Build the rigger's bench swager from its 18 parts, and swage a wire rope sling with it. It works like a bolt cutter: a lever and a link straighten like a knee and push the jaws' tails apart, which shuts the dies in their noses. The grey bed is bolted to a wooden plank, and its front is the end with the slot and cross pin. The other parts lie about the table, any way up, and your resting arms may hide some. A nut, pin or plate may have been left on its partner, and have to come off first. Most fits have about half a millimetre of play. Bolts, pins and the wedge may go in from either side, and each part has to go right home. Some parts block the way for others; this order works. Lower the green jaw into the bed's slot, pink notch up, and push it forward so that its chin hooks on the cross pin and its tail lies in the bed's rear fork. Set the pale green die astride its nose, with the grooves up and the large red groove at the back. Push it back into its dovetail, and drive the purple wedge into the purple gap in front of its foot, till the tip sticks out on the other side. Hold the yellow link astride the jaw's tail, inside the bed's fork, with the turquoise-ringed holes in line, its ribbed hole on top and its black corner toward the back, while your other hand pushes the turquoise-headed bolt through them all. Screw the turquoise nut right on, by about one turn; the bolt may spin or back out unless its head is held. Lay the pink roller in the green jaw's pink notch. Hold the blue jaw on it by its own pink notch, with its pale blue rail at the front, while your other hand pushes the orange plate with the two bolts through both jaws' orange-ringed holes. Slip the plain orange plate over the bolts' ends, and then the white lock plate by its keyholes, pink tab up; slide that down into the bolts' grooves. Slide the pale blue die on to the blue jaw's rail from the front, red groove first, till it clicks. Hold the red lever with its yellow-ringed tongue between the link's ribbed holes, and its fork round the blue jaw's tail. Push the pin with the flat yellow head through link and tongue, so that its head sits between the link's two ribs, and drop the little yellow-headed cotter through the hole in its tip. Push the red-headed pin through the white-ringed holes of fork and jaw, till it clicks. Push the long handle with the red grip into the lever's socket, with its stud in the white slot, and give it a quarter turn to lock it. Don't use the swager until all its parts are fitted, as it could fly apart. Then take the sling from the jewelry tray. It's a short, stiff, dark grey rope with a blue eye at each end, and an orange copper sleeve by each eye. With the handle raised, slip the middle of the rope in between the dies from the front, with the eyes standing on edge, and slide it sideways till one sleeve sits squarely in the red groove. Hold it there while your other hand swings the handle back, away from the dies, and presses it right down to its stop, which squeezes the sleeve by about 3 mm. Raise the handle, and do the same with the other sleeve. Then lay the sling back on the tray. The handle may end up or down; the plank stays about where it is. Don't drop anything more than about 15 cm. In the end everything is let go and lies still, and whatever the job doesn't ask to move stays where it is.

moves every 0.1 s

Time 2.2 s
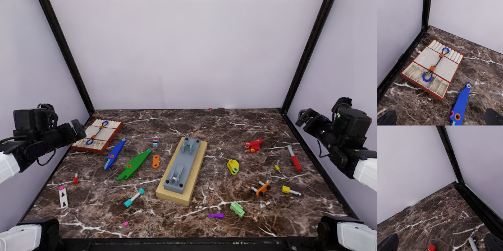C540 R611605382518522596588541474094 L391616376486551585592474530095

L507511496493505503482
L515521492485509505482
L526529491478515508488
L534529492475520510500
L539522496475523511500
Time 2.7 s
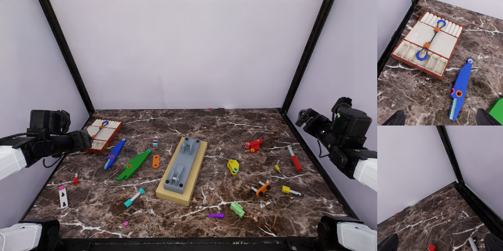C540 R611605382518522596588541474094 L398627373494569572596485522077

L541517498475525511500
L543518497474526511500
L543521495473526510500
L542521495473526510500
L542520495474526509500
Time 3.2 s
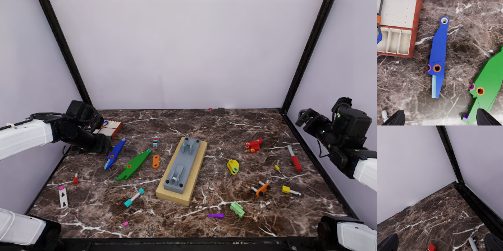C540 R611605382518522596588541474094 L415637373503589545600500494077

L541518497475525509500
L539517497476524508500
L538516498477522508500
L537516498478521507500
L534514497480520506500
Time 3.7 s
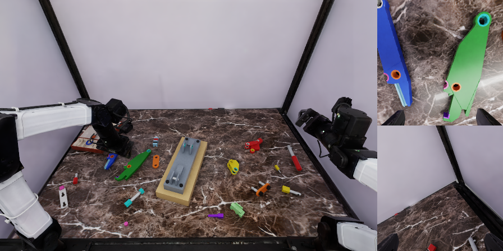C540 R611605382518522596588541474094 L431647375502599517594504467077

L530512496481518505500
L522508495484515504500
L517504494487512503500
L509499493491508502500
L504495493494506501500
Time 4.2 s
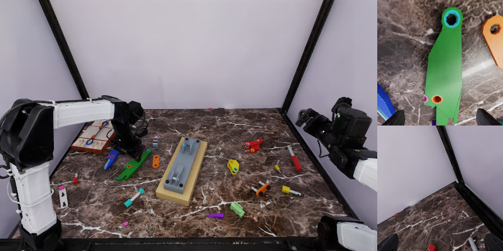C540 R611605382518522596588541474094 L439652375498600502589503454077

L502493495496504500500
L502494496497503500500
L502494498498503499500
L503494498498502499500
L503495499
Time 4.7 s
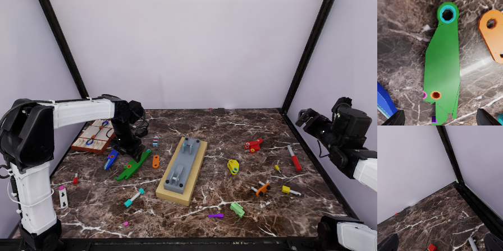C540 R611605382518522596588541474094 L439651374498600501588502452077

L502497499
hold
L500501498
hold
hold
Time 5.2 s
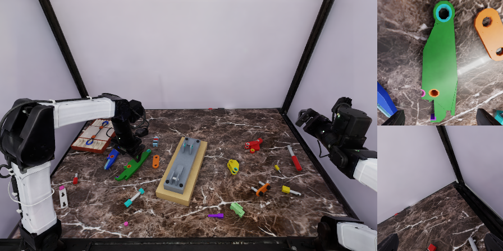C540 R611605382518522596588541474094 L439650374499600499587501451077

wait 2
L500510503502500500500
L500519505503500500500
L500520504
L498526501
L497526499
L496525498500500502500
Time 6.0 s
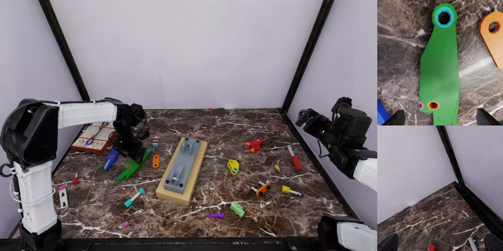C540 R611605382518522596588541474094 L440656375499600500587501451077

L496523498
L496518499
L496516498
L496515497
L495516497
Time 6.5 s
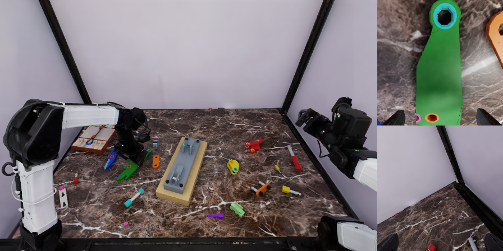C540 R611605382518522596588541474094 L440660375499600500587501451077

L495518497
L495517497
L495514497
L495510497
L495508497
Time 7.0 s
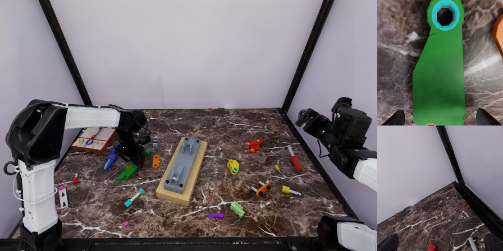C540 R611605382518522596588541474094 L440662375499600500587501451077

L495508496
L494508496
L495506496
L497503499
hold
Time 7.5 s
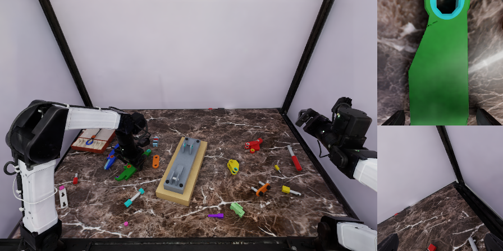C540 R611605382518522596588541474094 L439664374498600500587501451077

hold
hold
hold
hold
L500500499499500500460
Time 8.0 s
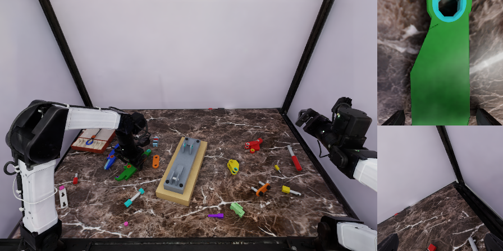C540 R611605382518522596588541474094 L439664374498600500587502451070

L500500499499500500460
L500500499499500500460
L500500499499500500460
L500500499499500500460
L500500499499500500460
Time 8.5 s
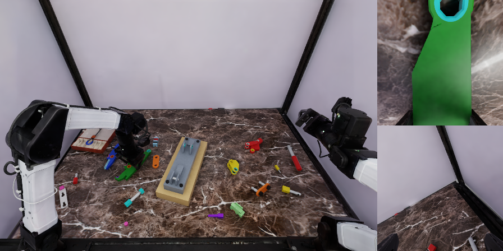C540 R611605382518522596588541474094 L439664374498600500587502451055

hold
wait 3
R491513493493493496474 L498489496498500501490
R481526486486485493474 L496478491496501502490
R473530476481479488483 L494465485496503502490
R469529469480475485500 L495454483498505501490
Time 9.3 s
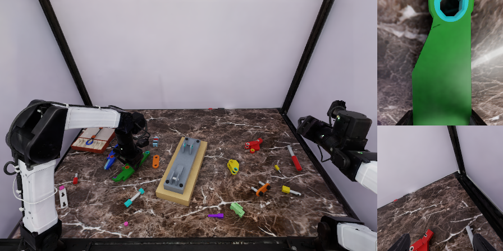C540 R607610378509532594592534480069 L437662371495600494587502450055

R466526464480472482500 L494445475502508499490
R464525462480470480500 L495436467505511497490
R464523461480469478500 L500437456507516496490
R465518462480469478500 L503448443505519497490
R465511463482468477500 L513467435502524499490
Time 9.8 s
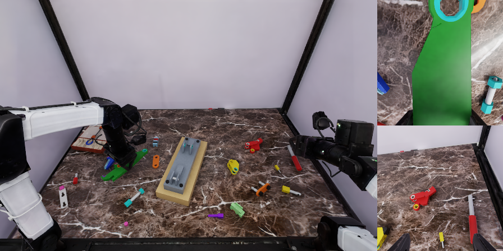C540 R596619365490553584599511505069 L438644357497600499577502436055

R467508463483468477500 L522480435501528500490
R468511463483468477500 L532489439501530499490
R469512462482469478500 L537493443502531498490
R469511463482470478500 L542495448503532497490
R471511463482471478500 L545497450503532496490
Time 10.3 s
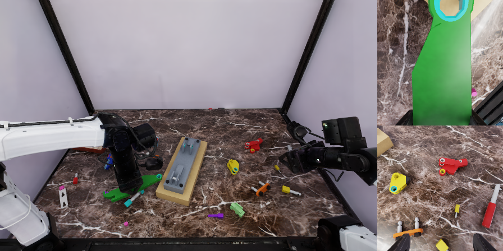C540 R582624353475574563590493544069 L452642333495600499543501410055

R473511464483472478500 L549501454503532495490
R475511464483473479500 L553505457503532495490
R475510465484473479500 L559513466502530496490
R474509466484472480500 L565517474502528495490
R473508467485472480500 L568521491502522493490
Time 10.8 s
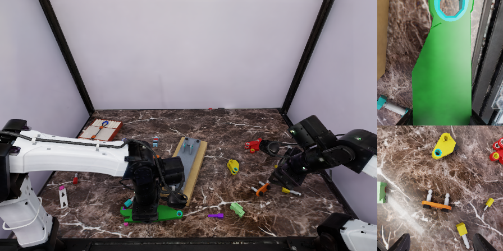C540 R569631339476591534563488576069 L470650315492600500503500400055

R473508467485472481500 L566525503502517492490
R473508468485472481500 L556526510502512493490
R473508468485472481500 L547526511502509493490
R476507470487475482500 L534520508502506493490
R477504472488476484500 L524514506502504493490
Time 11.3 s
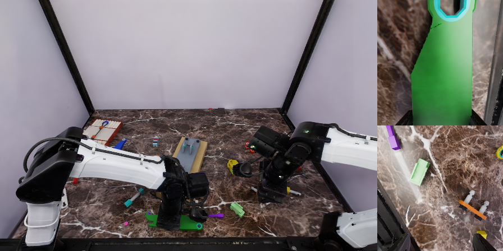C540 R555638328491599507530496595069 L484664317492600500489499401055

R485502478491482487500 L518504505502502493490
R490499483492486490500 L514501504502501494490
R497496489495491494500 L512500504502501495490
R500493492497494496500 L512500504502501495490
R502492495498496498500 L512500504502500495490
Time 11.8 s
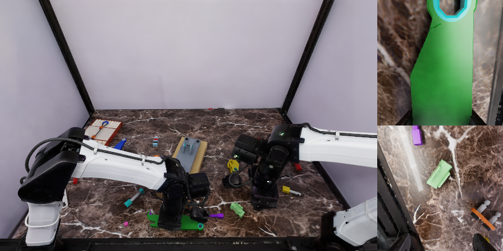C540 R552640324500600500517500599069 L485664317493600500488499401055

R502492495498497498500 L512500504502500495490
R501492496499497498500 L512500504501500495490
R501492496499497499500 L511500503501500495490
R501493496 L510500502501500495490
R502497497 L510500502501500495490
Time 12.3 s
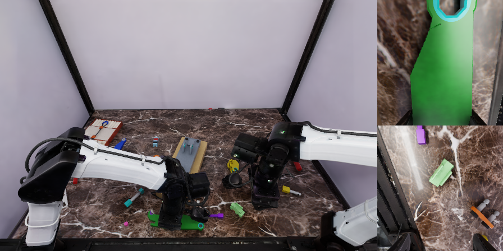C540 R552638323501600500515500599069 L485665317493600501488500401055

R502498498 L510500502501500495490
L510500502501500495490
L510500502501500495490
L510500502501500495490
L510500503501500495490
L510500502501500495490
L510500502501500495490
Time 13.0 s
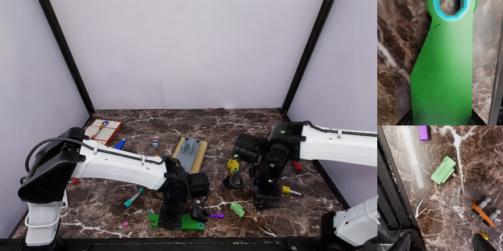C540 R552638323502600499514501599069 L485665317493600501488500401055

L504500501500500498516
L498500499500500502516
L498500499500500502515
L493498498499500503500
L493498498499500503500
L493498498499500503500
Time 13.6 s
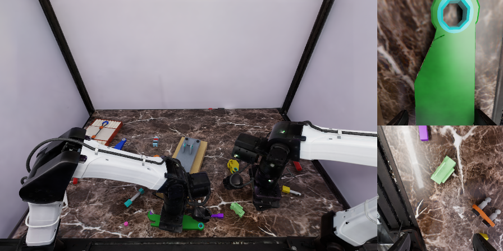C540 R552638323502600499514501599069 L487665318495600502487501401070

L493498498499499504500
L493498498499499504500
L493498498499499503500
L493498498499499503500
L495498498
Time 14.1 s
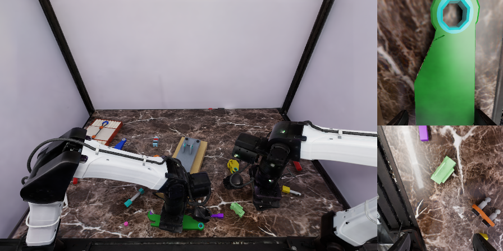C540 R552638323501600499514501599069 L487665318494600501487501401070

L495498498
L495488499500497501500
L496478501501495500500
L495471505503490496500
L494464509505486491500
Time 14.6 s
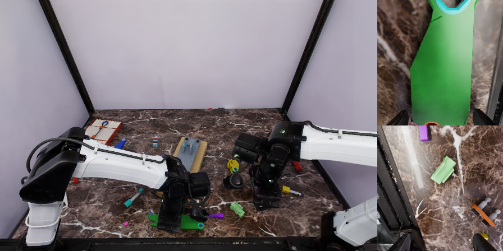C540 R552638323501600499514501599069 L484662317491600501491500400070

L485461511507482487469
L474462512508478486469
L464470515509474486479
L462477519509471485500
R487502500500503501500 L461484519510469484500
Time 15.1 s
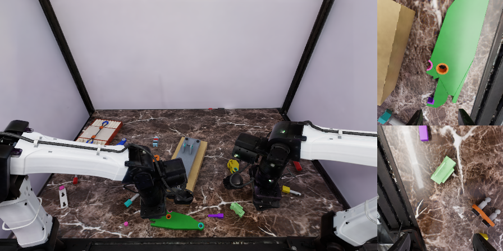C540 R552638323501600499514501599069 L473650319503600508517507402039

R474504500501506502500 L460488519510469484500
R456507497500505502500 L460493519510469483500
R444512495500505500500 L459496519510469483500
R436514492499504499500 L459501518510469484500
R433515491499503499500 L459503518510469484500
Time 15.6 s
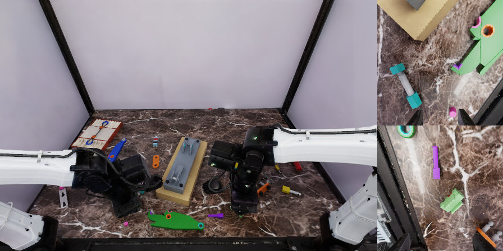C540 R534640320501600499513501599069 L454649323514597521550511414039

R434514492499503499500 L463505517510472485500
R435514492500503499500 L465506517510473486500
R437514492500503499500 L474505515509478488500
R439515492500503499500 L481504514508482490500
R447514494500503499500 L491503512506488493500
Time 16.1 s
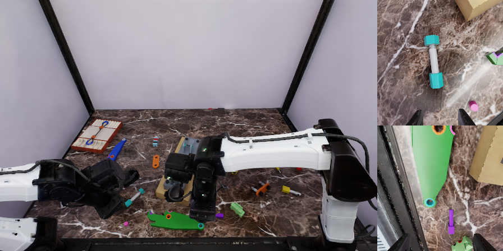C540 R506645317498600500511500599069 L442650326518593532572510431039

R455513495500503498500 L497502510505492495500
R471511496499503497500 L500502509504495496500
R483509496499503496500 L500502508503496497500
R497508497499503495500 L500502507503497497500
R503507498499503495500 L500502507503497497500
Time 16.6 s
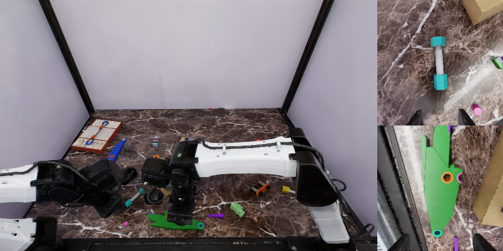C540 R493646316496600500512500599069 L441651327519592534575509434039

R506507498499502495500 L500502505503498498500
R506508499499502495500 L501500504502498498500
R505508499499502495500 L501499503
R504508499499502496500
R504507499499502496500
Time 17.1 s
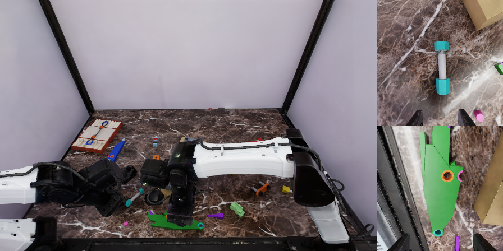C540 R494647315498600499513501599069 L442651329520591537576509436039

R504505499
R503502500
hold
hold
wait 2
R498509501501500501500 L504503503502500497500
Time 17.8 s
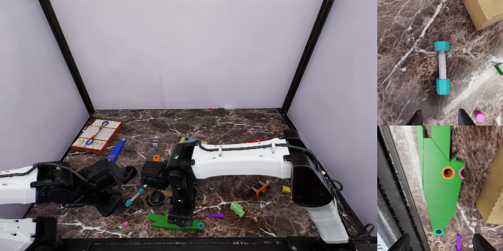C540 R495648315501600499514501599069 L442651329520591537576509436039

R496519502501500502500 L510505506504500493500
R498530502 L511509508505499492500
R501539502500500500500 L512509509505499491500
R501532502 L511504508505499492500
R498527502 L510504508505499492500
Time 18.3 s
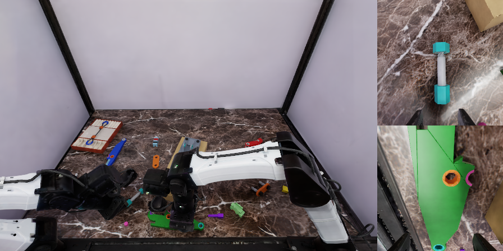C540 R496656315502600499514501599069 L442656330524589539577507437039

R498524503 L510505507505500492500
R500519503 L508508507505500493500
R501515502 L506510506505500494500
R501511502 L507504506504500494500
R501508502 L507503506504500495500
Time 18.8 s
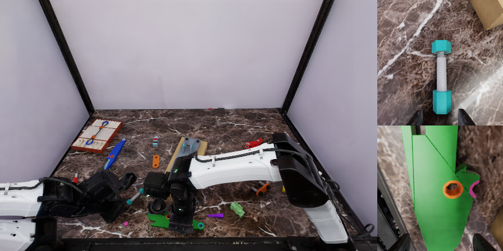C540 R495660315500600499514501599069 L443661330528586542578505438039

R503508502 L506501505503500496500
R503508502 L505503504503501497500
R503507502 L503504503502501498500
R501504502 L503505503503501497500
R500502502 L504504504503501497500
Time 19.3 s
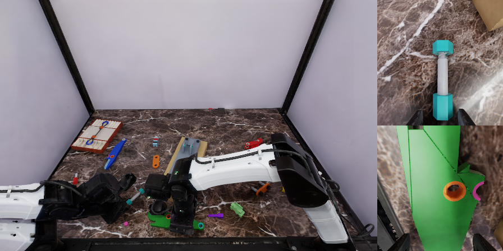C540 R495662315500600499514501599069 L442663331530585544579504439039

L505504504504501497500
L507501505504501496500
L507500505503501497500
L505500503502502499500
L504500502
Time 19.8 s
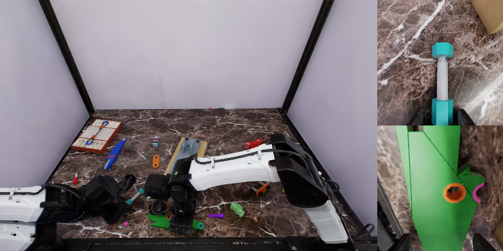C540 R495662315500600499514501599069 L443664331532583546579503439039

L503500501
L502500501
L502499501
hold
hold
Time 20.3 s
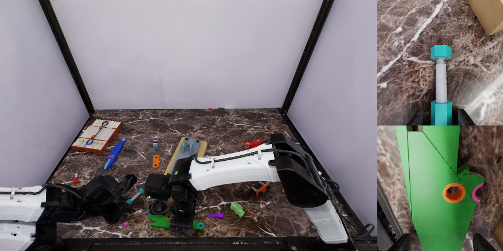C540 R495662315500600499514501599069 L444664332533582546578504438039

R501500500500500499460 L501500500500500500462
R501500500500500500460 L500500500500500500462
R500500500500500500460 L500500500500500500479
R500500499500500500460 L500500500500500500482
R500500500500500500460 L500500500500500500482
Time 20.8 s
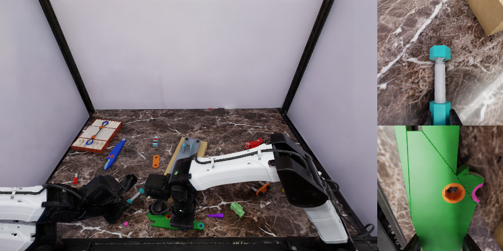C540 R495662315500600499514501599046 L444664332533582546578504437020

R500500500500500500460 L500500500500500500482
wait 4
R503488500501499498490
R506476501502498497490
R501463508505495501490
R494452515509493506490
R485443525515489515490
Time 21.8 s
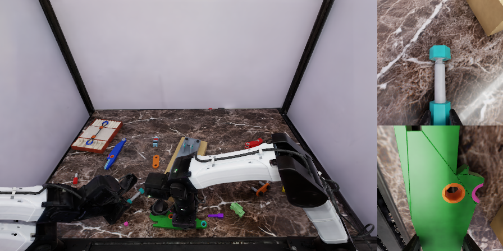C540 R497660316504600500509500600046 L444664332533582546578504437020

R480432532521487522490
R483423539526483528490
R488422543530480531490
R494431544531478530490
R493439544532478529490
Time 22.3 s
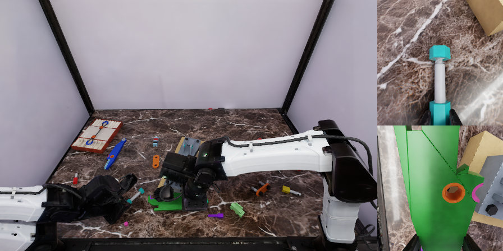C540 R499643325480596520490478597046 L444664332533582546578504437020

R489444542531478529490
R486445540531478530490
R484442539531477531490
R482438538532477532490
R481434536532477533490 L494499495497500504490
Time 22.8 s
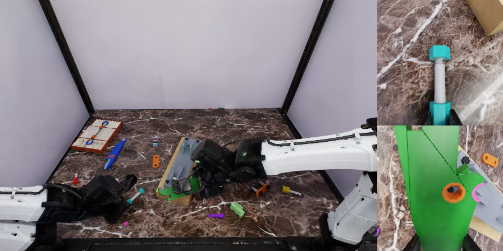C540 R505638337456583535472451583046 L444664332533582546578504437020

R479432534532476534490 L488498491494500508490
R480430532532475534490 L491488492493500508490
R480428531533474534490 L496478494493501508490
R481426530534474534490 L513466500496504503490
R482425527536474535490 L530455505499506497490
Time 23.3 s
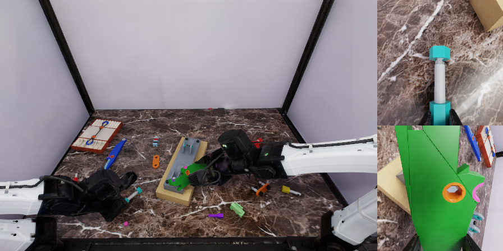C540 R507632349431562538466427560046 L443658331527586542577507437020

R483425526536474535490 L543461504500512493490
R484425524537474534490 L550471499499517492490
R484427525536476533490 L543481496499522490490
R484434525535477531490 L540482496501526486490
R481448523532479528490 L532478503505529483490
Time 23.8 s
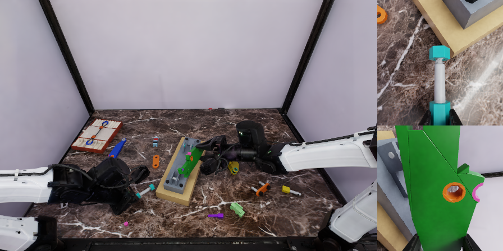C540 R506625361412534533476408531046 L455652332539586534565501424020

R480455521530481525490 L524476509508532482490
R475462519528482524490 L514480511509532483490
R472462519527483523490 L509483509510533485490
R470462518526485522490 L509485506509531486490
R472461517525488522490 L510483504508530485490
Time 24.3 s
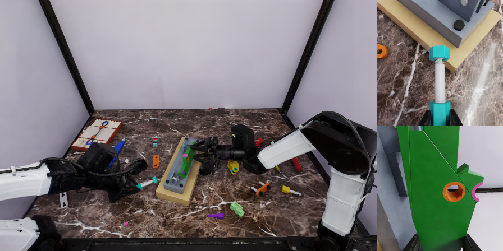C540 R501634368404521521482403516046 L455649339558577527543499410020

R477462511522491520490 L511485500507526487490
R479466509519494517490 L511488497505523488490
R481464508516498514490 L512488494504518490490
R482463507513500512490 L512488494503513491490
R484463507511501510490 L511488495502509493490
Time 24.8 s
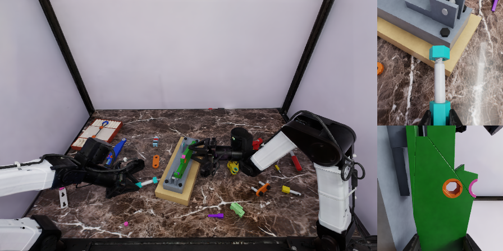C540 R499635369402512515489401507046 L456648339567572519527500404020

R484462507510501510490 L510489496502507494490
R484462507510501510490 L509490497501505494490
R484462507510501510490 L509490498501504494490
R484462507510501510490 L508491498501503495490
R484462507510501510490 L506493499501502496490
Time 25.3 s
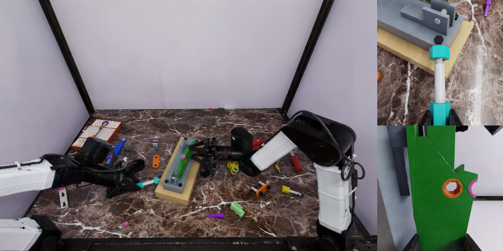C540 R499635369402512515489401507046 L457646339570570516523500403020

R484462507510501510490 L504495500
R484462507510501510490 L502496500
R484462507510501510490 L501498500
R484463507510501510490
R484462507510501510490
R500500500500500500490 L500500500
hold
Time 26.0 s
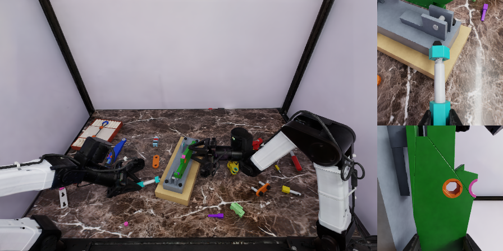C540 R499636369402512515489401507046 L458645339572568516522500402020

hold
R499495501
R498487502503501503490
R497483503504501504490
R497483503504501504490
R499479502504500505490
R501474501504499505490
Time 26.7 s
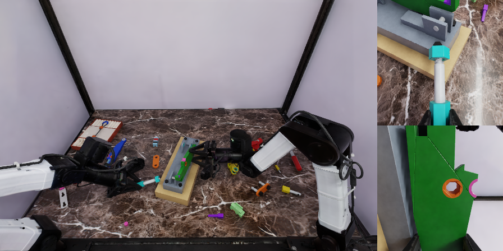C540 R500639368402516514486402510046 L458645339572568516522500402020

R502464501506498507490
R503455502508498509490
R502451501509497510490
R502452501509497510490
R498457503508496509490
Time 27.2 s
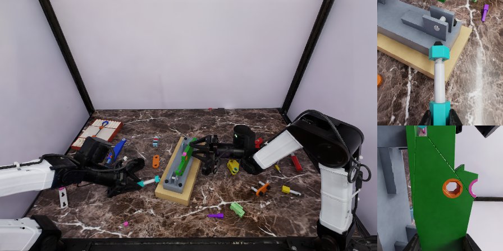C540 R500630369401509514492400503046 L458645339571568517522500403020

R494460504508496509490
R487464507507496508490
R483468508507497508490
R485476506505498506490
R487489504502498504490
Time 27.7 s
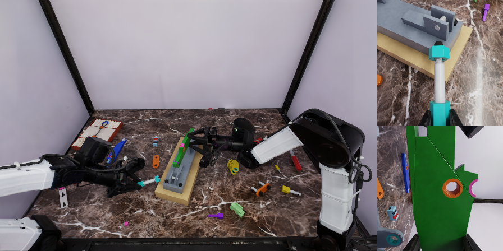C540 R497621371401501513498400495046 L458645339571568517522501403020

R488501502
R488504502
R490501502
R492498502
R493496501501499503490
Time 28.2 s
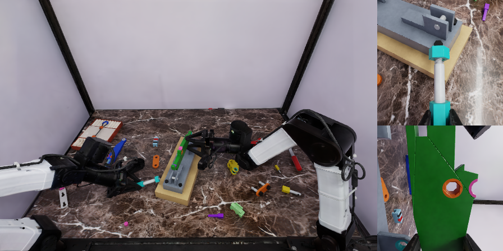C540 R496625371401502512497400497046 L458645339571568517522500403020

R493498502
R493498501
R493497501
R494494500
R494492500
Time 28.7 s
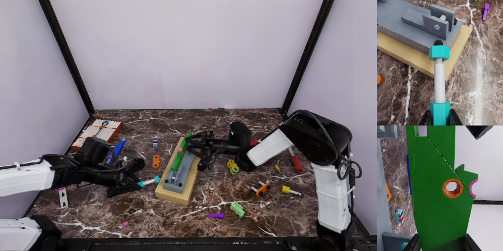C540 R496627371401502512498400496046 L458645339571568517522500403020

R494493501
R494493501
R495494501
R497496500
R499498500
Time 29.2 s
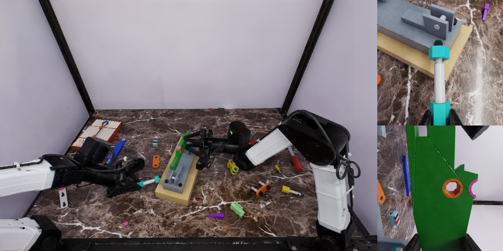C540 R494625372401500512500400496046 L458645339571568517522500403020

hold
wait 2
R499505499498499498490
R499508498497498498490
R499509498497498497490
R499512498497499497490
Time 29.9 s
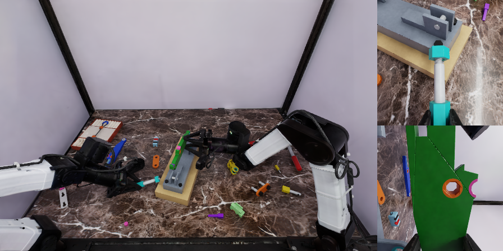C540 R494625372401500511500400496046 L458645339571568517522500403020

R500513498497499498490
R500512499497499498490
R500513499
R501511498
R501507498
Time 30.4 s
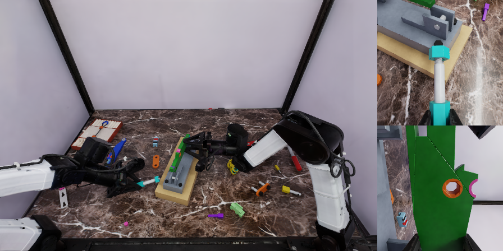C540 R494629372401502511498400499046 L458645339571568517522500403020

R501505498
R501502498
R501501498
R501501498
R501501498
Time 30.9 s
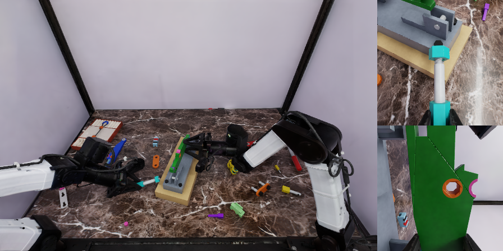C540 R494630372401502511498400499046 L458645339571568517522500403020

R501501498
R501501499
R501502499
R501502499
R501502500
hold
R501502500
R501502500
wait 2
R502504500
R503507500
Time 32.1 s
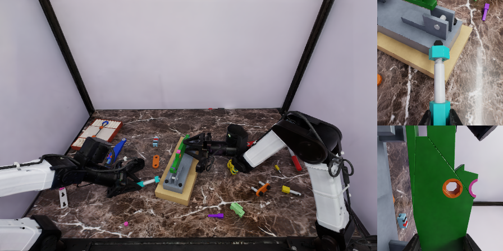C540 R494630371400501510498400499046 L458645339571568517522500403020

R503510500
R502512500
R503511501
R503507501
R503504500
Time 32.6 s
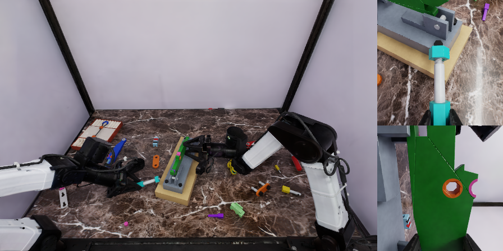C540 R493632371400502509498400499046 L458645339571568517522500403020

R503503501
R503504501
R503504501
R503504501
R502504501
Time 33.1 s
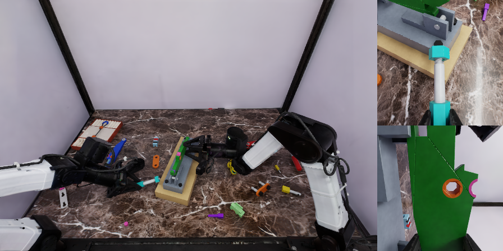C540 R494633371400501509499400499046 L458645339571568517522500403020

R502503500
R501503500
R501503500
R500503500
R500503500
R500503500
R500502500
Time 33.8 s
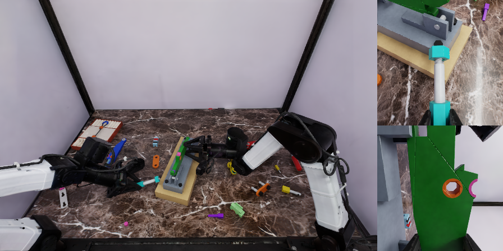C540 R494633371400501510499400499046 L458645339571568517522500403020

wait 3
R500504500
R500507500501500500490
R500508500
R499508500
R499504500503500501490
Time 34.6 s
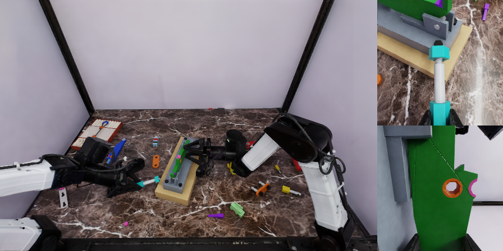C540 R494637371401503510497400501046 L458645339571568517522500403020

R499499500504500502490
R499499500504500502490
R499499501503501501490
R499499501503501501490
R500499501503501501490
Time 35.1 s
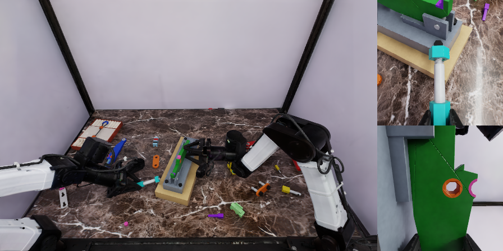C540 R494637371400502510498400500046 L458645339571568517522500403020

R500499501503501501490
hold
hold
hold
hold
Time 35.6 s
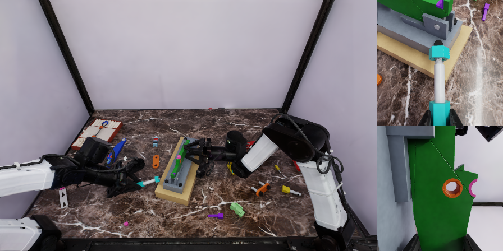C540 R494637371400501510499400498046 L458645339571568517522500403020

hold
hold
hold
R498501498
R496501495
R496502491499500500490
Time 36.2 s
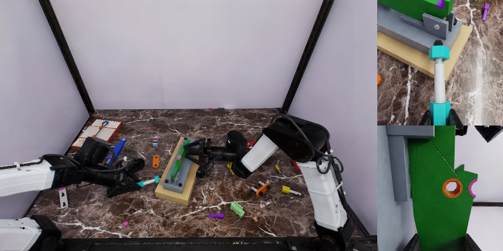C540 R494636371401501510499400497046 L458645339571568517522500403020

R496503489
R495504489
R494503487498498499490
R492503484498497499490
R492502483498497499490
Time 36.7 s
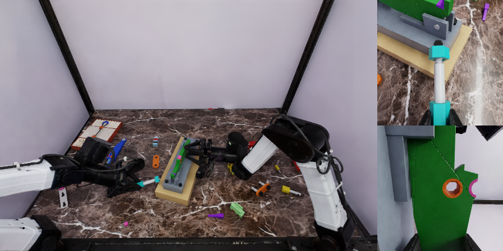C540 R494636371401500513500400496046 L458645339571568517522500403020

R493504485496496499490
R494506488495496499490
R494506487495496499490
R494506487495496499490
R494506487495496499490
R494506487495496499490
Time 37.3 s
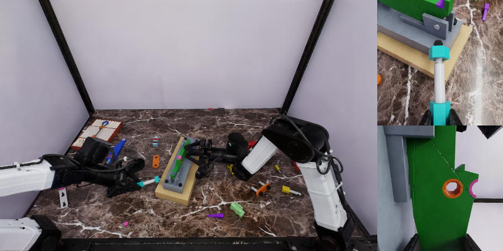C540 R494636371401499514500400497046 L458645339571568517522500403020

R494506487496495499490
R494506487496495499490
R494505488496495499490
R494504488497495499490
R495504488498495499490
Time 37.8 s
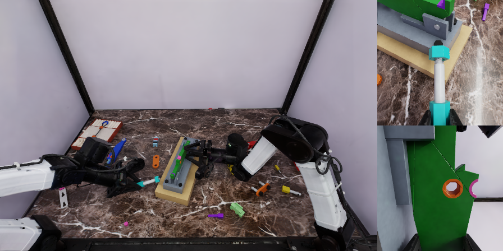C540 R494637369401499513500400499046 L458645339571568517522500403020

R496503489499496499490
R500504498498498499490
R501504499498499499490
R501504499498499499490
R501504499498499499490
R501504499
R501504499
R501504499
R501504499
R501503499
R501503499
R500502502499500499490
R499501505501502498490
R499500502
R499501499
R498501496
R498501495
R499502497499502499490
R500504499498502499490
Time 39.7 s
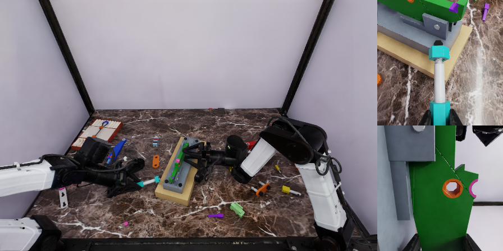C540 R493637367401499511501400498046 L458645339571568517522500403020

R500504501498502499490
R500503500498502499490
R500503500498502499490
R500503501498502499490
R500503501498502499490
R500503501498502499490
R500503501
R500503500
R499503501
R499503501
R499503501
R499503501
R499503501
R500501501
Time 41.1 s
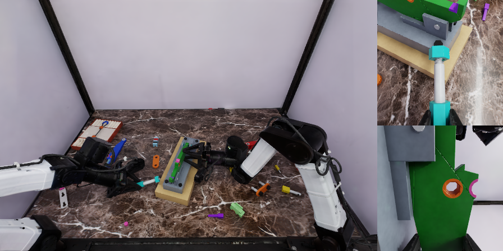C540 R493637367401499512501400498046 L458645339571568517522500403020

R501500501500500500490
R501500501500500500514
R500500501500500500510
R500500501500500499509
R500504502
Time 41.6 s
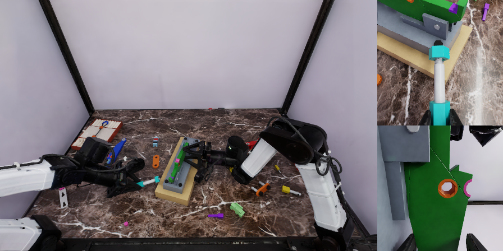C540 R493636367401497512503400497055 L458645339571568517522500403020

R500504502
R500503502
R510502499496499499500
R520501496494498500500
R529501496486499501500
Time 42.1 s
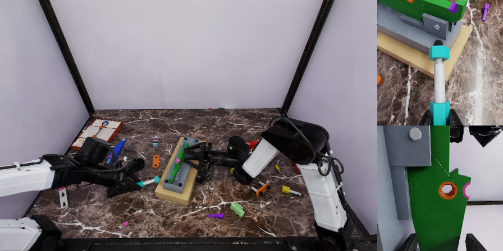C540 R495637365401499510501400501054 L458645339571568517522500403020

R535499500480501501500
R530494507473505503500 L501495505506503503490
R523489511469507504500 L501490510512506507490
R514485512466507506485 L507474522522509508490
R508472514468508509485 L514458533530511508490
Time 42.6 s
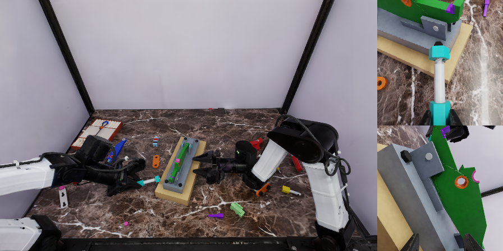C540 R503645360401510508495412546044 L459643341570569519517510402020

R505457517471509513490 L520446541536513507490
R504450518473510515500 L521443544539514507490
R503450518473511515500 L521448543540515508490
R503452517473511515500 L520452543541515508490
R503454516472511515500 L520461542539514509490
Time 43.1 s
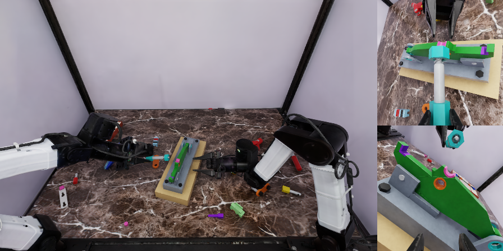C540 R503642359401511508501445583040 L467626355570562534498550413020

R503453517472511515500 L521466542539513508490
R503452518472511516500 L528469540535511507490
R503451518473511516500 L534471538532510505490
R504451518473512516500 L535471530524507502490
R504451517473512516500 L533472524517503500490
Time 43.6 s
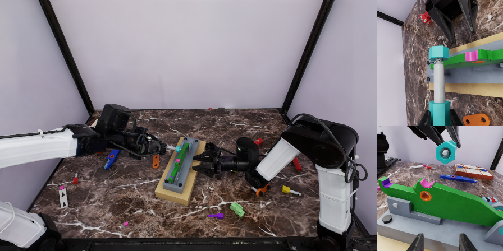C540 R502639359401511510509491599040 L477622365571557541481572433020

R504451517473512517500 L521475517512500499490
R504451518473512517500 L512477514509499498490
R504451518473512517500 L505481512507498498490
R504451518473512518500 L503483511506498498490
R504449517474512518500 L504483511506498498490
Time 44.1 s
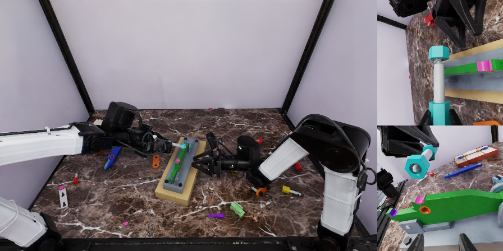C540 R502636358401511512516540590040 L480620366571556542479574436020

R504450517474512518500 L503483511506498498490
R504450517474512518500 L503485510506498498490
R504449518474512519500 L502490506504499498490
R505449518474512519500 L501497503
R505450517474512519500
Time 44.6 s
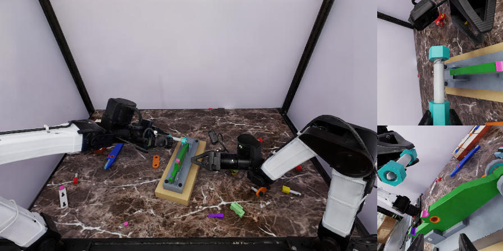C540 R502632357402511515518579559039 L481615369572552546482578440020

R505449517474512520500
R505447516474512520500
R505447516474512520500
R505447516474512520500
R505446516476512521500
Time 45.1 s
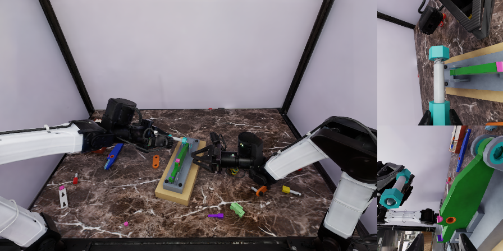C540 R502628356402511518514598513039 L481615369572552546482578440020

R505447516476512521500
R505448517480511520500
R505448517483511520500
R505449517490510518500
R505449517495510517500
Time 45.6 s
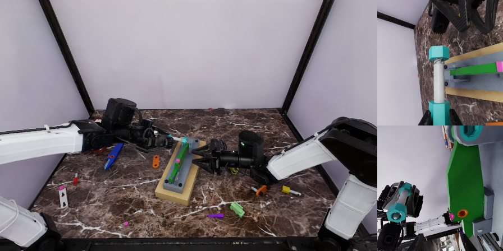C540 R502626355403511520506596473039 L482615369572552546482578440020

R505451517503509515500
R505451518509509514500
R505452519513509513500
R505453518515508513500
R505452518516508513500
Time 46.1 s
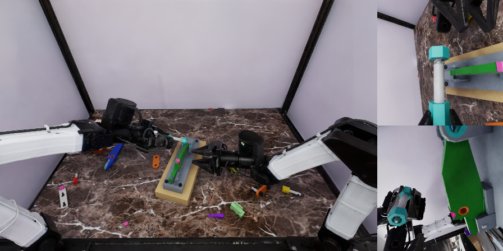C540 R502626355403512521504593464039 L482615369572552546482578440020

R505452518517508513500
R504453517517507513500
R504457515516506512500
R502465511514504510500
R501472508511502508500
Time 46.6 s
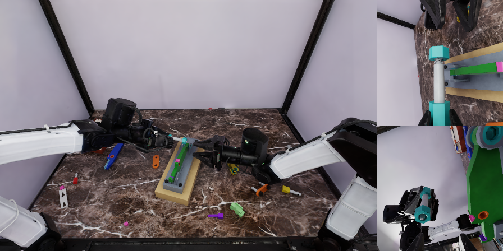C540 R503619358404504527496596472039 L482615369572552546482578440020

R499477504509500506500
R498482502507499505500
R499489500504499503500
R499495498
R500500498
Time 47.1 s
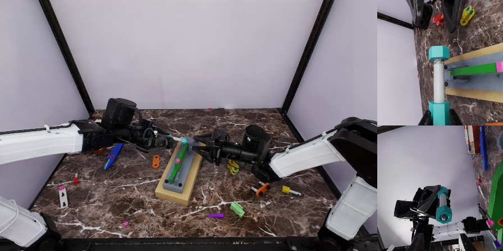C540 R502613360404497528491597479039 L482615369572552546482578440020

R500502498
R500502498
R500502499
R500502499
R500503499
R500503499
R500504499
R500504499
R500504499
R493505503
R488507505497501500500
R485507507497501501500
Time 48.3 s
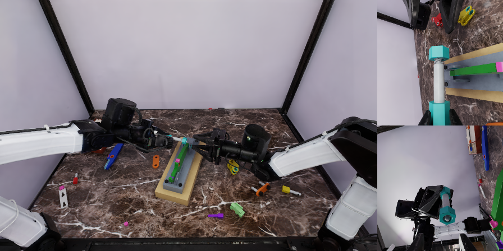C540 R502612360404496528490597480039 L482615369572552546482578440020

R487510508497501500500
R487510505497501500500
R487506504
R486504504
R486505504
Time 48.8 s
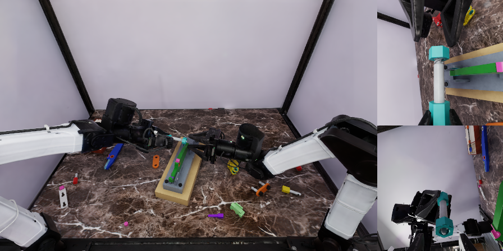C540 R498614362404497528491597479039 L482615369572552546482578440020

R486507504497501501500
R487506504497501501500
R490506503497501501500
R493506502497501500500
R495506502
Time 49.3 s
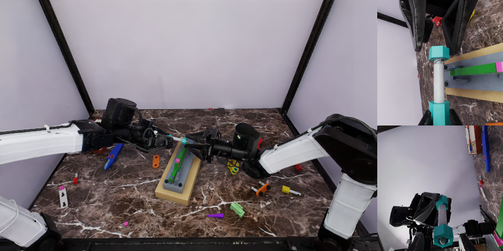C540 R496614363404497528491597478039 L482615369572552546482578440020

R495506502
R495506502
R495506501
R497506500
R499502500
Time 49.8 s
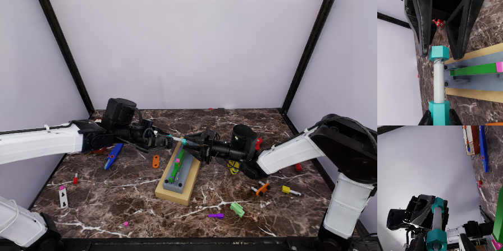C540 R494616363404498528491597476039 L482615369572552546482578440020

hold
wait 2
R500497500501500502500
R500495500
R500495500
R500496500
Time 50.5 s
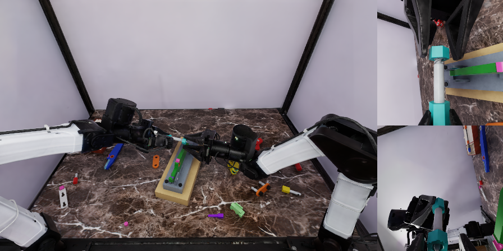C540 R494615363404497529490596475039 L482615369572552546482578440020

R500496500
R500496500
R500497500
R500497500
hold
hold
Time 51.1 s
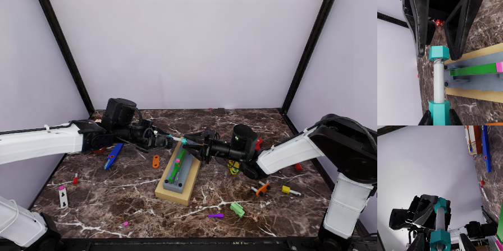C540 R494615363404496529489596476039 L482615369572552546482578440020

hold
hold
R500499499500500500461
R500499499500500501461
R500500499500500500478
R500500500500500500482
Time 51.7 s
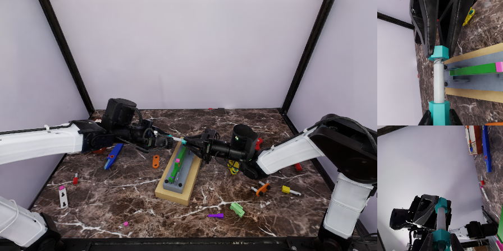C540 R494615363404496529489596476019 L482616369572552546482578440020

R500500499500500500482
R500500500500500500482
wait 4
R501500500523501493490
R501499500547502486490
R502499500565503481490
R502499500574503478490
R503499499578503477490
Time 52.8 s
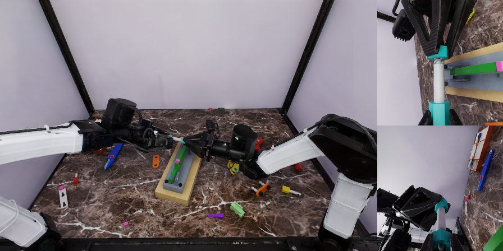C540 R494615363404496528504596527019 L481616369572552546482578440020

R503499499580503476490
R504499499581503475490
R504499499582503475490
R504499499582503475490
R505499498582503475490
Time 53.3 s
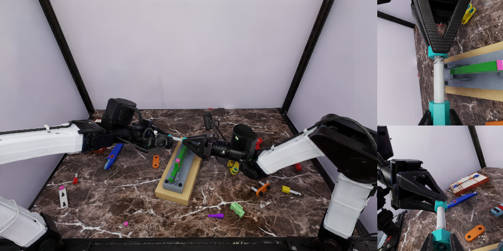C540 R495614364404497528525535590019 L481616369571552547482578440020

R505499498582503475490
R505500498582503475490
R505500498581503475490
R506500497581503475490
R506500497581503475490 L501499498
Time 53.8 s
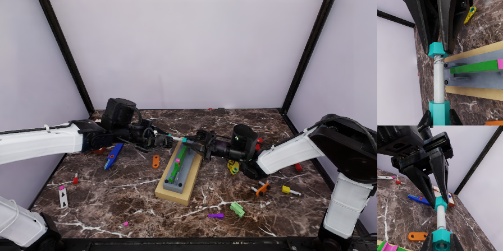C540 R495614364404499529524443579019 L481616369571552547482578440020

R506500497581503475490 L501499498
R506500497581503475490 L501499498
R507500497581503476490 L502499498
R507500497578503476490 L502499498
R507500497576503477490 L502499498
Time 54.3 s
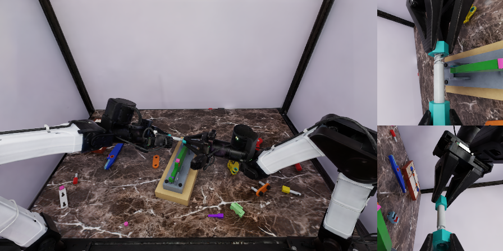C540 R495614363405499530502400501019 L481616370571552547482578440020

R509500496555502483490 L502499498
R511500496536501489490 L501499498
R512500495519500494490 L501499498
R513500496510500497490
R511500496506500498490
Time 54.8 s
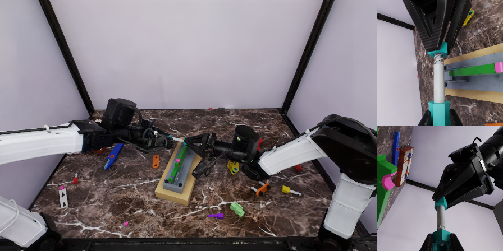C540 R496614362404498529491407465019 L482616368573552545482578440020

R510500497503500499490 L498500502
R509501499 L497500503
R509501499 L497500503
R509501499 L497500503
R509501499 L497500503
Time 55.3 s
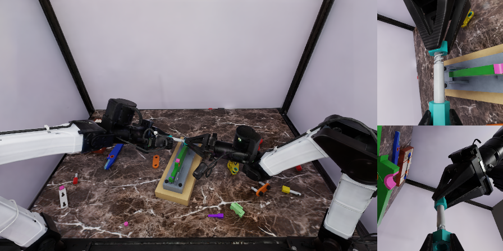C540 R497614361404498529491407464019 L482616368573552545482578440020

R507501500 L497500503
R504501500 L498500503
R501502500 L498500502
R500502499 L498500502
R500502499 L498500502
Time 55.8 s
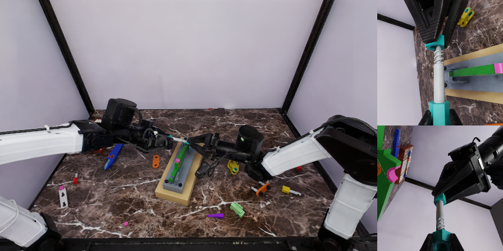C540 R498614362405498530490408463019 L482616368572552545482578440020

R500502499
R500502499
hold
hold
hold
R511511502494504497490
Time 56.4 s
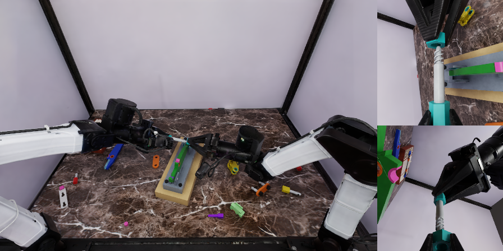C540 R498614361405498530490408463019 L482616368572552546482578440020

R523520505489509494490
R532530501481515491490
R535535500474521489490
R531537496470524488490 L496509501495503502490
R526540493468525487490 L492519503490505503490
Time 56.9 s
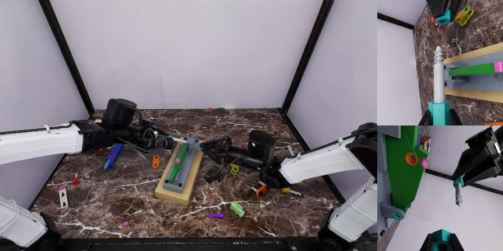C540 R510619360412512545478404482019 L481616368572553545481577439020

R522542490467525486490 L484532515484505505490
R523546491466525485490 L478540528480503506490
R525547491467525484490 L476544539478501506490
R526546491467525484490 L475541543478501504490
R524542491468525485490 L479534539480502503490
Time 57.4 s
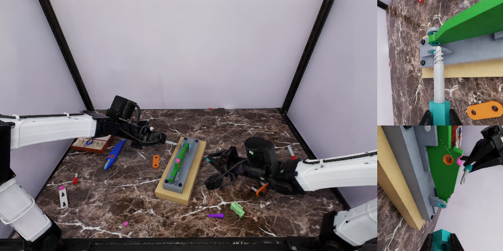C540 R517630355429541556464409521019 L470633382565568533478559422020

R522534491470525487490 L482530534482503501490
R521527491471525488490 L488522522485504500490
R521525490472525488490 L492517513487505499490
R522525488471526488490 L497509503491505499490
R523526486470526487490 L501503499494504498490
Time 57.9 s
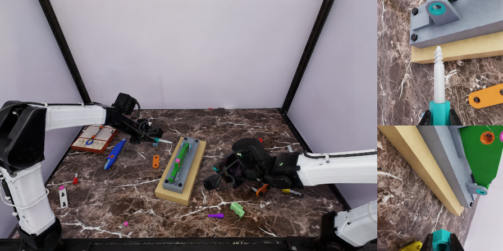C540 R523638351450566555464426557019 L465641391563574523476547415020

R524529485468527486490 L502500497496503498490
R526532483466528485490 L502498499496503497490
R525531482466529486490 L502498500497503497490
R524529482466530486490 L503498500497502497490
R523528483466530487490 L502499501498502498490
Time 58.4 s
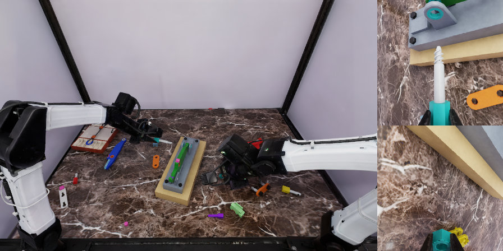C540 R529646348474588539478455586019 L466640390564574521475546415020

R522527484467529487490
R522527486468528487490
R521526486468527487490
R519529486470524487490
R519531486473522488490
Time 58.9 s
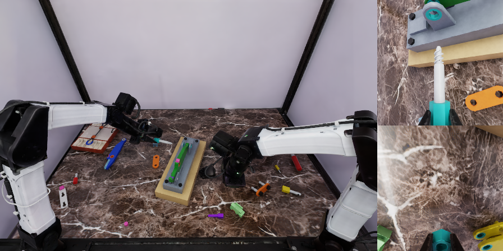C540 R534655347493599514504486599019 L466641390565574519474544414020

R515532485479516490490
R511530485485511492490
R506520488490506495490
R505512491493504496490
R505509492494503496490
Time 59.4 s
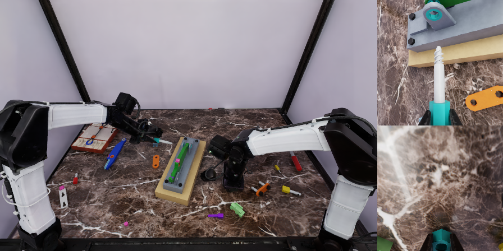C540 R537662345498600503513497599019 L466641390565574519474544414020

R506508492494502496490
R506508492494502496490
R506508492494502496490
R505507492495502496490
R504504494496501497490
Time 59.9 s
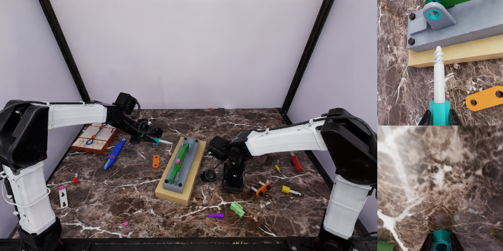C540 R537663345499600502514499599019 L466641390565574519474544414020

R504504494496501497490
R505504495497500497490
R504503495497500498490
R504503495498500498490
R504503495
R504503496
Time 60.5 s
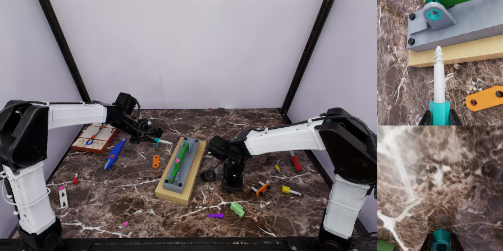C540 R537663345499600501516500599019 L466641390565574519474544414020

R505503496
R505503496
R504503496
R504503496
R508503492497500496516
R512503489495500495516
R514493487494502494515
R513481489495504495500
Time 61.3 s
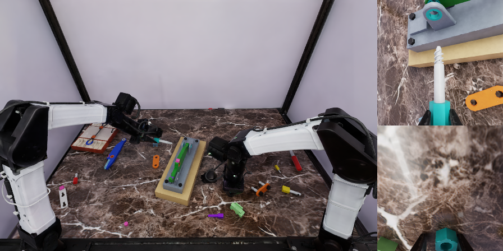C540 R539664343502600496517503599034 L466641390565574519474544414020

R514469498494512495500
R507457513496519498500
R501453531499527502538
R500457540500532503538
R504468539499535501525
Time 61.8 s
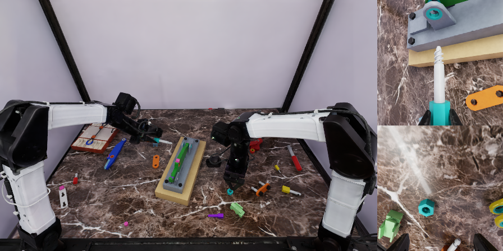C540 R542652349503599488543510590071 L466641390565574519474545414020

R505476538497536500500
R505481538498536500500
R504484539498535501500
R505487540499534501500
R504490540499534501500
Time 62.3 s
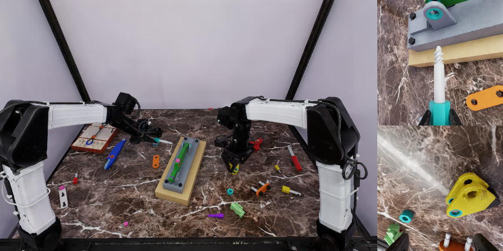C540 R545650363498598480577514562072 L466641390565574519474545414020

R504492538500531501500
R504493535500528501500
R502492529501522501500
R500490524502517501500
R498489516504511501500
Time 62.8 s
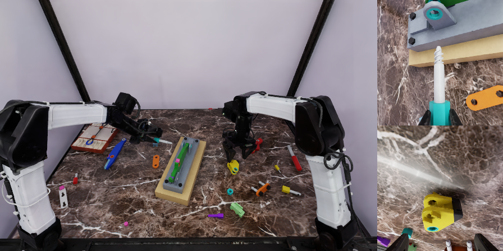C540 R548652372493597476593515534072 L466641390565574519474545414020

R498488512505506502500
R497488509505503502500
R497488509506501502500
R497488509506500502500
R497488509506500502500
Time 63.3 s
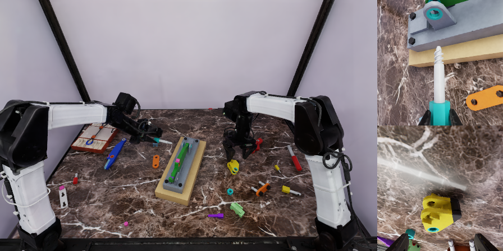C540 R548652373492597475594515530072 L466641390565574519474545414020

R497488510506500502500
R497489509506500502500
R498490507505499501500
R500492505504500501500
R500493504504500501500
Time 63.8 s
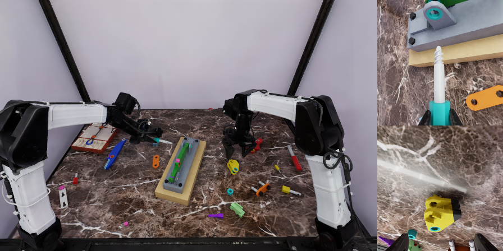C540 R547650374491597478594516530072 L466641390565574519474545414020

R500495503503500501500
R500498502
R501502501
R501504500
R501504499
R500504499
R500504499
R501504499
R501504499
R501504499
R500504498
R498514499500498499500
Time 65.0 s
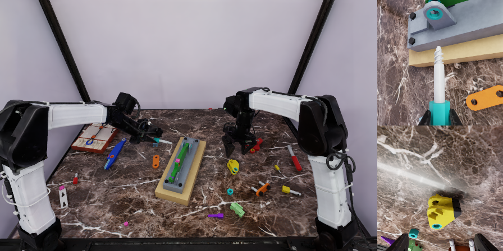C540 R547648375489598481594516531072 L466641390565574519474545414020

R497523499501498499500
R498523499
R498525497
R497522497
R497523495499498499500
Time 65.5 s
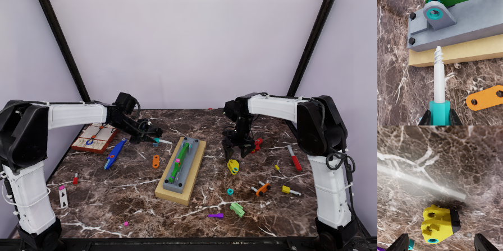C540 R547654375490598482594515531072 L466641390565574519474545414020

R497522494498498499500
R497517495
R497516494
R498516493
R498516493
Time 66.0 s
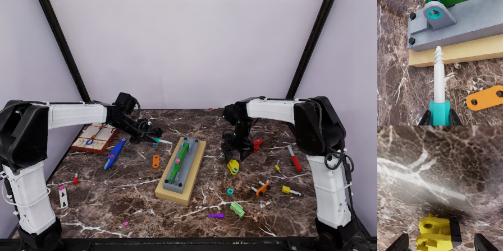C540 R547658375490598482594515531072 L466641390565574519474545414020

R497517493498498499500
R497515494
R497513494498498499500
R498510493498498499500
R498509493
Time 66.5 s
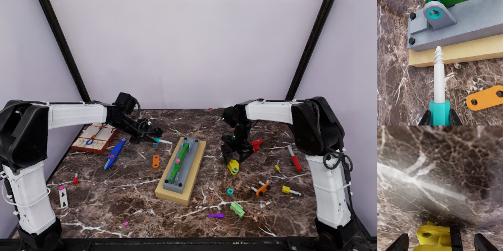C540 R547660375490598482594515532072 L466641390565574519474545414020

R499508493498498499500
R499507493498498499500
R499506494
R499504496
R500502498
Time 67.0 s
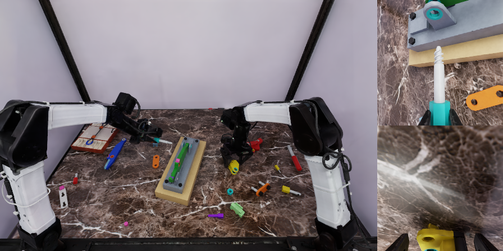C540 R546662373491598481593515533072 L466641390565574519474545414020

hold
hold
R501501499500500499460
R501501499500500499460
R500500500500500500460
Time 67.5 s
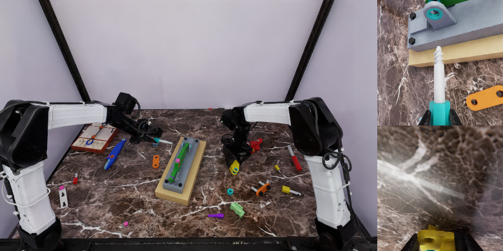C540 R546663373492598481593514533049 L466641390565574519474545414020

R499499500500500500460
R499499500500500500460
R499500500500500500460
R500499500
R500499501
R500499500
R499500500
R498488499499500502490
R496477497498499503490
R484462504503498511490
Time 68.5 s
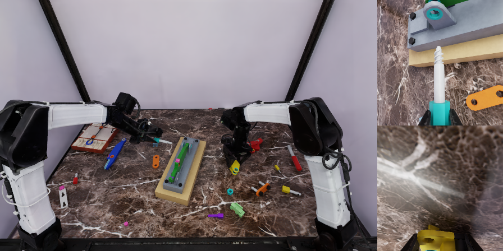C540 R547662373492598480593515533049 L466641390565574519474545414020

R471448513508497519490
R458437520515495529490
R450427523521494536490
R445424525525493540490
R443426524526493542490
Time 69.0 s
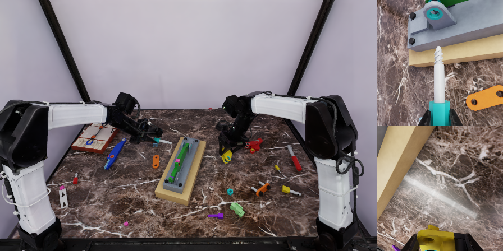C540 R535646378465594493585534540049 L466641390565574519474545414020

R446437519523492541490
R449444517522492540490
R451446516521492538490
R453442516522492538490
R455437516522493537490
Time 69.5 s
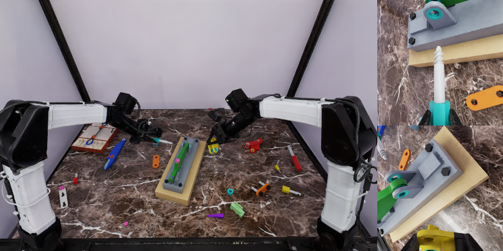C540 R521636382434575506566553554049 L466641390565574519474545414020

R457436515521493536490
R461437513520494534490
R463438511520494533490
R466442509519494531490
R468443508518494530490
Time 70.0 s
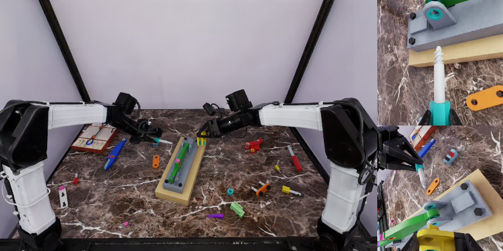C540 R509628385416552512547560565049 L466641390565574519474545414020

R471446507517494528490
R474452506516494526490
R475464505514494523490
R476475504512494521490
R478489503509495517490
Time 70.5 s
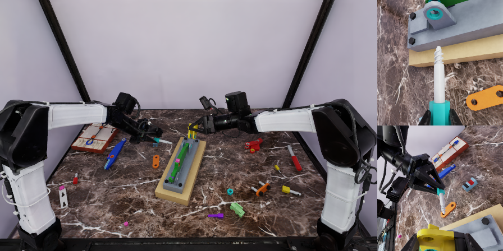C540 R501622388406532514531560573049 L466641390565574519474545414020

R481497502507495514490
R486498502507497511490
R489497502507497510490
R493491501506498508490
R495485501506498507490
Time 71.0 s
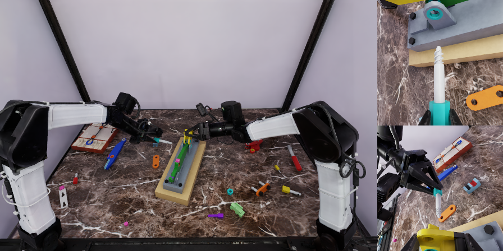C540 R497628388404526513527561575049 L466641390565574519474545414020

R497481500505498507490
R497481500505498506490
R498482499505498506490
R498483499504498506490
R498485499504498505490
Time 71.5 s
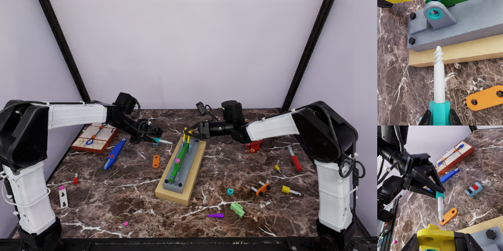C540 R496626389404523513524560576049 L466641390565574519474545414020

R499487499503498504490
R499491500502499502490
R500494500
R501496501
R501497501
R501497501
R501497501
R501497501
R501497501
R501497501
R501497501
R501497501
R501497501
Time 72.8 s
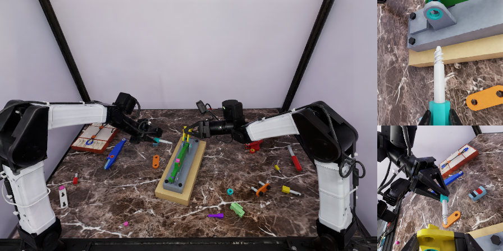C540 R496625388403521512522559578049 L466641390565574519474545414020

R500497501
R500498501
hold
hold
hold
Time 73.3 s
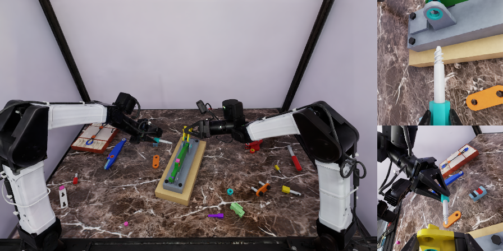C540 R496624388403521512522559577049 L466641390565574519474545414020

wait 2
R502502503 L506500499
R504506503501501502490 L511500498500499500490
R504506503 L511500498
R502508502 L512499499
R502512501 L511500500
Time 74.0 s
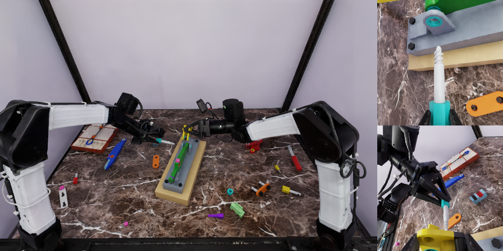C540 R496623388403519512521558579049 L468641389565574519474544414020

R503516500 L510500501
R503517500 L508500502
R503518500497500499490 L509500502
R503518500497500499490 L509500502
R503518499497500499490 L511500502500498501490
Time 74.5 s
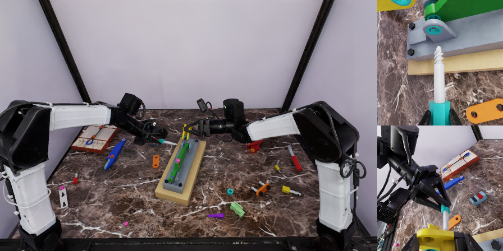C540 R496622389402518512521557579049 L471641388565574519474544414020

R502518499497500499490 L509500503
R502517499497500499490 L506500504
R501515500497500499490 L503503504
R500511499 L501505503
R500505499 L501504503
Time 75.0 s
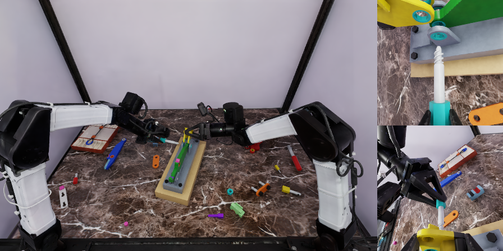C540 R496627389403519513522559578049 L472640389564574520475544414020

L501504502
R499498499 L501502501
R499498499
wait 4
R499501499
R498504498
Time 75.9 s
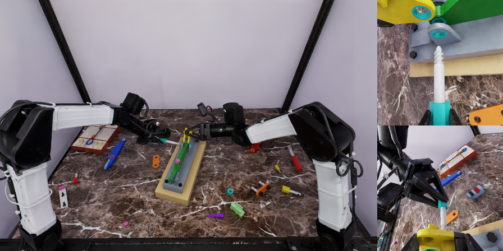C540 R496627389403519513522559578049 L473641389564574520475544414020

R498507498499499500490
R499507498
R499510498
R499511499
R499509499
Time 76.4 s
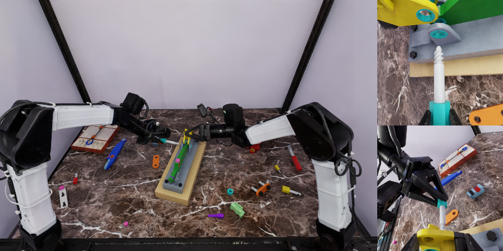C540 R496628388403519512521559578049 L473641389564574520475544414020

R499507499
R499505499
R499506499
R499505499
R499505499
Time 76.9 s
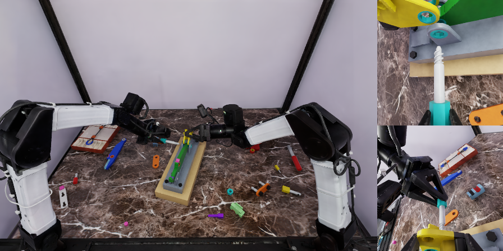C540 R496629388402518512521559578049 L473641389564574520475544414020

R500505499
R500505499
R500505499
R500505500
R500504500
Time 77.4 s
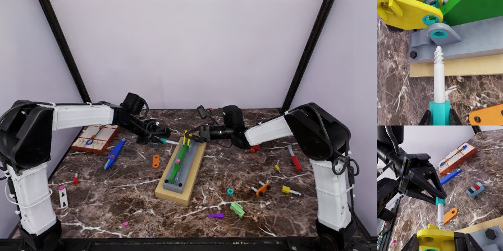C540 R496630388402519512521560577049 L473641389564574520475544414020

R500499500
R500497500
R500497500
R500498500
R500497500
R500497500
R500497500
R500498500
R500497500
R500497500
R500497500
R500500500 L502500499
R500502500 L504500498
R500505500 L506500497
R500508500 L508500497
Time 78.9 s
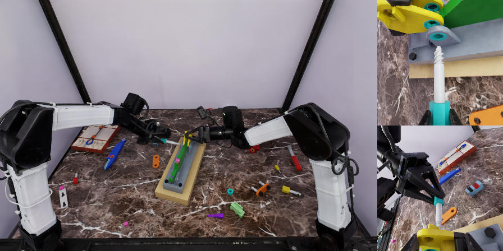C540 R496631388403520512521560577049 L474641388564574519475544414020

R500508500 L506500498
R499511500 L503500500
R499513500
R499513501
R499513501
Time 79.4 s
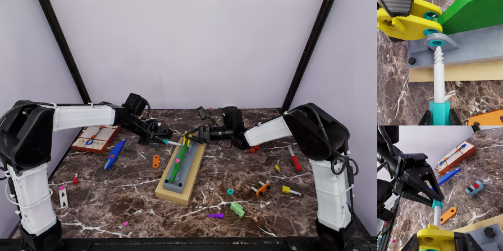C540 R496632388403520512521560577049 L475641388564574519474544414020

R499512501
R500510500
R500509500
R500508500
R500505501
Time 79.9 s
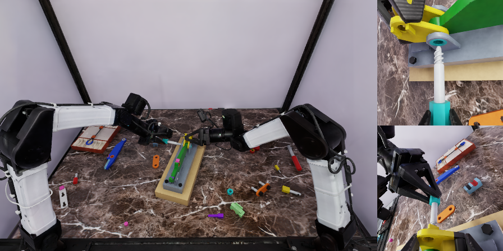C540 R496634388403520512521560577049 L475640388564574520475544414020

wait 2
R500497501
R500497500
R500497500
R500497500
R500497500
R500497500
R500498500
R500498500
R500497501 L503500499
R501496501 L506500498
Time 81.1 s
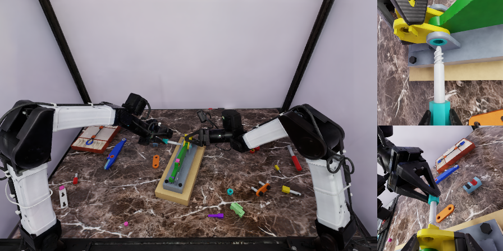C540 R496635388403520512521560577049 L475641388564574520475544414020

R500496501 L508500498
R500496501 L509500498
R500496501 L506501500
R500496501 L503501501
R500496501 L502501502
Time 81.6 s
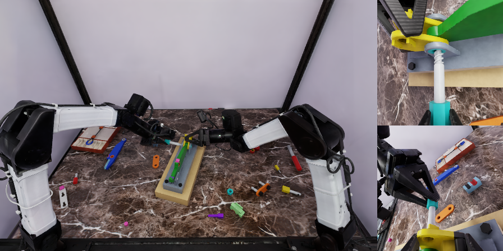C540 R496635388403520512521560577049 L477640387564575520475544414020

R500496501 L502501501
R500496501 L502501501
R500496501 L502501501
R500496501 L501501501
R500496501
R500496501
R500496501
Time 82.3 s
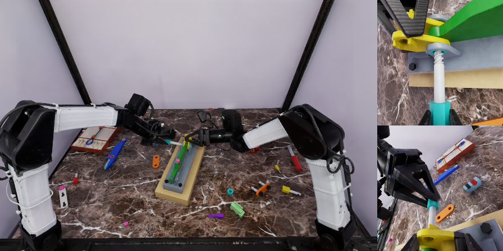C540 R496635388403520512521560577049 L478641387564574520475544414020

R500496501
R500496501
R499496501
R499496500
R500495501502501501490
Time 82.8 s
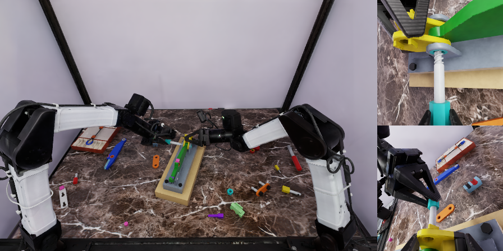C540 R496635388403520511521561577049 L478641387564574520475544414020

R501495502
R501495502
R501495501
R500496501
R500497501
R500498501
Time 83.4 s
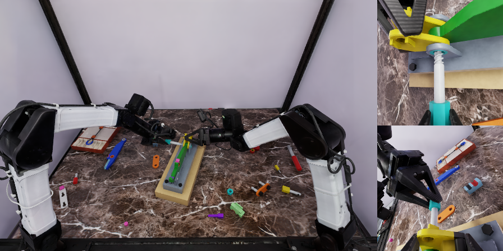C540 R496634388403519511521560577049 L478641387564574520475544414020

R501499501
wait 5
L501500498500501499490
L502500497
L504501497
L505503498
L507502498
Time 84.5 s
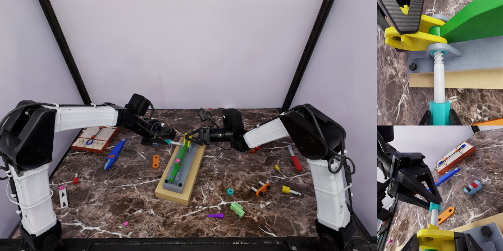C540 R496633388402518512521559578049 L478641387564574520475544414020

L508501499
L509500497
L509499496
L510499495
L511501494
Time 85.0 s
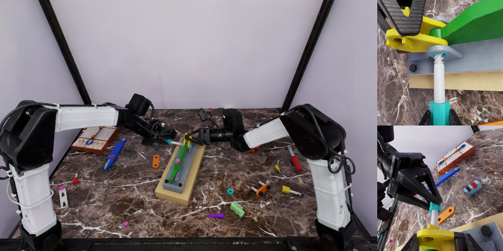C540 R496633388402518512521559578049 L478641387564574520476544414020

L513501495
L515502495
L514501495
L514500495
L514500495
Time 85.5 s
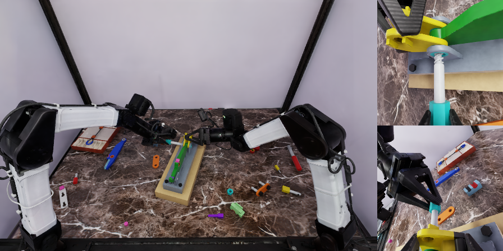C540 R496634388402518512521559578049 L478641387564574520477543413020

L514500495
L514500495
L514500495
L514500495
L514500495
L514500495
L514500495
L514500495
L514500495
L514500495
L514500495
L514500495
L506500497
L500500498502501500490
L499500498
L502501498
L506502498
L507501498
L508501498
L510499497
L511498496
L512499495
L513500494
L513501495
L515502496
L514501496
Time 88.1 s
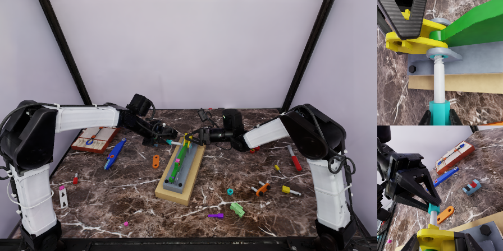C540 R496634389403519513522559577049 L479641387563575520477543413020

L514500496
L514500496
L514500496
L514500496
L514500496
L514500496
L514500496
L514500496
L514500496
L514500496
L514500496
L514500496
L514500496
L514500496
L506500497
L500500498
L499500498502501500490
L503501498
L506502498
L507501499
L509500499
L510499497
L511498496
L512499495
L513500494
L515501495
L517502495
L517500495
L516499495
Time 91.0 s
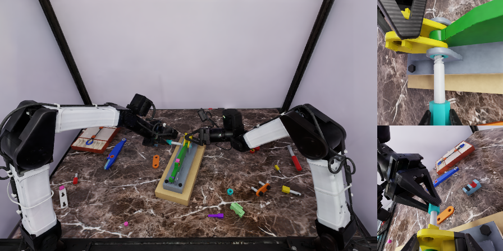C540 R496634389403519513522559577049 L479641387563575520477543412020

L516499495
L517500495502502499490
L516500495502502499490
L517499495502503499490
L517500495502503499490
L517500495502503499490
L517500495502503499490
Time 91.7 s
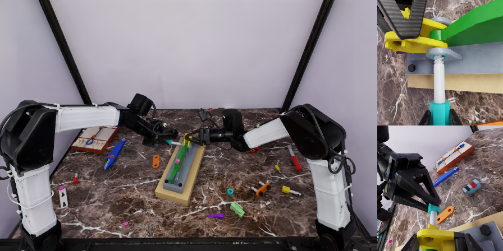C540 R496634389403519513522559577049 L479641387562576521477542412020

L517500495502503498490
L517500495502503498490
L517500495502503498490
L517500495502503498490
L517500495502503498490
L517500495502503498490
L507500498502503499490
L499500501502502499490
L495500502503502499490
L496500501502502499490
L497501500502503499490
L500501499502502499490
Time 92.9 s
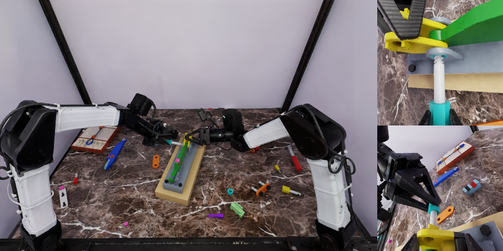C540 R496634389403519513522559577049 L479641387562576521476543413020

L502501499
L502500498
L503498496501502499490
L503499495501502498490
L503499495501502498490
L503500496501502498490
L504501497501503498490
L505500498501503498490
L506499498501503498490
L506498496501503497490
L506496495501503497490
L506497494501503497490
L506498494501503497490
L507499495501503497490
L507500496501503497490
L507499496501503497490
L508498495501503497490
L507498495501503497490
L507498495501503497490
L507498495501503497490
L507498495501503497490
L508498495501503497490
L507498495501503497490
L507498496501503497490
L507498496501503497490
L507498496501503497490
L507498496501503497490
L507498496501503497490
L507498496501503497490
L507498496501503497490
L500500497501502499490
L494501499501500500490
L495502500
L496503502
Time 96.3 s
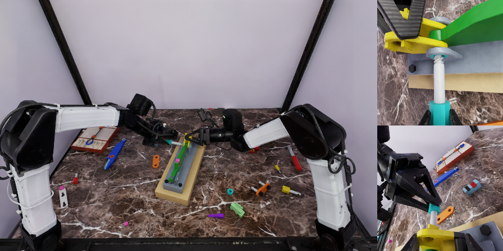C540 R496634389403519513522559577049 L479641387562575521476544413020

L497502502
L499501502
L500499500
L500498498
L501499497
L501500496
L502502497
L503503498
L504502499
L505501500
L506499498
L506497497
L506499495
L507500494
L508501495
L509503497
L510502498
L511500498
L511499497
L510497495
L510498494
L510500494
L509500495
L509500497
L509500497
L509500497
L509500497
L509500497
L509500497
L509500497
L509500497
L509500497
L509500497
L509500497
L509500497
L510500497
L509500497
R499501500 L503500498
R499502500 L498500500
R499502500 L497500500
R499503499 L498500499
R499503499 L499500499
R500503500 L500500499
R500503501 L500500498
R500503501 L501499498
R500504500 L502498498
R499503499 L502499498
R498502498 L502500497
R499501498 L504500498
L505501498
R500501500 L506501498
R500501501 L507500498
L508499497
R500502500 L509499496
R500502500 L511499496
L512500496
R500502500 L512500496
R500502500 L512500496
R500502500 L512500496
L512500496
L512499496
L512500496
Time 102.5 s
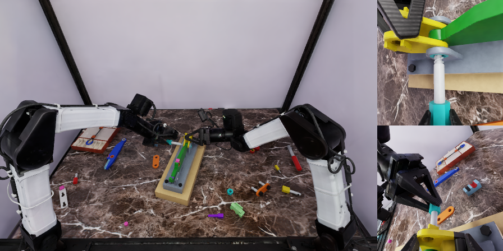C540 R496634389403518512521559578049 L479641387562576521477544413020

L512499496
R500502500 L512499496
L512500496
L512500496
L512499496
L512499496
L512499496
L508499497502501501490
L504499498
L501499499
L499500500501500502490
L496499500
L496499500
L495500501
L493500501
L493500501
L493500501
L494500500
L495500500
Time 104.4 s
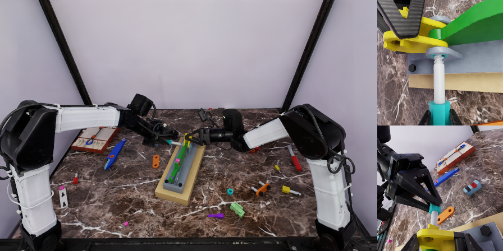C540 R496634389402518512521559578049 L479641387562576522476544414020

L495500500
L495500499
L495500499
L495500499
L496500499
L496500499
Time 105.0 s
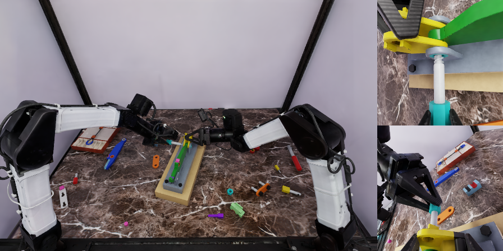C540 R496634389403518513521559578049 L479641387562576522475545414020

L497500498
L497500498
L497500498
L497500499
L497500498
L498500498
L498500499
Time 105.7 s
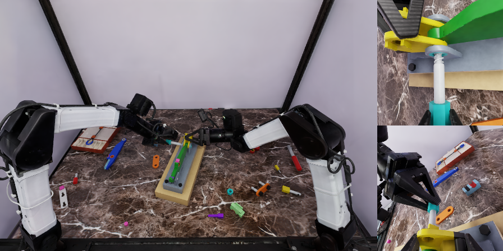C540 R496634389403519513522559578049 L478641387561576522475545414020

hold
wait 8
R499499499 L500501500
R498499497 L500500502500500500490
R498498497
R499498498
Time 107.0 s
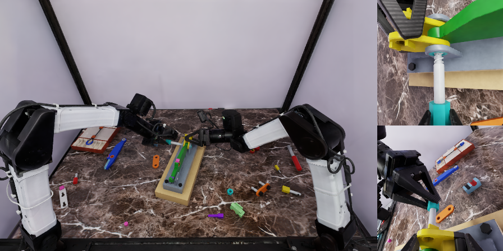C540 R496635388403520512522560577049 L478641387561576522475545414020

R500496500 L501500501
R500495501
R500495501 L503500500
R500495501 L504500500
R500495501 L504500499
R500496501 L503500499
R500495501 L504501500
R500496501 L504501501
R500496501 L505501501
R500496501 L505501501
R500496501 L506500500
R500496501 L507499500
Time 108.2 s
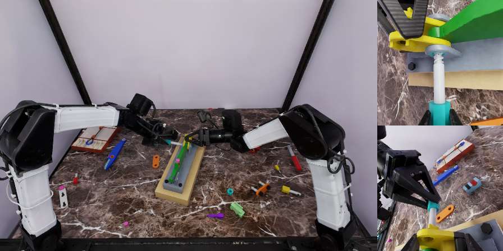C540 R496635388403519512522560577049 L478641387561576522476544413020

R500497500 L507499499
R500497501 L508500499
R500497501 L509500500
R500497501 L509500500
R500497500 L509500500
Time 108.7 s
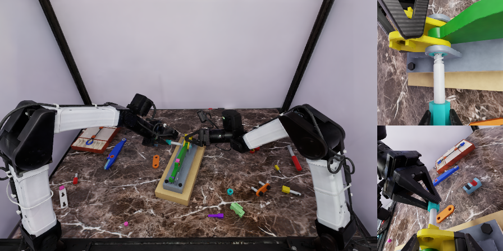C540 R496635388403519512522560577049 L478641387560577522477543413020

R500497500 L509500500
R500497500 L509500500
R500497501 L508500500
R500498501 L506500501
R500498500 L505500501
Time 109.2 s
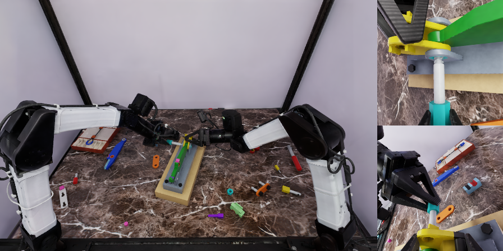C540 R496635388403519512522560577049 L479641387559577523476544413020

R500498500 L505500501
R500498500 L505500501
R500498500 L505501501
L504500501
L500501502
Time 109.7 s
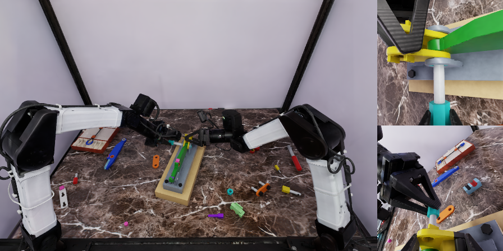C540 R496635388403519512522560577049 L481641386560577522475545414020

L497500503
L497500503
L498500503
L498500502
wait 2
L498500501
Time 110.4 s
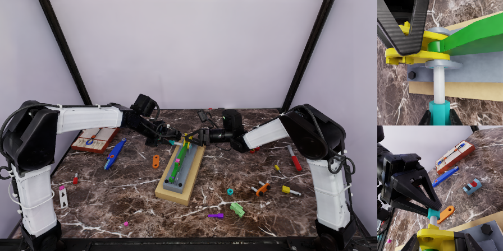C540 R496634388403519513522559577049 L482641386561576522475545414020

L498500501
R500500501 L499500499
L501501498500500500490
L502501498
L503501499
L504501499
L504501499
L505500498
L505499498
L505500498
L505500498
L506501499
L507501499
L508501499
L509500499
L508500498
L507499498
L508500498
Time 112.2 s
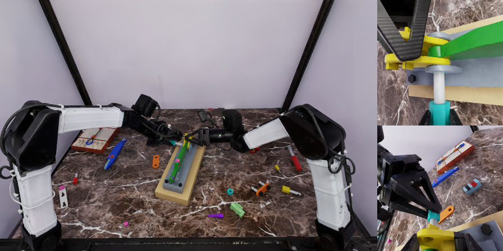C540 R496634388403519513522559577049 L483641386561576521475544414020

L509500498
L508500499
L506500499
L504500500
L503500500
L503500500
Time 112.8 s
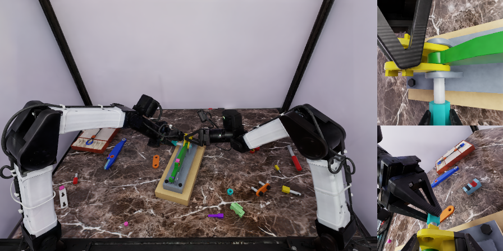C540 R496634388403519513522559577049 L484641385562576521475544414020

L503500500
L502500500
hold
hold
L498500501
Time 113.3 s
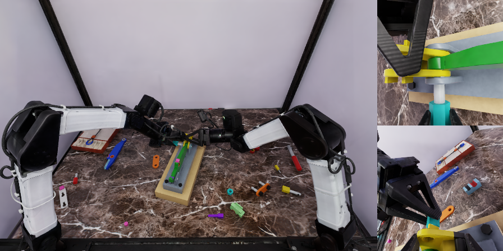C540 R496634388403519513522560577049 L485641385561576522475545414020

L498500502
L498500502
L498500501
L498500501
L499500501
L498500501
L500500500
L502501498500501500490
L504501498
L505501498
L507501498
L508501497
L509501497
L509500496
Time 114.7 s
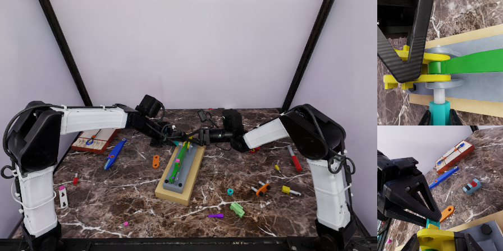C540 R496634388403519513522560577049 L487641385561576522475545414020

L509501496
L509501495
L510501496
L512501496
L511501496
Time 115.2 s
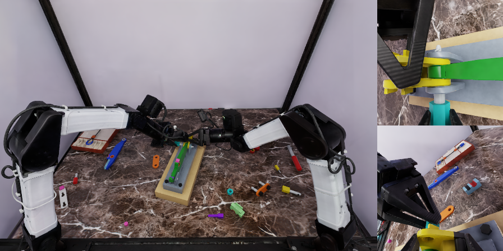C540 R496634388403519513522560577049 L487641385560577523475545414020

L511500495499502498490
L511500496500502497490
L511500496500502497490
L511500496500502497490
L511500496500503497490
L509500496500502497490
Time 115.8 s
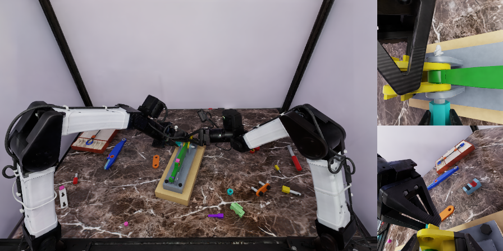C540 R496634388403519513522560577049 L489641384560577523475545414020

L507500497500502498490
L502500498
L501500498
L501500498
L501500498
L501500498
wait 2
L501500498
L501500498
hold
L500500499
R499499499 L499500500500500500490
R499499499500500500514
R499499499500500500511
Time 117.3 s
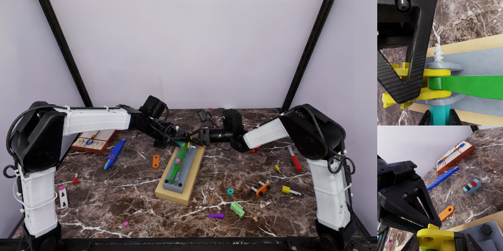C540 R496634388403518513521559578054 L490641384561576523475545414020

R499499499500500500510
R500504497
R501510496495500497500
R501510496495500497500
R513514491494498495500
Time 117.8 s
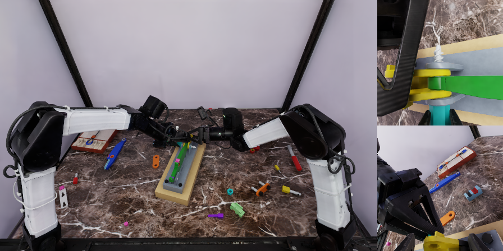C540 R496632389402516513520557580059 L490641384561576523475545414020

R524517486494496493500
R534517481495494491500
R540514476496492489500
R537508475501489489480
R532506474504487488480
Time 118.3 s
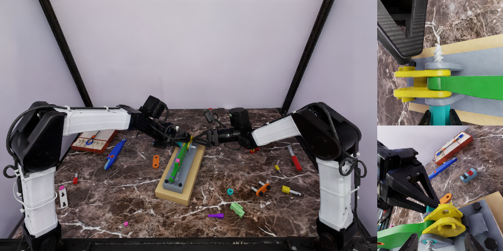C540 R505634385404526508522557579046 L490641384561576522475545414020

R528509474505487487487
R526514474505487486500
R524513475505487486500
R522510477506486487500
R521505479508486487500
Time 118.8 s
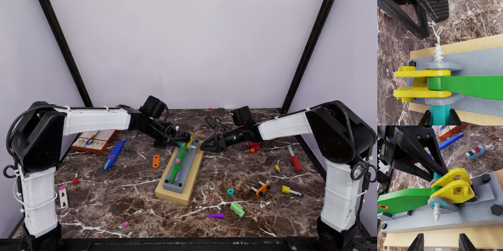C540 R511639378409541497519549585039 L490641384561576522475545414020

R521503479509485487500
R521504477509484485500
R522506476509484484500
R524510475510483481500
R528512473511481478500
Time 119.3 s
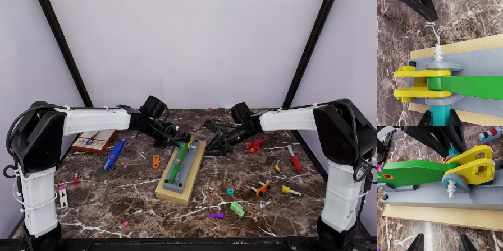C540 R516640372418556488510536593039 L490641384561576522475545414020

R530512471515478476500
R530511468517474474500
R531511465518472473500
R531510465519471472500
R532509466518471472500
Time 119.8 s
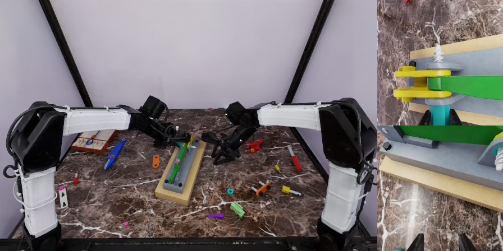C540 R523644364442579483490514598039 L490641384561576522475545414020

R533508467518471472500
R532508468516473472500
R532508468516474472500
R532508466514475472500
R533510464513475472500
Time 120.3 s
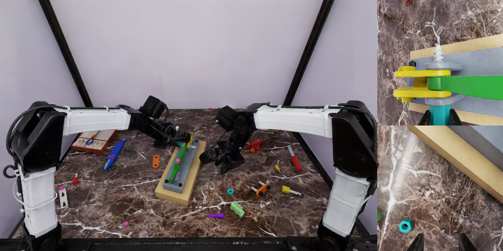C540 R527645354470595490461497592039 L490641384561576522475545414020

R535513463511477472500
R537516464509479473500
R535514471507484476500
R533512478506487480500
R529508486503492485500
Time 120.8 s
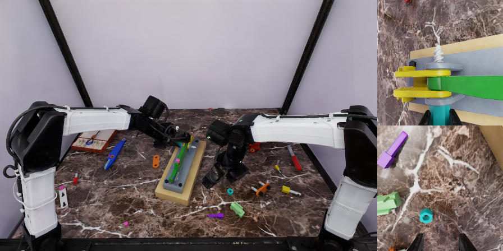C540 R531648345492600500441496581039 L490641384561576522475545414020

R526506490501495488500
R522504492499497491500
R521504491498498492500
R520504490497498492500
R519504490496498492500
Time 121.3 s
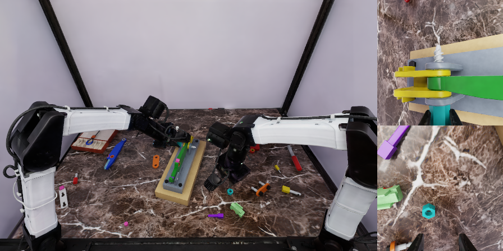C540 R534649344496600502440496580039 L490641384561576522475545414020

R517504490496498493500
R512503493497499495500
R508502496498500497500
R503500499
hold
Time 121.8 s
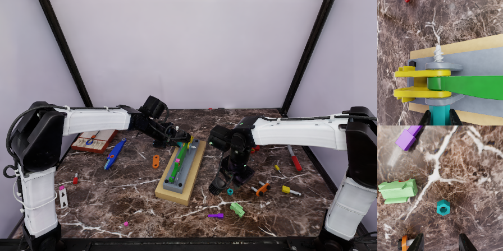C540 R538649342502600499438503579039 L490641384561576522475545414020

hold
R499500502
R499500502
R499500502
R499500501
R498500501
R498500501
hold
R498500501
R496509503501503502500
R494518505502505503500
R495518505502505503500
R496521503501506501500
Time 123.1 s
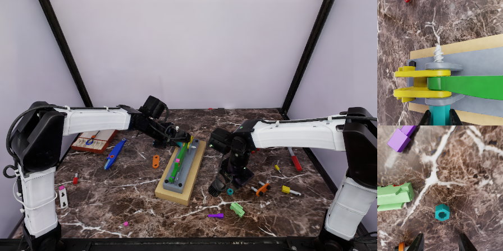C540 R537652342501600500439500580039 L490641384561576522475545414020

R497520503501505501500
R498522502500505500500
R500523501499504499500
R500519501499504499500
R500518501499503498500
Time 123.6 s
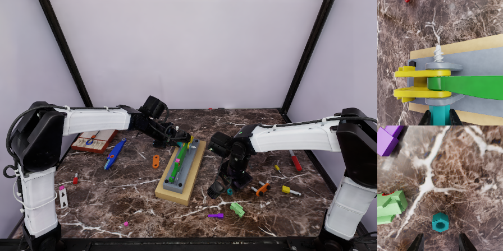C540 R537657343499600501442499581039 L490641384561576522475545414020

R500518501499503498500
R501519500498503498500
R502520500498503498500
R502518500498503498500
R501514500499502498500
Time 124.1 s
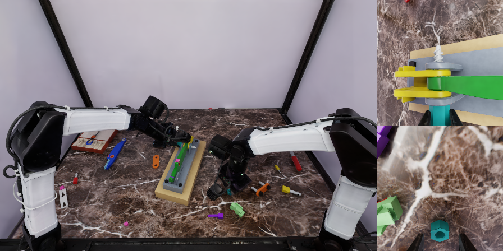C540 R537660343499600501442499582039 L490641384561576522475545414020

R501512500499502498500
R501510499498502498500
R502510499498502498500
R502510498498502498500
R502510498498502498500
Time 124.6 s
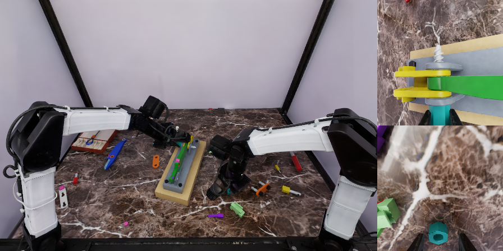C540 R537661343499600501443499582039 L490641384561576522475545414020

R502509498498502498500
R501506499
hold
hold
hold
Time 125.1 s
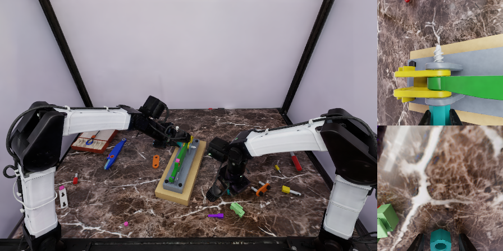C540 R537663343501600500444501583039 L490641384561576522475545414020

R500499500500500500461
R500499500500500500461
R500499500500500500479
R500499500500500500482
R500499500500500500482
R500499500500500500482
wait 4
R495488501500497504490
R490477502500495507490
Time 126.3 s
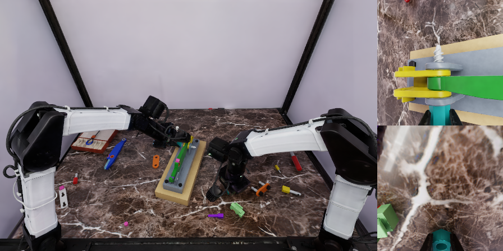C540 R537663343501600499444501583019 L490641384561576522475545414020

R480466510504493517490
R470456519509490526490
R467453527515488535490
R467457532518486539490
R472467528520484537490
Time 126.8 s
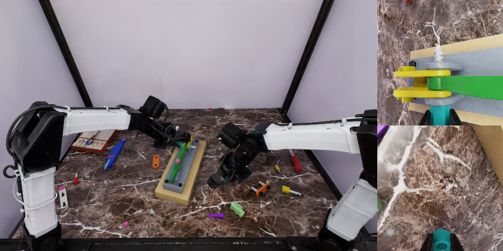C540 R532651349473596508443477579019 L490641384561576522475545414020

R473472527521482536490
R471472526524482534490
R471468526526482533490
R471465526529483532490
R472463525530483531490
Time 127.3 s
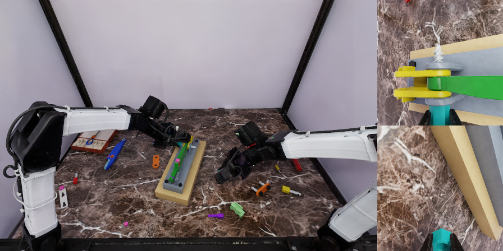C540 R528648356443579520446445563019 L490641384561576522475545414020

R474464524531484528490
R476463523531484527490
R477463521532485525490
R479463520532486524490
R480466518532486522490
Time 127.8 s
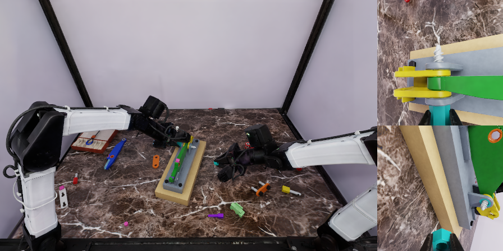C540 R524642363423556530456419539019 L490641384561576522475545414020

R481469517532487520490
R483469515532488518490
R484468513533488518490
R486468513533489517490
R487470512533489516490
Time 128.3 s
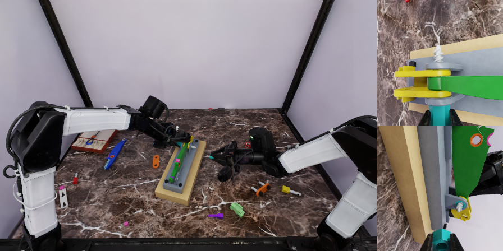C540 R520640368412534533468406512019 L490641384561576522475545414020

R488473511533490514490
R489474510533491514490
R488477511533492513490
R488479513533492512490
R482480514532493511490
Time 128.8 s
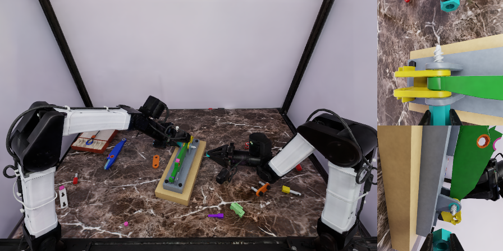C540 R517642372407518531477404487019 L490641384561576522475545414020

R476478516532493512490
R473477515528495511490
R474480512522496509490
R480479504517497507490
R485477501514498506490
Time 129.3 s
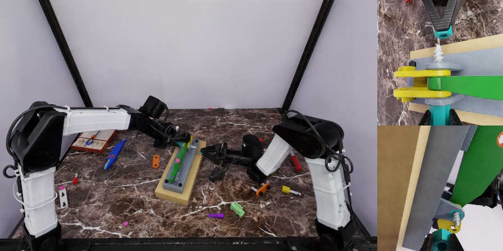C540 R511643376405508529483406470019 L490641384561576522475545414020

R491479501512499505490
R493481502511499504490
R493482502510499504490
R493482502510499504490
R494484501508500504490
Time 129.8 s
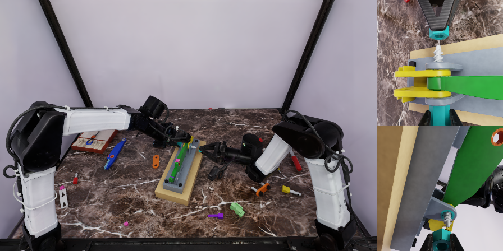C540 R509639377404503529486408465019 L490641384561576522475545414020

R496490500506500502490
R499496500
hold
hold
hold
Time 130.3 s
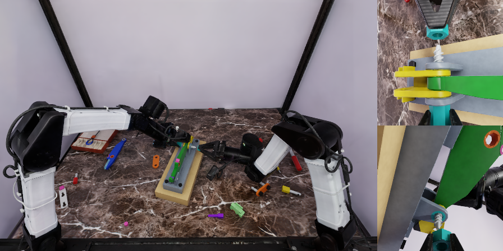C540 R508637376404501528488409460019 L490641384561576522475545414020

hold
R498502502498501500490
R496503503
R495504503
R496505502
R498505500497501500490
R499504500
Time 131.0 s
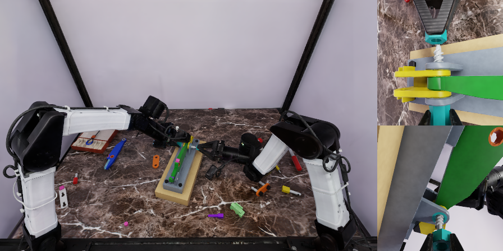C540 R508638377404500529488409460019 L490641384561576522475545414020

R499503500
R499502500
hold
hold
hold
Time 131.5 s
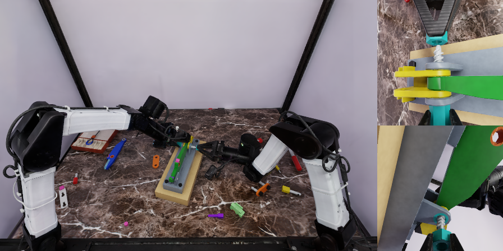C540 R507638377404501529487409461019 L490641384561576522475545414020

hold
hold
hold
R499501499
R498501499
hold
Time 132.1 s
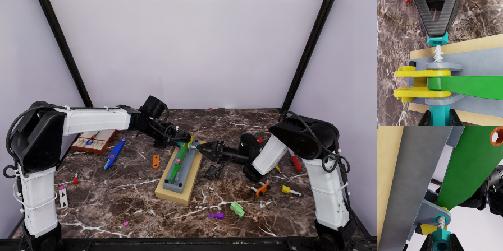C540 R507638377404501529488408462019 L490641384561576522475545414020

hold
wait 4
R498500502
R495500503
R495501503
R496502501
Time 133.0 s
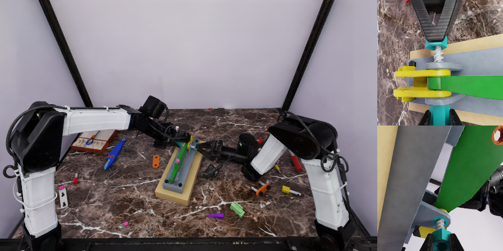C540 R506638378404500529488409461020 L490641384561576523475545414020

R498502500
R499502500
R499502500
R499502500
R500502500
hold
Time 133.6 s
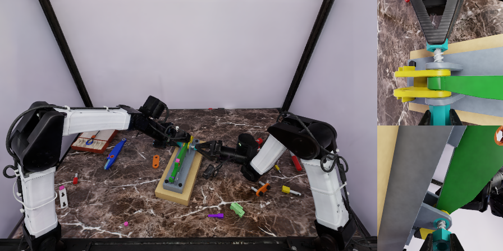C540 R505638378404501530488408462020 L490641384561576523475545414020

hold
hold
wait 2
R498499500484500506490
R496499500467499511490
R495498500455499514490
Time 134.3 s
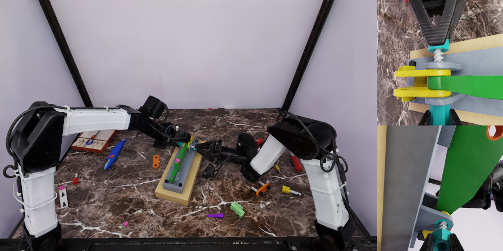C540 R505639378404501529492403476020 L490641384561576523475545414020

R495498501450499516490
R495498501448499516490
R496498501447499516490
R496497500441499518490
R497497500435498520490
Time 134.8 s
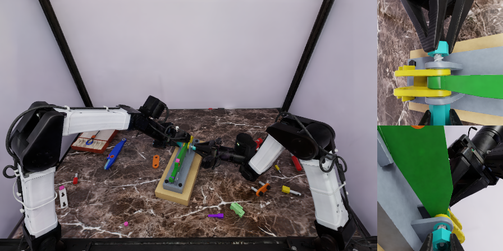C540 R504638378404501528509407536020 L490641384561576523475545414020

R497496500430498521490
R497496500428498522490
R497496500427498523490
R497495500426498523490
R497495500426498523490
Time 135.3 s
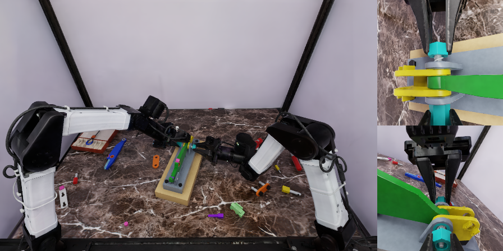C540 R504638379404501528526468591020 L490641384560576523475545414020

R497495501426498523490
R497495501426498523490
R497496501426498523490
R497496501427498523490
R498496501427499523490
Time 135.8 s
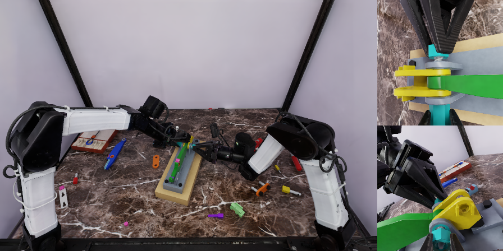C540 R503639379404500527523554581020 L490641384560576523475545414020

R498496501427499523490
R498496502427499523490
R498496502428499523490
R498496502429499522490
R497497502431498522490
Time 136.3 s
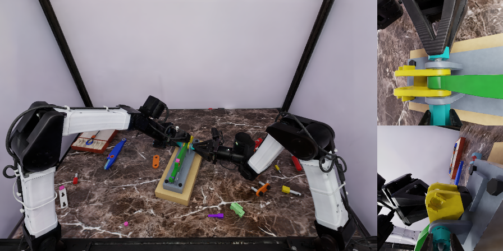C540 R503639379404499528503599511019 L490641384560576523475545414020

R497497501432499522490
R498496501450499517490
R498496501469499511490
R498496501485500506490
R498496501494500504490
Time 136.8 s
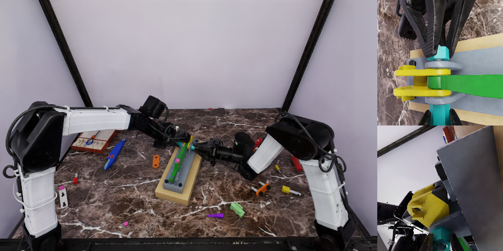C540 R503639379404499528488592462019 L490641384560576523475545414020

R498496501498500503490
R499496501
R499496501
R499496501
R499496501
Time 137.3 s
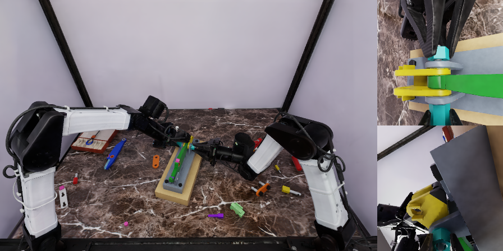C540 R502639379404498528486590459020 L489641384560576523475545414020

R499496501
R499496501
R499496501
R499496501
R500498501501500500490
R501499500500500500490
R501499500500500500520
R501499500500500500520
R501499500500500500519
R502503498
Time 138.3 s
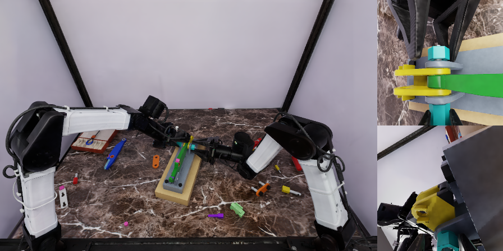C540 R502638380404497528485591461038 L489641384561576523475545414020

R503505498
R503505498
R503505498
R503504497521501492500
R503502496543502486500
R503502496560502481500
R502500497569502479500
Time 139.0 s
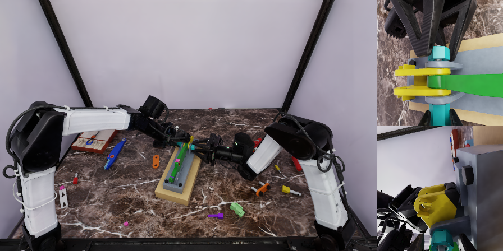C540 R502639379404498528496600492039 L489641384561576523475545414020

R501498498572502478500
R501498498574502478500
R500498498574502478500
R500498498574502478500
R500498498573501478500
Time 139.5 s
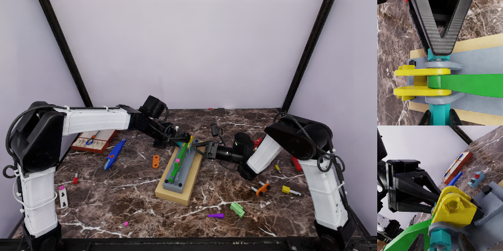C540 R502639379404499527518572567039 L490641384561576523475545414020

R500498498572501478500
R500498498571501479500
R500498498571501479500
R500498498552501484500
R500498498534500490500
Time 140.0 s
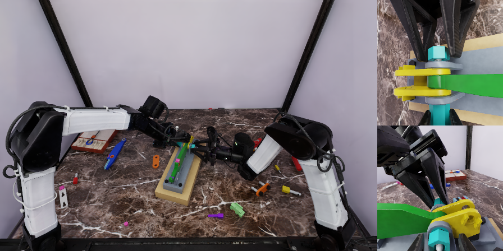C540 R502639379404500527527503596039 L490641384561576523475545414020

R500498498518500494500
R500498498510500497500
R500498498506500498500
R500498498504500499500
R500498498
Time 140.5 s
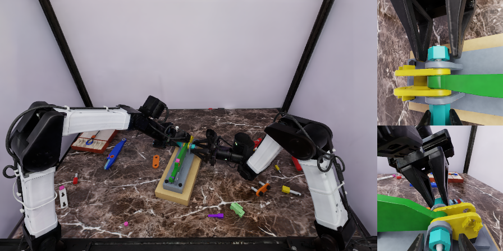C540 R502639379404500527527490596039 L490641384561576523475545414020

R500498498
R500498498
R500497499
R500496500
R500496501
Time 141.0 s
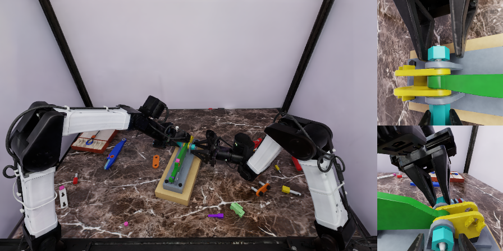C540 R502639379404500527527490596039 L490641384561576523475545414020

R500497501
hold
hold
hold
R500500500499500500495
R500500500499500500495
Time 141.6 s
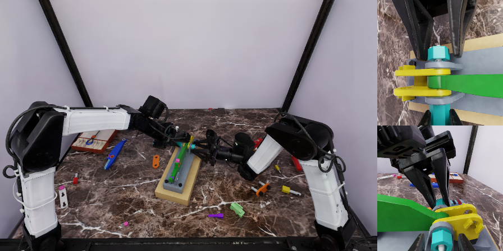C540 R502638379404500527527489596036 L490641384561576523475545414020

R500500500499500500490
R500500500499500500490
R500500500499500500490
R500500500499500500490
R500500500499500500490
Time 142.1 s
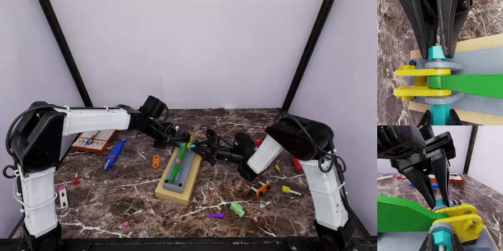C540 R502638379404500527527489596021 L490641384561576523475545414020

R500501500499500500490
R500501500499500500495
R500501500499500500495
R500501500500500500495
R500501500500500499505
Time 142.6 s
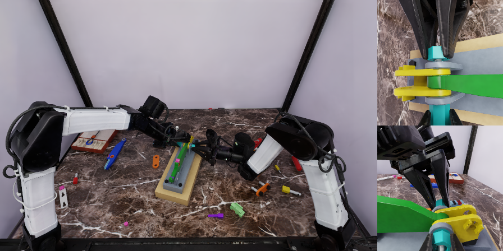C540 R502638379404500527527490596020 L490641384561576523475545414020

hold
hold
hold
hold
R499499500479499507500
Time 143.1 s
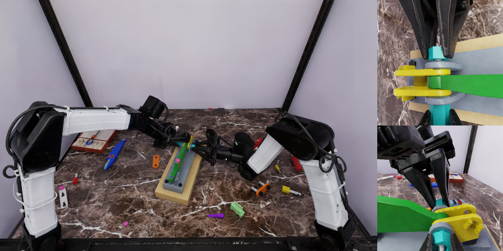C540 R502638379404500527527492596020 L490641384561576523475545414020

R498498500457498513500
R498498501440498518500
R498499501432498520500
R498499501429498521500
R498499501428498522500
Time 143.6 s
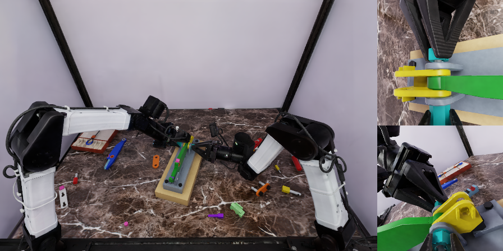C540 R502638379404499528523556580020 L490641384561576523475545414020

R498499501428497522500
R498500502427497522500
R498500501428497522500
R497500501430497522500
R497500500431497522500
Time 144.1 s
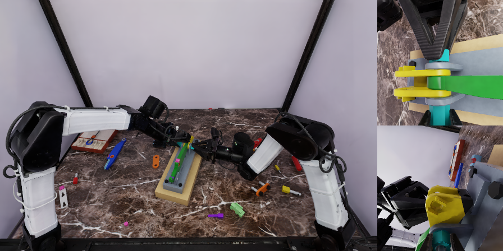C540 R502639380405499530503599511020 L490641384561576523475545414020

R497499500432497522500
R498499500450497517500
R498498500469497511500
R498498500484497507500
R498498500493497504500
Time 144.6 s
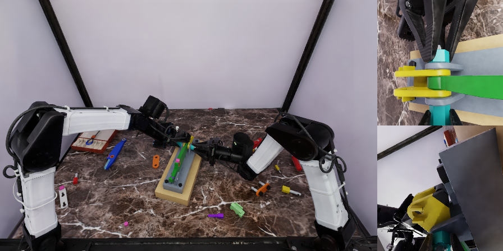C540 R502639379405500531488592463020 L490641384561576523475545414020

R498498500497497503500
R498498500499497502500
R498498500501498502500
R498498500502498502500
R498498500502498501500
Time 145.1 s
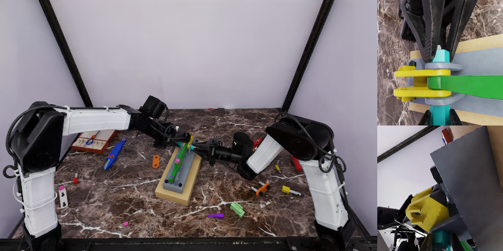C540 R502639379405499530487590459020 L490641384561576523475545414020

R499498500502499501500
R499498500
R499498500
R499498500
R500498501501500500490
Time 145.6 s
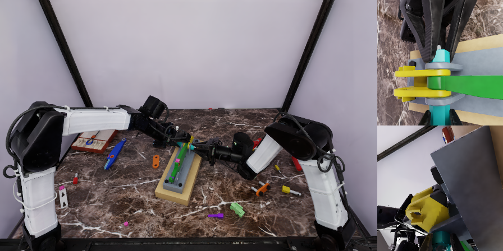C540 R502639379404499529487590459020 L490641384561576523475545414020

R501498501500500500490 L500500499
R501499501500500500519 L500500499500500500520
R501498501500500500519 L500500499500500500520
R501499501500500500516 L500500499500501500519
R502503501
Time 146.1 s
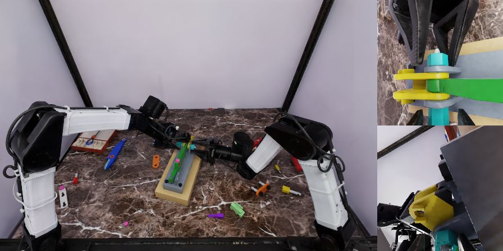C540 R501638379404497528486591461038 L490640383562576521475545414038

R502503501 L498501502
R502503501 L498501502
R502503501 L498501502
R512507497499501497500 L494491497499500498500
R522512493500500494500 L490481493497501495500
R534519486501501488500 L487469484494502487500
R542521482504503483500 L486457477492502480500
R537515476510502478531 L482456472490502473512
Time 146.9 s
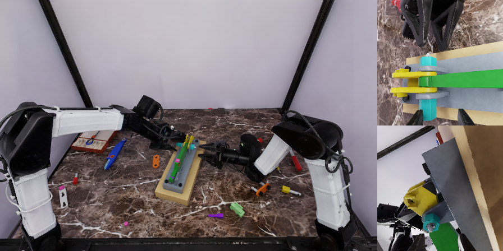C540 R510642376405506530494592461043 L487636377569571515476542412040

R528513472516499475531 L483460469488502468512
R520514472519496472520 L485472466485502467508
R517519473519495471500 L487479466483503468500
R516525472517494470500 L490480469485503470500
R516529471516493469500 L492479472486502471500
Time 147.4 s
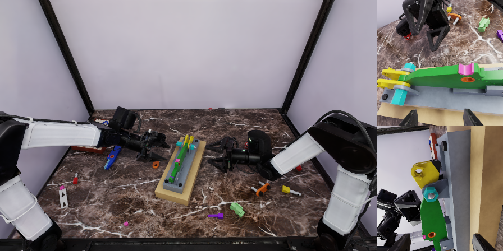C540 R516639368407522529519597485068 L480633363588548503488528405050

R517530471515491468500 L493478476489502474500
R518529471515490468500 L493477479490502476500
R520530471515488468500 L494478484492501478500
R520528471516487467500 L493479486493501480500
R520526471517484467500 L493481487494501482500
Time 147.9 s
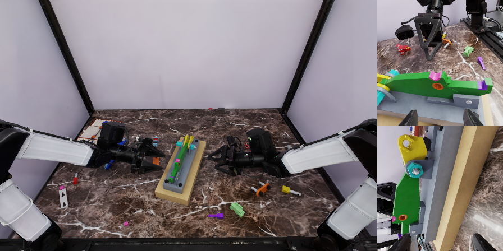C540 R521643360414544526548587509068 L477632354596527497492515401050

R519523472518483467500 L494481488495501483500
R518517474519480467500 L494483490495500485500
R519514476520478467500 L494486490494500487500
R519513476520475467500 L493491492494500489500
R521513475519474467500 L493496492493500491500
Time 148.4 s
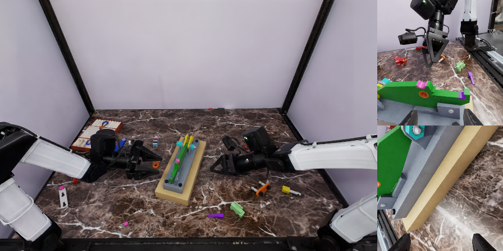C540 R524644353427565521566562542068 L476629348599512494493508401050

R521514474518472467500 L494500492492500492500
R522513474518471468500 L494500492493499492500
R522512475517469468500 L495501493493499493500
R523511476516469469500 L495500494494499494500
R523510476515468470500 L497496497496499494500
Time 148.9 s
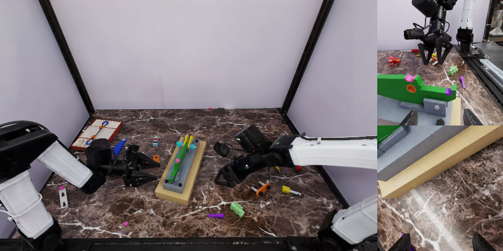C540 R528645346444581515561528574068 L474632344600505493493499400050

R524510477514467470500 L497495498498499495500
R524509477513466470500 L498495500499499496500
R523508478512465470500 L498496500
R524510477510465470500 L499498501
R525513477509465469500
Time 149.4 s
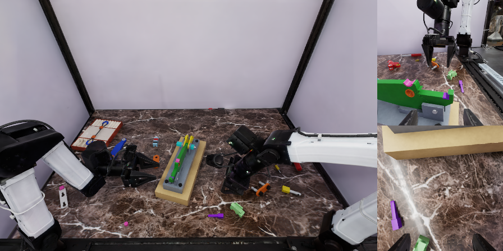C540 R530645340462592512531500595068 L474630343600501492492500400050

R527513477507464469500 L499502502
R526511478507464469500 L499503502
R525509479506463470500 L499502502
R525509480505463471500 L499501502
R525508480504463472500 L499500502
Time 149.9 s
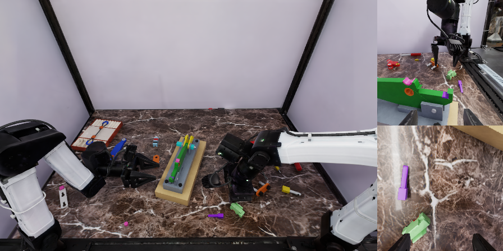C540 R533646333482598510488488598068 L474630343600501492492498400050

R525507481503464472500 L499500502
R524506480502464472500 L499500502
R523506481501465473500 L499500502
R523506482501468474500 L500500502
R524505483500470474500 L499500502
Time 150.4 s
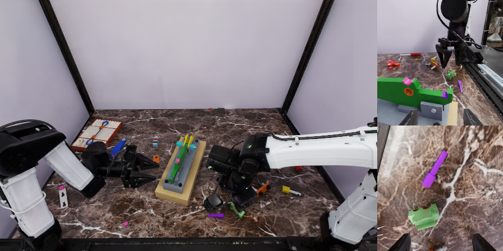C540 R534648327499599511448490585068 L474630343600501492492498400050

R523504486500475477500
R522503489500480480500
R522502493500487484500
R521501496500491486500
R519501497499494488500
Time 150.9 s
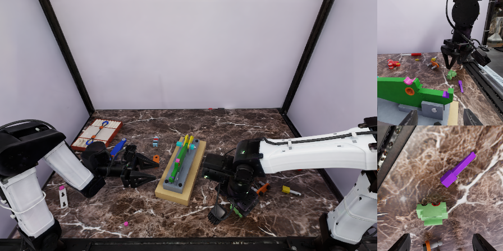C540 R535648325508599513433495574068 L474630343600501493493498400050

R518501497499496489500
R517501496499497490500
R517501496499497490500
R516501497499498491500
R512501497499498493500
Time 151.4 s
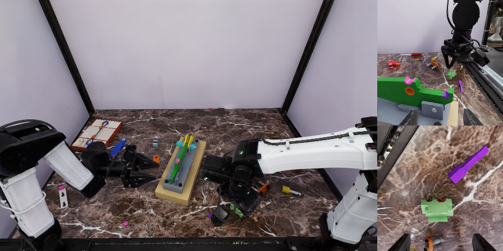C540 R538649324513598513431500573068 L474630343600501493493498400050

R508500498499499496500
R504499499
R501499499
hold
hold
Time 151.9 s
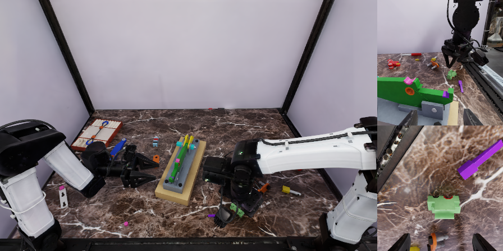C540 R540649324517598513431503572068 L474630343600501493493498400050

hold
R497510503501501502500
R496519505502501502500
R496519505502501502500
R501525504
R504526503
R505526503
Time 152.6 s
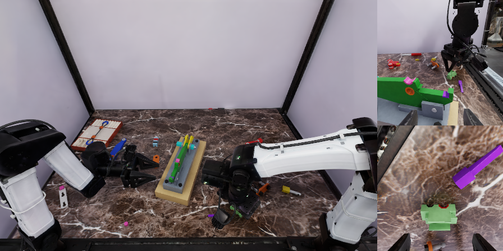C540 R539653325515598514430500572068 L474630343600501493493498400050

R505524503500501499500
R504519503
R504517503
R505517503
R507518502
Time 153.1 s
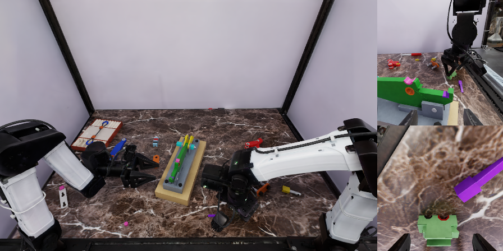C540 R538658325515598514430500571068 L474630343600501493493498400050

R507519502
R507517502
R506514503
R506511503
R507510502
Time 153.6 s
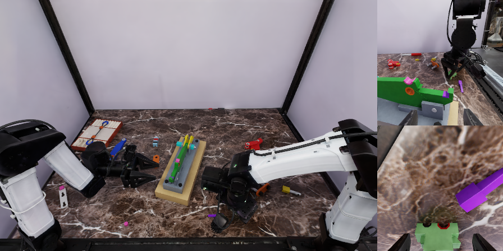C540 R538660325514598514430500571068 L474630343600501493493498400050

R508509502
R508509501
R507507501
R503504501
R500502501
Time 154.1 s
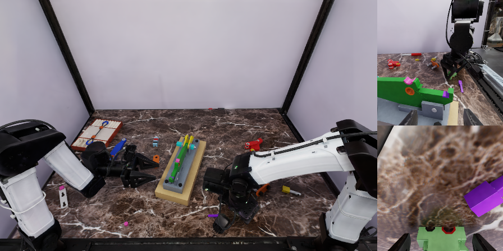C540 R540662325516598514431501572068 L474630343600501493493498400050

hold
hold
hold
hold
R501500499500500499460
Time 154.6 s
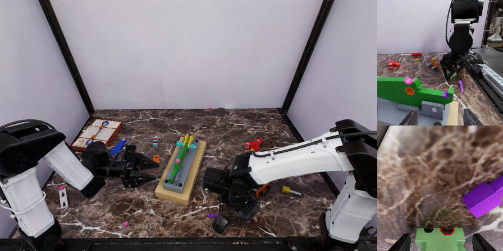C540 R540662325516598514431501572062 L474630343600501493493498400050

R501500499500500499460
R501500500500500499460
R501499500500500499460
R501499500500500499460
R500499500500500499460
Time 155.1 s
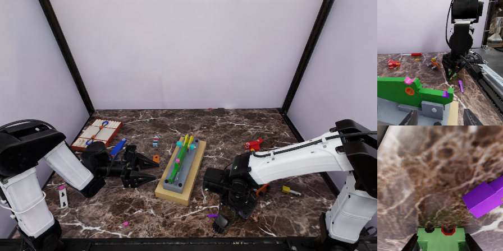C540 R540662325516598514431501572047 L474630343600501493493498400050

R500499500
R501499500
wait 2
R501488499500503500490
R501477498499505501490
R494467504502511509490
R484459511505517519490
R481459516507524527490
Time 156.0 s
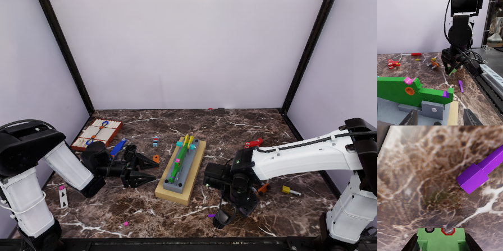C540 R541656327514598515437498577047 L474630343600501493493497400050

R481462519508529532490
R481470520508532534490
R482478520508533534490
R483484520507534534490
R482484521508534536490
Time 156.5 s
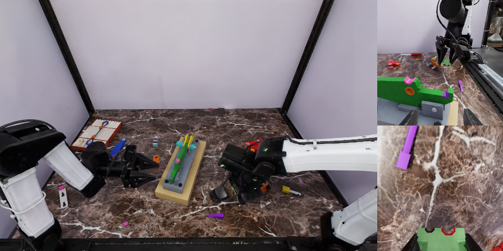C540 R540648334492597525472474592047 L474630343600501493493497400050

R480482523509535538490
R479480525510535539490
R478479527511535540490
R479479530512536540490
R480479530513536540490
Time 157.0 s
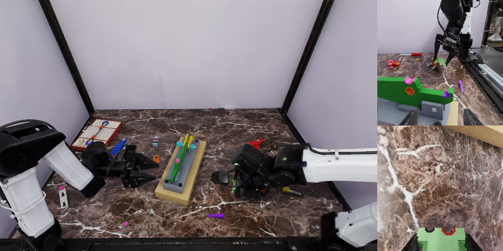C540 R539647339474588540518464591047 L474630343600501493493497400050

R480477531513536541490
R481477531514536543490
R482476531514537544490
R483477530514536544490
R482476529515536545490
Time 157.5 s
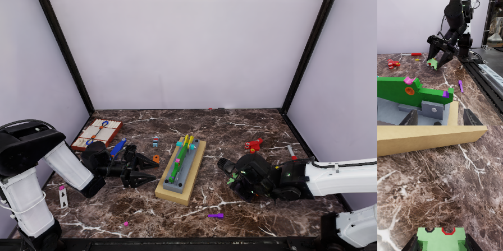C540 R539648347469573561563468570047 L474630343600501493493497400050

R483478527514536545490
R486481526514536544490
R486486522512533542490
R486491520511531541490
R488497515509524534490
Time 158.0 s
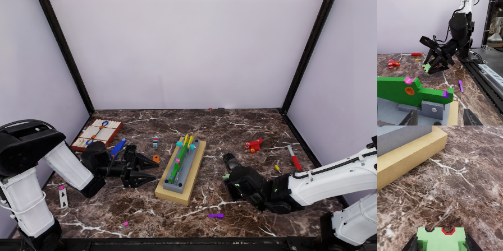C540 R537653353475557578591486540047 L474630343600501493493497400050

R490501511508518527490
R492499508507512521490
R492497506507508518490
R493497505506505515490
R493498504506503513490
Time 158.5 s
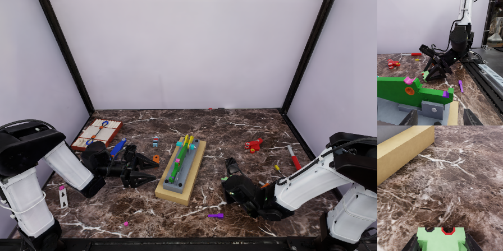C540 R537660354479554582596494529047 L474630343600501493493497400050

R493498503505502512490
R493499502505502511490
R495498500503501509490
R497498499502500507490
R498498497501499505490
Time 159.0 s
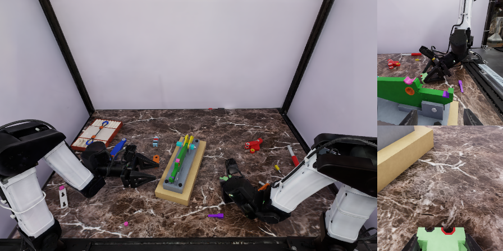C540 R535661356478549584596498526047 L474630343600501493493497400050

R498498497501499505490
R498498497501499505490
R498498497501499505490
R498497497500499504490
R498497498500499503490
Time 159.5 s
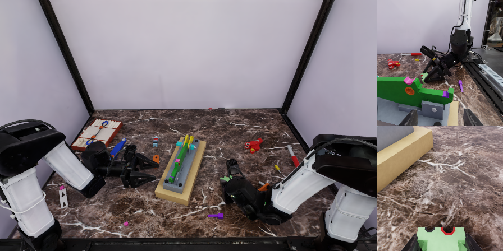C540 R536661355477548585597500526047 L474630343600501493493497400050

R497497498
R497497499
R497497499
R497497500
R497497500
R498497500
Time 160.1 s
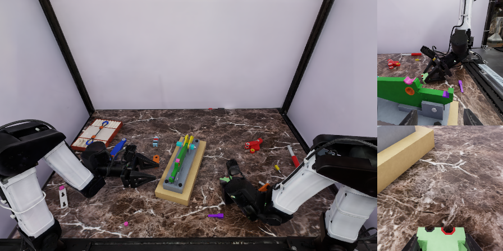C540 R535661355476549584596501527047 L474630343600501493493497400050

R498497500
R500497501
R501498502
R501498502
R501498502
R501498502
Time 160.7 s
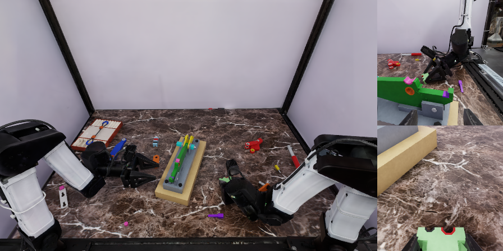C540 R535661354475549584596502528047 L474630343600501493493497400050

R503502500500501499516
R505506498498501497516
R506507498496501496517
R507507498493501495500
R506504498491500495500
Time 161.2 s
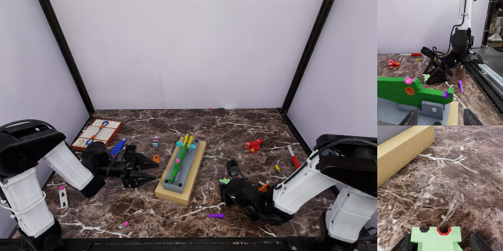C540 R537662353477552582596499528064 L474630343600501493493497400050

R504502498490500495500
R501500499488500496500
R499500499486500496500
R500500498484500495500
R500501497483500495500
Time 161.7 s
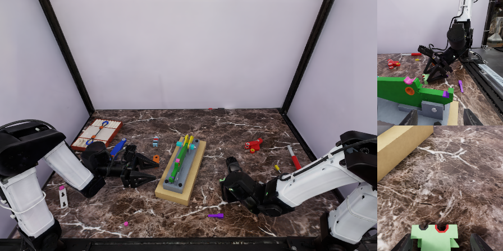C540 R537660353478562575596500528064 L474630343600501493493497400050

R501502496481500494500
R502503495479500493500
R503504495478500493500
R503503494477500493500
R504503492475499493500
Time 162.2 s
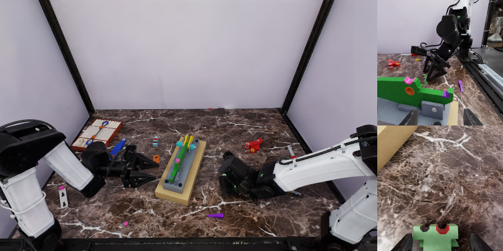C540 R537659353483578560596500527064 L474630343600501493493497400050

R504502492474499492500
R504501492473499492500
R504503492473499491500
R505505492472499491500
R505505493472499491500
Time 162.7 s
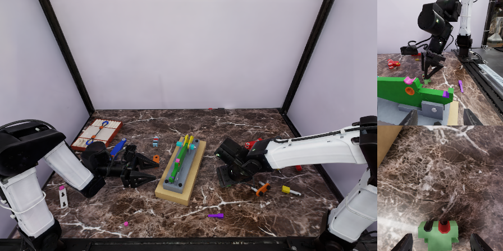C540 R536656354488591539597502525064 L474630343600501493493497400050

R503503495472499491500
R502502496473499492500
R502503495474498492500
R503505494474498492500
R504505492479497493500
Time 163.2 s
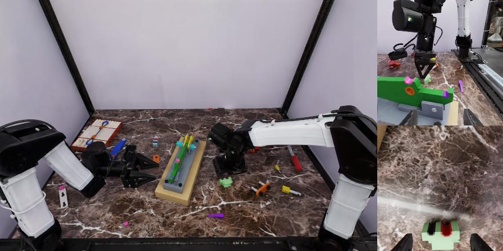C540 R534655357494599515597503522064 L474630343600501493493497400050

R505506491481497494500
R506507489483497495500
R505505491486498496500
R504505494490498497500
R504504494493498498500
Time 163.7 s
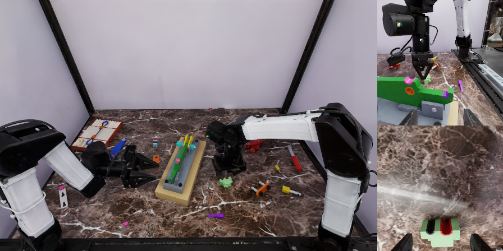C540 R535656356497600504597502523064 L474630343600501493493497400050

R503503495494498498500
R502503497495498498500
R502503498496499498500
R501502499497499499500
R501501498
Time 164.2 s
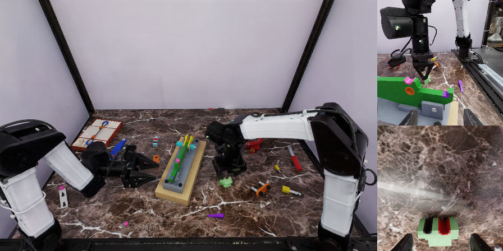C540 R536657355499600500597501524064 L474630343600501493493497400050

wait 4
R498503501
R497505501501499500500
R496508500501498500500
R495510500
R495512501501498501500
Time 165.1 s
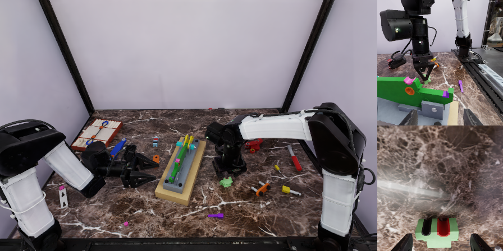C540 R536658355500600498597501525064 L474630343600501493493497400050

R495512500
R496510499
R498508498
R499507496
R500507496
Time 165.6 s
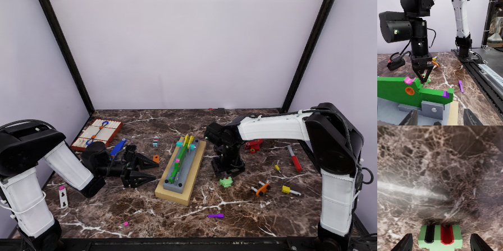C540 R535659356498600499597502525064 L474630343600501493493497400050

R500507495
R500505496
R500503498
hold
hold
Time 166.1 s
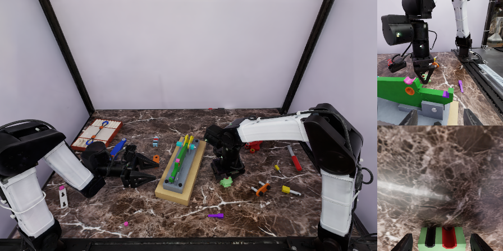C540 R535661355499600499597502526064 L474630343600501493493497400050

hold
R501500499500499500460
R501500499500500500460
R501500500500500500460
R500500500500500500460
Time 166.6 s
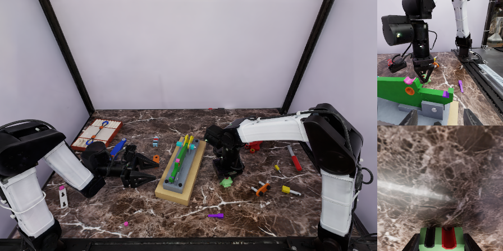C540 R535661355499600499596502526047 L474630343600501493493497400050

R500500500500500500460
R500500500500500500460
R500500500
R500500500
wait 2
R504488497498500498490
R507477494497499497490
R498460500502497502490
R487443507508496508490
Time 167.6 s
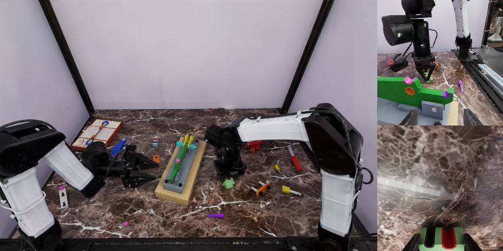C540 R536659353501600497596500528047 L474630343600501493493497400050

R471431513517493517490
R461424515524490523490
R456427509528487527490
R453434507530485530490
R456444502531484529490
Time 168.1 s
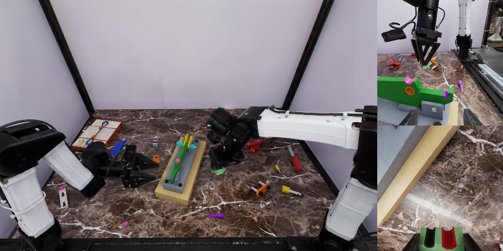C540 R524638353475595518589516543047 L474630343600501493493497400050

R459450501531484529490
R458450502531485529490
R457448504531486530490
R457445506530486531490
R458445505530487531490
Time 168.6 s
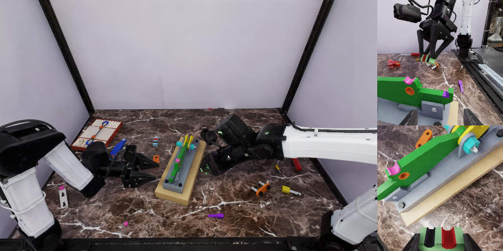C540 R514630349446577533573523565047 L474630343600501493493497400050

R461444504529487531490
R461443501528487531490
R462441500528487531490
R463440499527488531490
R466440498526488531490
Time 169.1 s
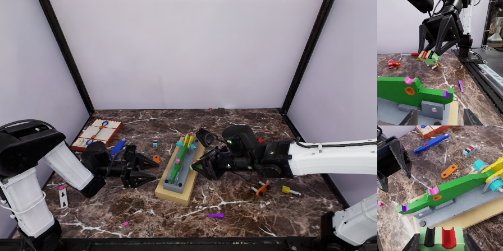C540 R504624347426554539557520580047 L474630343600501493493497400050

R468440497526488530490
R470441496525488530490
R471443495525488530490
R472451494523488528490
R475457493522489526490
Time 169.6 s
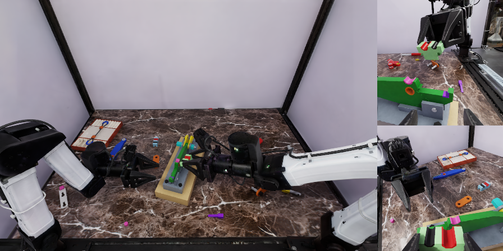C540 R496618345411528537542513590047 L474630343600501493493497400050

R477462493520490524490
R480465493519491523490
R481475494517491521490
R482484495515492519490
R484492496512494516490
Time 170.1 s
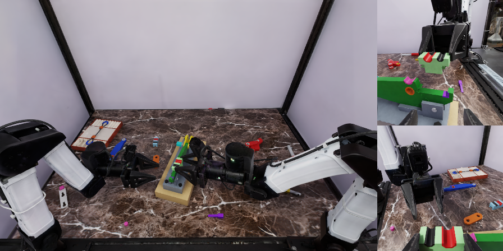C540 R490622344406513530531506595047 L474630343600501493493497400050

R486496497510495515490
R489491498509497514490
R491486499508498513490
R494479498507498512490
R496479498506498510490
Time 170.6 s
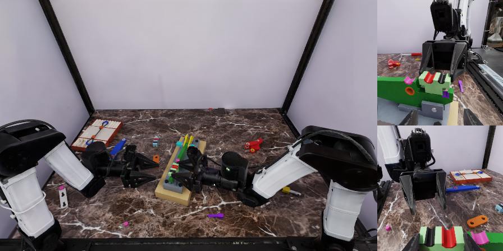C540 R487628344404507529529503596047 L474630343600501493493497400050

R497478498505499509490
R497479498504499508490
R498478499504499508490
R498479499504499508490
R498480499504499507490
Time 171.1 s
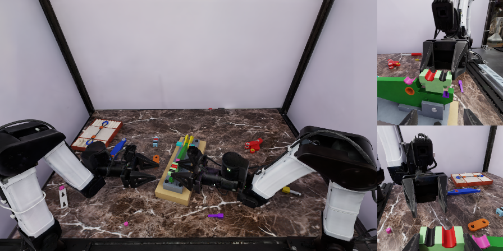C540 R486626343404504528528502596047 L474630343600501493493497400050

R498483499503499506490
R498488500502500504490
R498492500
R498495501
R499496501
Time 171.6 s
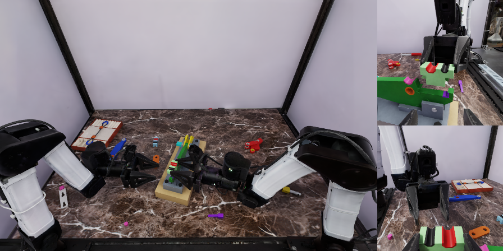C540 R486623343404499527527501596047 L474630343600501493493497400050

R499497502
R499497502
R499497502
R499497502
R499498501
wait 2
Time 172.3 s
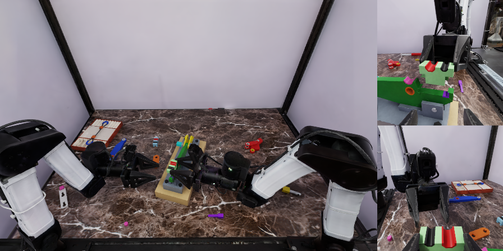C540 R486623343404499527527501596047 L474630343600501493493497400050

hold
R501503502
R501505503500501498490
R501505503
R501508504
R501510503
R501513504
R501516504
R501514503
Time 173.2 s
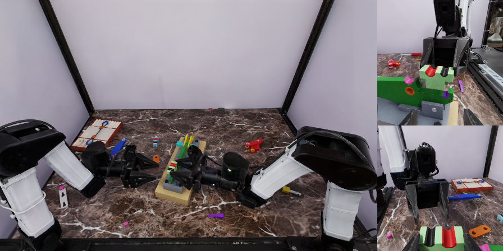C540 R486625343404501527527502596047 L474630343600501493493497400050

R502509503
R502504503
R503503503
R503504503
R503504503
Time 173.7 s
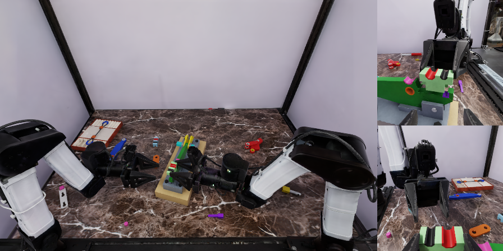C540 R486626343404500527527501596047 L474630343600501493493497400050

R502505503
R502505502
R502504501
R502503501
R502502500
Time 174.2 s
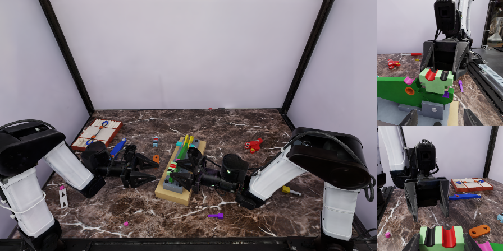C540 R485626343404499527527501596047 L474630343600501493493497400050

R502503500
R502504500
R502504500
R502503500
R501503500
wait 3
R500503500
R500505501
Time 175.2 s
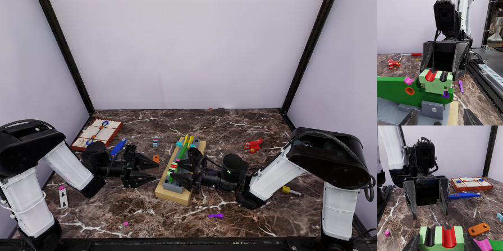C540 R486627343404500527527501596047 L474630343600501493493497400050

R500508501
R501509501
R501506500
hold
hold
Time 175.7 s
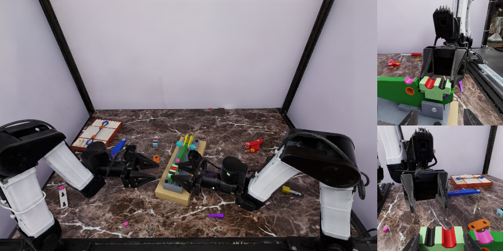C540 R486630344404501528528501596047 L474630343600501493493497400050

hold
hold
hold
hold
hold
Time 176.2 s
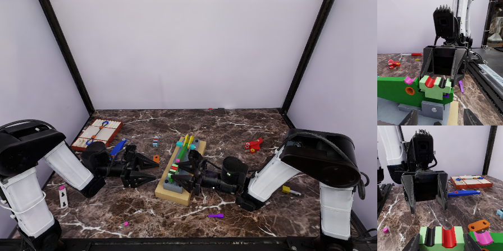C540 R486630344404500528528501596047 L474630343600501493493497400050

hold
hold
hold
hold
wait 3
R500500500500500499514
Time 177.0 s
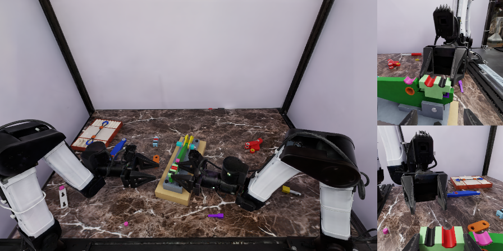C540 R486629344404500528528501596047 L474630343600501493493497400050

R500501500500500499508
R500501500500500499507
hold
hold
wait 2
R507497498
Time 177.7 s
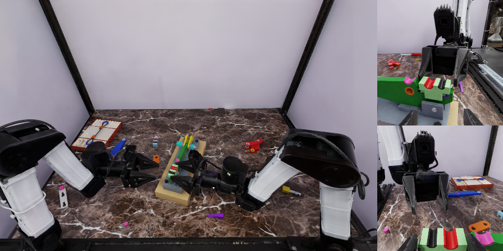C540 R486630343404500527527500596054 L474630343600501493493497400050

R513493495500499500500
R524501490499499496500
R531505488498498494500
R524506489498498494500
R524512486497496490481
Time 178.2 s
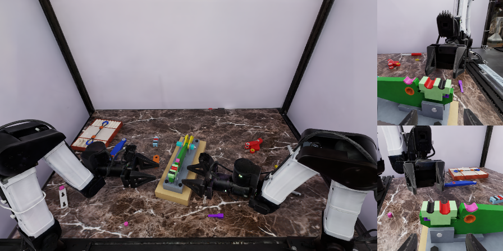C540 R496632341405507529529501596051 L474630343600501493493497400050

R524516482496495486481
R529519478495494483488
R530518478495493482500
R527521478494493481500
R527527477493493479500
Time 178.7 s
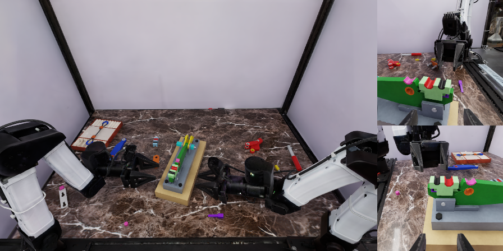C540 R506635336406524526526499596035 L474630343600501493493497400050

R527530476493493478500
R528531476493493477500
R528530476493493477500
R528529476492493478500
R528527476492493479500
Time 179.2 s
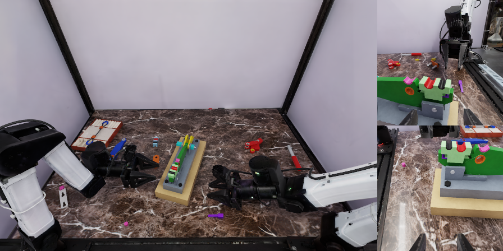C540 R516641330413545520522498598035 L474630343600501493493497400050

R527525477493493480500
R525521477493493480500
R523517478494493482500
R516511482495494486500
R512505487496495489500
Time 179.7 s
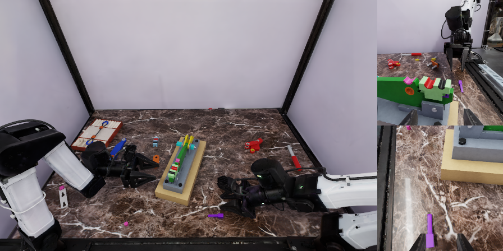C540 R525648324424563513517500599035 L474630343600501493493497400050

R508501489497495491500
R506499490498495492500
R505497491498496494500
R502495493499497496500
R501496493499497496500
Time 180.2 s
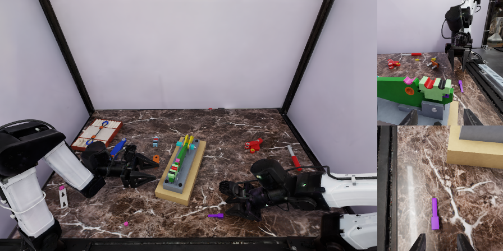C540 R530651322430571510515501599035 L474630343600501493493497400050

R500495493499497496500
R500495493499496496500
R499494494499497498500
R497493496500497499500
R495491497
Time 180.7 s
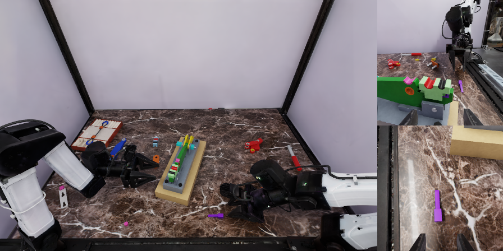C540 R531652321434574508514501599035 L474630343600501493493497400050

R494491498
R493490497
R493490498500498502500
R493491498
R497495499
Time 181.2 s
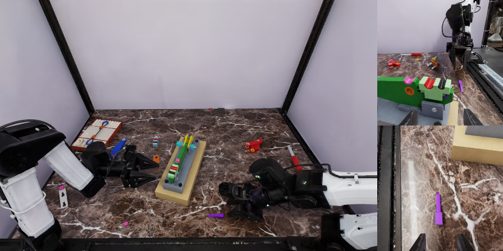C540 R530650320433574508512500599035 L474630343600501493493497400050

R499498498
hold
hold
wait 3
R493501501500500502500
R488504504501501504500
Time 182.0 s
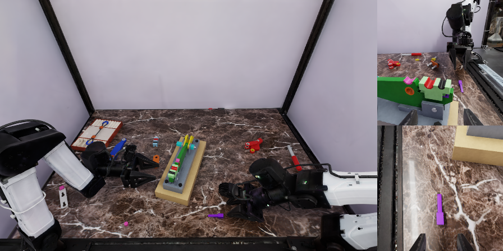C540 R530650320433574507511501599035 L474630343600501493493497400050

R487511503501501504500
R488516503500501503500
R491521502
R496524500
R500523498499502499500
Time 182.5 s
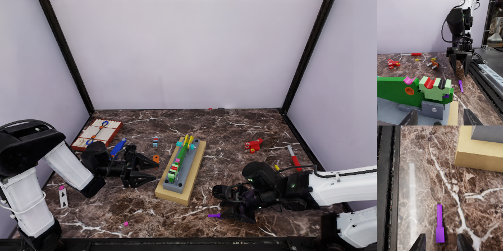C540 R525654320431572506510501599035 L474630343600501493493497400050

R501520498
R501517500
R503519501499503498500
R505521501499503497500
R506518500499503498500
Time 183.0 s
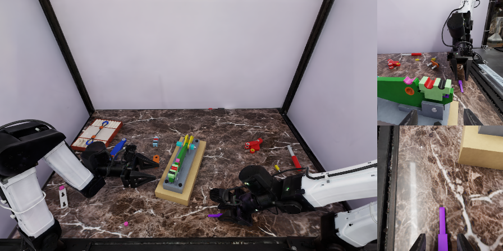C540 R523657320431572505510501600035 L474630343600501493493497400050

R505517500499503498500
R505517500500503499500
R505516500500503498500
R507515500500503498500
R507512501500503498500
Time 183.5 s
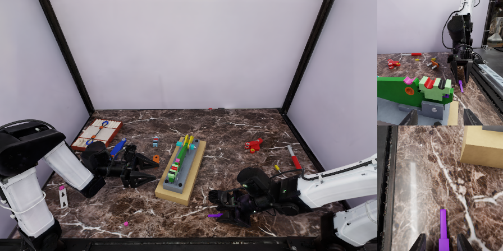C540 R523659320431572505509502600035 L474630343600501493493497400050

R508511501500503498500
R509512501499503498500
R509512500499503498500
R508511501499503498500
R505507502500503498500
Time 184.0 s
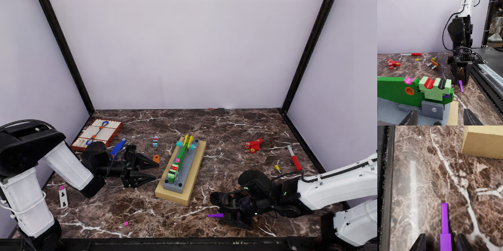C540 R524662319432573506511502599035 L474630343600501493493497400050

R502502503
R500500503
R500499501
hold
hold
hold
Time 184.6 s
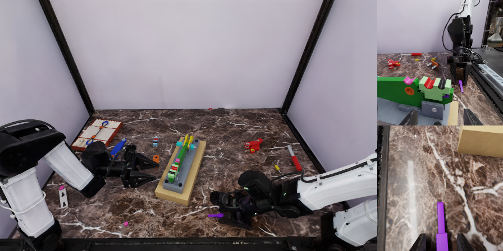C540 R524662320432573507513501599035 L474630343600501493493497400050

R501500499500499500465
R501500499500499500465
R501500499500499500481
R500500499500499500491
R500500499500499500491
R500500499500499500491
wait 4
R503502497499499499525
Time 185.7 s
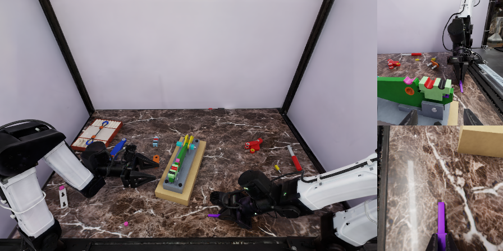C540 R524662320432573507512502599011 L474630343600501493493497400050

R505505496498499497525
R507500497498499497522
R507495498
R507487499500500500500
R505482500
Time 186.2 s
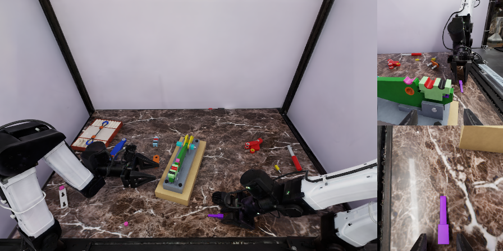C540 R527660319433574506512502599034 L474630343600501493493497400050

R504480500
R505480501500500500500
R503481502
R501480503
R498484502
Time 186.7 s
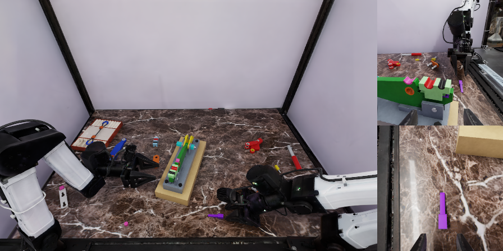C540 R529655319433574507513502599034 L474630343600501493493497400050

R497489502
R496492502
R495492503
R494490504
R493490504
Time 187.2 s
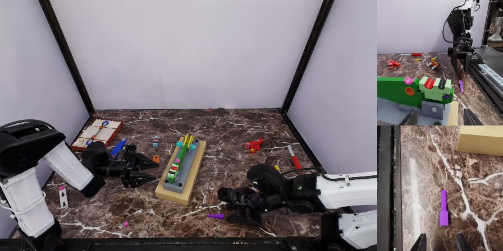C540 R530654319434575506512503599034 L474630343600501493493497400050

R493491504
R496495502
hold
hold
hold
R496504501501502501500
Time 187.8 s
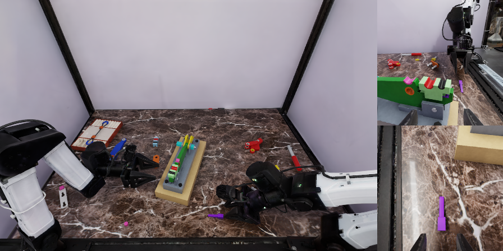C540 R528653319433574507512502599034 L474630343600501493493497400050

R492507503502505503500
R490512502502505502500
R491515502502506502500
R496517500501505501500
R500517500500505500500
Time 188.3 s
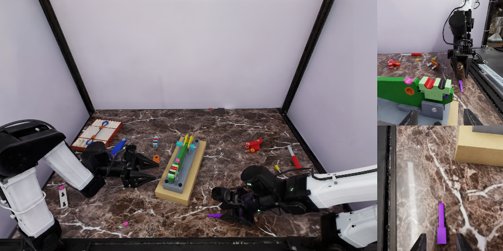C540 R525656320433573509514501599034 L474630343600501493493497400050

R501514500500504500500
R501513500500504500500
R502515499500503500500
R503514498500503500500
R503513498500503500500
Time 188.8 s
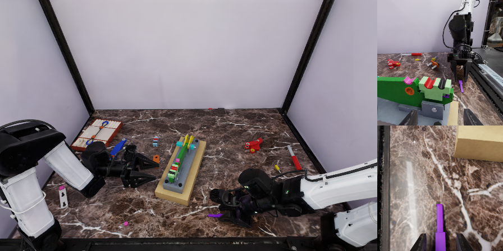C540 R524659320433574509515501599034 L474630343600501493493497400050

R501512498
R502510498
R503509498
R505507498
R504506498
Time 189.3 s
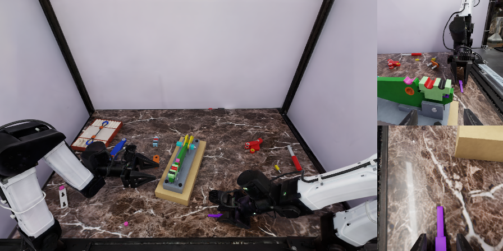C540 R523661320432573509515501599034 L474630343600501493493497400050

R505506498
R506507498
R505506498
R503503500
hold
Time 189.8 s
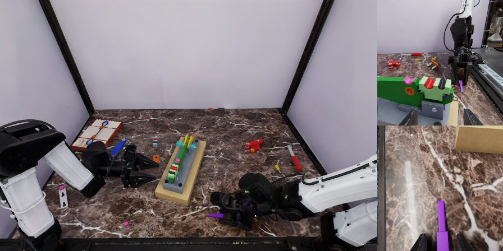C540 R525662320433574511517501598034 L474630343600501493493497400050

hold
hold
hold
hold
R500500499500500499466
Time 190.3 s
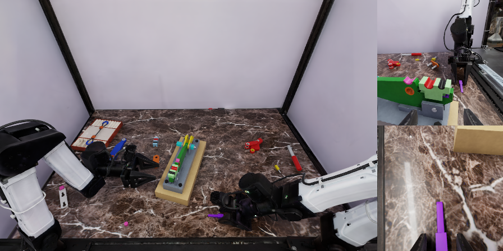C540 R525662320433573511518501598027 L474630343600501493493497400050

R500500499500500499466
R500500499500500500482
R500500500499500500491
R501500500499500500491
R501500500499500500491
R501500500
R500500500
hold
R500500499
R507499501501501496491
R513497503502502492491
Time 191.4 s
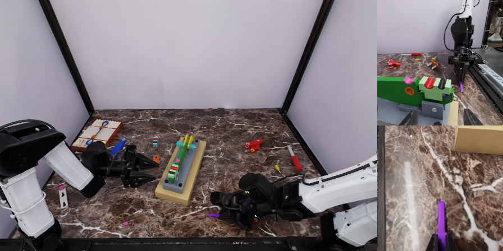C540 R525662320434574511518501598010 L474630343600501493493497400050

R507482511511503493491
R498466520520504495491
R485456525530503497491
R478452526537502498491
R478458524541502496491
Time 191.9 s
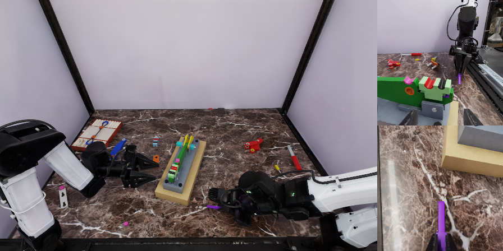C540 R523652323436572528519479596010 L474630343600501493493497400050

R479462525543503495491
R477461525545505496491
R473456526546505498491
R471452525546505500491
R470448523545505502491
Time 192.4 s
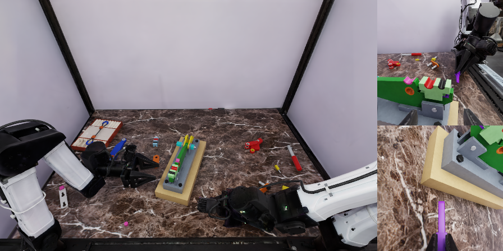C540 R516645327441558557512437577010 L474630343600501493493497400050

R472449521543505502491 L509500503499499500500
R474452518541504502491 L517500505499498500500
R478455516538504502491 L525501505
R480456514535504502491 L530501505
R483460512531504502491 L528504505
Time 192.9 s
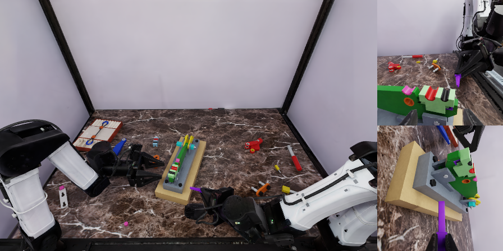C540 R509638331442533575507411545010 L479630344600500494494499400050

R486463510529504501491 L525505505497498501500
R489469509526504500491 L517505505
R490473509525504499491 L511504505
R490479508522504499491 L507504504
R490483508520504499491 L505503503
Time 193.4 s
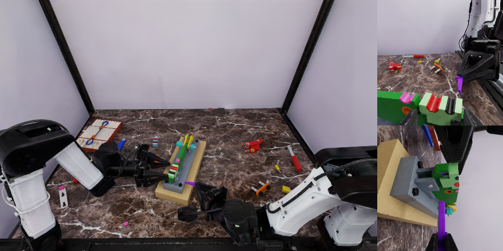C540 R504635333443516581500402520010 L483630345600501496496498400050

R488487508518503500491 L505502502
R486488508516503501491 L505502502
R486487508513503504491 L505502501
R487487507510504505491 L503502500
R492484507507504506491 L501502499
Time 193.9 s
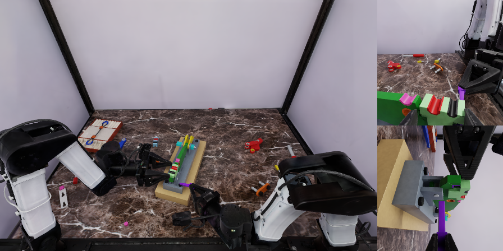C540 R500638334443508582495400506010 L485631345600501496496496400050

R495483505505504506491
R498484505503503505491
R498486505502503505491
R499488505502503504491
R498488504502503504491
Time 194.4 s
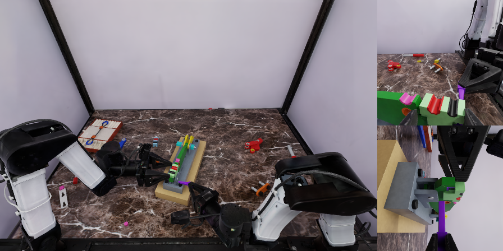C540 R499636335443505582497400504010 L485631345600501496496496400050

R499489503502503504491
R500493502501502503491
R501497501
R501501500
R500502500
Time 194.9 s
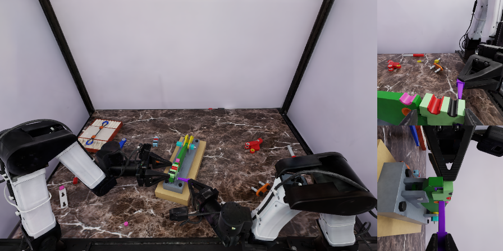C540 R499633335445502584501400502010 L485631345600501496496496400050

R500502500
R499502500
R499502500
R499502500
R499502500
R499502500
R499502500
R499502499 L500500501
L501500502
L501501503
L501501505500501500500
L502501506
L503501507
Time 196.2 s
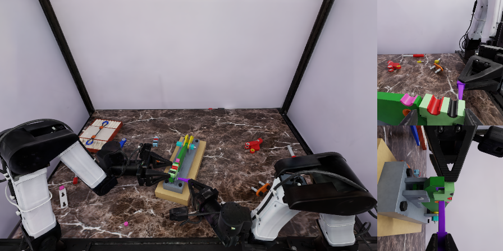C540 R499633336445502584500400502010 L485631346600501495495497400050

L502501504
L501501503
L501502503
L501502503
L501502503
L501502503
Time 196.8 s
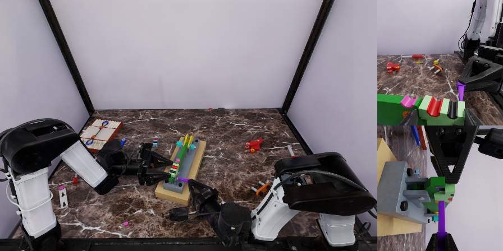C540 R499634336445502584500400502010 L486631346600501494494497400050

L500502502
L500502502
L499502502
L499502502
L499502502
L499502502
L499502502
L499502502
L499502502
R498500501501501500491 L499502501
R495501502502501500491 L499502502
R493501502 L499502502
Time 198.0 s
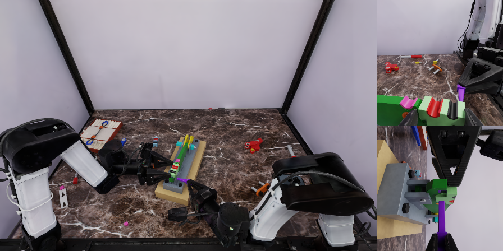C540 R498635336445502584499400502010 L486631346600501493493497400050

R493499502 L499502501
R496495501 L500502501
R498494501 L500502501
R500496501
R501496501
R501496501
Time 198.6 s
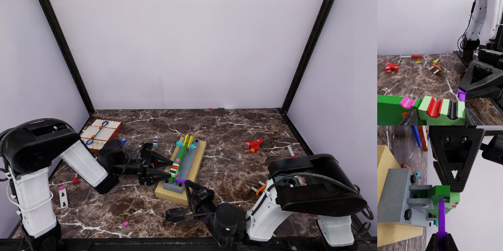C540 R497635336445502584500400502010 L486631346600501493493497400050

R501496501
R501496501
R501497501
R501498501
hold
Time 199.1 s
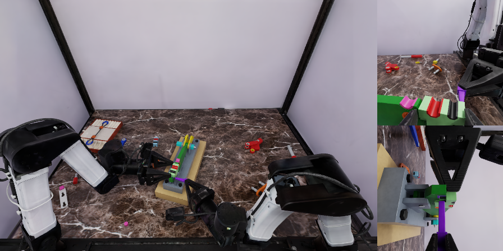C540 R497634336446500584500400500010 L486631346600501493493497400050

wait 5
R498501501
R496500502499501500491
R496500502
R497500501
R498502500
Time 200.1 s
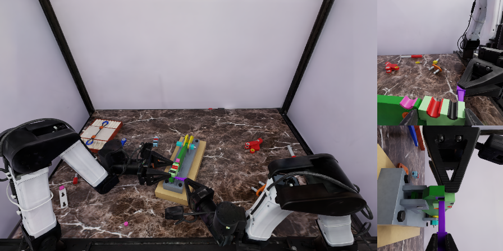C540 R496634337446500584500400500010 L486631346600501493493497400050

R498502500
R498501500
hold
hold
hold
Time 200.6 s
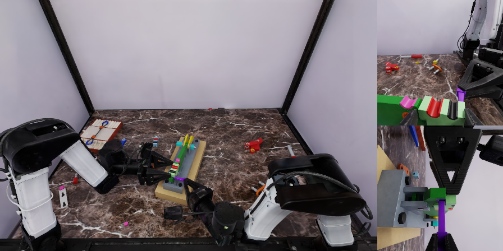C540 R496634337446501584500400501010 L486631346600501493493497400050

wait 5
R500498500501499501491
R500498499
R500498499
R499498499
R500498499
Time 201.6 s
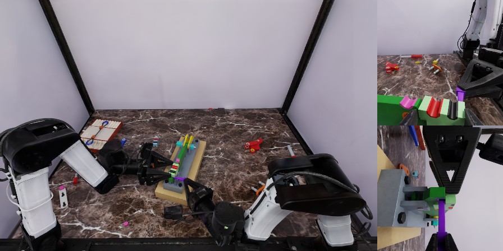C540 R496634337447501585501400501010 L486631346600501493493497400050

hold
hold
hold
R499500500
R498500500
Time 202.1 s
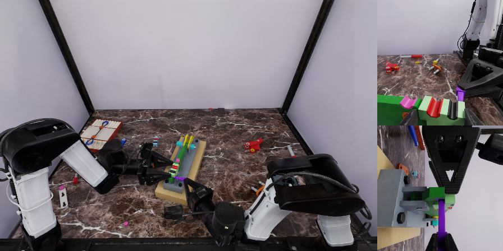C540 R496634337447500585501400501010 L486631346600501493493497400050

R498500500
R497499500
R497499500
R496499500
R496499501
R495499501
R494500501
R494500501
R494500501
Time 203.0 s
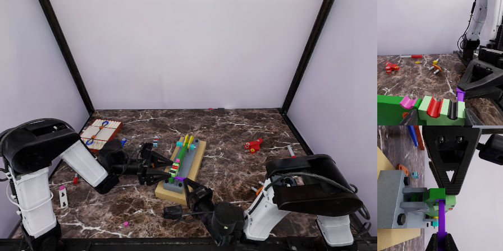C540 R495634337447500585501400501010 L486631346600501493493497400050

R494499501
R495499501
R495499500
R496500500
R496500500
R496500500
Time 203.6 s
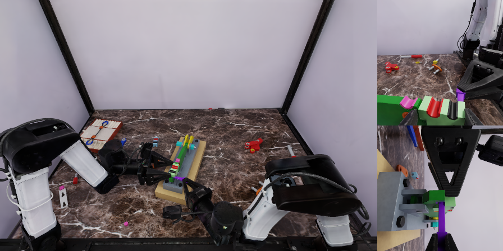C540 R495634337447500585502400500010 L486631346600501493493497400050

R496500500
R497500500
hold
hold
hold
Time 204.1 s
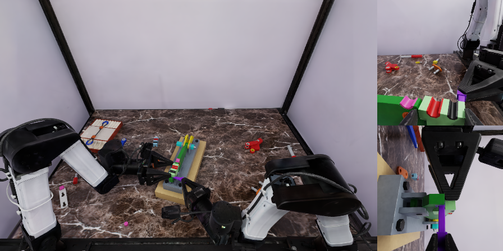C540 R494634337446500584501400500010 L486631346600501493493497400050

hold
R499501501
R497501501
R496501502
R495502502
R495502502
R495503502
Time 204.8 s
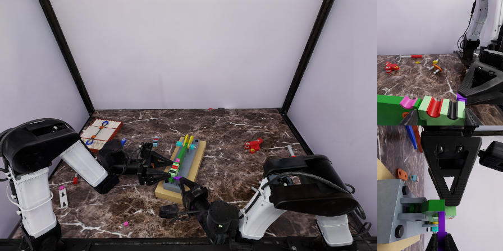C540 R492634338446500584502400500010 L486631346600501493493497400050

R495503502
R495503502500501499491
R497503501
R499503500
R500503500
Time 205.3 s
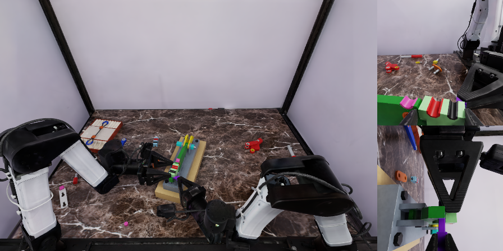C540 R490634338447499585502400500010 L486631346600501493493497400050

R500504500
R500504500
R500503500
R501503500
R501503501
R501503500
R500503500
R500503500
R500503500
R501503500
R500503500
R501503500
R501503500
R501503500
R499503500
R497503501
R495503501
R493503502
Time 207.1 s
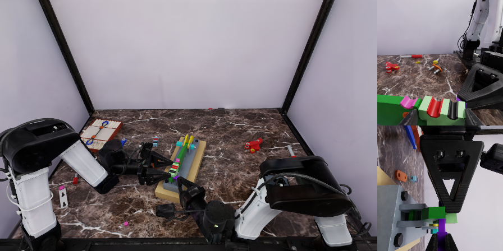C540 R490634338448499585502400500010 L486631346600501493493497400051

R492502502
R490502502
R491502502500497498491
R491502502500497498491
R491502502500496498491
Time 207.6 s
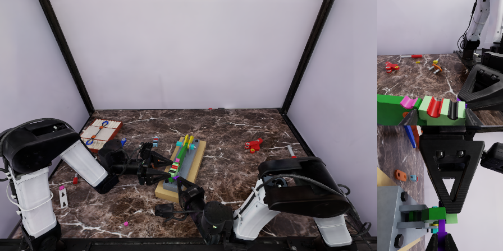C540 R490634338449499586503400500010 L486631346600501493493497400051

R491502502500496498491
R491502502500496498491
R491502502500497498491
R491502502500496498491
R491502502500496498491
R491502502500496498491
R491502502500496498491
R491502502500496498491
R491502502500496498491
R491502502500496498491
R491502502500496498491
R491502502500496498491
R491502502500496498491
R491502502500496498491
R496501500500498499491 L500500500
R500499497500500500491 L500500499500500500500
R500499497500500500521 L500500499500500500510
R500499497500500500521 L500499499501500500510
R500499499500500500519 L500500498500501500506
R500494499 L500500495
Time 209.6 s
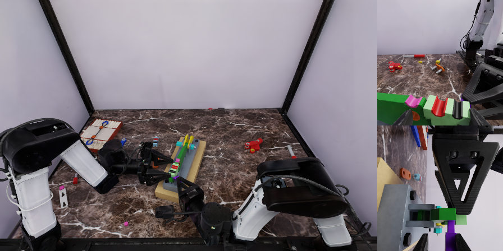C540 R490636338449501586499400500030 L486631347600501495495497400060

R500490499500500505500 L500499495
R500490499500500505500 L500500495
R500490499500500505500 L500500495
R509490494500503505500 L500500495
R518490490500506505500 L500500495
R520494481499508504500 L491497491501505500500
R520500474499508501500 L483495487502507499500
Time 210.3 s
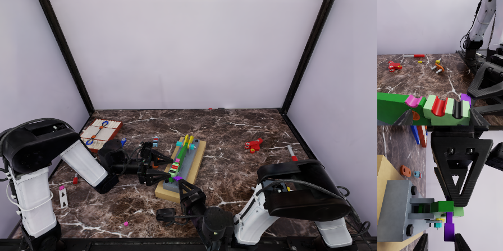C540 R492636335452501588500400501030 L485631347600501495495496400060

R514499480497506500540 L470502491499505502500
R510498489496504500540 L462508495498502503500
R513492513493503501536 L466501497501501503470
R516485531490502503512 L474494495504501503470
R523482544487501505507 L483490490506503503481
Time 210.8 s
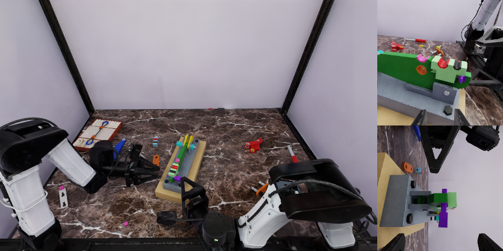C540 R495633335455505589501400506080 L473638348599510497498486401031

R529484552484500506500 L487490488506503504500
R534495546480499506500 L488493488505503504500
R536504539477497505500 L489496488504502505500
R542513531474498506500 L489497489503502505500
R547519526472499506500 L489497489503502506500
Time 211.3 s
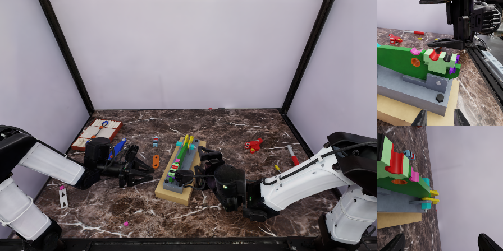C540 R508624355458517589513404525080 L469638344598519496499486401031

R553525518470501507500 L489497490503501507500
R556528512468502508500 L490496492504500507500
R559532503467504509500 L491495494505500507500
R561535497465506510500 L491495497505499508500
R563540487463508512500 L491494499505499509500
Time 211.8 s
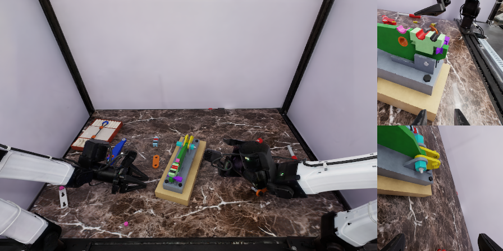C540 R530626363460539583529419551080 L464641339595532495501481402031

R564543480462510513500 L491492500506499510500
R563545472461512514500 L490491500506498511500
R561545467461514516500 L489493499505498512500
R557544462461517517500 L486496498504497515500
R554544458462518518500 L484498498504497518500
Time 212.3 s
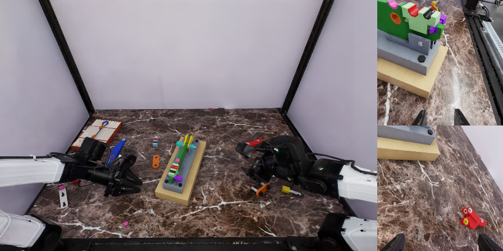C540 R554633358464559572554450568080 L459643335587549496506480402031

R548543454464519518500 L481500497503495522500
R544543452465519518500 L479501496502493526500
R536541452467518517500 L479500494502493529500
R530540454469517516500 L480499492503493532500
R520536459473514514500 L483499491503492534500
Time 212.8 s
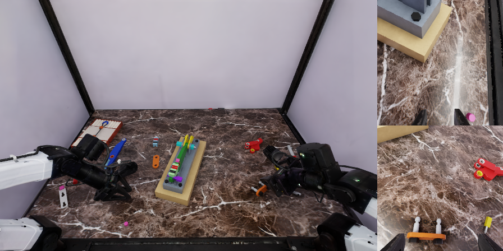C540 R570640346465570562578484561080 L450647330564577498517483403031

R514534463476511511500 L484499491503491535500
R506527473482506507500 L488499491502490534500
R503521481487504504500 L491497492502489533500
R501517487491502502500 L497499491501488532500
R501515490493502501500 L502499490501488531500
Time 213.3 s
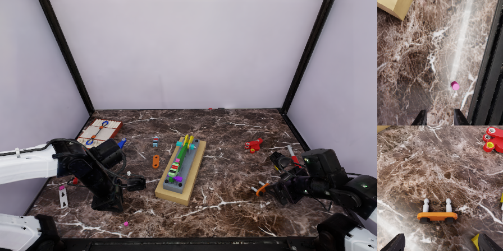C540 R573644340464575555582498557080 L445649321521598495524490404031

R501514492494501501500 L507499491502488529500
R501513493495501501500 L510499491503489528500
R501511494495501501500 L512500493503490524500
R500506496 L512501493504491522500
L510500496504491516500
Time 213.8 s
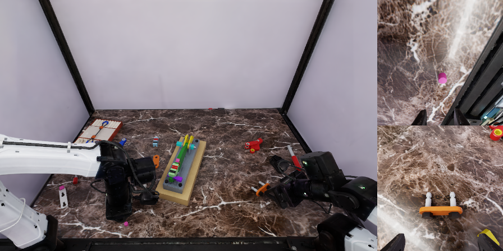C540 R573647338463577552583502556080 L446652314482598492530498405031

L510498497504492511500
L510496501504493504500
L511495503504495499500
L512495504504496496500
L513496504504497495500
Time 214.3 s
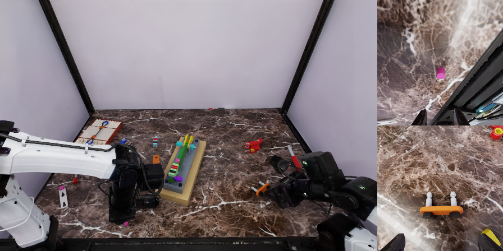C540 R573647338463577552583502556080 L444652313471595492534502406031

L514496504504498495500
L515496504504498494500
L514497504504499494500
L510499503503499496500
L507500502502499496500
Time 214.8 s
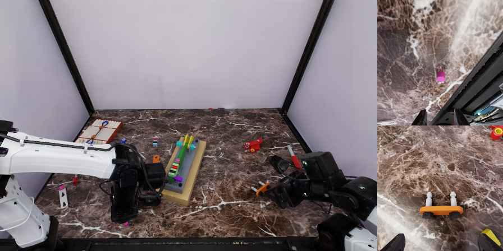C540 R573647338463577552583502556080 L447651314474596494536504407031

L505500502501500497500
L504500501
L502499501
hold
hold
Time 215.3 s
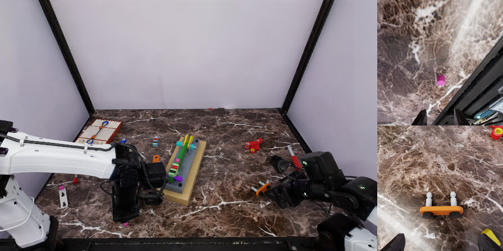C540 R573647338463577552583502556080 L448651314476597495536504407031

hold
R498502506503500500500 L501509501500499498500
R495504511505500501500 L502519502501499497500
R494510512505500501500 L499529501500499498500
R493510513505500501500 L491536497
R494504511505500501500 L490531497498499503500
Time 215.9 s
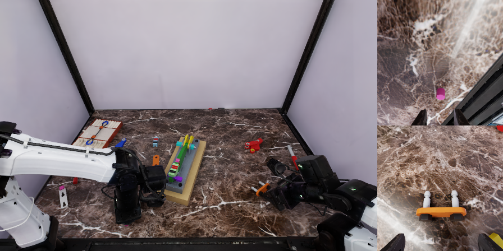C540 R572653339464578551583502556080 L449656315480598496537504407031

R493503511505500501500 L490529497498499503500
R494504510505500501500 L491528498498499504500
R495503509504500501500 L489525497498499505500
R496505507503500501500 L488519497498499505500
R495502508503500501500 L489514498498499504500
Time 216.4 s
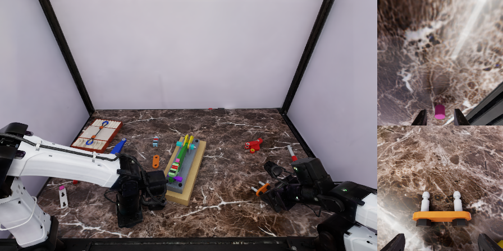C540 R571657340464579550582502557080 L450662315481598497537504407031

R495503508503500501500 L488512497498499504500
R496504507 L487511496498499505500
R495504507503500501500 L486510496498499505500
R495503507503500501500 L488509497498499505500
R495501507504500502500 L492506498498499504500
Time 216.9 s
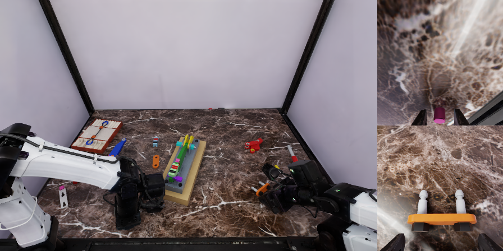C540 R571661340464580549582502557080 L447664314478597495537504407031

R495499507504500502500 L496503500
R495496507505500502500
R495494507504500502500
R496494506504500501500
R496495505503500501500
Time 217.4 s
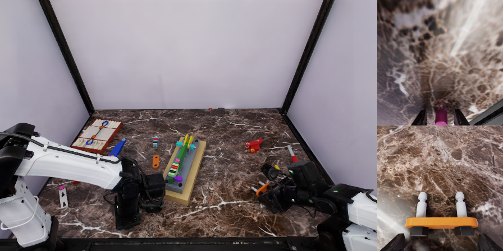C540 R571662341464579550582502557080 L447664314477597495537504407031

R497495505503500501500
R497496505
R499497504
R499498502
hold
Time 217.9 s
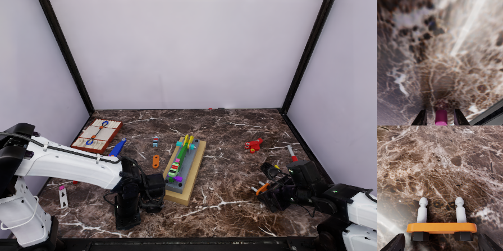C540 R570661342463577551582501557080 L447664314477597495537504407031

hold
hold
hold
R500499500500500500460 L500499500500500500470
R500499500500500500460 L500500500500501500470
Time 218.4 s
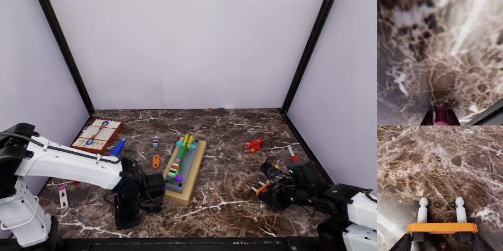C540 R570661342463577552582501557064 L446664314476597495537504407014

R500499500500500500460 L500500500500500500484
R500499500500500500460 L501500500500500500490
R500499500500500500460 L501500500500500500490
R500499500500500500460 L501500500500500500490
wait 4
R503496497499500498490 L496488498499502501490
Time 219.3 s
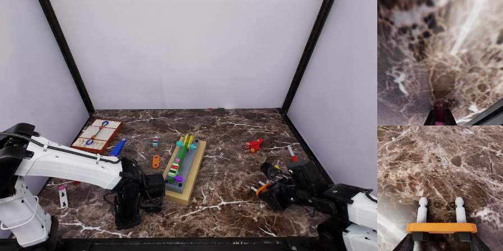C540 R570661342463577552582501557061 L446664314476597494537504407011

R505492495498499496490 L492476496497504503490
R499473507505497496490 L498464500498505496490
R493456519513494496490 L509454506499506487490
R481447531522488494490 L513454514500507476490
R474447535527483492490 L511457518500508470490
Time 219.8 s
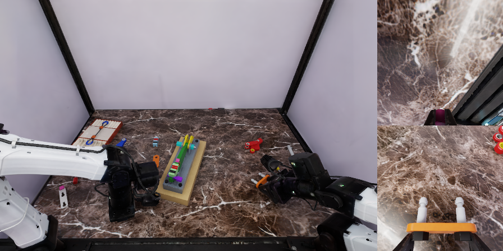C540 R568650345463573557579493561061 L446653316485599494533500406011

R467455536530480488490 L515463521499510466490
R463457539533479487490 L520468522499513463490
R460457540537479486490 L530471523500517460490
R458454540539479487490 L539470526501519457490
R456452537541480488490 L548466529504521455490
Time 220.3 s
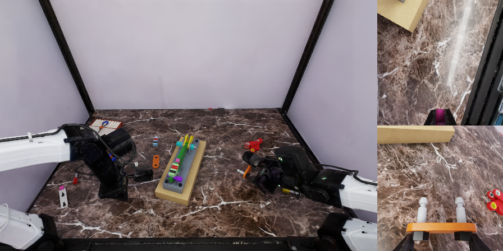C540 R555644354459563565556461573061 L450641326525597493523487404011

R453450534542481489490 L553462531506521453490
R451448528543482490490 L557457533507520451490
R451447524543484491490 L559452535508519450490
R452446519543486492490 L560449538508518450490
R454446515542488493490 L561444539509518449490
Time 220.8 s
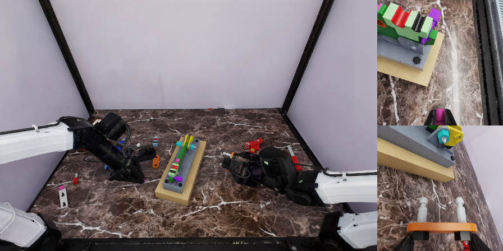C540 R538637359450545574528427563061 L464633337564576487502481402011

R455446510542490494490 L559442540510516450490
R457447505541491495490 L555443539509515451490
R460450500539493495490 L548448534509514456490
R463452495538494496490 L543452531509513460490
R465457490536496496490 L536458524508512466490
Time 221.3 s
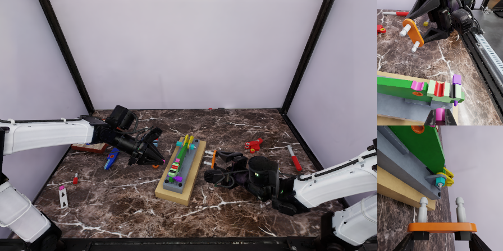C540 R522631356441523578507406534061 L480625349588544480484487402011

R468462487534496497490 L531462519507510470490
R470471486530497497490 L526469514506509475490
R472478486526498499490 L523475511506508478490
R476484492520499501490 L519486505505508482490
R479489497515500503490 L516494501504507486490
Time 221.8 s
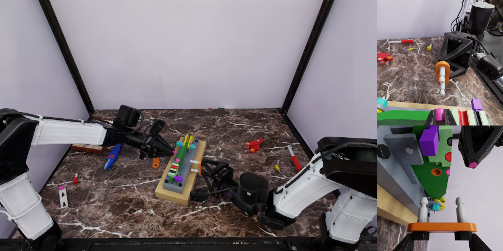C540 R511632348436511576494401509061 L488622356594525477478493403011

R486488503511502505490 L512501495503506489490
R489488505508502506490 L509505492502505492490
R493485504506502507490 L507501491502505493490
R495483503505501507490 L506496492503505494490
R497483502505501506490 L505492493503505494490
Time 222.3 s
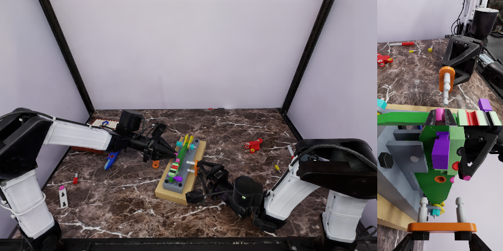C540 R508633349437506578495400504061 L489626356595522477478494403011

R497484502504501505490 L504492492503505495490
R497486502504501504490 L504493492502505495490
R497488502503500504490 L504493492502505496490
R497489501503500504490 L503494493501505496490
R499493501502500502490 L502497495501503497490
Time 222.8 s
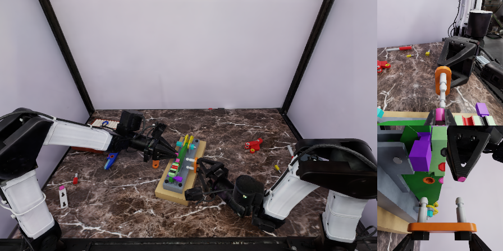C540 R507630350437502578499400501061 L490624355595519474474496404011

R499497500 L501498498
hold
hold
hold
hold
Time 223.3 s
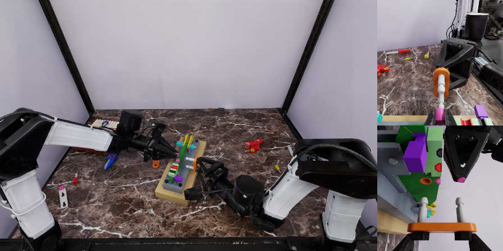C540 R507629350437501578499400500061 L490623354595518473473498404011

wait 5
L500504500497500501490
L501507499495501500490
L501509499495501500490
L501509499497501499491
L501504498
hold
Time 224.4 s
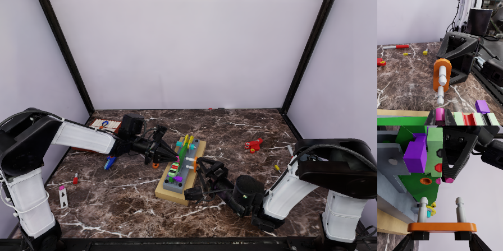C540 R507629350437501578499400500061 L491628354594518472473492404011

L500497499
L500496499
L500497499
L500497499
L500497499
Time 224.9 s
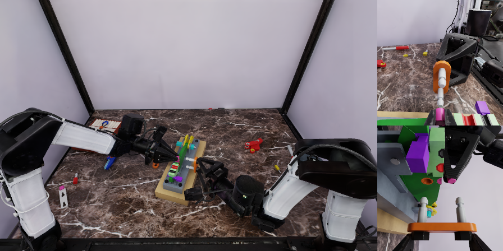C540 R507630350437501578498400500061 L491627354594517472473493404011

L500498499
hold
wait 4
L500503500500500501491
L500505500500500502491
L500507500
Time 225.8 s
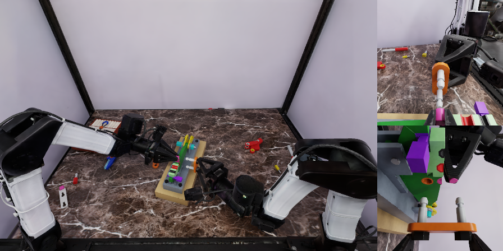C540 R507630350437501578498400501061 L491627354594516471472493404011

L500508500
L500506501
L500505501
L500503500
L500503501
L500503500
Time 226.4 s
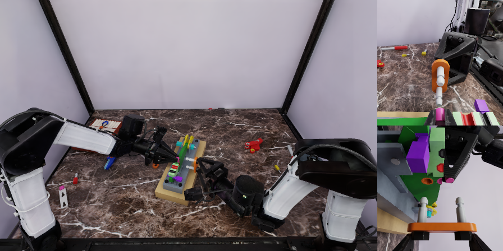C540 R507630350437501578498400501061 L491628354594517471472493404011

L500503500
L500503500
L500503500
L500503501
L500503501
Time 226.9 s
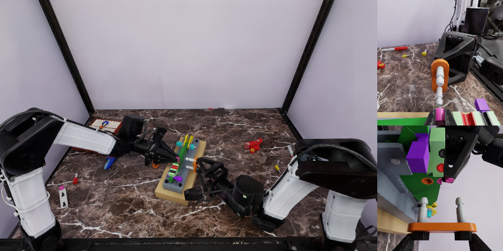C540 R507630350437501578498400501061 L491628354594517471471495404011

L500503501
L500503501
L500502501
L500502501
L501502501
hold
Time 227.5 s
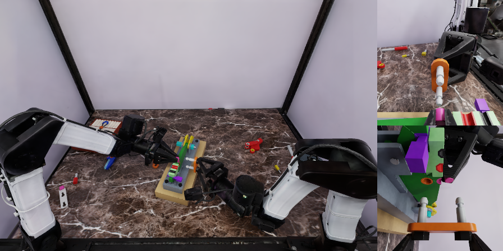C540 R507630350437501578498400500061 L491628354594517471471495404011

L501502501
L500502502
L500502502
L501502502
L500502502
L500502502
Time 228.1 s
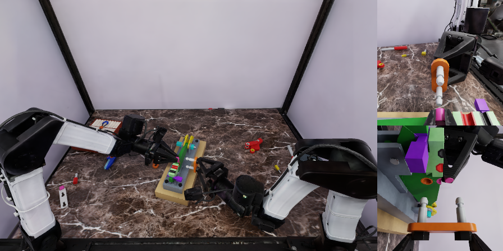C540 R507630350437501578499400501061 L491628354594517470471494405011

L500502501
L500502501
L500502501
L500502501
L500502500
hold
L500502500
L500502500
hold
L500502500
L500502500
L500502501500500502490
L500502501
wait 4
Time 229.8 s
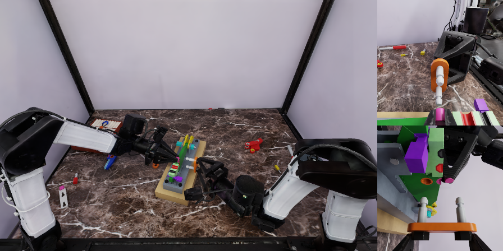C540 R507630350437501578499400501061 L491628354594517470470493405011

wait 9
L501501501501499501514
L501501501501499501505
hold
L500500500501500501495
hold
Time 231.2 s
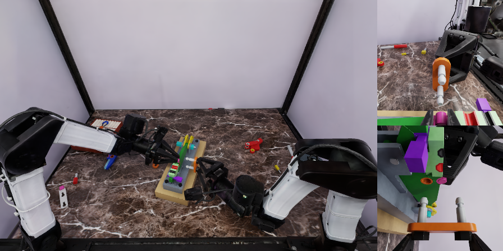C540 R507630350437501578499400501061 L491628354594518470471493405016

hold
hold
hold
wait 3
L496499499
L492497499499500501500
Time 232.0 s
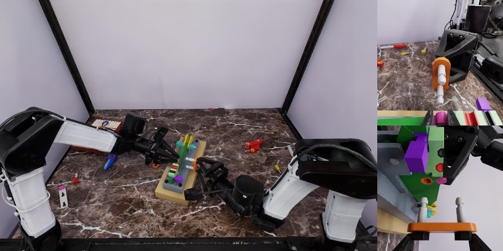C540 R507630350437501578499400501061 L491628354594519470471493405016

L488494498
L484492497498501501500
L479490499497501502500
L474488502496500502500
L468489510493494505539
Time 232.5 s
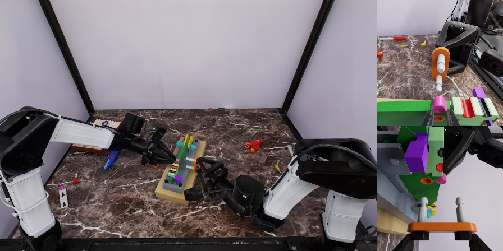C540 R507630350437501578499400501061 L486631355592525471474486405022

L465485517496490505539
L460481525498482507525
L455480529499476510500
L451484529498472513500
L450492526495470515500
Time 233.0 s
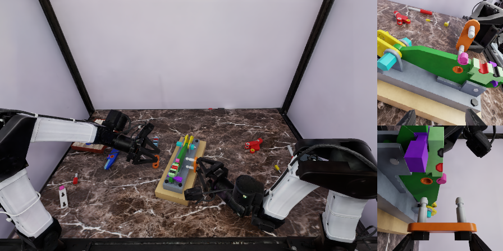C540 R507630350437501578499400501061 L470635364590542492504473404054

L451499525493468516500
L452502525492467517500
L452501527493466517500
L451498529494466517500
L450498530495465517500
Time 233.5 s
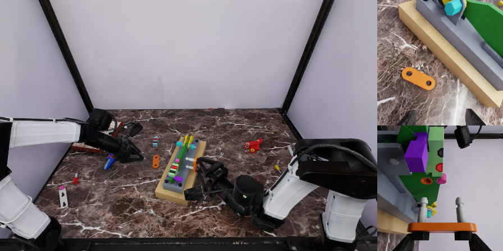C540 R507630350437501578499400501061 L451643370572568516549467419054

L450497530496465517500
L452494532497465516500
L453490535498465516500
L455485540500466515500
L457484543502466515500
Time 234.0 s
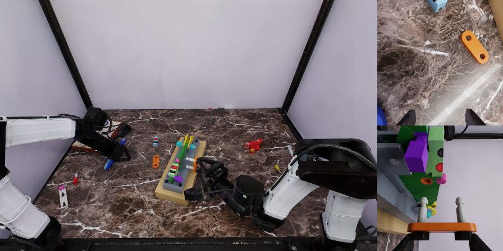C540 R507630350437501578499400501061 L432650376539588526583478448054

L458489543501467515500
L459493541500467515500
L461492542500469513500
L463491542502470512500
L470488538504475509500
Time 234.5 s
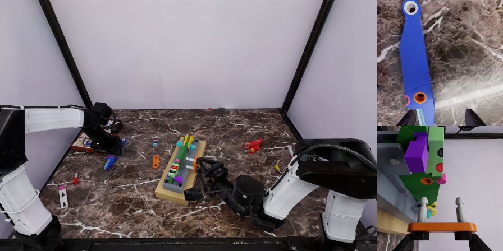C540 R507630350437501578499400501061 L418655384507597523598498479054

L476487532505479506500
L486483526507485502500
L493481524509490498500
L498479523511493496500
L501479524512495495500
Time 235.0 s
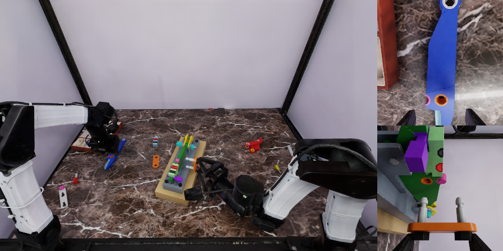C540 R507630350437501578499400501061 L412656385496598519599506490054

L502479525512495494500
L502479524512496494500
L503480523511497494500
L504483519510498495500
L505486514508500496500
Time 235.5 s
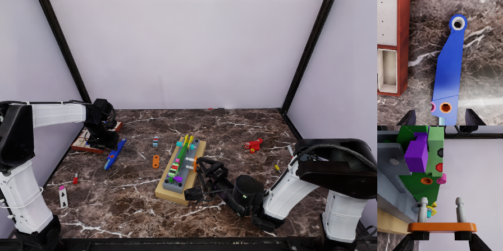C540 R507630350437501578499400501061 L412654390497597525600504495054

L505489508506500497500
L503493504503501498500
L502497501
hold
L500502498
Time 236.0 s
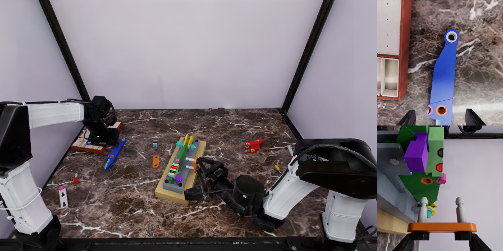C540 R507630350437501578499400501061 L413651392500596529600502495054

L499502498
L499502498
L499502498
L499502498
L499502498
L499502498
L499502498
L499502498
L501510503501500500500
L502517507502501500500
L502518507
L501525505
L501531500
L500533497497501500500
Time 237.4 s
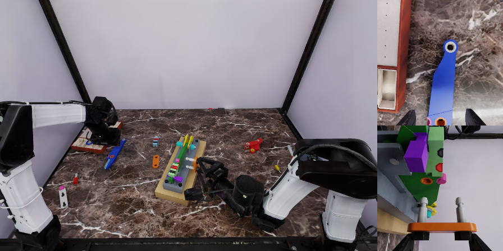C540 R507630350437501578499400501061 L413653395500594533600502494054

L500532496496501500500
L500526496497501500500
L500524496
L500524495
L500526494
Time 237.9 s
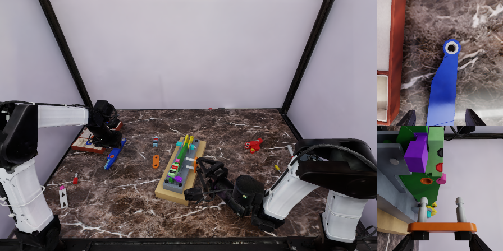C540 R507630350437501578499400501061 L414657396501594533600501494054

L500527494497500500500
L500525494497500500500
L499521494497500500500
L499518494497500500500
L499517493497500500500
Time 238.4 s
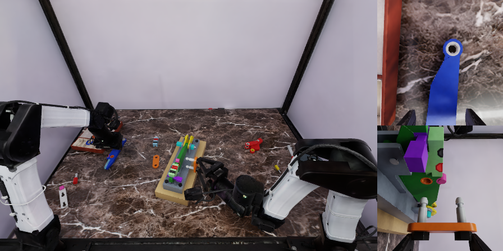C540 R507630350437501578499400501061 L414659396501594533600501494054

L500517492496500500500
L500517492496500500500
L500516492497500500500
L500510494
L500503498
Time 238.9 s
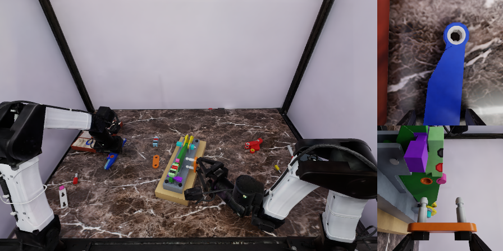C540 R507630350437501578499400501061 L413664394500595530600501494054

L501499502
hold
hold
L500499500500500500460
L500499499499500500460
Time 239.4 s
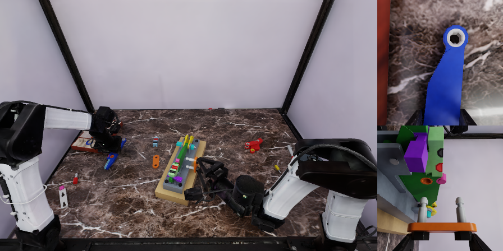C540 R507630350437501578499400501061 L413664394501595530600501494038

L500499500500500500460
L500499500500500500466
L500499499499500500466
L500499500500500500466
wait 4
L501491490495500500490
L502482481491500499490
L512463480491501493490
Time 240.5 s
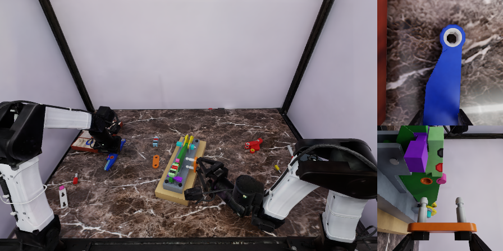C540 R507630350437501578499400501061 L414664392501597526600501493035

L522444483493501487490
L538426488498501477490
L551414493501501469490
L562416490502502462490
L568422486500503458490
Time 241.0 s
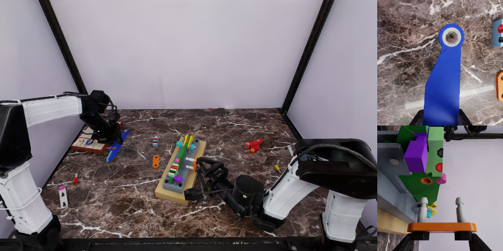C540 R507630350437501578499400501061 L425643388527594521596474494034

L571430482498504456490
L574432482499506454490
L574431483501507454490
L573429484503508453490
L569434482503507455490
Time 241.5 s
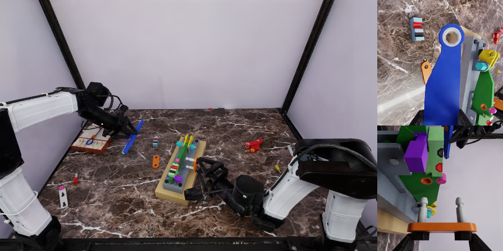C540 R507630350437501578499400501061 L448626383567573517574433494034

L565442477501508457490
L557450477500507462490
L550451480501507465490
L543452484502506469490
L538451486504506471490
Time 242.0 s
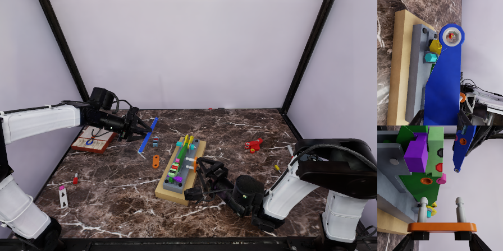C540 R507630350437501578499400501061 L465618376588546511546411499034

L534453486505506474490
L531455485505506476490
L529456485506506477490
L527457485506506478490
L525460485506505479490
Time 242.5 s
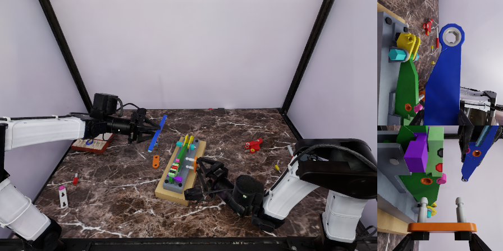C540 R507630350437501578499400501061 L474613372596528509527404503034

L524462485506505480490
L523465484505505481490
L523468484505505482490
L524475484504505483490
L525482484504505484490
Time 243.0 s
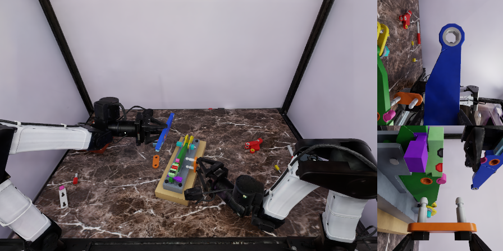C540 R507630350437501578499400501061 L482608368599512506512401505034

L526491485503504487490
L526495487503503488490
L524496490505501490490
L521497493506500491490
L513493496507499493490
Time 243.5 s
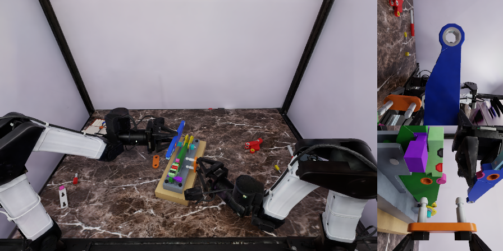C540 R507630350437501578499400501061 L491613364600506502505401509034

L507489498507499494490
L503485499507498494490
L503485498507499495490
L503486498507499495490
L503487497506500495490
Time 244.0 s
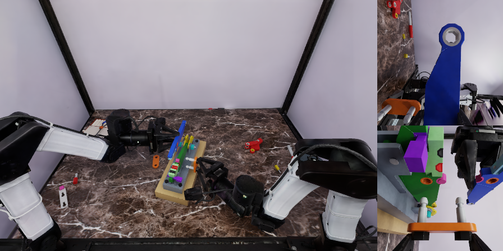C540 R507629350437501578499400501061 L492612364600504503503400507034

L502488497506500496490
L501490498505500497490
L500494499503500498490
L500496499
L500497499
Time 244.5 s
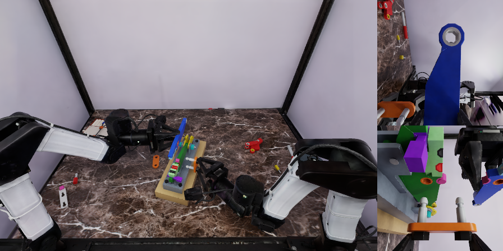C540 R507629350437501578499400501061 L493610363600500503500400503034

hold
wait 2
L499504499502501500490
L499508499504502499490
L500515499504503499490
L500521501504503500490
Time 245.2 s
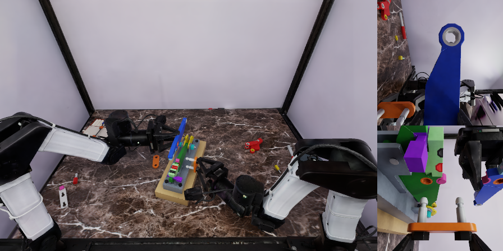C540 R507629350437501578499400501061 L493611363600499502499400500034

L500521501502503501490
L500520500502502501490
L500515499502502500490
L500514499502502500490
L500516500
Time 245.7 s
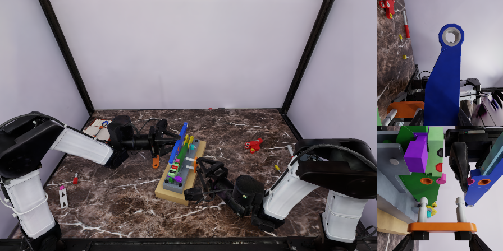C540 R507629350437501578499400501061 L493616363600499500499400500034

L500514500
L500514500
L500514500
L499514500
L499512500
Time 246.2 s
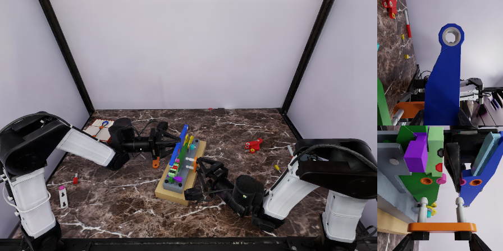C540 R507629350437501578499400501061 L493619363600499500499400499034

L499510500
L500508499
L500508499
L500508500
L499509500
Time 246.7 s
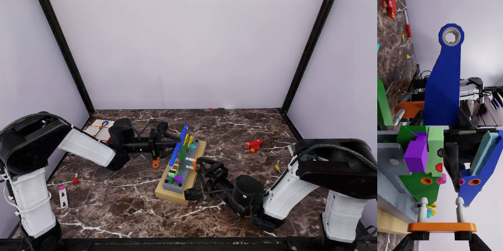C540 R507629350437501578499400501061 L493619363600499500499400499034

L499508500
L499505500
hold
hold
hold
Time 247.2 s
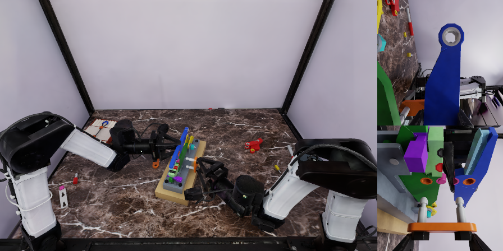C540 R507629350437501578499400501061 L493621362600500498500400499034

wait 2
R498500501 L500502502
R495500502 L499504502
R492500503 L499506502
R490500504 L499508501
R489503505 L499508501
R489507505 L499508501
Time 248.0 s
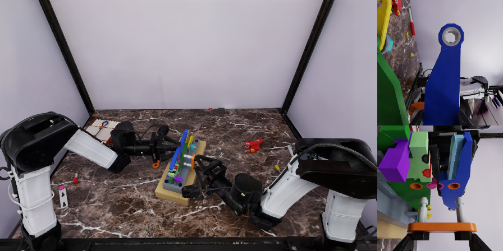C540 R505627350437498578502400499061 L493623362600500498500400499034

R491510504499500497490 L499507501
R494512503498500496490 L499507501500501500490
R497512502498500496490 L499504501
R497512502498500496490 L499502501
R497511502498500497490 L500502501
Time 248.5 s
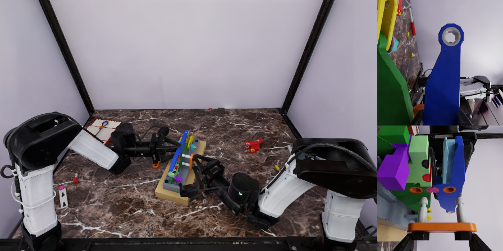C540 R504627351437499578502400500061 L493625362600499498499400498034

R497510502499500497490 L500502501
R498510502499500497490 L500502501
R499507502 L500502501
R500503501 L500502501
L500502500
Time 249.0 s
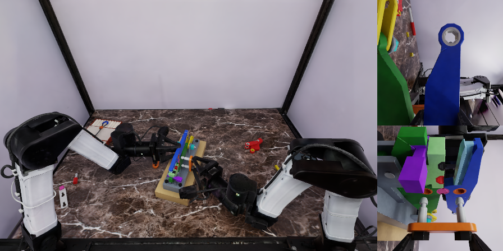C540 R503630351437501578498400501061 L493625362600499498499400498034

L501502500
L501502501
L501502501
L501502500
L501502500
L500502500
L500502500
R498499501 L500502501
R496498502
R496499502
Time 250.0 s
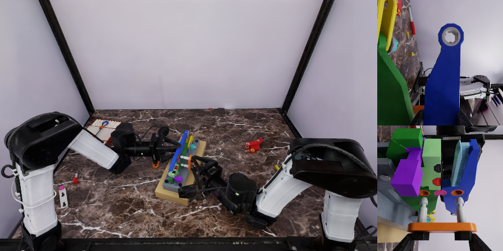C540 R502629351437500578500400500061 L493625362600499497499400498034

R498501501 L500502500
R500504500
R500504500
R500504500
R500504500
R500504500
R500503500
R500502500
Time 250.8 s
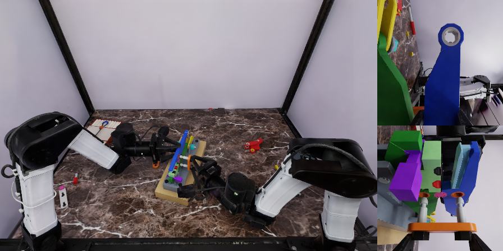C540 R502629351437501578499400500061 L493625362600499497499400498034

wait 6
R498500501
R496501502
R494500502
R493500503
R495499502
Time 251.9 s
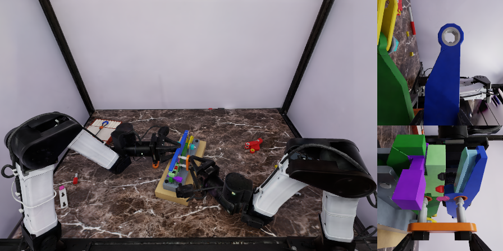C540 R500630352437501578499400500061 L493625362600499497499400498034

R497499501
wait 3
R499500501
R499500502
R497501501
R496501500
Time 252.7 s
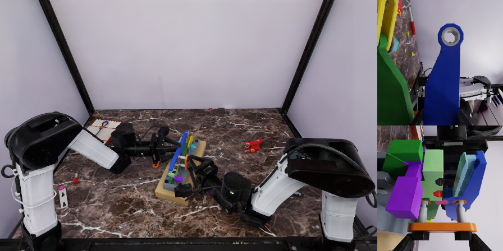C540 R499629352437501578499400500061 L493625362600499497499400498034

R496501500
R496500499
R497500502
R497499503
R497500504
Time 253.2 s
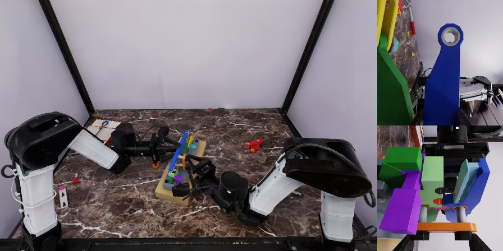C540 R497629353437501578499400500061 L493625362600499497499400498034

R497500503
R496501501
R496501500
R497501499
R499500499
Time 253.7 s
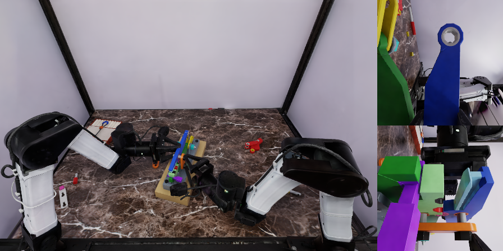C540 R496629353437501578499400500061 L493625362600499497499400499034

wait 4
R500500501499503500490
R498500502499506500490
R497501502499506500490
R497501502499506500490
R498501501500504500490
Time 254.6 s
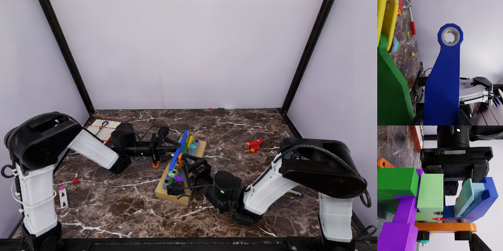C540 R494629353440502580499400501061 L493625362600499497499400499034

R498500501
R498499502
R498499503
R498499503
R499500502500501501490
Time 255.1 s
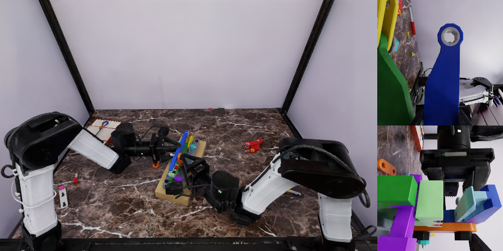C540 R493629354440502580499400501061 L493625362600499497499400499034

R499499502
R499499502
R499500502
R499499502
hold
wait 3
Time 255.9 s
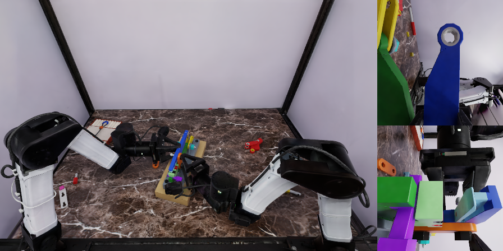C540 R493629354441502581499400501061 L493625362600500498499400499034

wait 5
R498499500
L500500500
L500500500500500500514
L500500500500500500506
L500499500500500500506
hold
hold
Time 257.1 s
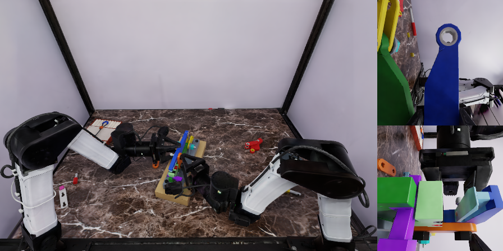C540 R493629354441502581499400502061 L493625363600500498500400498039

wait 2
L493498497500502500500
L486497493500504499500
L474504495499503502500
L465510497497502504500
L467512499496502506500
L472506503498501506500
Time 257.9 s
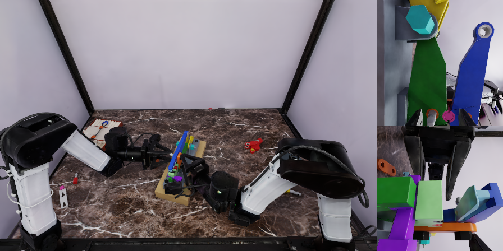C540 R493629354441502581499400502061 L483635362600509498509401511040

L483487505506502504500
L489479504510502503500
L492478505511502504500
L494480508511502504500
L495480511511502505500
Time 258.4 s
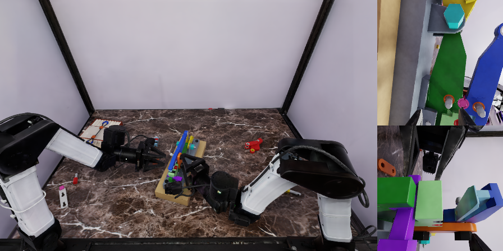C540 R493629354441502581499400502061 L477638360598521496521404516040

L496477515512501505500
L497476516513501506500
L497477517513500507500
L496480519512500508500
L496482520512499510500
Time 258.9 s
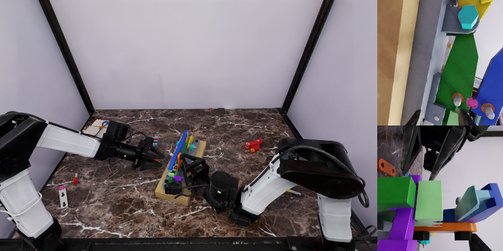C540 R493629354441502581499400502061 L475640360594534493535408515040

L495483520512499511500
L495484520512500513500
L495484521511500515500
L494485522511500517500
L492489523510500521500
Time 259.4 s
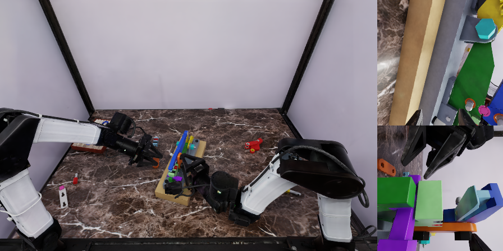C540 R493629354441502581499400502061 L471642363584554493555417514040

L490495522508500524500
L488500523507500528500
L486505523505500532500
L487505524505500534500
L488503527505500535500
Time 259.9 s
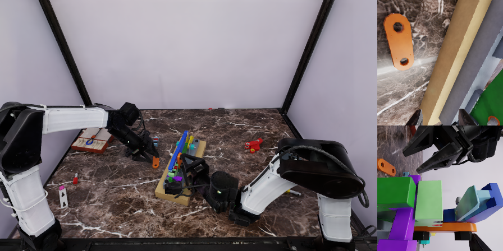C540 R493629354441502581499400502061 L465646368558581491581444514040

L490501529506500534500
L492501531506500534500
L494502531506500532500
L496501531507500530500
L496501529507499527500
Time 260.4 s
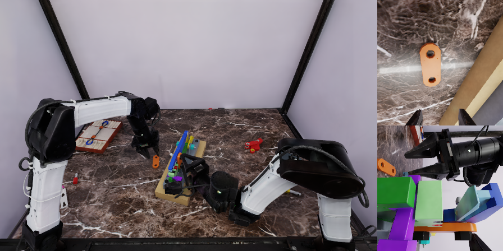C540 R493629354441502581499400502061 L463650375520597489598481510040

L497500528507498524500
L498497524507497518500
L499495521507497514500
L500492517507496508500
L503489516508497503500
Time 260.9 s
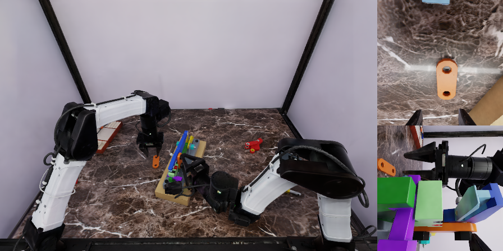C540 R493629354441502581499400502061 L460653378497599488600504508040

L506489516508497499500
L509489516509497498500
L510489517509497497500
L511489518509497496500
L511490516508498496500
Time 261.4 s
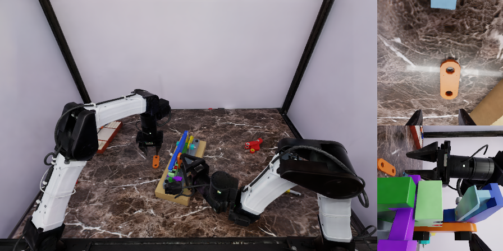C540 R493629354441502581499400502061 L460652380496599490599505510040

L509493513507499497500
L506497508505499498500
L504499504
L502499502
hold
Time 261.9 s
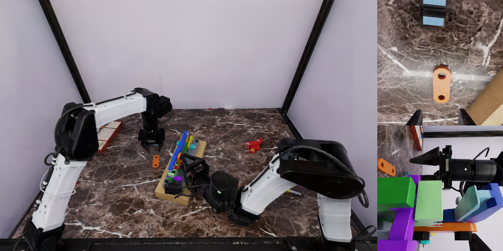C540 R493629354441502581499400502061 L462651382498600495599503511040

hold
L499499499
L498499498
L499499498
L499499498
L498499498
L498499498
L499499498
L500509501500500499500
L501518503501500499500
L502517504
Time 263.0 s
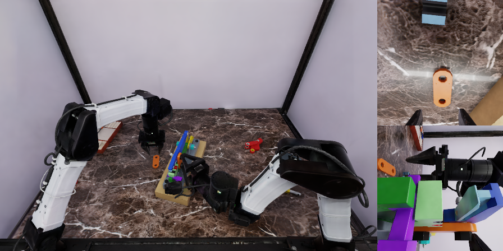C540 R493629354441502581499400502061 L461654382497600494599503511040

L503517504
L503515505
L501518502
L500516502
L501511503
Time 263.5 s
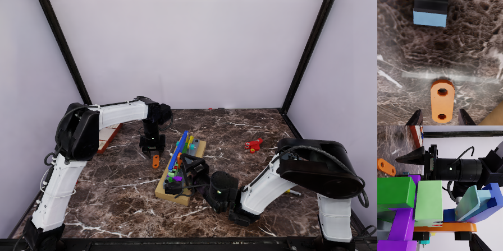C540 R493629354441502581499400502061 L461660382498600495599503511040

L502509503
L502508503
L501510502
L500511502
L500510502499500500500
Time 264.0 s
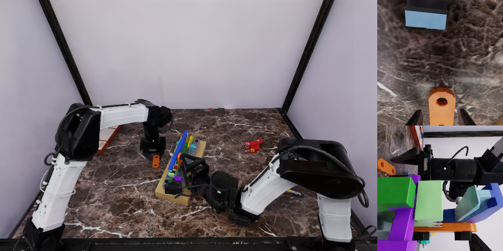C540 R493629354441502581499400502061 L462663382498600496599502511040

L501507502
L500506501
L501506501
L501506501
L501506501
L500506501
L501506501
L501506501
L501506501
L501503501
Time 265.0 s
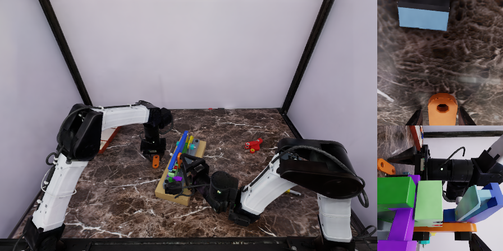C540 R493629354441502581499400502061 L461664382498600495599503511040

L502499502
L502498502
L501499502
L501499501
hold
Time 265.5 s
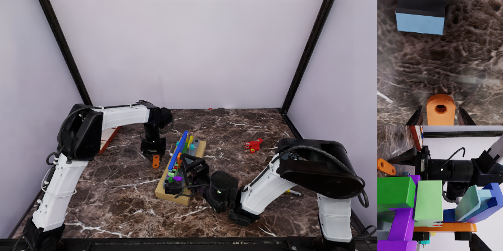C540 R493629354441502581499400502061 L462664382498600495599503511040

hold
L500500500501500500461
L500500501500500500461
L500500500500500500476
L499500499500500500475
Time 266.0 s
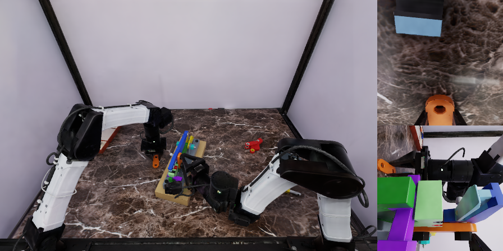C540 R493629354441502581499400502061 L462664382498600496599502511026

L500500499500500500475
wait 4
L501489500501502499490
L503478501501503498490
L508469505505507493490
L514460509510510488490
L515456506514514483490
L515451502518517479490
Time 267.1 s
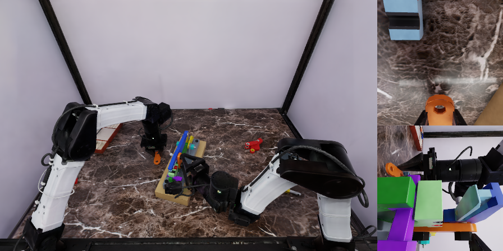C540 R493629354441502581499400501061 L464658383506600501600494501026

L514454497520521476490
L516458496521523474490
L516463496522526473490
L515466496523527472490
L514466495524529471490
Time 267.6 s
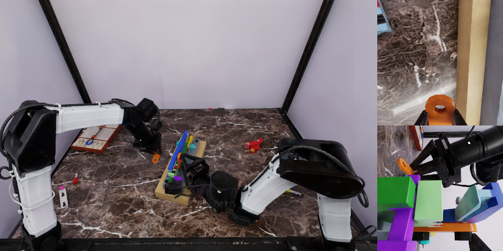C540 R493629354441502581499400501061 L467648377534593514591471472026

L515463494526530469490
L517460493527531468490
L517459491528532468490
L516459490528532468490
L515460488528532468490
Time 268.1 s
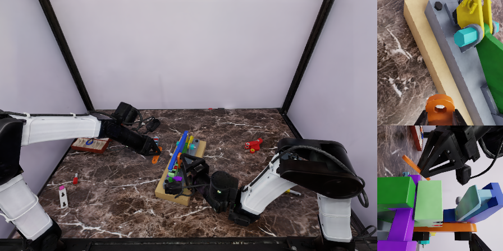C540 R493629354441502581499400501061 L469640372566573517565457437026

L513460486528533468490
L512459484529533468490
L511459482529533468490
L509460480529533468490
L507460478529533468490
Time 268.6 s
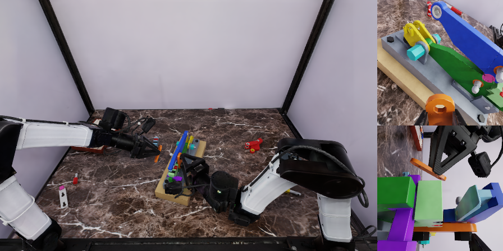C540 R493629354441502581499400501061 L472633367589545507526462411026

L505461477528533468490
L504467479527531470490
L503473480524529471490
L504484480520526475490
L506490480516524478490
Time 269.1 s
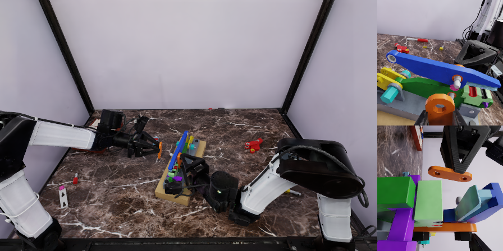C540 R493629354441502581499400501061 L475624363598517487489484402026

L507496481512519483490
L509500481509516487490
L509504481505512492490
L511505482503509494490
L510506484501507496490
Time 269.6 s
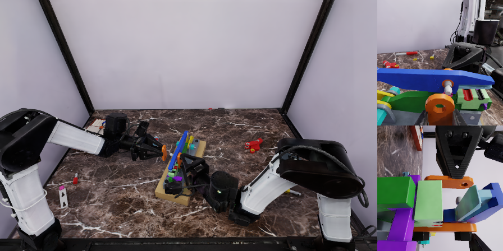C540 R493629354441502581499400501061 L479625360597508476476496403026

L508508487499505498490
L504505490499504498490
L501502492499503499490
L499502493
L499503493498502500490
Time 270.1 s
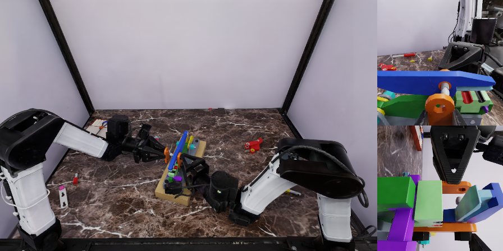C540 R493629354441502581499400501061 L480626359596507474474498403026

L499503493498502500490
L499503493498502500490
L499502494498502500490
L500501495
L500500497
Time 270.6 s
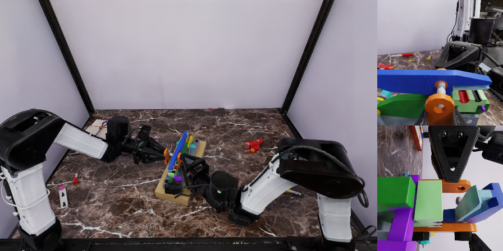C540 R493629354441502581499400501061 L480627357596506473473496404026

L500500498
hold
hold
hold
hold
L502503500498500500490
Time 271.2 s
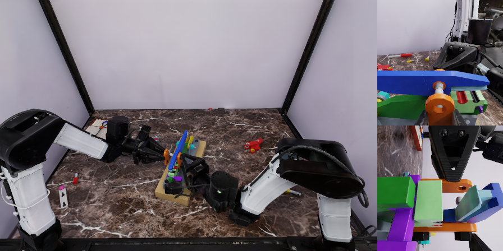C540 R493629354441502581499400501061 L480627357596506472472496404026

L503505499497500499490
L505504499
L506501499
L505495501
L503494502502499498490
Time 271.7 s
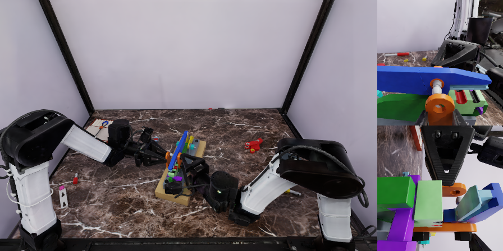C540 R493629354441502581499400501061 L482629356596504471471492405026

L502496503
L501497503
L501498503
L501498502
L501499502
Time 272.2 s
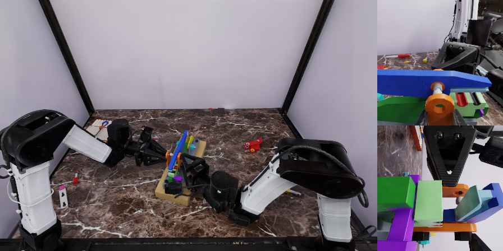C540 R493629354441502581499400501061 L482628356596504471471493404026

L501499502
L501500502
L500500502
hold
hold
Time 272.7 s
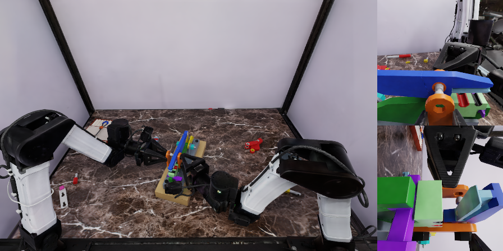C540 R493629354441502581499400501061 L482628356596504472472494404026

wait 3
L501499500
L502499501500501500490
L502499501
L501499500
L501498500
L501499501
L501499501
L501498501
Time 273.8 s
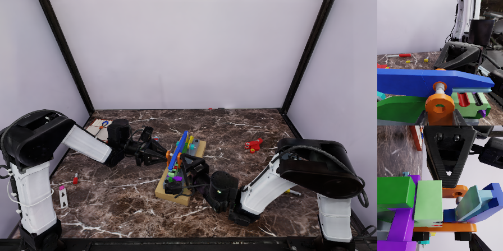C540 R493629354441502581499400501061 L482628356596504472472493404026

L501498501
L501497501
L501497501
L501498500
hold
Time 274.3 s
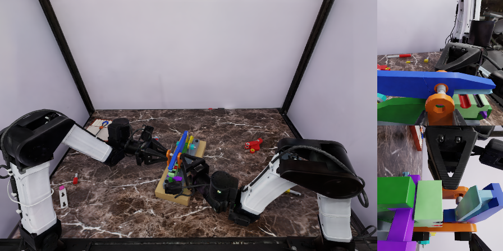C540 R493629354441502581499400501061 L483628357596504472472493404026

hold
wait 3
L502500499
L505500498
L505500498
L504500499
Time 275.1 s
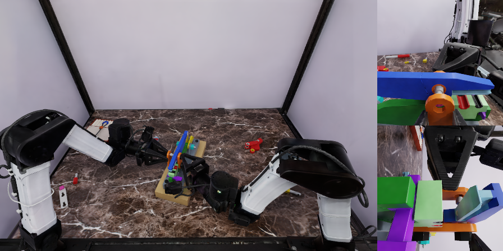C540 R493629354441502581499400501061 L483628356596504471471493405026

L504500499
L504499499
L504500499
L504500499
L504500499
L504499499
L504499499
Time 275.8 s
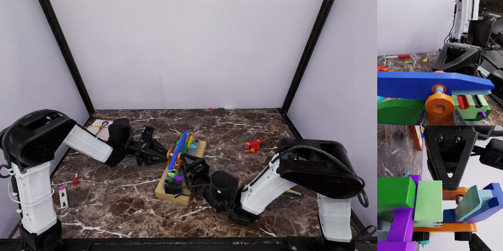C540 R493629354441502581499400501061 L483628356596504471471493405026

L503500499
L503499498
L503499498
L503499498
L503500498
L501500499
L499500499
L500500499
L501501500
L502500501
L502499501
L503498500
L503498498
L503499497
L503500497
L503500498
L504501498
L504500498
L504499498
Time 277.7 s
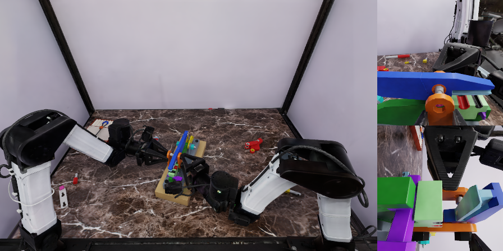C540 R493629354441502581499400501061 L483628356596504471471493405026

L504499498
L504499498
L504499498
L504499498
L504499498
L504499498
L504499498
L504499498
L504499498
L504499498
L504499498
L504499498
L504499498
L504499498
L503499499500499498490
L503499499
L503499498
L503499498
L503499498
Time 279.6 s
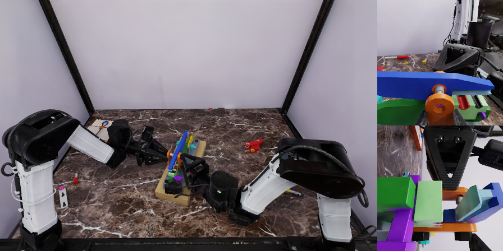C540 R493629354441502581499400501061 L483628356595502470470492405026

L503499498
L503500498
L503500498
L503499498
L503499498
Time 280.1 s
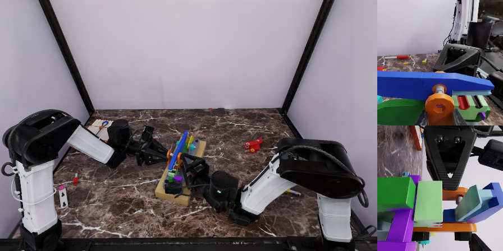C540 R493629354441502581499400501061 L483628356595502470470492405026

L503499498
L503499498
L503500498
L501500498
L500501497
L500501497
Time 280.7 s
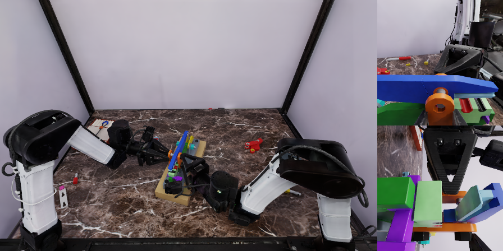C540 R493629354441502581500400502061 L484627356596502472472494404026

L499501498
L499501498
L499501498
L499501498
hold
L501500498
L502500497
L504500497
L505501497
L506500497
L507500497
L508499496
L509498495
L510499494
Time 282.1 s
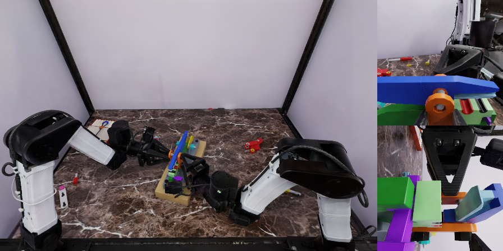C540 R493629354442502581500400502061 L485627356596502473473496404026

L511500493
L508500496498502501490
L504501497497503501490
L502500498497503501490
L502499498497503501490
L502499498497503501490
L502499498497503501490
L502499498497503501490
L502499498497503501490
L502499498498503501490
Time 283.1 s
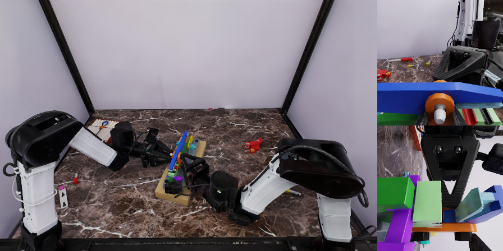C540 R493629354441502581500400502061 L488628355597502474474496404026

L502499498498503501490
L502499498498503501490
L502499498498503501490
L502499498498502500490
L502499498
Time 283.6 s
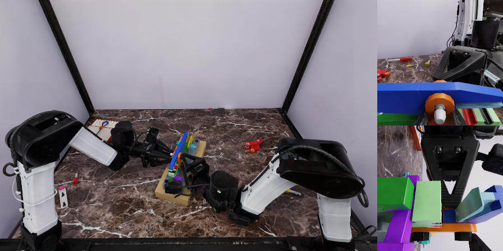C540 R493629354442502581500400502061 L488628355596502473473496404026

L502499498
L502499498
L502499498
L500500500499501500490
L498500502500499500490
L498500502500499500514
L498500501500499500513
L498500501500499500512
L497500504
L497500504503498499500
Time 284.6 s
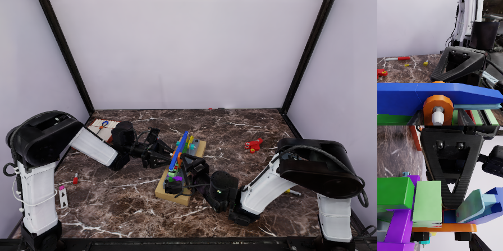C540 R493629354442502581500400502061 L488628354596502472473493404038

L497500504503498499500
L488501503503501499500
L480502501503503499500
L468505507500501501500
L459508514498498502500
L454509514495493504494
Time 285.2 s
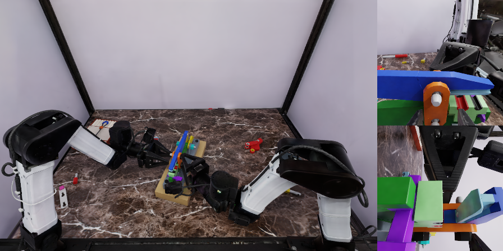C540 R493629354441502581499400501061 L482629356596503470471490405037

L455507511495490505494
L460505505494488507500
L463504503494487508500
L463509502492485509500
L462515502489483511500
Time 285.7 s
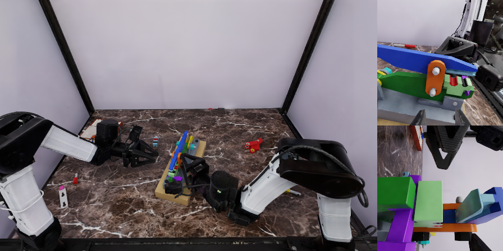C540 R493629354441502581499400501061 L470629356598508481483479404033

L461518502487481513500
L460518501486480514500
L458518500486479515500
L457519498485479516500
L455521497484478517500
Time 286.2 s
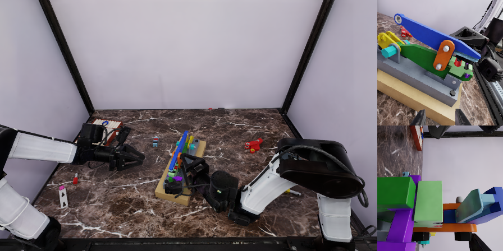C540 R493629354441502581499400501061 L458631356598521499507463407033

L454522495483478517500
L452524493481477518500
L451525492480477519500
L448526491479475520500
L446526490478474521500
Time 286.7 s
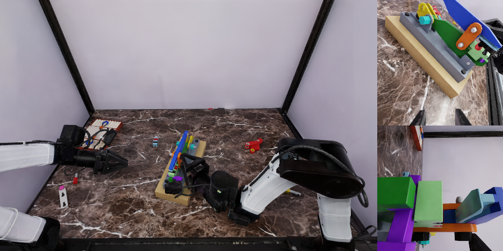C540 R493629354441502581499400501061 L443635355589541518538449423033

L442525490477473522500
L439524490477472522500
L437521491476471523500
L436516494478470523500
L435512495478470523500
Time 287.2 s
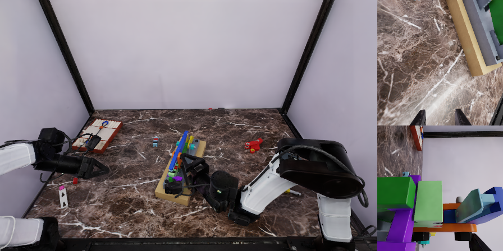C540 R493629354441502581499400501061 L423642352568567529572447455033

L434513494478469523500
L433513493478469523500
L434512493478469523500
L434511493479470522500
L435510494479470521500
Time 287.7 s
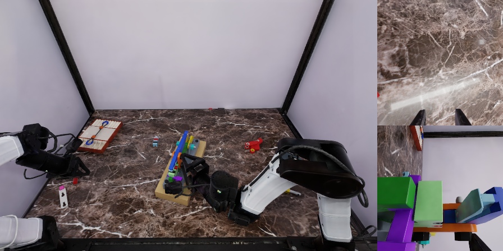C540 R493629354441502581499400501061 L403645350539588528592461495033

L435511493478470520500
L436511492478471520500
L439510492480472519500
L442509492481474518500
L451507492484478516500
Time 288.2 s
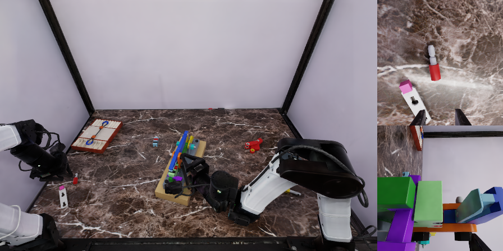C540 R493629354441502581499400501061 L385649349514598514594482530033

L458505492487482514500
L469502493492487510500
L476500493495491507500
L481499495497494505500
L484499496498496504500
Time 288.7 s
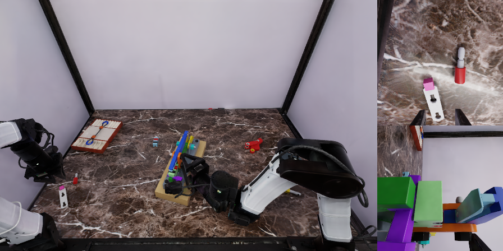C540 R493629354441502581499400501061 L379650347506600507591492540033

L486499497498496504500
L486499498499497503500
L488499498499497503500
L492500499
L497500499
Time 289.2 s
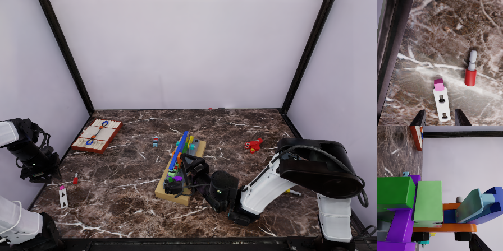C540 R493629354441502581499400501061 L376650347502600506590495544033

hold
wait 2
L499507504501500500500
L497513507503500501500
L498521506
L499526504
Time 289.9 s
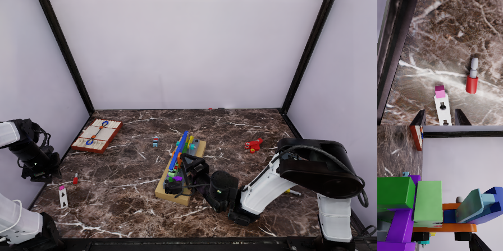C540 R493629354441502581499400501061 L375652349501600508590496544033

L502525499
L502524498499500499500
L502521498
L503520497
L504520495
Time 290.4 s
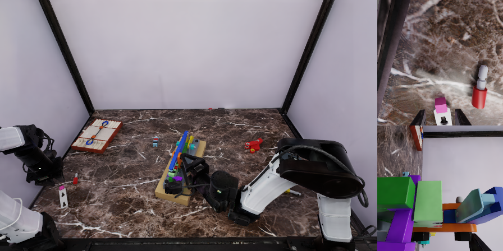C540 R493629354441502581499400501061 L375658349501600507590496544033

L504516495
L504516496
L504517495
L504518495
L504515495
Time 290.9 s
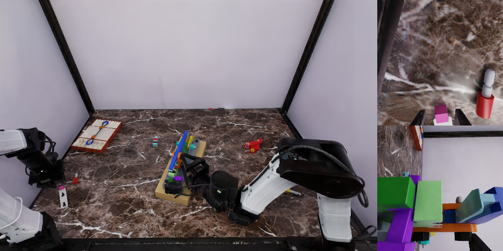C540 R493629354441502581499400501061 L375661349501600507590496544033

L504512495
L504509495
L505509494
L505509494
L505508494
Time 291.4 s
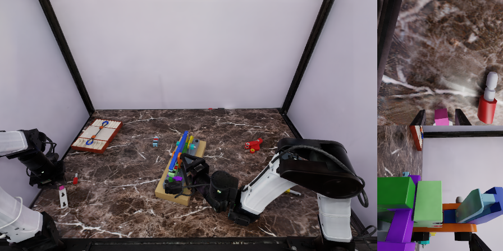C540 R493629354441502581499400501061 L375662348501600507590496544033

L504507495
L503504498
L502501500
hold
hold
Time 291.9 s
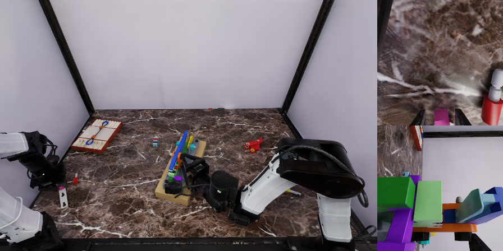C540 R493629354441502581499400501061 L375664347501600507590496544033

hold
L501500500499501500468
L501500500499501500468
L500500500499500500483
L500500500499500500487
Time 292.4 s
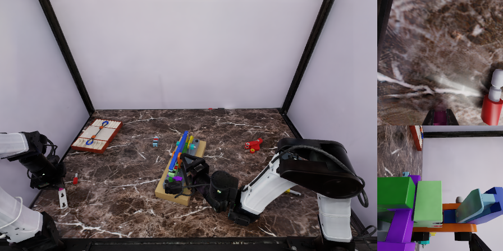C540 R493629354441502581499400501061 L375664347502600507590496544014

L500500500499500500487
L500499500500501500487
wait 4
L505490494497502497490
L511481489495503494490
L519464497502508491490
L524450509511512490490
L534444516521519487490
L543445518526524485490
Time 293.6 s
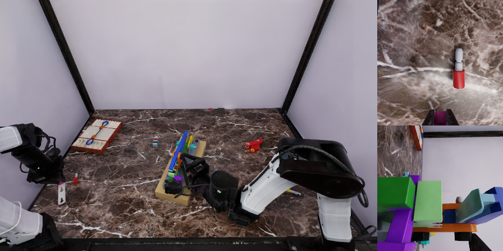C540 R493629354441502581499400501061 L382652348511599513593485534014

L551454514527528483490
L555460514527530482490
L556465514528531481490
L557468512528531481490
L558471511528531480490
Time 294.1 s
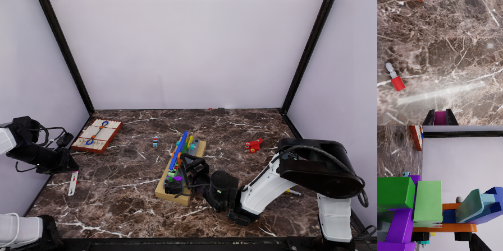C540 R493629354441502581499400501061 L400639352536588531593463495013

L558473510528531480490
L557472511529531480490
L556470512530531480490
L556468512532530479490
L556467511532530479490
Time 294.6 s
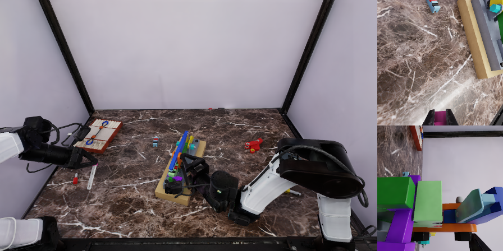C540 R493629354441502581499400501061 L419632355565568535575452454013

L556466510532530479490
L555464509533531479490
L554465508532531478490
L553467507531531478490
L552467504530531478490
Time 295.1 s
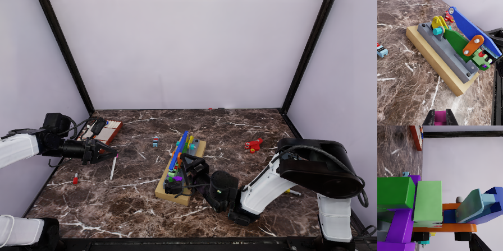C540 R493629354441502581499400501061 L439624358587543524543459419013

L551466502530531478490
L549467500529531478490
L547467499529530478490
L544466500529529479490
L542463501529528479490
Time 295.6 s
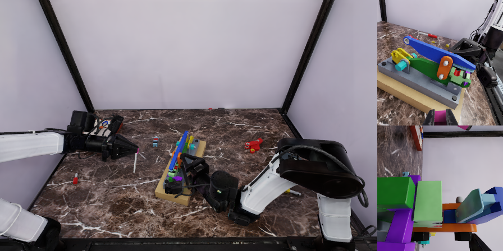C540 R493629354441502581499400501061 L458619358598521500505476403013

L539463502527526480490
L537464503525524481490
L532469500521521484490
L529473499518518486490
L525478497516515489490
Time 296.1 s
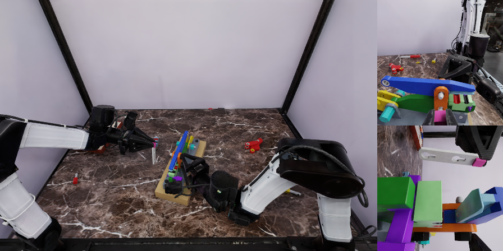C540 R493629354441502581499400501061 L472614359597507479479495402013

L522483496513513490490
L520489496511510492490
L519493495509508493490
L517495495508506495490
L515495494507504495490
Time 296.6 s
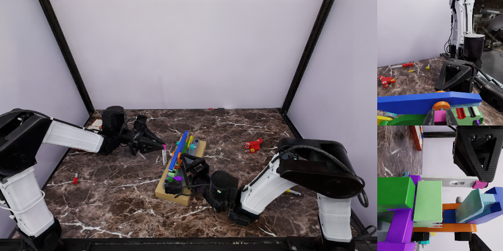C540 R493629354441502581499400501061 L480616357595503469469502405013

L509493497506502496490
L505492500505501497490
L501492502504500497490
L500493502504500498490
L500493502504499498490
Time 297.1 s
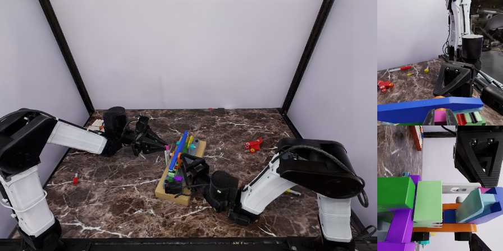C540 R493629354441502581499400501061 L482615356595502468468505406013

L500494502503500498490
L500494502503500498490
L500494502503500498490
L500496501
hold
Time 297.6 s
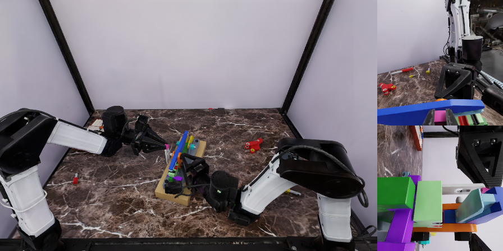C540 R493629354441502581499400501061 L482614357595501468468508406013

hold
hold
hold
hold
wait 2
L503501499498499502490
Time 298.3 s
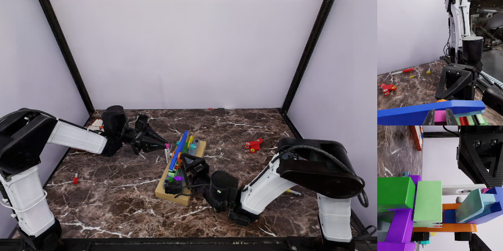C540 R493629354441502581499400501061 L482614357595501468468508406013

L506500499496498503490
L506500499496498503490
L504498499498498502490
L502497500
L501496500
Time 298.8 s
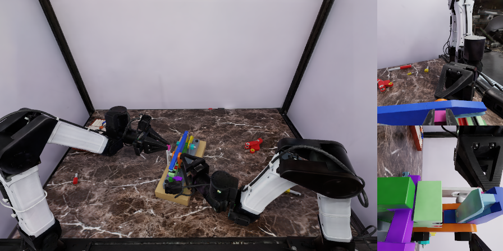C540 R493629354441502581499400501061 L483615357595503468468502405013

L500495500503498499490
L500494499503498499490
L500494499503499499490
L500495498
L500497498
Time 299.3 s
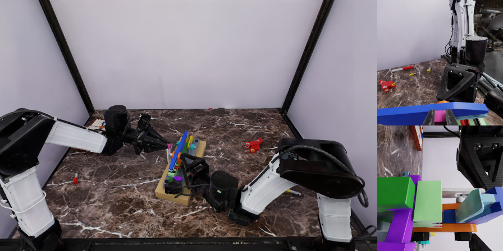C540 R493629354441502581499400501061 L483614357595503470470504405013

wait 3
L500502499
L501502498498500500490
L501502498
L501502498
L500504498
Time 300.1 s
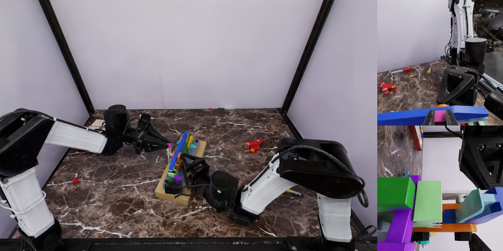C540 R493629354441502581499400501061 L484613357595502470469506405013

L500505499
L499505499
L499506499
L500506499
L500505500
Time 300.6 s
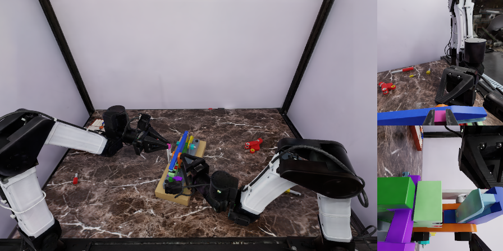C540 R493629354441502581499400501061 L484613356595502470470505405013

L500504501
L500503501
L500503501
L500503501
hold
hold
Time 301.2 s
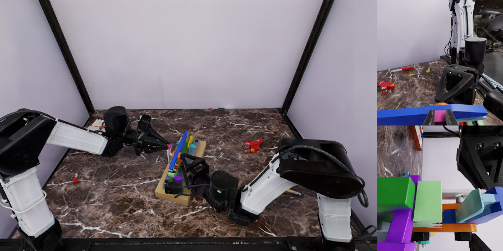C540 R493629354441502581499400501061 L484614356595502470470504405013

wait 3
L503499499
L506499499499500501490
L506499499
L505499499
L503497501
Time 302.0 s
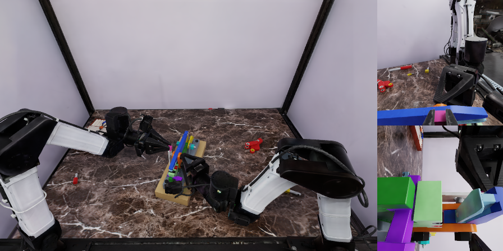C540 R493629354441502581499400501061 L485615356595503470470501405013

L502497501
L502496501
L502496501
L502496500
L502496501
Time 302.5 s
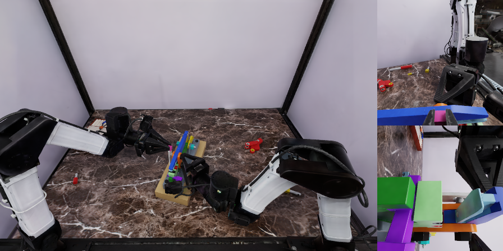C540 R493629354441502581499400501061 L485615356595503470470501405013

L502496501
L502496501
L501496501
L501497501
L499498501
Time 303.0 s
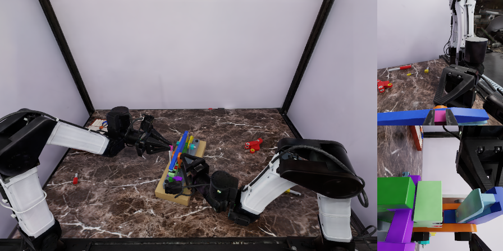C540 R493629354441502581499400501061 L485614356595503469469501405013

L499498501
L499498501
L499498501
L499498501
L499498501
L499498501
L500498500
L500498500
hold
L497498501
L494497502
L496498502
L498499502
L498499503
L499498503
L499497502
L500496501
L500497500
L500497499
L500499500
L500500501
L500498501
L501497500
L501497500
L501497500
L500497501
L500497501
L500497501
L501498500
L501497500
L500498501
L500498501
L500498501
L501498500
L500498500
hold
L497498502500499499490
L494498504
L494498503
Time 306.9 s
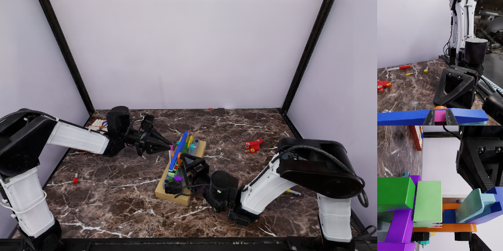C540 R493629354441502581499400501061 L485614356595503469469500405013

L492498504
L489498505
L487498506502499499490
L485498506
L488500503
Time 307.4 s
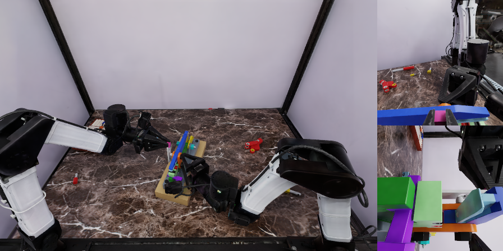C540 R493629354441502581499400501061 L483612358596502471471503404013

L492504499
L494507497
L494509497497502501490
L495509497497502501490
L495509496497502501490
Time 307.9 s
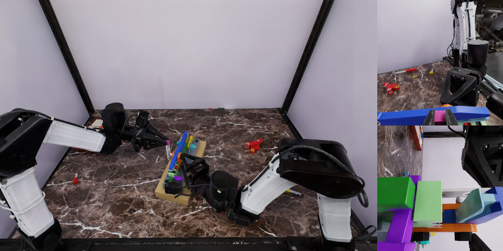C540 R493629354441502581499400501061 L483611358596502471471506404013

L495510497495502502490
L496511497495501502490
L497511497495501502490
L499511497495500502490
L499509498496500502490
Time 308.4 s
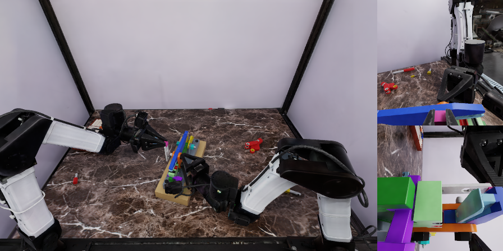C540 R493629354441502581499400501061 L481612357595502470470505405013

L500507500497500502490
L501505501
L501504501
L501502501
hold
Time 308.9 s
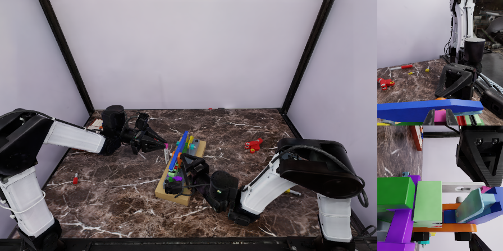C540 R493629354441502581499400501061 L481614357595502470470500405013

hold
L500498501
L501497501
L501497501
L501497501
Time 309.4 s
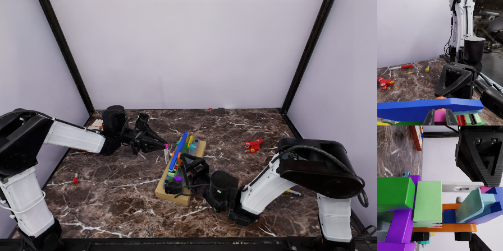C540 R493629354441502581499400501061 L481614357595503470469501405013

L500497501
L500497501
L500497501
L503497500
L506497498499500499490
L508497498
L509497498
L508500498
L507500498
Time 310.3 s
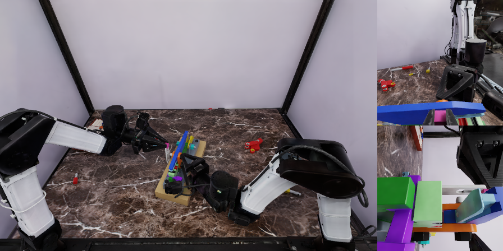C540 R493629354441502581499400501061 L482613357595502470470501405013

L505500498
L504501499
L504501499
L504501499
L503501499
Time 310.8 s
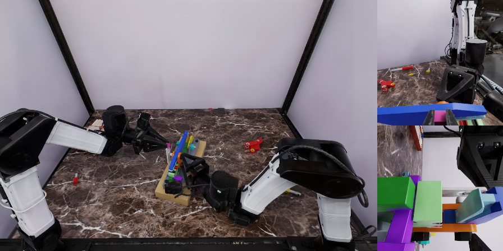C540 R493629354441502581499400501061 L483613357595502470470501405013

L502501499
hold
hold
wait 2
L501501498500501501490
L502502497499501502490
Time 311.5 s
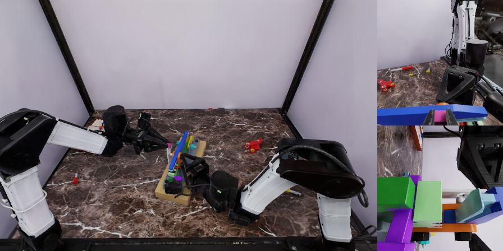C540 R493629354441502581499400501061 L483614357595502470470500405013

L502502497
L501499498
L500497499
L500495500
L500494500
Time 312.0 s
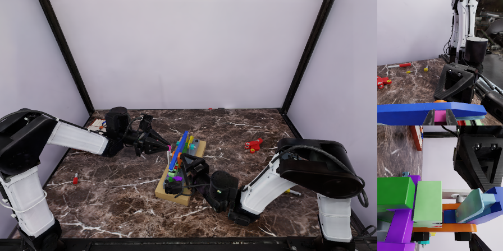C540 R493629354441502581499400501061 L484615356595503470470497405013

L500494500503500499490
L500493500503500499490
L500493500503500499490
L500493499
L499494499
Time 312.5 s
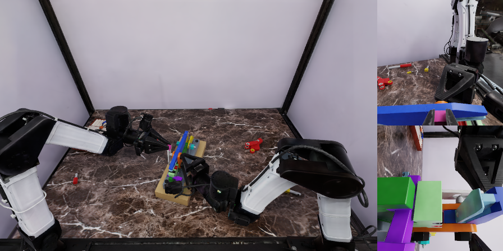C540 R493629354441502581499400501061 L484615357595503470470499405013

L499496499
hold
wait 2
L503502500
L506502499499500499490
L506502499
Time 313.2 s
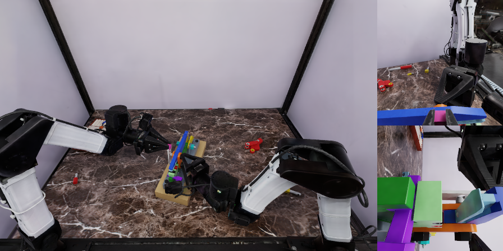C540 R493629354441502581499400501061 L484613356595503470470500405013

L505502500
L504504499
L504504499
L504505499
L504505499
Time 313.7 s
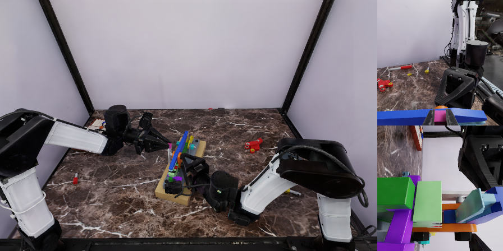C540 R493629354442502581500400502061 L484613357595502470470498405013

L504505498
L503505498
L503505498
L503505498
L503505498
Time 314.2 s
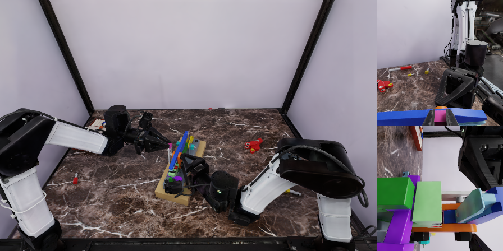C540 R493629354442502581500400502061 L484613357595502470470499405013

L503505498
L503505498
L503505498
L500504499
L497504500
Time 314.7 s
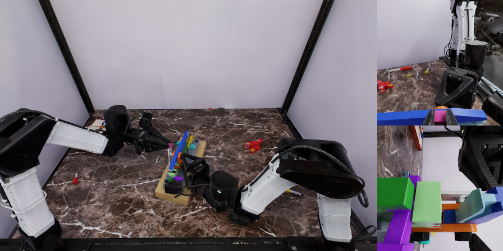C540 R493629354442502581500400502061 L484613356595502469469500405013

L494504502
L493504502
L490504504
L488504504
L489504503
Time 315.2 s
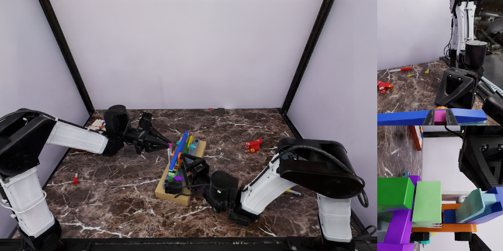C540 R493629354442502581500400502061 L484613356595502469469501405013

L490504502
L490505503
L490505503
L490505503
L490505503
L492505502497499502490
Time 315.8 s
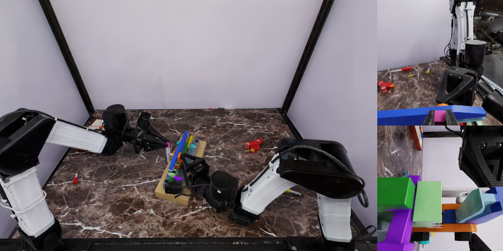C540 R493629354442502581500400502061 L483613358595502469469502405013

L495505500497500502490
L498504497497500502490
L499503497
L499501498
L499498499
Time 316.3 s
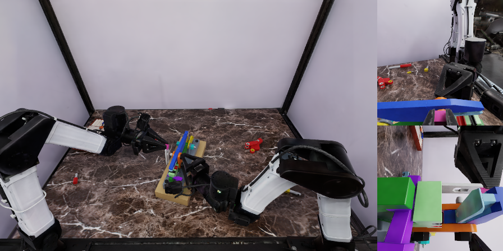C540 R493629354442502581500400502061 L482615357595503469469498405013

L500496499
L500496500
L500497500
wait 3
L502500500
L505501499500500498490
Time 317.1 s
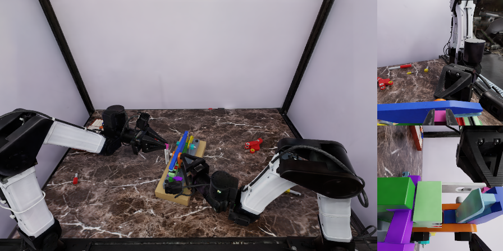C540 R493629354441502581500400502061 L482614357595502469469499405013

L506501499
L508501499
L508504500
L507507501497500501490
L507508501497500501490
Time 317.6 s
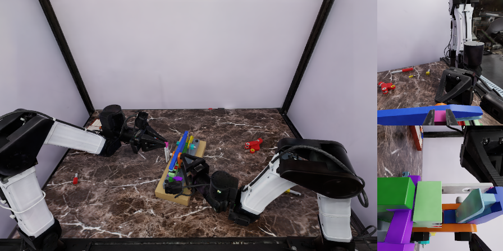C540 R493629354441502581500400502061 L482612357595501470470502405013

L507508501496500501490
L507508501496500501490
L507509501496500501490
L505508500497500501490
L503504501
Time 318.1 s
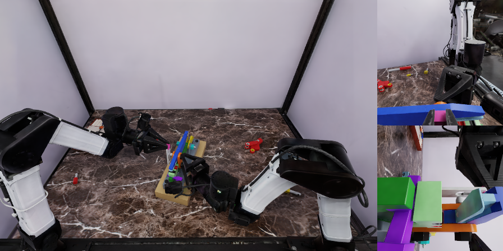C540 R493629354441502581500400502061 L483614357595501469469499405013

hold
hold
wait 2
L501500499
L502499499500500501490
L502499499
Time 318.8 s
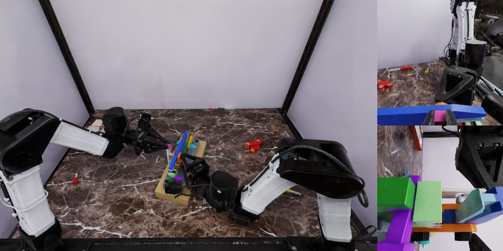C540 R493629354441502581499400502061 L483614357595501469469498405013

hold
L501497500
L500496500
L500495500
L500494500
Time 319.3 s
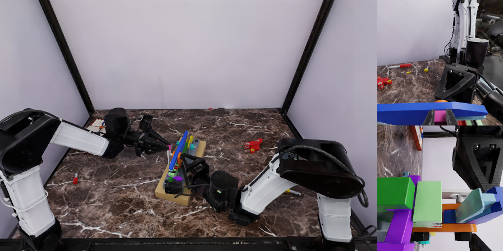C540 R493629354441502581499400502061 L484616357595502470470496405013

L500493500
L500493500
L500492500
L500494500
L501496501
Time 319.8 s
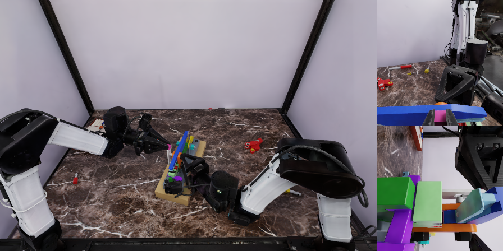C540 R493629354441502581499400502061 L484614357595502470470498405013

hold
hold
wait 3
L501502498
L503503497
L504502497
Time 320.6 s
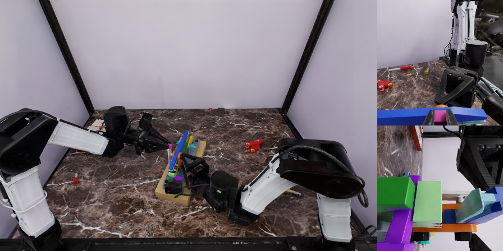C540 R493629354441502581499400502061 L484613357595501470470499405013

L505502498
L505502498
L504502498
L504502497
L504502498
L504502498
L504502497
L504502498
L504502498
L504502498
L504502498
L503502498
L503502498
L504502498
L500502498500500499490
L497501499
L499502499
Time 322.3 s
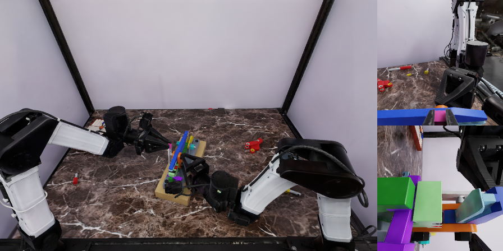C540 R493629354441502581500400502061 L484613357595501470470497405013

L500503499
L501503499
L501503500
L501502499
L502501497
L502501496
L502502495
L502504496
L503504497
L503503497
L503502497
L503502497
L503502497
L503502497
L503502497
L503503497
L503502497
L503502497
L503503497
L503502497
L503502497
L503502497
L503503497
L503502497
L503503496501501498490
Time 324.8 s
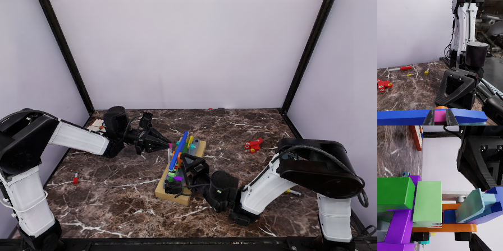C540 R493629354441502581500400502061 L485613357595501470470497405013

L503504496
L503504496
L503504496
L503504496
L503504496
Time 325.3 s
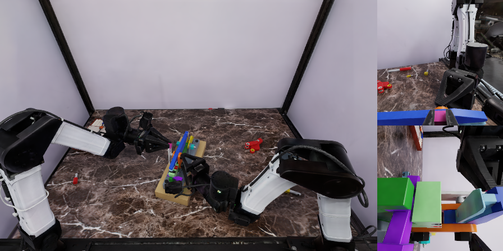C540 R493629354442502581500400502061 L485613357595500469469497405013

L503504496
L503504496
L503504496
L503504496
L503504496
L503504496
L503505496
L503505496
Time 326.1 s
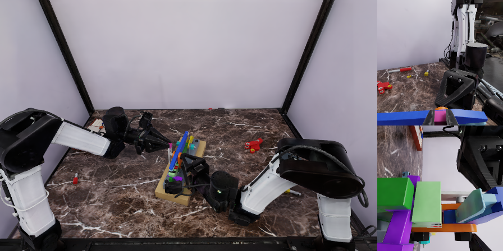C540 R493629354442502581500400502061 L485613357595500469469498405013

L503505496
L500504497500499499490
L497504498
L496504499
L496506499
L495507500
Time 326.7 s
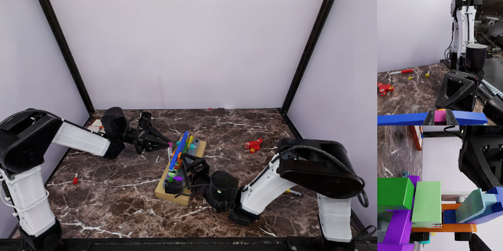C540 R493629354442502581500400502061 L485612357595499470470500405013

L495508500
L495509500
L495509500
L495509500
L495510500
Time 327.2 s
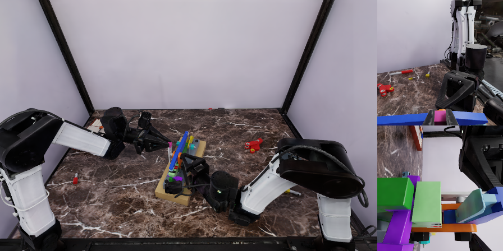C540 R493629354442502581500400502061 L484612357595498470470501405013

L495510500
L495509500497500501490
L496509501496500502490
L496509501496500502490
L497506501496500502490
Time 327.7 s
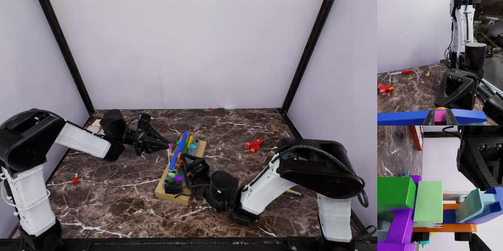C540 R493629354441502581499400501061 L484613356595498470470501405013

L498504500497500502490
L499502501
hold
L499498501
L499497501
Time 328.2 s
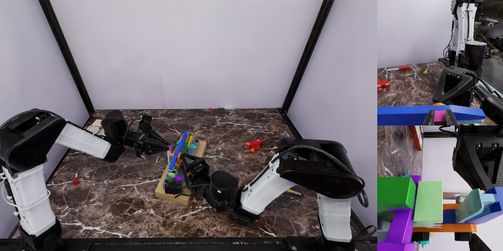C540 R493629354441502581499400501061 L484615356595499470470496405013

L499496501
L499496501
L499496501
L499495501
L499495501
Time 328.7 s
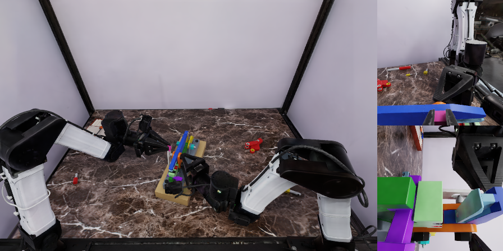C540 R493629354441502581499400501061 L484615356595499470470496405013

L500496500
L500496500
L500496500
L501495499
L503495498
L503496498501501499490
L503497499
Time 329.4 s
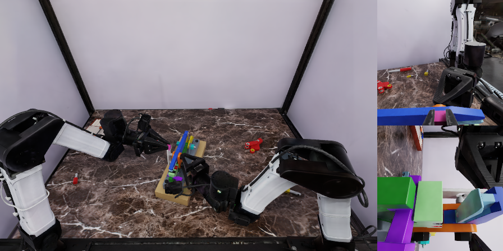C540 R493629354441502581499400501061 L484614356595499470470498405013

L504498499
L504498499
L504499499
L504499500
L504499500
L503499500
L503499500
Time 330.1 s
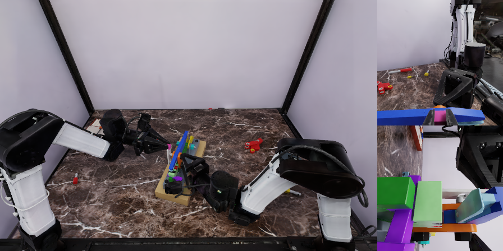C540 R493629354441502581499400501061 L484613356595499470470499405013

L502500501
L502502501
L501503500
L501503500
L501504500
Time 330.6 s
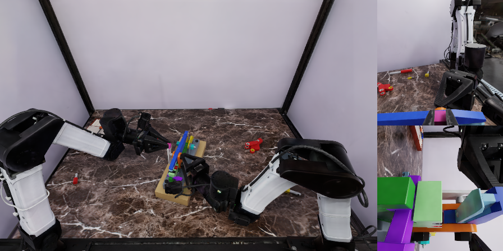C540 R493629354441502581499400501061 L484612356595498470470499405013

L501503500
L500503500
L500501500
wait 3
L500501500
L500502500
L500503500499500501490
L501503500
L501503500
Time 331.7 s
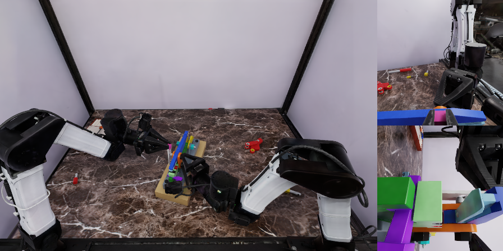C540 R493629354441502581499400501061 L484613356595499469469498405013

L501502499
L502502499500501500490
L502501499
L503501499
L503499499
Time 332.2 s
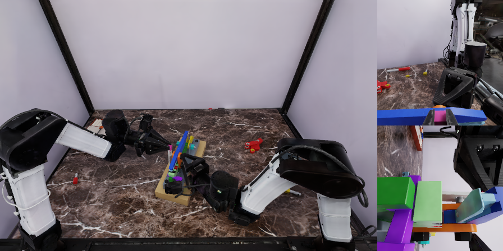C540 R493629354441502581499400501061 L485614356595499469469497405013

L504498499501501499490
L503498499
L503498499
L501498500
L501498500
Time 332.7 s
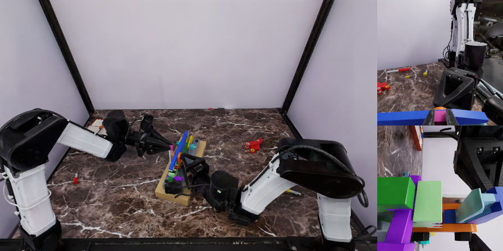C540 R493629354441502581499400501061 L485614356595499469469498405013

hold
L500498500
hold
hold
hold
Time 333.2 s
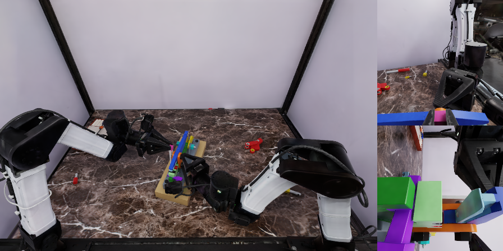C540 R493629354441502581499400501061 L486614356595498468468497405013

L500498499
L500497499
L501498499
L502498499
L503498499
L503497498
L504498498
L505498497
L505498497
L505499498
L505498498
L505498498
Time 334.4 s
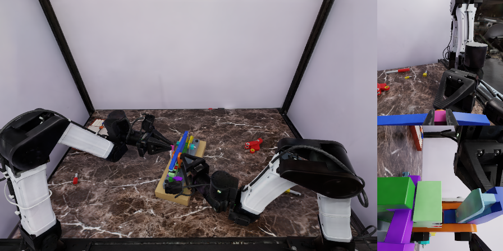C540 R493629354441502581500400502061 L487614356595498468468497405013

L504498498
L503498498
L503498498
L503498498
L502498498
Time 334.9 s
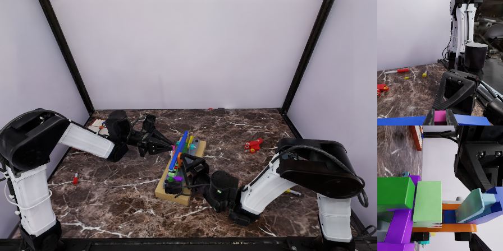C540 R493629354441502581500400502061 L487614355595498468468497405013

hold
hold
L501499499
hold
L500499499
L500499499
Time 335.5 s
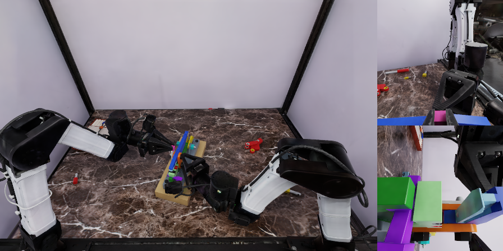C540 R493629354441502581500400502061 L487614355595498468468497405013

L500499499
L500499499
L500498499
hold
hold
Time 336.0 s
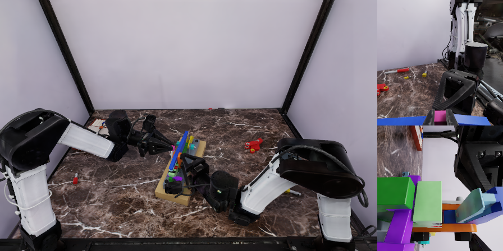C540 R493629354441502581500400502061 L487614355595499468468497405013

hold
L501499499
L501500499
L501501500
L501502500
L501503500500501500490
L500504501
L500505500499501500490
L501506500
L501507501
L501508502499500501490
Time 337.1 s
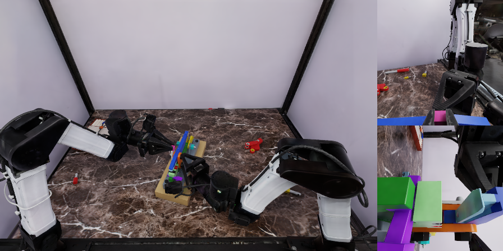C540 R493629354441502581500400502061 L487614355595499468468497405013

L501509502
L501510502
L501510502
L501511502497500501490
L501511502497500502490
L501511502497500502490
L501511502
L501511502497500502490
L501511502497500501490
L501510502
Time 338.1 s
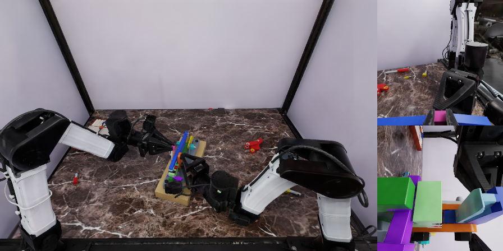C540 R493629354442502581499400502061 L487615355595498468468497405013

L501509502
L501508501497500502490
L501508501497500502490
L501508501497500502490
L501508501497500502490
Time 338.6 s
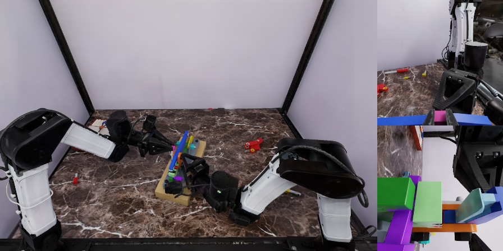C540 R493629354442502581500400502061 L487615355594498467467497406013

L501508501497500502490
L501508501497500502490
L501508501497500502490
L501508501497500502490
L501508501497500502490
L500508501497500502490
L500504501499500501490
L499501501
L500501502500500500490
L500501502
L500501502
L501501502
L500502502
L500502501
L500502500499500500490
L499502499
L499502499
L499503498
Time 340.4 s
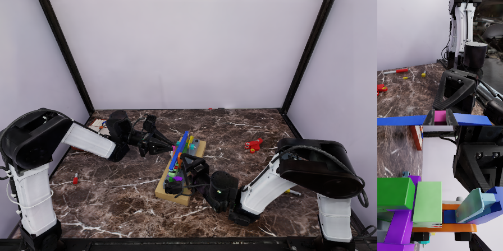C540 R493629354442502581500400502061 L487615355594498467467497406013

L500503499
L500504500
L500505501
L500505502499499501490
L500506502
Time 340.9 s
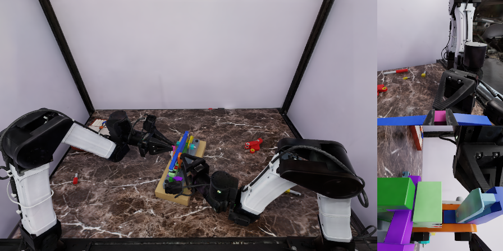C540 R493629354442502581500400502061 L487615355594498467467497406013

L500507502498499502490
L500508502
L500509502498499502490
L500509502498499502490
L500509502498499502490
L500509502498499502490
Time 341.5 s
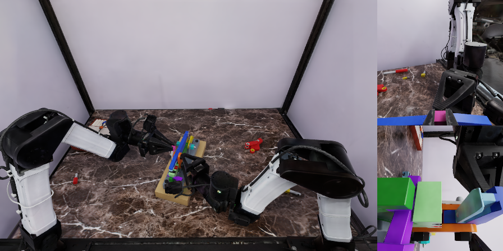C540 R493629354442502581500400502061 L487615355594498466466497406013

L500509502498499502490
L500509502498499502490
L500509502498499502490
L500509502498499501490
L500509502498499501490
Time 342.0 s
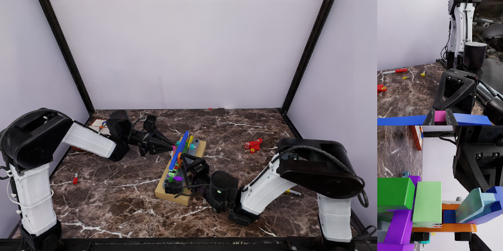C540 R493629354442502581500400502061 L488615356594498466466497406013

L500509502498499501490
L500509502498499501490
L500509502498498502490
L500509502498498502490
L500509502498498502490
L499503500500498500490
L499497499501498498490
L499496499500497498490
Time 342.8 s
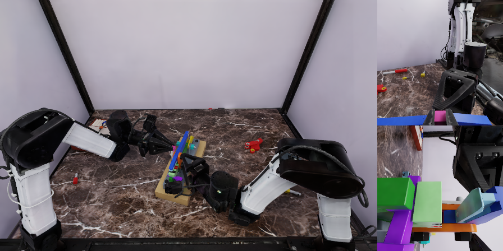C540 R493629354442502581500400502061 L487615356594498466466497406013

L498495499500496498490
L498495499501495497490
L498496499501495496490
L498496499501496496490
L498496499501496496490
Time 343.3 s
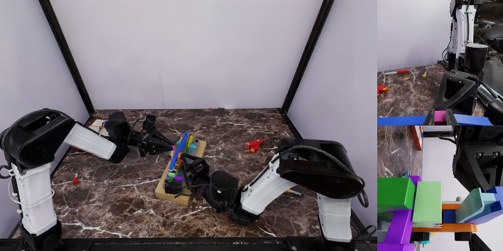C540 R493629354442502581500400502061 L487614356595497468468497405013

L498497499500497497490
L498498500500497497490
L498498500501497498490
L499498500501497498490
hold
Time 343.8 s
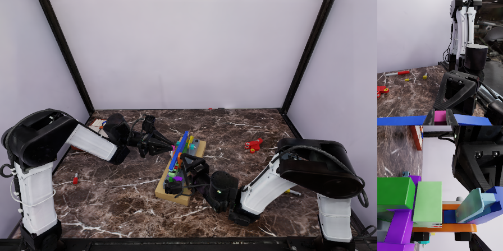C540 R493629354442502581499400501061 L487614356595495468468497405013

hold
hold
hold
hold
hold
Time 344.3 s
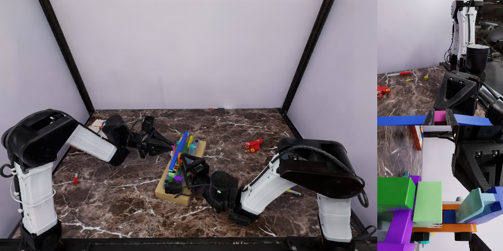C540 R493629354442502581499400501061 L487615356595494470470498405013

hold
hold
L499498500
L499498499
L499498499
L499498499
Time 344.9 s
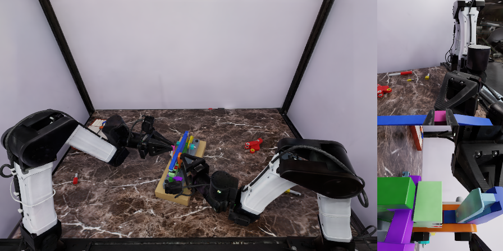C540 R493629354442502581499400501061 L487615356596494471471497404013

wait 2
L500499499
L501501498500501500490
L501502498
L501503498
L501504499499501501490
L501504500
L501505500
L501506501
L501507500498500501490
L500508500
L500509501
L500509501497500502490
L501510501497501502490
L501510501497501502490
L501510501497501502490
L501510501497501502490
L501510501497501502490
L501510501497501502490
L501510501497501502490
L500509501
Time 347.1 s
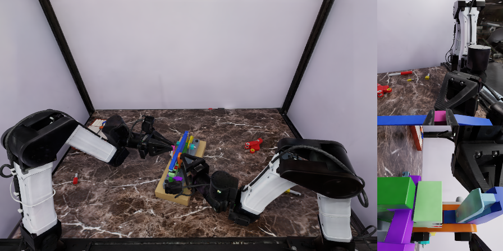C540 R493629354441502581499400501061 L487615356596494472471497404013

L500509501
L501508501
L501508501497500502490
L501508501497500502490
L501508501497500502490
L501508501497500502490
L501508501497500502490
L501508501497500502490
L501508501497500502490
L501508501497500502490
L500502501499500501490
L499496501500500500490
L498495501501500500490
L498494501
L498494501
L498494501
L498494502
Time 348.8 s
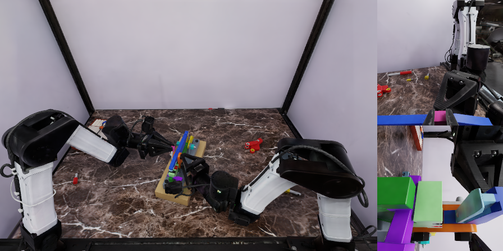C540 R493629354441502581499400501061 L487615356596494471471497404013

L498495502
L498496502
L498496502501499499490
L498497502
L498497502
L499498501
L500498500501500500490
L499499501
L498500502500499500490
L499501502
L500501501
L499502501
L499503502499500500490
L499504502
L499505502
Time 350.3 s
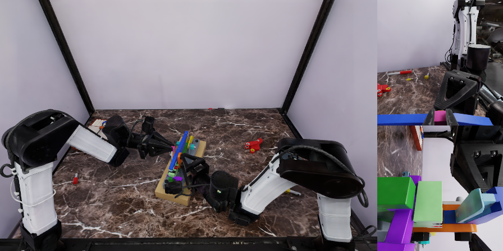C540 R493629354441502581499400501061 L487615356596494471471497404013

L500505502
L500505502
L499505502
L500505502
L500505502
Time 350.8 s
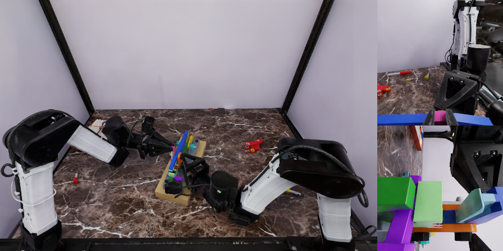C540 R493629354441502581499400501061 L487615356596494471471497404013

L500505502
L500505502
L500505502
L500505502
L500505502
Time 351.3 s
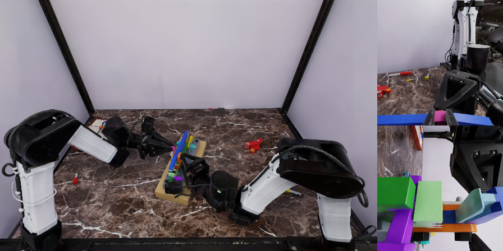C540 R493629354441502581499400501061 L487615356595494471471498404013

L500505502498499502490
L500505502497499502490
L500504502498499502490
L500503502
L500502502
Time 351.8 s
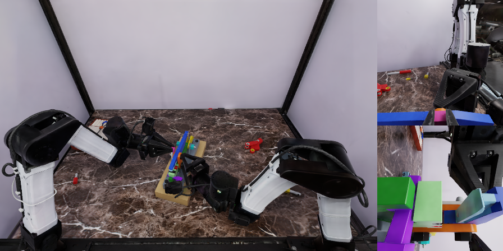C540 R493629354441502581500400502061 L487616356595495471470497405013

hold
hold
L499499501
hold
hold
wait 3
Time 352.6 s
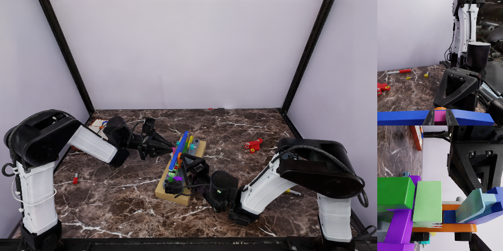C540 R493629354441502581500400502061 L487617356595495471470497405013

hold
L500499500
L501499499500501500490
L501499499500501500514
L500499499500501500514
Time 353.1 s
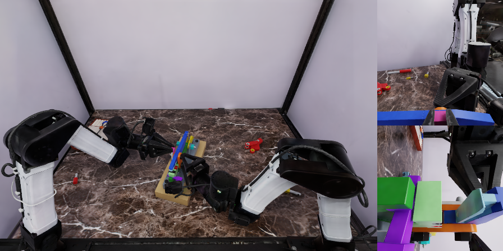C540 R493629354441502581500400502061 L487617356596495472471495404019

L500499500500501500513
L499497498503502498500
L499495496505502498500
L499495496505502498500
L492500498505503499500
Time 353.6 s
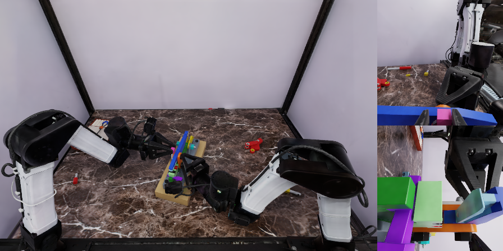C540 R493629354441502581499400501061 L487618356596496473472491404026

L485503501504503500500
L482501502504503500500
L479498505504501501500
R501500500499500500490 L482498504504500501500
R501500501498500500490 L486498502503501502500
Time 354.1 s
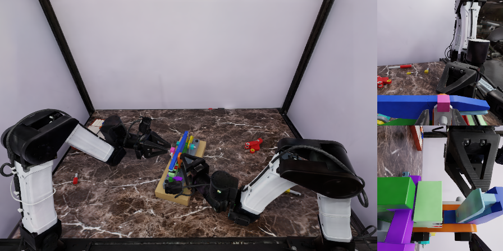C540 R493629354441502581499400501061 L483619358596497472471493404026

R501501501497500501490 L489496500504501502515
R501501501496499501490 L490494499504501502515
R500501500495499501490 L490494500504501502509
R500501500494499501490 L490496500503501502500
R500501500494499501490 L491497501503501502500
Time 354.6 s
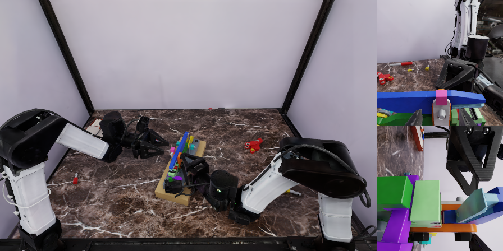C540 R493629354441503581500400504061 L481619358596500472472493404040

R500501500493499501490 L491497501503501502500
R500501500493499501490 L491499501502501504500
R500501500493499501490 L490501502501500505500
R500501500494499501490 L491497509503496505500
R501501500494500501490 L491493516505492504500
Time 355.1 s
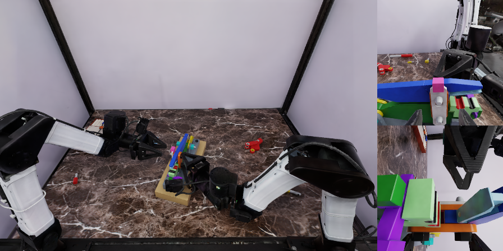C540 R493629355440507580501400509061 L478622359596507474475489404040

R501501500495500501515 L489494527507482505500
R501501500496500501515 L487493536508475506500
R501501500497500501514 L484498539504467507500
R502503501 L481508537498462508500
R502503500 L481516534494460507500
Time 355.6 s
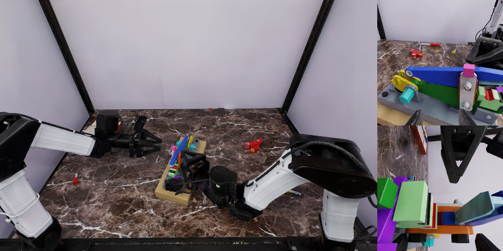C540 R493629355439508579502401511075 L474626368598518505507489401040

R502503500 L482515535495459506500
R502503500 L483510536497460505500
R502503501 L484505535499461505500
R502503501 L485502533500462505500
R501503501 L484501532501462505500
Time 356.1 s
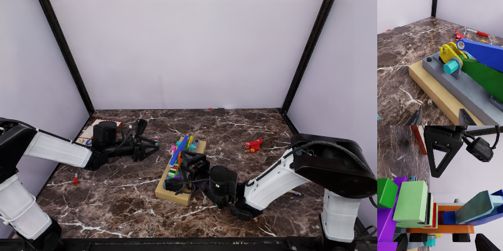C540 R493629355439509579502401513075 L468636379583532545552483416040

R506501495500502499500 L482503531500463505500
R512499490501503500500 L481503530500463504500
R517498478501500500500 L481504529500464504500
R520500467500497500500 L482506526499464504500
R526502464500493499500 L484510525498465505500
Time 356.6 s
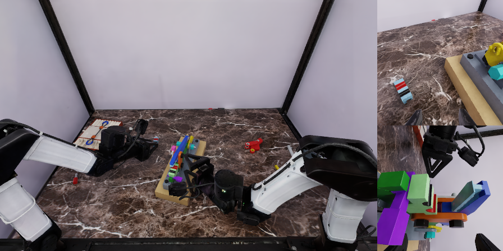C540 R496628349437509577502401513075 L463641386556541572581488443040

R530501469501491500500 L486513525497466505500
R535501479501489500500 L489510528498466505500
R535501483501487500500 L491503532499466505500
R528501487501487500500 L493499532500467504500
R522501490502489500500 L493499531501468504500
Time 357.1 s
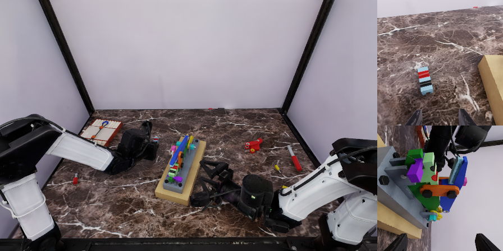C540 R509627342429509570501401514075 L460649393523550583597495476040

R511503491502491499500 L492500526501472503500
R505506492502494498500 L491501520501476503500
R503506494502496498500 L492497514501484501500
R504506496502498498500 L495493510502490500500
R504506497502499498500 L499490507503494499500
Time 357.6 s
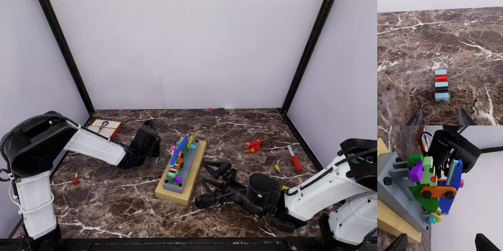C540 R510626340425509565501401515075 L457652398503552585600500497040

R505507498502499497500 L502489507503496498500
R504506499502499497500 L504488508503498498500
R502504500 L505488508503498497500
R501502500 L505489507503499498500
L503494504
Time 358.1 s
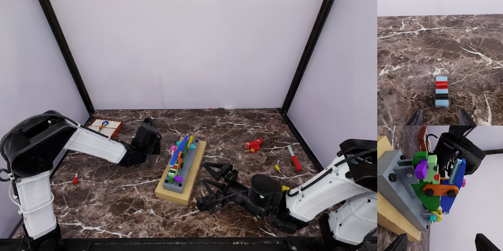C540 R511627340424509565499401513075 L457649399501550586600498500040

R500502500
R500503500
R500502500
R500502500
R500503500
R500502500
R500502500
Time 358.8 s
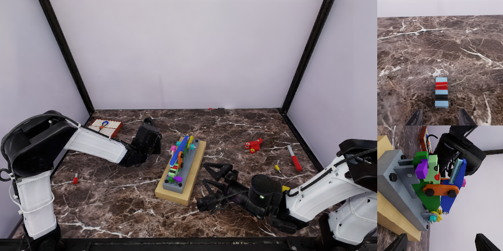C540 R511628340424509565499401512075 L458649400501550587600498500040

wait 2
L501505505501500499500
L501509511502500498500
L501517515
L500519515
L500512513
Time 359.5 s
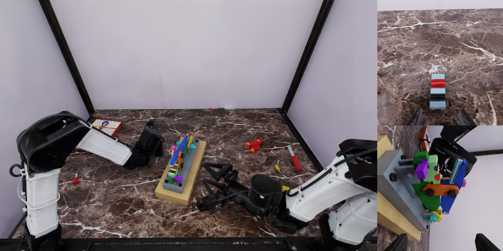C540 R511628340424509565499401512075 L459656401501551586600499500040

L498507513502500498500
L499503514
L499504513
L498507511
L496506509
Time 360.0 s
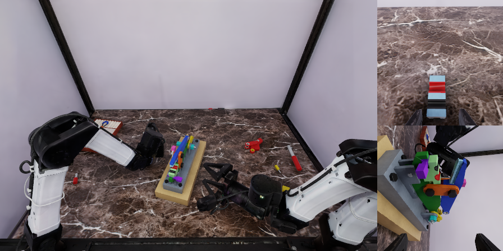C540 R511628340424509565499401512075 L459660404500550587600498501040

L497504509
L497503510
L498504510501500500500
L497504509
L497502507
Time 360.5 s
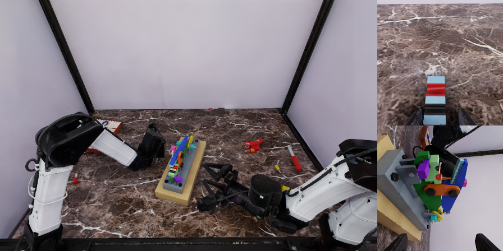C540 R511628340424509565498401513075 L459662406500550587600498501040

L496500505
L496498505
L496498505
L496499504
L498499503
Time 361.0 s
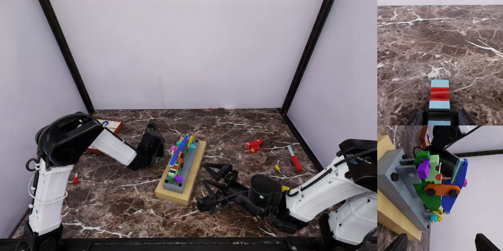C540 R511628340424509565498401513075 L458662407500549587600498502040

hold
hold
hold
L500501499500501500460
L500501499500500500460
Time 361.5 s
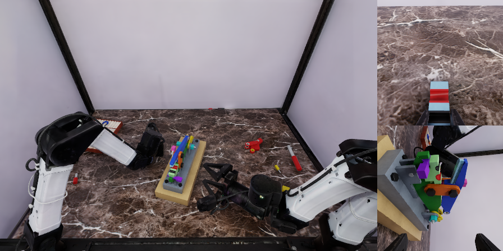C540 R511628340424509565498401513075 L459661407501549587600498501022

L500501499500500500478
L499501499500500500481
L499501499500500500481
L499501499500500500481
hold
hold
L499502499
L499502499
L499502499
L498502499
L499501499
L499502499
L499501499
L498501499
L499501499
L499501499
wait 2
L499498493495503505490
L498496488490506509490
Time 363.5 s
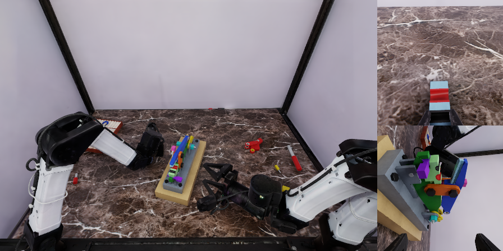C540 R511628340424510565498401513075 L459661407501549587600498500020

L494486481486513514490
L491476475484518518490
L486475470483523522490
L483477468483526525490
L481488465481528528490
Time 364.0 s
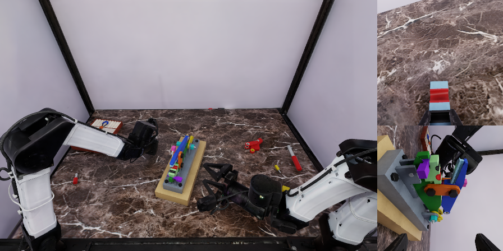C540 R511628340424510565498401513075 L455653400507563578596517478020

L480498462479529530490
L479501461479530531490
L479498461479531530490
L480492464481531529490
L481486467482531528490
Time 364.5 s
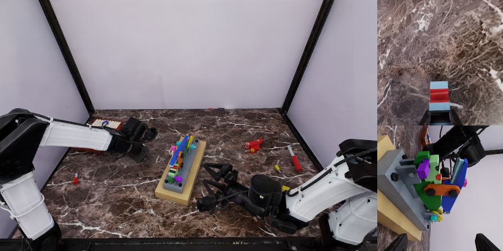C540 R511628340424510565498401513075 L446656387503582557572537442020

L483481470483531527490
L483479471483530527490
L482479470483530527490
L481480469483531527490
L480480468483531528490
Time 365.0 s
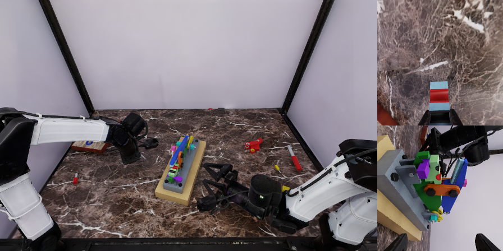C540 R511628340424510565498401513075 L440654378493592539535539415020

L480479468483531528490
L480478469483531529490
L479478470483531529490
L480480469483531530490
L480483470482531530490
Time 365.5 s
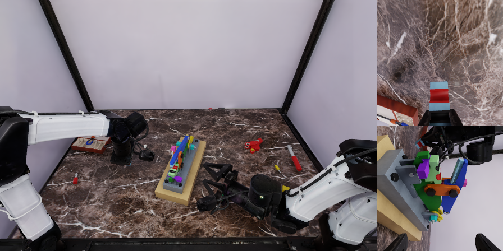C540 R511628340424510565498401513075 L434649369477593527493526404020

L482486472483529529490
L484488474484528528490
L486495476486524525490
L488500478488521522490
L489508483491514517490
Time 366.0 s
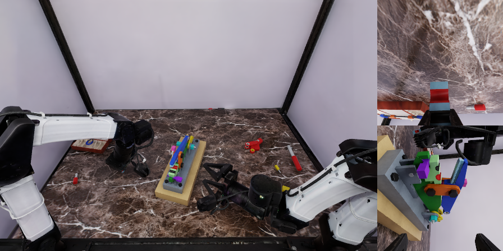C540 R511628340424510565498401513075 L431649363462590524461508408020

L488517485492509513490
L487522487493505511490
L490523490495504508490
L494514494497503506490
L496506495498502505490
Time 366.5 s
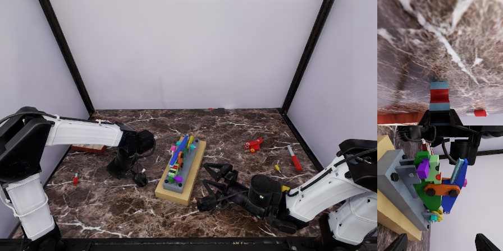C540 R511628340424510565498401513075 L429657360457588521456500410020

L496500495499502505490
L496500494498502505490
L496500493498502505490
L495500493497501505490
L495500493497501504490
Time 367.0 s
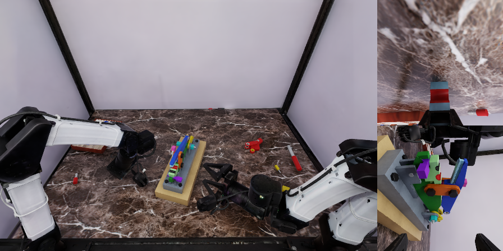C540 R511628340424510565498401513075 L429657361457587523456501410020

L495500493497501504490
L495500493497500503490
L496500494497500502490
L497500495
L499500497
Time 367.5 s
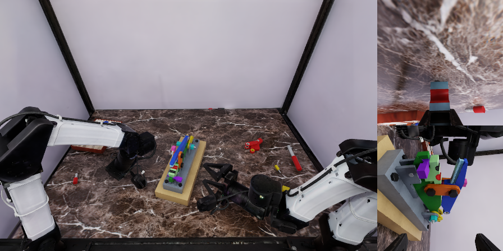C540 R511628340424510565498401513075 L428657359454586521455498411020

hold
hold
hold
hold
L498499497498500501521
L495498493497500502521
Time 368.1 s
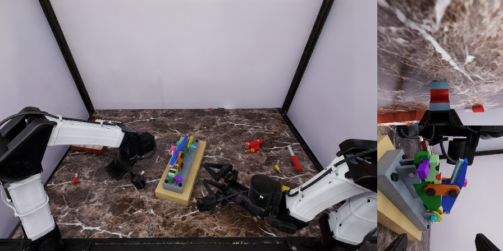C540 R511628340424510565498401513075 L427657359453586520455496411030

L495488492497499502520
L496477493498497501500
L500468497501493498500
L506460503504489494500
L508464507507480490500
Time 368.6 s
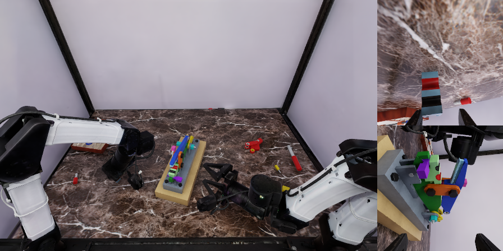C540 R511628340424510565498401513075 L426652355451586513460491409040

L507471506508472489500
L504480503508464489500
L502485504507459489500
L503488505507456489500
L503491505507456490500
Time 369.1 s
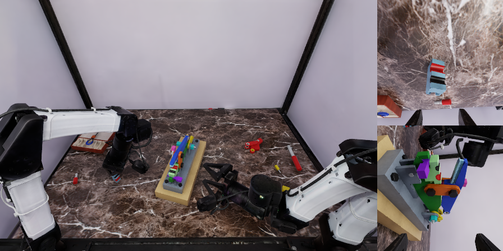C540 R511628340424510565498401513075 L427647356457591501498500400040

L504491504507455490500
L504491505507455490500
L505490506506455490500
L505491507506455490500
L505492507505455491500
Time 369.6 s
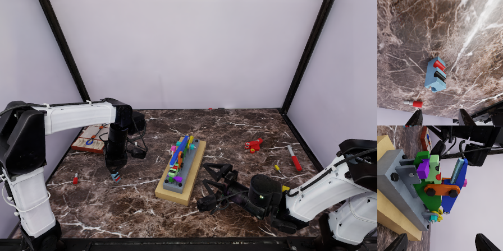C540 R511628340424510565498401513075 L427645355469594487547503412040

L505492507505455491500
L506492507504454492500
L506492508503454492500
L507493509503454493500
L507493510502454493500
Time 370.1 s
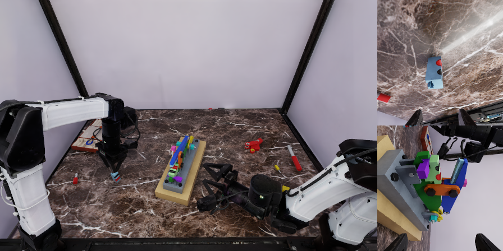C540 R511628340424510565498401513075 L427645355484596476585501447040

L507494510501454494500
L507494511500454494500
L506495511499455494500
L506495512498455494500
L506496512498455495500
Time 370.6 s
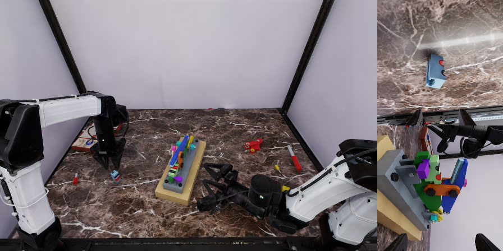C540 R511628340424510565498401513075 L427645355502595468600497496040

L507497512497455495500
L506499512496455495500
L505500512495455495500
L503502511494455496500
L503502510494456496500
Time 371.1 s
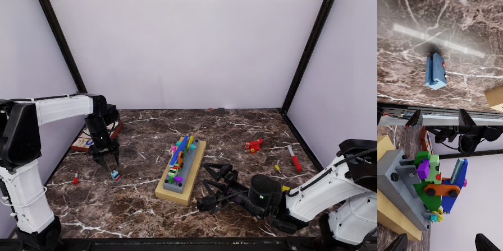C540 R511628340424510565498401513075 L427645356520592466589497546040

L503502509494457496500
L502501509495458496500
L502498510497460496500
L502494511499463496500
L502491512501470496500
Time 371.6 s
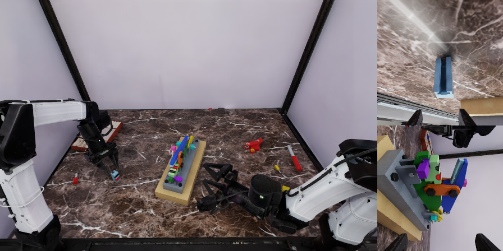C540 R511628340424509565498401513075 L427648355535588468560505580040

L503491513502475496500
L503492512503483497500
L503493511504489497500
L502492510505493497500
L501492510506495497500
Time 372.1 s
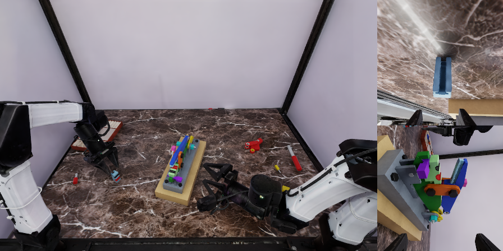C540 R511628340424509565498401513075 L428648356539587472547507588040

L501491509506496497500
L500491510506497498500
L500492509505498498500
L500495506503499499500
L501498504
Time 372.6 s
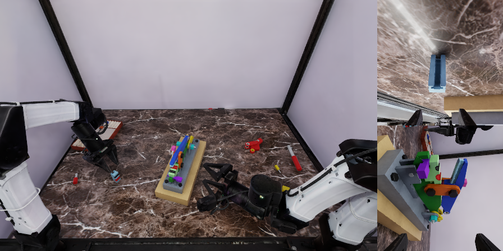C540 R511628340424509565498401513075 L427647357542588476545503589040

L501499503
L501499503
L500499502
L500499502
L500499502
L500499502
L500499502
hold
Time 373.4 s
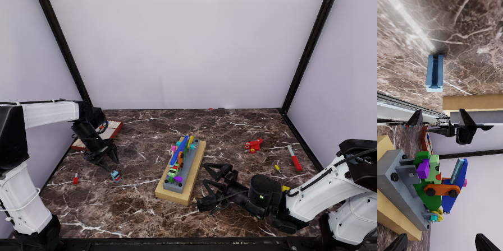C540 R511628340424509565498401513075 L428646358542588477544502590040

hold
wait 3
L499508498500501499500
L499515497500502499500
L499515497
L498520494
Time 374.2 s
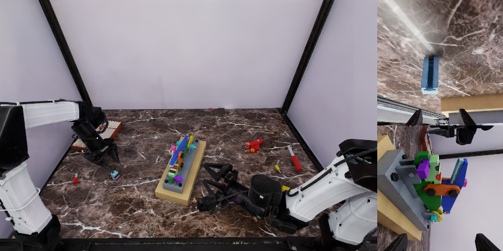C540 R511628340424509565498401513075 L428647359542588479545499589040

L498522491497502499500
L498524489496502499500
L498523490496502499500
L498522491497502499500
L498520492497502499500
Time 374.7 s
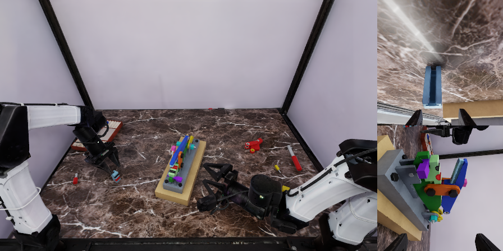C540 R511628340424509565498401513075 L427651358542588478546500589040

L499520491497501500500
L499520491496501500500
L499518491496501500500
L499515491496501500500
L499513491496501500500
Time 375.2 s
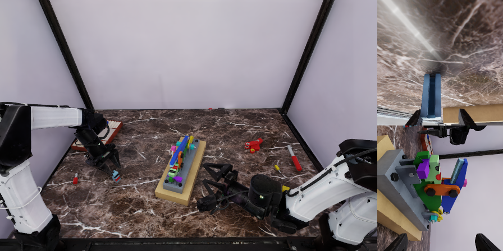C540 R511628340424509565498401513075 L427654359542588479546499589040

L499511490496501500500
L499511490496501500500
L499511490496501500500
L499510491497501500500
L500506495
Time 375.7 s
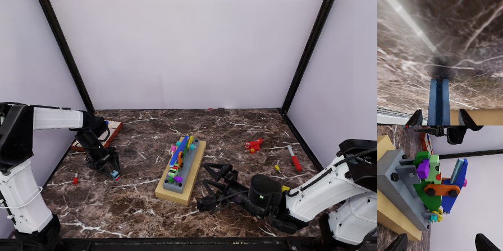C540 R511628340424509565498401513075 L427656356542587475547502588040

L500502498
hold
hold
L500499500500500500460
L500499500500500500460
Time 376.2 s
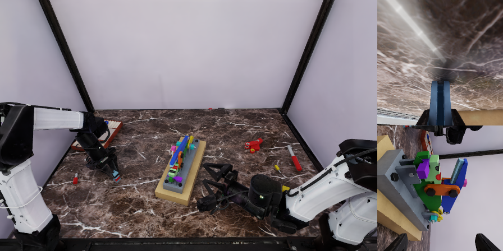C540 R511628340424509565498401513075 L427657356542587476547502588022

L500499500500500500477
L500499500500500500482
L500499500500500500482
L500499500500500500482
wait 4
L498489496498500501490
L496479492496500502490
L500466494502503505490
L505455501510506507490
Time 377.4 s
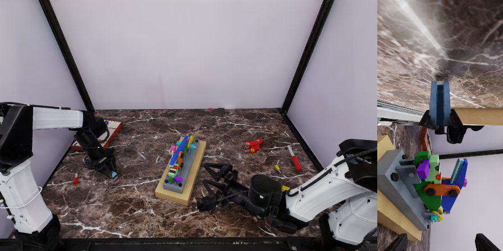C540 R511628340424509565498401513075 L427654354541587472548506588020

L516449500521512510490
L525450495527517512490
L530457488529520514490
L529465487530519515490
L527473488530518516490
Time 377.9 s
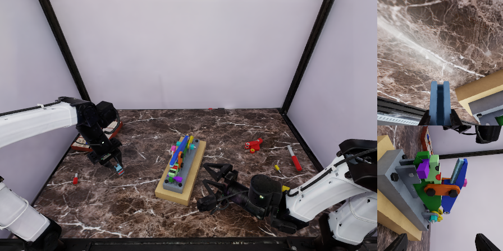C540 R511628340424509565498401513075 L438637349526596493570486570020

L527477490531517516490
L527480491531517515490
L528479493532517514490
L529478494533517513490
L531475495535518511490
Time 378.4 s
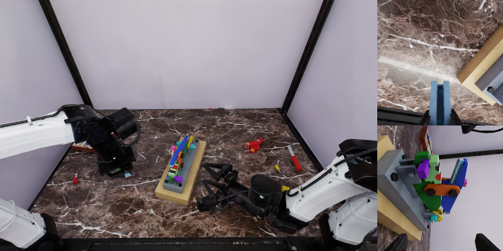C540 R511628340424509565498401513075 L451631339511598516591483538020

L534472496535518509490
L537467497536519507490
L541464497536519505490
L545462496535519504490
L548465495534520504490
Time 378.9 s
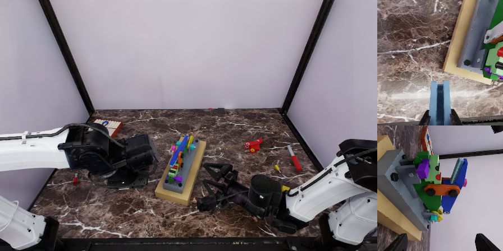C540 R511628340424509565498401513075 L464625330510590543599489500020

L550467493533520503490
L547472498531518502490
L545477503528516501490
L536484515522509499490
L528489522517504497490
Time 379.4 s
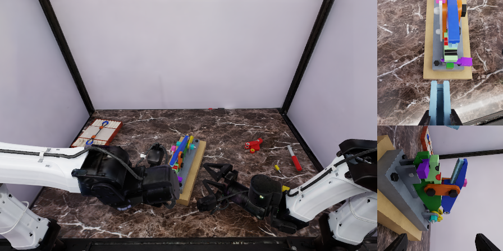C540 R511628340424509565498401513075 L477623326515579559597501474020

L521487520513500494490
L516484517510499493490
L511485514509498494490
L509486512508498495490
L508487512508497495490
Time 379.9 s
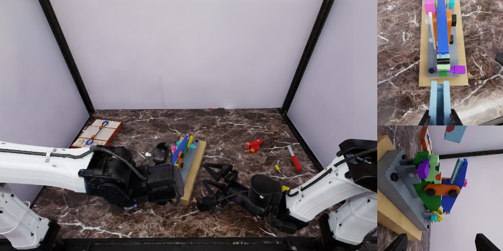C540 R511628340424509565498401513075 L479623328517577562596501472020

L508487511508497495490
L508488510507497495490
L506490508505498496490
L504491505503499497490
L503493503
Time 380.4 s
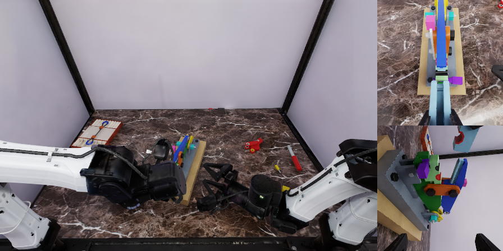C540 R511628340424509565498401513075 L481620330519572567597499474020

L501496500
hold
hold
L499501499
L499501498
L499501498
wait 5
L500503501
L501504503499501502490
L501505504
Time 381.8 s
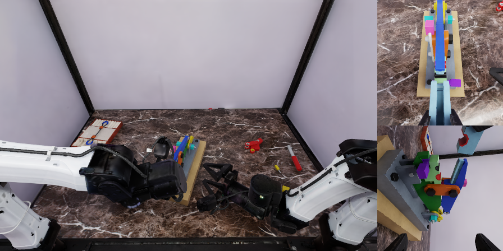C540 R511628340424509565498401513075 L482620331519572567597499474020

L502506506
L503506508
L504506507
L504506504
L504506502
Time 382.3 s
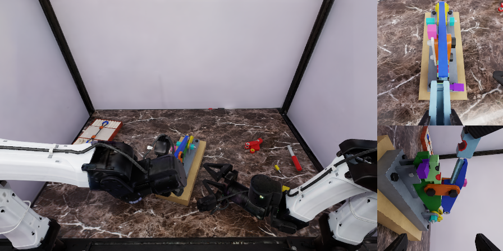C540 R511628340424509565498401513075 L481620333518572567597500474020

L504506501
L504507501
L503507501
L503506501
L501505500
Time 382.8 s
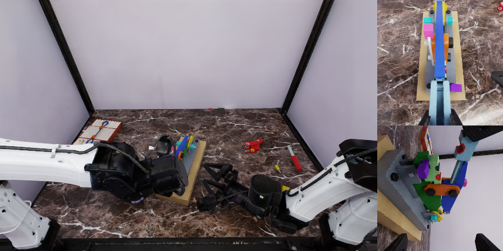C540 R511628340424509565498401513075 L483620333519572567596499473020

L500504500
L499503500
L498502500
L498502500
L498502500
L498502500
L498502500
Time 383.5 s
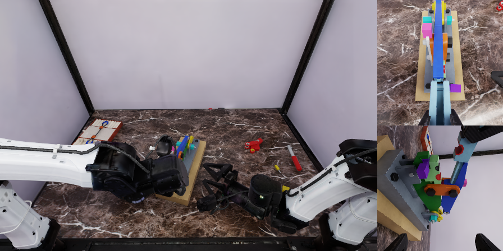C540 R511628340424509565498401513075 L483621333519572566596499473020

L498502500
hold
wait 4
L500500502
L500500502
L500501503
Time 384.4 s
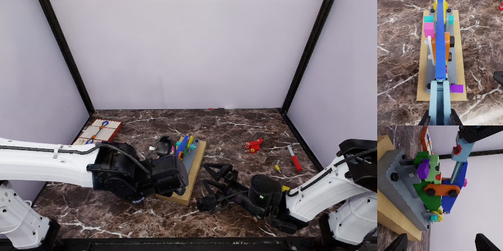C540 R511628340424509565498401513075 L482621334518573566596500474020

L501501502
L502501502
L503501503
L503501503
L503502504
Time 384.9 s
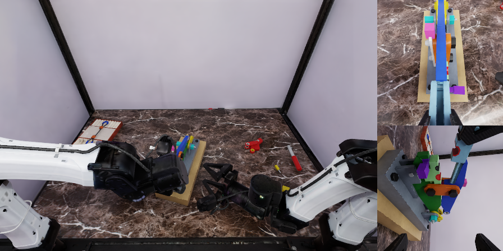C540 R511628340424509565498401513075 L482622335518573566596500474020

L503502504
L504502504
L504502504
L503501503
L503500502
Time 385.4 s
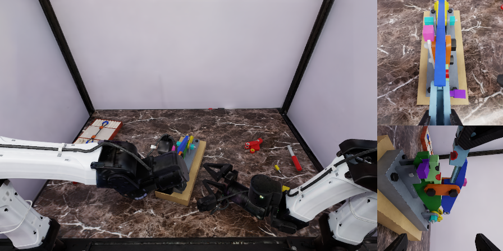C540 R511628340424509565498401513075 L482622336518573566596500474020

L502500501
L502500501
L502500500
L502500500
L502500500
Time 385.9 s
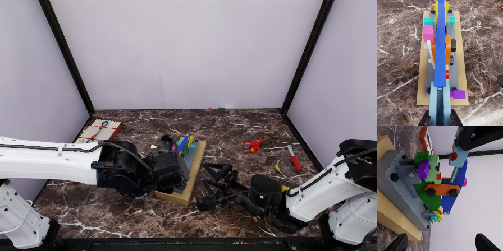C540 R511628340424509565498401513075 L483622336518573566596500474020

hold
hold
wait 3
L500500501
L499499502499501500490
L499500503
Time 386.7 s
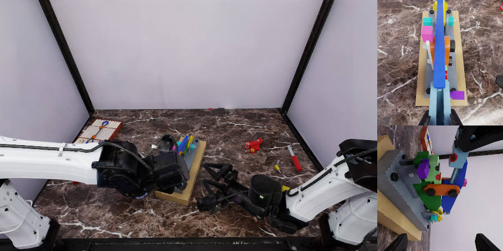C540 R511628340424509565498401513075 L483623336519573566596500473020

L500501504
L501501504
L501500505
L502501506
L502502508
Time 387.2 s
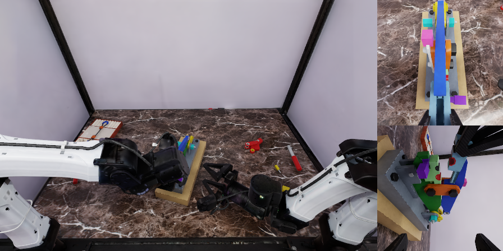C540 R511628340424509565498401513075 L483623338519573565596499473020

L503502508
L503502508
L503502508
L503502508
L503502508
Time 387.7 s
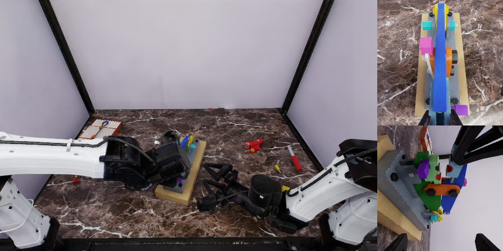C540 R511628340424509565498401513075 L484624342519573565596499473020

L503502507
L503501506
L503501506
L502501505
L502501505
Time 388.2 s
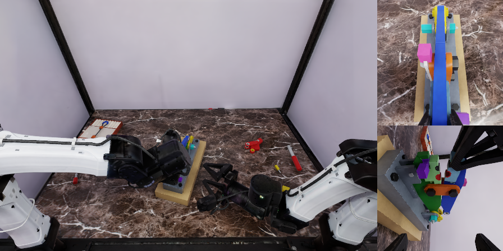C540 R511628340424509565498401513075 L485625344519573566596500473020

L502501505
L502501506
L503501506
L502501505
L502500503
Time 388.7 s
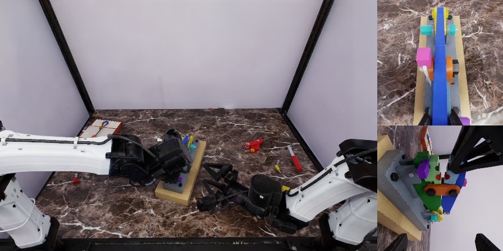C540 R511628340424509565498401513075 L485625345519573566596500472020

hold
hold
hold
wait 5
R503515506496502494460 L500500499
R506530512493503487460 L500500497500501500490
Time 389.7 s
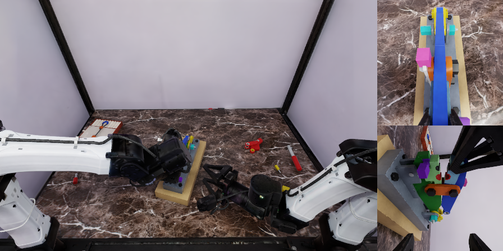C540 R511629340425511565497401513048 L485625345519573565596500472020

R513539524489506483472 L500500497500501500518
R518542532486508481500 L500500497500501500518
R524539537484511481500 L500500497500501500517
R528536538482512482500 L500497496
R535536534480512483500 L500495496
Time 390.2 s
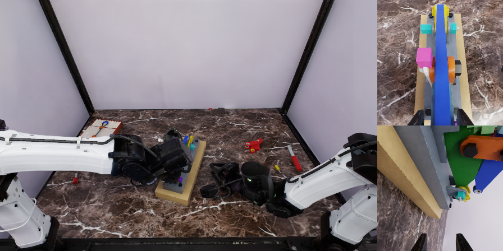C540 R520641355440534572481406528033 L485626346518574565596500473036

R540537531478513483500 L500495496
R546538524476513483500 L496491491501500500500
R548536519475514484500 L491486485500499501500
R552533513474514486500 L488478482
R555531508473515487500 L488468479501499500500
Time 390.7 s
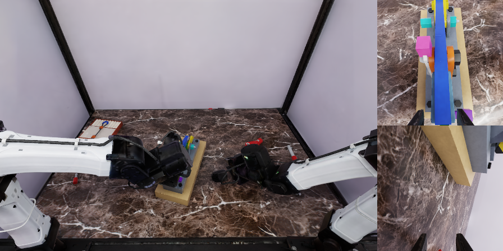C540 R539650368463560571475420554033 L484626342517575563596503471036

R558528501472515488500 L492456482502499497500
R558525496472516489500 L492449484503498496500
R559522488471516491500 L492454488503497497500
R559519482470517492500 L490462491502497499500
R559516474469518493500 L488476495502497501500
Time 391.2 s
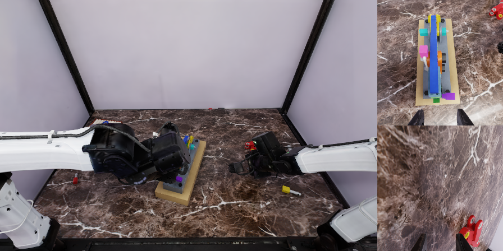C540 R561656371485580558483440579033 L485612336521574564595498470036

R558512468469518495500 L488485498502497501500
R555508462469519496500 L490490499502497501500
R553504457469519498500 L493490499502498500500
R548499454470520499500 L494490500502498499500
R545496452470520501500 L495489500503498499500
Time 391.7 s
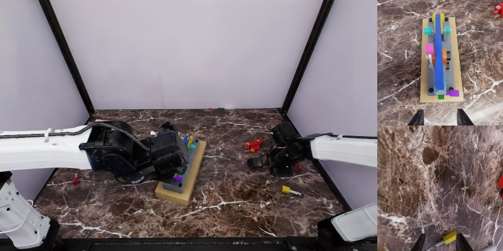C540 R582656363500594535505465593033 L483612336519575564596501471036

R541492449471520502500 L496490500502498498500
R538489447472521503500 L497491500502498498500
R531487446473520504500 L498494501
R525485446475518505500 L499498501
R516488451477514505500
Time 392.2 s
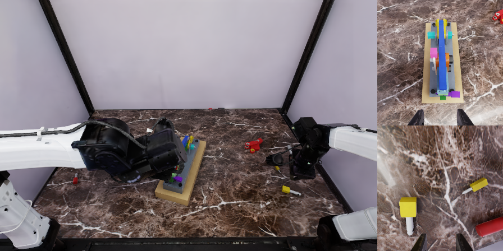C540 R597651352503599514531486594033 L482609336519573566596499473036

R509490455480511505500 L501502500
R502494465484507504500 L501502500
R498496473487504503500 L501502500
R496497480490502503500 L501502500
R496497484492501503500
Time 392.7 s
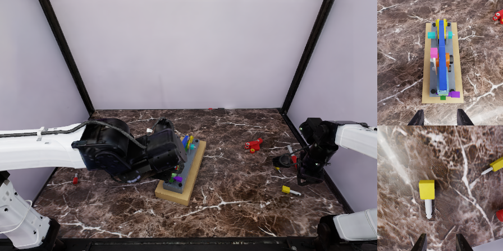C540 R600649346502600504538496592033 L482609336519573566596500473036

R496498486493501502500 L501502500
R497498487493501502500
R497498488494501502500
R498499490495501501500
R499500492496500501500
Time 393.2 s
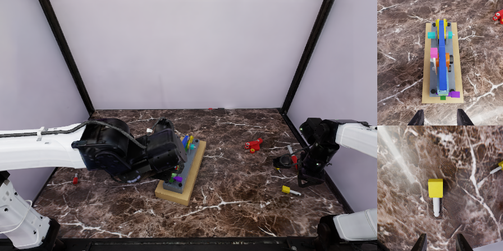C540 R599649343500600500539500592033 L482609336519573566596500473036

R500501495
hold
hold
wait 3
R500508505503500500500
R499515508505500500500
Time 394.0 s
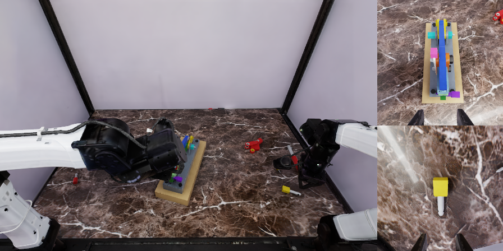C540 R599649342499600498539502592033 L482609336519573566596500473036

R499524506504500501500
R499530501
R499526498
R499522499
R499519499
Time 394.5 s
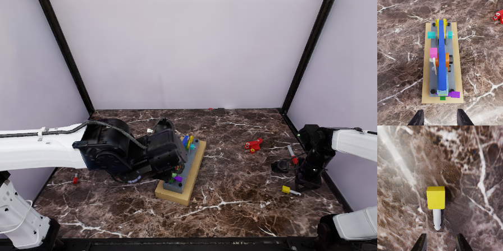C540 R599656343499600500540500592033 L482609336519573566596500473036

R499519497
R499518496
R499515496
R499515497499500500500
R499516496
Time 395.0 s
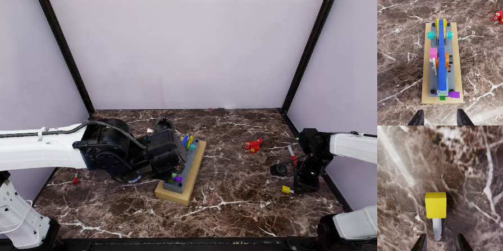C540 R599659343499600501540500592033 L482609336519573566596499473036

R499517496
R499514495
R499510495
R500508496
R500508495
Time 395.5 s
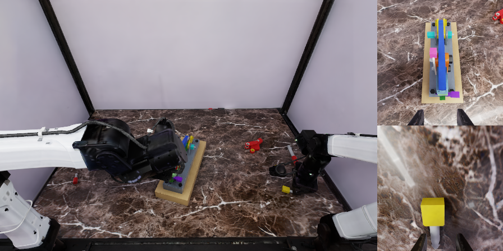C540 R599661344499600501540500592033 L482609336519573566596499473036

R500507494
R499507494
R499506494
R499503498
hold
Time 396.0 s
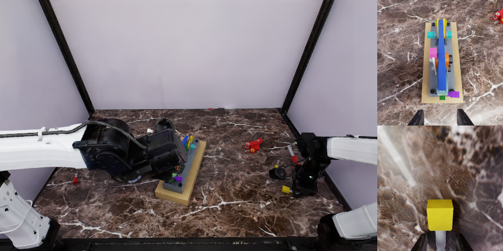C540 R599663342499600500540501592033 L482609336519573566596499473036

hold
hold
R500500500500500500468
R500500499500500500468
R500500499500500500483
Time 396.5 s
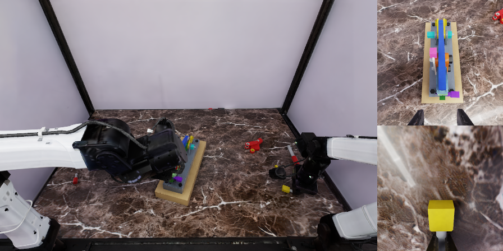C540 R599663342499600500540500592009 L482609336519573566596499473036

R500500499500500500492
R500500499500500500492
R500500499500500500492
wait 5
R499491492496501501492 L509498500495500492500
R498483485493501501492 L519496500489499485500
R492465494500501503492 L528489505485497476500
R486449509508500504492 L532481511482494469500
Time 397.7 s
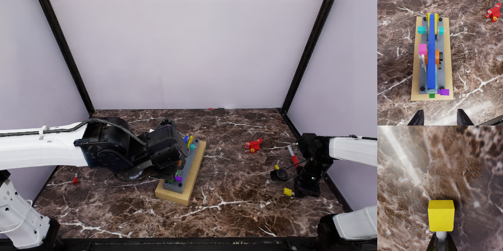C540 R598660339498600497540503592009 L486610336526576559596488474036

R474437527521497506492 L536471518481492464500
R464433533528494507492 L540464519480491460500
R455436532532492509492 L542460519480492458500
R451436533534491510492 L542460519480492458500
R448435535537490511492 L542460520480493459500
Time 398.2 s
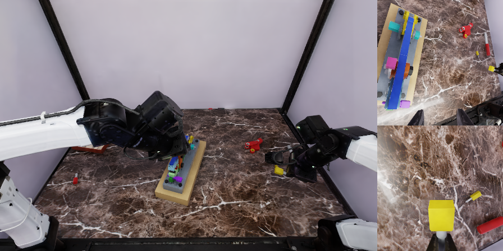C540 R584639347488595530530475592009 L497603343550573546585447493036

R445431541540490512492 L541458521481492459500
R443428542543490514492 L539458522481492459500
R442424543544491515492 L537459523481491460500
R443423541544491516492 L535460523482492461500
R444424537542491516492 L534464523482492462500
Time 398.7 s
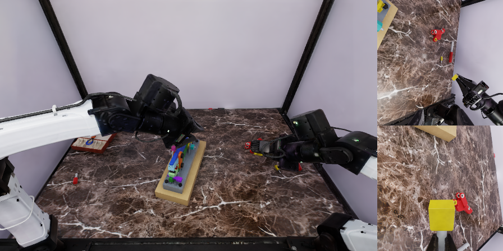C540 R562620355465572560518442580009 L508595352570559540557420517036

R449430533539492515492 L532467520483493465500
R452436529537493515492 L529470519484494467500
R456442526534493513492 L523476515487496473500
R458445524532493512492 L518480512489497477500
R461447522531493511492 L512485508493498484500
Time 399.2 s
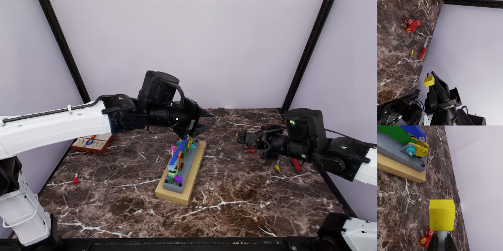C540 R546607361449546573517422561009 L517589357582542538529411535036

R462448520530494511492 L507488505496499489500
R466451518528495511492 L504491504498500493500
R468452517526495510492 L502493504499500495500
R476456514522497510492 L501495504499500496500
R481458512520498509492 L501495504500500496500
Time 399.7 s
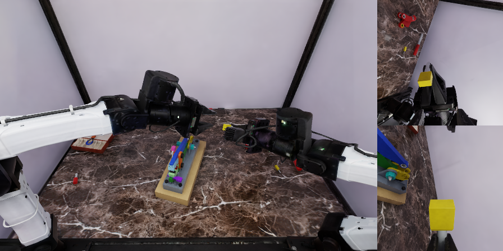C540 R535600366441527576517413545009 L518587358584538538524410537036

R487463507516498508492 L501496504500500496500
R491468505513499507492 L501498503
R494473503510500506492
R495476503509500505492
R496479503508500505492
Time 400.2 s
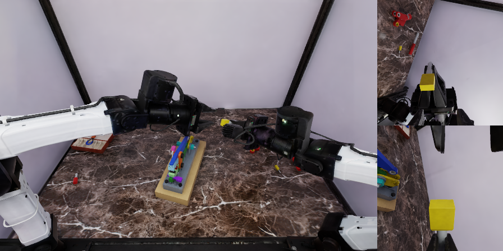C540 R533596367439521577519410540009 L519585359586535538521409537036

R496479502507500505492
R496481502507500505492
R497484502505501504492 L499502499
R498488502504501503492
R500492502
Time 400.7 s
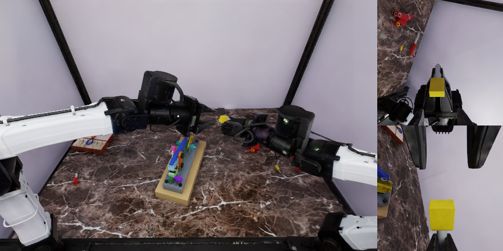C540 R532593367438515577522409535009 L519586358585536538521410537036

R501495502
R502496501
R501498501
hold
hold
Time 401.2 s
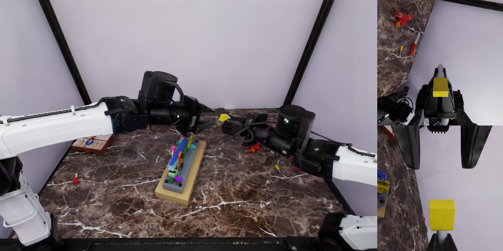C540 R532592367439513578523409534009 L519586358585536538521410537036

hold
hold
hold
hold
hold
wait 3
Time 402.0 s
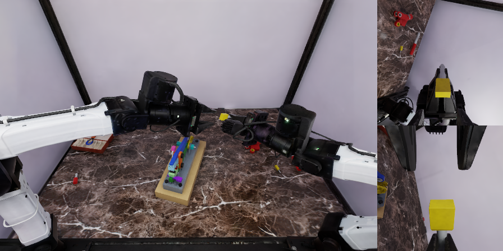C540 R532591367439513578523409533009 L519586358585536538521410537036

hold
hold
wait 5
L506501501
L513503503501499501500
L513503503
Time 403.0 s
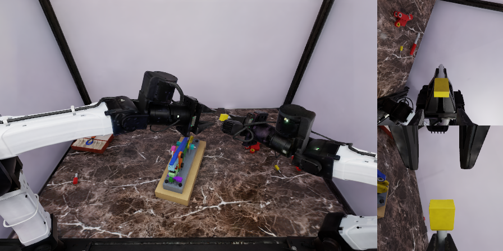C540 R532592367439514578523409534009 L519587359585536538521410537036

L516504506
L518504506
L518501506
L517500506
L514499505
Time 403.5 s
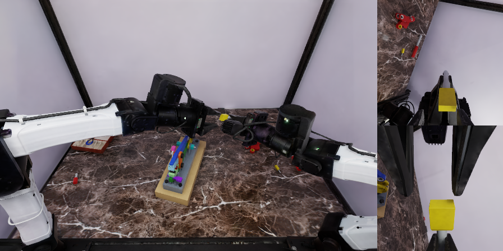C540 R532592367439514578523409534009 L522590360584538539523410538036

L514497505
L515496505
L516496505
L515497504
L512497503
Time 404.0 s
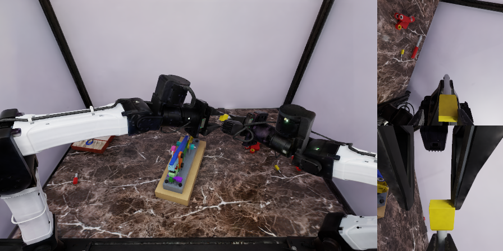C540 R532592367439514578523409534009 L525591362584538539523410538036

L510495503
L510494502
L509495502
L509494502
L508496502
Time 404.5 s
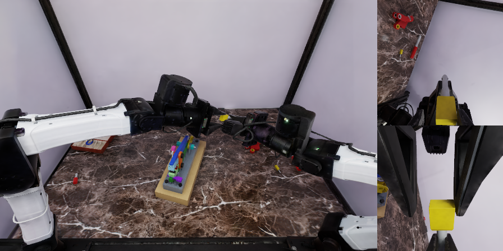C540 R532592367439514578523409534009 L526591362584538539523410538036

L505496502
L502496501
L501497501
L500497500
hold
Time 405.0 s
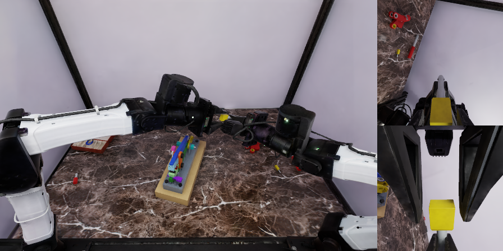C540 R532592367439514578523409534009 L527590362585536539522410537036

hold
hold
hold
L500500500501500501464
L500501500501500501464
L500501500501500501480
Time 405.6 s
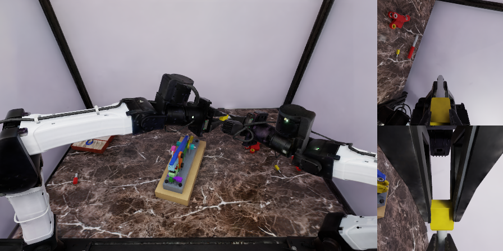C540 R532592367439514578523409534009 L527590362585536539522410537019

L500500500500500501482
L500501500500500501482
L500501500500500501482
hold
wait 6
R501504500499500499528
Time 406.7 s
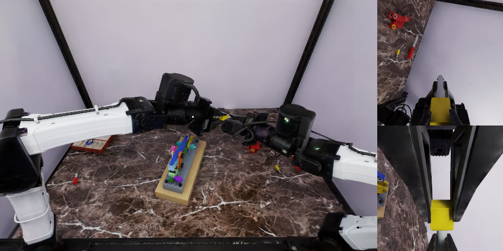C540 R532591367439513578523409534011 L527589362584536539522409536019

R502507500498500498528
R507510493495501498524
R512513487493501498500
R521515482488502500500 L499497500
R526518479485503502500 L499497500
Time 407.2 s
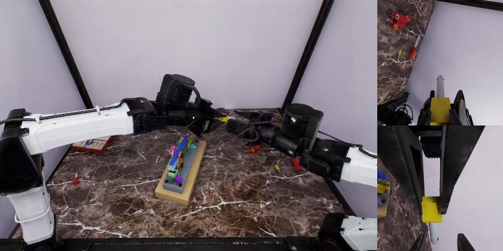C540 R535589364438513578526410536036 L528590362584537539523410537019

R527529486478506504539 L492488498505501498490
R525540494471508505539 L485479497509502496490
R523550506465512506525 L476476498518504497490
R523552513461515509500 L468473499526506496490
R522544515461517512500 L468476504534508498490
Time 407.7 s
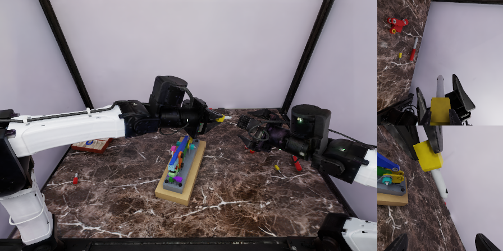C540 R544597364446530578541428556075 L523588361585533540526406523019

R521536515462518515500 L469480512539509499490
R520533514463520516500 L473487516542509500490
R519534513464521516500 L476492514544510502490
R518535512464523516500 L476492512545511502490
R519535511465524516500 L476487510547512501490
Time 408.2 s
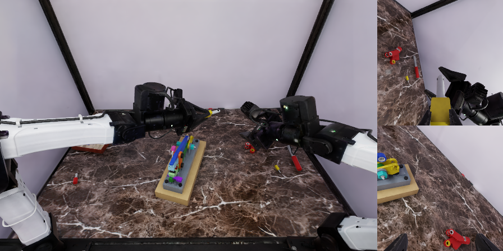C540 R550606372457551575567463564075 L514590367588520542532408479019

R520533510466525516500 L475485509547512500490
R521532510467527515500 L474484508548513500490
R520532509468528515500 L475487506548513501490
R520532509469529514500 L474490505548513501490
R521532507469530514500 L475496504548513502490
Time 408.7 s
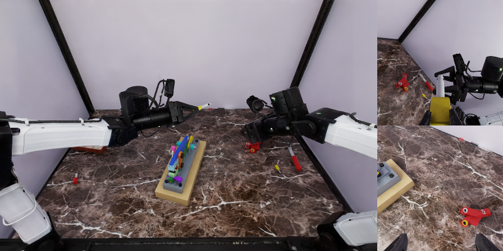C540 R556615378469568566589497545075 L506589374593505537530431434019

R521531507470531513500 L475503503548513503490
R521530506471532513500 L477511505547512504490
R521531505471533512500 L478520506545512505490
R522531504472534511500 L478527506544512506490
R522531503472535511500 L476529505543512506490
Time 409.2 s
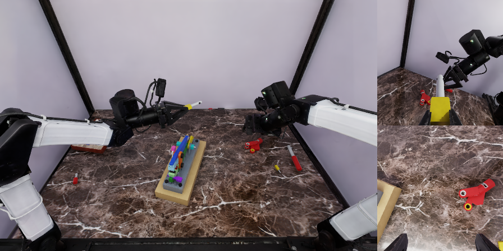C540 R562623385480582554598520506075 L498592380597494525523475406019

R522530502473535510500 L476529505543512506490
R522529501473536509500 L475531504543512506490
R522529500473537508500 L475534505542512506490
R522528499473537507500 L475536505541512506490
R522528498474538506500 L475536507540512506490
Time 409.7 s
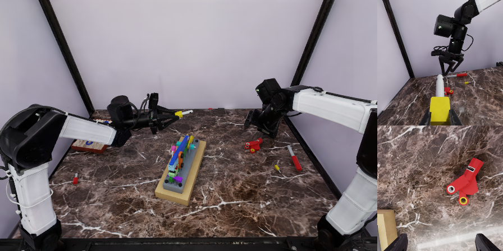C540 R567631392488591539587528460075 L490605385599494511512522403019

R523528497474538505500 L476535508539513506490
R522527497475539504500 L476533510538513506490
R522526498475539504500 L475535511536513506490
R522526498476538503500 L475537512535511506490
R522525498476537502500 L475540513534510506490
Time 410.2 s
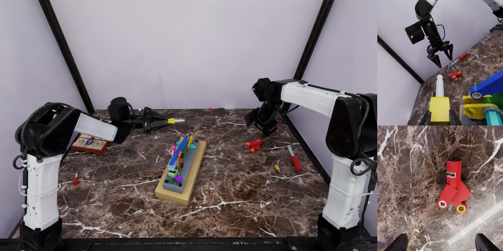C540 R572639399494597524558522422075 L482616392600499497498564423019

R521525496477534501500 L478537511532509505490
R520523494478532500500 L481534509530508504490
R517519489480526499500 L485530507527507503490
R515515485482521499500 L489529505523507503490
R513510480484514499500 L495534500516506502490
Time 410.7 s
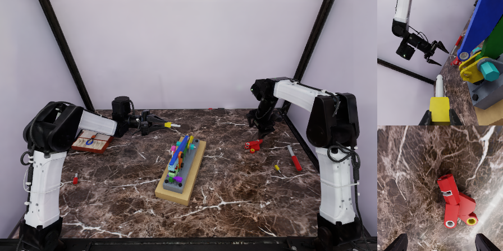C540 R575645405497599513529513405075 L478624397599505491491589455019

R511507479487509499500 L501539496510506502490
R510506479488505498500 L503539492502505502490
R509506480489503498500 L505533491498504502490
R508506481490501498500 L503519492496503501490
R508507481490501498500 L502509492496503501490
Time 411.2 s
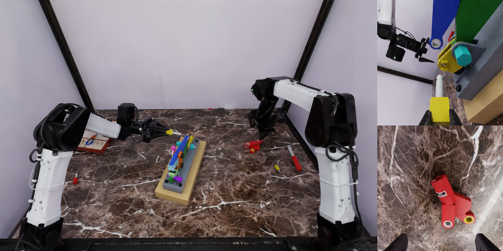C540 R576645404498600509524509403075 L479634397599508490489592463019

R508506482491501498500 L501506493496502501490
R506505485492501499500 L499506494495502501490
R504504489495500499500 L499506495494501501490
R502502493497500500500 L499506495494501501490
R500501496 L499505495494501501490
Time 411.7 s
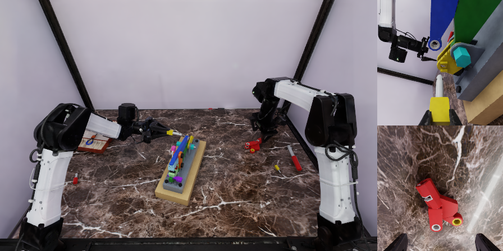C540 R578646400499600502523503403075 L479635397599508489489593464019

R499501498 L499505495494501501490
L499505495495501501490
L499504495496501500490
L499504496497501500490
L499503496
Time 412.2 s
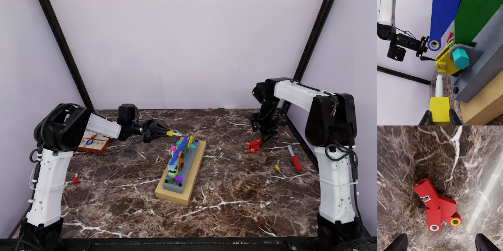C540 R578646400499600501523502403075 L479635396599508489488591460019

L499502497
L499502498
R500498501
R500498502
R500498502
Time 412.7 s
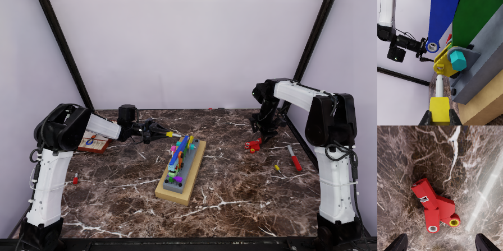C540 R578647399499600501523501403075 L479636395599508488488591459019

R500498502
R499498502
R498506505502499500500
R497513508504499500500
R497522506
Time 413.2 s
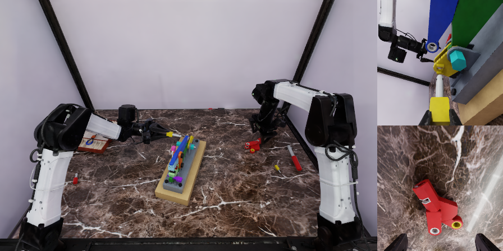C540 R578649400499600502523502403075 L479636395599508488488591460019

R498526504502499500500
R498519504
R498515505
R498515504
R498516502500499500500
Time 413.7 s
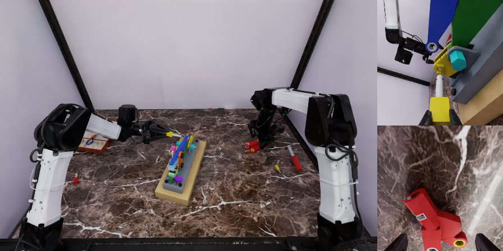C540 R578656400499600503523503403075 L479636395599508488488591460019

R498514502
R498511503
R498514501
R498517499
R498519498
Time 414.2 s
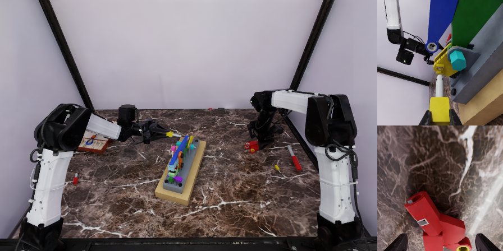C540 R578658400498600504523504403075 L479636395599508488488591460019

R499518499
R499515499
R498513500
R499511499
R499510499
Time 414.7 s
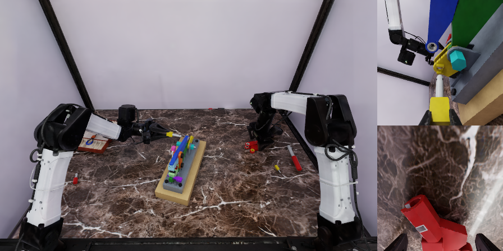C540 R577659401498600504523505403075 L479636395599508488488591460019

R499510498
R499510498
R499509498
R499506499
R499502499
hold
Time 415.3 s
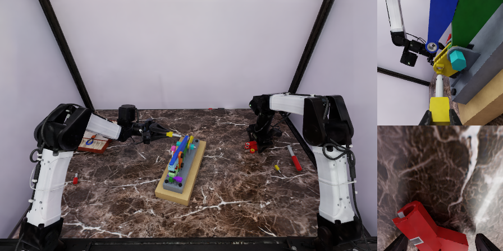C540 R578662400499600502523503403075 L479636395599508488488591460019

hold
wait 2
R499499500500499500460
R499499500500500500460
R499499500500500500460
R499499500500500500460
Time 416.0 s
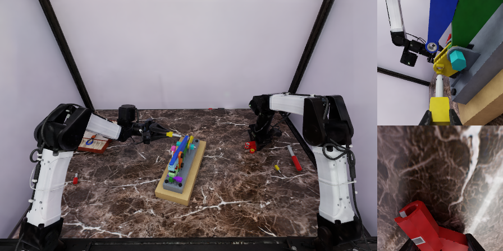C540 R577662400499600502524503403051 L479636395599508488488591460019

R499499500500500500460
R500499500500500500460
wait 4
R500489498499499500490
R500478497
R496466503504495501490
R490455512510492502490
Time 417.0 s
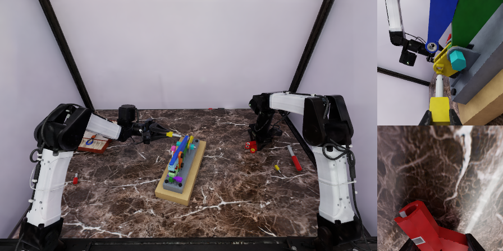C540 R577660399499600500526501403051 L479636395599508488488591460019

R479446516519485504490
R470436517526481506490
R461432515532476508490
R456436511534473509490
R455447509534471509490
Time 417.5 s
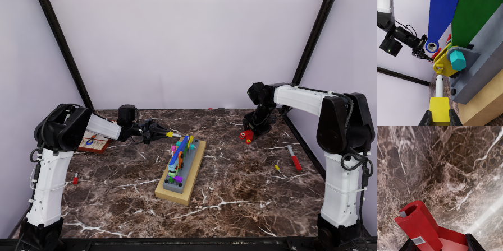C540 R566643400489597523547526416051 L479636395599508488488591460019

R454454509534470508490
R453456510535470509490
R452453511536469509490
R451448511538469510490
R450445511539469511490
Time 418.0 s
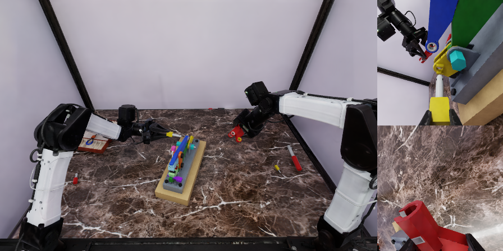C540 R550634397470585543569551449051 L479636395599508488488591460019

R449444509539469511490
R449443508539468512490
R449443507540468512490
R450442504540468512490
R450441502540467512490
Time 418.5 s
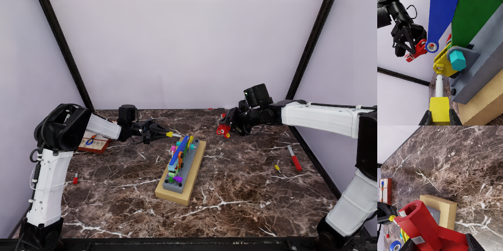C540 R534625396444565552574567495051 L479636395599508488488591460019

R449438500540467513490
R451437498541467513490
R452439496540467513490
R453445495539468512490
R453450495537470512490
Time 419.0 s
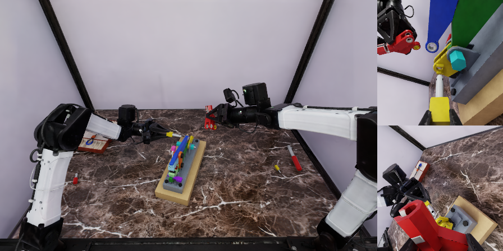C540 R519613394421541545560567544051 L479636395599508488488591460019

R450460497535471511490
R448462499534473512490
R449469501531477512490
R451475500528481512490
R462481500522487510490
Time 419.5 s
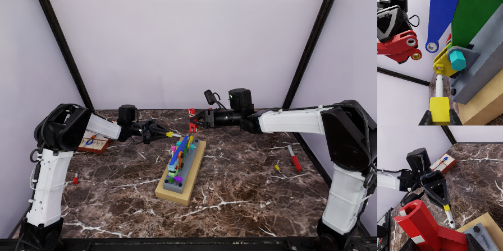C540 R502616392409529528541558570051 L479636395599508488488591460019

R471483501518492509490
R483475504515496509490
R490470505513497508490
R493471505511498507490
R494471505511498507490
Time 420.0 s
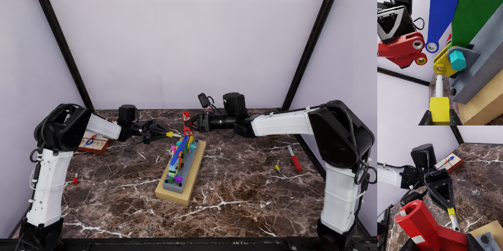C540 R498618391407527526537555575051 L479636395599508488488591460019

R494471505511498507490
R494471505511498507490
R494473505510498507490
R496479504508499505490
R498488502504499503490
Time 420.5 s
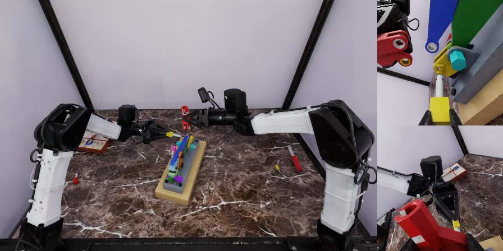C540 R496611392405519526532551580051 L479636395599508488488591460019

R499496501
hold
R500502500
R501503500
R501502501
R501503500
R501503500
R501502500
R501502500
R501502500
R501502500
R500507500500501500490
R500511499
R500514499
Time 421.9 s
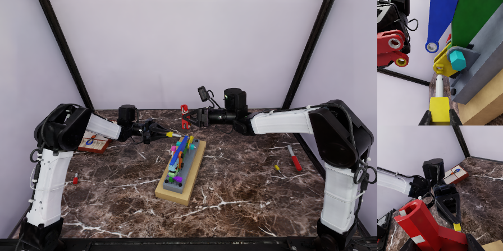C540 R496610392405518526531550581051 L479636395599508488488591460019

R500513499
R500515498
R500516497
R500518496
R500520496
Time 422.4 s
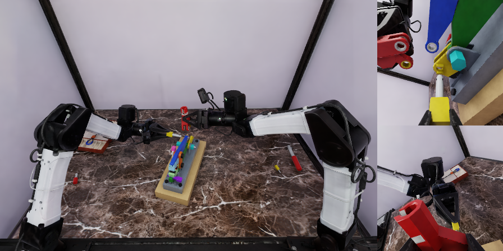C540 R495613392405517526531550581051 L479636395599508488488591460019

R500517496
R500513497
R501509497
R501508498
R501508497
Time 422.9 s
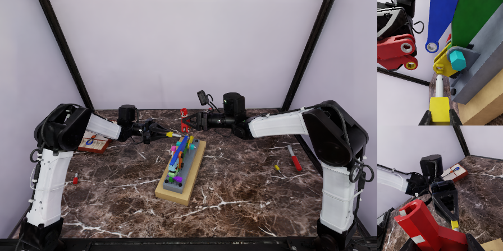C540 R495614392405517526531549581051 L479636395599508488488591460019

R501509497
R501508498
R500504499
hold
hold
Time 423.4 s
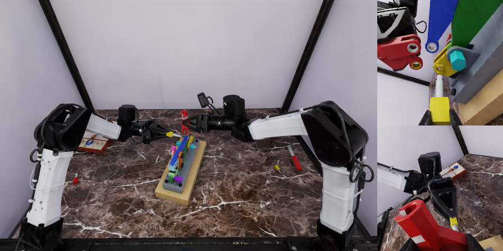C540 R495616392405518527532549581051 L479636395599508488488591460019

hold
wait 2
R500503499
R500505499498499499490
R500506499
R499506499
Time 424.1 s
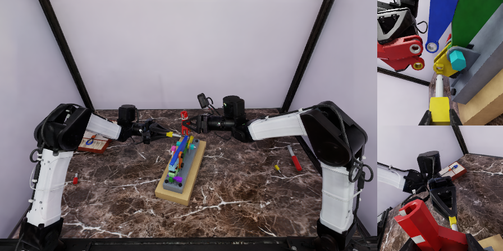C540 R495617392405518527532550581051 L479636395599508488488591460019

R499505498
R499504498
R500503498499499499490
R501502498
R502502499
R503502499499500499490
R504502499
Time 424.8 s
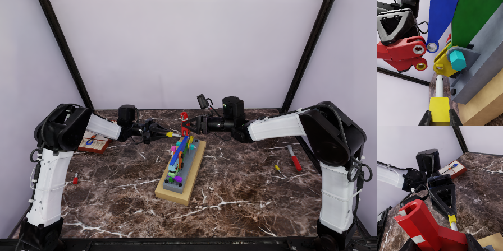C540 R495618392405519527532550580051 L479636395599508488488591460019

R505502499
R506503499
R507503499
R507503499497500498490
R507504498497500498490
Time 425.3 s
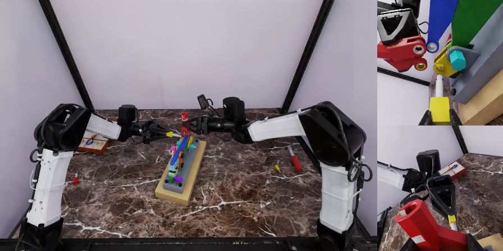C540 R495618391405518527532549581051 L479636395599508488488591460019

R507505498497500498490
R506506498497500498490
R506506498496500498490
R506505498496500497490
R506505498496500497490
R506505498496500497490
R506505498496500497490
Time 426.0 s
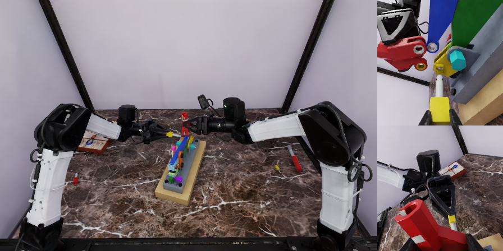C540 R496618391405518527532549581051 L479636395599508488488591460019

R506505498496500497490
R505505498496500498490
R503505497497500498490
R501505498
hold
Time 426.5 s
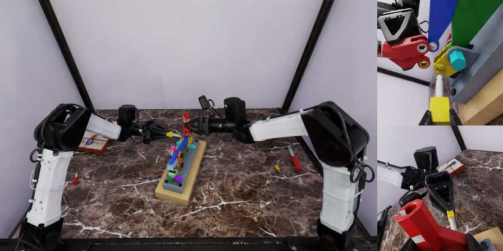C540 R497619391406520527534551579051 L479636395599508488488591460019

hold
hold
R500492499505500507490
R500485498510500514490
R501488498510500516490
R501491498509499515490
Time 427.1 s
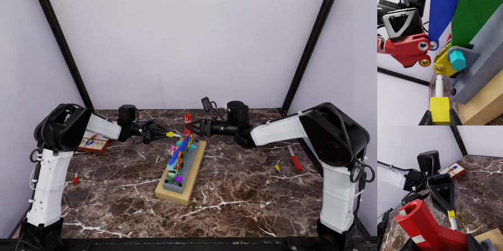C540 R498619390405513529531551580051 L479636395599508488488591460019

R498491501508499512490
R498493501508499511490
R497494500507499510490
R498496501507499510490
R498498501506499509490
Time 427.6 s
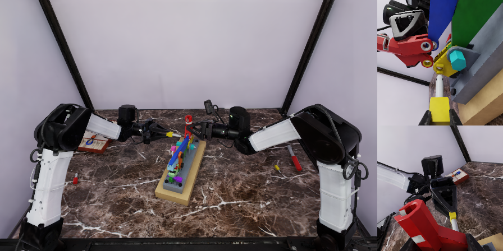C540 R499620390404505528527550582051 L479636395599508488488591460019

R498497501505499508490
R498497501504500506490
R497497501503500506490
R497498501502500505490
R497498501501500505490
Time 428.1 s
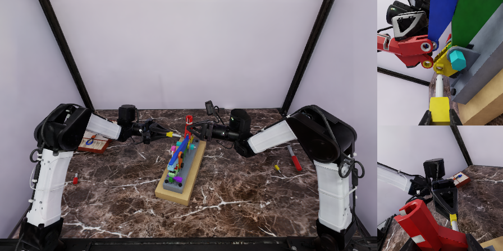C540 R499620390404501528525550583051 L479636395599508488488591460019

R497498501501500505490
R497498501501500504490
R498498501501500503490
R498498500
R498496500
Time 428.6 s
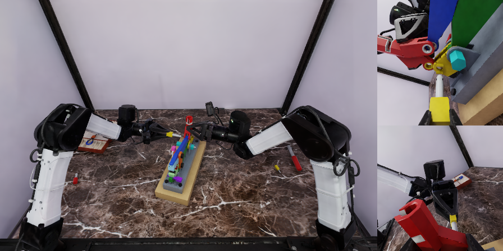C540 R498622390404499529524551583051 L479636395599508488488591460019

R499495499
R499493500
R499493500
R499493500
R500493500
R500493500
R500493501
R500494501
R500495501498499502490 L502500499
R501495502494499503490 L503500499
R501497503492499504490 L504500499501500500490
R501499503491499504490 L505500499
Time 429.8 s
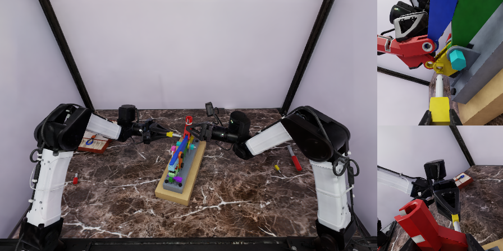C540 R498621390404498528522555581051 L479636395599508488488591460019

R501501504492499503490 L506500498502501499490
R502503504492500503490 L506500498
R502505505492500502490 L506500499
R501506505492500502490 L506501499
R501508506491500502490 L505501499
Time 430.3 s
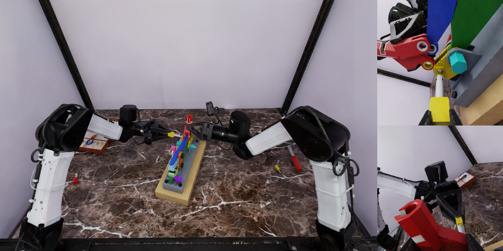C540 R498620390404496528520561577051 L481636395599508488488591461019

R501510506491500502490 L504501500
R501511506490500502490 L503500500
R502511507490500502490 L502501500
R502511507489500502490 L502501500
R502512507489500502490 L502501500
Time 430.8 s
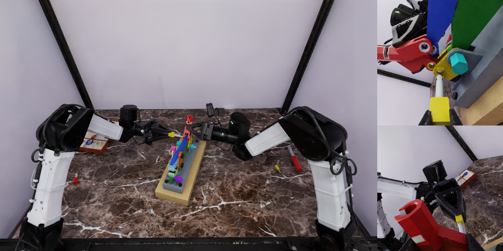C540 R498622390404496528518569571051 L481636395599507488488592462019

R502513507488500502490 L502501500
R502513507488500502490
R502511507490500502490
R502509506493500501490
R502508506495500500490
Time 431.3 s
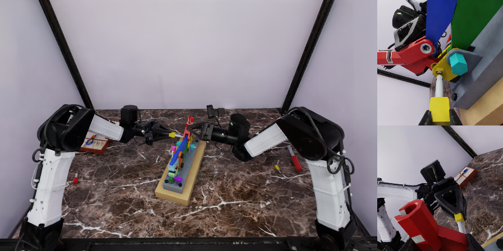C540 R498624390404496528516575564051 L482636395599507487488591461019

R502508506496500500490
R501508505
R501507505
R501507505
R501503504
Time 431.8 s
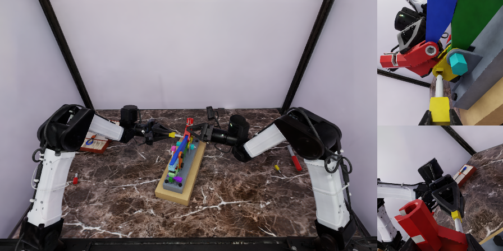C540 R498626391404497528515577562051 L482636395599507487488591461019

R500500503
hold
hold
hold
hold
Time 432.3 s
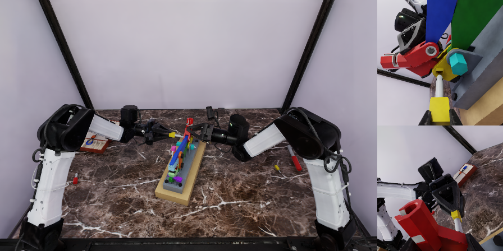C540 R498626391404497527515577562051 L482636395599507487488591461019

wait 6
L501500500
R500500501 L502499500
R501500501 L503500500
R501500502 L504500499
R501500502 L505500499
L506500499
L505499499
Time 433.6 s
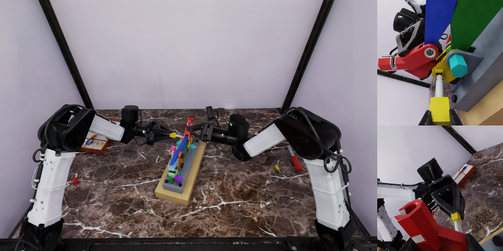C540 R498626391404497527515577562051 L483636394599508487488591461019

L505499499
L504498500
L505498500
L504499500
L505499500
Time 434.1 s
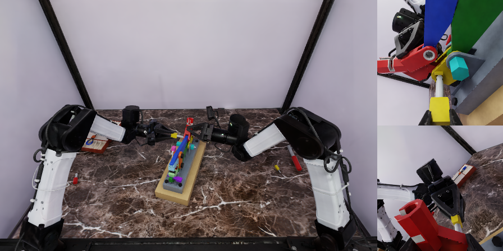C540 R498626391404497528515577562051 L484636394599508487488591461019

L504499500
L503499500
L502498500
L501498500
L501498500
L501498500
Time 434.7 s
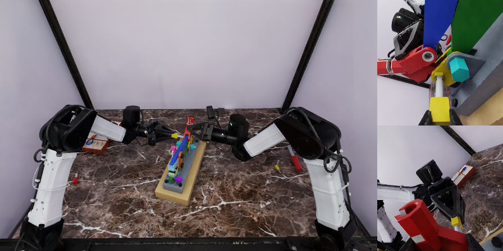C540 R498626392404497528515577562051 L485636394599508488488591461019

hold
hold
hold
hold
hold
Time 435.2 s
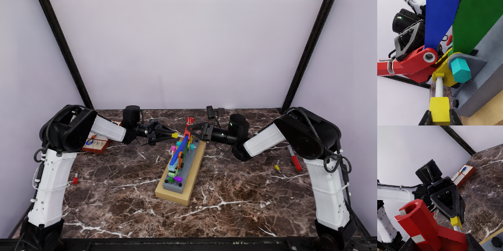C540 R498626392404497528515577562051 L485636394599507487488591461019

L501500500
L502500499
L503500499
L504501499501499500490
L504500500
L504500500
L504499499
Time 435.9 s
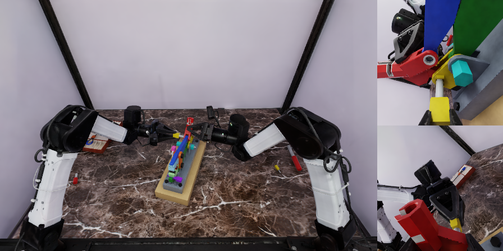C540 R498626392404497528516577562051 L486636394599508488488592462019

L503499499
L503500499
L503500498
L505500498
L506501498
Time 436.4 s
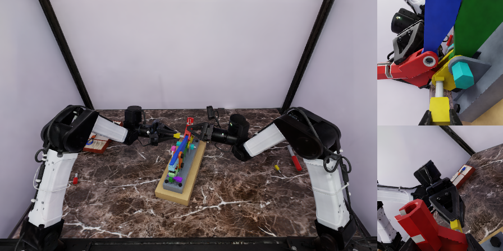C540 R498626392404497528516577562051 L487636393599508488488591461019

L506500498
L506500499
L505499499
L504499499
L504499499
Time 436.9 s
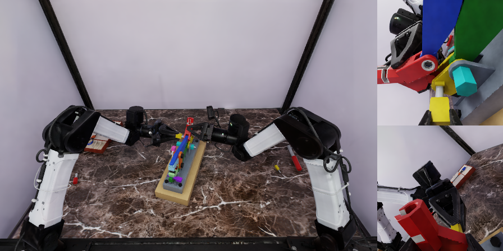C540 R498626392404497528516577562051 L489636393599508488488592461019

L504500498
L505500498
L505500499
L504500499
L502500500
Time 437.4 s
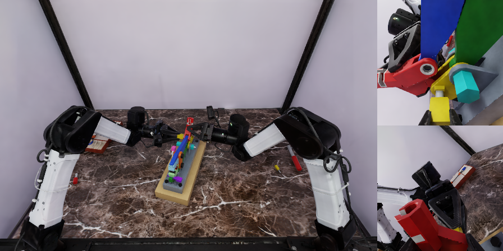C540 R498626392404497528516577562051 L491636392599508488488592462019

hold
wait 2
L501500500
L502501499
L503501499
L504501499
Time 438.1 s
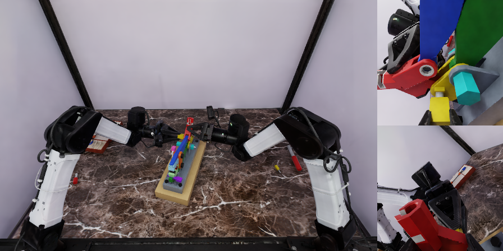C540 R498626392404497528516577562051 L491636392599508488489592462019

L504500499
L504500499
L504500499
L504499499
L504500499
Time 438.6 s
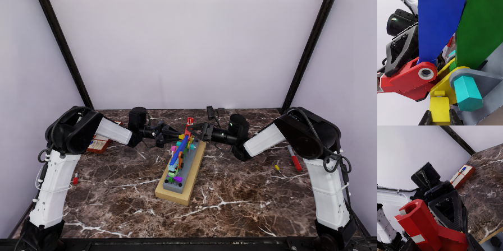C540 R498626392404497528515577562051 L493636392599508489489592462019

L504501499
L504500499
L504500499
L504500499
L504500500
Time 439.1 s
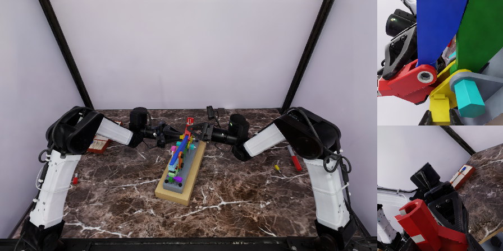C540 R498626392404497528515577562051 L494636391599508489489592462019

L503500500
L502500500
L502500500
L502500500
L502500500
L502500500
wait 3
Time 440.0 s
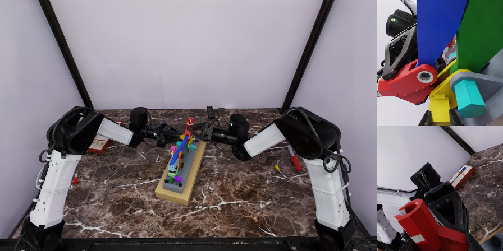C540 R498626392404497528515577562051 L494636391599507488489592462019

hold
L500500501
L498500501
L499500501501500500514
L499500501501500500510
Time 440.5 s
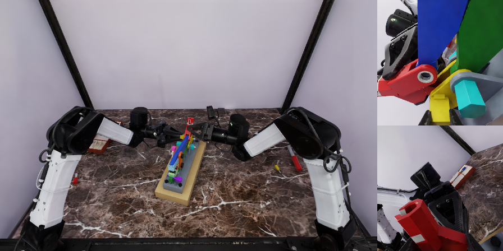C540 R498626392404497528515577562051 L494636391599508488488592462025

L499500501501499500509
L497500501
L494501503
L494500502
L495500501
L488501499500501500500
L481502497500503500500
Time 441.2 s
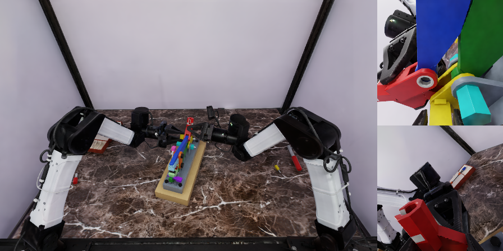C540 R498626392404497528515577562051 L495636391599508488488592463029

L471501501499501501500
L463500504497499501500
L458498504492494503500
L457493502489490504500
L456489493483485505500
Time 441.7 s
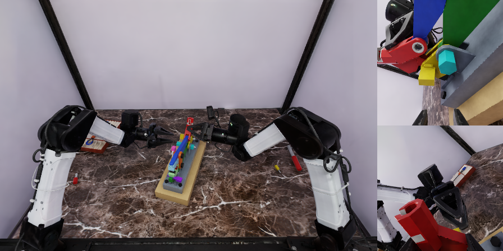C540 R498626392404497528515577562050 L481640394599511495488588453029

L457488489480480506500
L457492485475476507500
L457496485472473507500
R499499499501500500490 L457500486470471507500
R498499498502500499490 L457503486469470506500
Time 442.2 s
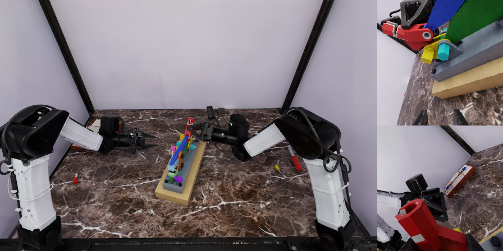C540 R498626392404497528516577562050 L466640387596522518497569428029

R498498497504500499490 L457505486469469505500
R498498497504501499490 L456506485468468504500
R499497497504501499490 L455508483469467503500
R499497496504501499490 L454508483469466502500
R499497496505501499490 L454510481470465501500
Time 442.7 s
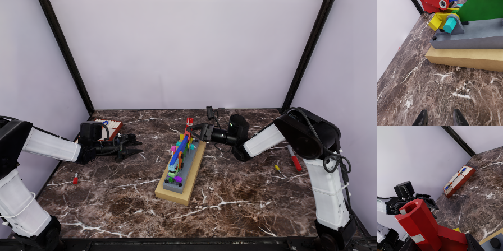C540 R498626391404497528517574565050 L450641381583538542525542413029

R498496496505501499490 L453511481470464501500
R498496496503501499490 L453513479471464500500
R499496497 L452514478472463500500
R499496497 L451515477473462499500
R499496497 L451516476474461499500
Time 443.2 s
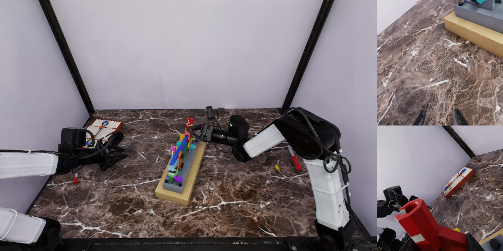C540 R498626391404497528517572567050 L434643374561554559560519422029

R499496497 L451516475475460498500
R499496498 L451516474476460498500
R499496498 L450517474478459497500
R499496498 L449517474479459497500
R499497498 L450516474482458497500
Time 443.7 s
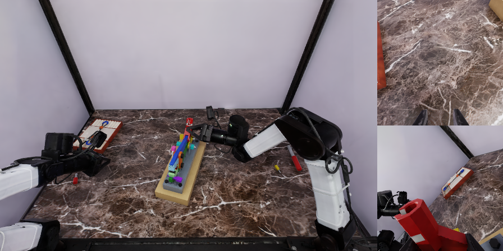C540 R498626391405498530519572567050 L417644366533566567589503454029

R499497498 L451515474484458497500
R499497498 L452513475486458496500
R499497498 L452512476488458496500
R499498499 L452512476490458496500
R499498499 L454510477492460497500
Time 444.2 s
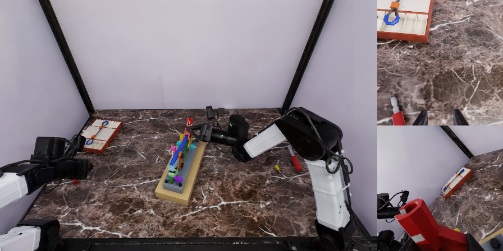C540 R498626391405498530519572566050 L402645359504575566600497498029

R500498499 L456508478494462499500
R500498499 L458508480495465500500
R500498500 L465507483497471500500
R500498499 L470505486498475500500
L480503491500483500500
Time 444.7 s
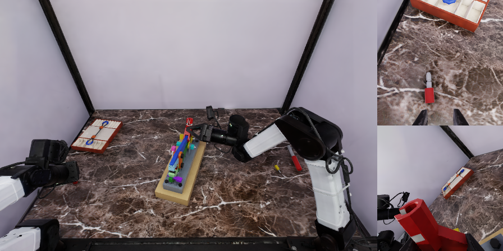C540 R498626391405498530519572567050 L390647353482578560595497532029

L487503494500489501500
L492502497501493501500
L493501498501495501500
L495501498501496501500
L496502498
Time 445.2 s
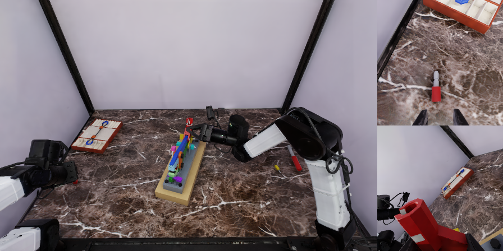C540 R498626391405498530519572567050 L388647352478578559593497538029

L496502498
L498502499
L499501500
hold
hold
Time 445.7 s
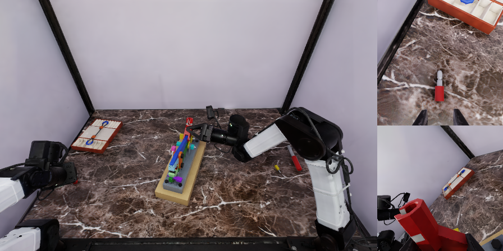C540 R498625391404497529519572567050 L387648351477578558592498540029

hold
hold
L500503507502501500500
L499506512504502500500
L498511513504502500500
L497515512503502500500
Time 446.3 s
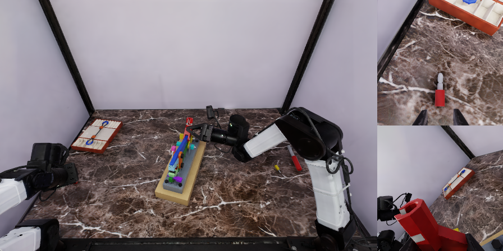C540 R498625391404497529518572567050 L386651353476577559591497541029

L499516511501503500500
L500516510501503500500
L500514510501503500500
L500512509502503500500
L500508508502503500500
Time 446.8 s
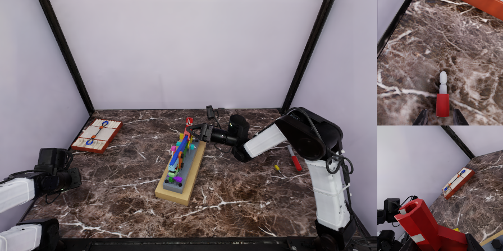C540 R498625391404497529518572567050 L385659353476579556591499541029

L501505508502503500500
L501504508502503500500
L501506506501503500500
L501506504
L501505505
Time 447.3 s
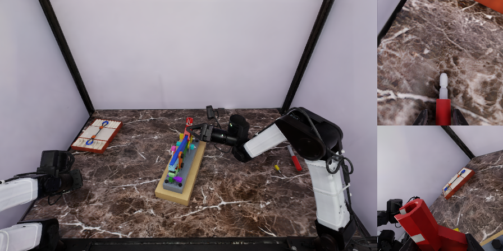C540 R498625391404497529518572567050 L385662354476579556591499541029

L501504506
L502502505
L502501504
L502499504
L502499504
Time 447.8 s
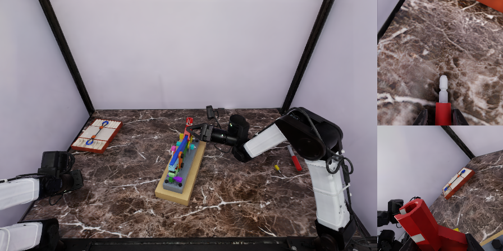C540 R498625391404497529518572567050 L385663355476578557591499541029

L502499503
L502500502
L502500502
L502500501
hold
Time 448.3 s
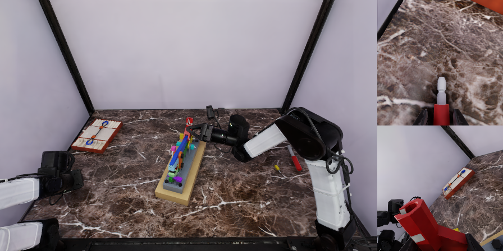C540 R498625391404497529518572567050 L385663355477578558592499539029

L500499500499500500472
L500499500500500500472
L500499500500500500486
L500499500500500500487
L500499500500500500487
L500499500500500500487
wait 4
L500498493495500500490
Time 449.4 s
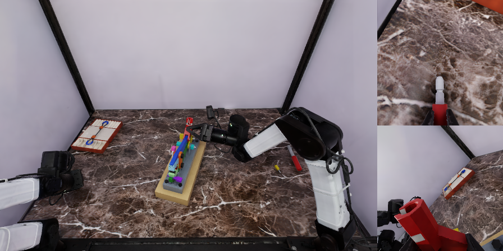C540 R498625391404497529518572567050 L385663355477578558592499539014

L501497485491501500490
L506480493495505501490
L510463505500510502490
L525449520508520504490
L539445528513528505490
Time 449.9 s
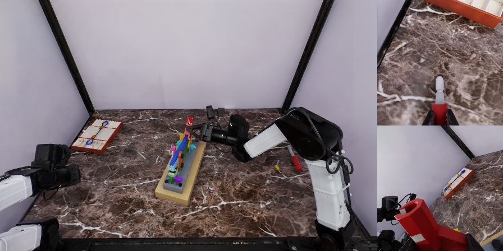C540 R498625391404497529518572567050 L388653356480577561595501530014

L553455527513536505490
L557464525512539506490
L558470525512540507490
L560471527514541507490
L562470528515542506490
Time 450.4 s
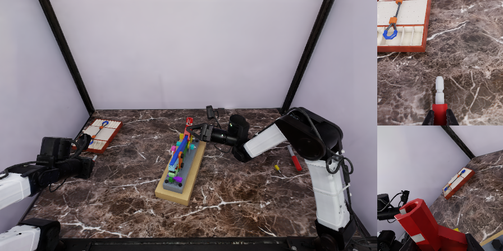C540 R498625391404497529518572567050 L407644363507570571599507484014

L562469529516543506490
L563469528516543506490
L564468526517544505490
L565468525518544505490
L564469523517545504490
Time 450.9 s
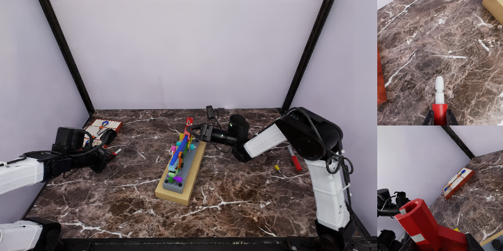C540 R498625391404497529518572567050 L427641370536566566579517441014

L563472521516545504490
L563473519515545504490
L563475516515545504490
L563476514514545504490
L561478513513545504490
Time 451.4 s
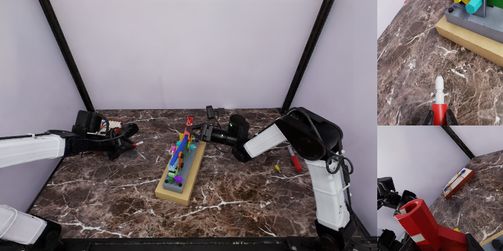C540 R498625391404497529518572567050 L447635378560563550540530413014

L559480512512544505490
L556482511512542505490
L554483510512540504490
L552486508510536503490
L551488507508533502490
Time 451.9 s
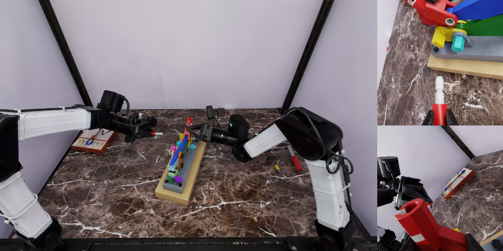C540 R498625391404497529518572567050 L466628388573562529498545411014

L548495500506527501490
L546501495504523501490
L538509488501516500490
L534512487499511499490
L523508489498507498490
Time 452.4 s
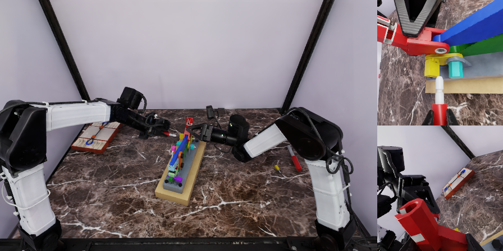C540 R498625391404497529518572567050 L479631388575564516478548415014

L516502493499505498490
L511498497500503497490
L510497498500503497490
L510497498500503497490
L509497498500503497490
L509497498500503497490
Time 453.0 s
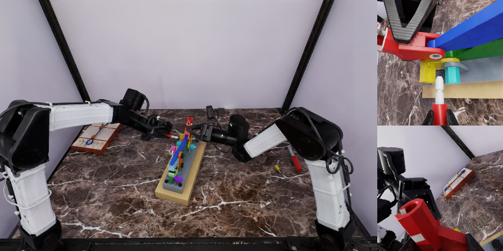C540 R498625391404497529518572567050 L480632387576563515477548415014

L508496498500502498490
L506495499
L503495500
L501498501
hold
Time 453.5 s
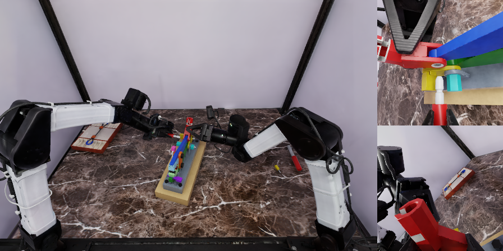C540 R498625391404497529518572567050 L482631386577562514476549416014

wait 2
L501500501
L503499501
L505499500
L506500499
L506502498
L505502499
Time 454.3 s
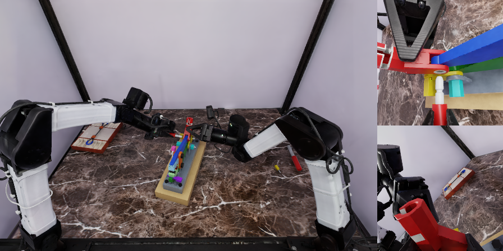C540 R498625391404497529518572567050 L484630386578561513475549416014

L503502500
L501502501
L500501502
L499502502
L499502502
L499502502
L499502502
L499502502
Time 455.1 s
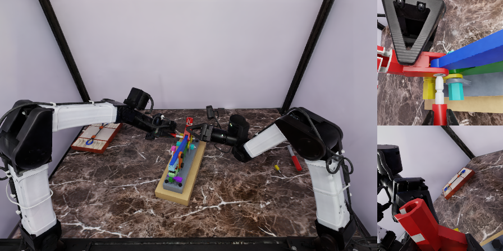C540 R498625391404497529518572567050 L485630386578562513476548416014

L499502502
hold
hold
hold
hold
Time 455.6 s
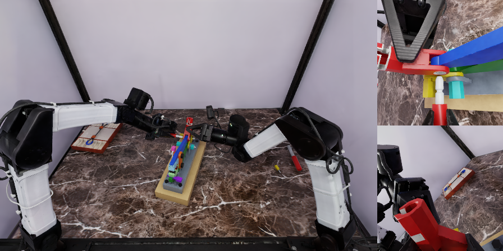C540 R498625391404497529518572567050 L485631386577562514476548416014

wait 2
L501500499
L502500498
L503500498
L503500498
L502500499
L502501500
L502501500
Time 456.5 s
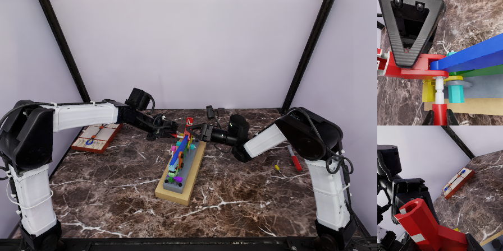C540 R498625391404497529518572567050 L486631386577562513476548416014

L502501500
hold
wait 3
L501499499
L502499499
L503499499
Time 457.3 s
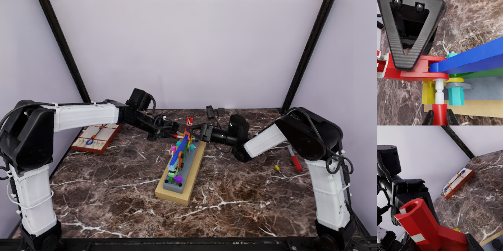C540 R498625391404497529518572567050 L487631386577562514476548416014

L503500499
L503500499
L503500500
L503499499
L503499499
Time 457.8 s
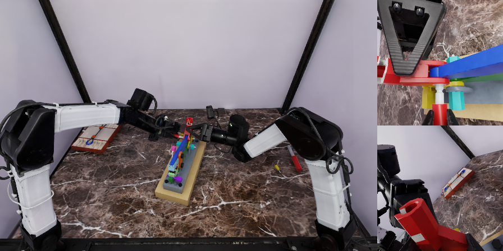C540 R498625391404497529518572567050 L488631385577562514476548416014

L503499498
L503500498
L504500498
L505499498
L505499498
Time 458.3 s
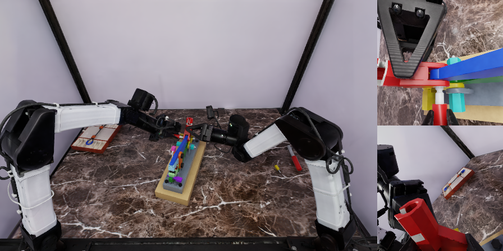C540 R498625391405497530519572567050 L489631385577563514476548416014

L504499498
L503499499
L503499499
L502499499
L502499499
L502500499
L502499499
L502499499
L502499499
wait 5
L502499498
L503499497
L504500497
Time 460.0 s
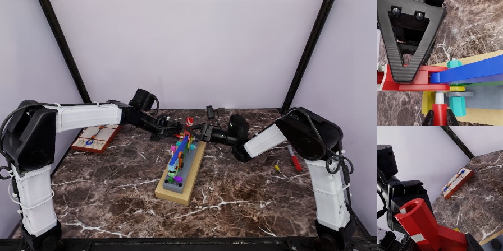C540 R498625391405497530519572567050 L490631385577563514476548416014

L505500498
L504500498
L502499499
L501499499
L501499499
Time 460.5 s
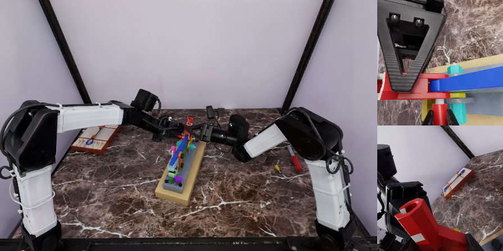C540 R498625391404497530519572567050 L491631384577562514476548416014

L502499498
L503500498
L504500498
L503500499
L502500499
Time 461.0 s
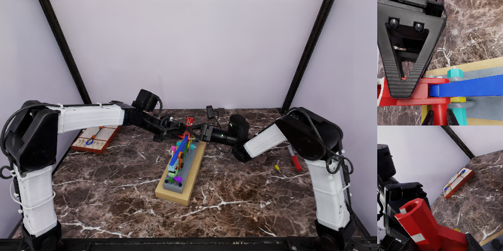C540 R498625391404497529518572567050 L493631384577562514476548416014

L502500499
L502500499
L502500499
L502500499
L502499499
L502500499
L502500499
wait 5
L500500500
R501500500 L499500500
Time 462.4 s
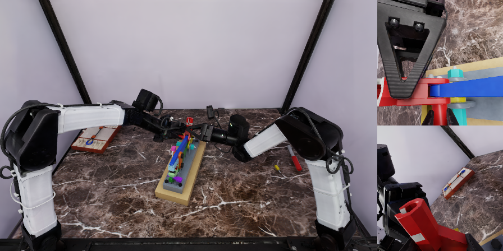C540 R498625391404497529518572567050 L493631384577563514476548416014

R501500500500500500521 L499500500500500500517
R501500500500500500521 L499499500500500500517
R501500500500500500520 L499500500500500500516
R502501502 L493501504
R504503505 L493500504
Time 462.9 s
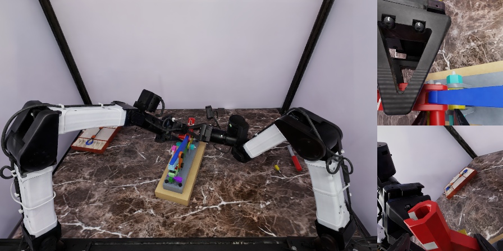C540 R497625390404496528517571568070 L494630383577562514475549416030

R504503505 L493500504
R504503504 L493500504
R511501500500500500500 L484500503498497503500
R518499495501498500500 L476500501497496506500
R530508491498499497500 L475496500499494509500
R537516489496499495500 L476489500501492511500
R538519488493500491460 L481482501504491513500
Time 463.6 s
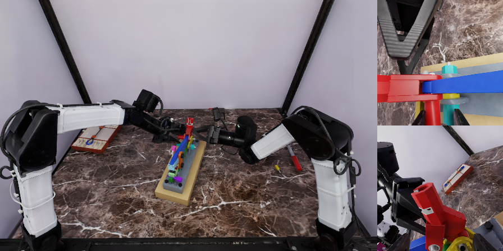C540 R506626387404499528519573566063 L491632383573567514476545414030

R535521489492500488460 L484479501506490515500
R531520490491500486473 L486481501506490516500
R529520490490499484500 L488485497506490517500
R528524490489499483500 L488488497505489517500
R527528489487499482500 L488487498505488516500
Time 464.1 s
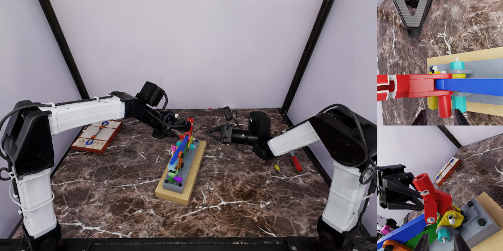C540 R518626386405512530529574561029 L491626384561575524475548416030

R526531488486499482500 L488486500505488516500
R525533487486499481500 L488487501505488515500
R525532487486499481500 L488490502504489516500
R525530487486499482500 L489495502504489516500
R525525489487499482500 L488501502502489516500
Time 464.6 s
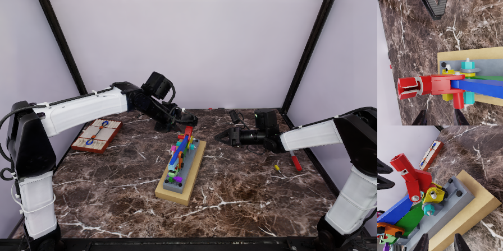C540 R527632382410533528543574551029 L493617384551579535476552418030

R525520491488499483500 L487506501501489516500
R526516493489499482500 L485510501500491513500
R528517492489499482500 L484510501500493511500
R530518490488500481500 L484509501500494508500
R531519488487500480500 L486508501500495507500
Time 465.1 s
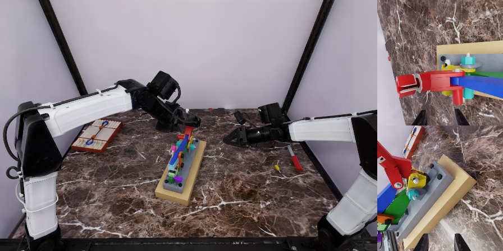C540 R536634381417551524556570544029 L492618384543582539477551417030

R533520487486500478500 L488506501500496506500
R535518487485499477500 L489506500499496506500
R539519486484499476500 L491506500499497505500
R542521483483500475500 L494504500499498503500
R547525480480500472500 L497502501
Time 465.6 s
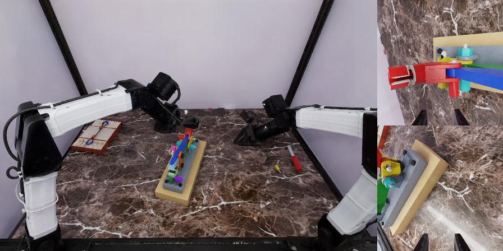C540 R548636380432570520572560535029 L489619384537584539477549416030

R550528477478500470500
R555527478476500467500
R558527478475500466500
R561527479474500465500
R562525479474500465500 L501498501
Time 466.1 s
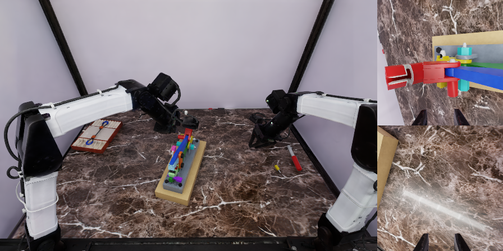C540 R565640379460591508590537524029 L489620384536585539477549416030

R563525478473500465500 L501498500
R562523478473501465500
R559522477474500467500
R556520476474500469500
R547516476477500474500
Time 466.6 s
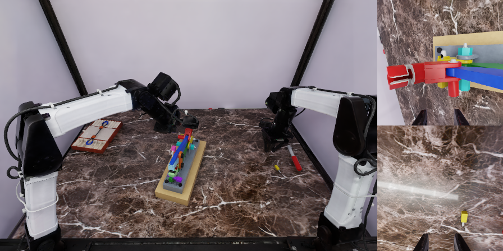C540 R583646378493599490598509515029 L489620384537584539477549416030

R539512478479500478500
R528508480483500485500
R519504482486499490500
R513503483488500493500
R510503484489500494500
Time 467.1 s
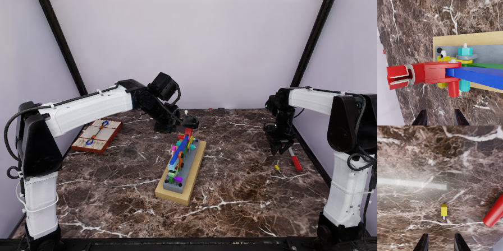C540 R590648377505598483599498515029 L489620384537584539477549416030

R508503485490500495500
R508503486490500496500
R506503486490500496500
R505502488492500497500
R503500491494500498500
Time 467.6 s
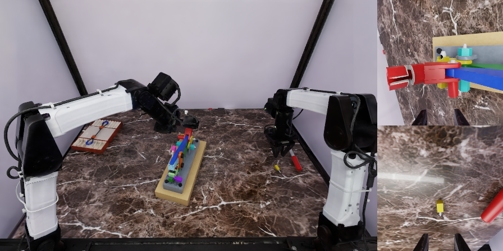C540 R592649374509597476599495516029 L489620384537584539477549416030

R501498494
R500498497
hold
hold
hold
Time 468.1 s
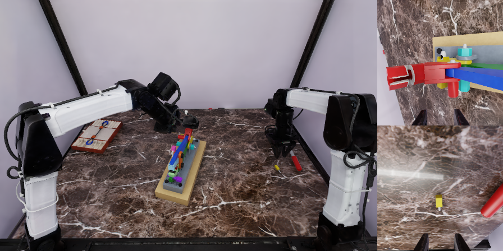C540 R592648373509596473599495516029 L489620384537584539477549416030

hold
R499512502502500501500
R499521503503499501500
R499522503503499501500
R500525500
R500524500
R500525498500499501500
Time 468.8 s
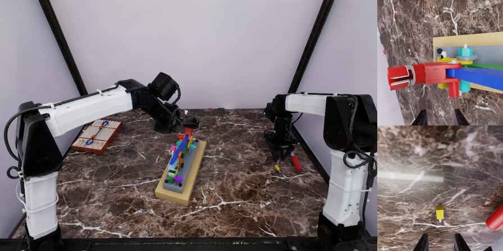C540 R592654372509596475599495516029 L489620384537584539477549416030

R500522498
R500518500
R500516498
R500515498
R501516497
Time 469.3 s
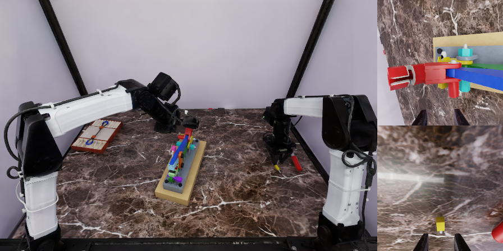C540 R592658372509596475599495516029 L489620384537584539477549416030

R501517497
R501517497
R500514497
R500511498
R500509498
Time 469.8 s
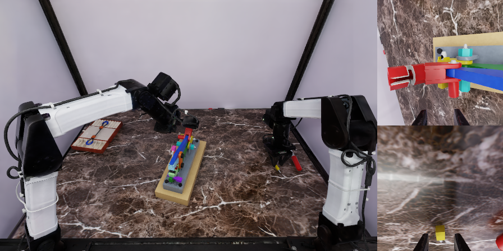C540 R592661372509596475599495515029 L489620384537584539477549416030

R500508498
R500507497
R500507497
R500506497
R499504499
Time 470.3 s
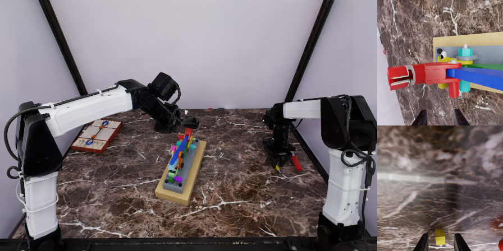C540 R592663371509596474599495516029 L489620384537584539477549416030

R499502500
hold
hold
hold
R499500499499500500471
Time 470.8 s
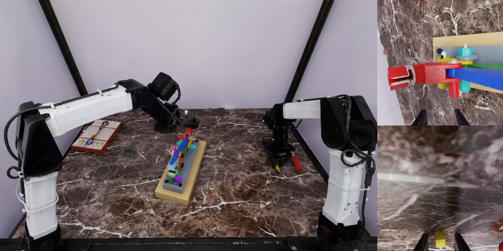C540 R592663372509596475598495517023 L489620384537584539477549416030

R499500499499500500471
R500500499499500500485
R500500499499500500493
R500500499499500500493
R500500499500500500493
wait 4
R496488497498499502493
R493477494497498505493
R479462504504495512493
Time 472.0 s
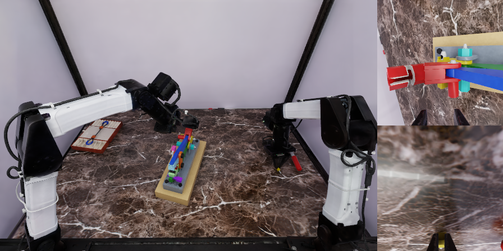C540 R592662370508596472598497518009 L489620384537584539477549416030

R466449517514493518493
R450442527524490526493
R439437530530487530493
R431441531533485534493
R429449532533484535493
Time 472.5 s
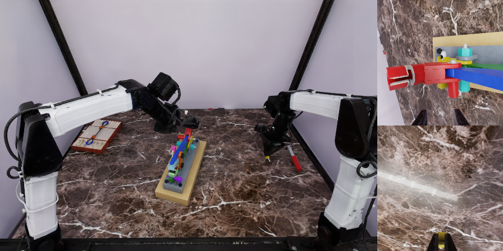C540 R576646376482598493593519530009 L489620384537584539477549416030

R429456529532484536493
R429458527532483536493
R429456527533483536493
R429450528534483537493
R431448526534483536493
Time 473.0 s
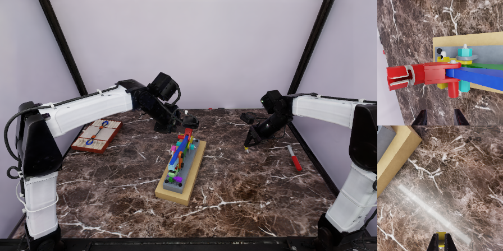C540 R555639381448585512576539552009 L489620384537584539477549416030

R433446524533483536493
R437447521532484534493
R441447520531485532493
R446448517529487530493
R449448515527488529493
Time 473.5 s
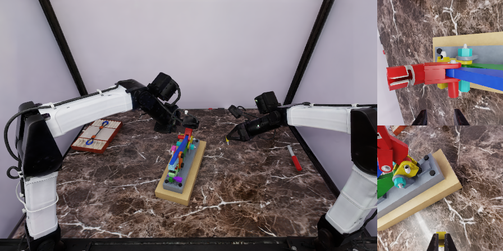C540 R537632386423560521553543573009 L489620384537584539477549416030

R452453513524488527493
R453458511521489525493
R454467509518489522493
R454474507516490520493
R454479505514491518493
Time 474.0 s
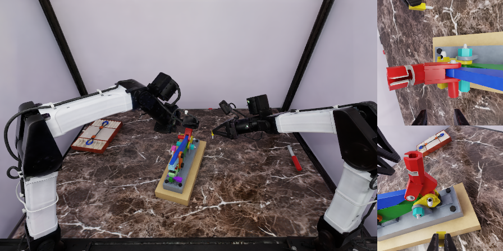C540 R522627389410540520536540584009 L489620384537584539477549416030

R454481505513492516493
R459483504511494513493
R464483504509496511493
R475476505509498509493
R483470507509499509493
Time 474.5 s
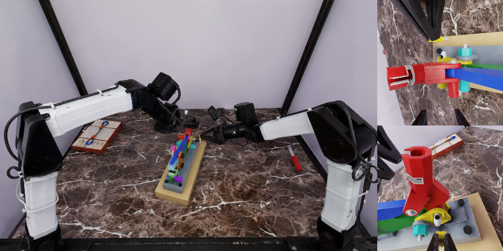C540 R511632388407533515529541587009 L489620384537584539477549416030

R489467509510500508493
R491468510510500507493
R491470509509500507493
R491470508509500507493
R492473507508500506493
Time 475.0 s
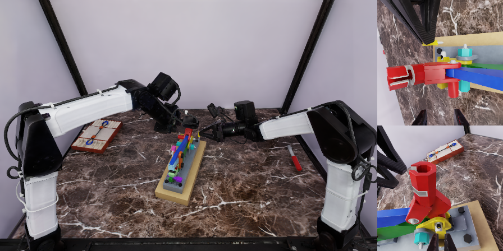C540 R509628390406529517528538588009 L489620384537584539477549416030

R494479504506500504493
R496486502504500503493
R499492501
R500496500
R501498500
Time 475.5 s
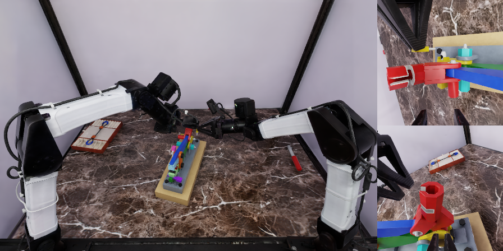C540 R508624391405525518526535590009 L489620384537584539477549416030

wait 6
R498501499
R495502500
R496502500
R494503500
R493503501
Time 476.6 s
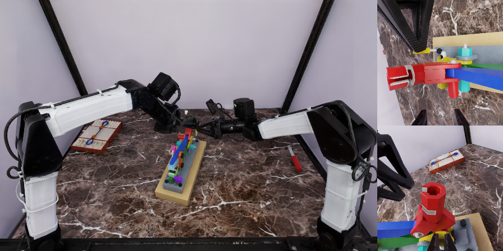C540 R507625390405526518526535590009 L489620384537584539477549416030

R492504502
R491505502
R493506503
R494508503
R496510503
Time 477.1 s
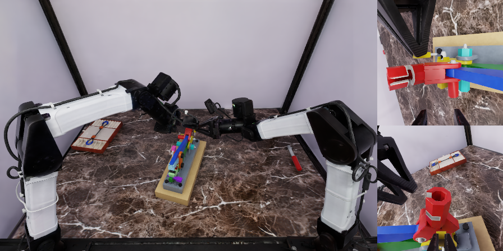C540 R505624390405525518526534590009 L489620384537584539477549416030

R496510503
R496511503
R496511503
R497511503
R497511503
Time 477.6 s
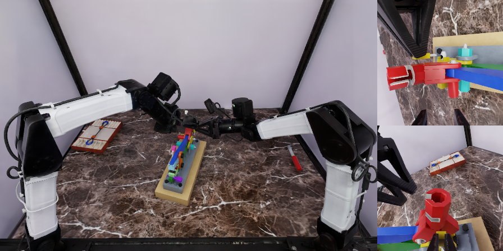C540 R505624390405525518526534590009 L489620384537584539477549416030

R497511502
R498507501
R499502500
R499498500
R500497501
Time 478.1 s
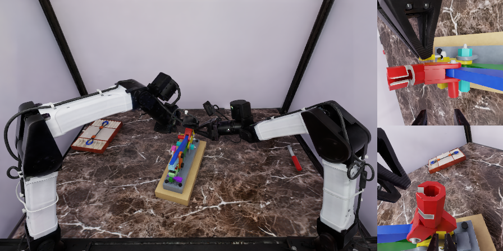C540 R504627391405526518526535590009 L489620384537584539477549416030

hold
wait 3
R500502499
R500503499
R500504499
R500506498
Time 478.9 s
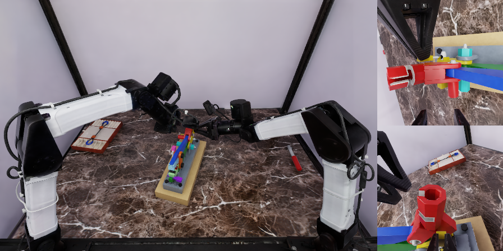C540 R504626391405525518526535590009 L489620384537584539477549416030

R500507498
R500509497
R500511497
R500513496
R500513496
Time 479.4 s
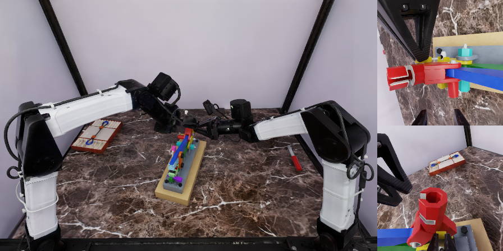C540 R504625391405524519526533591009 L489620384537584539477549416030

R501513496
R501512496497500498493
R501512496497500498493
R501512496497500498493
R501512496497500498493
R502511495
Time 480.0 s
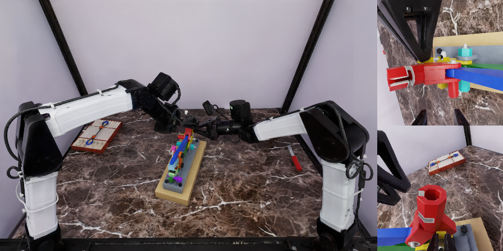C540 R504627391405524518526534590009 L489620384537584539477549416030

R502509496
R502505498
R501502500
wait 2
R500502499
R500504499
R500505498
R500506498
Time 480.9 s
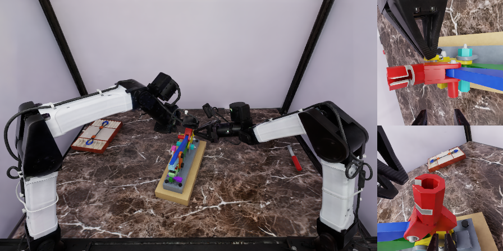C540 R504629390405526518527535590009 L489620384537584539477549416030

R500505498
R499504498
R499503499
R499503499
R499502499
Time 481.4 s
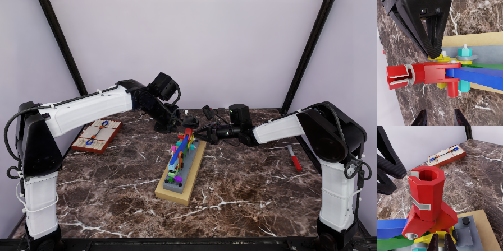C540 R504631389405527518527536589009 L489620384537584539477549416030

hold
hold
hold
hold
R500499500
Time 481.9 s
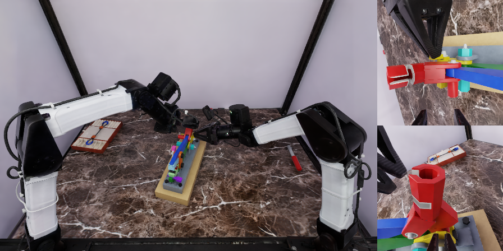C540 R504631389405526518527535590009 L489620384537584539477549416030

R500499500500500500515
R500499500500500500515
R500499500500500500513
hold
hold
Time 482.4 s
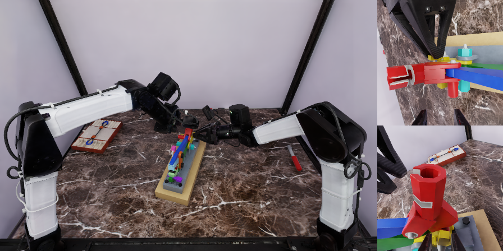C540 R504631389405526518527535590022 L489620384537584539477549416030

hold
R507498497499499500500
R515498493499497499500
R528500491497498497500
R539498490495500496500
R552493493495504493512
R558490494494507491512
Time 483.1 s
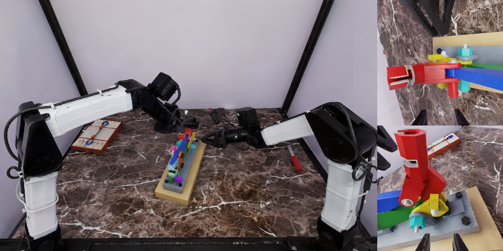C540 R515635387408534519532542585030 L489620384537584539477549416030

R559493493492509488508
R558501492489510486500
R558509491487512483500
R559514491485513481500
R563517490484514480500
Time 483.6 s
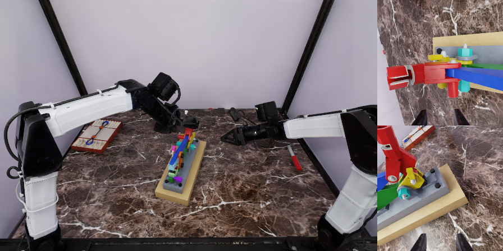C540 R536635386418550527551545573034 L489620384537584539477549416030

R565516490483515479500
R569513491483516478500
R570509492483517477500
R573504496483517477500
R576501497484518476500
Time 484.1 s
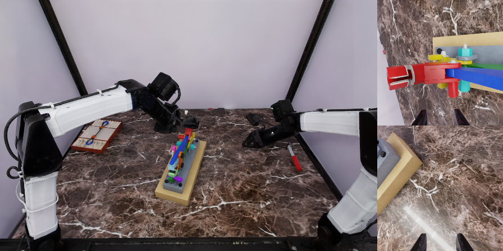C540 R560643385440575529577543547034 L489620384537584539477549416030

R578500497483518476500
R578503495482518476500
R577505495481518477500
R576509495480518477500
R575511494480518478500
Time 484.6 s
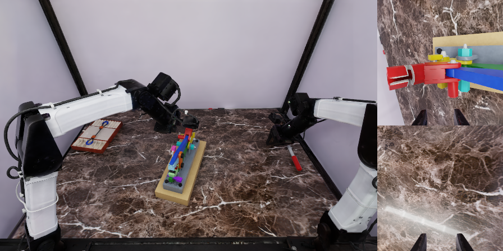C540 R588645387469592524595527518034 L489620384537584539477549416030

R574509495480518479500
R569507495482517480500
R565505495483517482500
R552503493485514485500
R542500492487511488500
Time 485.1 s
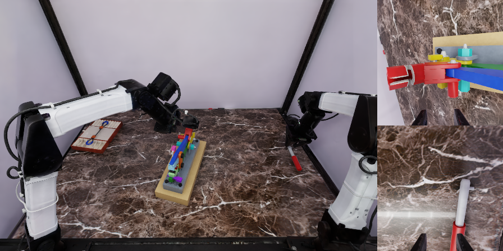C540 R610650389493599511600508496034 L489620384537584539477549416030

R527497491491507492500
R516494491493505495500
R509493491495503497500
R507492494497502499500
R507493495497502499500
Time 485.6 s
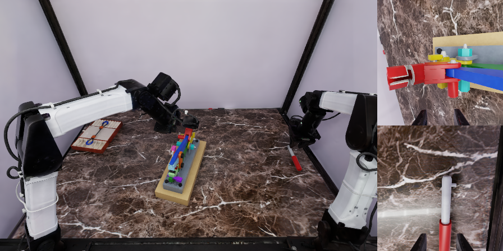C540 R614650388498600507600503492034 L489620384537584539477549416030

R506493496498502499500
R505494496
R504497496
R502498497
R501498499
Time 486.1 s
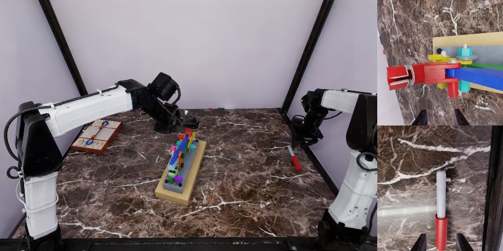C540 R616649387499600505600502491034 L489620384537584539477549416030

hold
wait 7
R500507504
R500514507502500500500
R500522505
R500529503500501501500
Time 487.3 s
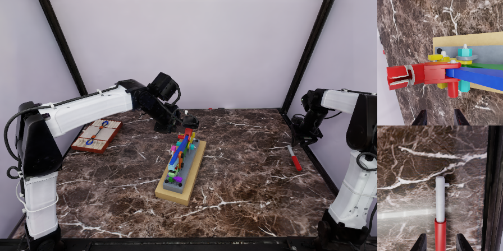C540 R616650389499600507600501491034 L489620384537584539477549416030

R499530498
R498530496497500501500
R498527496497500501500
R498525495
R498524495497500501500
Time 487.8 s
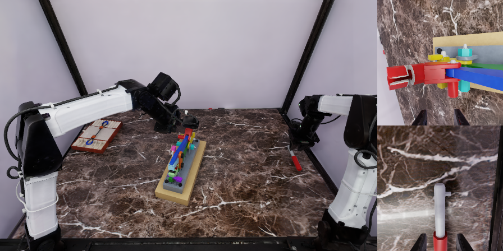C540 R616656389499600507600502490034 L489620384537584539477549416030

R498522494497500501500
R498521494497500501500
R498521494497500501500
R498522493497500501500
R498520493497500501500
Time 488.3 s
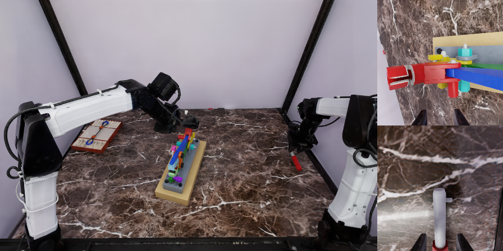C540 R616659389499600507599502490034 L489620384537584539477549416030

R498517493497500501500
R498514494497500501500
R498513493497500501500
R497513493497500501500
R498513493497500501500
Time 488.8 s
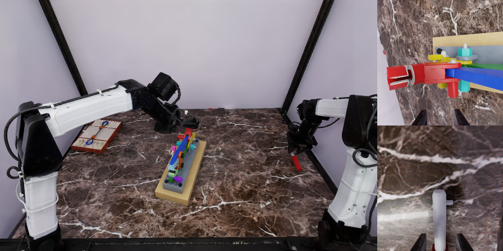C540 R616661389499600506599502490034 L489620384537584539477549416030

R498512493497500501500
R499508495
R499503498
hold
hold
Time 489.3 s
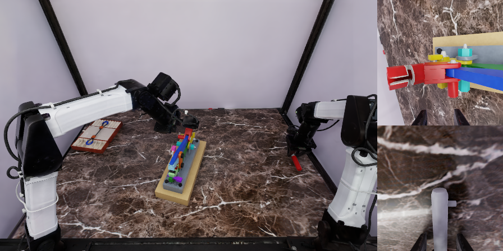C540 R616663387499600504599502490034 L489620384537584539477549416030

hold
R500499500500500500467
R500499500500500500467
R500499500500500500482
R500499500500500500489
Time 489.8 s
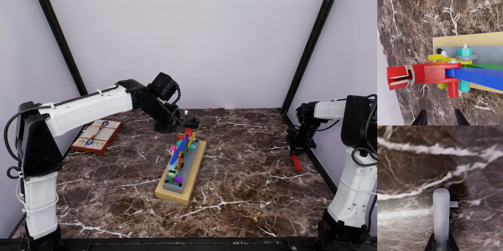C540 R616663387498600504599502490012 L489620384537584539477549416030

R500499500500500500489
R500499500500500500489
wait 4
R500488498499499500490 L501492499498499498512
R499478496 L501484498496498496512
R497466502503495499490 L502474499495495489508
R495455510509492497490 L504465500494493483500
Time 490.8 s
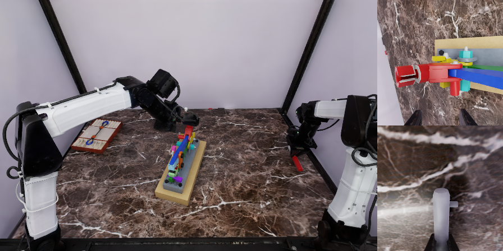C540 R615662386498600501599502490012 L490616383540584538480548415042

R489445513517487495490 L496470499490490479500
R483440514523482494490 L487472500488486476500
R473442508527477492490 L484478496484485475500
R468450502527474491490 L486488491480486476500
R466458500528472490490 L495491489475488476500
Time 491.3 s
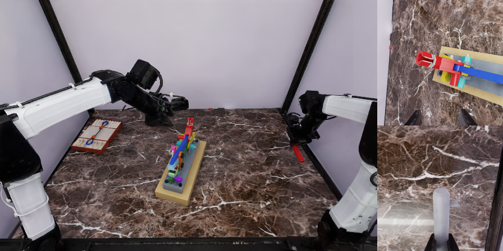C540 R607643386500597525599497510012 L484607381554577534505537407042

R465461503530471489490 L501492490471489476500
R465461504532470488490 L505490491467489475500
R463460504533470488490 L507487491465489475500
R462458505534470488490 L511483491463491475500
R461457505535470489490 L514480492462492476500
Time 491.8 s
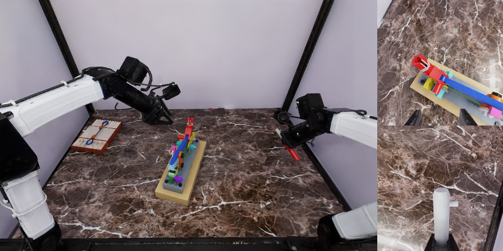C540 R593633380495584553590480540012 L484602379570569518525501403042

R461456505535470489490 L517477495461494476500
R460455504536470489490 L519480497460495476500
R459454503537470490490 L519484498460497477500
R457453502537470490490 L520483499460498477500
R456451500537470491490 L521478502464498476500
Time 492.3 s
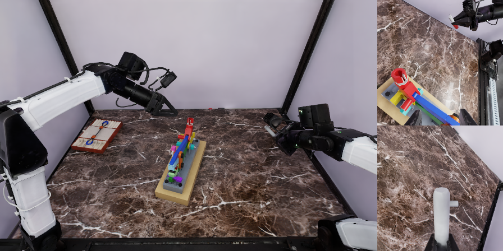C540 R579623376481564575569454556012 L490595377585552499527455415042

R453449499538469492490 L522474505466499476500
R453449497538469492490 L520476504466499478500
R452449494538468492490 L518483502465500480500
R452448492539468492490 L515493501466500483500
R452447489539468492490 L513497501468500486500
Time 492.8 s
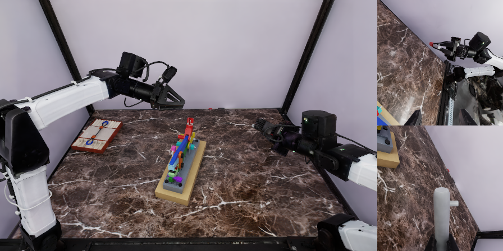C540 R564612373457540581543430557012 L496587376595529489517422440042

R452448487540468493490 L511492500474500487500
R452448485540467493490 L509484499479500487500
R453450483540467493490 L508483497481501487500
R453451481540467493490 L508482495482501488500
R454454480539468493490 L508482494483501489500
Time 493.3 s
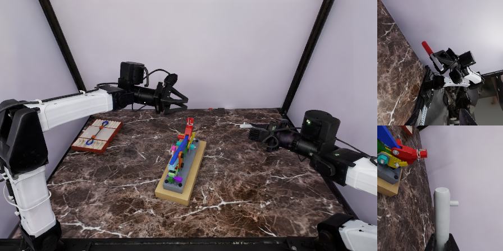C540 R549601368432518571517410540012 L499587377598514487509407465042

R455457480538469492490 L509484494482500490500
R456456481538470493490 L512487492482500491500
R456452483538471494490 L515490491482500491500
R452444487538472496490 L520491492485500492500
R449439489538473498490 L525492494487500493500
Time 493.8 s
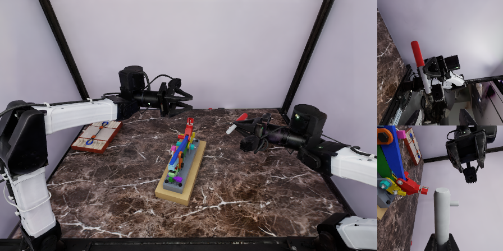C540 R533596364413510548497401516012 L504583374599502485500401485042

R447445492533477500490 L527495497492499494500
R448454495528482501490 L529502501494499497500
R457464498521488502490 L522508507496498499500
R466469501516493503490 L515509511497498500500
R481471501514496504490 L508505511
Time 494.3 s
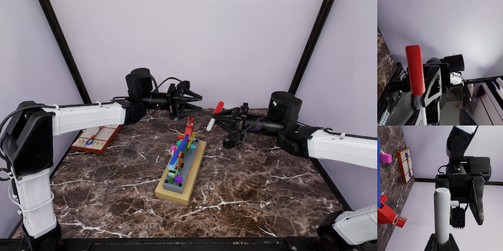C540 R516590364405507532492400498012 L511582371599498484497400492042

R490472500512498505490 L506502510
R496472499511499505490 L506502509
R496473499511500505490 L506502509
R496473499511500505490 L505502508
R496473499510499505490 L503503506
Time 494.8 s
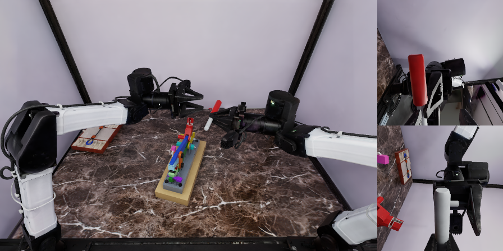C540 R515588364405505531493400495012 L512583373599498485496400492042

R497475499509499505490 L501501503
R499481500507500504490
R499492500504500502490
hold
hold
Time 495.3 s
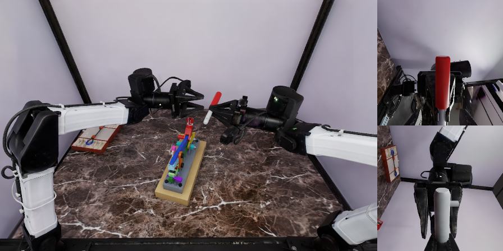C540 R514582364405499530497401486012 L512583373599497485496400492042

R500503501
R500504501
R500504501
R500503501
R500503501
R500503501
R500503500
R501503500
R501502500
R501503500 L508500498
R501502500 L515500497500499501500
R501502500 L520499496501500502500
R501502500 L522503495
L519508497499500503500
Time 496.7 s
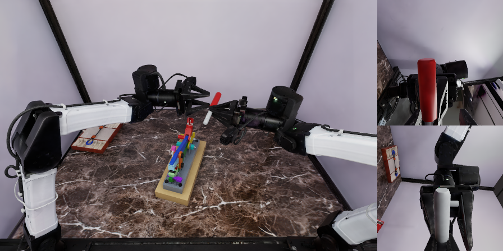C540 R514583364405499530497401487012 L517579371599497484495401489042

L515511500499499503500
L511511502499499503500
L511509501
L511507499
L512507499
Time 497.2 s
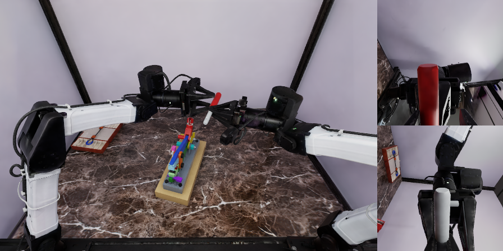C540 R514583364405499531497401487012 L520580371599498484496401490042

L512507499
L510507500
L506508501
L504508501
L503508501
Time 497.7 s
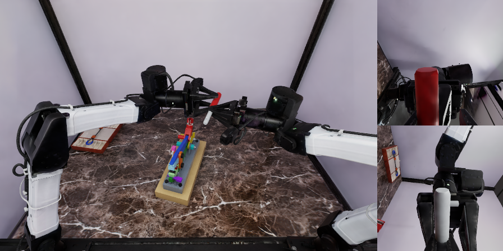C540 R514583364405499531497401487012 L523580370599498484496401490042

L503508501
L503508501
L503507501
L502506501
L501503500
hold
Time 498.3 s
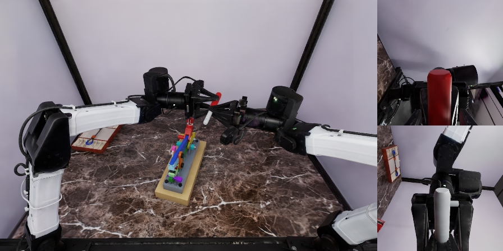C540 R514583364405499531497401487012 L523582371599500485498400491042

hold
L499498499
L499498499
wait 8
L500498500500500500460
L500499500500500500460
L500498500500500500476
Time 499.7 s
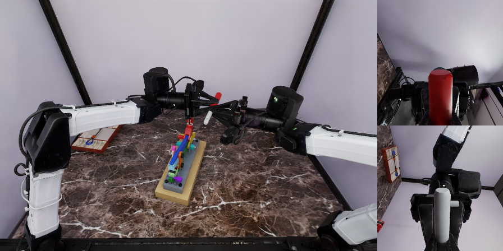C540 R515582364405499531497401488012 L523582371599500485498400490019

L500498500500500499483
L500498500500500500483
L500498500500500500483
L500498500
hold
L500498500
hold
hold
L500498500
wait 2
R499502501
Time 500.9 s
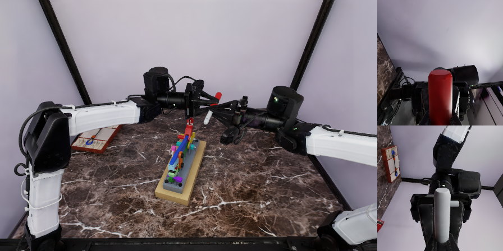C540 R515582364405499531497401487012 L523582371599500485498401490019

R499502500
R499502500
R499502501
hold
R499503499499498499525
R498504496498497499525
R509502494497498501523
R519499493496499503500
R528500496492501505500 L499503500
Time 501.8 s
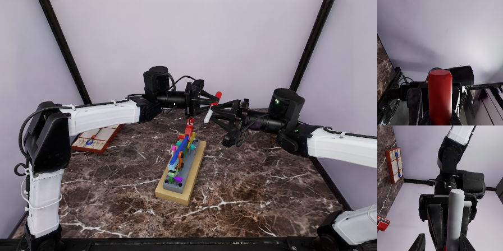C540 R517584363405500530496401489037 L524582371599500485499400492019

R531497499488502508500 L499502500
R523504505480502511500
R514511509474502513500
R506516513467502515500
R500520517463502516500
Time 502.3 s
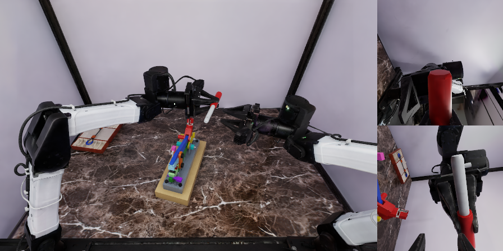C540 R525590366406500535506401514037 L524582371599500485499400491019

R497523521460502516500
R496523523460503517500
R496522523460504517500 L500502499
R497521523460505517500 L500503499
R497521524459505517500 L496499505509500496490
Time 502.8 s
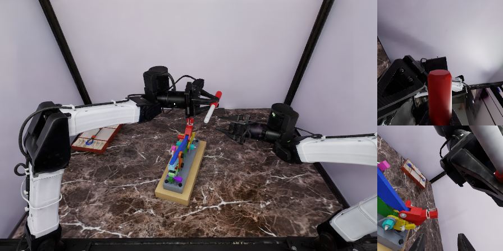C540 R523603373407505537519421558037 L524581371599499485498401489019

R497521524459505517500 L491496512518501492490
R496521525459506517500 L487495523526500489490
R495519526460506518500 L484498534531499488490
R495515527462506518500 L482505547534496488490
R495511529464506518500 L482508552536496487490
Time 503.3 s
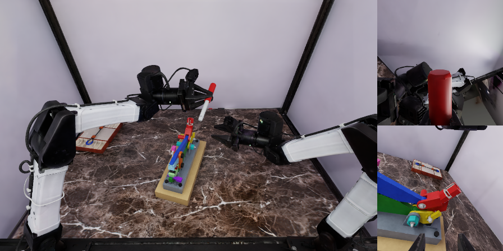C540 R521619380409513539532463587037 L519580379599492485487409460019

R494505529468506517500 L482505552537496487490
R494500527472506516500 L481501550537496486490
R494496522478505514500 L481500549535496487490
R495494519483504512500 L482502549533495487490
R496489516491503509500 L484507543529496489490
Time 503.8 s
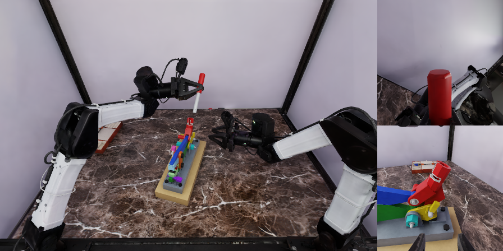C540 R520626385410517539539497592037 L512581398597483485477436426018

R497485513496503507500 L485511537524496491490
R498482511500502506500 L488517525517497494490
R498482510502502505500 L490519516512498496490
R498482510503502505500 L494518507507498498490
R498482510503502505500 L496517503504499499490
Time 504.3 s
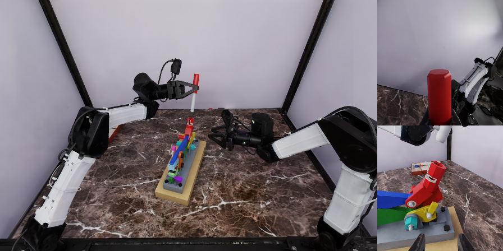C540 R520626387410516540541502591037 L509585404596479482474455414018

R498484509503501504500 L497516504
R499490506502501503500 L498515506497499501490
R500497503 L499511508497498501490
L499510509496498501490
R500503499 L499511509495498501490
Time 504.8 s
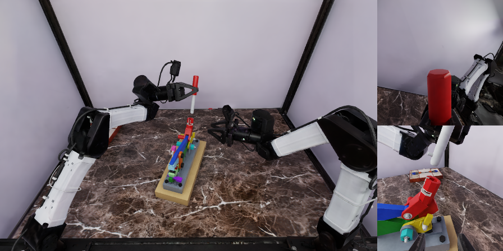C540 R519622389410511541542501591037 L508587403596479481474459413018

R500502499 L499511509495498501490
R500502499 L499511509495498501490
R500502499 L499509509495498501490
R500502499 L499508509495498501490
R500502499 L500508508495499501490
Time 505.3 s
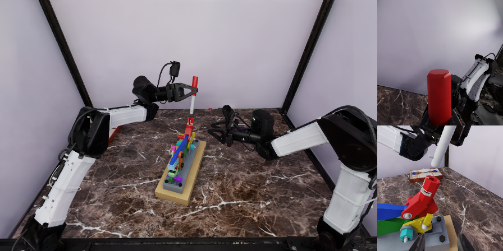C540 R520622389410511541542501591037 L508588404596479482475457413018

R500502499 L501506506496499501490
R500502499 L502504503497500501490
R500502499 L501498500
L500495499
L500494498
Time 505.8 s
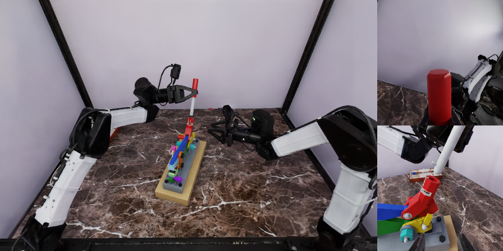C540 R520622389410511541542501591037 L508591405597480484476453415019

L500494498
L500494498
L500494498
L500494498
L500494498
L500494498
L499497497502504497490
L497501496501509496490
L497505496501511495490
L497516495499509499490
L497519495497506501490
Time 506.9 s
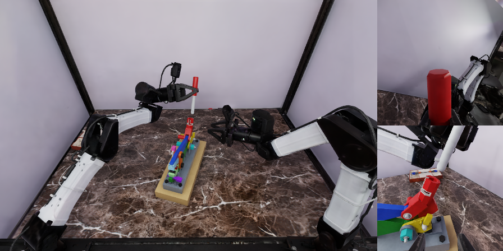C540 R520622389410511541542501591037 L508589405594474477467456416019

L496512494498504502490
L496509494
L497510496
L498511498
L499512499
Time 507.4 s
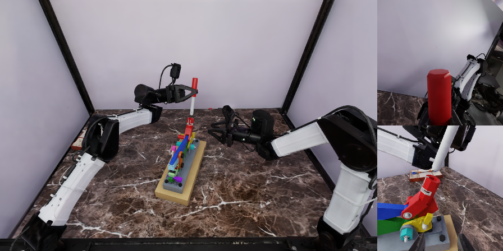C540 R520622389410511541542502591037 L508589404593474475465457417019

L499512500
L499512500498501503490
L499512500498501503490
L499511500
L499505500
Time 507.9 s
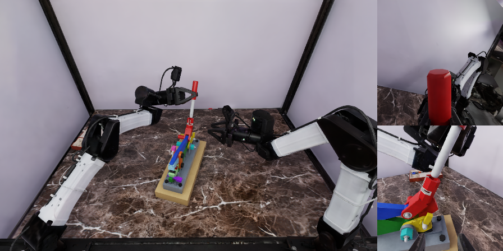C540 R520622389410511541542502591037 L508592404593475474465454418019

hold
L499498500
L500498499
L500498500
L500498500
L500498500
L500498500
L500498500
L500498500
L500498500
L501499499
L502500498
L501500497
L501501497
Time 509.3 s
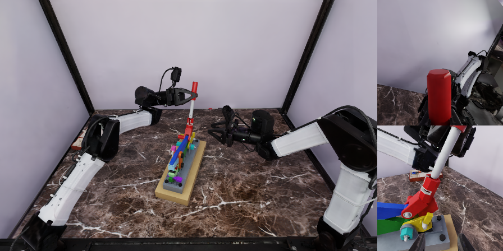C540 R520622389410512541542502591037 L507594404594476474466454418019

L500501497
L499499496
L500499496
L500500496
L501499495
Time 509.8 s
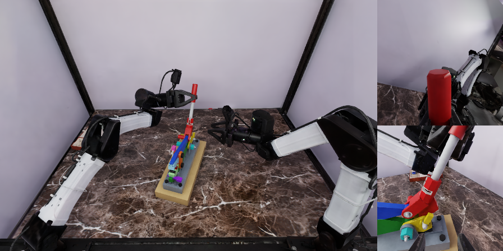C540 R520622389410512541542502591037 L507595403594476474466454418019

L502500494
L501499494
L501498494
L501497495503500498490
L500497495503499498490
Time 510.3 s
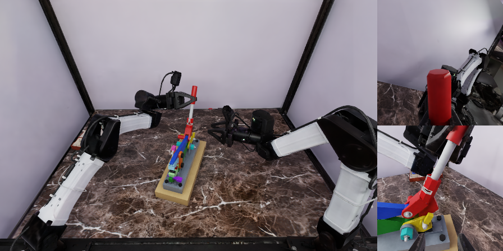C540 R520622389410512541542502591037 L507597403594476474466453419019

L501498495503500498490
L502500495
L502500494
L502502494
L502503495
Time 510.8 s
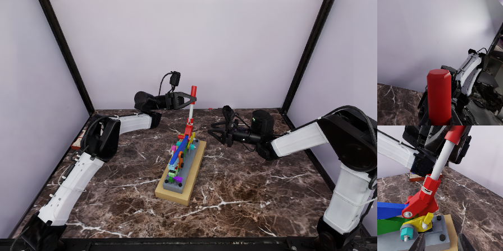C540 R520622389410512541542502591037 L506597402593475475465455418019

L503502495
L503502495
L503502495
L503503495
L503502495
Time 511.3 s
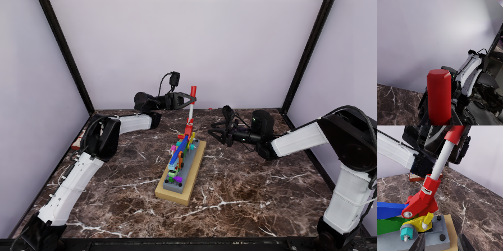C540 R520622389410512541542502591037 L506597402593474475466455418019

L503502496
L502502497
L501502498
L501502498
L501502498
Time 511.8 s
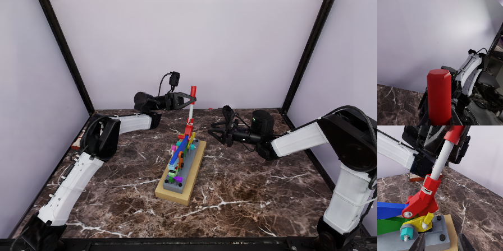C540 R520622389410512541542502591037 L506597402593474475466456417019

L501502498
L501502499
L501502499
hold
hold
L501502500
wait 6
L500503499499499501490
L500504499
L500506498
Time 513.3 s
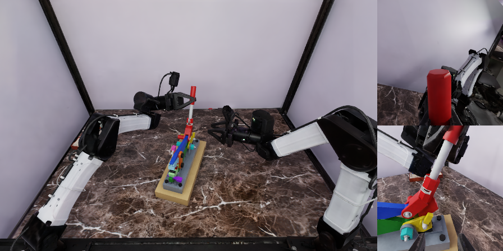C540 R520622389410512541542502591037 L506597402594474476466456417019

L500507498
L500509497499499501490
L500511496
L500512495
L501513495501500502490
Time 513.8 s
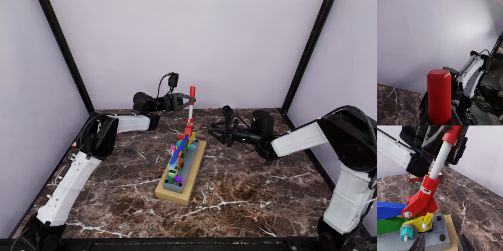C540 R520622389410512541542502591037 L506597402594474479468455417019

L501514495
L500512494
L499503496
L498502498502498499490
L498502498
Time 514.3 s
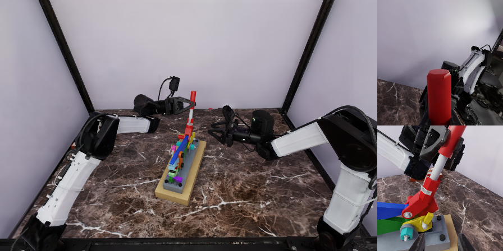C540 R520622389410512541542502591037 L506601400594476478469455417019

L499503499
L499503499
L500504500
L500504500
L499503500
L500504500
L500504500
L500503499
L500503500
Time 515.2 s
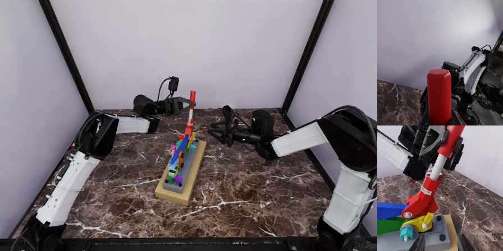C540 R520622389410512541542502591037 L506601400595475479469456416019

L500503500
L500504500
L500503500
L500503500
L500503500
L501505502500497503490
L503507503501494504490
L503508504501491505490
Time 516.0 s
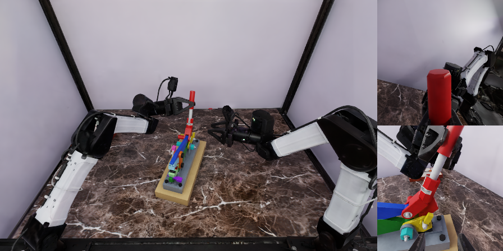C540 R520622389410512541542502591037 L505601400595476483473456414019

L504508505500491506490
L505509506499490507490
L505509507499489508490
L504510509499487508490
L504511510499485509490
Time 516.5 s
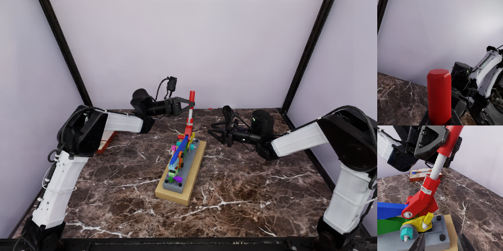C540 R520622389410512541542502591037 L505601401598482494486456411019

L503510511499481510490
L502510512500478511490
L501510513501475512490
L500510514502474513490
L499509515501472514490
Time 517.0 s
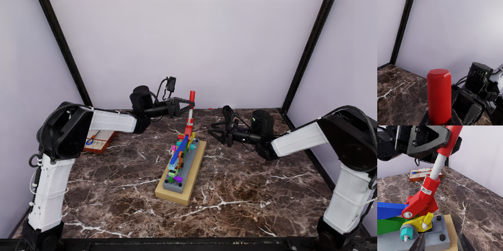C540 R520622389410512541542502591037 L505601401598492515511459409019

L497509515501470514490
L495508515501469515490
L493507515502468515490
L492507515502468515490
L490507514502467515490
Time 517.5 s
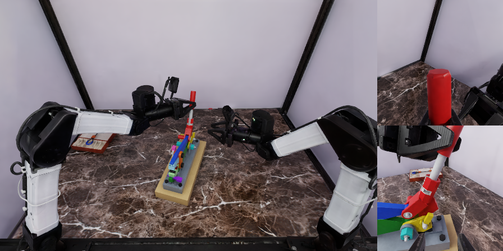C540 R520622389410512541542502591037 L505602402590505543542466416019

L489507514501467515490
L487507513501466515490
L486506513502466515490
L485505512502466514490
L486504510502468514490
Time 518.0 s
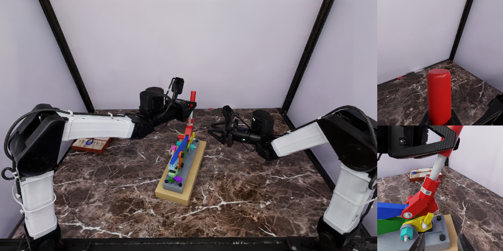C540 R520622389410512541542502591037 L505602403571514569571478433019

L487504508501469514490
L490504507501471513490
L492503506500473513490
L494503506500475511490
L496503506500477511490
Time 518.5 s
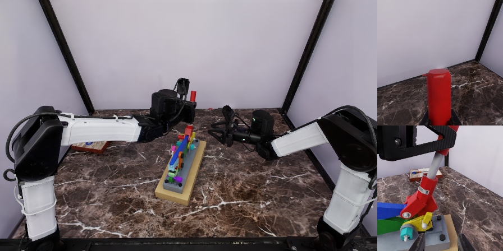C540 R520622389410512541542502591037 L504602402548518586588490453019

L497503506501478509490
L498502505501480508490
L497501504500484506490
L497501504500487504490
L496501504500491503490
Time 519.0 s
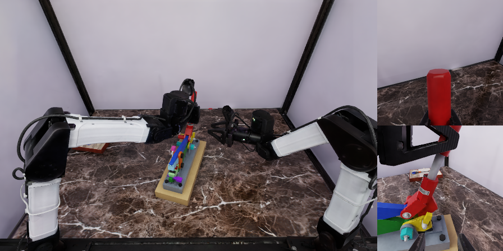C540 R520622389410512541542502591037 L504602403533520592594498467019

L497501504500493502490
L498501504499494501490
L499501504499494501490
L499501503499495501490
L498500502500497500490
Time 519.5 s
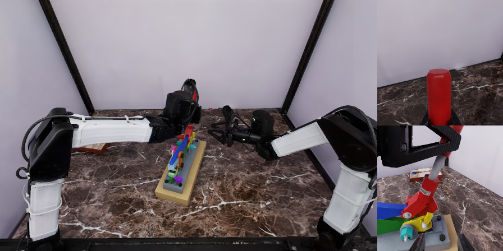C540 R520622389410512541542502591037 L504602403529521593596500471019

L498500502
hold
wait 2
L500499500
L501499499
L501499499500501500533
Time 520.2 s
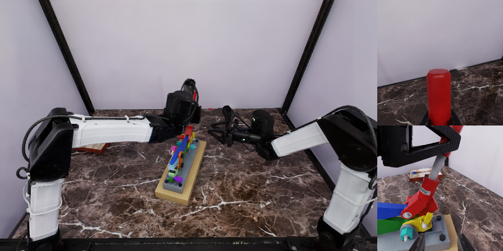C540 R520622389410512541542502591037 L503602403528521594596500472020

L501499499500501500533
L501499499500501500529
L500493500
L499487501503500497500
L499486501503500496500
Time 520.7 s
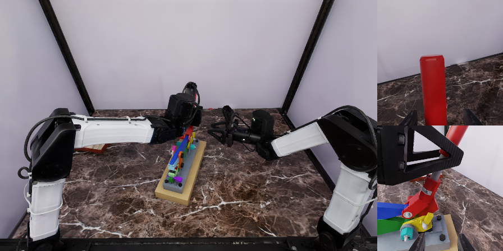C540 R520622389410512541542502591037 L504606403527524593596502471050

L499486501503500496500
L494487492502499497500
L489489482501498498500
L482485470500499498500
L477476461499501496500
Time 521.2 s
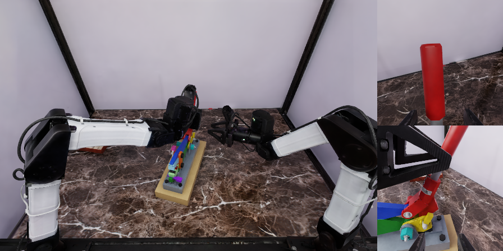C540 R520622389410512541542502591037 L503606398529525592595502470050

R508506495498500497500 L461476473499500495500
R517512489495501494500 L446484489499498496500
R519516476493501490500 L435504501497497499500
R518512465492501488500 L429519508496497501500
R509506456493500486500 L429526508495498502500
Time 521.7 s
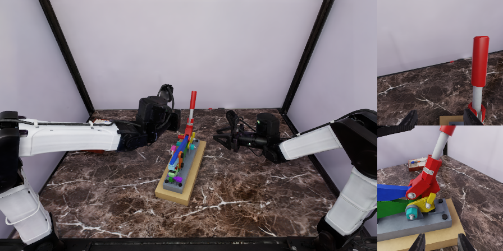C540 R526626383412522543544504590037 L482605393527527592596499472050

R503507450493500485500 L433523504496500501500
R496512445492499483500 L436517503498501499500
R495517444491499482500 L437515503499502499500
R495517445490499481500 L437516503499502500500
R495515445491500481500 L439518503499503501500
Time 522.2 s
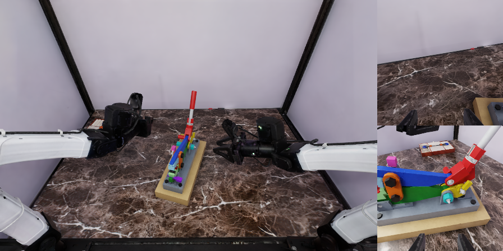C540 R522624363415537538542502591037 L455615395524533591597497476050

R494513442492499481500 L440519502499503501500
R493511440492498482500 L441519502499504502500
R493510444492498483500 L441520501500504502500
R493507449493499484500 L441519501500505502500
R495502463494501487500 L441521501500504502500
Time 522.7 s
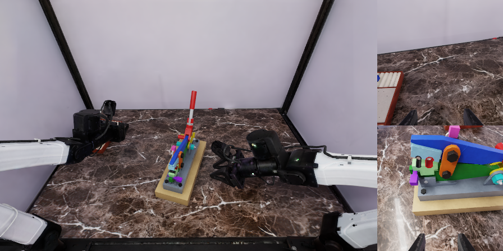C540 R517628339422556527533501594037 L428624397520538590598497479050

R496497473496503490500 L441521501500504503500
R500495488497504494500 L441522501500503503500
R501494496498505497500 L439524501500503503500
R501492501499504500500 L438529501498502503500
R498489501500503502500 L438535500497501503500
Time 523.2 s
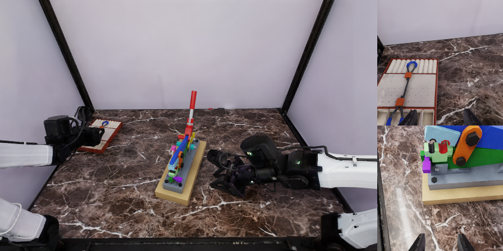C540 R518630334428564527535500594037 L399633398514541590599498485050

R496487500500502503500 L444534499496502502500
R496487500500501503500 L450531498497503502500
R496488500500501503500 L464523498499504501500
R497491500 L475514501501505502500
R498496500 L489503503503505502500
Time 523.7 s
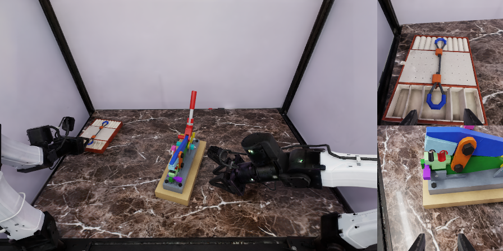C540 R517627334427562528537501593037 L381645397512547587599496488050

L496496504503505502500
L498493504504504502500
L497493504503503502500
L496493504503502502500
L496494504502501502500
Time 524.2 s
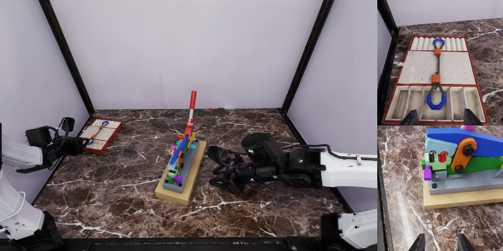C540 R517626334427562528537502593037 L381645397514546588599497485050

L496495504
L498496503
L499499501
hold
hold
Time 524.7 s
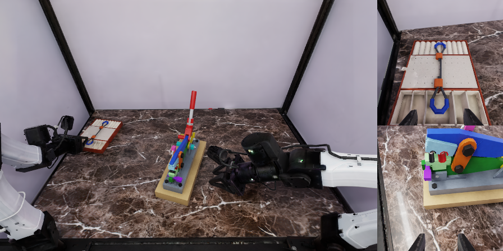C540 R517626334427562528537502593037 L381643398514544588599499485050

hold
L500503505502500500500
L500505509503500500500
L501511512
L502513513
L504512513502501500500
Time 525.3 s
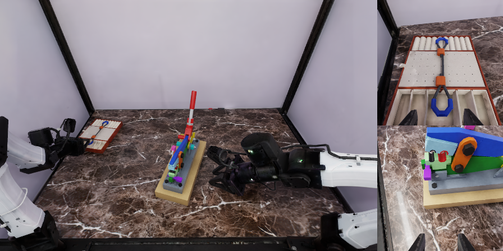C540 R517627334427562528537502593037 L380649400514545588599499485050

L504511513
L504506511
L505504510
L506503508
L506504508
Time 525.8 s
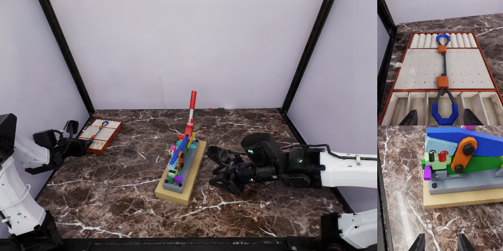C540 R517627334427562528537502593037 L380653403515544589599499484050

L506506507
L505504506
L504503507500499500500
L503503507
L504502507
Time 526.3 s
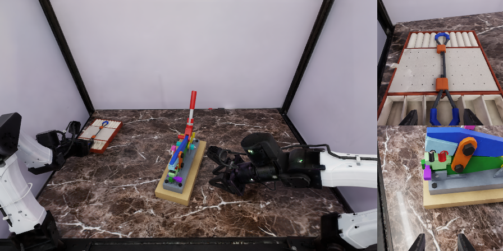C540 R517627334427562528537502593037 L380655405515544589599499483050

L504503504
L504502502
L503500502500499499460
L503500502500499499460
L503500502500499499465
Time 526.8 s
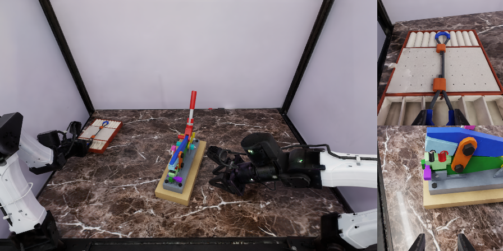C540 R517627334427562528537502593037 L380656405515544589599499483030

L503500501500499499471
L503500501500499499471
L502500500500500500471
hold
hold
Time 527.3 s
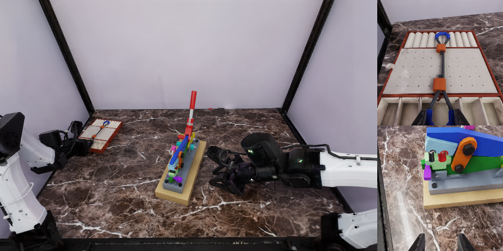C540 R517627334427562528537502593037 L381656406515544589599499484030

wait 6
L502496497497501499490
L505492494495502499490
L509472493500506501490
L513454493505510504490
L522440483514517508490
L532438472519523510490
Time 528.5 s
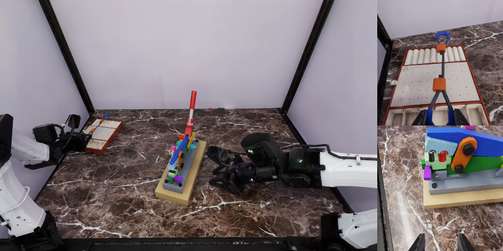C540 R517627334427562528537502593037 L385642404521538590597504476030

L541451455520528512490
L546466442520530513490
L548476438521532514490
L549479438522533515490
L548481438522533515490
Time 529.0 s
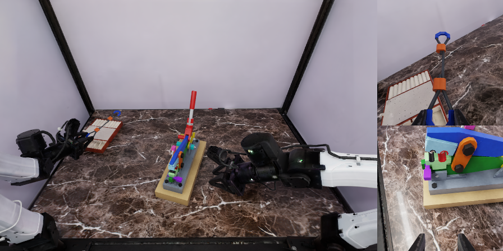C540 R517627334427562528537502593037 L401629385546520586582527450030

L548484438522533515490
L548487437521532514490
L549492437520532513490
L548495438518530512490
L547499440515529511490
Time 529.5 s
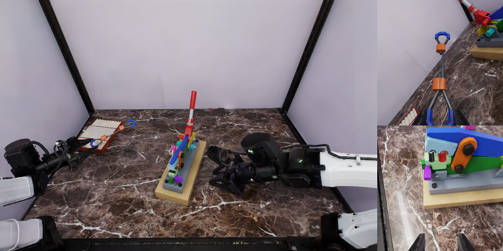C540 R517627334427562528537502593037 L417619365571507570554559439030

L547502443513527511490
L547504446512526512490
L548505450514524513490
L548506453516522514490
L547506460514519512490
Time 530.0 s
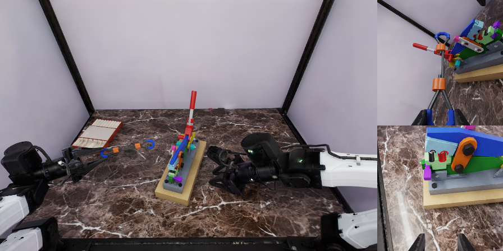C540 R517627334427562528537502593037 L436612346589504545521585451030

L542507469512515511490
L539508478511511508490
L537506483512508507490
L536503487514507504490
L535502491515506502490
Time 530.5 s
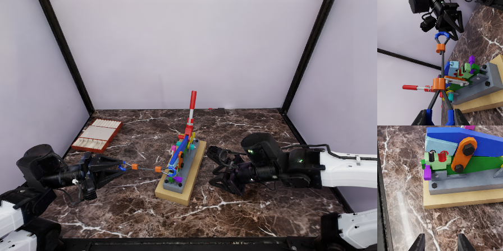C540 R517627334427562528537502593037 L454611333597505523504594466030

L531507498514505501490
L529513502512504501490
L521520507509501501490
L516524509507500501490
L508525510504498502490
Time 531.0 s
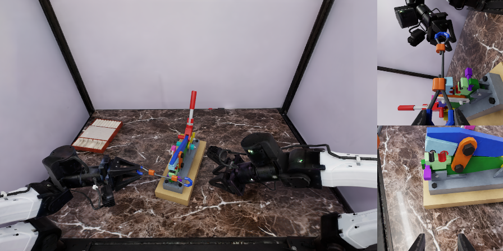C540 R517627334427562528537502593037 L465617333599506516499597474030

L505524508502498502490
L502518506502498501490
L501512503504499500490
L501510502503499500490
L500509501503499500490
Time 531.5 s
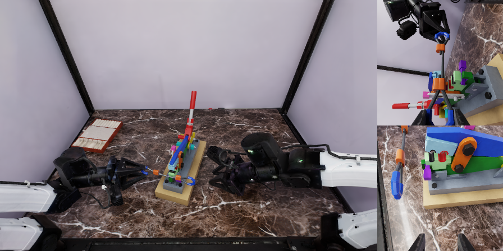C540 R517627334427562528537502593037 L467622337598506518499597477030

L500509501
L500511501501499500490
L499510499
L498509498
L497507496
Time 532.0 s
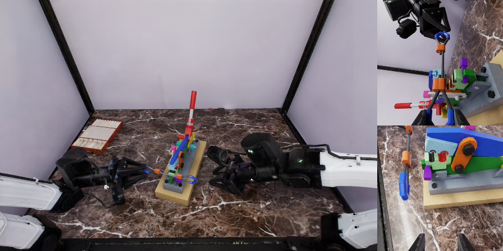C540 R517627334427562528537502593037 L467622338598504518500598480030

L498508496
L498509496
L498509497
L499506498
L499503499
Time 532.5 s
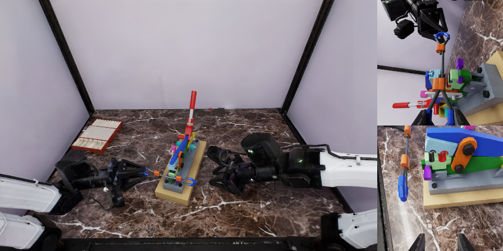C540 R517627334427562528537502593037 L467624337598505518499598479030

L500502500
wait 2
L501499502501501500490
L501498504502501499490
L502501507
L504501509
L504499511502502499490
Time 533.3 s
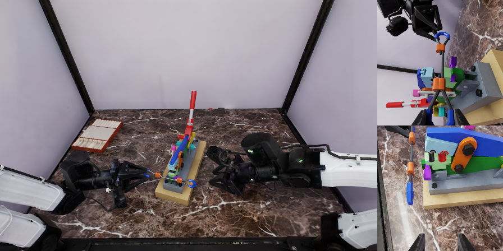C540 R517627334427562528537502593037 L467628338598507518497597476030

L504495514503501498490
L505490517504501498490
L505488520505501497490
L504487516505501497490
L504488514505501497490
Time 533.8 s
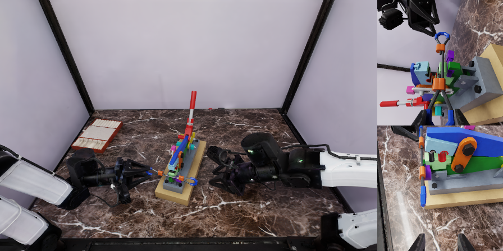C540 R517627334427562528537502593037 L468630342598508518496597475030

L503489513504501497490
L504488513504501497490
L503489515504501498490
L503489516504500498490
L503489516504499498490
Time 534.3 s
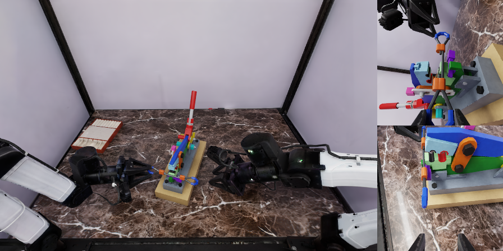C540 R517627334427562528537502593037 L469630343598508516496597476030

L502490516504499498490
L501490517504498498490
L501490517504498498490
L500490516504497498490
L500489516504496498490
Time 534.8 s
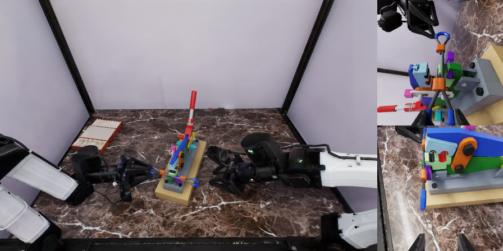C540 R517627334427562528537502593037 L470630343599508513496597475030

L500489516504496498490
L500489516504496498490
L500489516504496498490
L499489516504496498490
L499490515503496498490
L499492515503495498490
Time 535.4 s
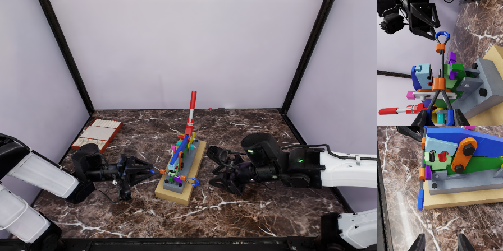C540 R517627334427562528537502593037 L470629343599507511496597477030

L499493514503494499490
L498495512502494499490
L500503496
L501504489498504500490
L501504488498504500490
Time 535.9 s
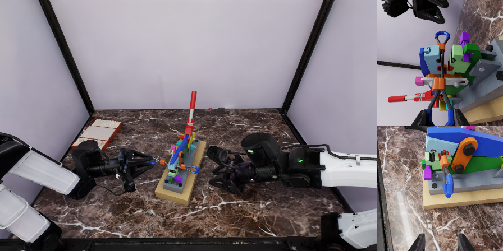C540 R517627334427562528537502593037 L470626350598505521499598480030

L501504488498504500490
L501504488498504500490
L501504488498504500490
L501504491498504500490
L501503493498503501490
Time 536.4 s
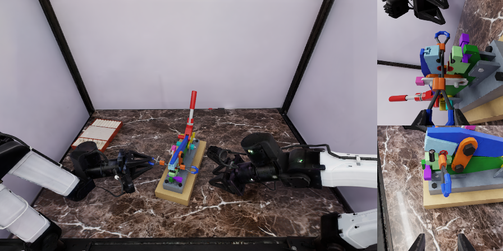C540 R517627334427562528537502593037 L469626349598504521500598480030

L502503494498503501490
L501503495498503501490
L501503496
L500503498
L500503499
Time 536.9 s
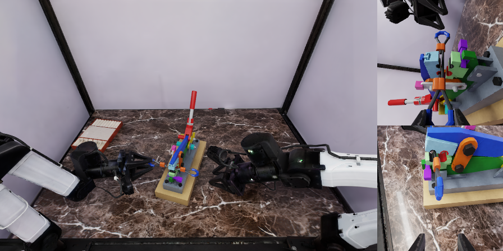C540 R517627334427562528537502593037 L470627348598505518499598480030

L500503500
L500502501
hold
hold
hold
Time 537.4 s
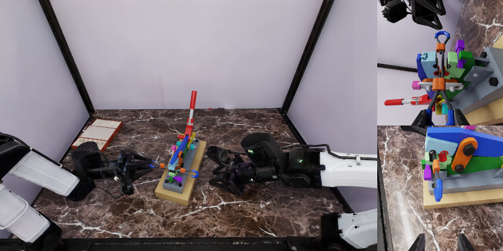C540 R517627334427562528537502593037 L470627348598506518498598478030

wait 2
L500499502
L501500504
L502500506
L502501507
L502501509
L503500510
L502499510
L500500511
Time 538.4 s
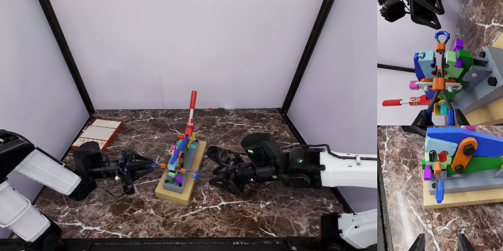C540 R517627334427562528537502593037 L470628348598506517498597478030

L497501511
L495501511
L494501511
L493502510
L494502509
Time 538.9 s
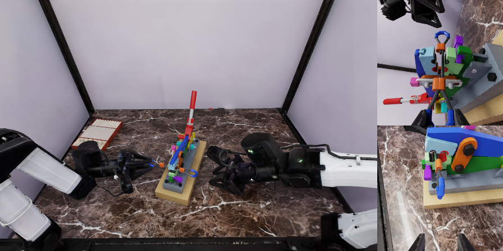C540 R517627334427562528537502593037 L469628349598505516498598478030

L495501509
L496501508
L497501507
L498501506
L499501506
L499501506
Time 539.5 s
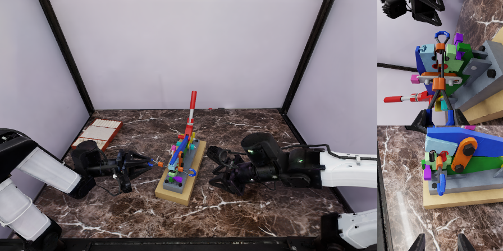C540 R517627334427562528537502593037 L468628350598505517499597478030

L499501506
L499501506
L499501504
L500501503
hold
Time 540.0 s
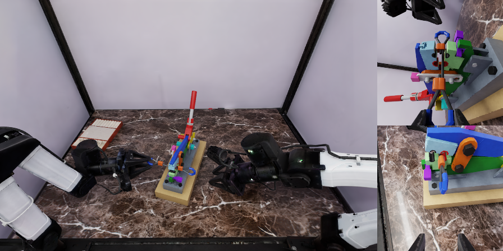C540 R517627334427562528537502593037 L467629351598505516499598478030

hold
L500500502
hold
L500498502
L500498503
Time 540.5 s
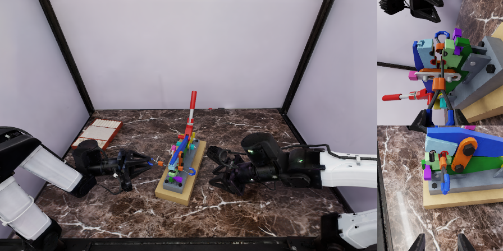C540 R517627334427562528537502593037 L467629352598506517498597478030

L499498503
L499498503
L499498502
L500498501
L500498500
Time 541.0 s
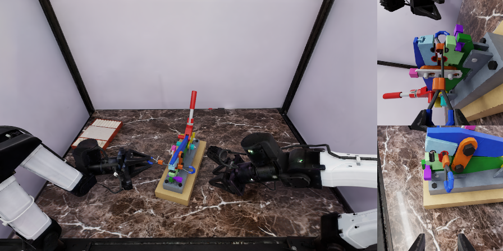C540 R517627334427562528537502593037 L467629353598506518498597478030

hold
L500498499
L500498499
L500498499
L501498499
L501498499
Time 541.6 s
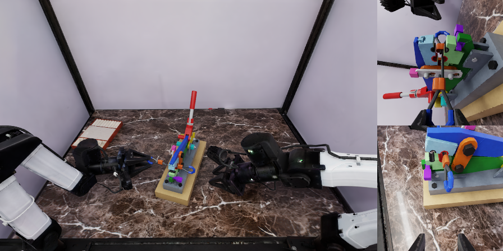C540 R517627334427562528537501593037 L467629353598506518498598478030

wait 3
L500499499
L499499500
L498499499
L498499499
L497499499
L496499499501499500490
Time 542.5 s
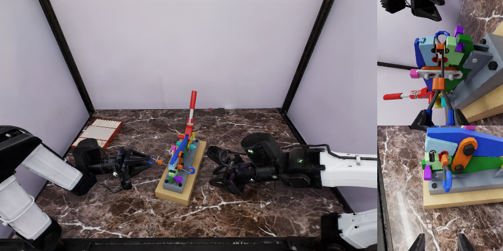C540 R517627334427562528537501593037 L467629353598506517498598478030

L496499499
L495499498500498500490
L495499497
L494499497500498500490
L493500497
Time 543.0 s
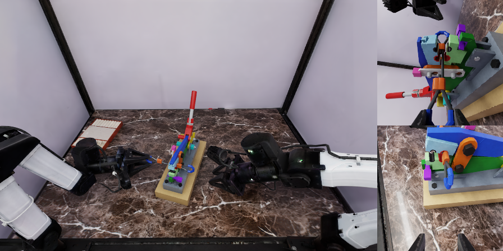C540 R517627334427562528537501593037 L466628353598505518499598479030

L492502497499497500490
L493503497499497501490
L494504496499497501490
L494504497499497501490
L494505497498497501490
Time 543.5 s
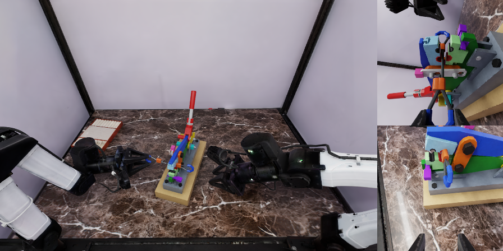C540 R517627334427562528537501593037 L466627353598505518499598480030

L494505497498497501490
L495504498498498501490
L497503500
L498503501
L498503501
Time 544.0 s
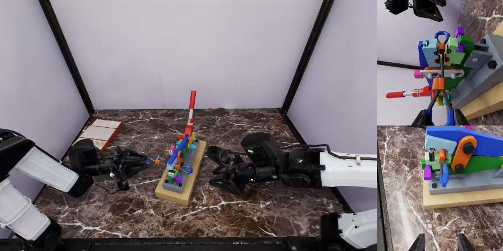C540 R517627334427562528537501593037 L465628352598505518499598479030

L499503501
L499503501
L499503501
L499503501
L499503501
L499503501
L499503501
L499502501
L499502501
L499502501
L499502501
L499502501
L500503501
L501504501
L501504502
L500505504
L500505504
L499505504
L497505505
L496505505
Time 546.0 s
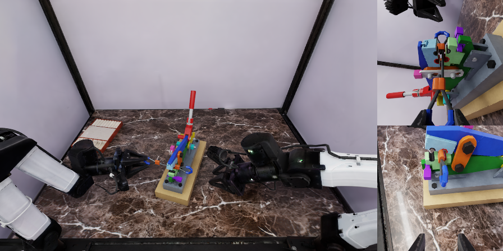C540 R517627334427562528537501593037 L465628352598505518499598480030

L495506505
L494505506
L493505506
L493505506
L494505506
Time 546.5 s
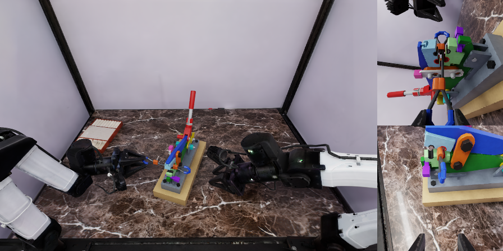C540 R517627334427562528537501593037 L463628352598504517499598480030

L494505506
L496505506498498501490
L496505506498498501490
L497505505498497501490
L497505505498497501490
L497505506498497501490
L497505506498497501490
L497505505498497501490
L497505506498497501490
L497505506498497501490
L497505506498497501490
L497505506498497501490
L497505506498497501490
L497505506498497501490
L499505504498497501490
L501505503
L502505502498498501490
L503505502498498501490
L503505501498498501490
L504505501498497501490
L505505501498497501490
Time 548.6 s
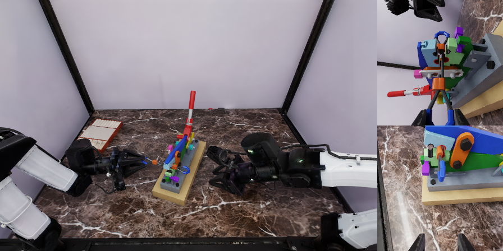C540 R517627334427562528537501593037 L462628352598504517499598480030

L505505500498498501490
L505505500498498501490
L505504500498498501490
L505504500498498501490
L505504500498498501490
L505504500498498501490
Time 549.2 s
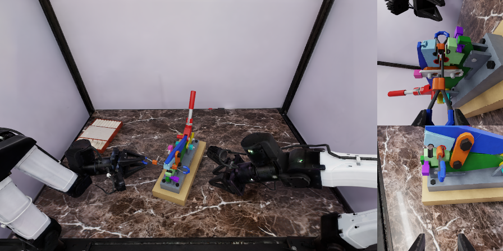C540 R517627334427562528537501593037 L463628352598504518499598480030

L505504500
L504504500
L504499499
L503499499
L502499500
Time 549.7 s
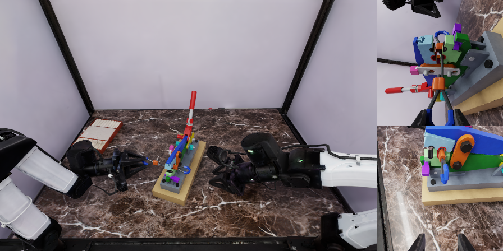C540 R517627334427562528537501593037 L463630352598506520499598478030

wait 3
L499499501
L497499503
L496498503
L496498503500502499490
L495499504
L494499504500503499490
L493498505500503500490
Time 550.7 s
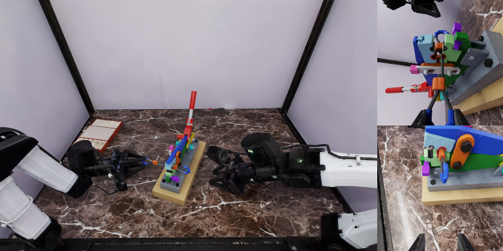C540 R517627334427562528537501593037 L462630353598506520499598478030

L493498505500503500490
L494498505500504500490
L494498505501503500490
L494498505501503500490
L495498505502503500490
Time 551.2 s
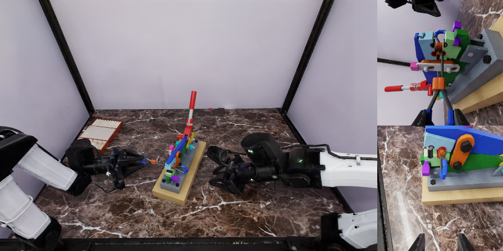C540 R517627334427562528537501593037 L461630354598506519498597477030

L496498504502503500490
L497498504502503500490
L497498503502502500490
L497498503
L497498503
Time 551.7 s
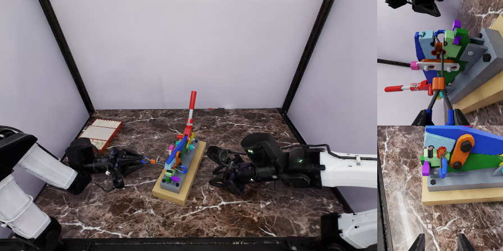C540 R517627334427562528537501593037 L460630354598506518498597477030

L498498502
L499498501
hold
hold
hold
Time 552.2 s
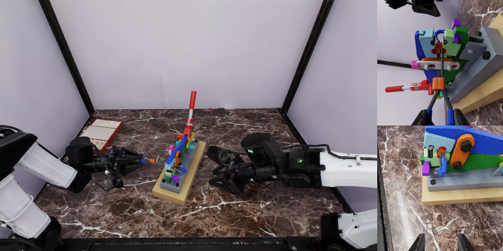C540 R517627334427562528537501593037 L460630355598506517498598478030

hold
R503491495499497501508
R506483490497494503508 L500499500502501499490
R504467499497493510505 L500499500503501499490
R500452510497492516500 L500499500504501499490
R497448533497495522500 L500498499504500499490
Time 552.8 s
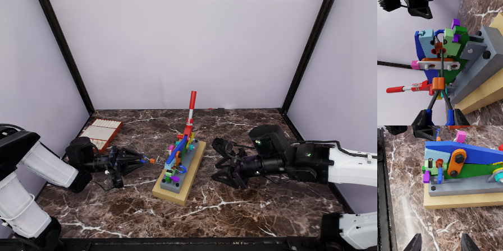C540 R519619337421556526535507593044 L460630355599505516498598480030

R495451546496496525500 L500498499504500499490
R493458557495497526500 L500498499504500499490
R490460561495496527500 L500498499505500499490
R488458562495496528500 L499498499505500499490
R488455562496496529500 L499498499505499499490
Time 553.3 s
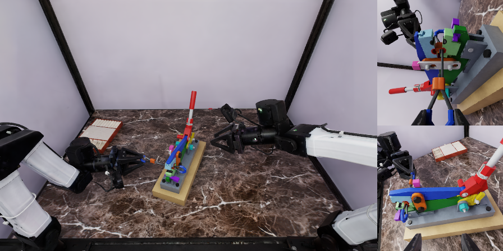C540 R519610364411536528537523590044 L460630355599504516499599483030

R489456561496497528500 L499498498505499499490
R491459561495498528500 L499499498505499499490
R491463560494498526500 L499499498504499499490
R492466559493498525500 L499500498504499499490
R488468553494498522500 L499500498
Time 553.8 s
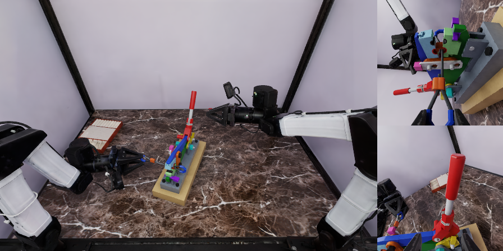C540 R517603391405512530532541585044 L460629355599502516500599488030

R485470547496498520500 L499500498
R479474530498497515500 L499500498
R476478517499497511500 L499500498
R481483504499497506500 L499501498
R486486498499497504500
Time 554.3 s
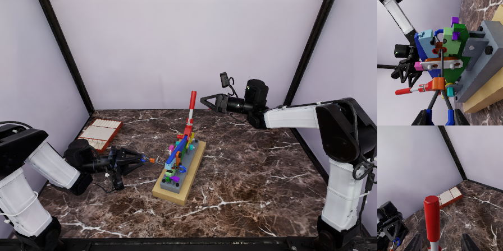C540 R511598403404500529526547584044 L460629355599502517500600490030

R491490497499498502500
R495494498
R495495498
R495496498
R496496498
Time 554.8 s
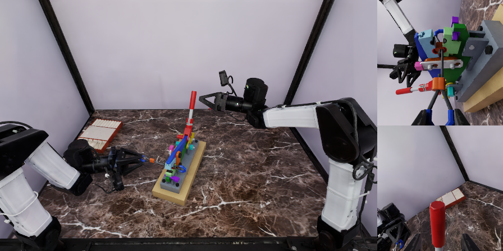C540 R510596403404498528524547585044 L460629355598501517500600491030

R496498498
R498501499
R499502500
R500502500
R500502501
R500502501
R500502501
R500503500
R500502500
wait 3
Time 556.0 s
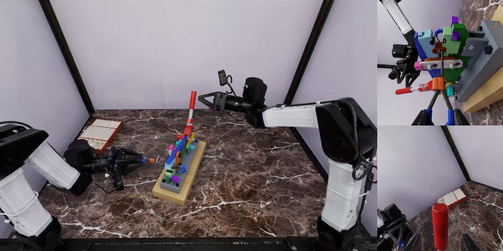C540 R509595403404498528524548584044 L460629355598501517500600490030

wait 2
R495501502
R489501504
R483501505
R480500505501499501500
R481499505
R483497506
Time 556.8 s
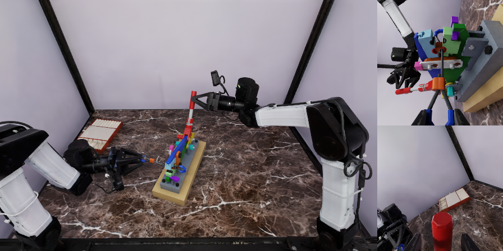C540 R503596403403498525521548585044 L460629355598501517500600490030

R490496505
R495495504
R500497503
R501498504
R501498504501501501460
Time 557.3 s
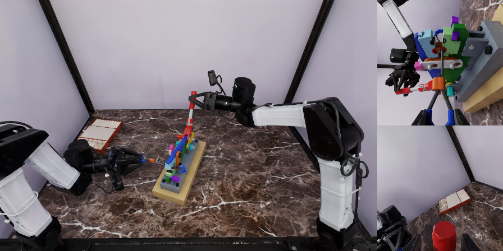C540 R500596404403498525521548585036 L460629355598501517500600490030

R501498503501501500460
R501498503501501500473
R501497501500500501482
R501497500500500501483
R501497500500500501483
R501497500
R501497500
R503498504496501501490 L501500500
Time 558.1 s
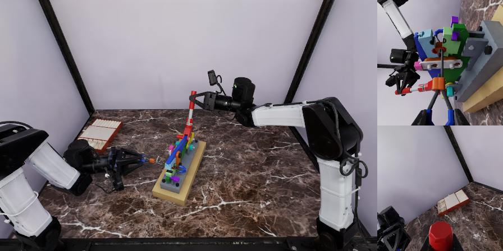C540 R500596405404498526522548585019 L460629355598502517500599490030

R505498508491503501490 L501500499
R506497511488503502490 L502500499
R506498512486504502490 L502501498
R506499512487503502490 L502501498
R505500511488503503490 L502500497
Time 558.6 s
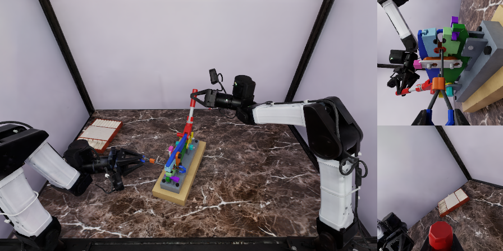C540 R502596408404499529524557578019 L460629355598502518500599489030

R505500510490502503490 L502500498
R504500508491501503490 L502500498
R504500508491500503490 L502500498
R503499507493500503490 L502500498
R502498504495500502490 L502500498
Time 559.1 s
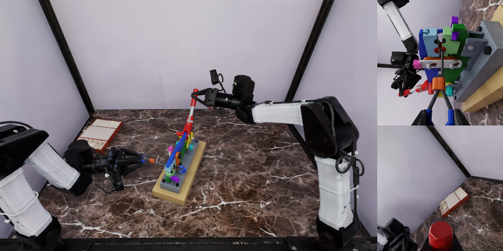C540 R502598410405500531524565572019 L460629355598502518500599489030

R502497502497500502490
R502496501
R502496501
R501496501
R501496500
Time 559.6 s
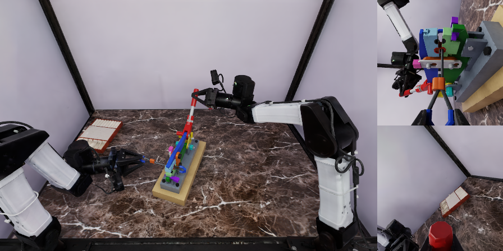C540 R503598411405500531523567570019 L460630355598502518500599489030

R501496500
R501496500
R500496500
R500495499
R500495499
R500496499
R500496499
R501497501496499503490
R502499504491499505490
R502502507487499506490
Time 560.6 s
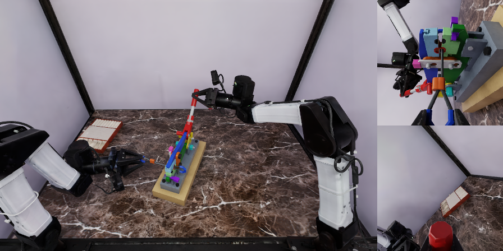C540 R503598412405500531522569568019 L460630355598502518500599489030

R503503508485499507490
R504505509483499507490
R505508510481500507490
R505511511478501507490
R506515512476501507490
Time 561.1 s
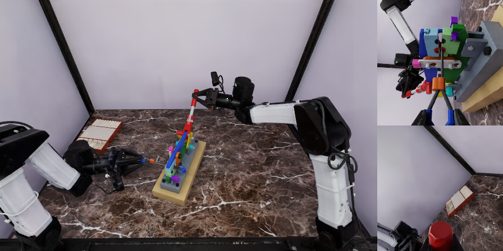C540 R503599413404497527516574566019 L460630355598502518500599490030

R506519513473502507490
R507522514471502506490
R507526515469503506490
R507529515468503505490
R506527513471503504490
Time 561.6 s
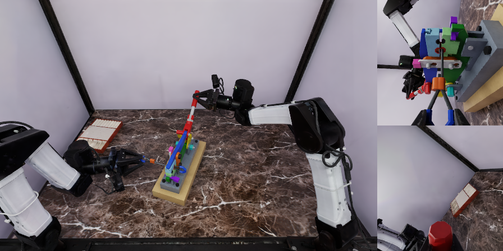C540 R504602415404494527511581557019 L460629355598501518500600492030

R506528512472503504490
R505529511473503503490
R505530510473503503490
R505529509474503502490
R505529509475503502490
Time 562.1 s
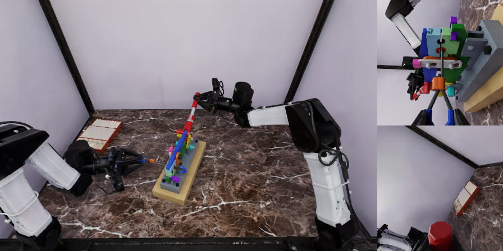C540 R504605417404494527508587549019 L460629354598501518500600492030

R504530508475503502490
R504530508476502502490
R504527507478502501490
R503524506481502501490
R503521504483502500490
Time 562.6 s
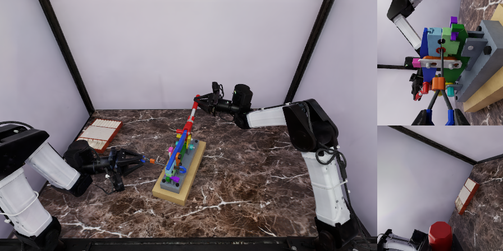C540 R505608418404495528507592540019 L460629355598501518500600491030

R503519504485502500490
R503517503486502499490
R503517503487502499490
R503515502488502499490
R502514502489502499490
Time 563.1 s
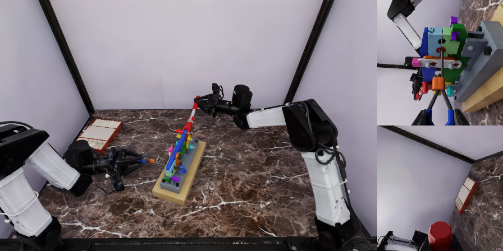C540 R505610418404496529507593536019 L460630355598502518500599490030

R502513502490501500490
R502513501491501500490
R502512501491501500490
R502512501492501499490
R502511501493501499490
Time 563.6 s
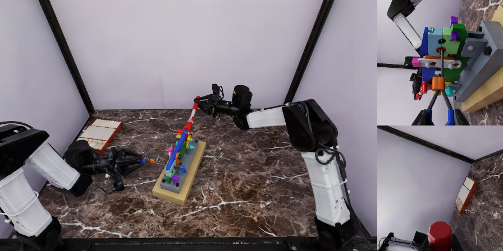C540 R505610419405496530507594534019 L460630355598502518500599489030

R502511501493501499490
R502510501494501499490
R501509501494500499490
R501509500494500499490
R501509500494500499490
R501509500495500499490
R501509500495500499490
R501508500495500499490
R501508500495500499490
R501508500495500499490
R500508500495500499490
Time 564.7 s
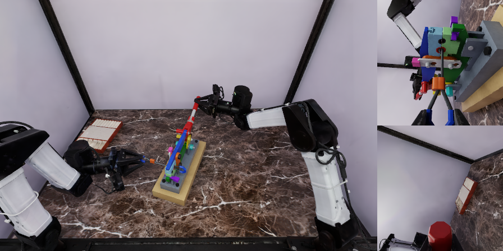C540 R505610419405496531507594533019 L460630355598502518500599489030

R500508500495500499490
R500508500496500499490
R500507500496500499490
R500507500496500499490
R500507500496499499490
R500507500496499499490
R500507500496499499490
R500507500496499499490
R500507500496499499490
R499503498502500496490
R498499496507500494490
R497492494513500492490
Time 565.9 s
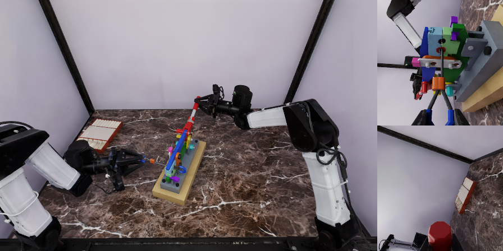C540 R505610419405497531508594532019 L460630355598502518500599489030

R497485492518500491490
R496478490524500491490
R495472489529500491490
R494466485534498491490
R493461483540497491490
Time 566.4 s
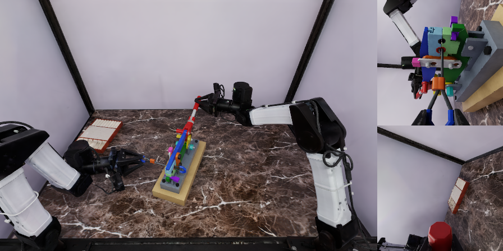C540 R506610418406505535517593533019 L460630355598502518500599490030

R490456480545496491490
R487452477549495491490
R485449473552494491490
R484446471556493492490
R483445468556491493490
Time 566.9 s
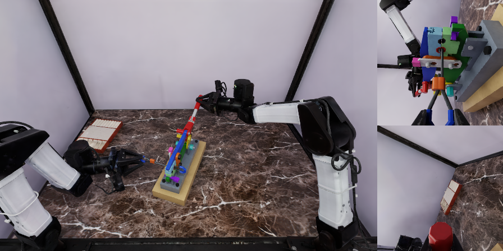C540 R508608417409511539526589538019 L460629355598502518500600491030

R481445467557489493490
R480449466557487494514
R478452465557486494511
R477455463557485494510
R477444469557486498500
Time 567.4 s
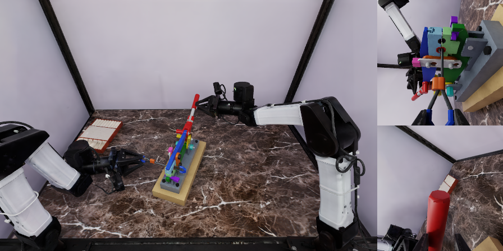C540 R507611412407514535531582548030 L460630355598502518500600490030

R478437472558488501500
R479437473557488502500
R480436475555490503500
R480434478553491504500
R480433480551491505500
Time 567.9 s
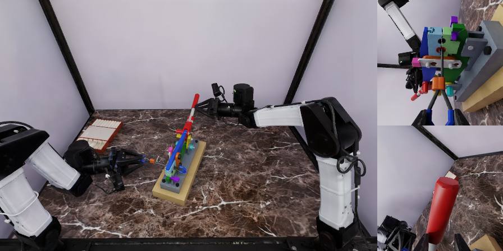C540 R506612409406514532531577555030 L460630355598502518500599490030

R481432481550492505500
R482432483549492506500
R483432484549493506500
R485432486548494506500
R491434492547496507500
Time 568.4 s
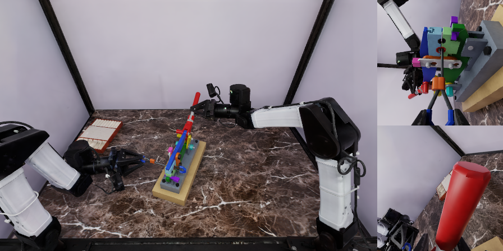C540 R501610404404513527527574562029 L460630355598502518500599490030

R499438499544498507500
R502447504539500507500
R502459506533501505500
R502469508528502504500
R502476507523502503500
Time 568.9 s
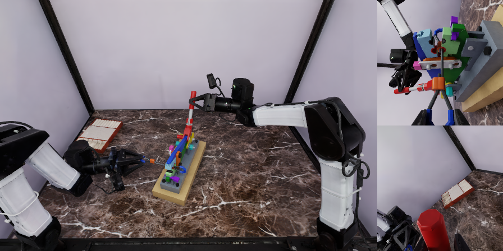C540 R500599403403503524521559578029 L460630355598502518500599489030

R502482506519503503500
R502489505514502502500
R501494504510502502500
R501498503505501501500
R500502502
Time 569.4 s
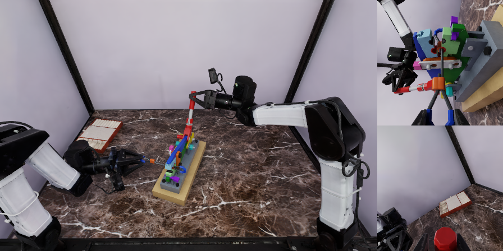C540 R501594404403496526521547586029 L460630355598502518500599489030

R500506502
R500507502
R500508502497500499500
R500508501497500499500
R499508501497500499500
R499508501497500499500
R499507501497500499500
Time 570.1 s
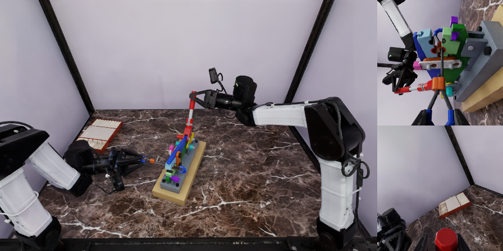C540 R501594404404496526521546586029 L460630355598502518500599489030

R499506500
R500504500
R500503499
R500503499
R500503499
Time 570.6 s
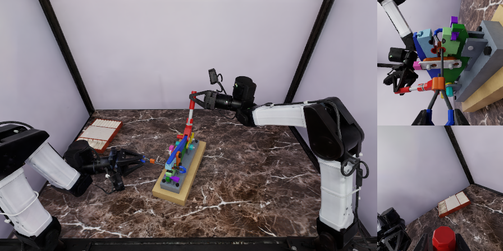C540 R501595404404496526522547586029 L460630355598502518500599489030

R500502499
hold
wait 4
L500498500500501500490
L500497501
L501496501499501500490
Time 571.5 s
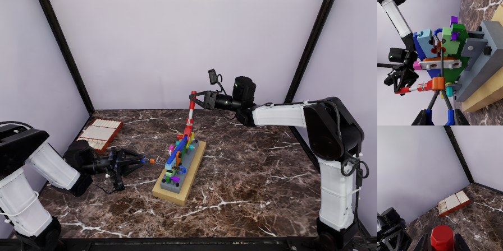C540 R501595404404497526522548585029 L460630355598502518500599489030

L502495500
L504495499498501501490
L505495499
L506495500
L508497499
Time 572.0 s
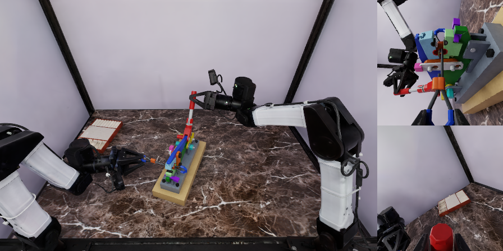C540 R501596404404497526522548585029 L461629354598503517499599488030

L508498499498500500490
L509498499
L509498499
L509498498498500500490
L509497498
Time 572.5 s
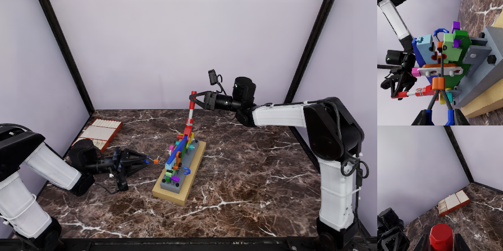C540 R501596404404497526522548585029 L464629353598504517499599487030

L509497499498500500490
L508496499
L507495500498499500490
L505495501
L503495502
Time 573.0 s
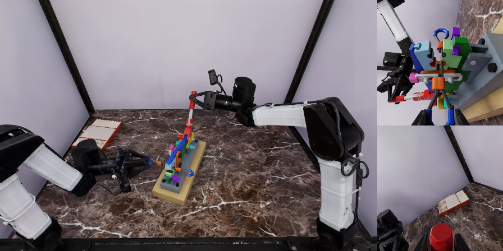C540 R501596404404497526522548585029 L466629352599505516498599486030

L502496503
L501496503
L501496503
L501496503
L501496502
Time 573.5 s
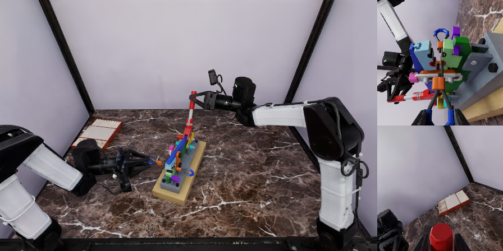C540 R501596404404497526522548585029 L466629352598505517497599485030

L501496502
L501497501
hold
hold
hold
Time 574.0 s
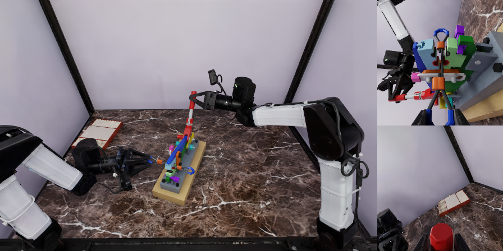C540 R501596404404497526522548585029 L467628353598504517498599485030

hold
L502501498
L504501497
L507501496
L507502497
L507502497
L506502498
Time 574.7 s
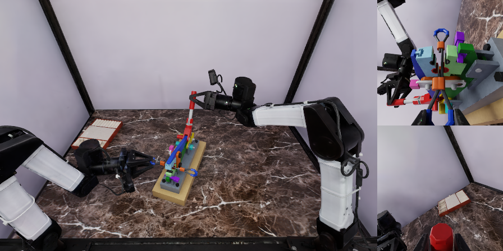C540 R501595404404497526522548585029 L470628351599505516498599484030

L506502498
L505502499500498500490
L504502499
L503502500
L502501500
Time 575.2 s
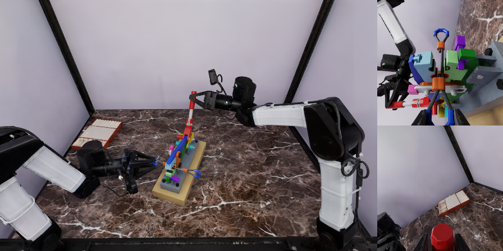C540 R501595404404497526522548585029 L472629351598505517498599484030

hold
hold
hold
hold
hold
hold
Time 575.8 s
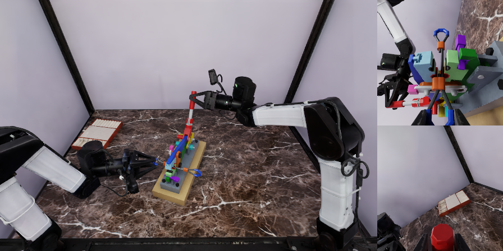C540 R501595404404497526522548585029 L472628351598505518498599484030

hold
L499502499
L499503499
L499504499
L499504499
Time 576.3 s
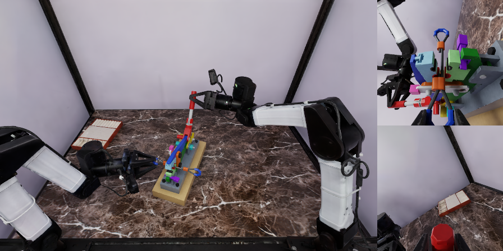C540 R501595404404497526522548585029 L472628351598504518499599485030

L499503499
L499502499
L499502499
L500503498
L500503498
L501502498
L502502499
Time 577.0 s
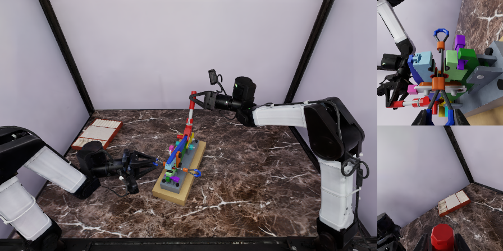C540 R501595404404497526522548585029 L472629351598505518498599485030

L503501499
L503501499
L503500500
L503499500
L503499500
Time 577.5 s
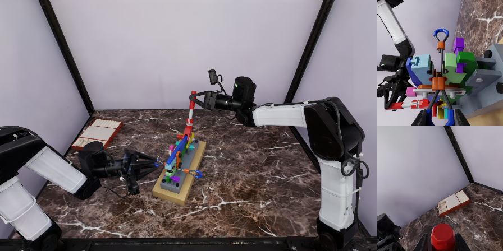C540 R501595404404497526522548585029 L473629350598505518498599484030

L504499500
L503499500
L503499500
L502499500
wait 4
L503499500501500499490
L504499499
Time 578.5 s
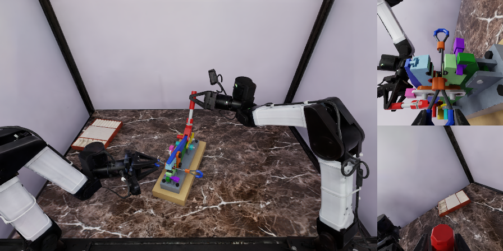C540 R501595404404497526522548585029 L474629350598505518498599484030

L505499499
L505498499503500499490
L505498499503500499490
L505498499503500499490
L504499499503500499490
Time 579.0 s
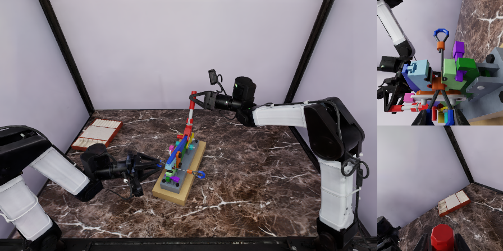C540 R501595404404497526522548585029 L475629349598504519499599486030

L504499499503500499490
L504499499503500499490
L504499499503500499490
L503499499504501499490
L502499500504501499490
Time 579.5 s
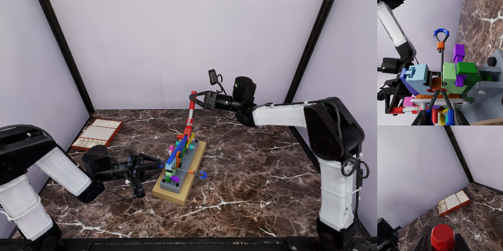C540 R501595404404497526522548585029 L477630349598503519500599488030

L501499500503501499490
hold
hold
hold
hold
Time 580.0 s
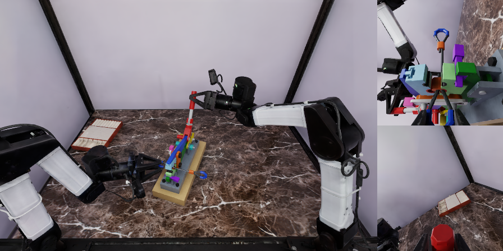C540 R501595404404497526522548585029 L477630349598502519500599489030

hold
hold
R500503502497501500471
R501506503495502499471
R503504507491503500482
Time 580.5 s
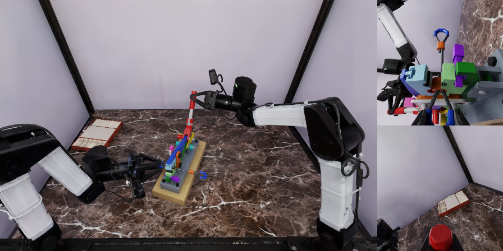C540 R501595405404497527523548585019 L477630349598502519500599490030

R505502510487504501482
R505500512484503502482
R504499513481503504490 L500500500
R504501515479502505490 L499500500501500500490
R503504516478500505490
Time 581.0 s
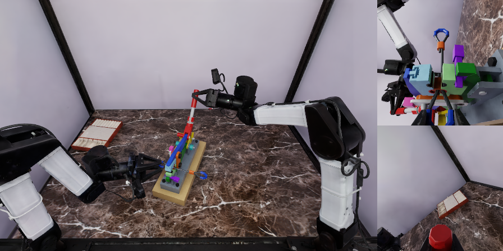C540 R503595408405498532525559577019 L477630349598502518500599490030

R502506516479499506490
R501510516480499506490
R500510515480498506490
R499510513482497506490
R499512513481497507490
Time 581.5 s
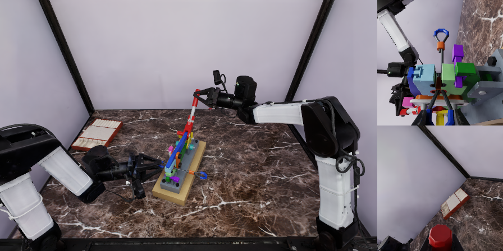C540 R505598412406499533522571567019 L477630349598502518500600491030

R500513513479498507490
R501516514477498507490
R501519515475499507490
R502523516472499508490
R503527517469500508490
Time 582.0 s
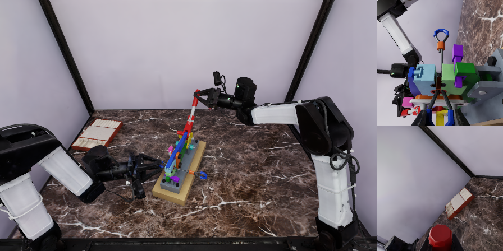C540 R505599413405495530517574565019 L477630349598502518500600491030

R503532518467500507490
R503536519464501507490
R503535518465501505490
R503538517464501505490
R502539516465501504490
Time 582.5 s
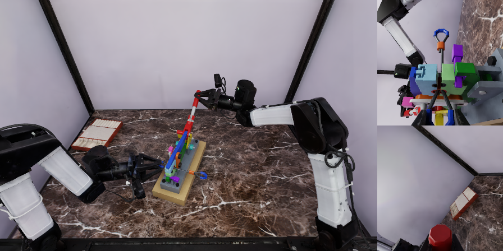C540 R505601415405492529512580559019 L477630349598502518500600491030

R502540516465501504490
R501539514467501503490
R501540514467501503490
R500541513467500502490
R500542513467500502490
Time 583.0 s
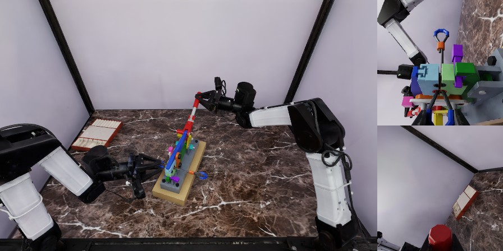C540 R506604417405492531509586551019 L477630349598502518500600492030

R500539512470500502490
R499536510473500501490
R499533508476499501490
R498530507478499500490
R498529507479499500490
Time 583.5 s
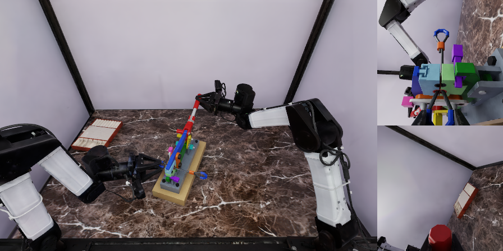C540 R507606418405493532508590543019 L477630349598502518500600492030

R498528506480499500490
R498526505481499500490
R498520503486499499490
R499515502490499499490
R499514501491500499490
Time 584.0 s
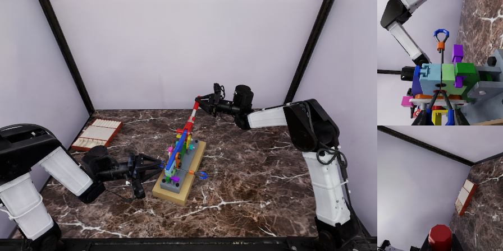C540 R506609419405495531507593535019 L477630349598502518500600491030

R500513501491500499490
R500513501492500499490
R500512500492500499490
R500512500493500499490
R500512500493500499490
R500512500493500499490
R500511500493500499490
R500511500494500499490
R500511500494500499490
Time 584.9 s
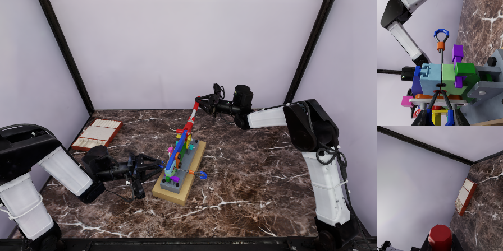C540 R506610419405496532507594533019 L477630349598502518500600490030

R500510500494500499490
R500510500495500499490
R500510500495500499490
R500509500495500499490
R500509500495500499490
R500509500495500499490
R500509499496500499490
R500509499496500499490
R500509499496500499490
R500509500496500499490
R500509499496500499490
R500508499496500499490
R498504497502500496490
R497500494508500493490
R496490492514500491490
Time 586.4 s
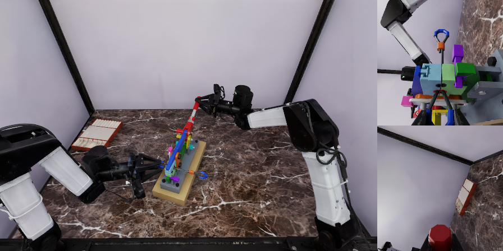C540 R506610419405496532507594533019 L477630349598502518500600490030

R497482490521500489490
R496474487528500487490
R495467485534500487490
R493461481541499487490
R491454477547497487490
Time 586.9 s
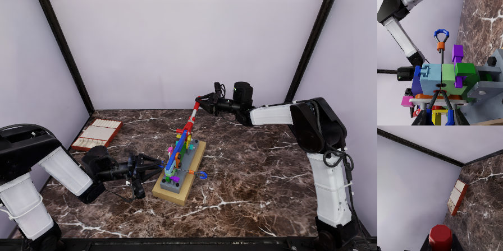C540 R507609419407505537518592534019 L477630349598501518500600491030

R489449472551495488490
R486446468555493488490
R484444465557491489490
R482444463558489490490
R480448462557487491514
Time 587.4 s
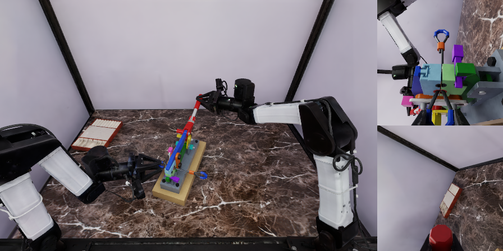C540 R508606417409508541527587542019 L477630349598501518500600491030

R479452462557486491513
R478455461557484492512
R481438468558486497500
R490427481557490502500
R494422489555494505500
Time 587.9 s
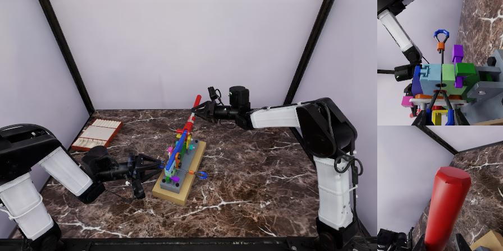C540 R503615408406517530531581551031 L477630349598501518500600491030

R495419492554495506500
R495419493552495506500
R495419493552495506500
R495419493551495507500
R495420493550496507500
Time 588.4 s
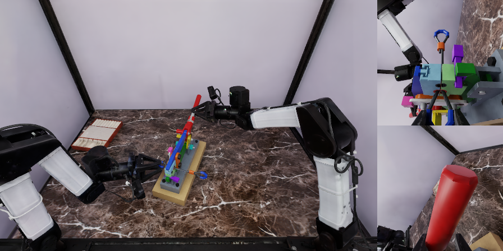C540 R503615407406516529530577556031 L477630349598501518500600491030

R496421494548496507500
R497426497545497507500
R499435498543498507500
R499449499540499505500
R499467500533500504500
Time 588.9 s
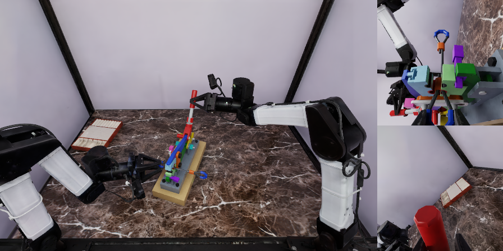C540 R501600404404505526523564573031 L477629349598501518500600491030

R500479502527501502500
R502484505523502502500
R502486506522502502500
R502486506521502502500
R502486506520502502500
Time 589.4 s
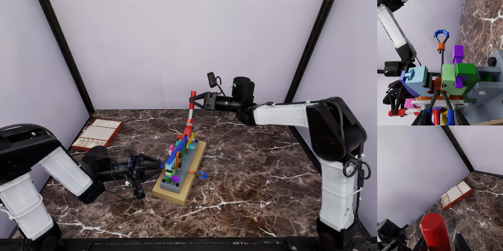C540 R501598403403503526523559577031 L477629349598501518500600491030

R502487506519502502500
R502490506516502502500
R502492505513502502500
R502496504509502501500
R501500504505501501500
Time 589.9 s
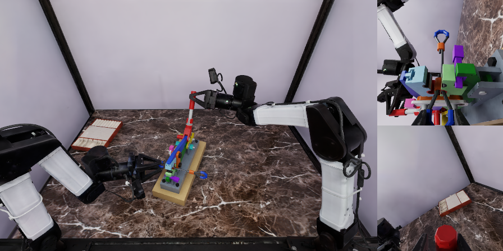C540 R501594403403497526522547586031 L477629349598501518500600491030

R500504503
R500507503
R499509502497501499500
R500508502496501499500
R500506501497501499500
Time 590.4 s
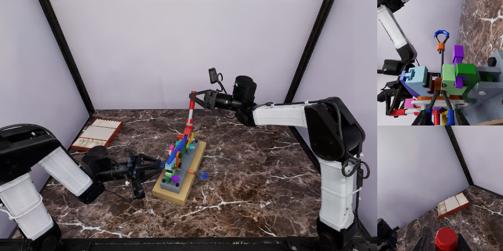C540 R501594404404496526522545587031 L477629348598501518500600491030

R501506501497500499500
R500506500497500499500
R500506500497500499500
R500505499497500499500
R500505500
R500504500
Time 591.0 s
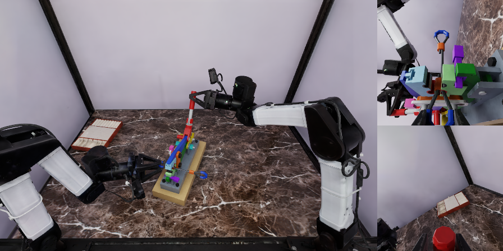C540 R501594404404497527522546586031 L477629348598501518500600491030

R500503500
R500502499
hold
hold
hold
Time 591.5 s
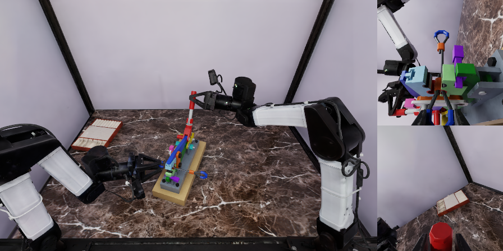C540 R501596404404498527523547585031 L477629348598501518500600491030

R500498500
R500497500
R500498500501500500520 L500499502
R500498500501500500520 L499498502499499500490
R500498500501500500513 L499497502
R500498500 L499496502498500500490
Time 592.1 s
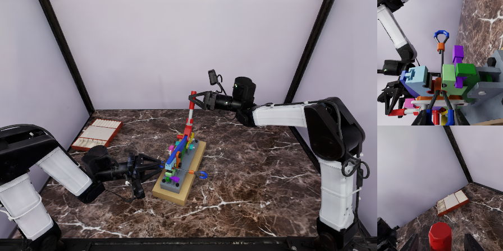C540 R501596404404498527523547585050 L477629348598502518500599490030

R510497495501498501500 L497496503
R520496491502497501500 L496495504498500500490
R533495484501497501500 L494495504
R542485478503498501500 L494496504498500500490
R538471474505497503500 L495497504
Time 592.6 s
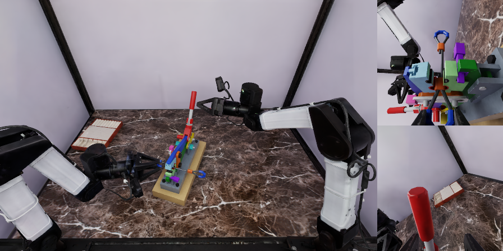C540 R511602403404503529526552581050 L475629349598503518499599488030

R536463470508497504500 L495498504
R535466468508496504500 L495498504498500500490
R535475467505497502500 L494499505
R534477468504497502500 L494500506497499500490
R531476471505497502500 L494500506497499500490
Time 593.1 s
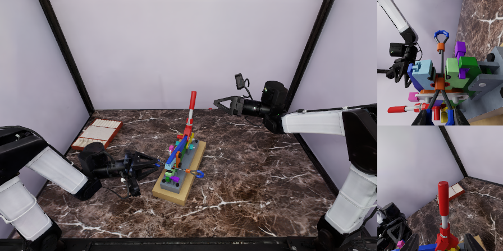C540 R525595394405500530526549583050 L474628349599503516499599488030

R526479473504497502500 L494500506497499500490
R520484477503496501500 L494500505497498501490
R515487479502496501500 L494500506497498501490
R513489482502497501500 L494500506497498501490
R511491483501497500500 L494500506
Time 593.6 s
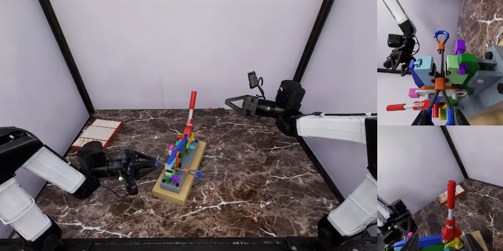C540 R533591389405498530526548584050 L472628349599505515498599485030

R509492485501497500500 L494500506
R506492488501497500500 L493499509498497500490
R503495490501497500500 L491498511498496500490
R501497491 L490497511498496500490
R500497492 L490497511498495500490
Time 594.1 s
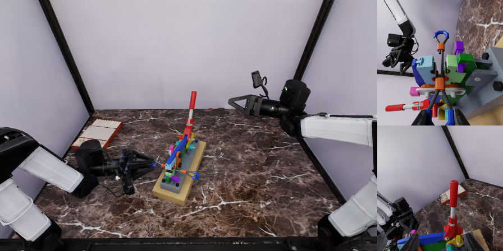C540 R534590387404498530525547584050 L470628349599505513497599484030

R501497492 L492498510498495501490
R501497493 L493499509497495501490
R500496493 L494500509497495501490
R500497496 L495501510498495501490
R500499498 L496503510498495501490
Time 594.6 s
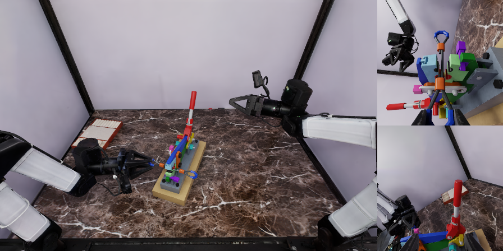C540 R535589386404498528523547585050 L469627349599506513496598482030

L497502511498495500490
L497501511499495500490
L497501511499495500490
L497501511500495500490
L498501509500496500490
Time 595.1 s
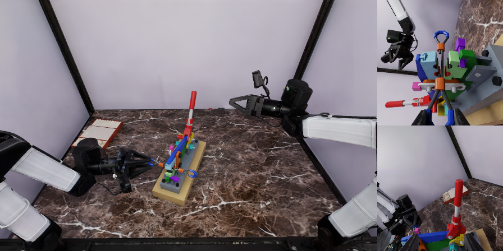C540 R535589385404498527523547585050 L468627350599506514497598481030

L499501507500497500490
L500500505
L501498503
L501497502
L501497501
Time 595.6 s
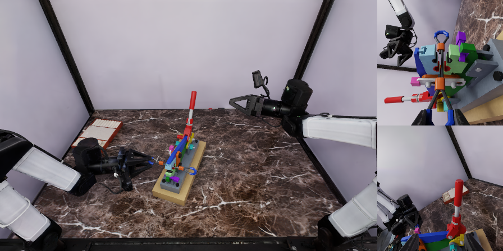C540 R535589385404498527523547585050 L468628351598507517497598481030

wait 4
L500500497
L500500495
L499501492499500500490
L499501490498500501490
L498501487
L496501484
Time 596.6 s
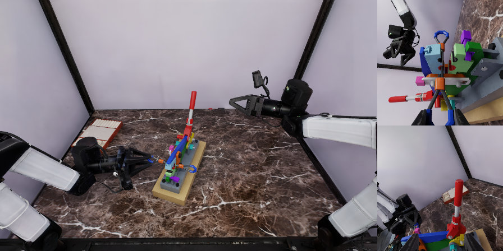C540 R535589385404498527523547585050 L468626351598505518498598482030

L495505481496501502490
L494507479495501502490
L495506476496502502490
L495505473496503501490
L495503470497505501490
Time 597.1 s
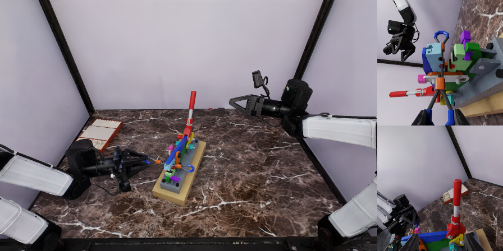C540 R535589385404498527523547585050 L466625349597507523498598481030

L497503469497506500490
L497504472497506501490
L498506475496505501490
L497506477496504502490
L497507477496504502490
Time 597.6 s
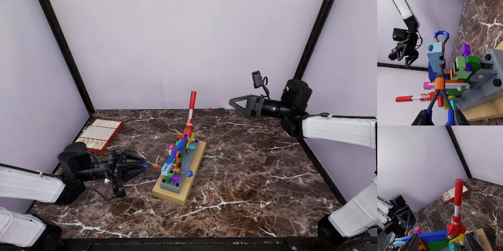C540 R535589385404498527523547585050 L465623344598505521498598482030

L497507479496504502490
L498509482496504501490
L500509483497504501490
L500509484497505501490
L500507485498504501490
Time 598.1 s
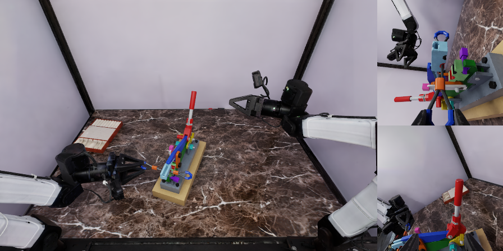C540 R535589385404498527523547585050 L464623343598507520498598480030

L500507486498504501490
L500507487498504501490
L500507489497503501490
L500506493498502501490
L500504496
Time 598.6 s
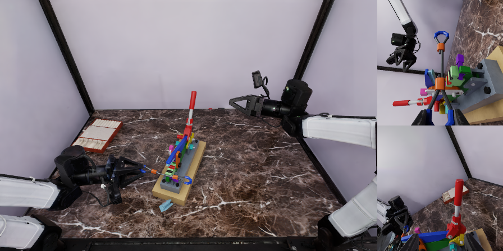C540 R535589385404498527523547585050 L464624339598507517497598480030

L500503498
L500503500
L500502500
hold
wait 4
L497504498495500502490
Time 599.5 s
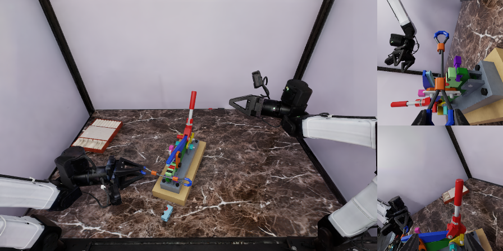C540 R535589385404498527523547585050 L464625339598508517496598479030

L495508495491501504490
L492506491489501504490
L492503488488502504490
L489499486487502503490
L487498486485503503490
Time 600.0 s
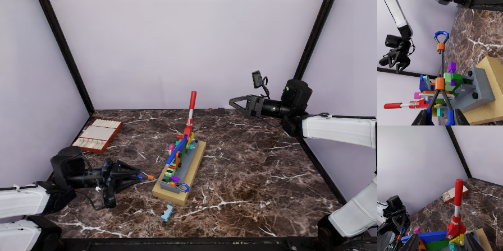C540 R535589385404498527523547585050 L462624334598512514493595471030

L482492486485503501490
L479487487484503500490
L473477494486500498490
L469469500487497495490
L464463512489493494490
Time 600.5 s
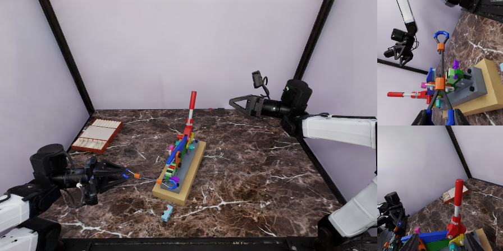C540 R535589385404498527523547585050 L452618333598511518497592461030

L461461518490491492490
L454466532490484492490
L448469541491479491490
L446481547486475489490
L447489550482473487490
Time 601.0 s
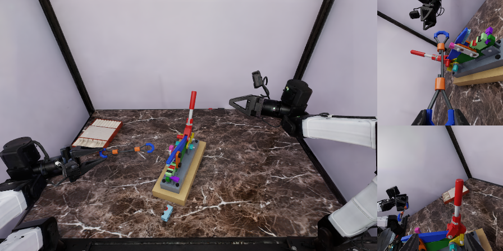C540 R535589385404498527523547585050 L432611348589505545520584450030

L448497551478472485490
L448504553476470483490
L447510555476467483490
L446512557476465483490
L446514557477464484490
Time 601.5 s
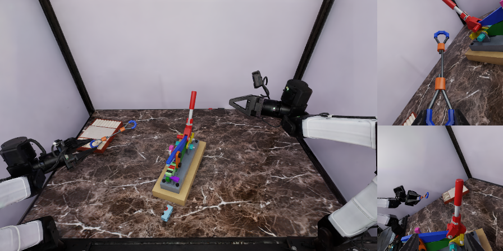C540 R535589385404498527523547585050 L415619366570511570555554437030

L446513557478464485490
L445511558480464486490
L445511558480463486490
L447511557481464487490
L449510556482465487490
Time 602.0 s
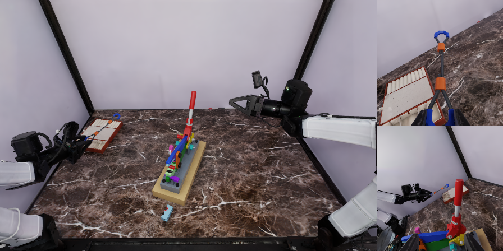C540 R535589385404498527523547585050 L398630384541527587585523453030

L452512556483468488490
L454515556484470488490
L459520552487474490490
L464523547489477492490
L474525533493483495490
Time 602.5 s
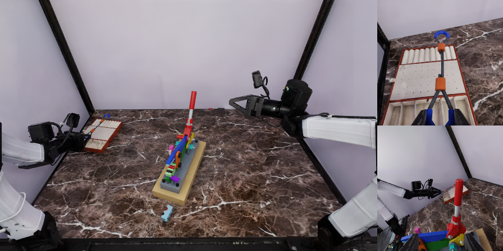C540 R535589385404498527523547585050 L386643400519545587597502478030

L481525523496488497490
L487517515501493500490
L489508514505496501490
L491495514507497503490
L493489513508498503490
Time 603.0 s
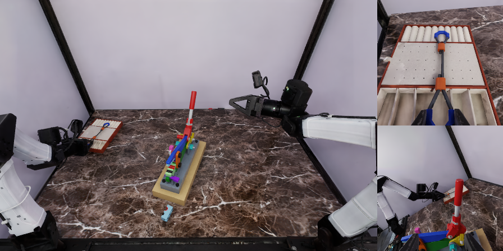C540 R535589385404498527523547585050 L383654402515551585599497485030

L493486511507498503490
L494487510507499502490
L495489509506499502490
L495489509506499502490
L496491508505499502490
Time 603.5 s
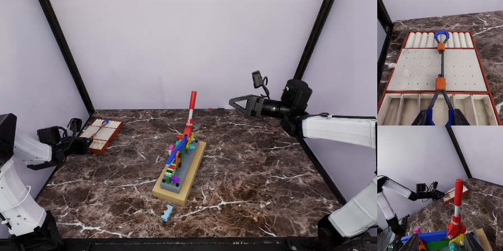C540 R535589385404498527523547585050 L382652403513548587599499485030

L496493506503499501490
L497495504
L498496503
L499496503
L499497503
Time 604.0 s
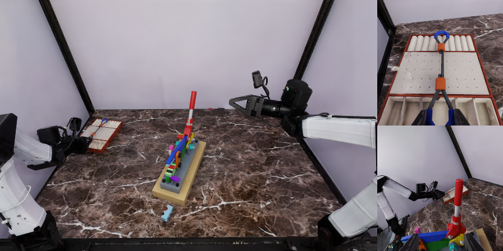C540 R535589385404498527523547585050 L382651404512546588599500486030

L499497503
L499499501
L500500500
hold
L501502499
L501502499
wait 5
L500506499
L500510499
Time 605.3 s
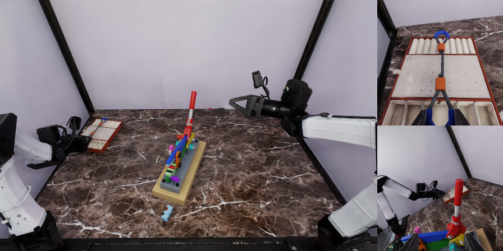C540 R535589385404498527523547585050 L382651405512546588599500486030

L500512500
L500508500
L500505500
L500503500503500501490
L500506500
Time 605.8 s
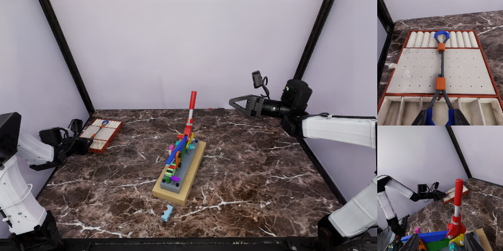C540 R535589385404498527523547585050 L382654405513547587599499486030

L501508499
L501506498
L501503497
L501502496
L501503495
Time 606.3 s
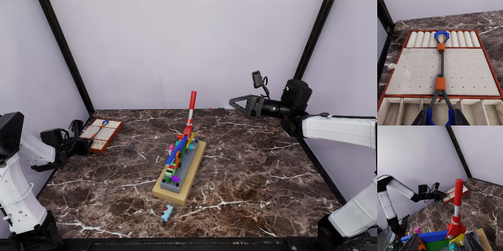C540 R535589385404498527523547585050 L381655406512546588599500486030

L501503495
L501503495
L502503495
L502503496
L501502498
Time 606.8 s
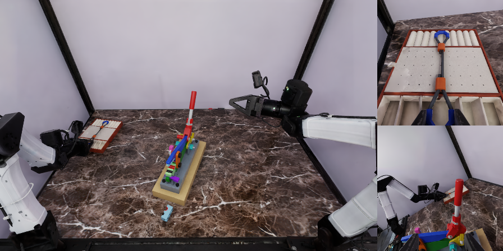C540 R535589385404498527523547585050 L382656405512545588599500486030

L500501498
L500501499
hold
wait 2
L501504498498501500515
L502507496496501499515
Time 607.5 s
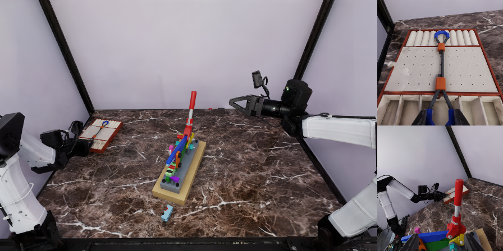C540 R535589385404498527523547585050 L382656405512545588599500486037

L501504491495501499514
L501500487494501498500
L501489481494501498500
L502480476493501498500
L499467474494501498500
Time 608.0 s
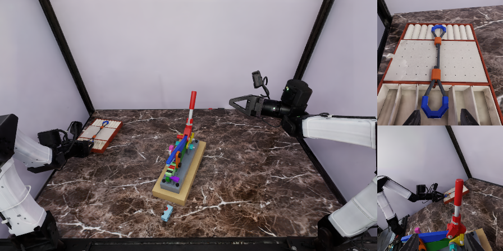C540 R535589385404498527523547585050 L382653401513550586599498487044

L498460474495501498500
L503464470493501496500
L508469468491502495500
L517477466488503493500
L522481465486503491500
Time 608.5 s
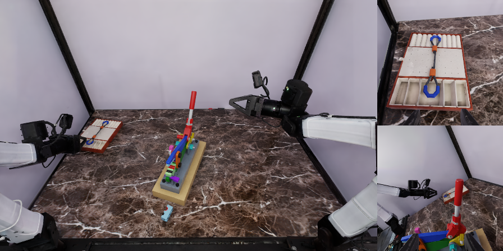C540 R535589385404498527523547585050 L384639390514553583599495487044

L526484465484502490500
L531485464483502490500
L534487462481501490500
L535492458479500491500
L535495454477498493500
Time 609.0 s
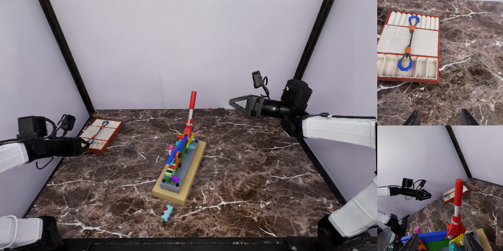C540 R535589385404498527523547585050 L396635377522566572598483486044

L536497450476497496500
L540497448477497499500
L541497448479497501500
L540498450482497503500
L536498452483496504500
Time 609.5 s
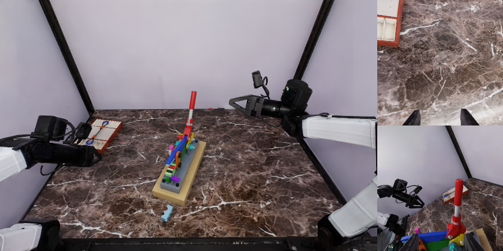C540 R535589385404498527523547585050 L415635359526581553597479485044

L532498457486495505500
L529497461488494505500
L526497465491493505500
L525497467493492505500
L524495470496492506500
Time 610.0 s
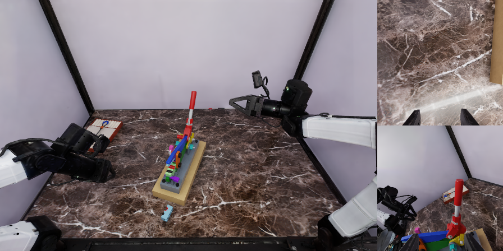C540 R535589385404498527523547585050 L432637343523588541597483482044

L524495473498491506500
L524495475500492507500
L523495476503492507500
L525495476506493506500
L528494476509493505500
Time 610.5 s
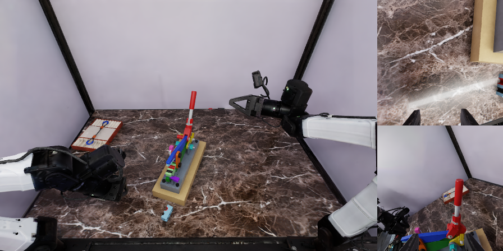C540 R535589385404498527523547585050 L445640329517591539597491478044

L534493474512494503500
L539493473514495500500
L545495468517499497500
L550497464518502495500
L552502467518505494500
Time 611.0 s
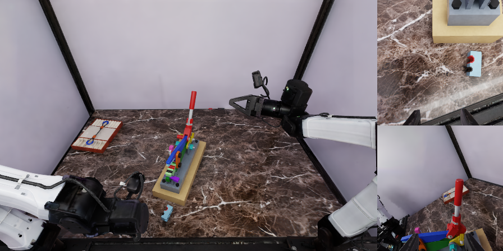C540 R535589385404498527523547585050 L462644312518585549595499468044

L552507472518506493500
L538509492515502493500
L528508508512499493500
L519503518508497494500
L511503521507497496500
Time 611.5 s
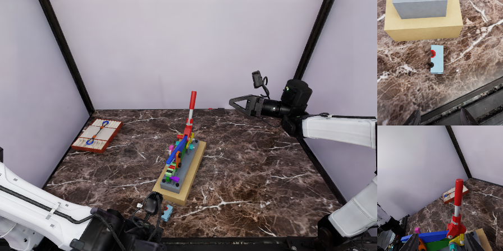C540 R535589385404498527523547585050 L475650307526579556593496463044

L503503519506498500500
L498502514506500502500
L496499511506500503500
L495498510506500503500
L494498510506499504500
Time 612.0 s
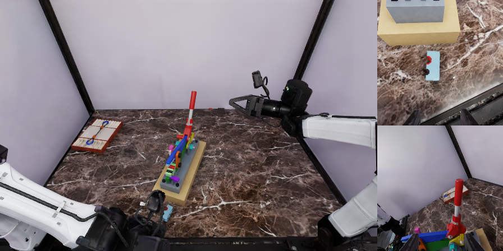C540 R535589385404498527523547585050 L477651308528578557593493463044

L493499510505499504500
L493499509505499504500
L493500507504499504500
L494500505502500503500
L496501502
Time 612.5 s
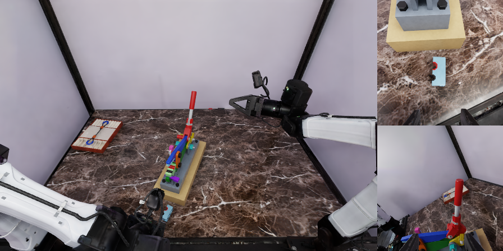C540 R535589385404498527523547585050 L475650311525576560593498464044

L498501501
hold
hold
hold
L505503502499501498494
L511507505499502497494
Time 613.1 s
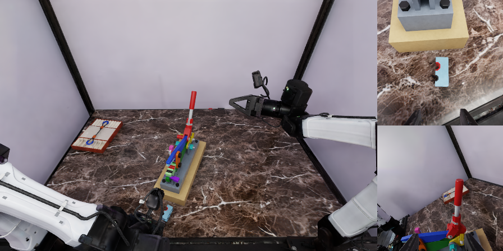C540 R535589385404498527523547585050 L475651312524576561593499463041

L512512508499502497500
L513515509499502497500
L512517509
L512517508498501498500
L512512504498501497500
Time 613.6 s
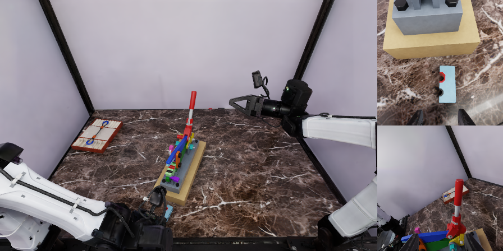C540 R535589385404498527523547585050 L475656317523575562593501464039

L512510502497501497500
L511510501497502497500
L509510502497501497500
L509511502497501498500
L509508500497502498500
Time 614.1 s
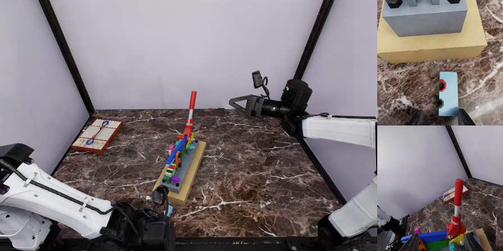C540 R535589385404498527523547585050 L476659319523575562593501464039

L509507500497502497500
L509508500497502497500
L509508500497501497500
L509507498497501497500
L509505497497501497500
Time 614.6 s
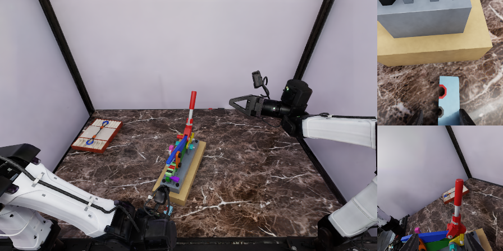C540 R535589385404498527523547585050 L477661321523575562593501464039

L508503496497501497500
L507502496497501497500
L507502496497501498500
L507502496497501498500
L506502496497501498500
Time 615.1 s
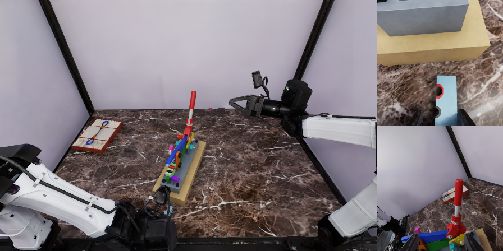C540 R535589385404498527523547585050 L478662320524576561593500463039

L506501497
L505499499
L503499500
L502499500
hold
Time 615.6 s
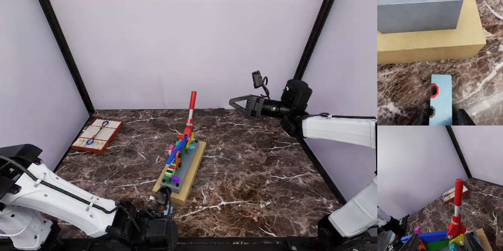C540 R535589385404498527523547585050 L479662320525576559593498463039

hold
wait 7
L501498500501500500462
L501498500501500500462
L501498500501500500479
L501499500501500500481
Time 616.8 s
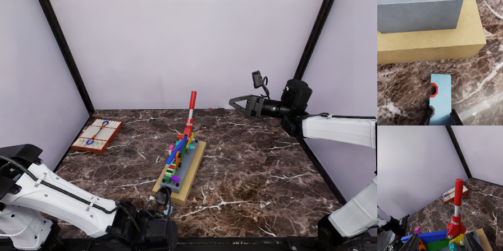C540 R535589385404498527523547585050 L479663320525576560593498463020

L501499500501500500481
L500498500501500500481
hold
hold
hold
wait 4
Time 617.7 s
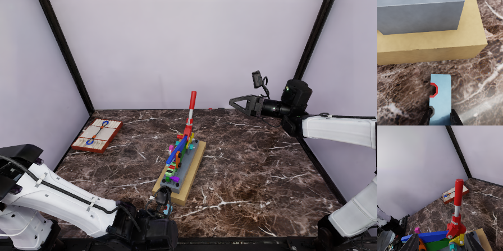C540 R535589385404498527523547585050 L478662320525576560593499463020

L493495495499498501490
L486491489498497503490
L492478480494496495490
L501464472490496486490
L510455479484493476490
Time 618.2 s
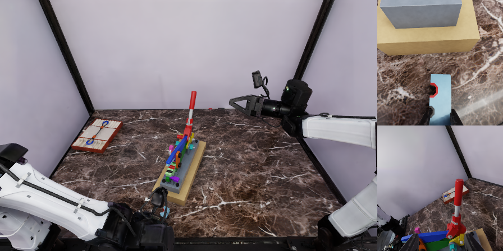C540 R535589385404498527523547585050 L477656315527577558594494465020

L515453485479490469490
L516461494476488467490
L517467500474488467490
L518472503474489466490
L518474503473491465490
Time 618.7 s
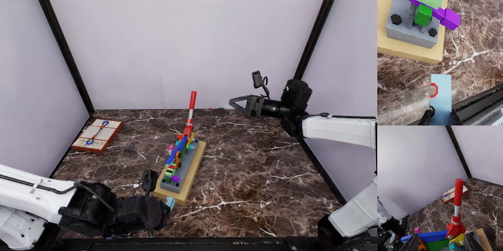C540 R535589385404498527523547585050 L483639315550573547586450486020

L516475502474493464490
L516473502475495463490
L515469502476497462490
L513466502478499460490
L509465503480500460490
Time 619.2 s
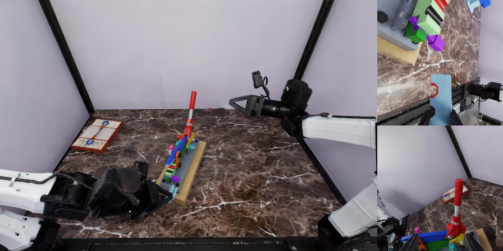C540 R535589385404498527523547585050 L486629319572558538559420510020

L506466504482501460490
L502469505483502462490
L500471506485503464490
L493475511487503468490
L488477514490503471490
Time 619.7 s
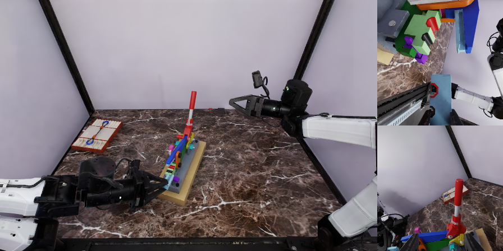C540 R535589385404498527523547585050 L483622327586535537525408529020

L487482513494505478490
L489486507497506485490
L497489497500509490490
L501492491500509492490
L502496489501508494490
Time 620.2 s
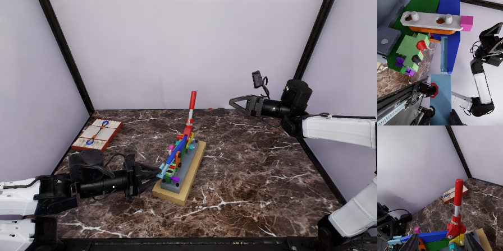C540 R535589385404498527523547585050 L479619332589526537513407533020

L502498490501507495490
L501498492501506495490
L501498492501506495490
L501497494501505496490
L501494496501503496490
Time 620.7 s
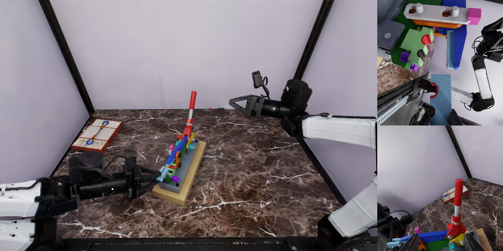C540 R535589385404498527523547585050 L479620330591524533513407533020

L502493497501502497490
L501495499
hold
L500502500
L499502501
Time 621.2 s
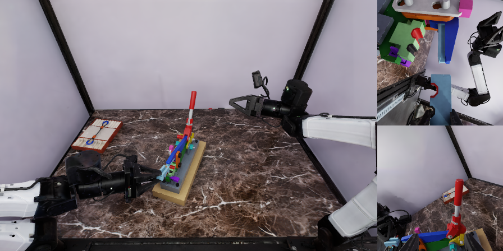C540 R535589385404498527523547585050 L480618329593521531511406532020

L499502501
L499502501
L499502501
L499502501
L499502501
L500502501
L500502501
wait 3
L500501501
L500502502
L500504504
L500505505500499499490
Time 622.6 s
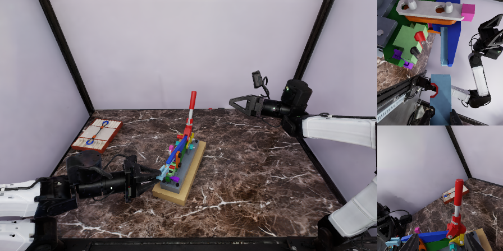C540 R535589385404498527523547585050 L479619330592523532512406533020

L500505505
L501503503
L501500503
L502499502
L503499499
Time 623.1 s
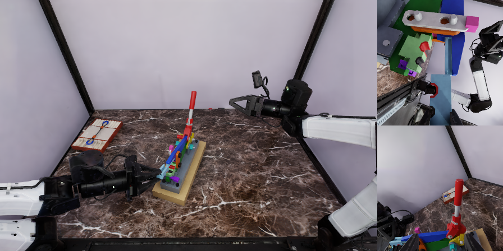C540 R535589385404498527523547585050 L479620332591523534511406533020

L503498497
L503498496
L502498496
L502498496
L502498496
L502498496
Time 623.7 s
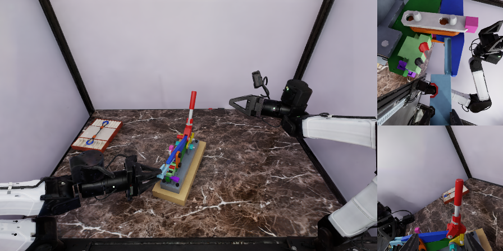C540 R535589385404498527523547585050 L479620333591522534511406533020

L502499496
L502499496
L502500497
L501500498
hold
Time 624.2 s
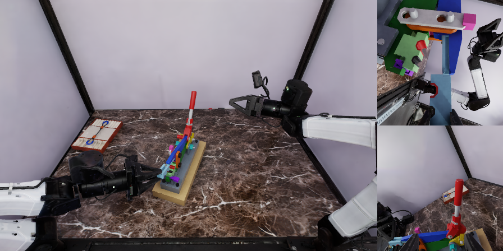C540 R535589385404498527523547585050 L479620332592521534509406532020

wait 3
L501501500
hold
L502501502500499500490
L501500503
L501499504
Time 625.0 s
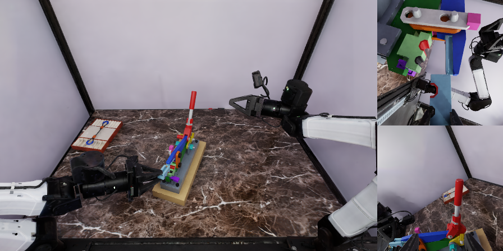C540 R535589385404498527523547585050 L480621332592522533510406533020

L501498504
L501498505
L501498505
L501498505
L501498506
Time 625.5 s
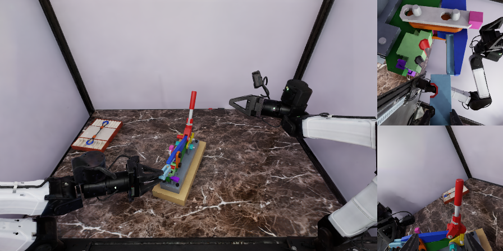C540 R535589385404498527523547585050 L481621332592521532510406533020

L501499507
L500499508
L500499510
L499499511500497500490
L499499511500496500490
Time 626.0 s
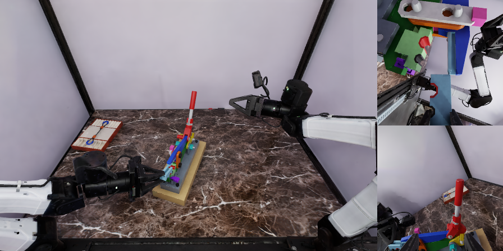C540 R535589385404498527523547585050 L482621331593521530510406533020

L498498511501496500490
L497498511501496500490
L497496510501496500490
L498496509501496500490
L499496507501497500490
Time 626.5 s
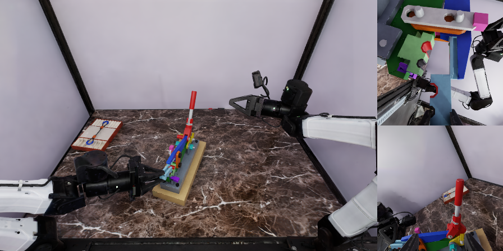C540 R535589385404498527523547585051 L481622333593522531511406533020

L499496506
L500495505
L500495504
L501494502
L502494501
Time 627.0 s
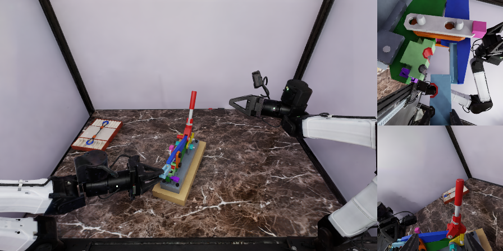C540 R535589385404498527523547585051 L480622334592523533511407534020

L502494501
L502494500
L502494500
L501494500
L501494500
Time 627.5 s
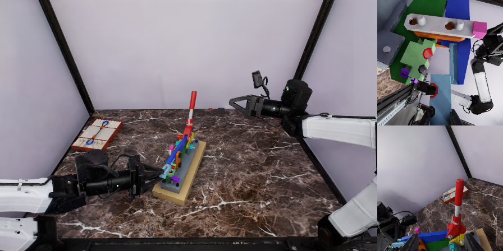C540 R535589385404498527523547585051 L481622334591523533511407534020

L501494500
L501495500
L501495500
L501498498
L501501497
L499503495
L498504492
L497503490
L496502488
L496497486
L496493485502501497490
L496493488502501497490
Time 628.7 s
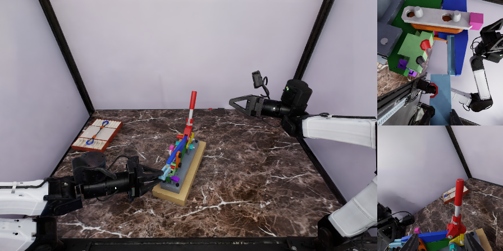C540 R535589385404498527523547585051 L480619332592520534509406532020

L497494492
L497507493
L498516493497501505490
L499517493497501505490
L499517493497501505490
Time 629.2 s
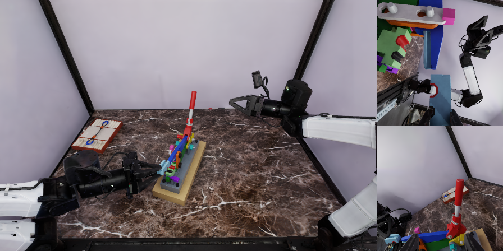C540 R535589385404498527523547585051 L480615332592514535504404529020

L499518492497501505490
L499518493497501505490
L499518493497501505490
L497517496497501505490
L497516497497500505490
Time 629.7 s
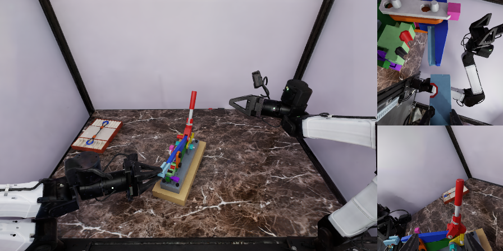C540 R535589385404498527523547585051 L480616331592516534506405529020

L497514498497500504490
L498511498498500503490
L498507499
L499502500
L500499500
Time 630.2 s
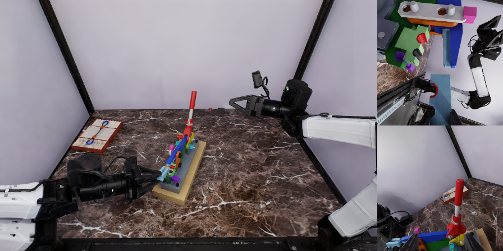C540 R535589385404498527523547585051 L480619330592521534510406531020

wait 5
L501498502
L501498504
L501499505
L502499505500499500490
L503499506
L503498506
L503497507
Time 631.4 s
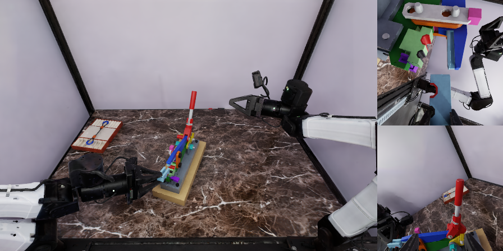C540 R535589385404498527523547585051 L480621330591522534511406532020

L503495507
L503493507501498499490
L503492507
L503491507
L503491506
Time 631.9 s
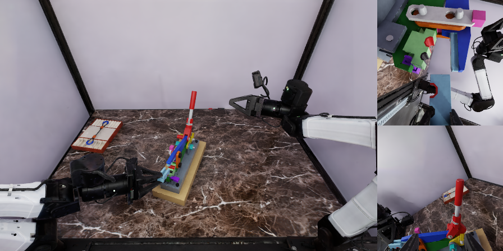C540 R535589385404498527523547585051 L480622331591523534512406533020

L503491506
L503490506
L503489505501499497490
L502490504501500497490
L501494502
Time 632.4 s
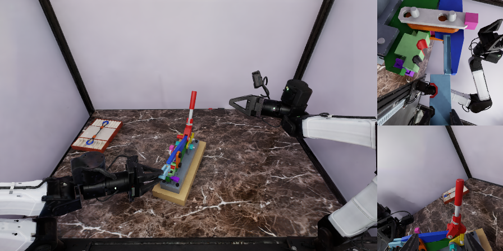C540 R535589385404498527523547585051 L480620332591522535510406532020

L500497501
hold
hold
L501499498
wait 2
L501500499
L501501500
L501501501500500501490
L501502502
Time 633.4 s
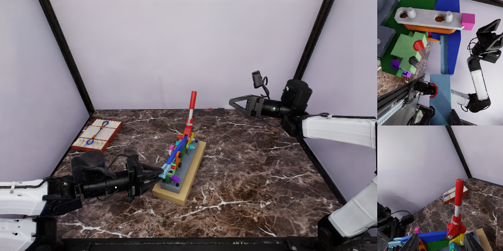C540 R535589385404498527523547585051 L481619333591521535509406532020

L501502503499499501490
L501504503
L500505504
L500506505499498502490
L500506506499497503490
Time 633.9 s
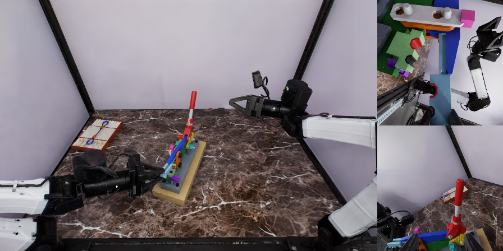C540 R535589385404498527523547585051 L482619332592521533510406532020

L499506507499497503490
L498506506499497503490
L498506507499496503490
L497507507499496503490
L497507507499496503490
L497507507499496503490
L497507507499496503490
L497506506499496502490
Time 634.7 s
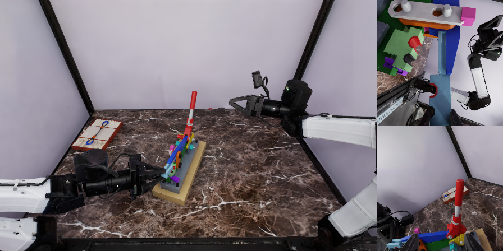C540 R535589385404498527523547585051 L483619332592521532510406532020

L497507506499496502490
L497507507499496502490
L497507507499496502490
L497507507499496502490
L496507506499496502490
L496506507499496502490
L496506503500497502490
L496506500500497502490
L496505500500497502490
L495505498500498501490
L494504496
L494504494
L493504492501500500490
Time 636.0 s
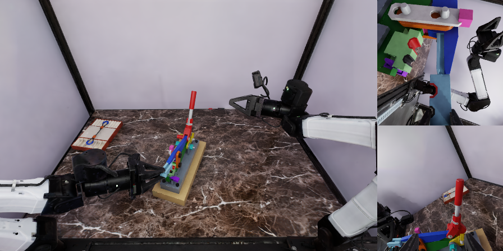C540 R535589385404498527523547585051 L482618333592521535509406532020

L495505491
L495507489
L497510488499503501490
L497511488499503501490
L497512488499503502490
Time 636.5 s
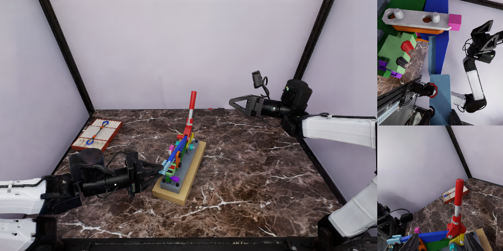C540 R535589385404498527523547585051 L481616333591519537507405531020

L497513488499504502490
L498511489499503501490
L499507493
L500503496
hold
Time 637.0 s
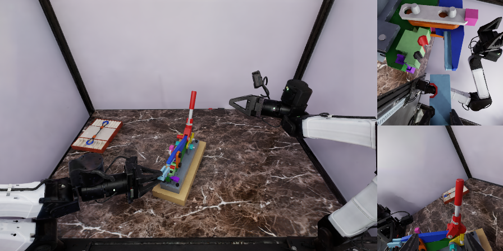C540 R535589385404498527523547585051 L480620331591521535510406532020

L500498500
L500498500
L500498500
L501498500
L501498500
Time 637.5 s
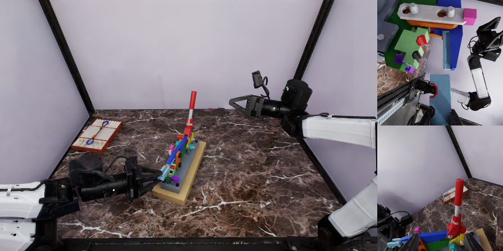C540 R535589385404498527523547585051 L480619331591520535509405531020

hold
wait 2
L500501501
L500501504499500501490
L500501504
L501501505
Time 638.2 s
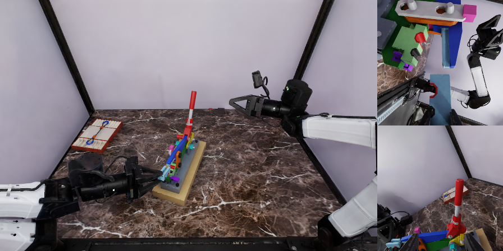C540 R535589385404498527523547585051 L480619330592520534509405531020

L501502506499498501490
L501502507
L501500507
L501498507
L500497507
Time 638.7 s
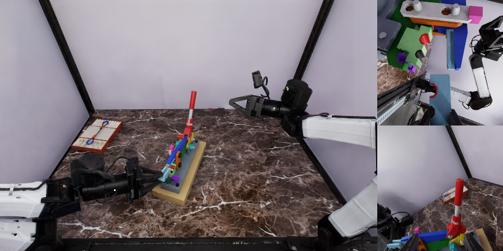C540 R535589385404498527523547585051 L480620330592521533510406532020

L500497507
L500497507
L501497506
L501496504
L501494503
L501493503
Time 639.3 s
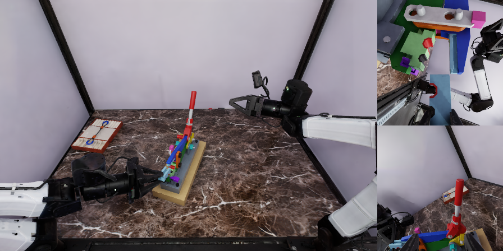C540 R535589385404498527523547585051 L480621331591522534511406533020

L501493502
L501494502
L500497501
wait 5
L500500501
L500500501500499501490
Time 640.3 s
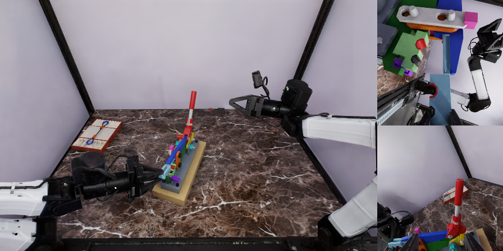C540 R535589385404498527523547585051 L481620332591521535509406532020

L500500502
L500501502
L500503502
L500505502
L501505503
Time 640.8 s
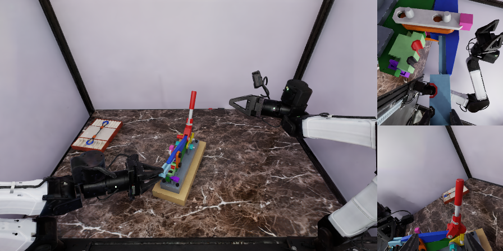C540 R535589385404498527523547585051 L481619333591520535509406532020

L501505503499499502490
L502505504
L501505504499499503490
L501505505499499503490
L500506505499498503490
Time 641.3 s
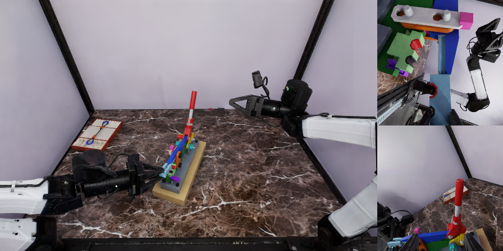C540 R535589385404498527523547585051 L481618333592521534509406532020

L499507505500498502490
L499507505500498502490
L499507505500498502490
L499507505500498502490
L498506505500497502490
L498506505500497502490
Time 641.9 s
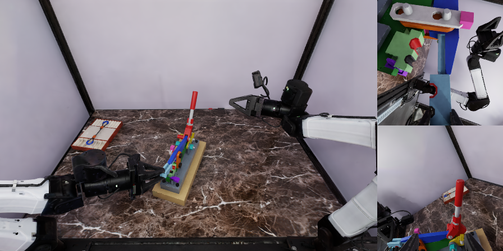C540 R535589385404498527523547585051 L482618332592521534509406532020

L498506505500497502490
L498506505500497503490
L498506505500497502490
L498506505500497502490
L498506505500497503490
L498506504500497502490
L498506503500498502490
L498507502500498502490
L498507501500498502490
L498507501500498502490
L498507500
L498507500
L498507500
L498507500
L497507500
L497507500
L497507500
L497507500
L497507500
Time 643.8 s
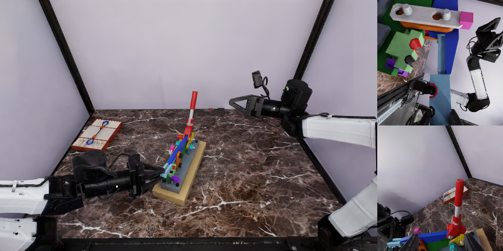C540 R535589385404498527523547585051 L482618332592521535509406532020

L497507500
L498506500
L498506499
L499506499
L499506499
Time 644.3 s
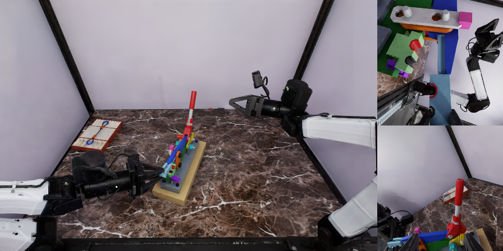C540 R535589385404498527523547585051 L481619333591520536509405531020

L499506499
L499505499
L500505499
L500505499
L500505499
L500504499
L500504499
L500503499
L500503500
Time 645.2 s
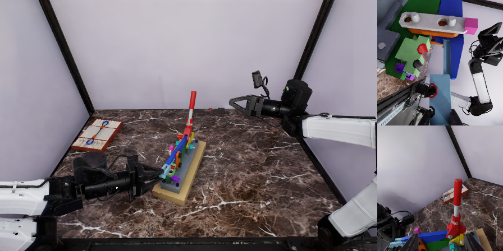C540 R535589385404498527523547585051 L481621333590523537510406532020

L502498497
L502498497499503499490
L502498497499503499490
L501498499500503499490
L500498502
L501498502
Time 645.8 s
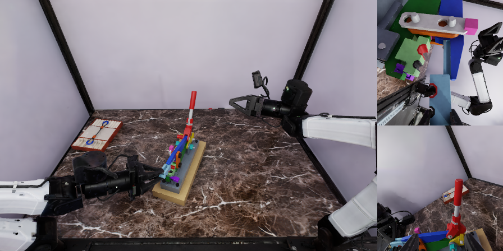C540 R535589385404498527523547585051 L481621333591522536510406533020

L501498503501502499490
L501499503502502499490
L501499504502502498490
L501499504502502498490
L501500504502502498490
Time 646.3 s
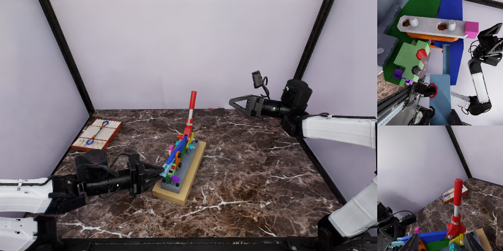C540 R535589385404498527523547585051 L481621335591522535510406532020

L501499503503502498490
L501499503503502498490
L501499502503503498490
L501499502503503498490
L500498501503503498490
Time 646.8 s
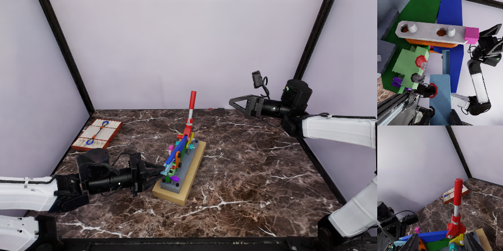C540 R535589385404498527523547585051 L481622337592520535509406531020

L500498499503502499490
L500497498502502499490
L500497498
L500497498
L500498498
L500497498
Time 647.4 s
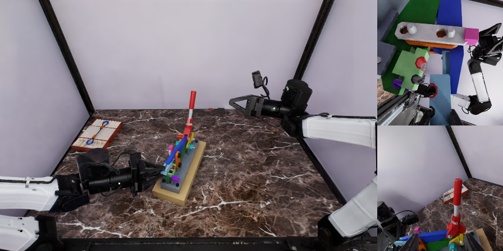C540 R535589385404498527523547585051 L481622337592520534509405530020

L500497498
L501497498
L501497499
L501497499
L501497499
L501497499
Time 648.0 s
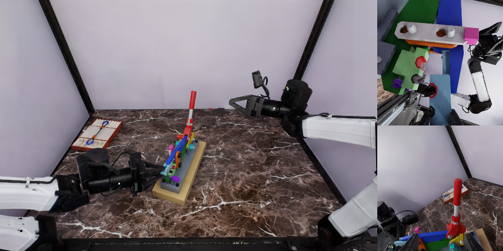C540 R535589385404498527523547585051 L481622337592520534509405530020

L501497499
L500497499
L501498501
L501499503
L502500505
L502500506
L503501507
L502501507
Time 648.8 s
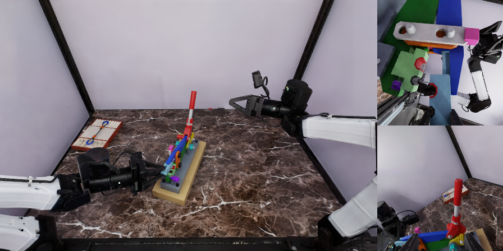C540 R535589385404498527523547585051 L481622337593519533509405530020

L502501507
L502501507
L502501507
L502501506
L502501505500498500519
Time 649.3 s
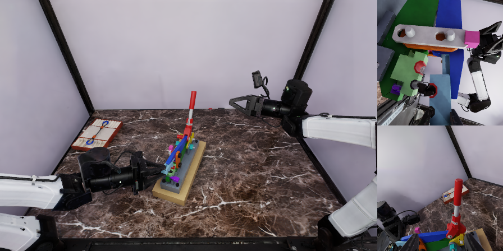C540 R535589385404498527523547585051 L482622338593518532508405529020

L502500505500498500519
L501500505500498501518
L501499504
L501497504
L501496505
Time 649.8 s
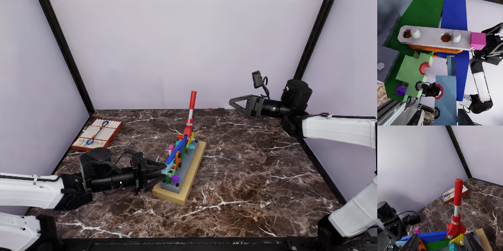C540 R535589385404498527523547585051 L482624338593520532510405530038

L499497501
L496498496500499501500
L493497496500497501500
L489496496500495501500
L490495495501493500500
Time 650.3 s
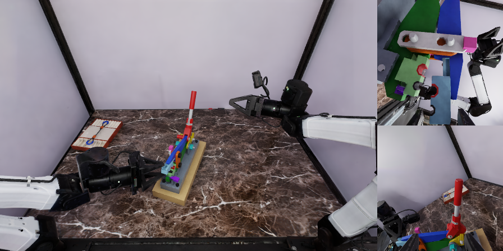C540 R535589385404498527523547585051 L480622339591520537509405530038

L491499494500492501500
L495504492499492502500
L496505493498491502500
L498506494498490503500
L499506494498490503500
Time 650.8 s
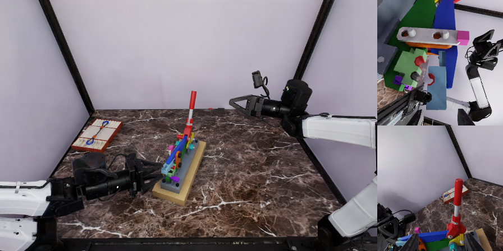C540 R535589385404498527523547585051 L480621336588521544508405529038

L499506495498490502500
L500503496498490501500
L501501497499490501500
L502501497499490501500
L502500499499491501500
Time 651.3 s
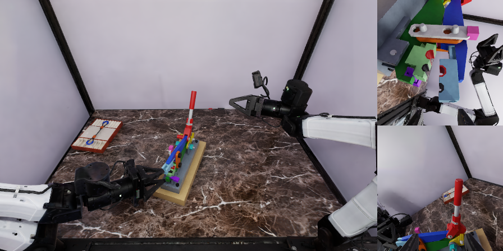C540 R535589385404498527523547585051 L480624333583524551510405529038

L502497500499491500500
L501493502499493499462
L502490502499495497462
L502490502499497497479
L503491501499498497500
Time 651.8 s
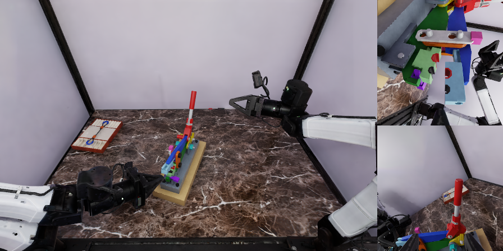C540 R535589385404498527523547585051 L480625333579526556510405530000

L503491500500499497500
L504491500500499497500
L504491499
L503493499
L501496499
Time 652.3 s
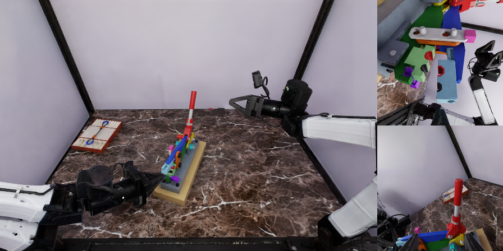C540 R535589385404498527523547585051 L481622333579524557508405530000

hold
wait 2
L500500503500500501500
L499499506500500502500
L500500508
L501501508
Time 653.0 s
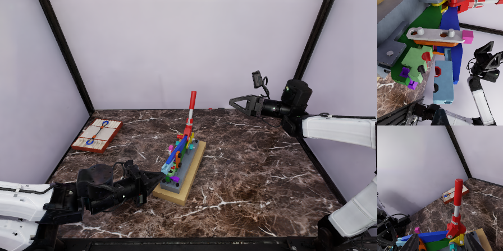C540 R535589385404498527523547585051 L481622334578524557507405530000

L501503509
L502505508
L503503508
L504501508
L504499508
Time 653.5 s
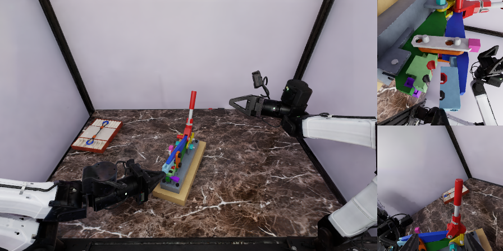C540 R535589385404498527523547585051 L481624337577527557510406532000

L504497508
L504496508
L504496508
L504496508
L504496507
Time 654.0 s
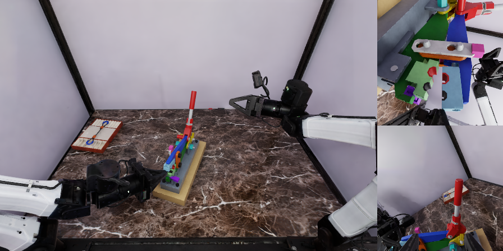C540 R535589385404498527523547585051 L482625339577528557510406533000

L503495507
L503494507502501498500
L502495508
L502496508
L502496508
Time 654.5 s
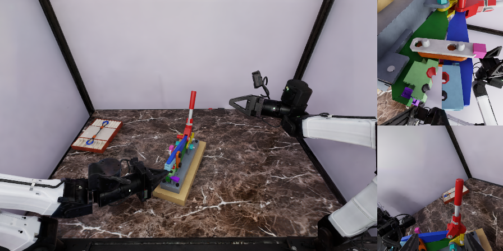C540 R535589385404498527523547585051 L483625339579527555510406533000

L501496507
L500496506
L500496506
L500496506
L500496505
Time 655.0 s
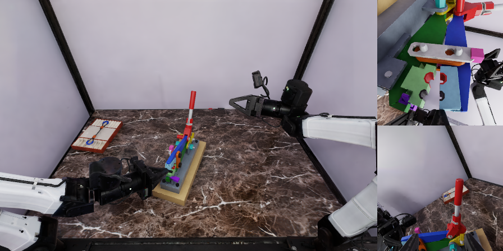C540 R535589385404498527523547585051 L483625340578527556509406532000

L500496502
L500497501
L500497501
L500497501
L500498501
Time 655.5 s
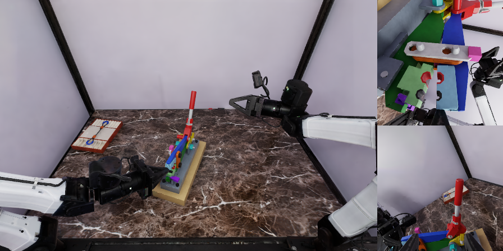C540 R535589385404498527523547585051 L483624340579526556509405531000

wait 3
L500501501500499501500
hold
L500501502
L500501503
L500501503
L500502503
L499503502
L499503502
L499503503
L499503502
L499503502
L498503502
L498503503
L498503502
L498503502
L498502502
L498503502
L495504498500498503500
L492505494499497504500
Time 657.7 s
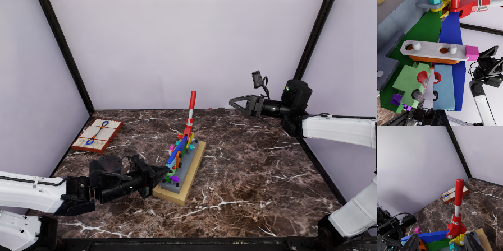C540 R535589385404498527523547585051 L484624341579526556509405531000

L494503485500501505500
L496502476500506505500
L494498475502512503500
L491496477503517502500
L484497485504519502500
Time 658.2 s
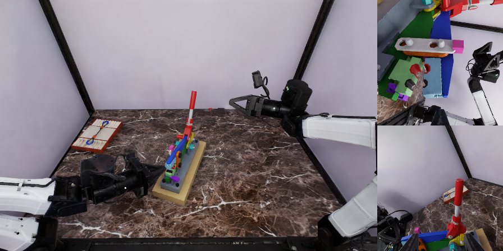C540 R535589385404498527523547585051 L481618339580523555510404526000

L479504491504520503500
L477513493503520505500
L479519491502521506500
L481519490502521505540
L482517490502521505540
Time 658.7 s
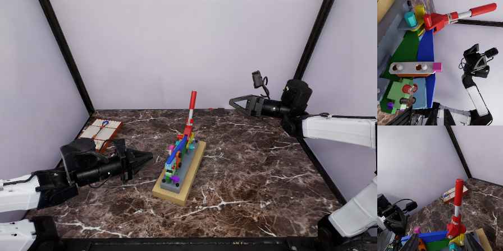C540 R535589385404498527523547585051 L470614347584519550512402518024

L484517490502520504540
L487516488501519504511
L491514486500518503507
L495513485500517502500
L497512485499515502500
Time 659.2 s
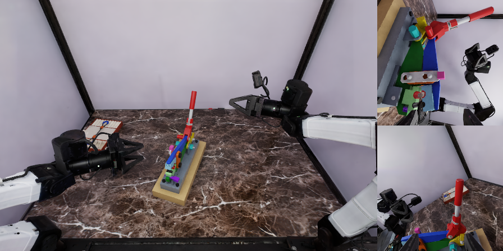C540 R535589385404498527523547585051 L462616351588520544516402513050

L499510485499513501500
L500507486499512500500
L501505487499511500500
L500505488499511500500
L499502489500511500500
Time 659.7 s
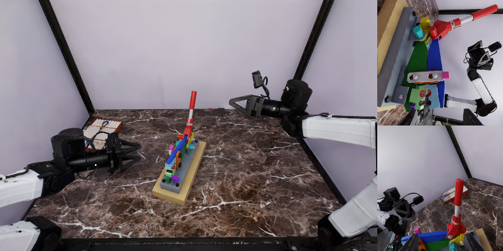C540 R535589385404498527523547585051 L460617352589521540518402511050

L501501488500511500500
L503500487499510499500
L506502485499509499500
L506503485498508499500
L505503486498508499500
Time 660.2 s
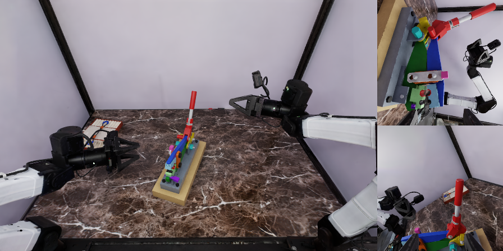C540 R535589385404498527523547585051 L459616353590520538518402510050

L505503486498507499500
L505503487498506500500
L503504490498504500500
L502504493499503500500
L501503495
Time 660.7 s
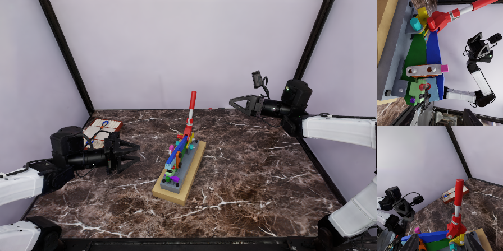C540 R535589385404498527523547585051 L460616350592520533518402510050

L501503497
L500503498
L500503498
L500503499
L500503499
L499502501
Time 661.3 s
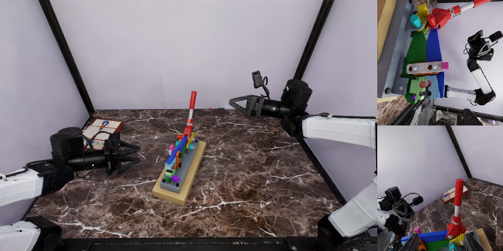C540 R535589385404498527523547585051 L460617349593520532518402510050

hold
hold
hold
hold
hold
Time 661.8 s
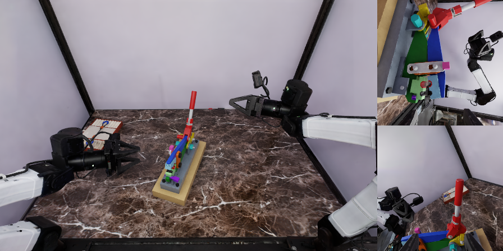C540 R535589385404498527523547585051 L460617349593520532518402510050

hold
hold
hold
hold
hold
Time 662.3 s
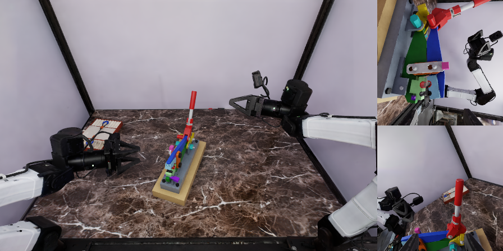C540 R535589385404498527523547585051 L460617349593520532518402510050

hold
hold
hold
hold
hold
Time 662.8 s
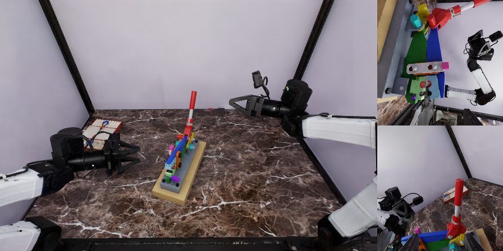C540 R535589385404498527523547585051 L460617349593520532518402510050

done
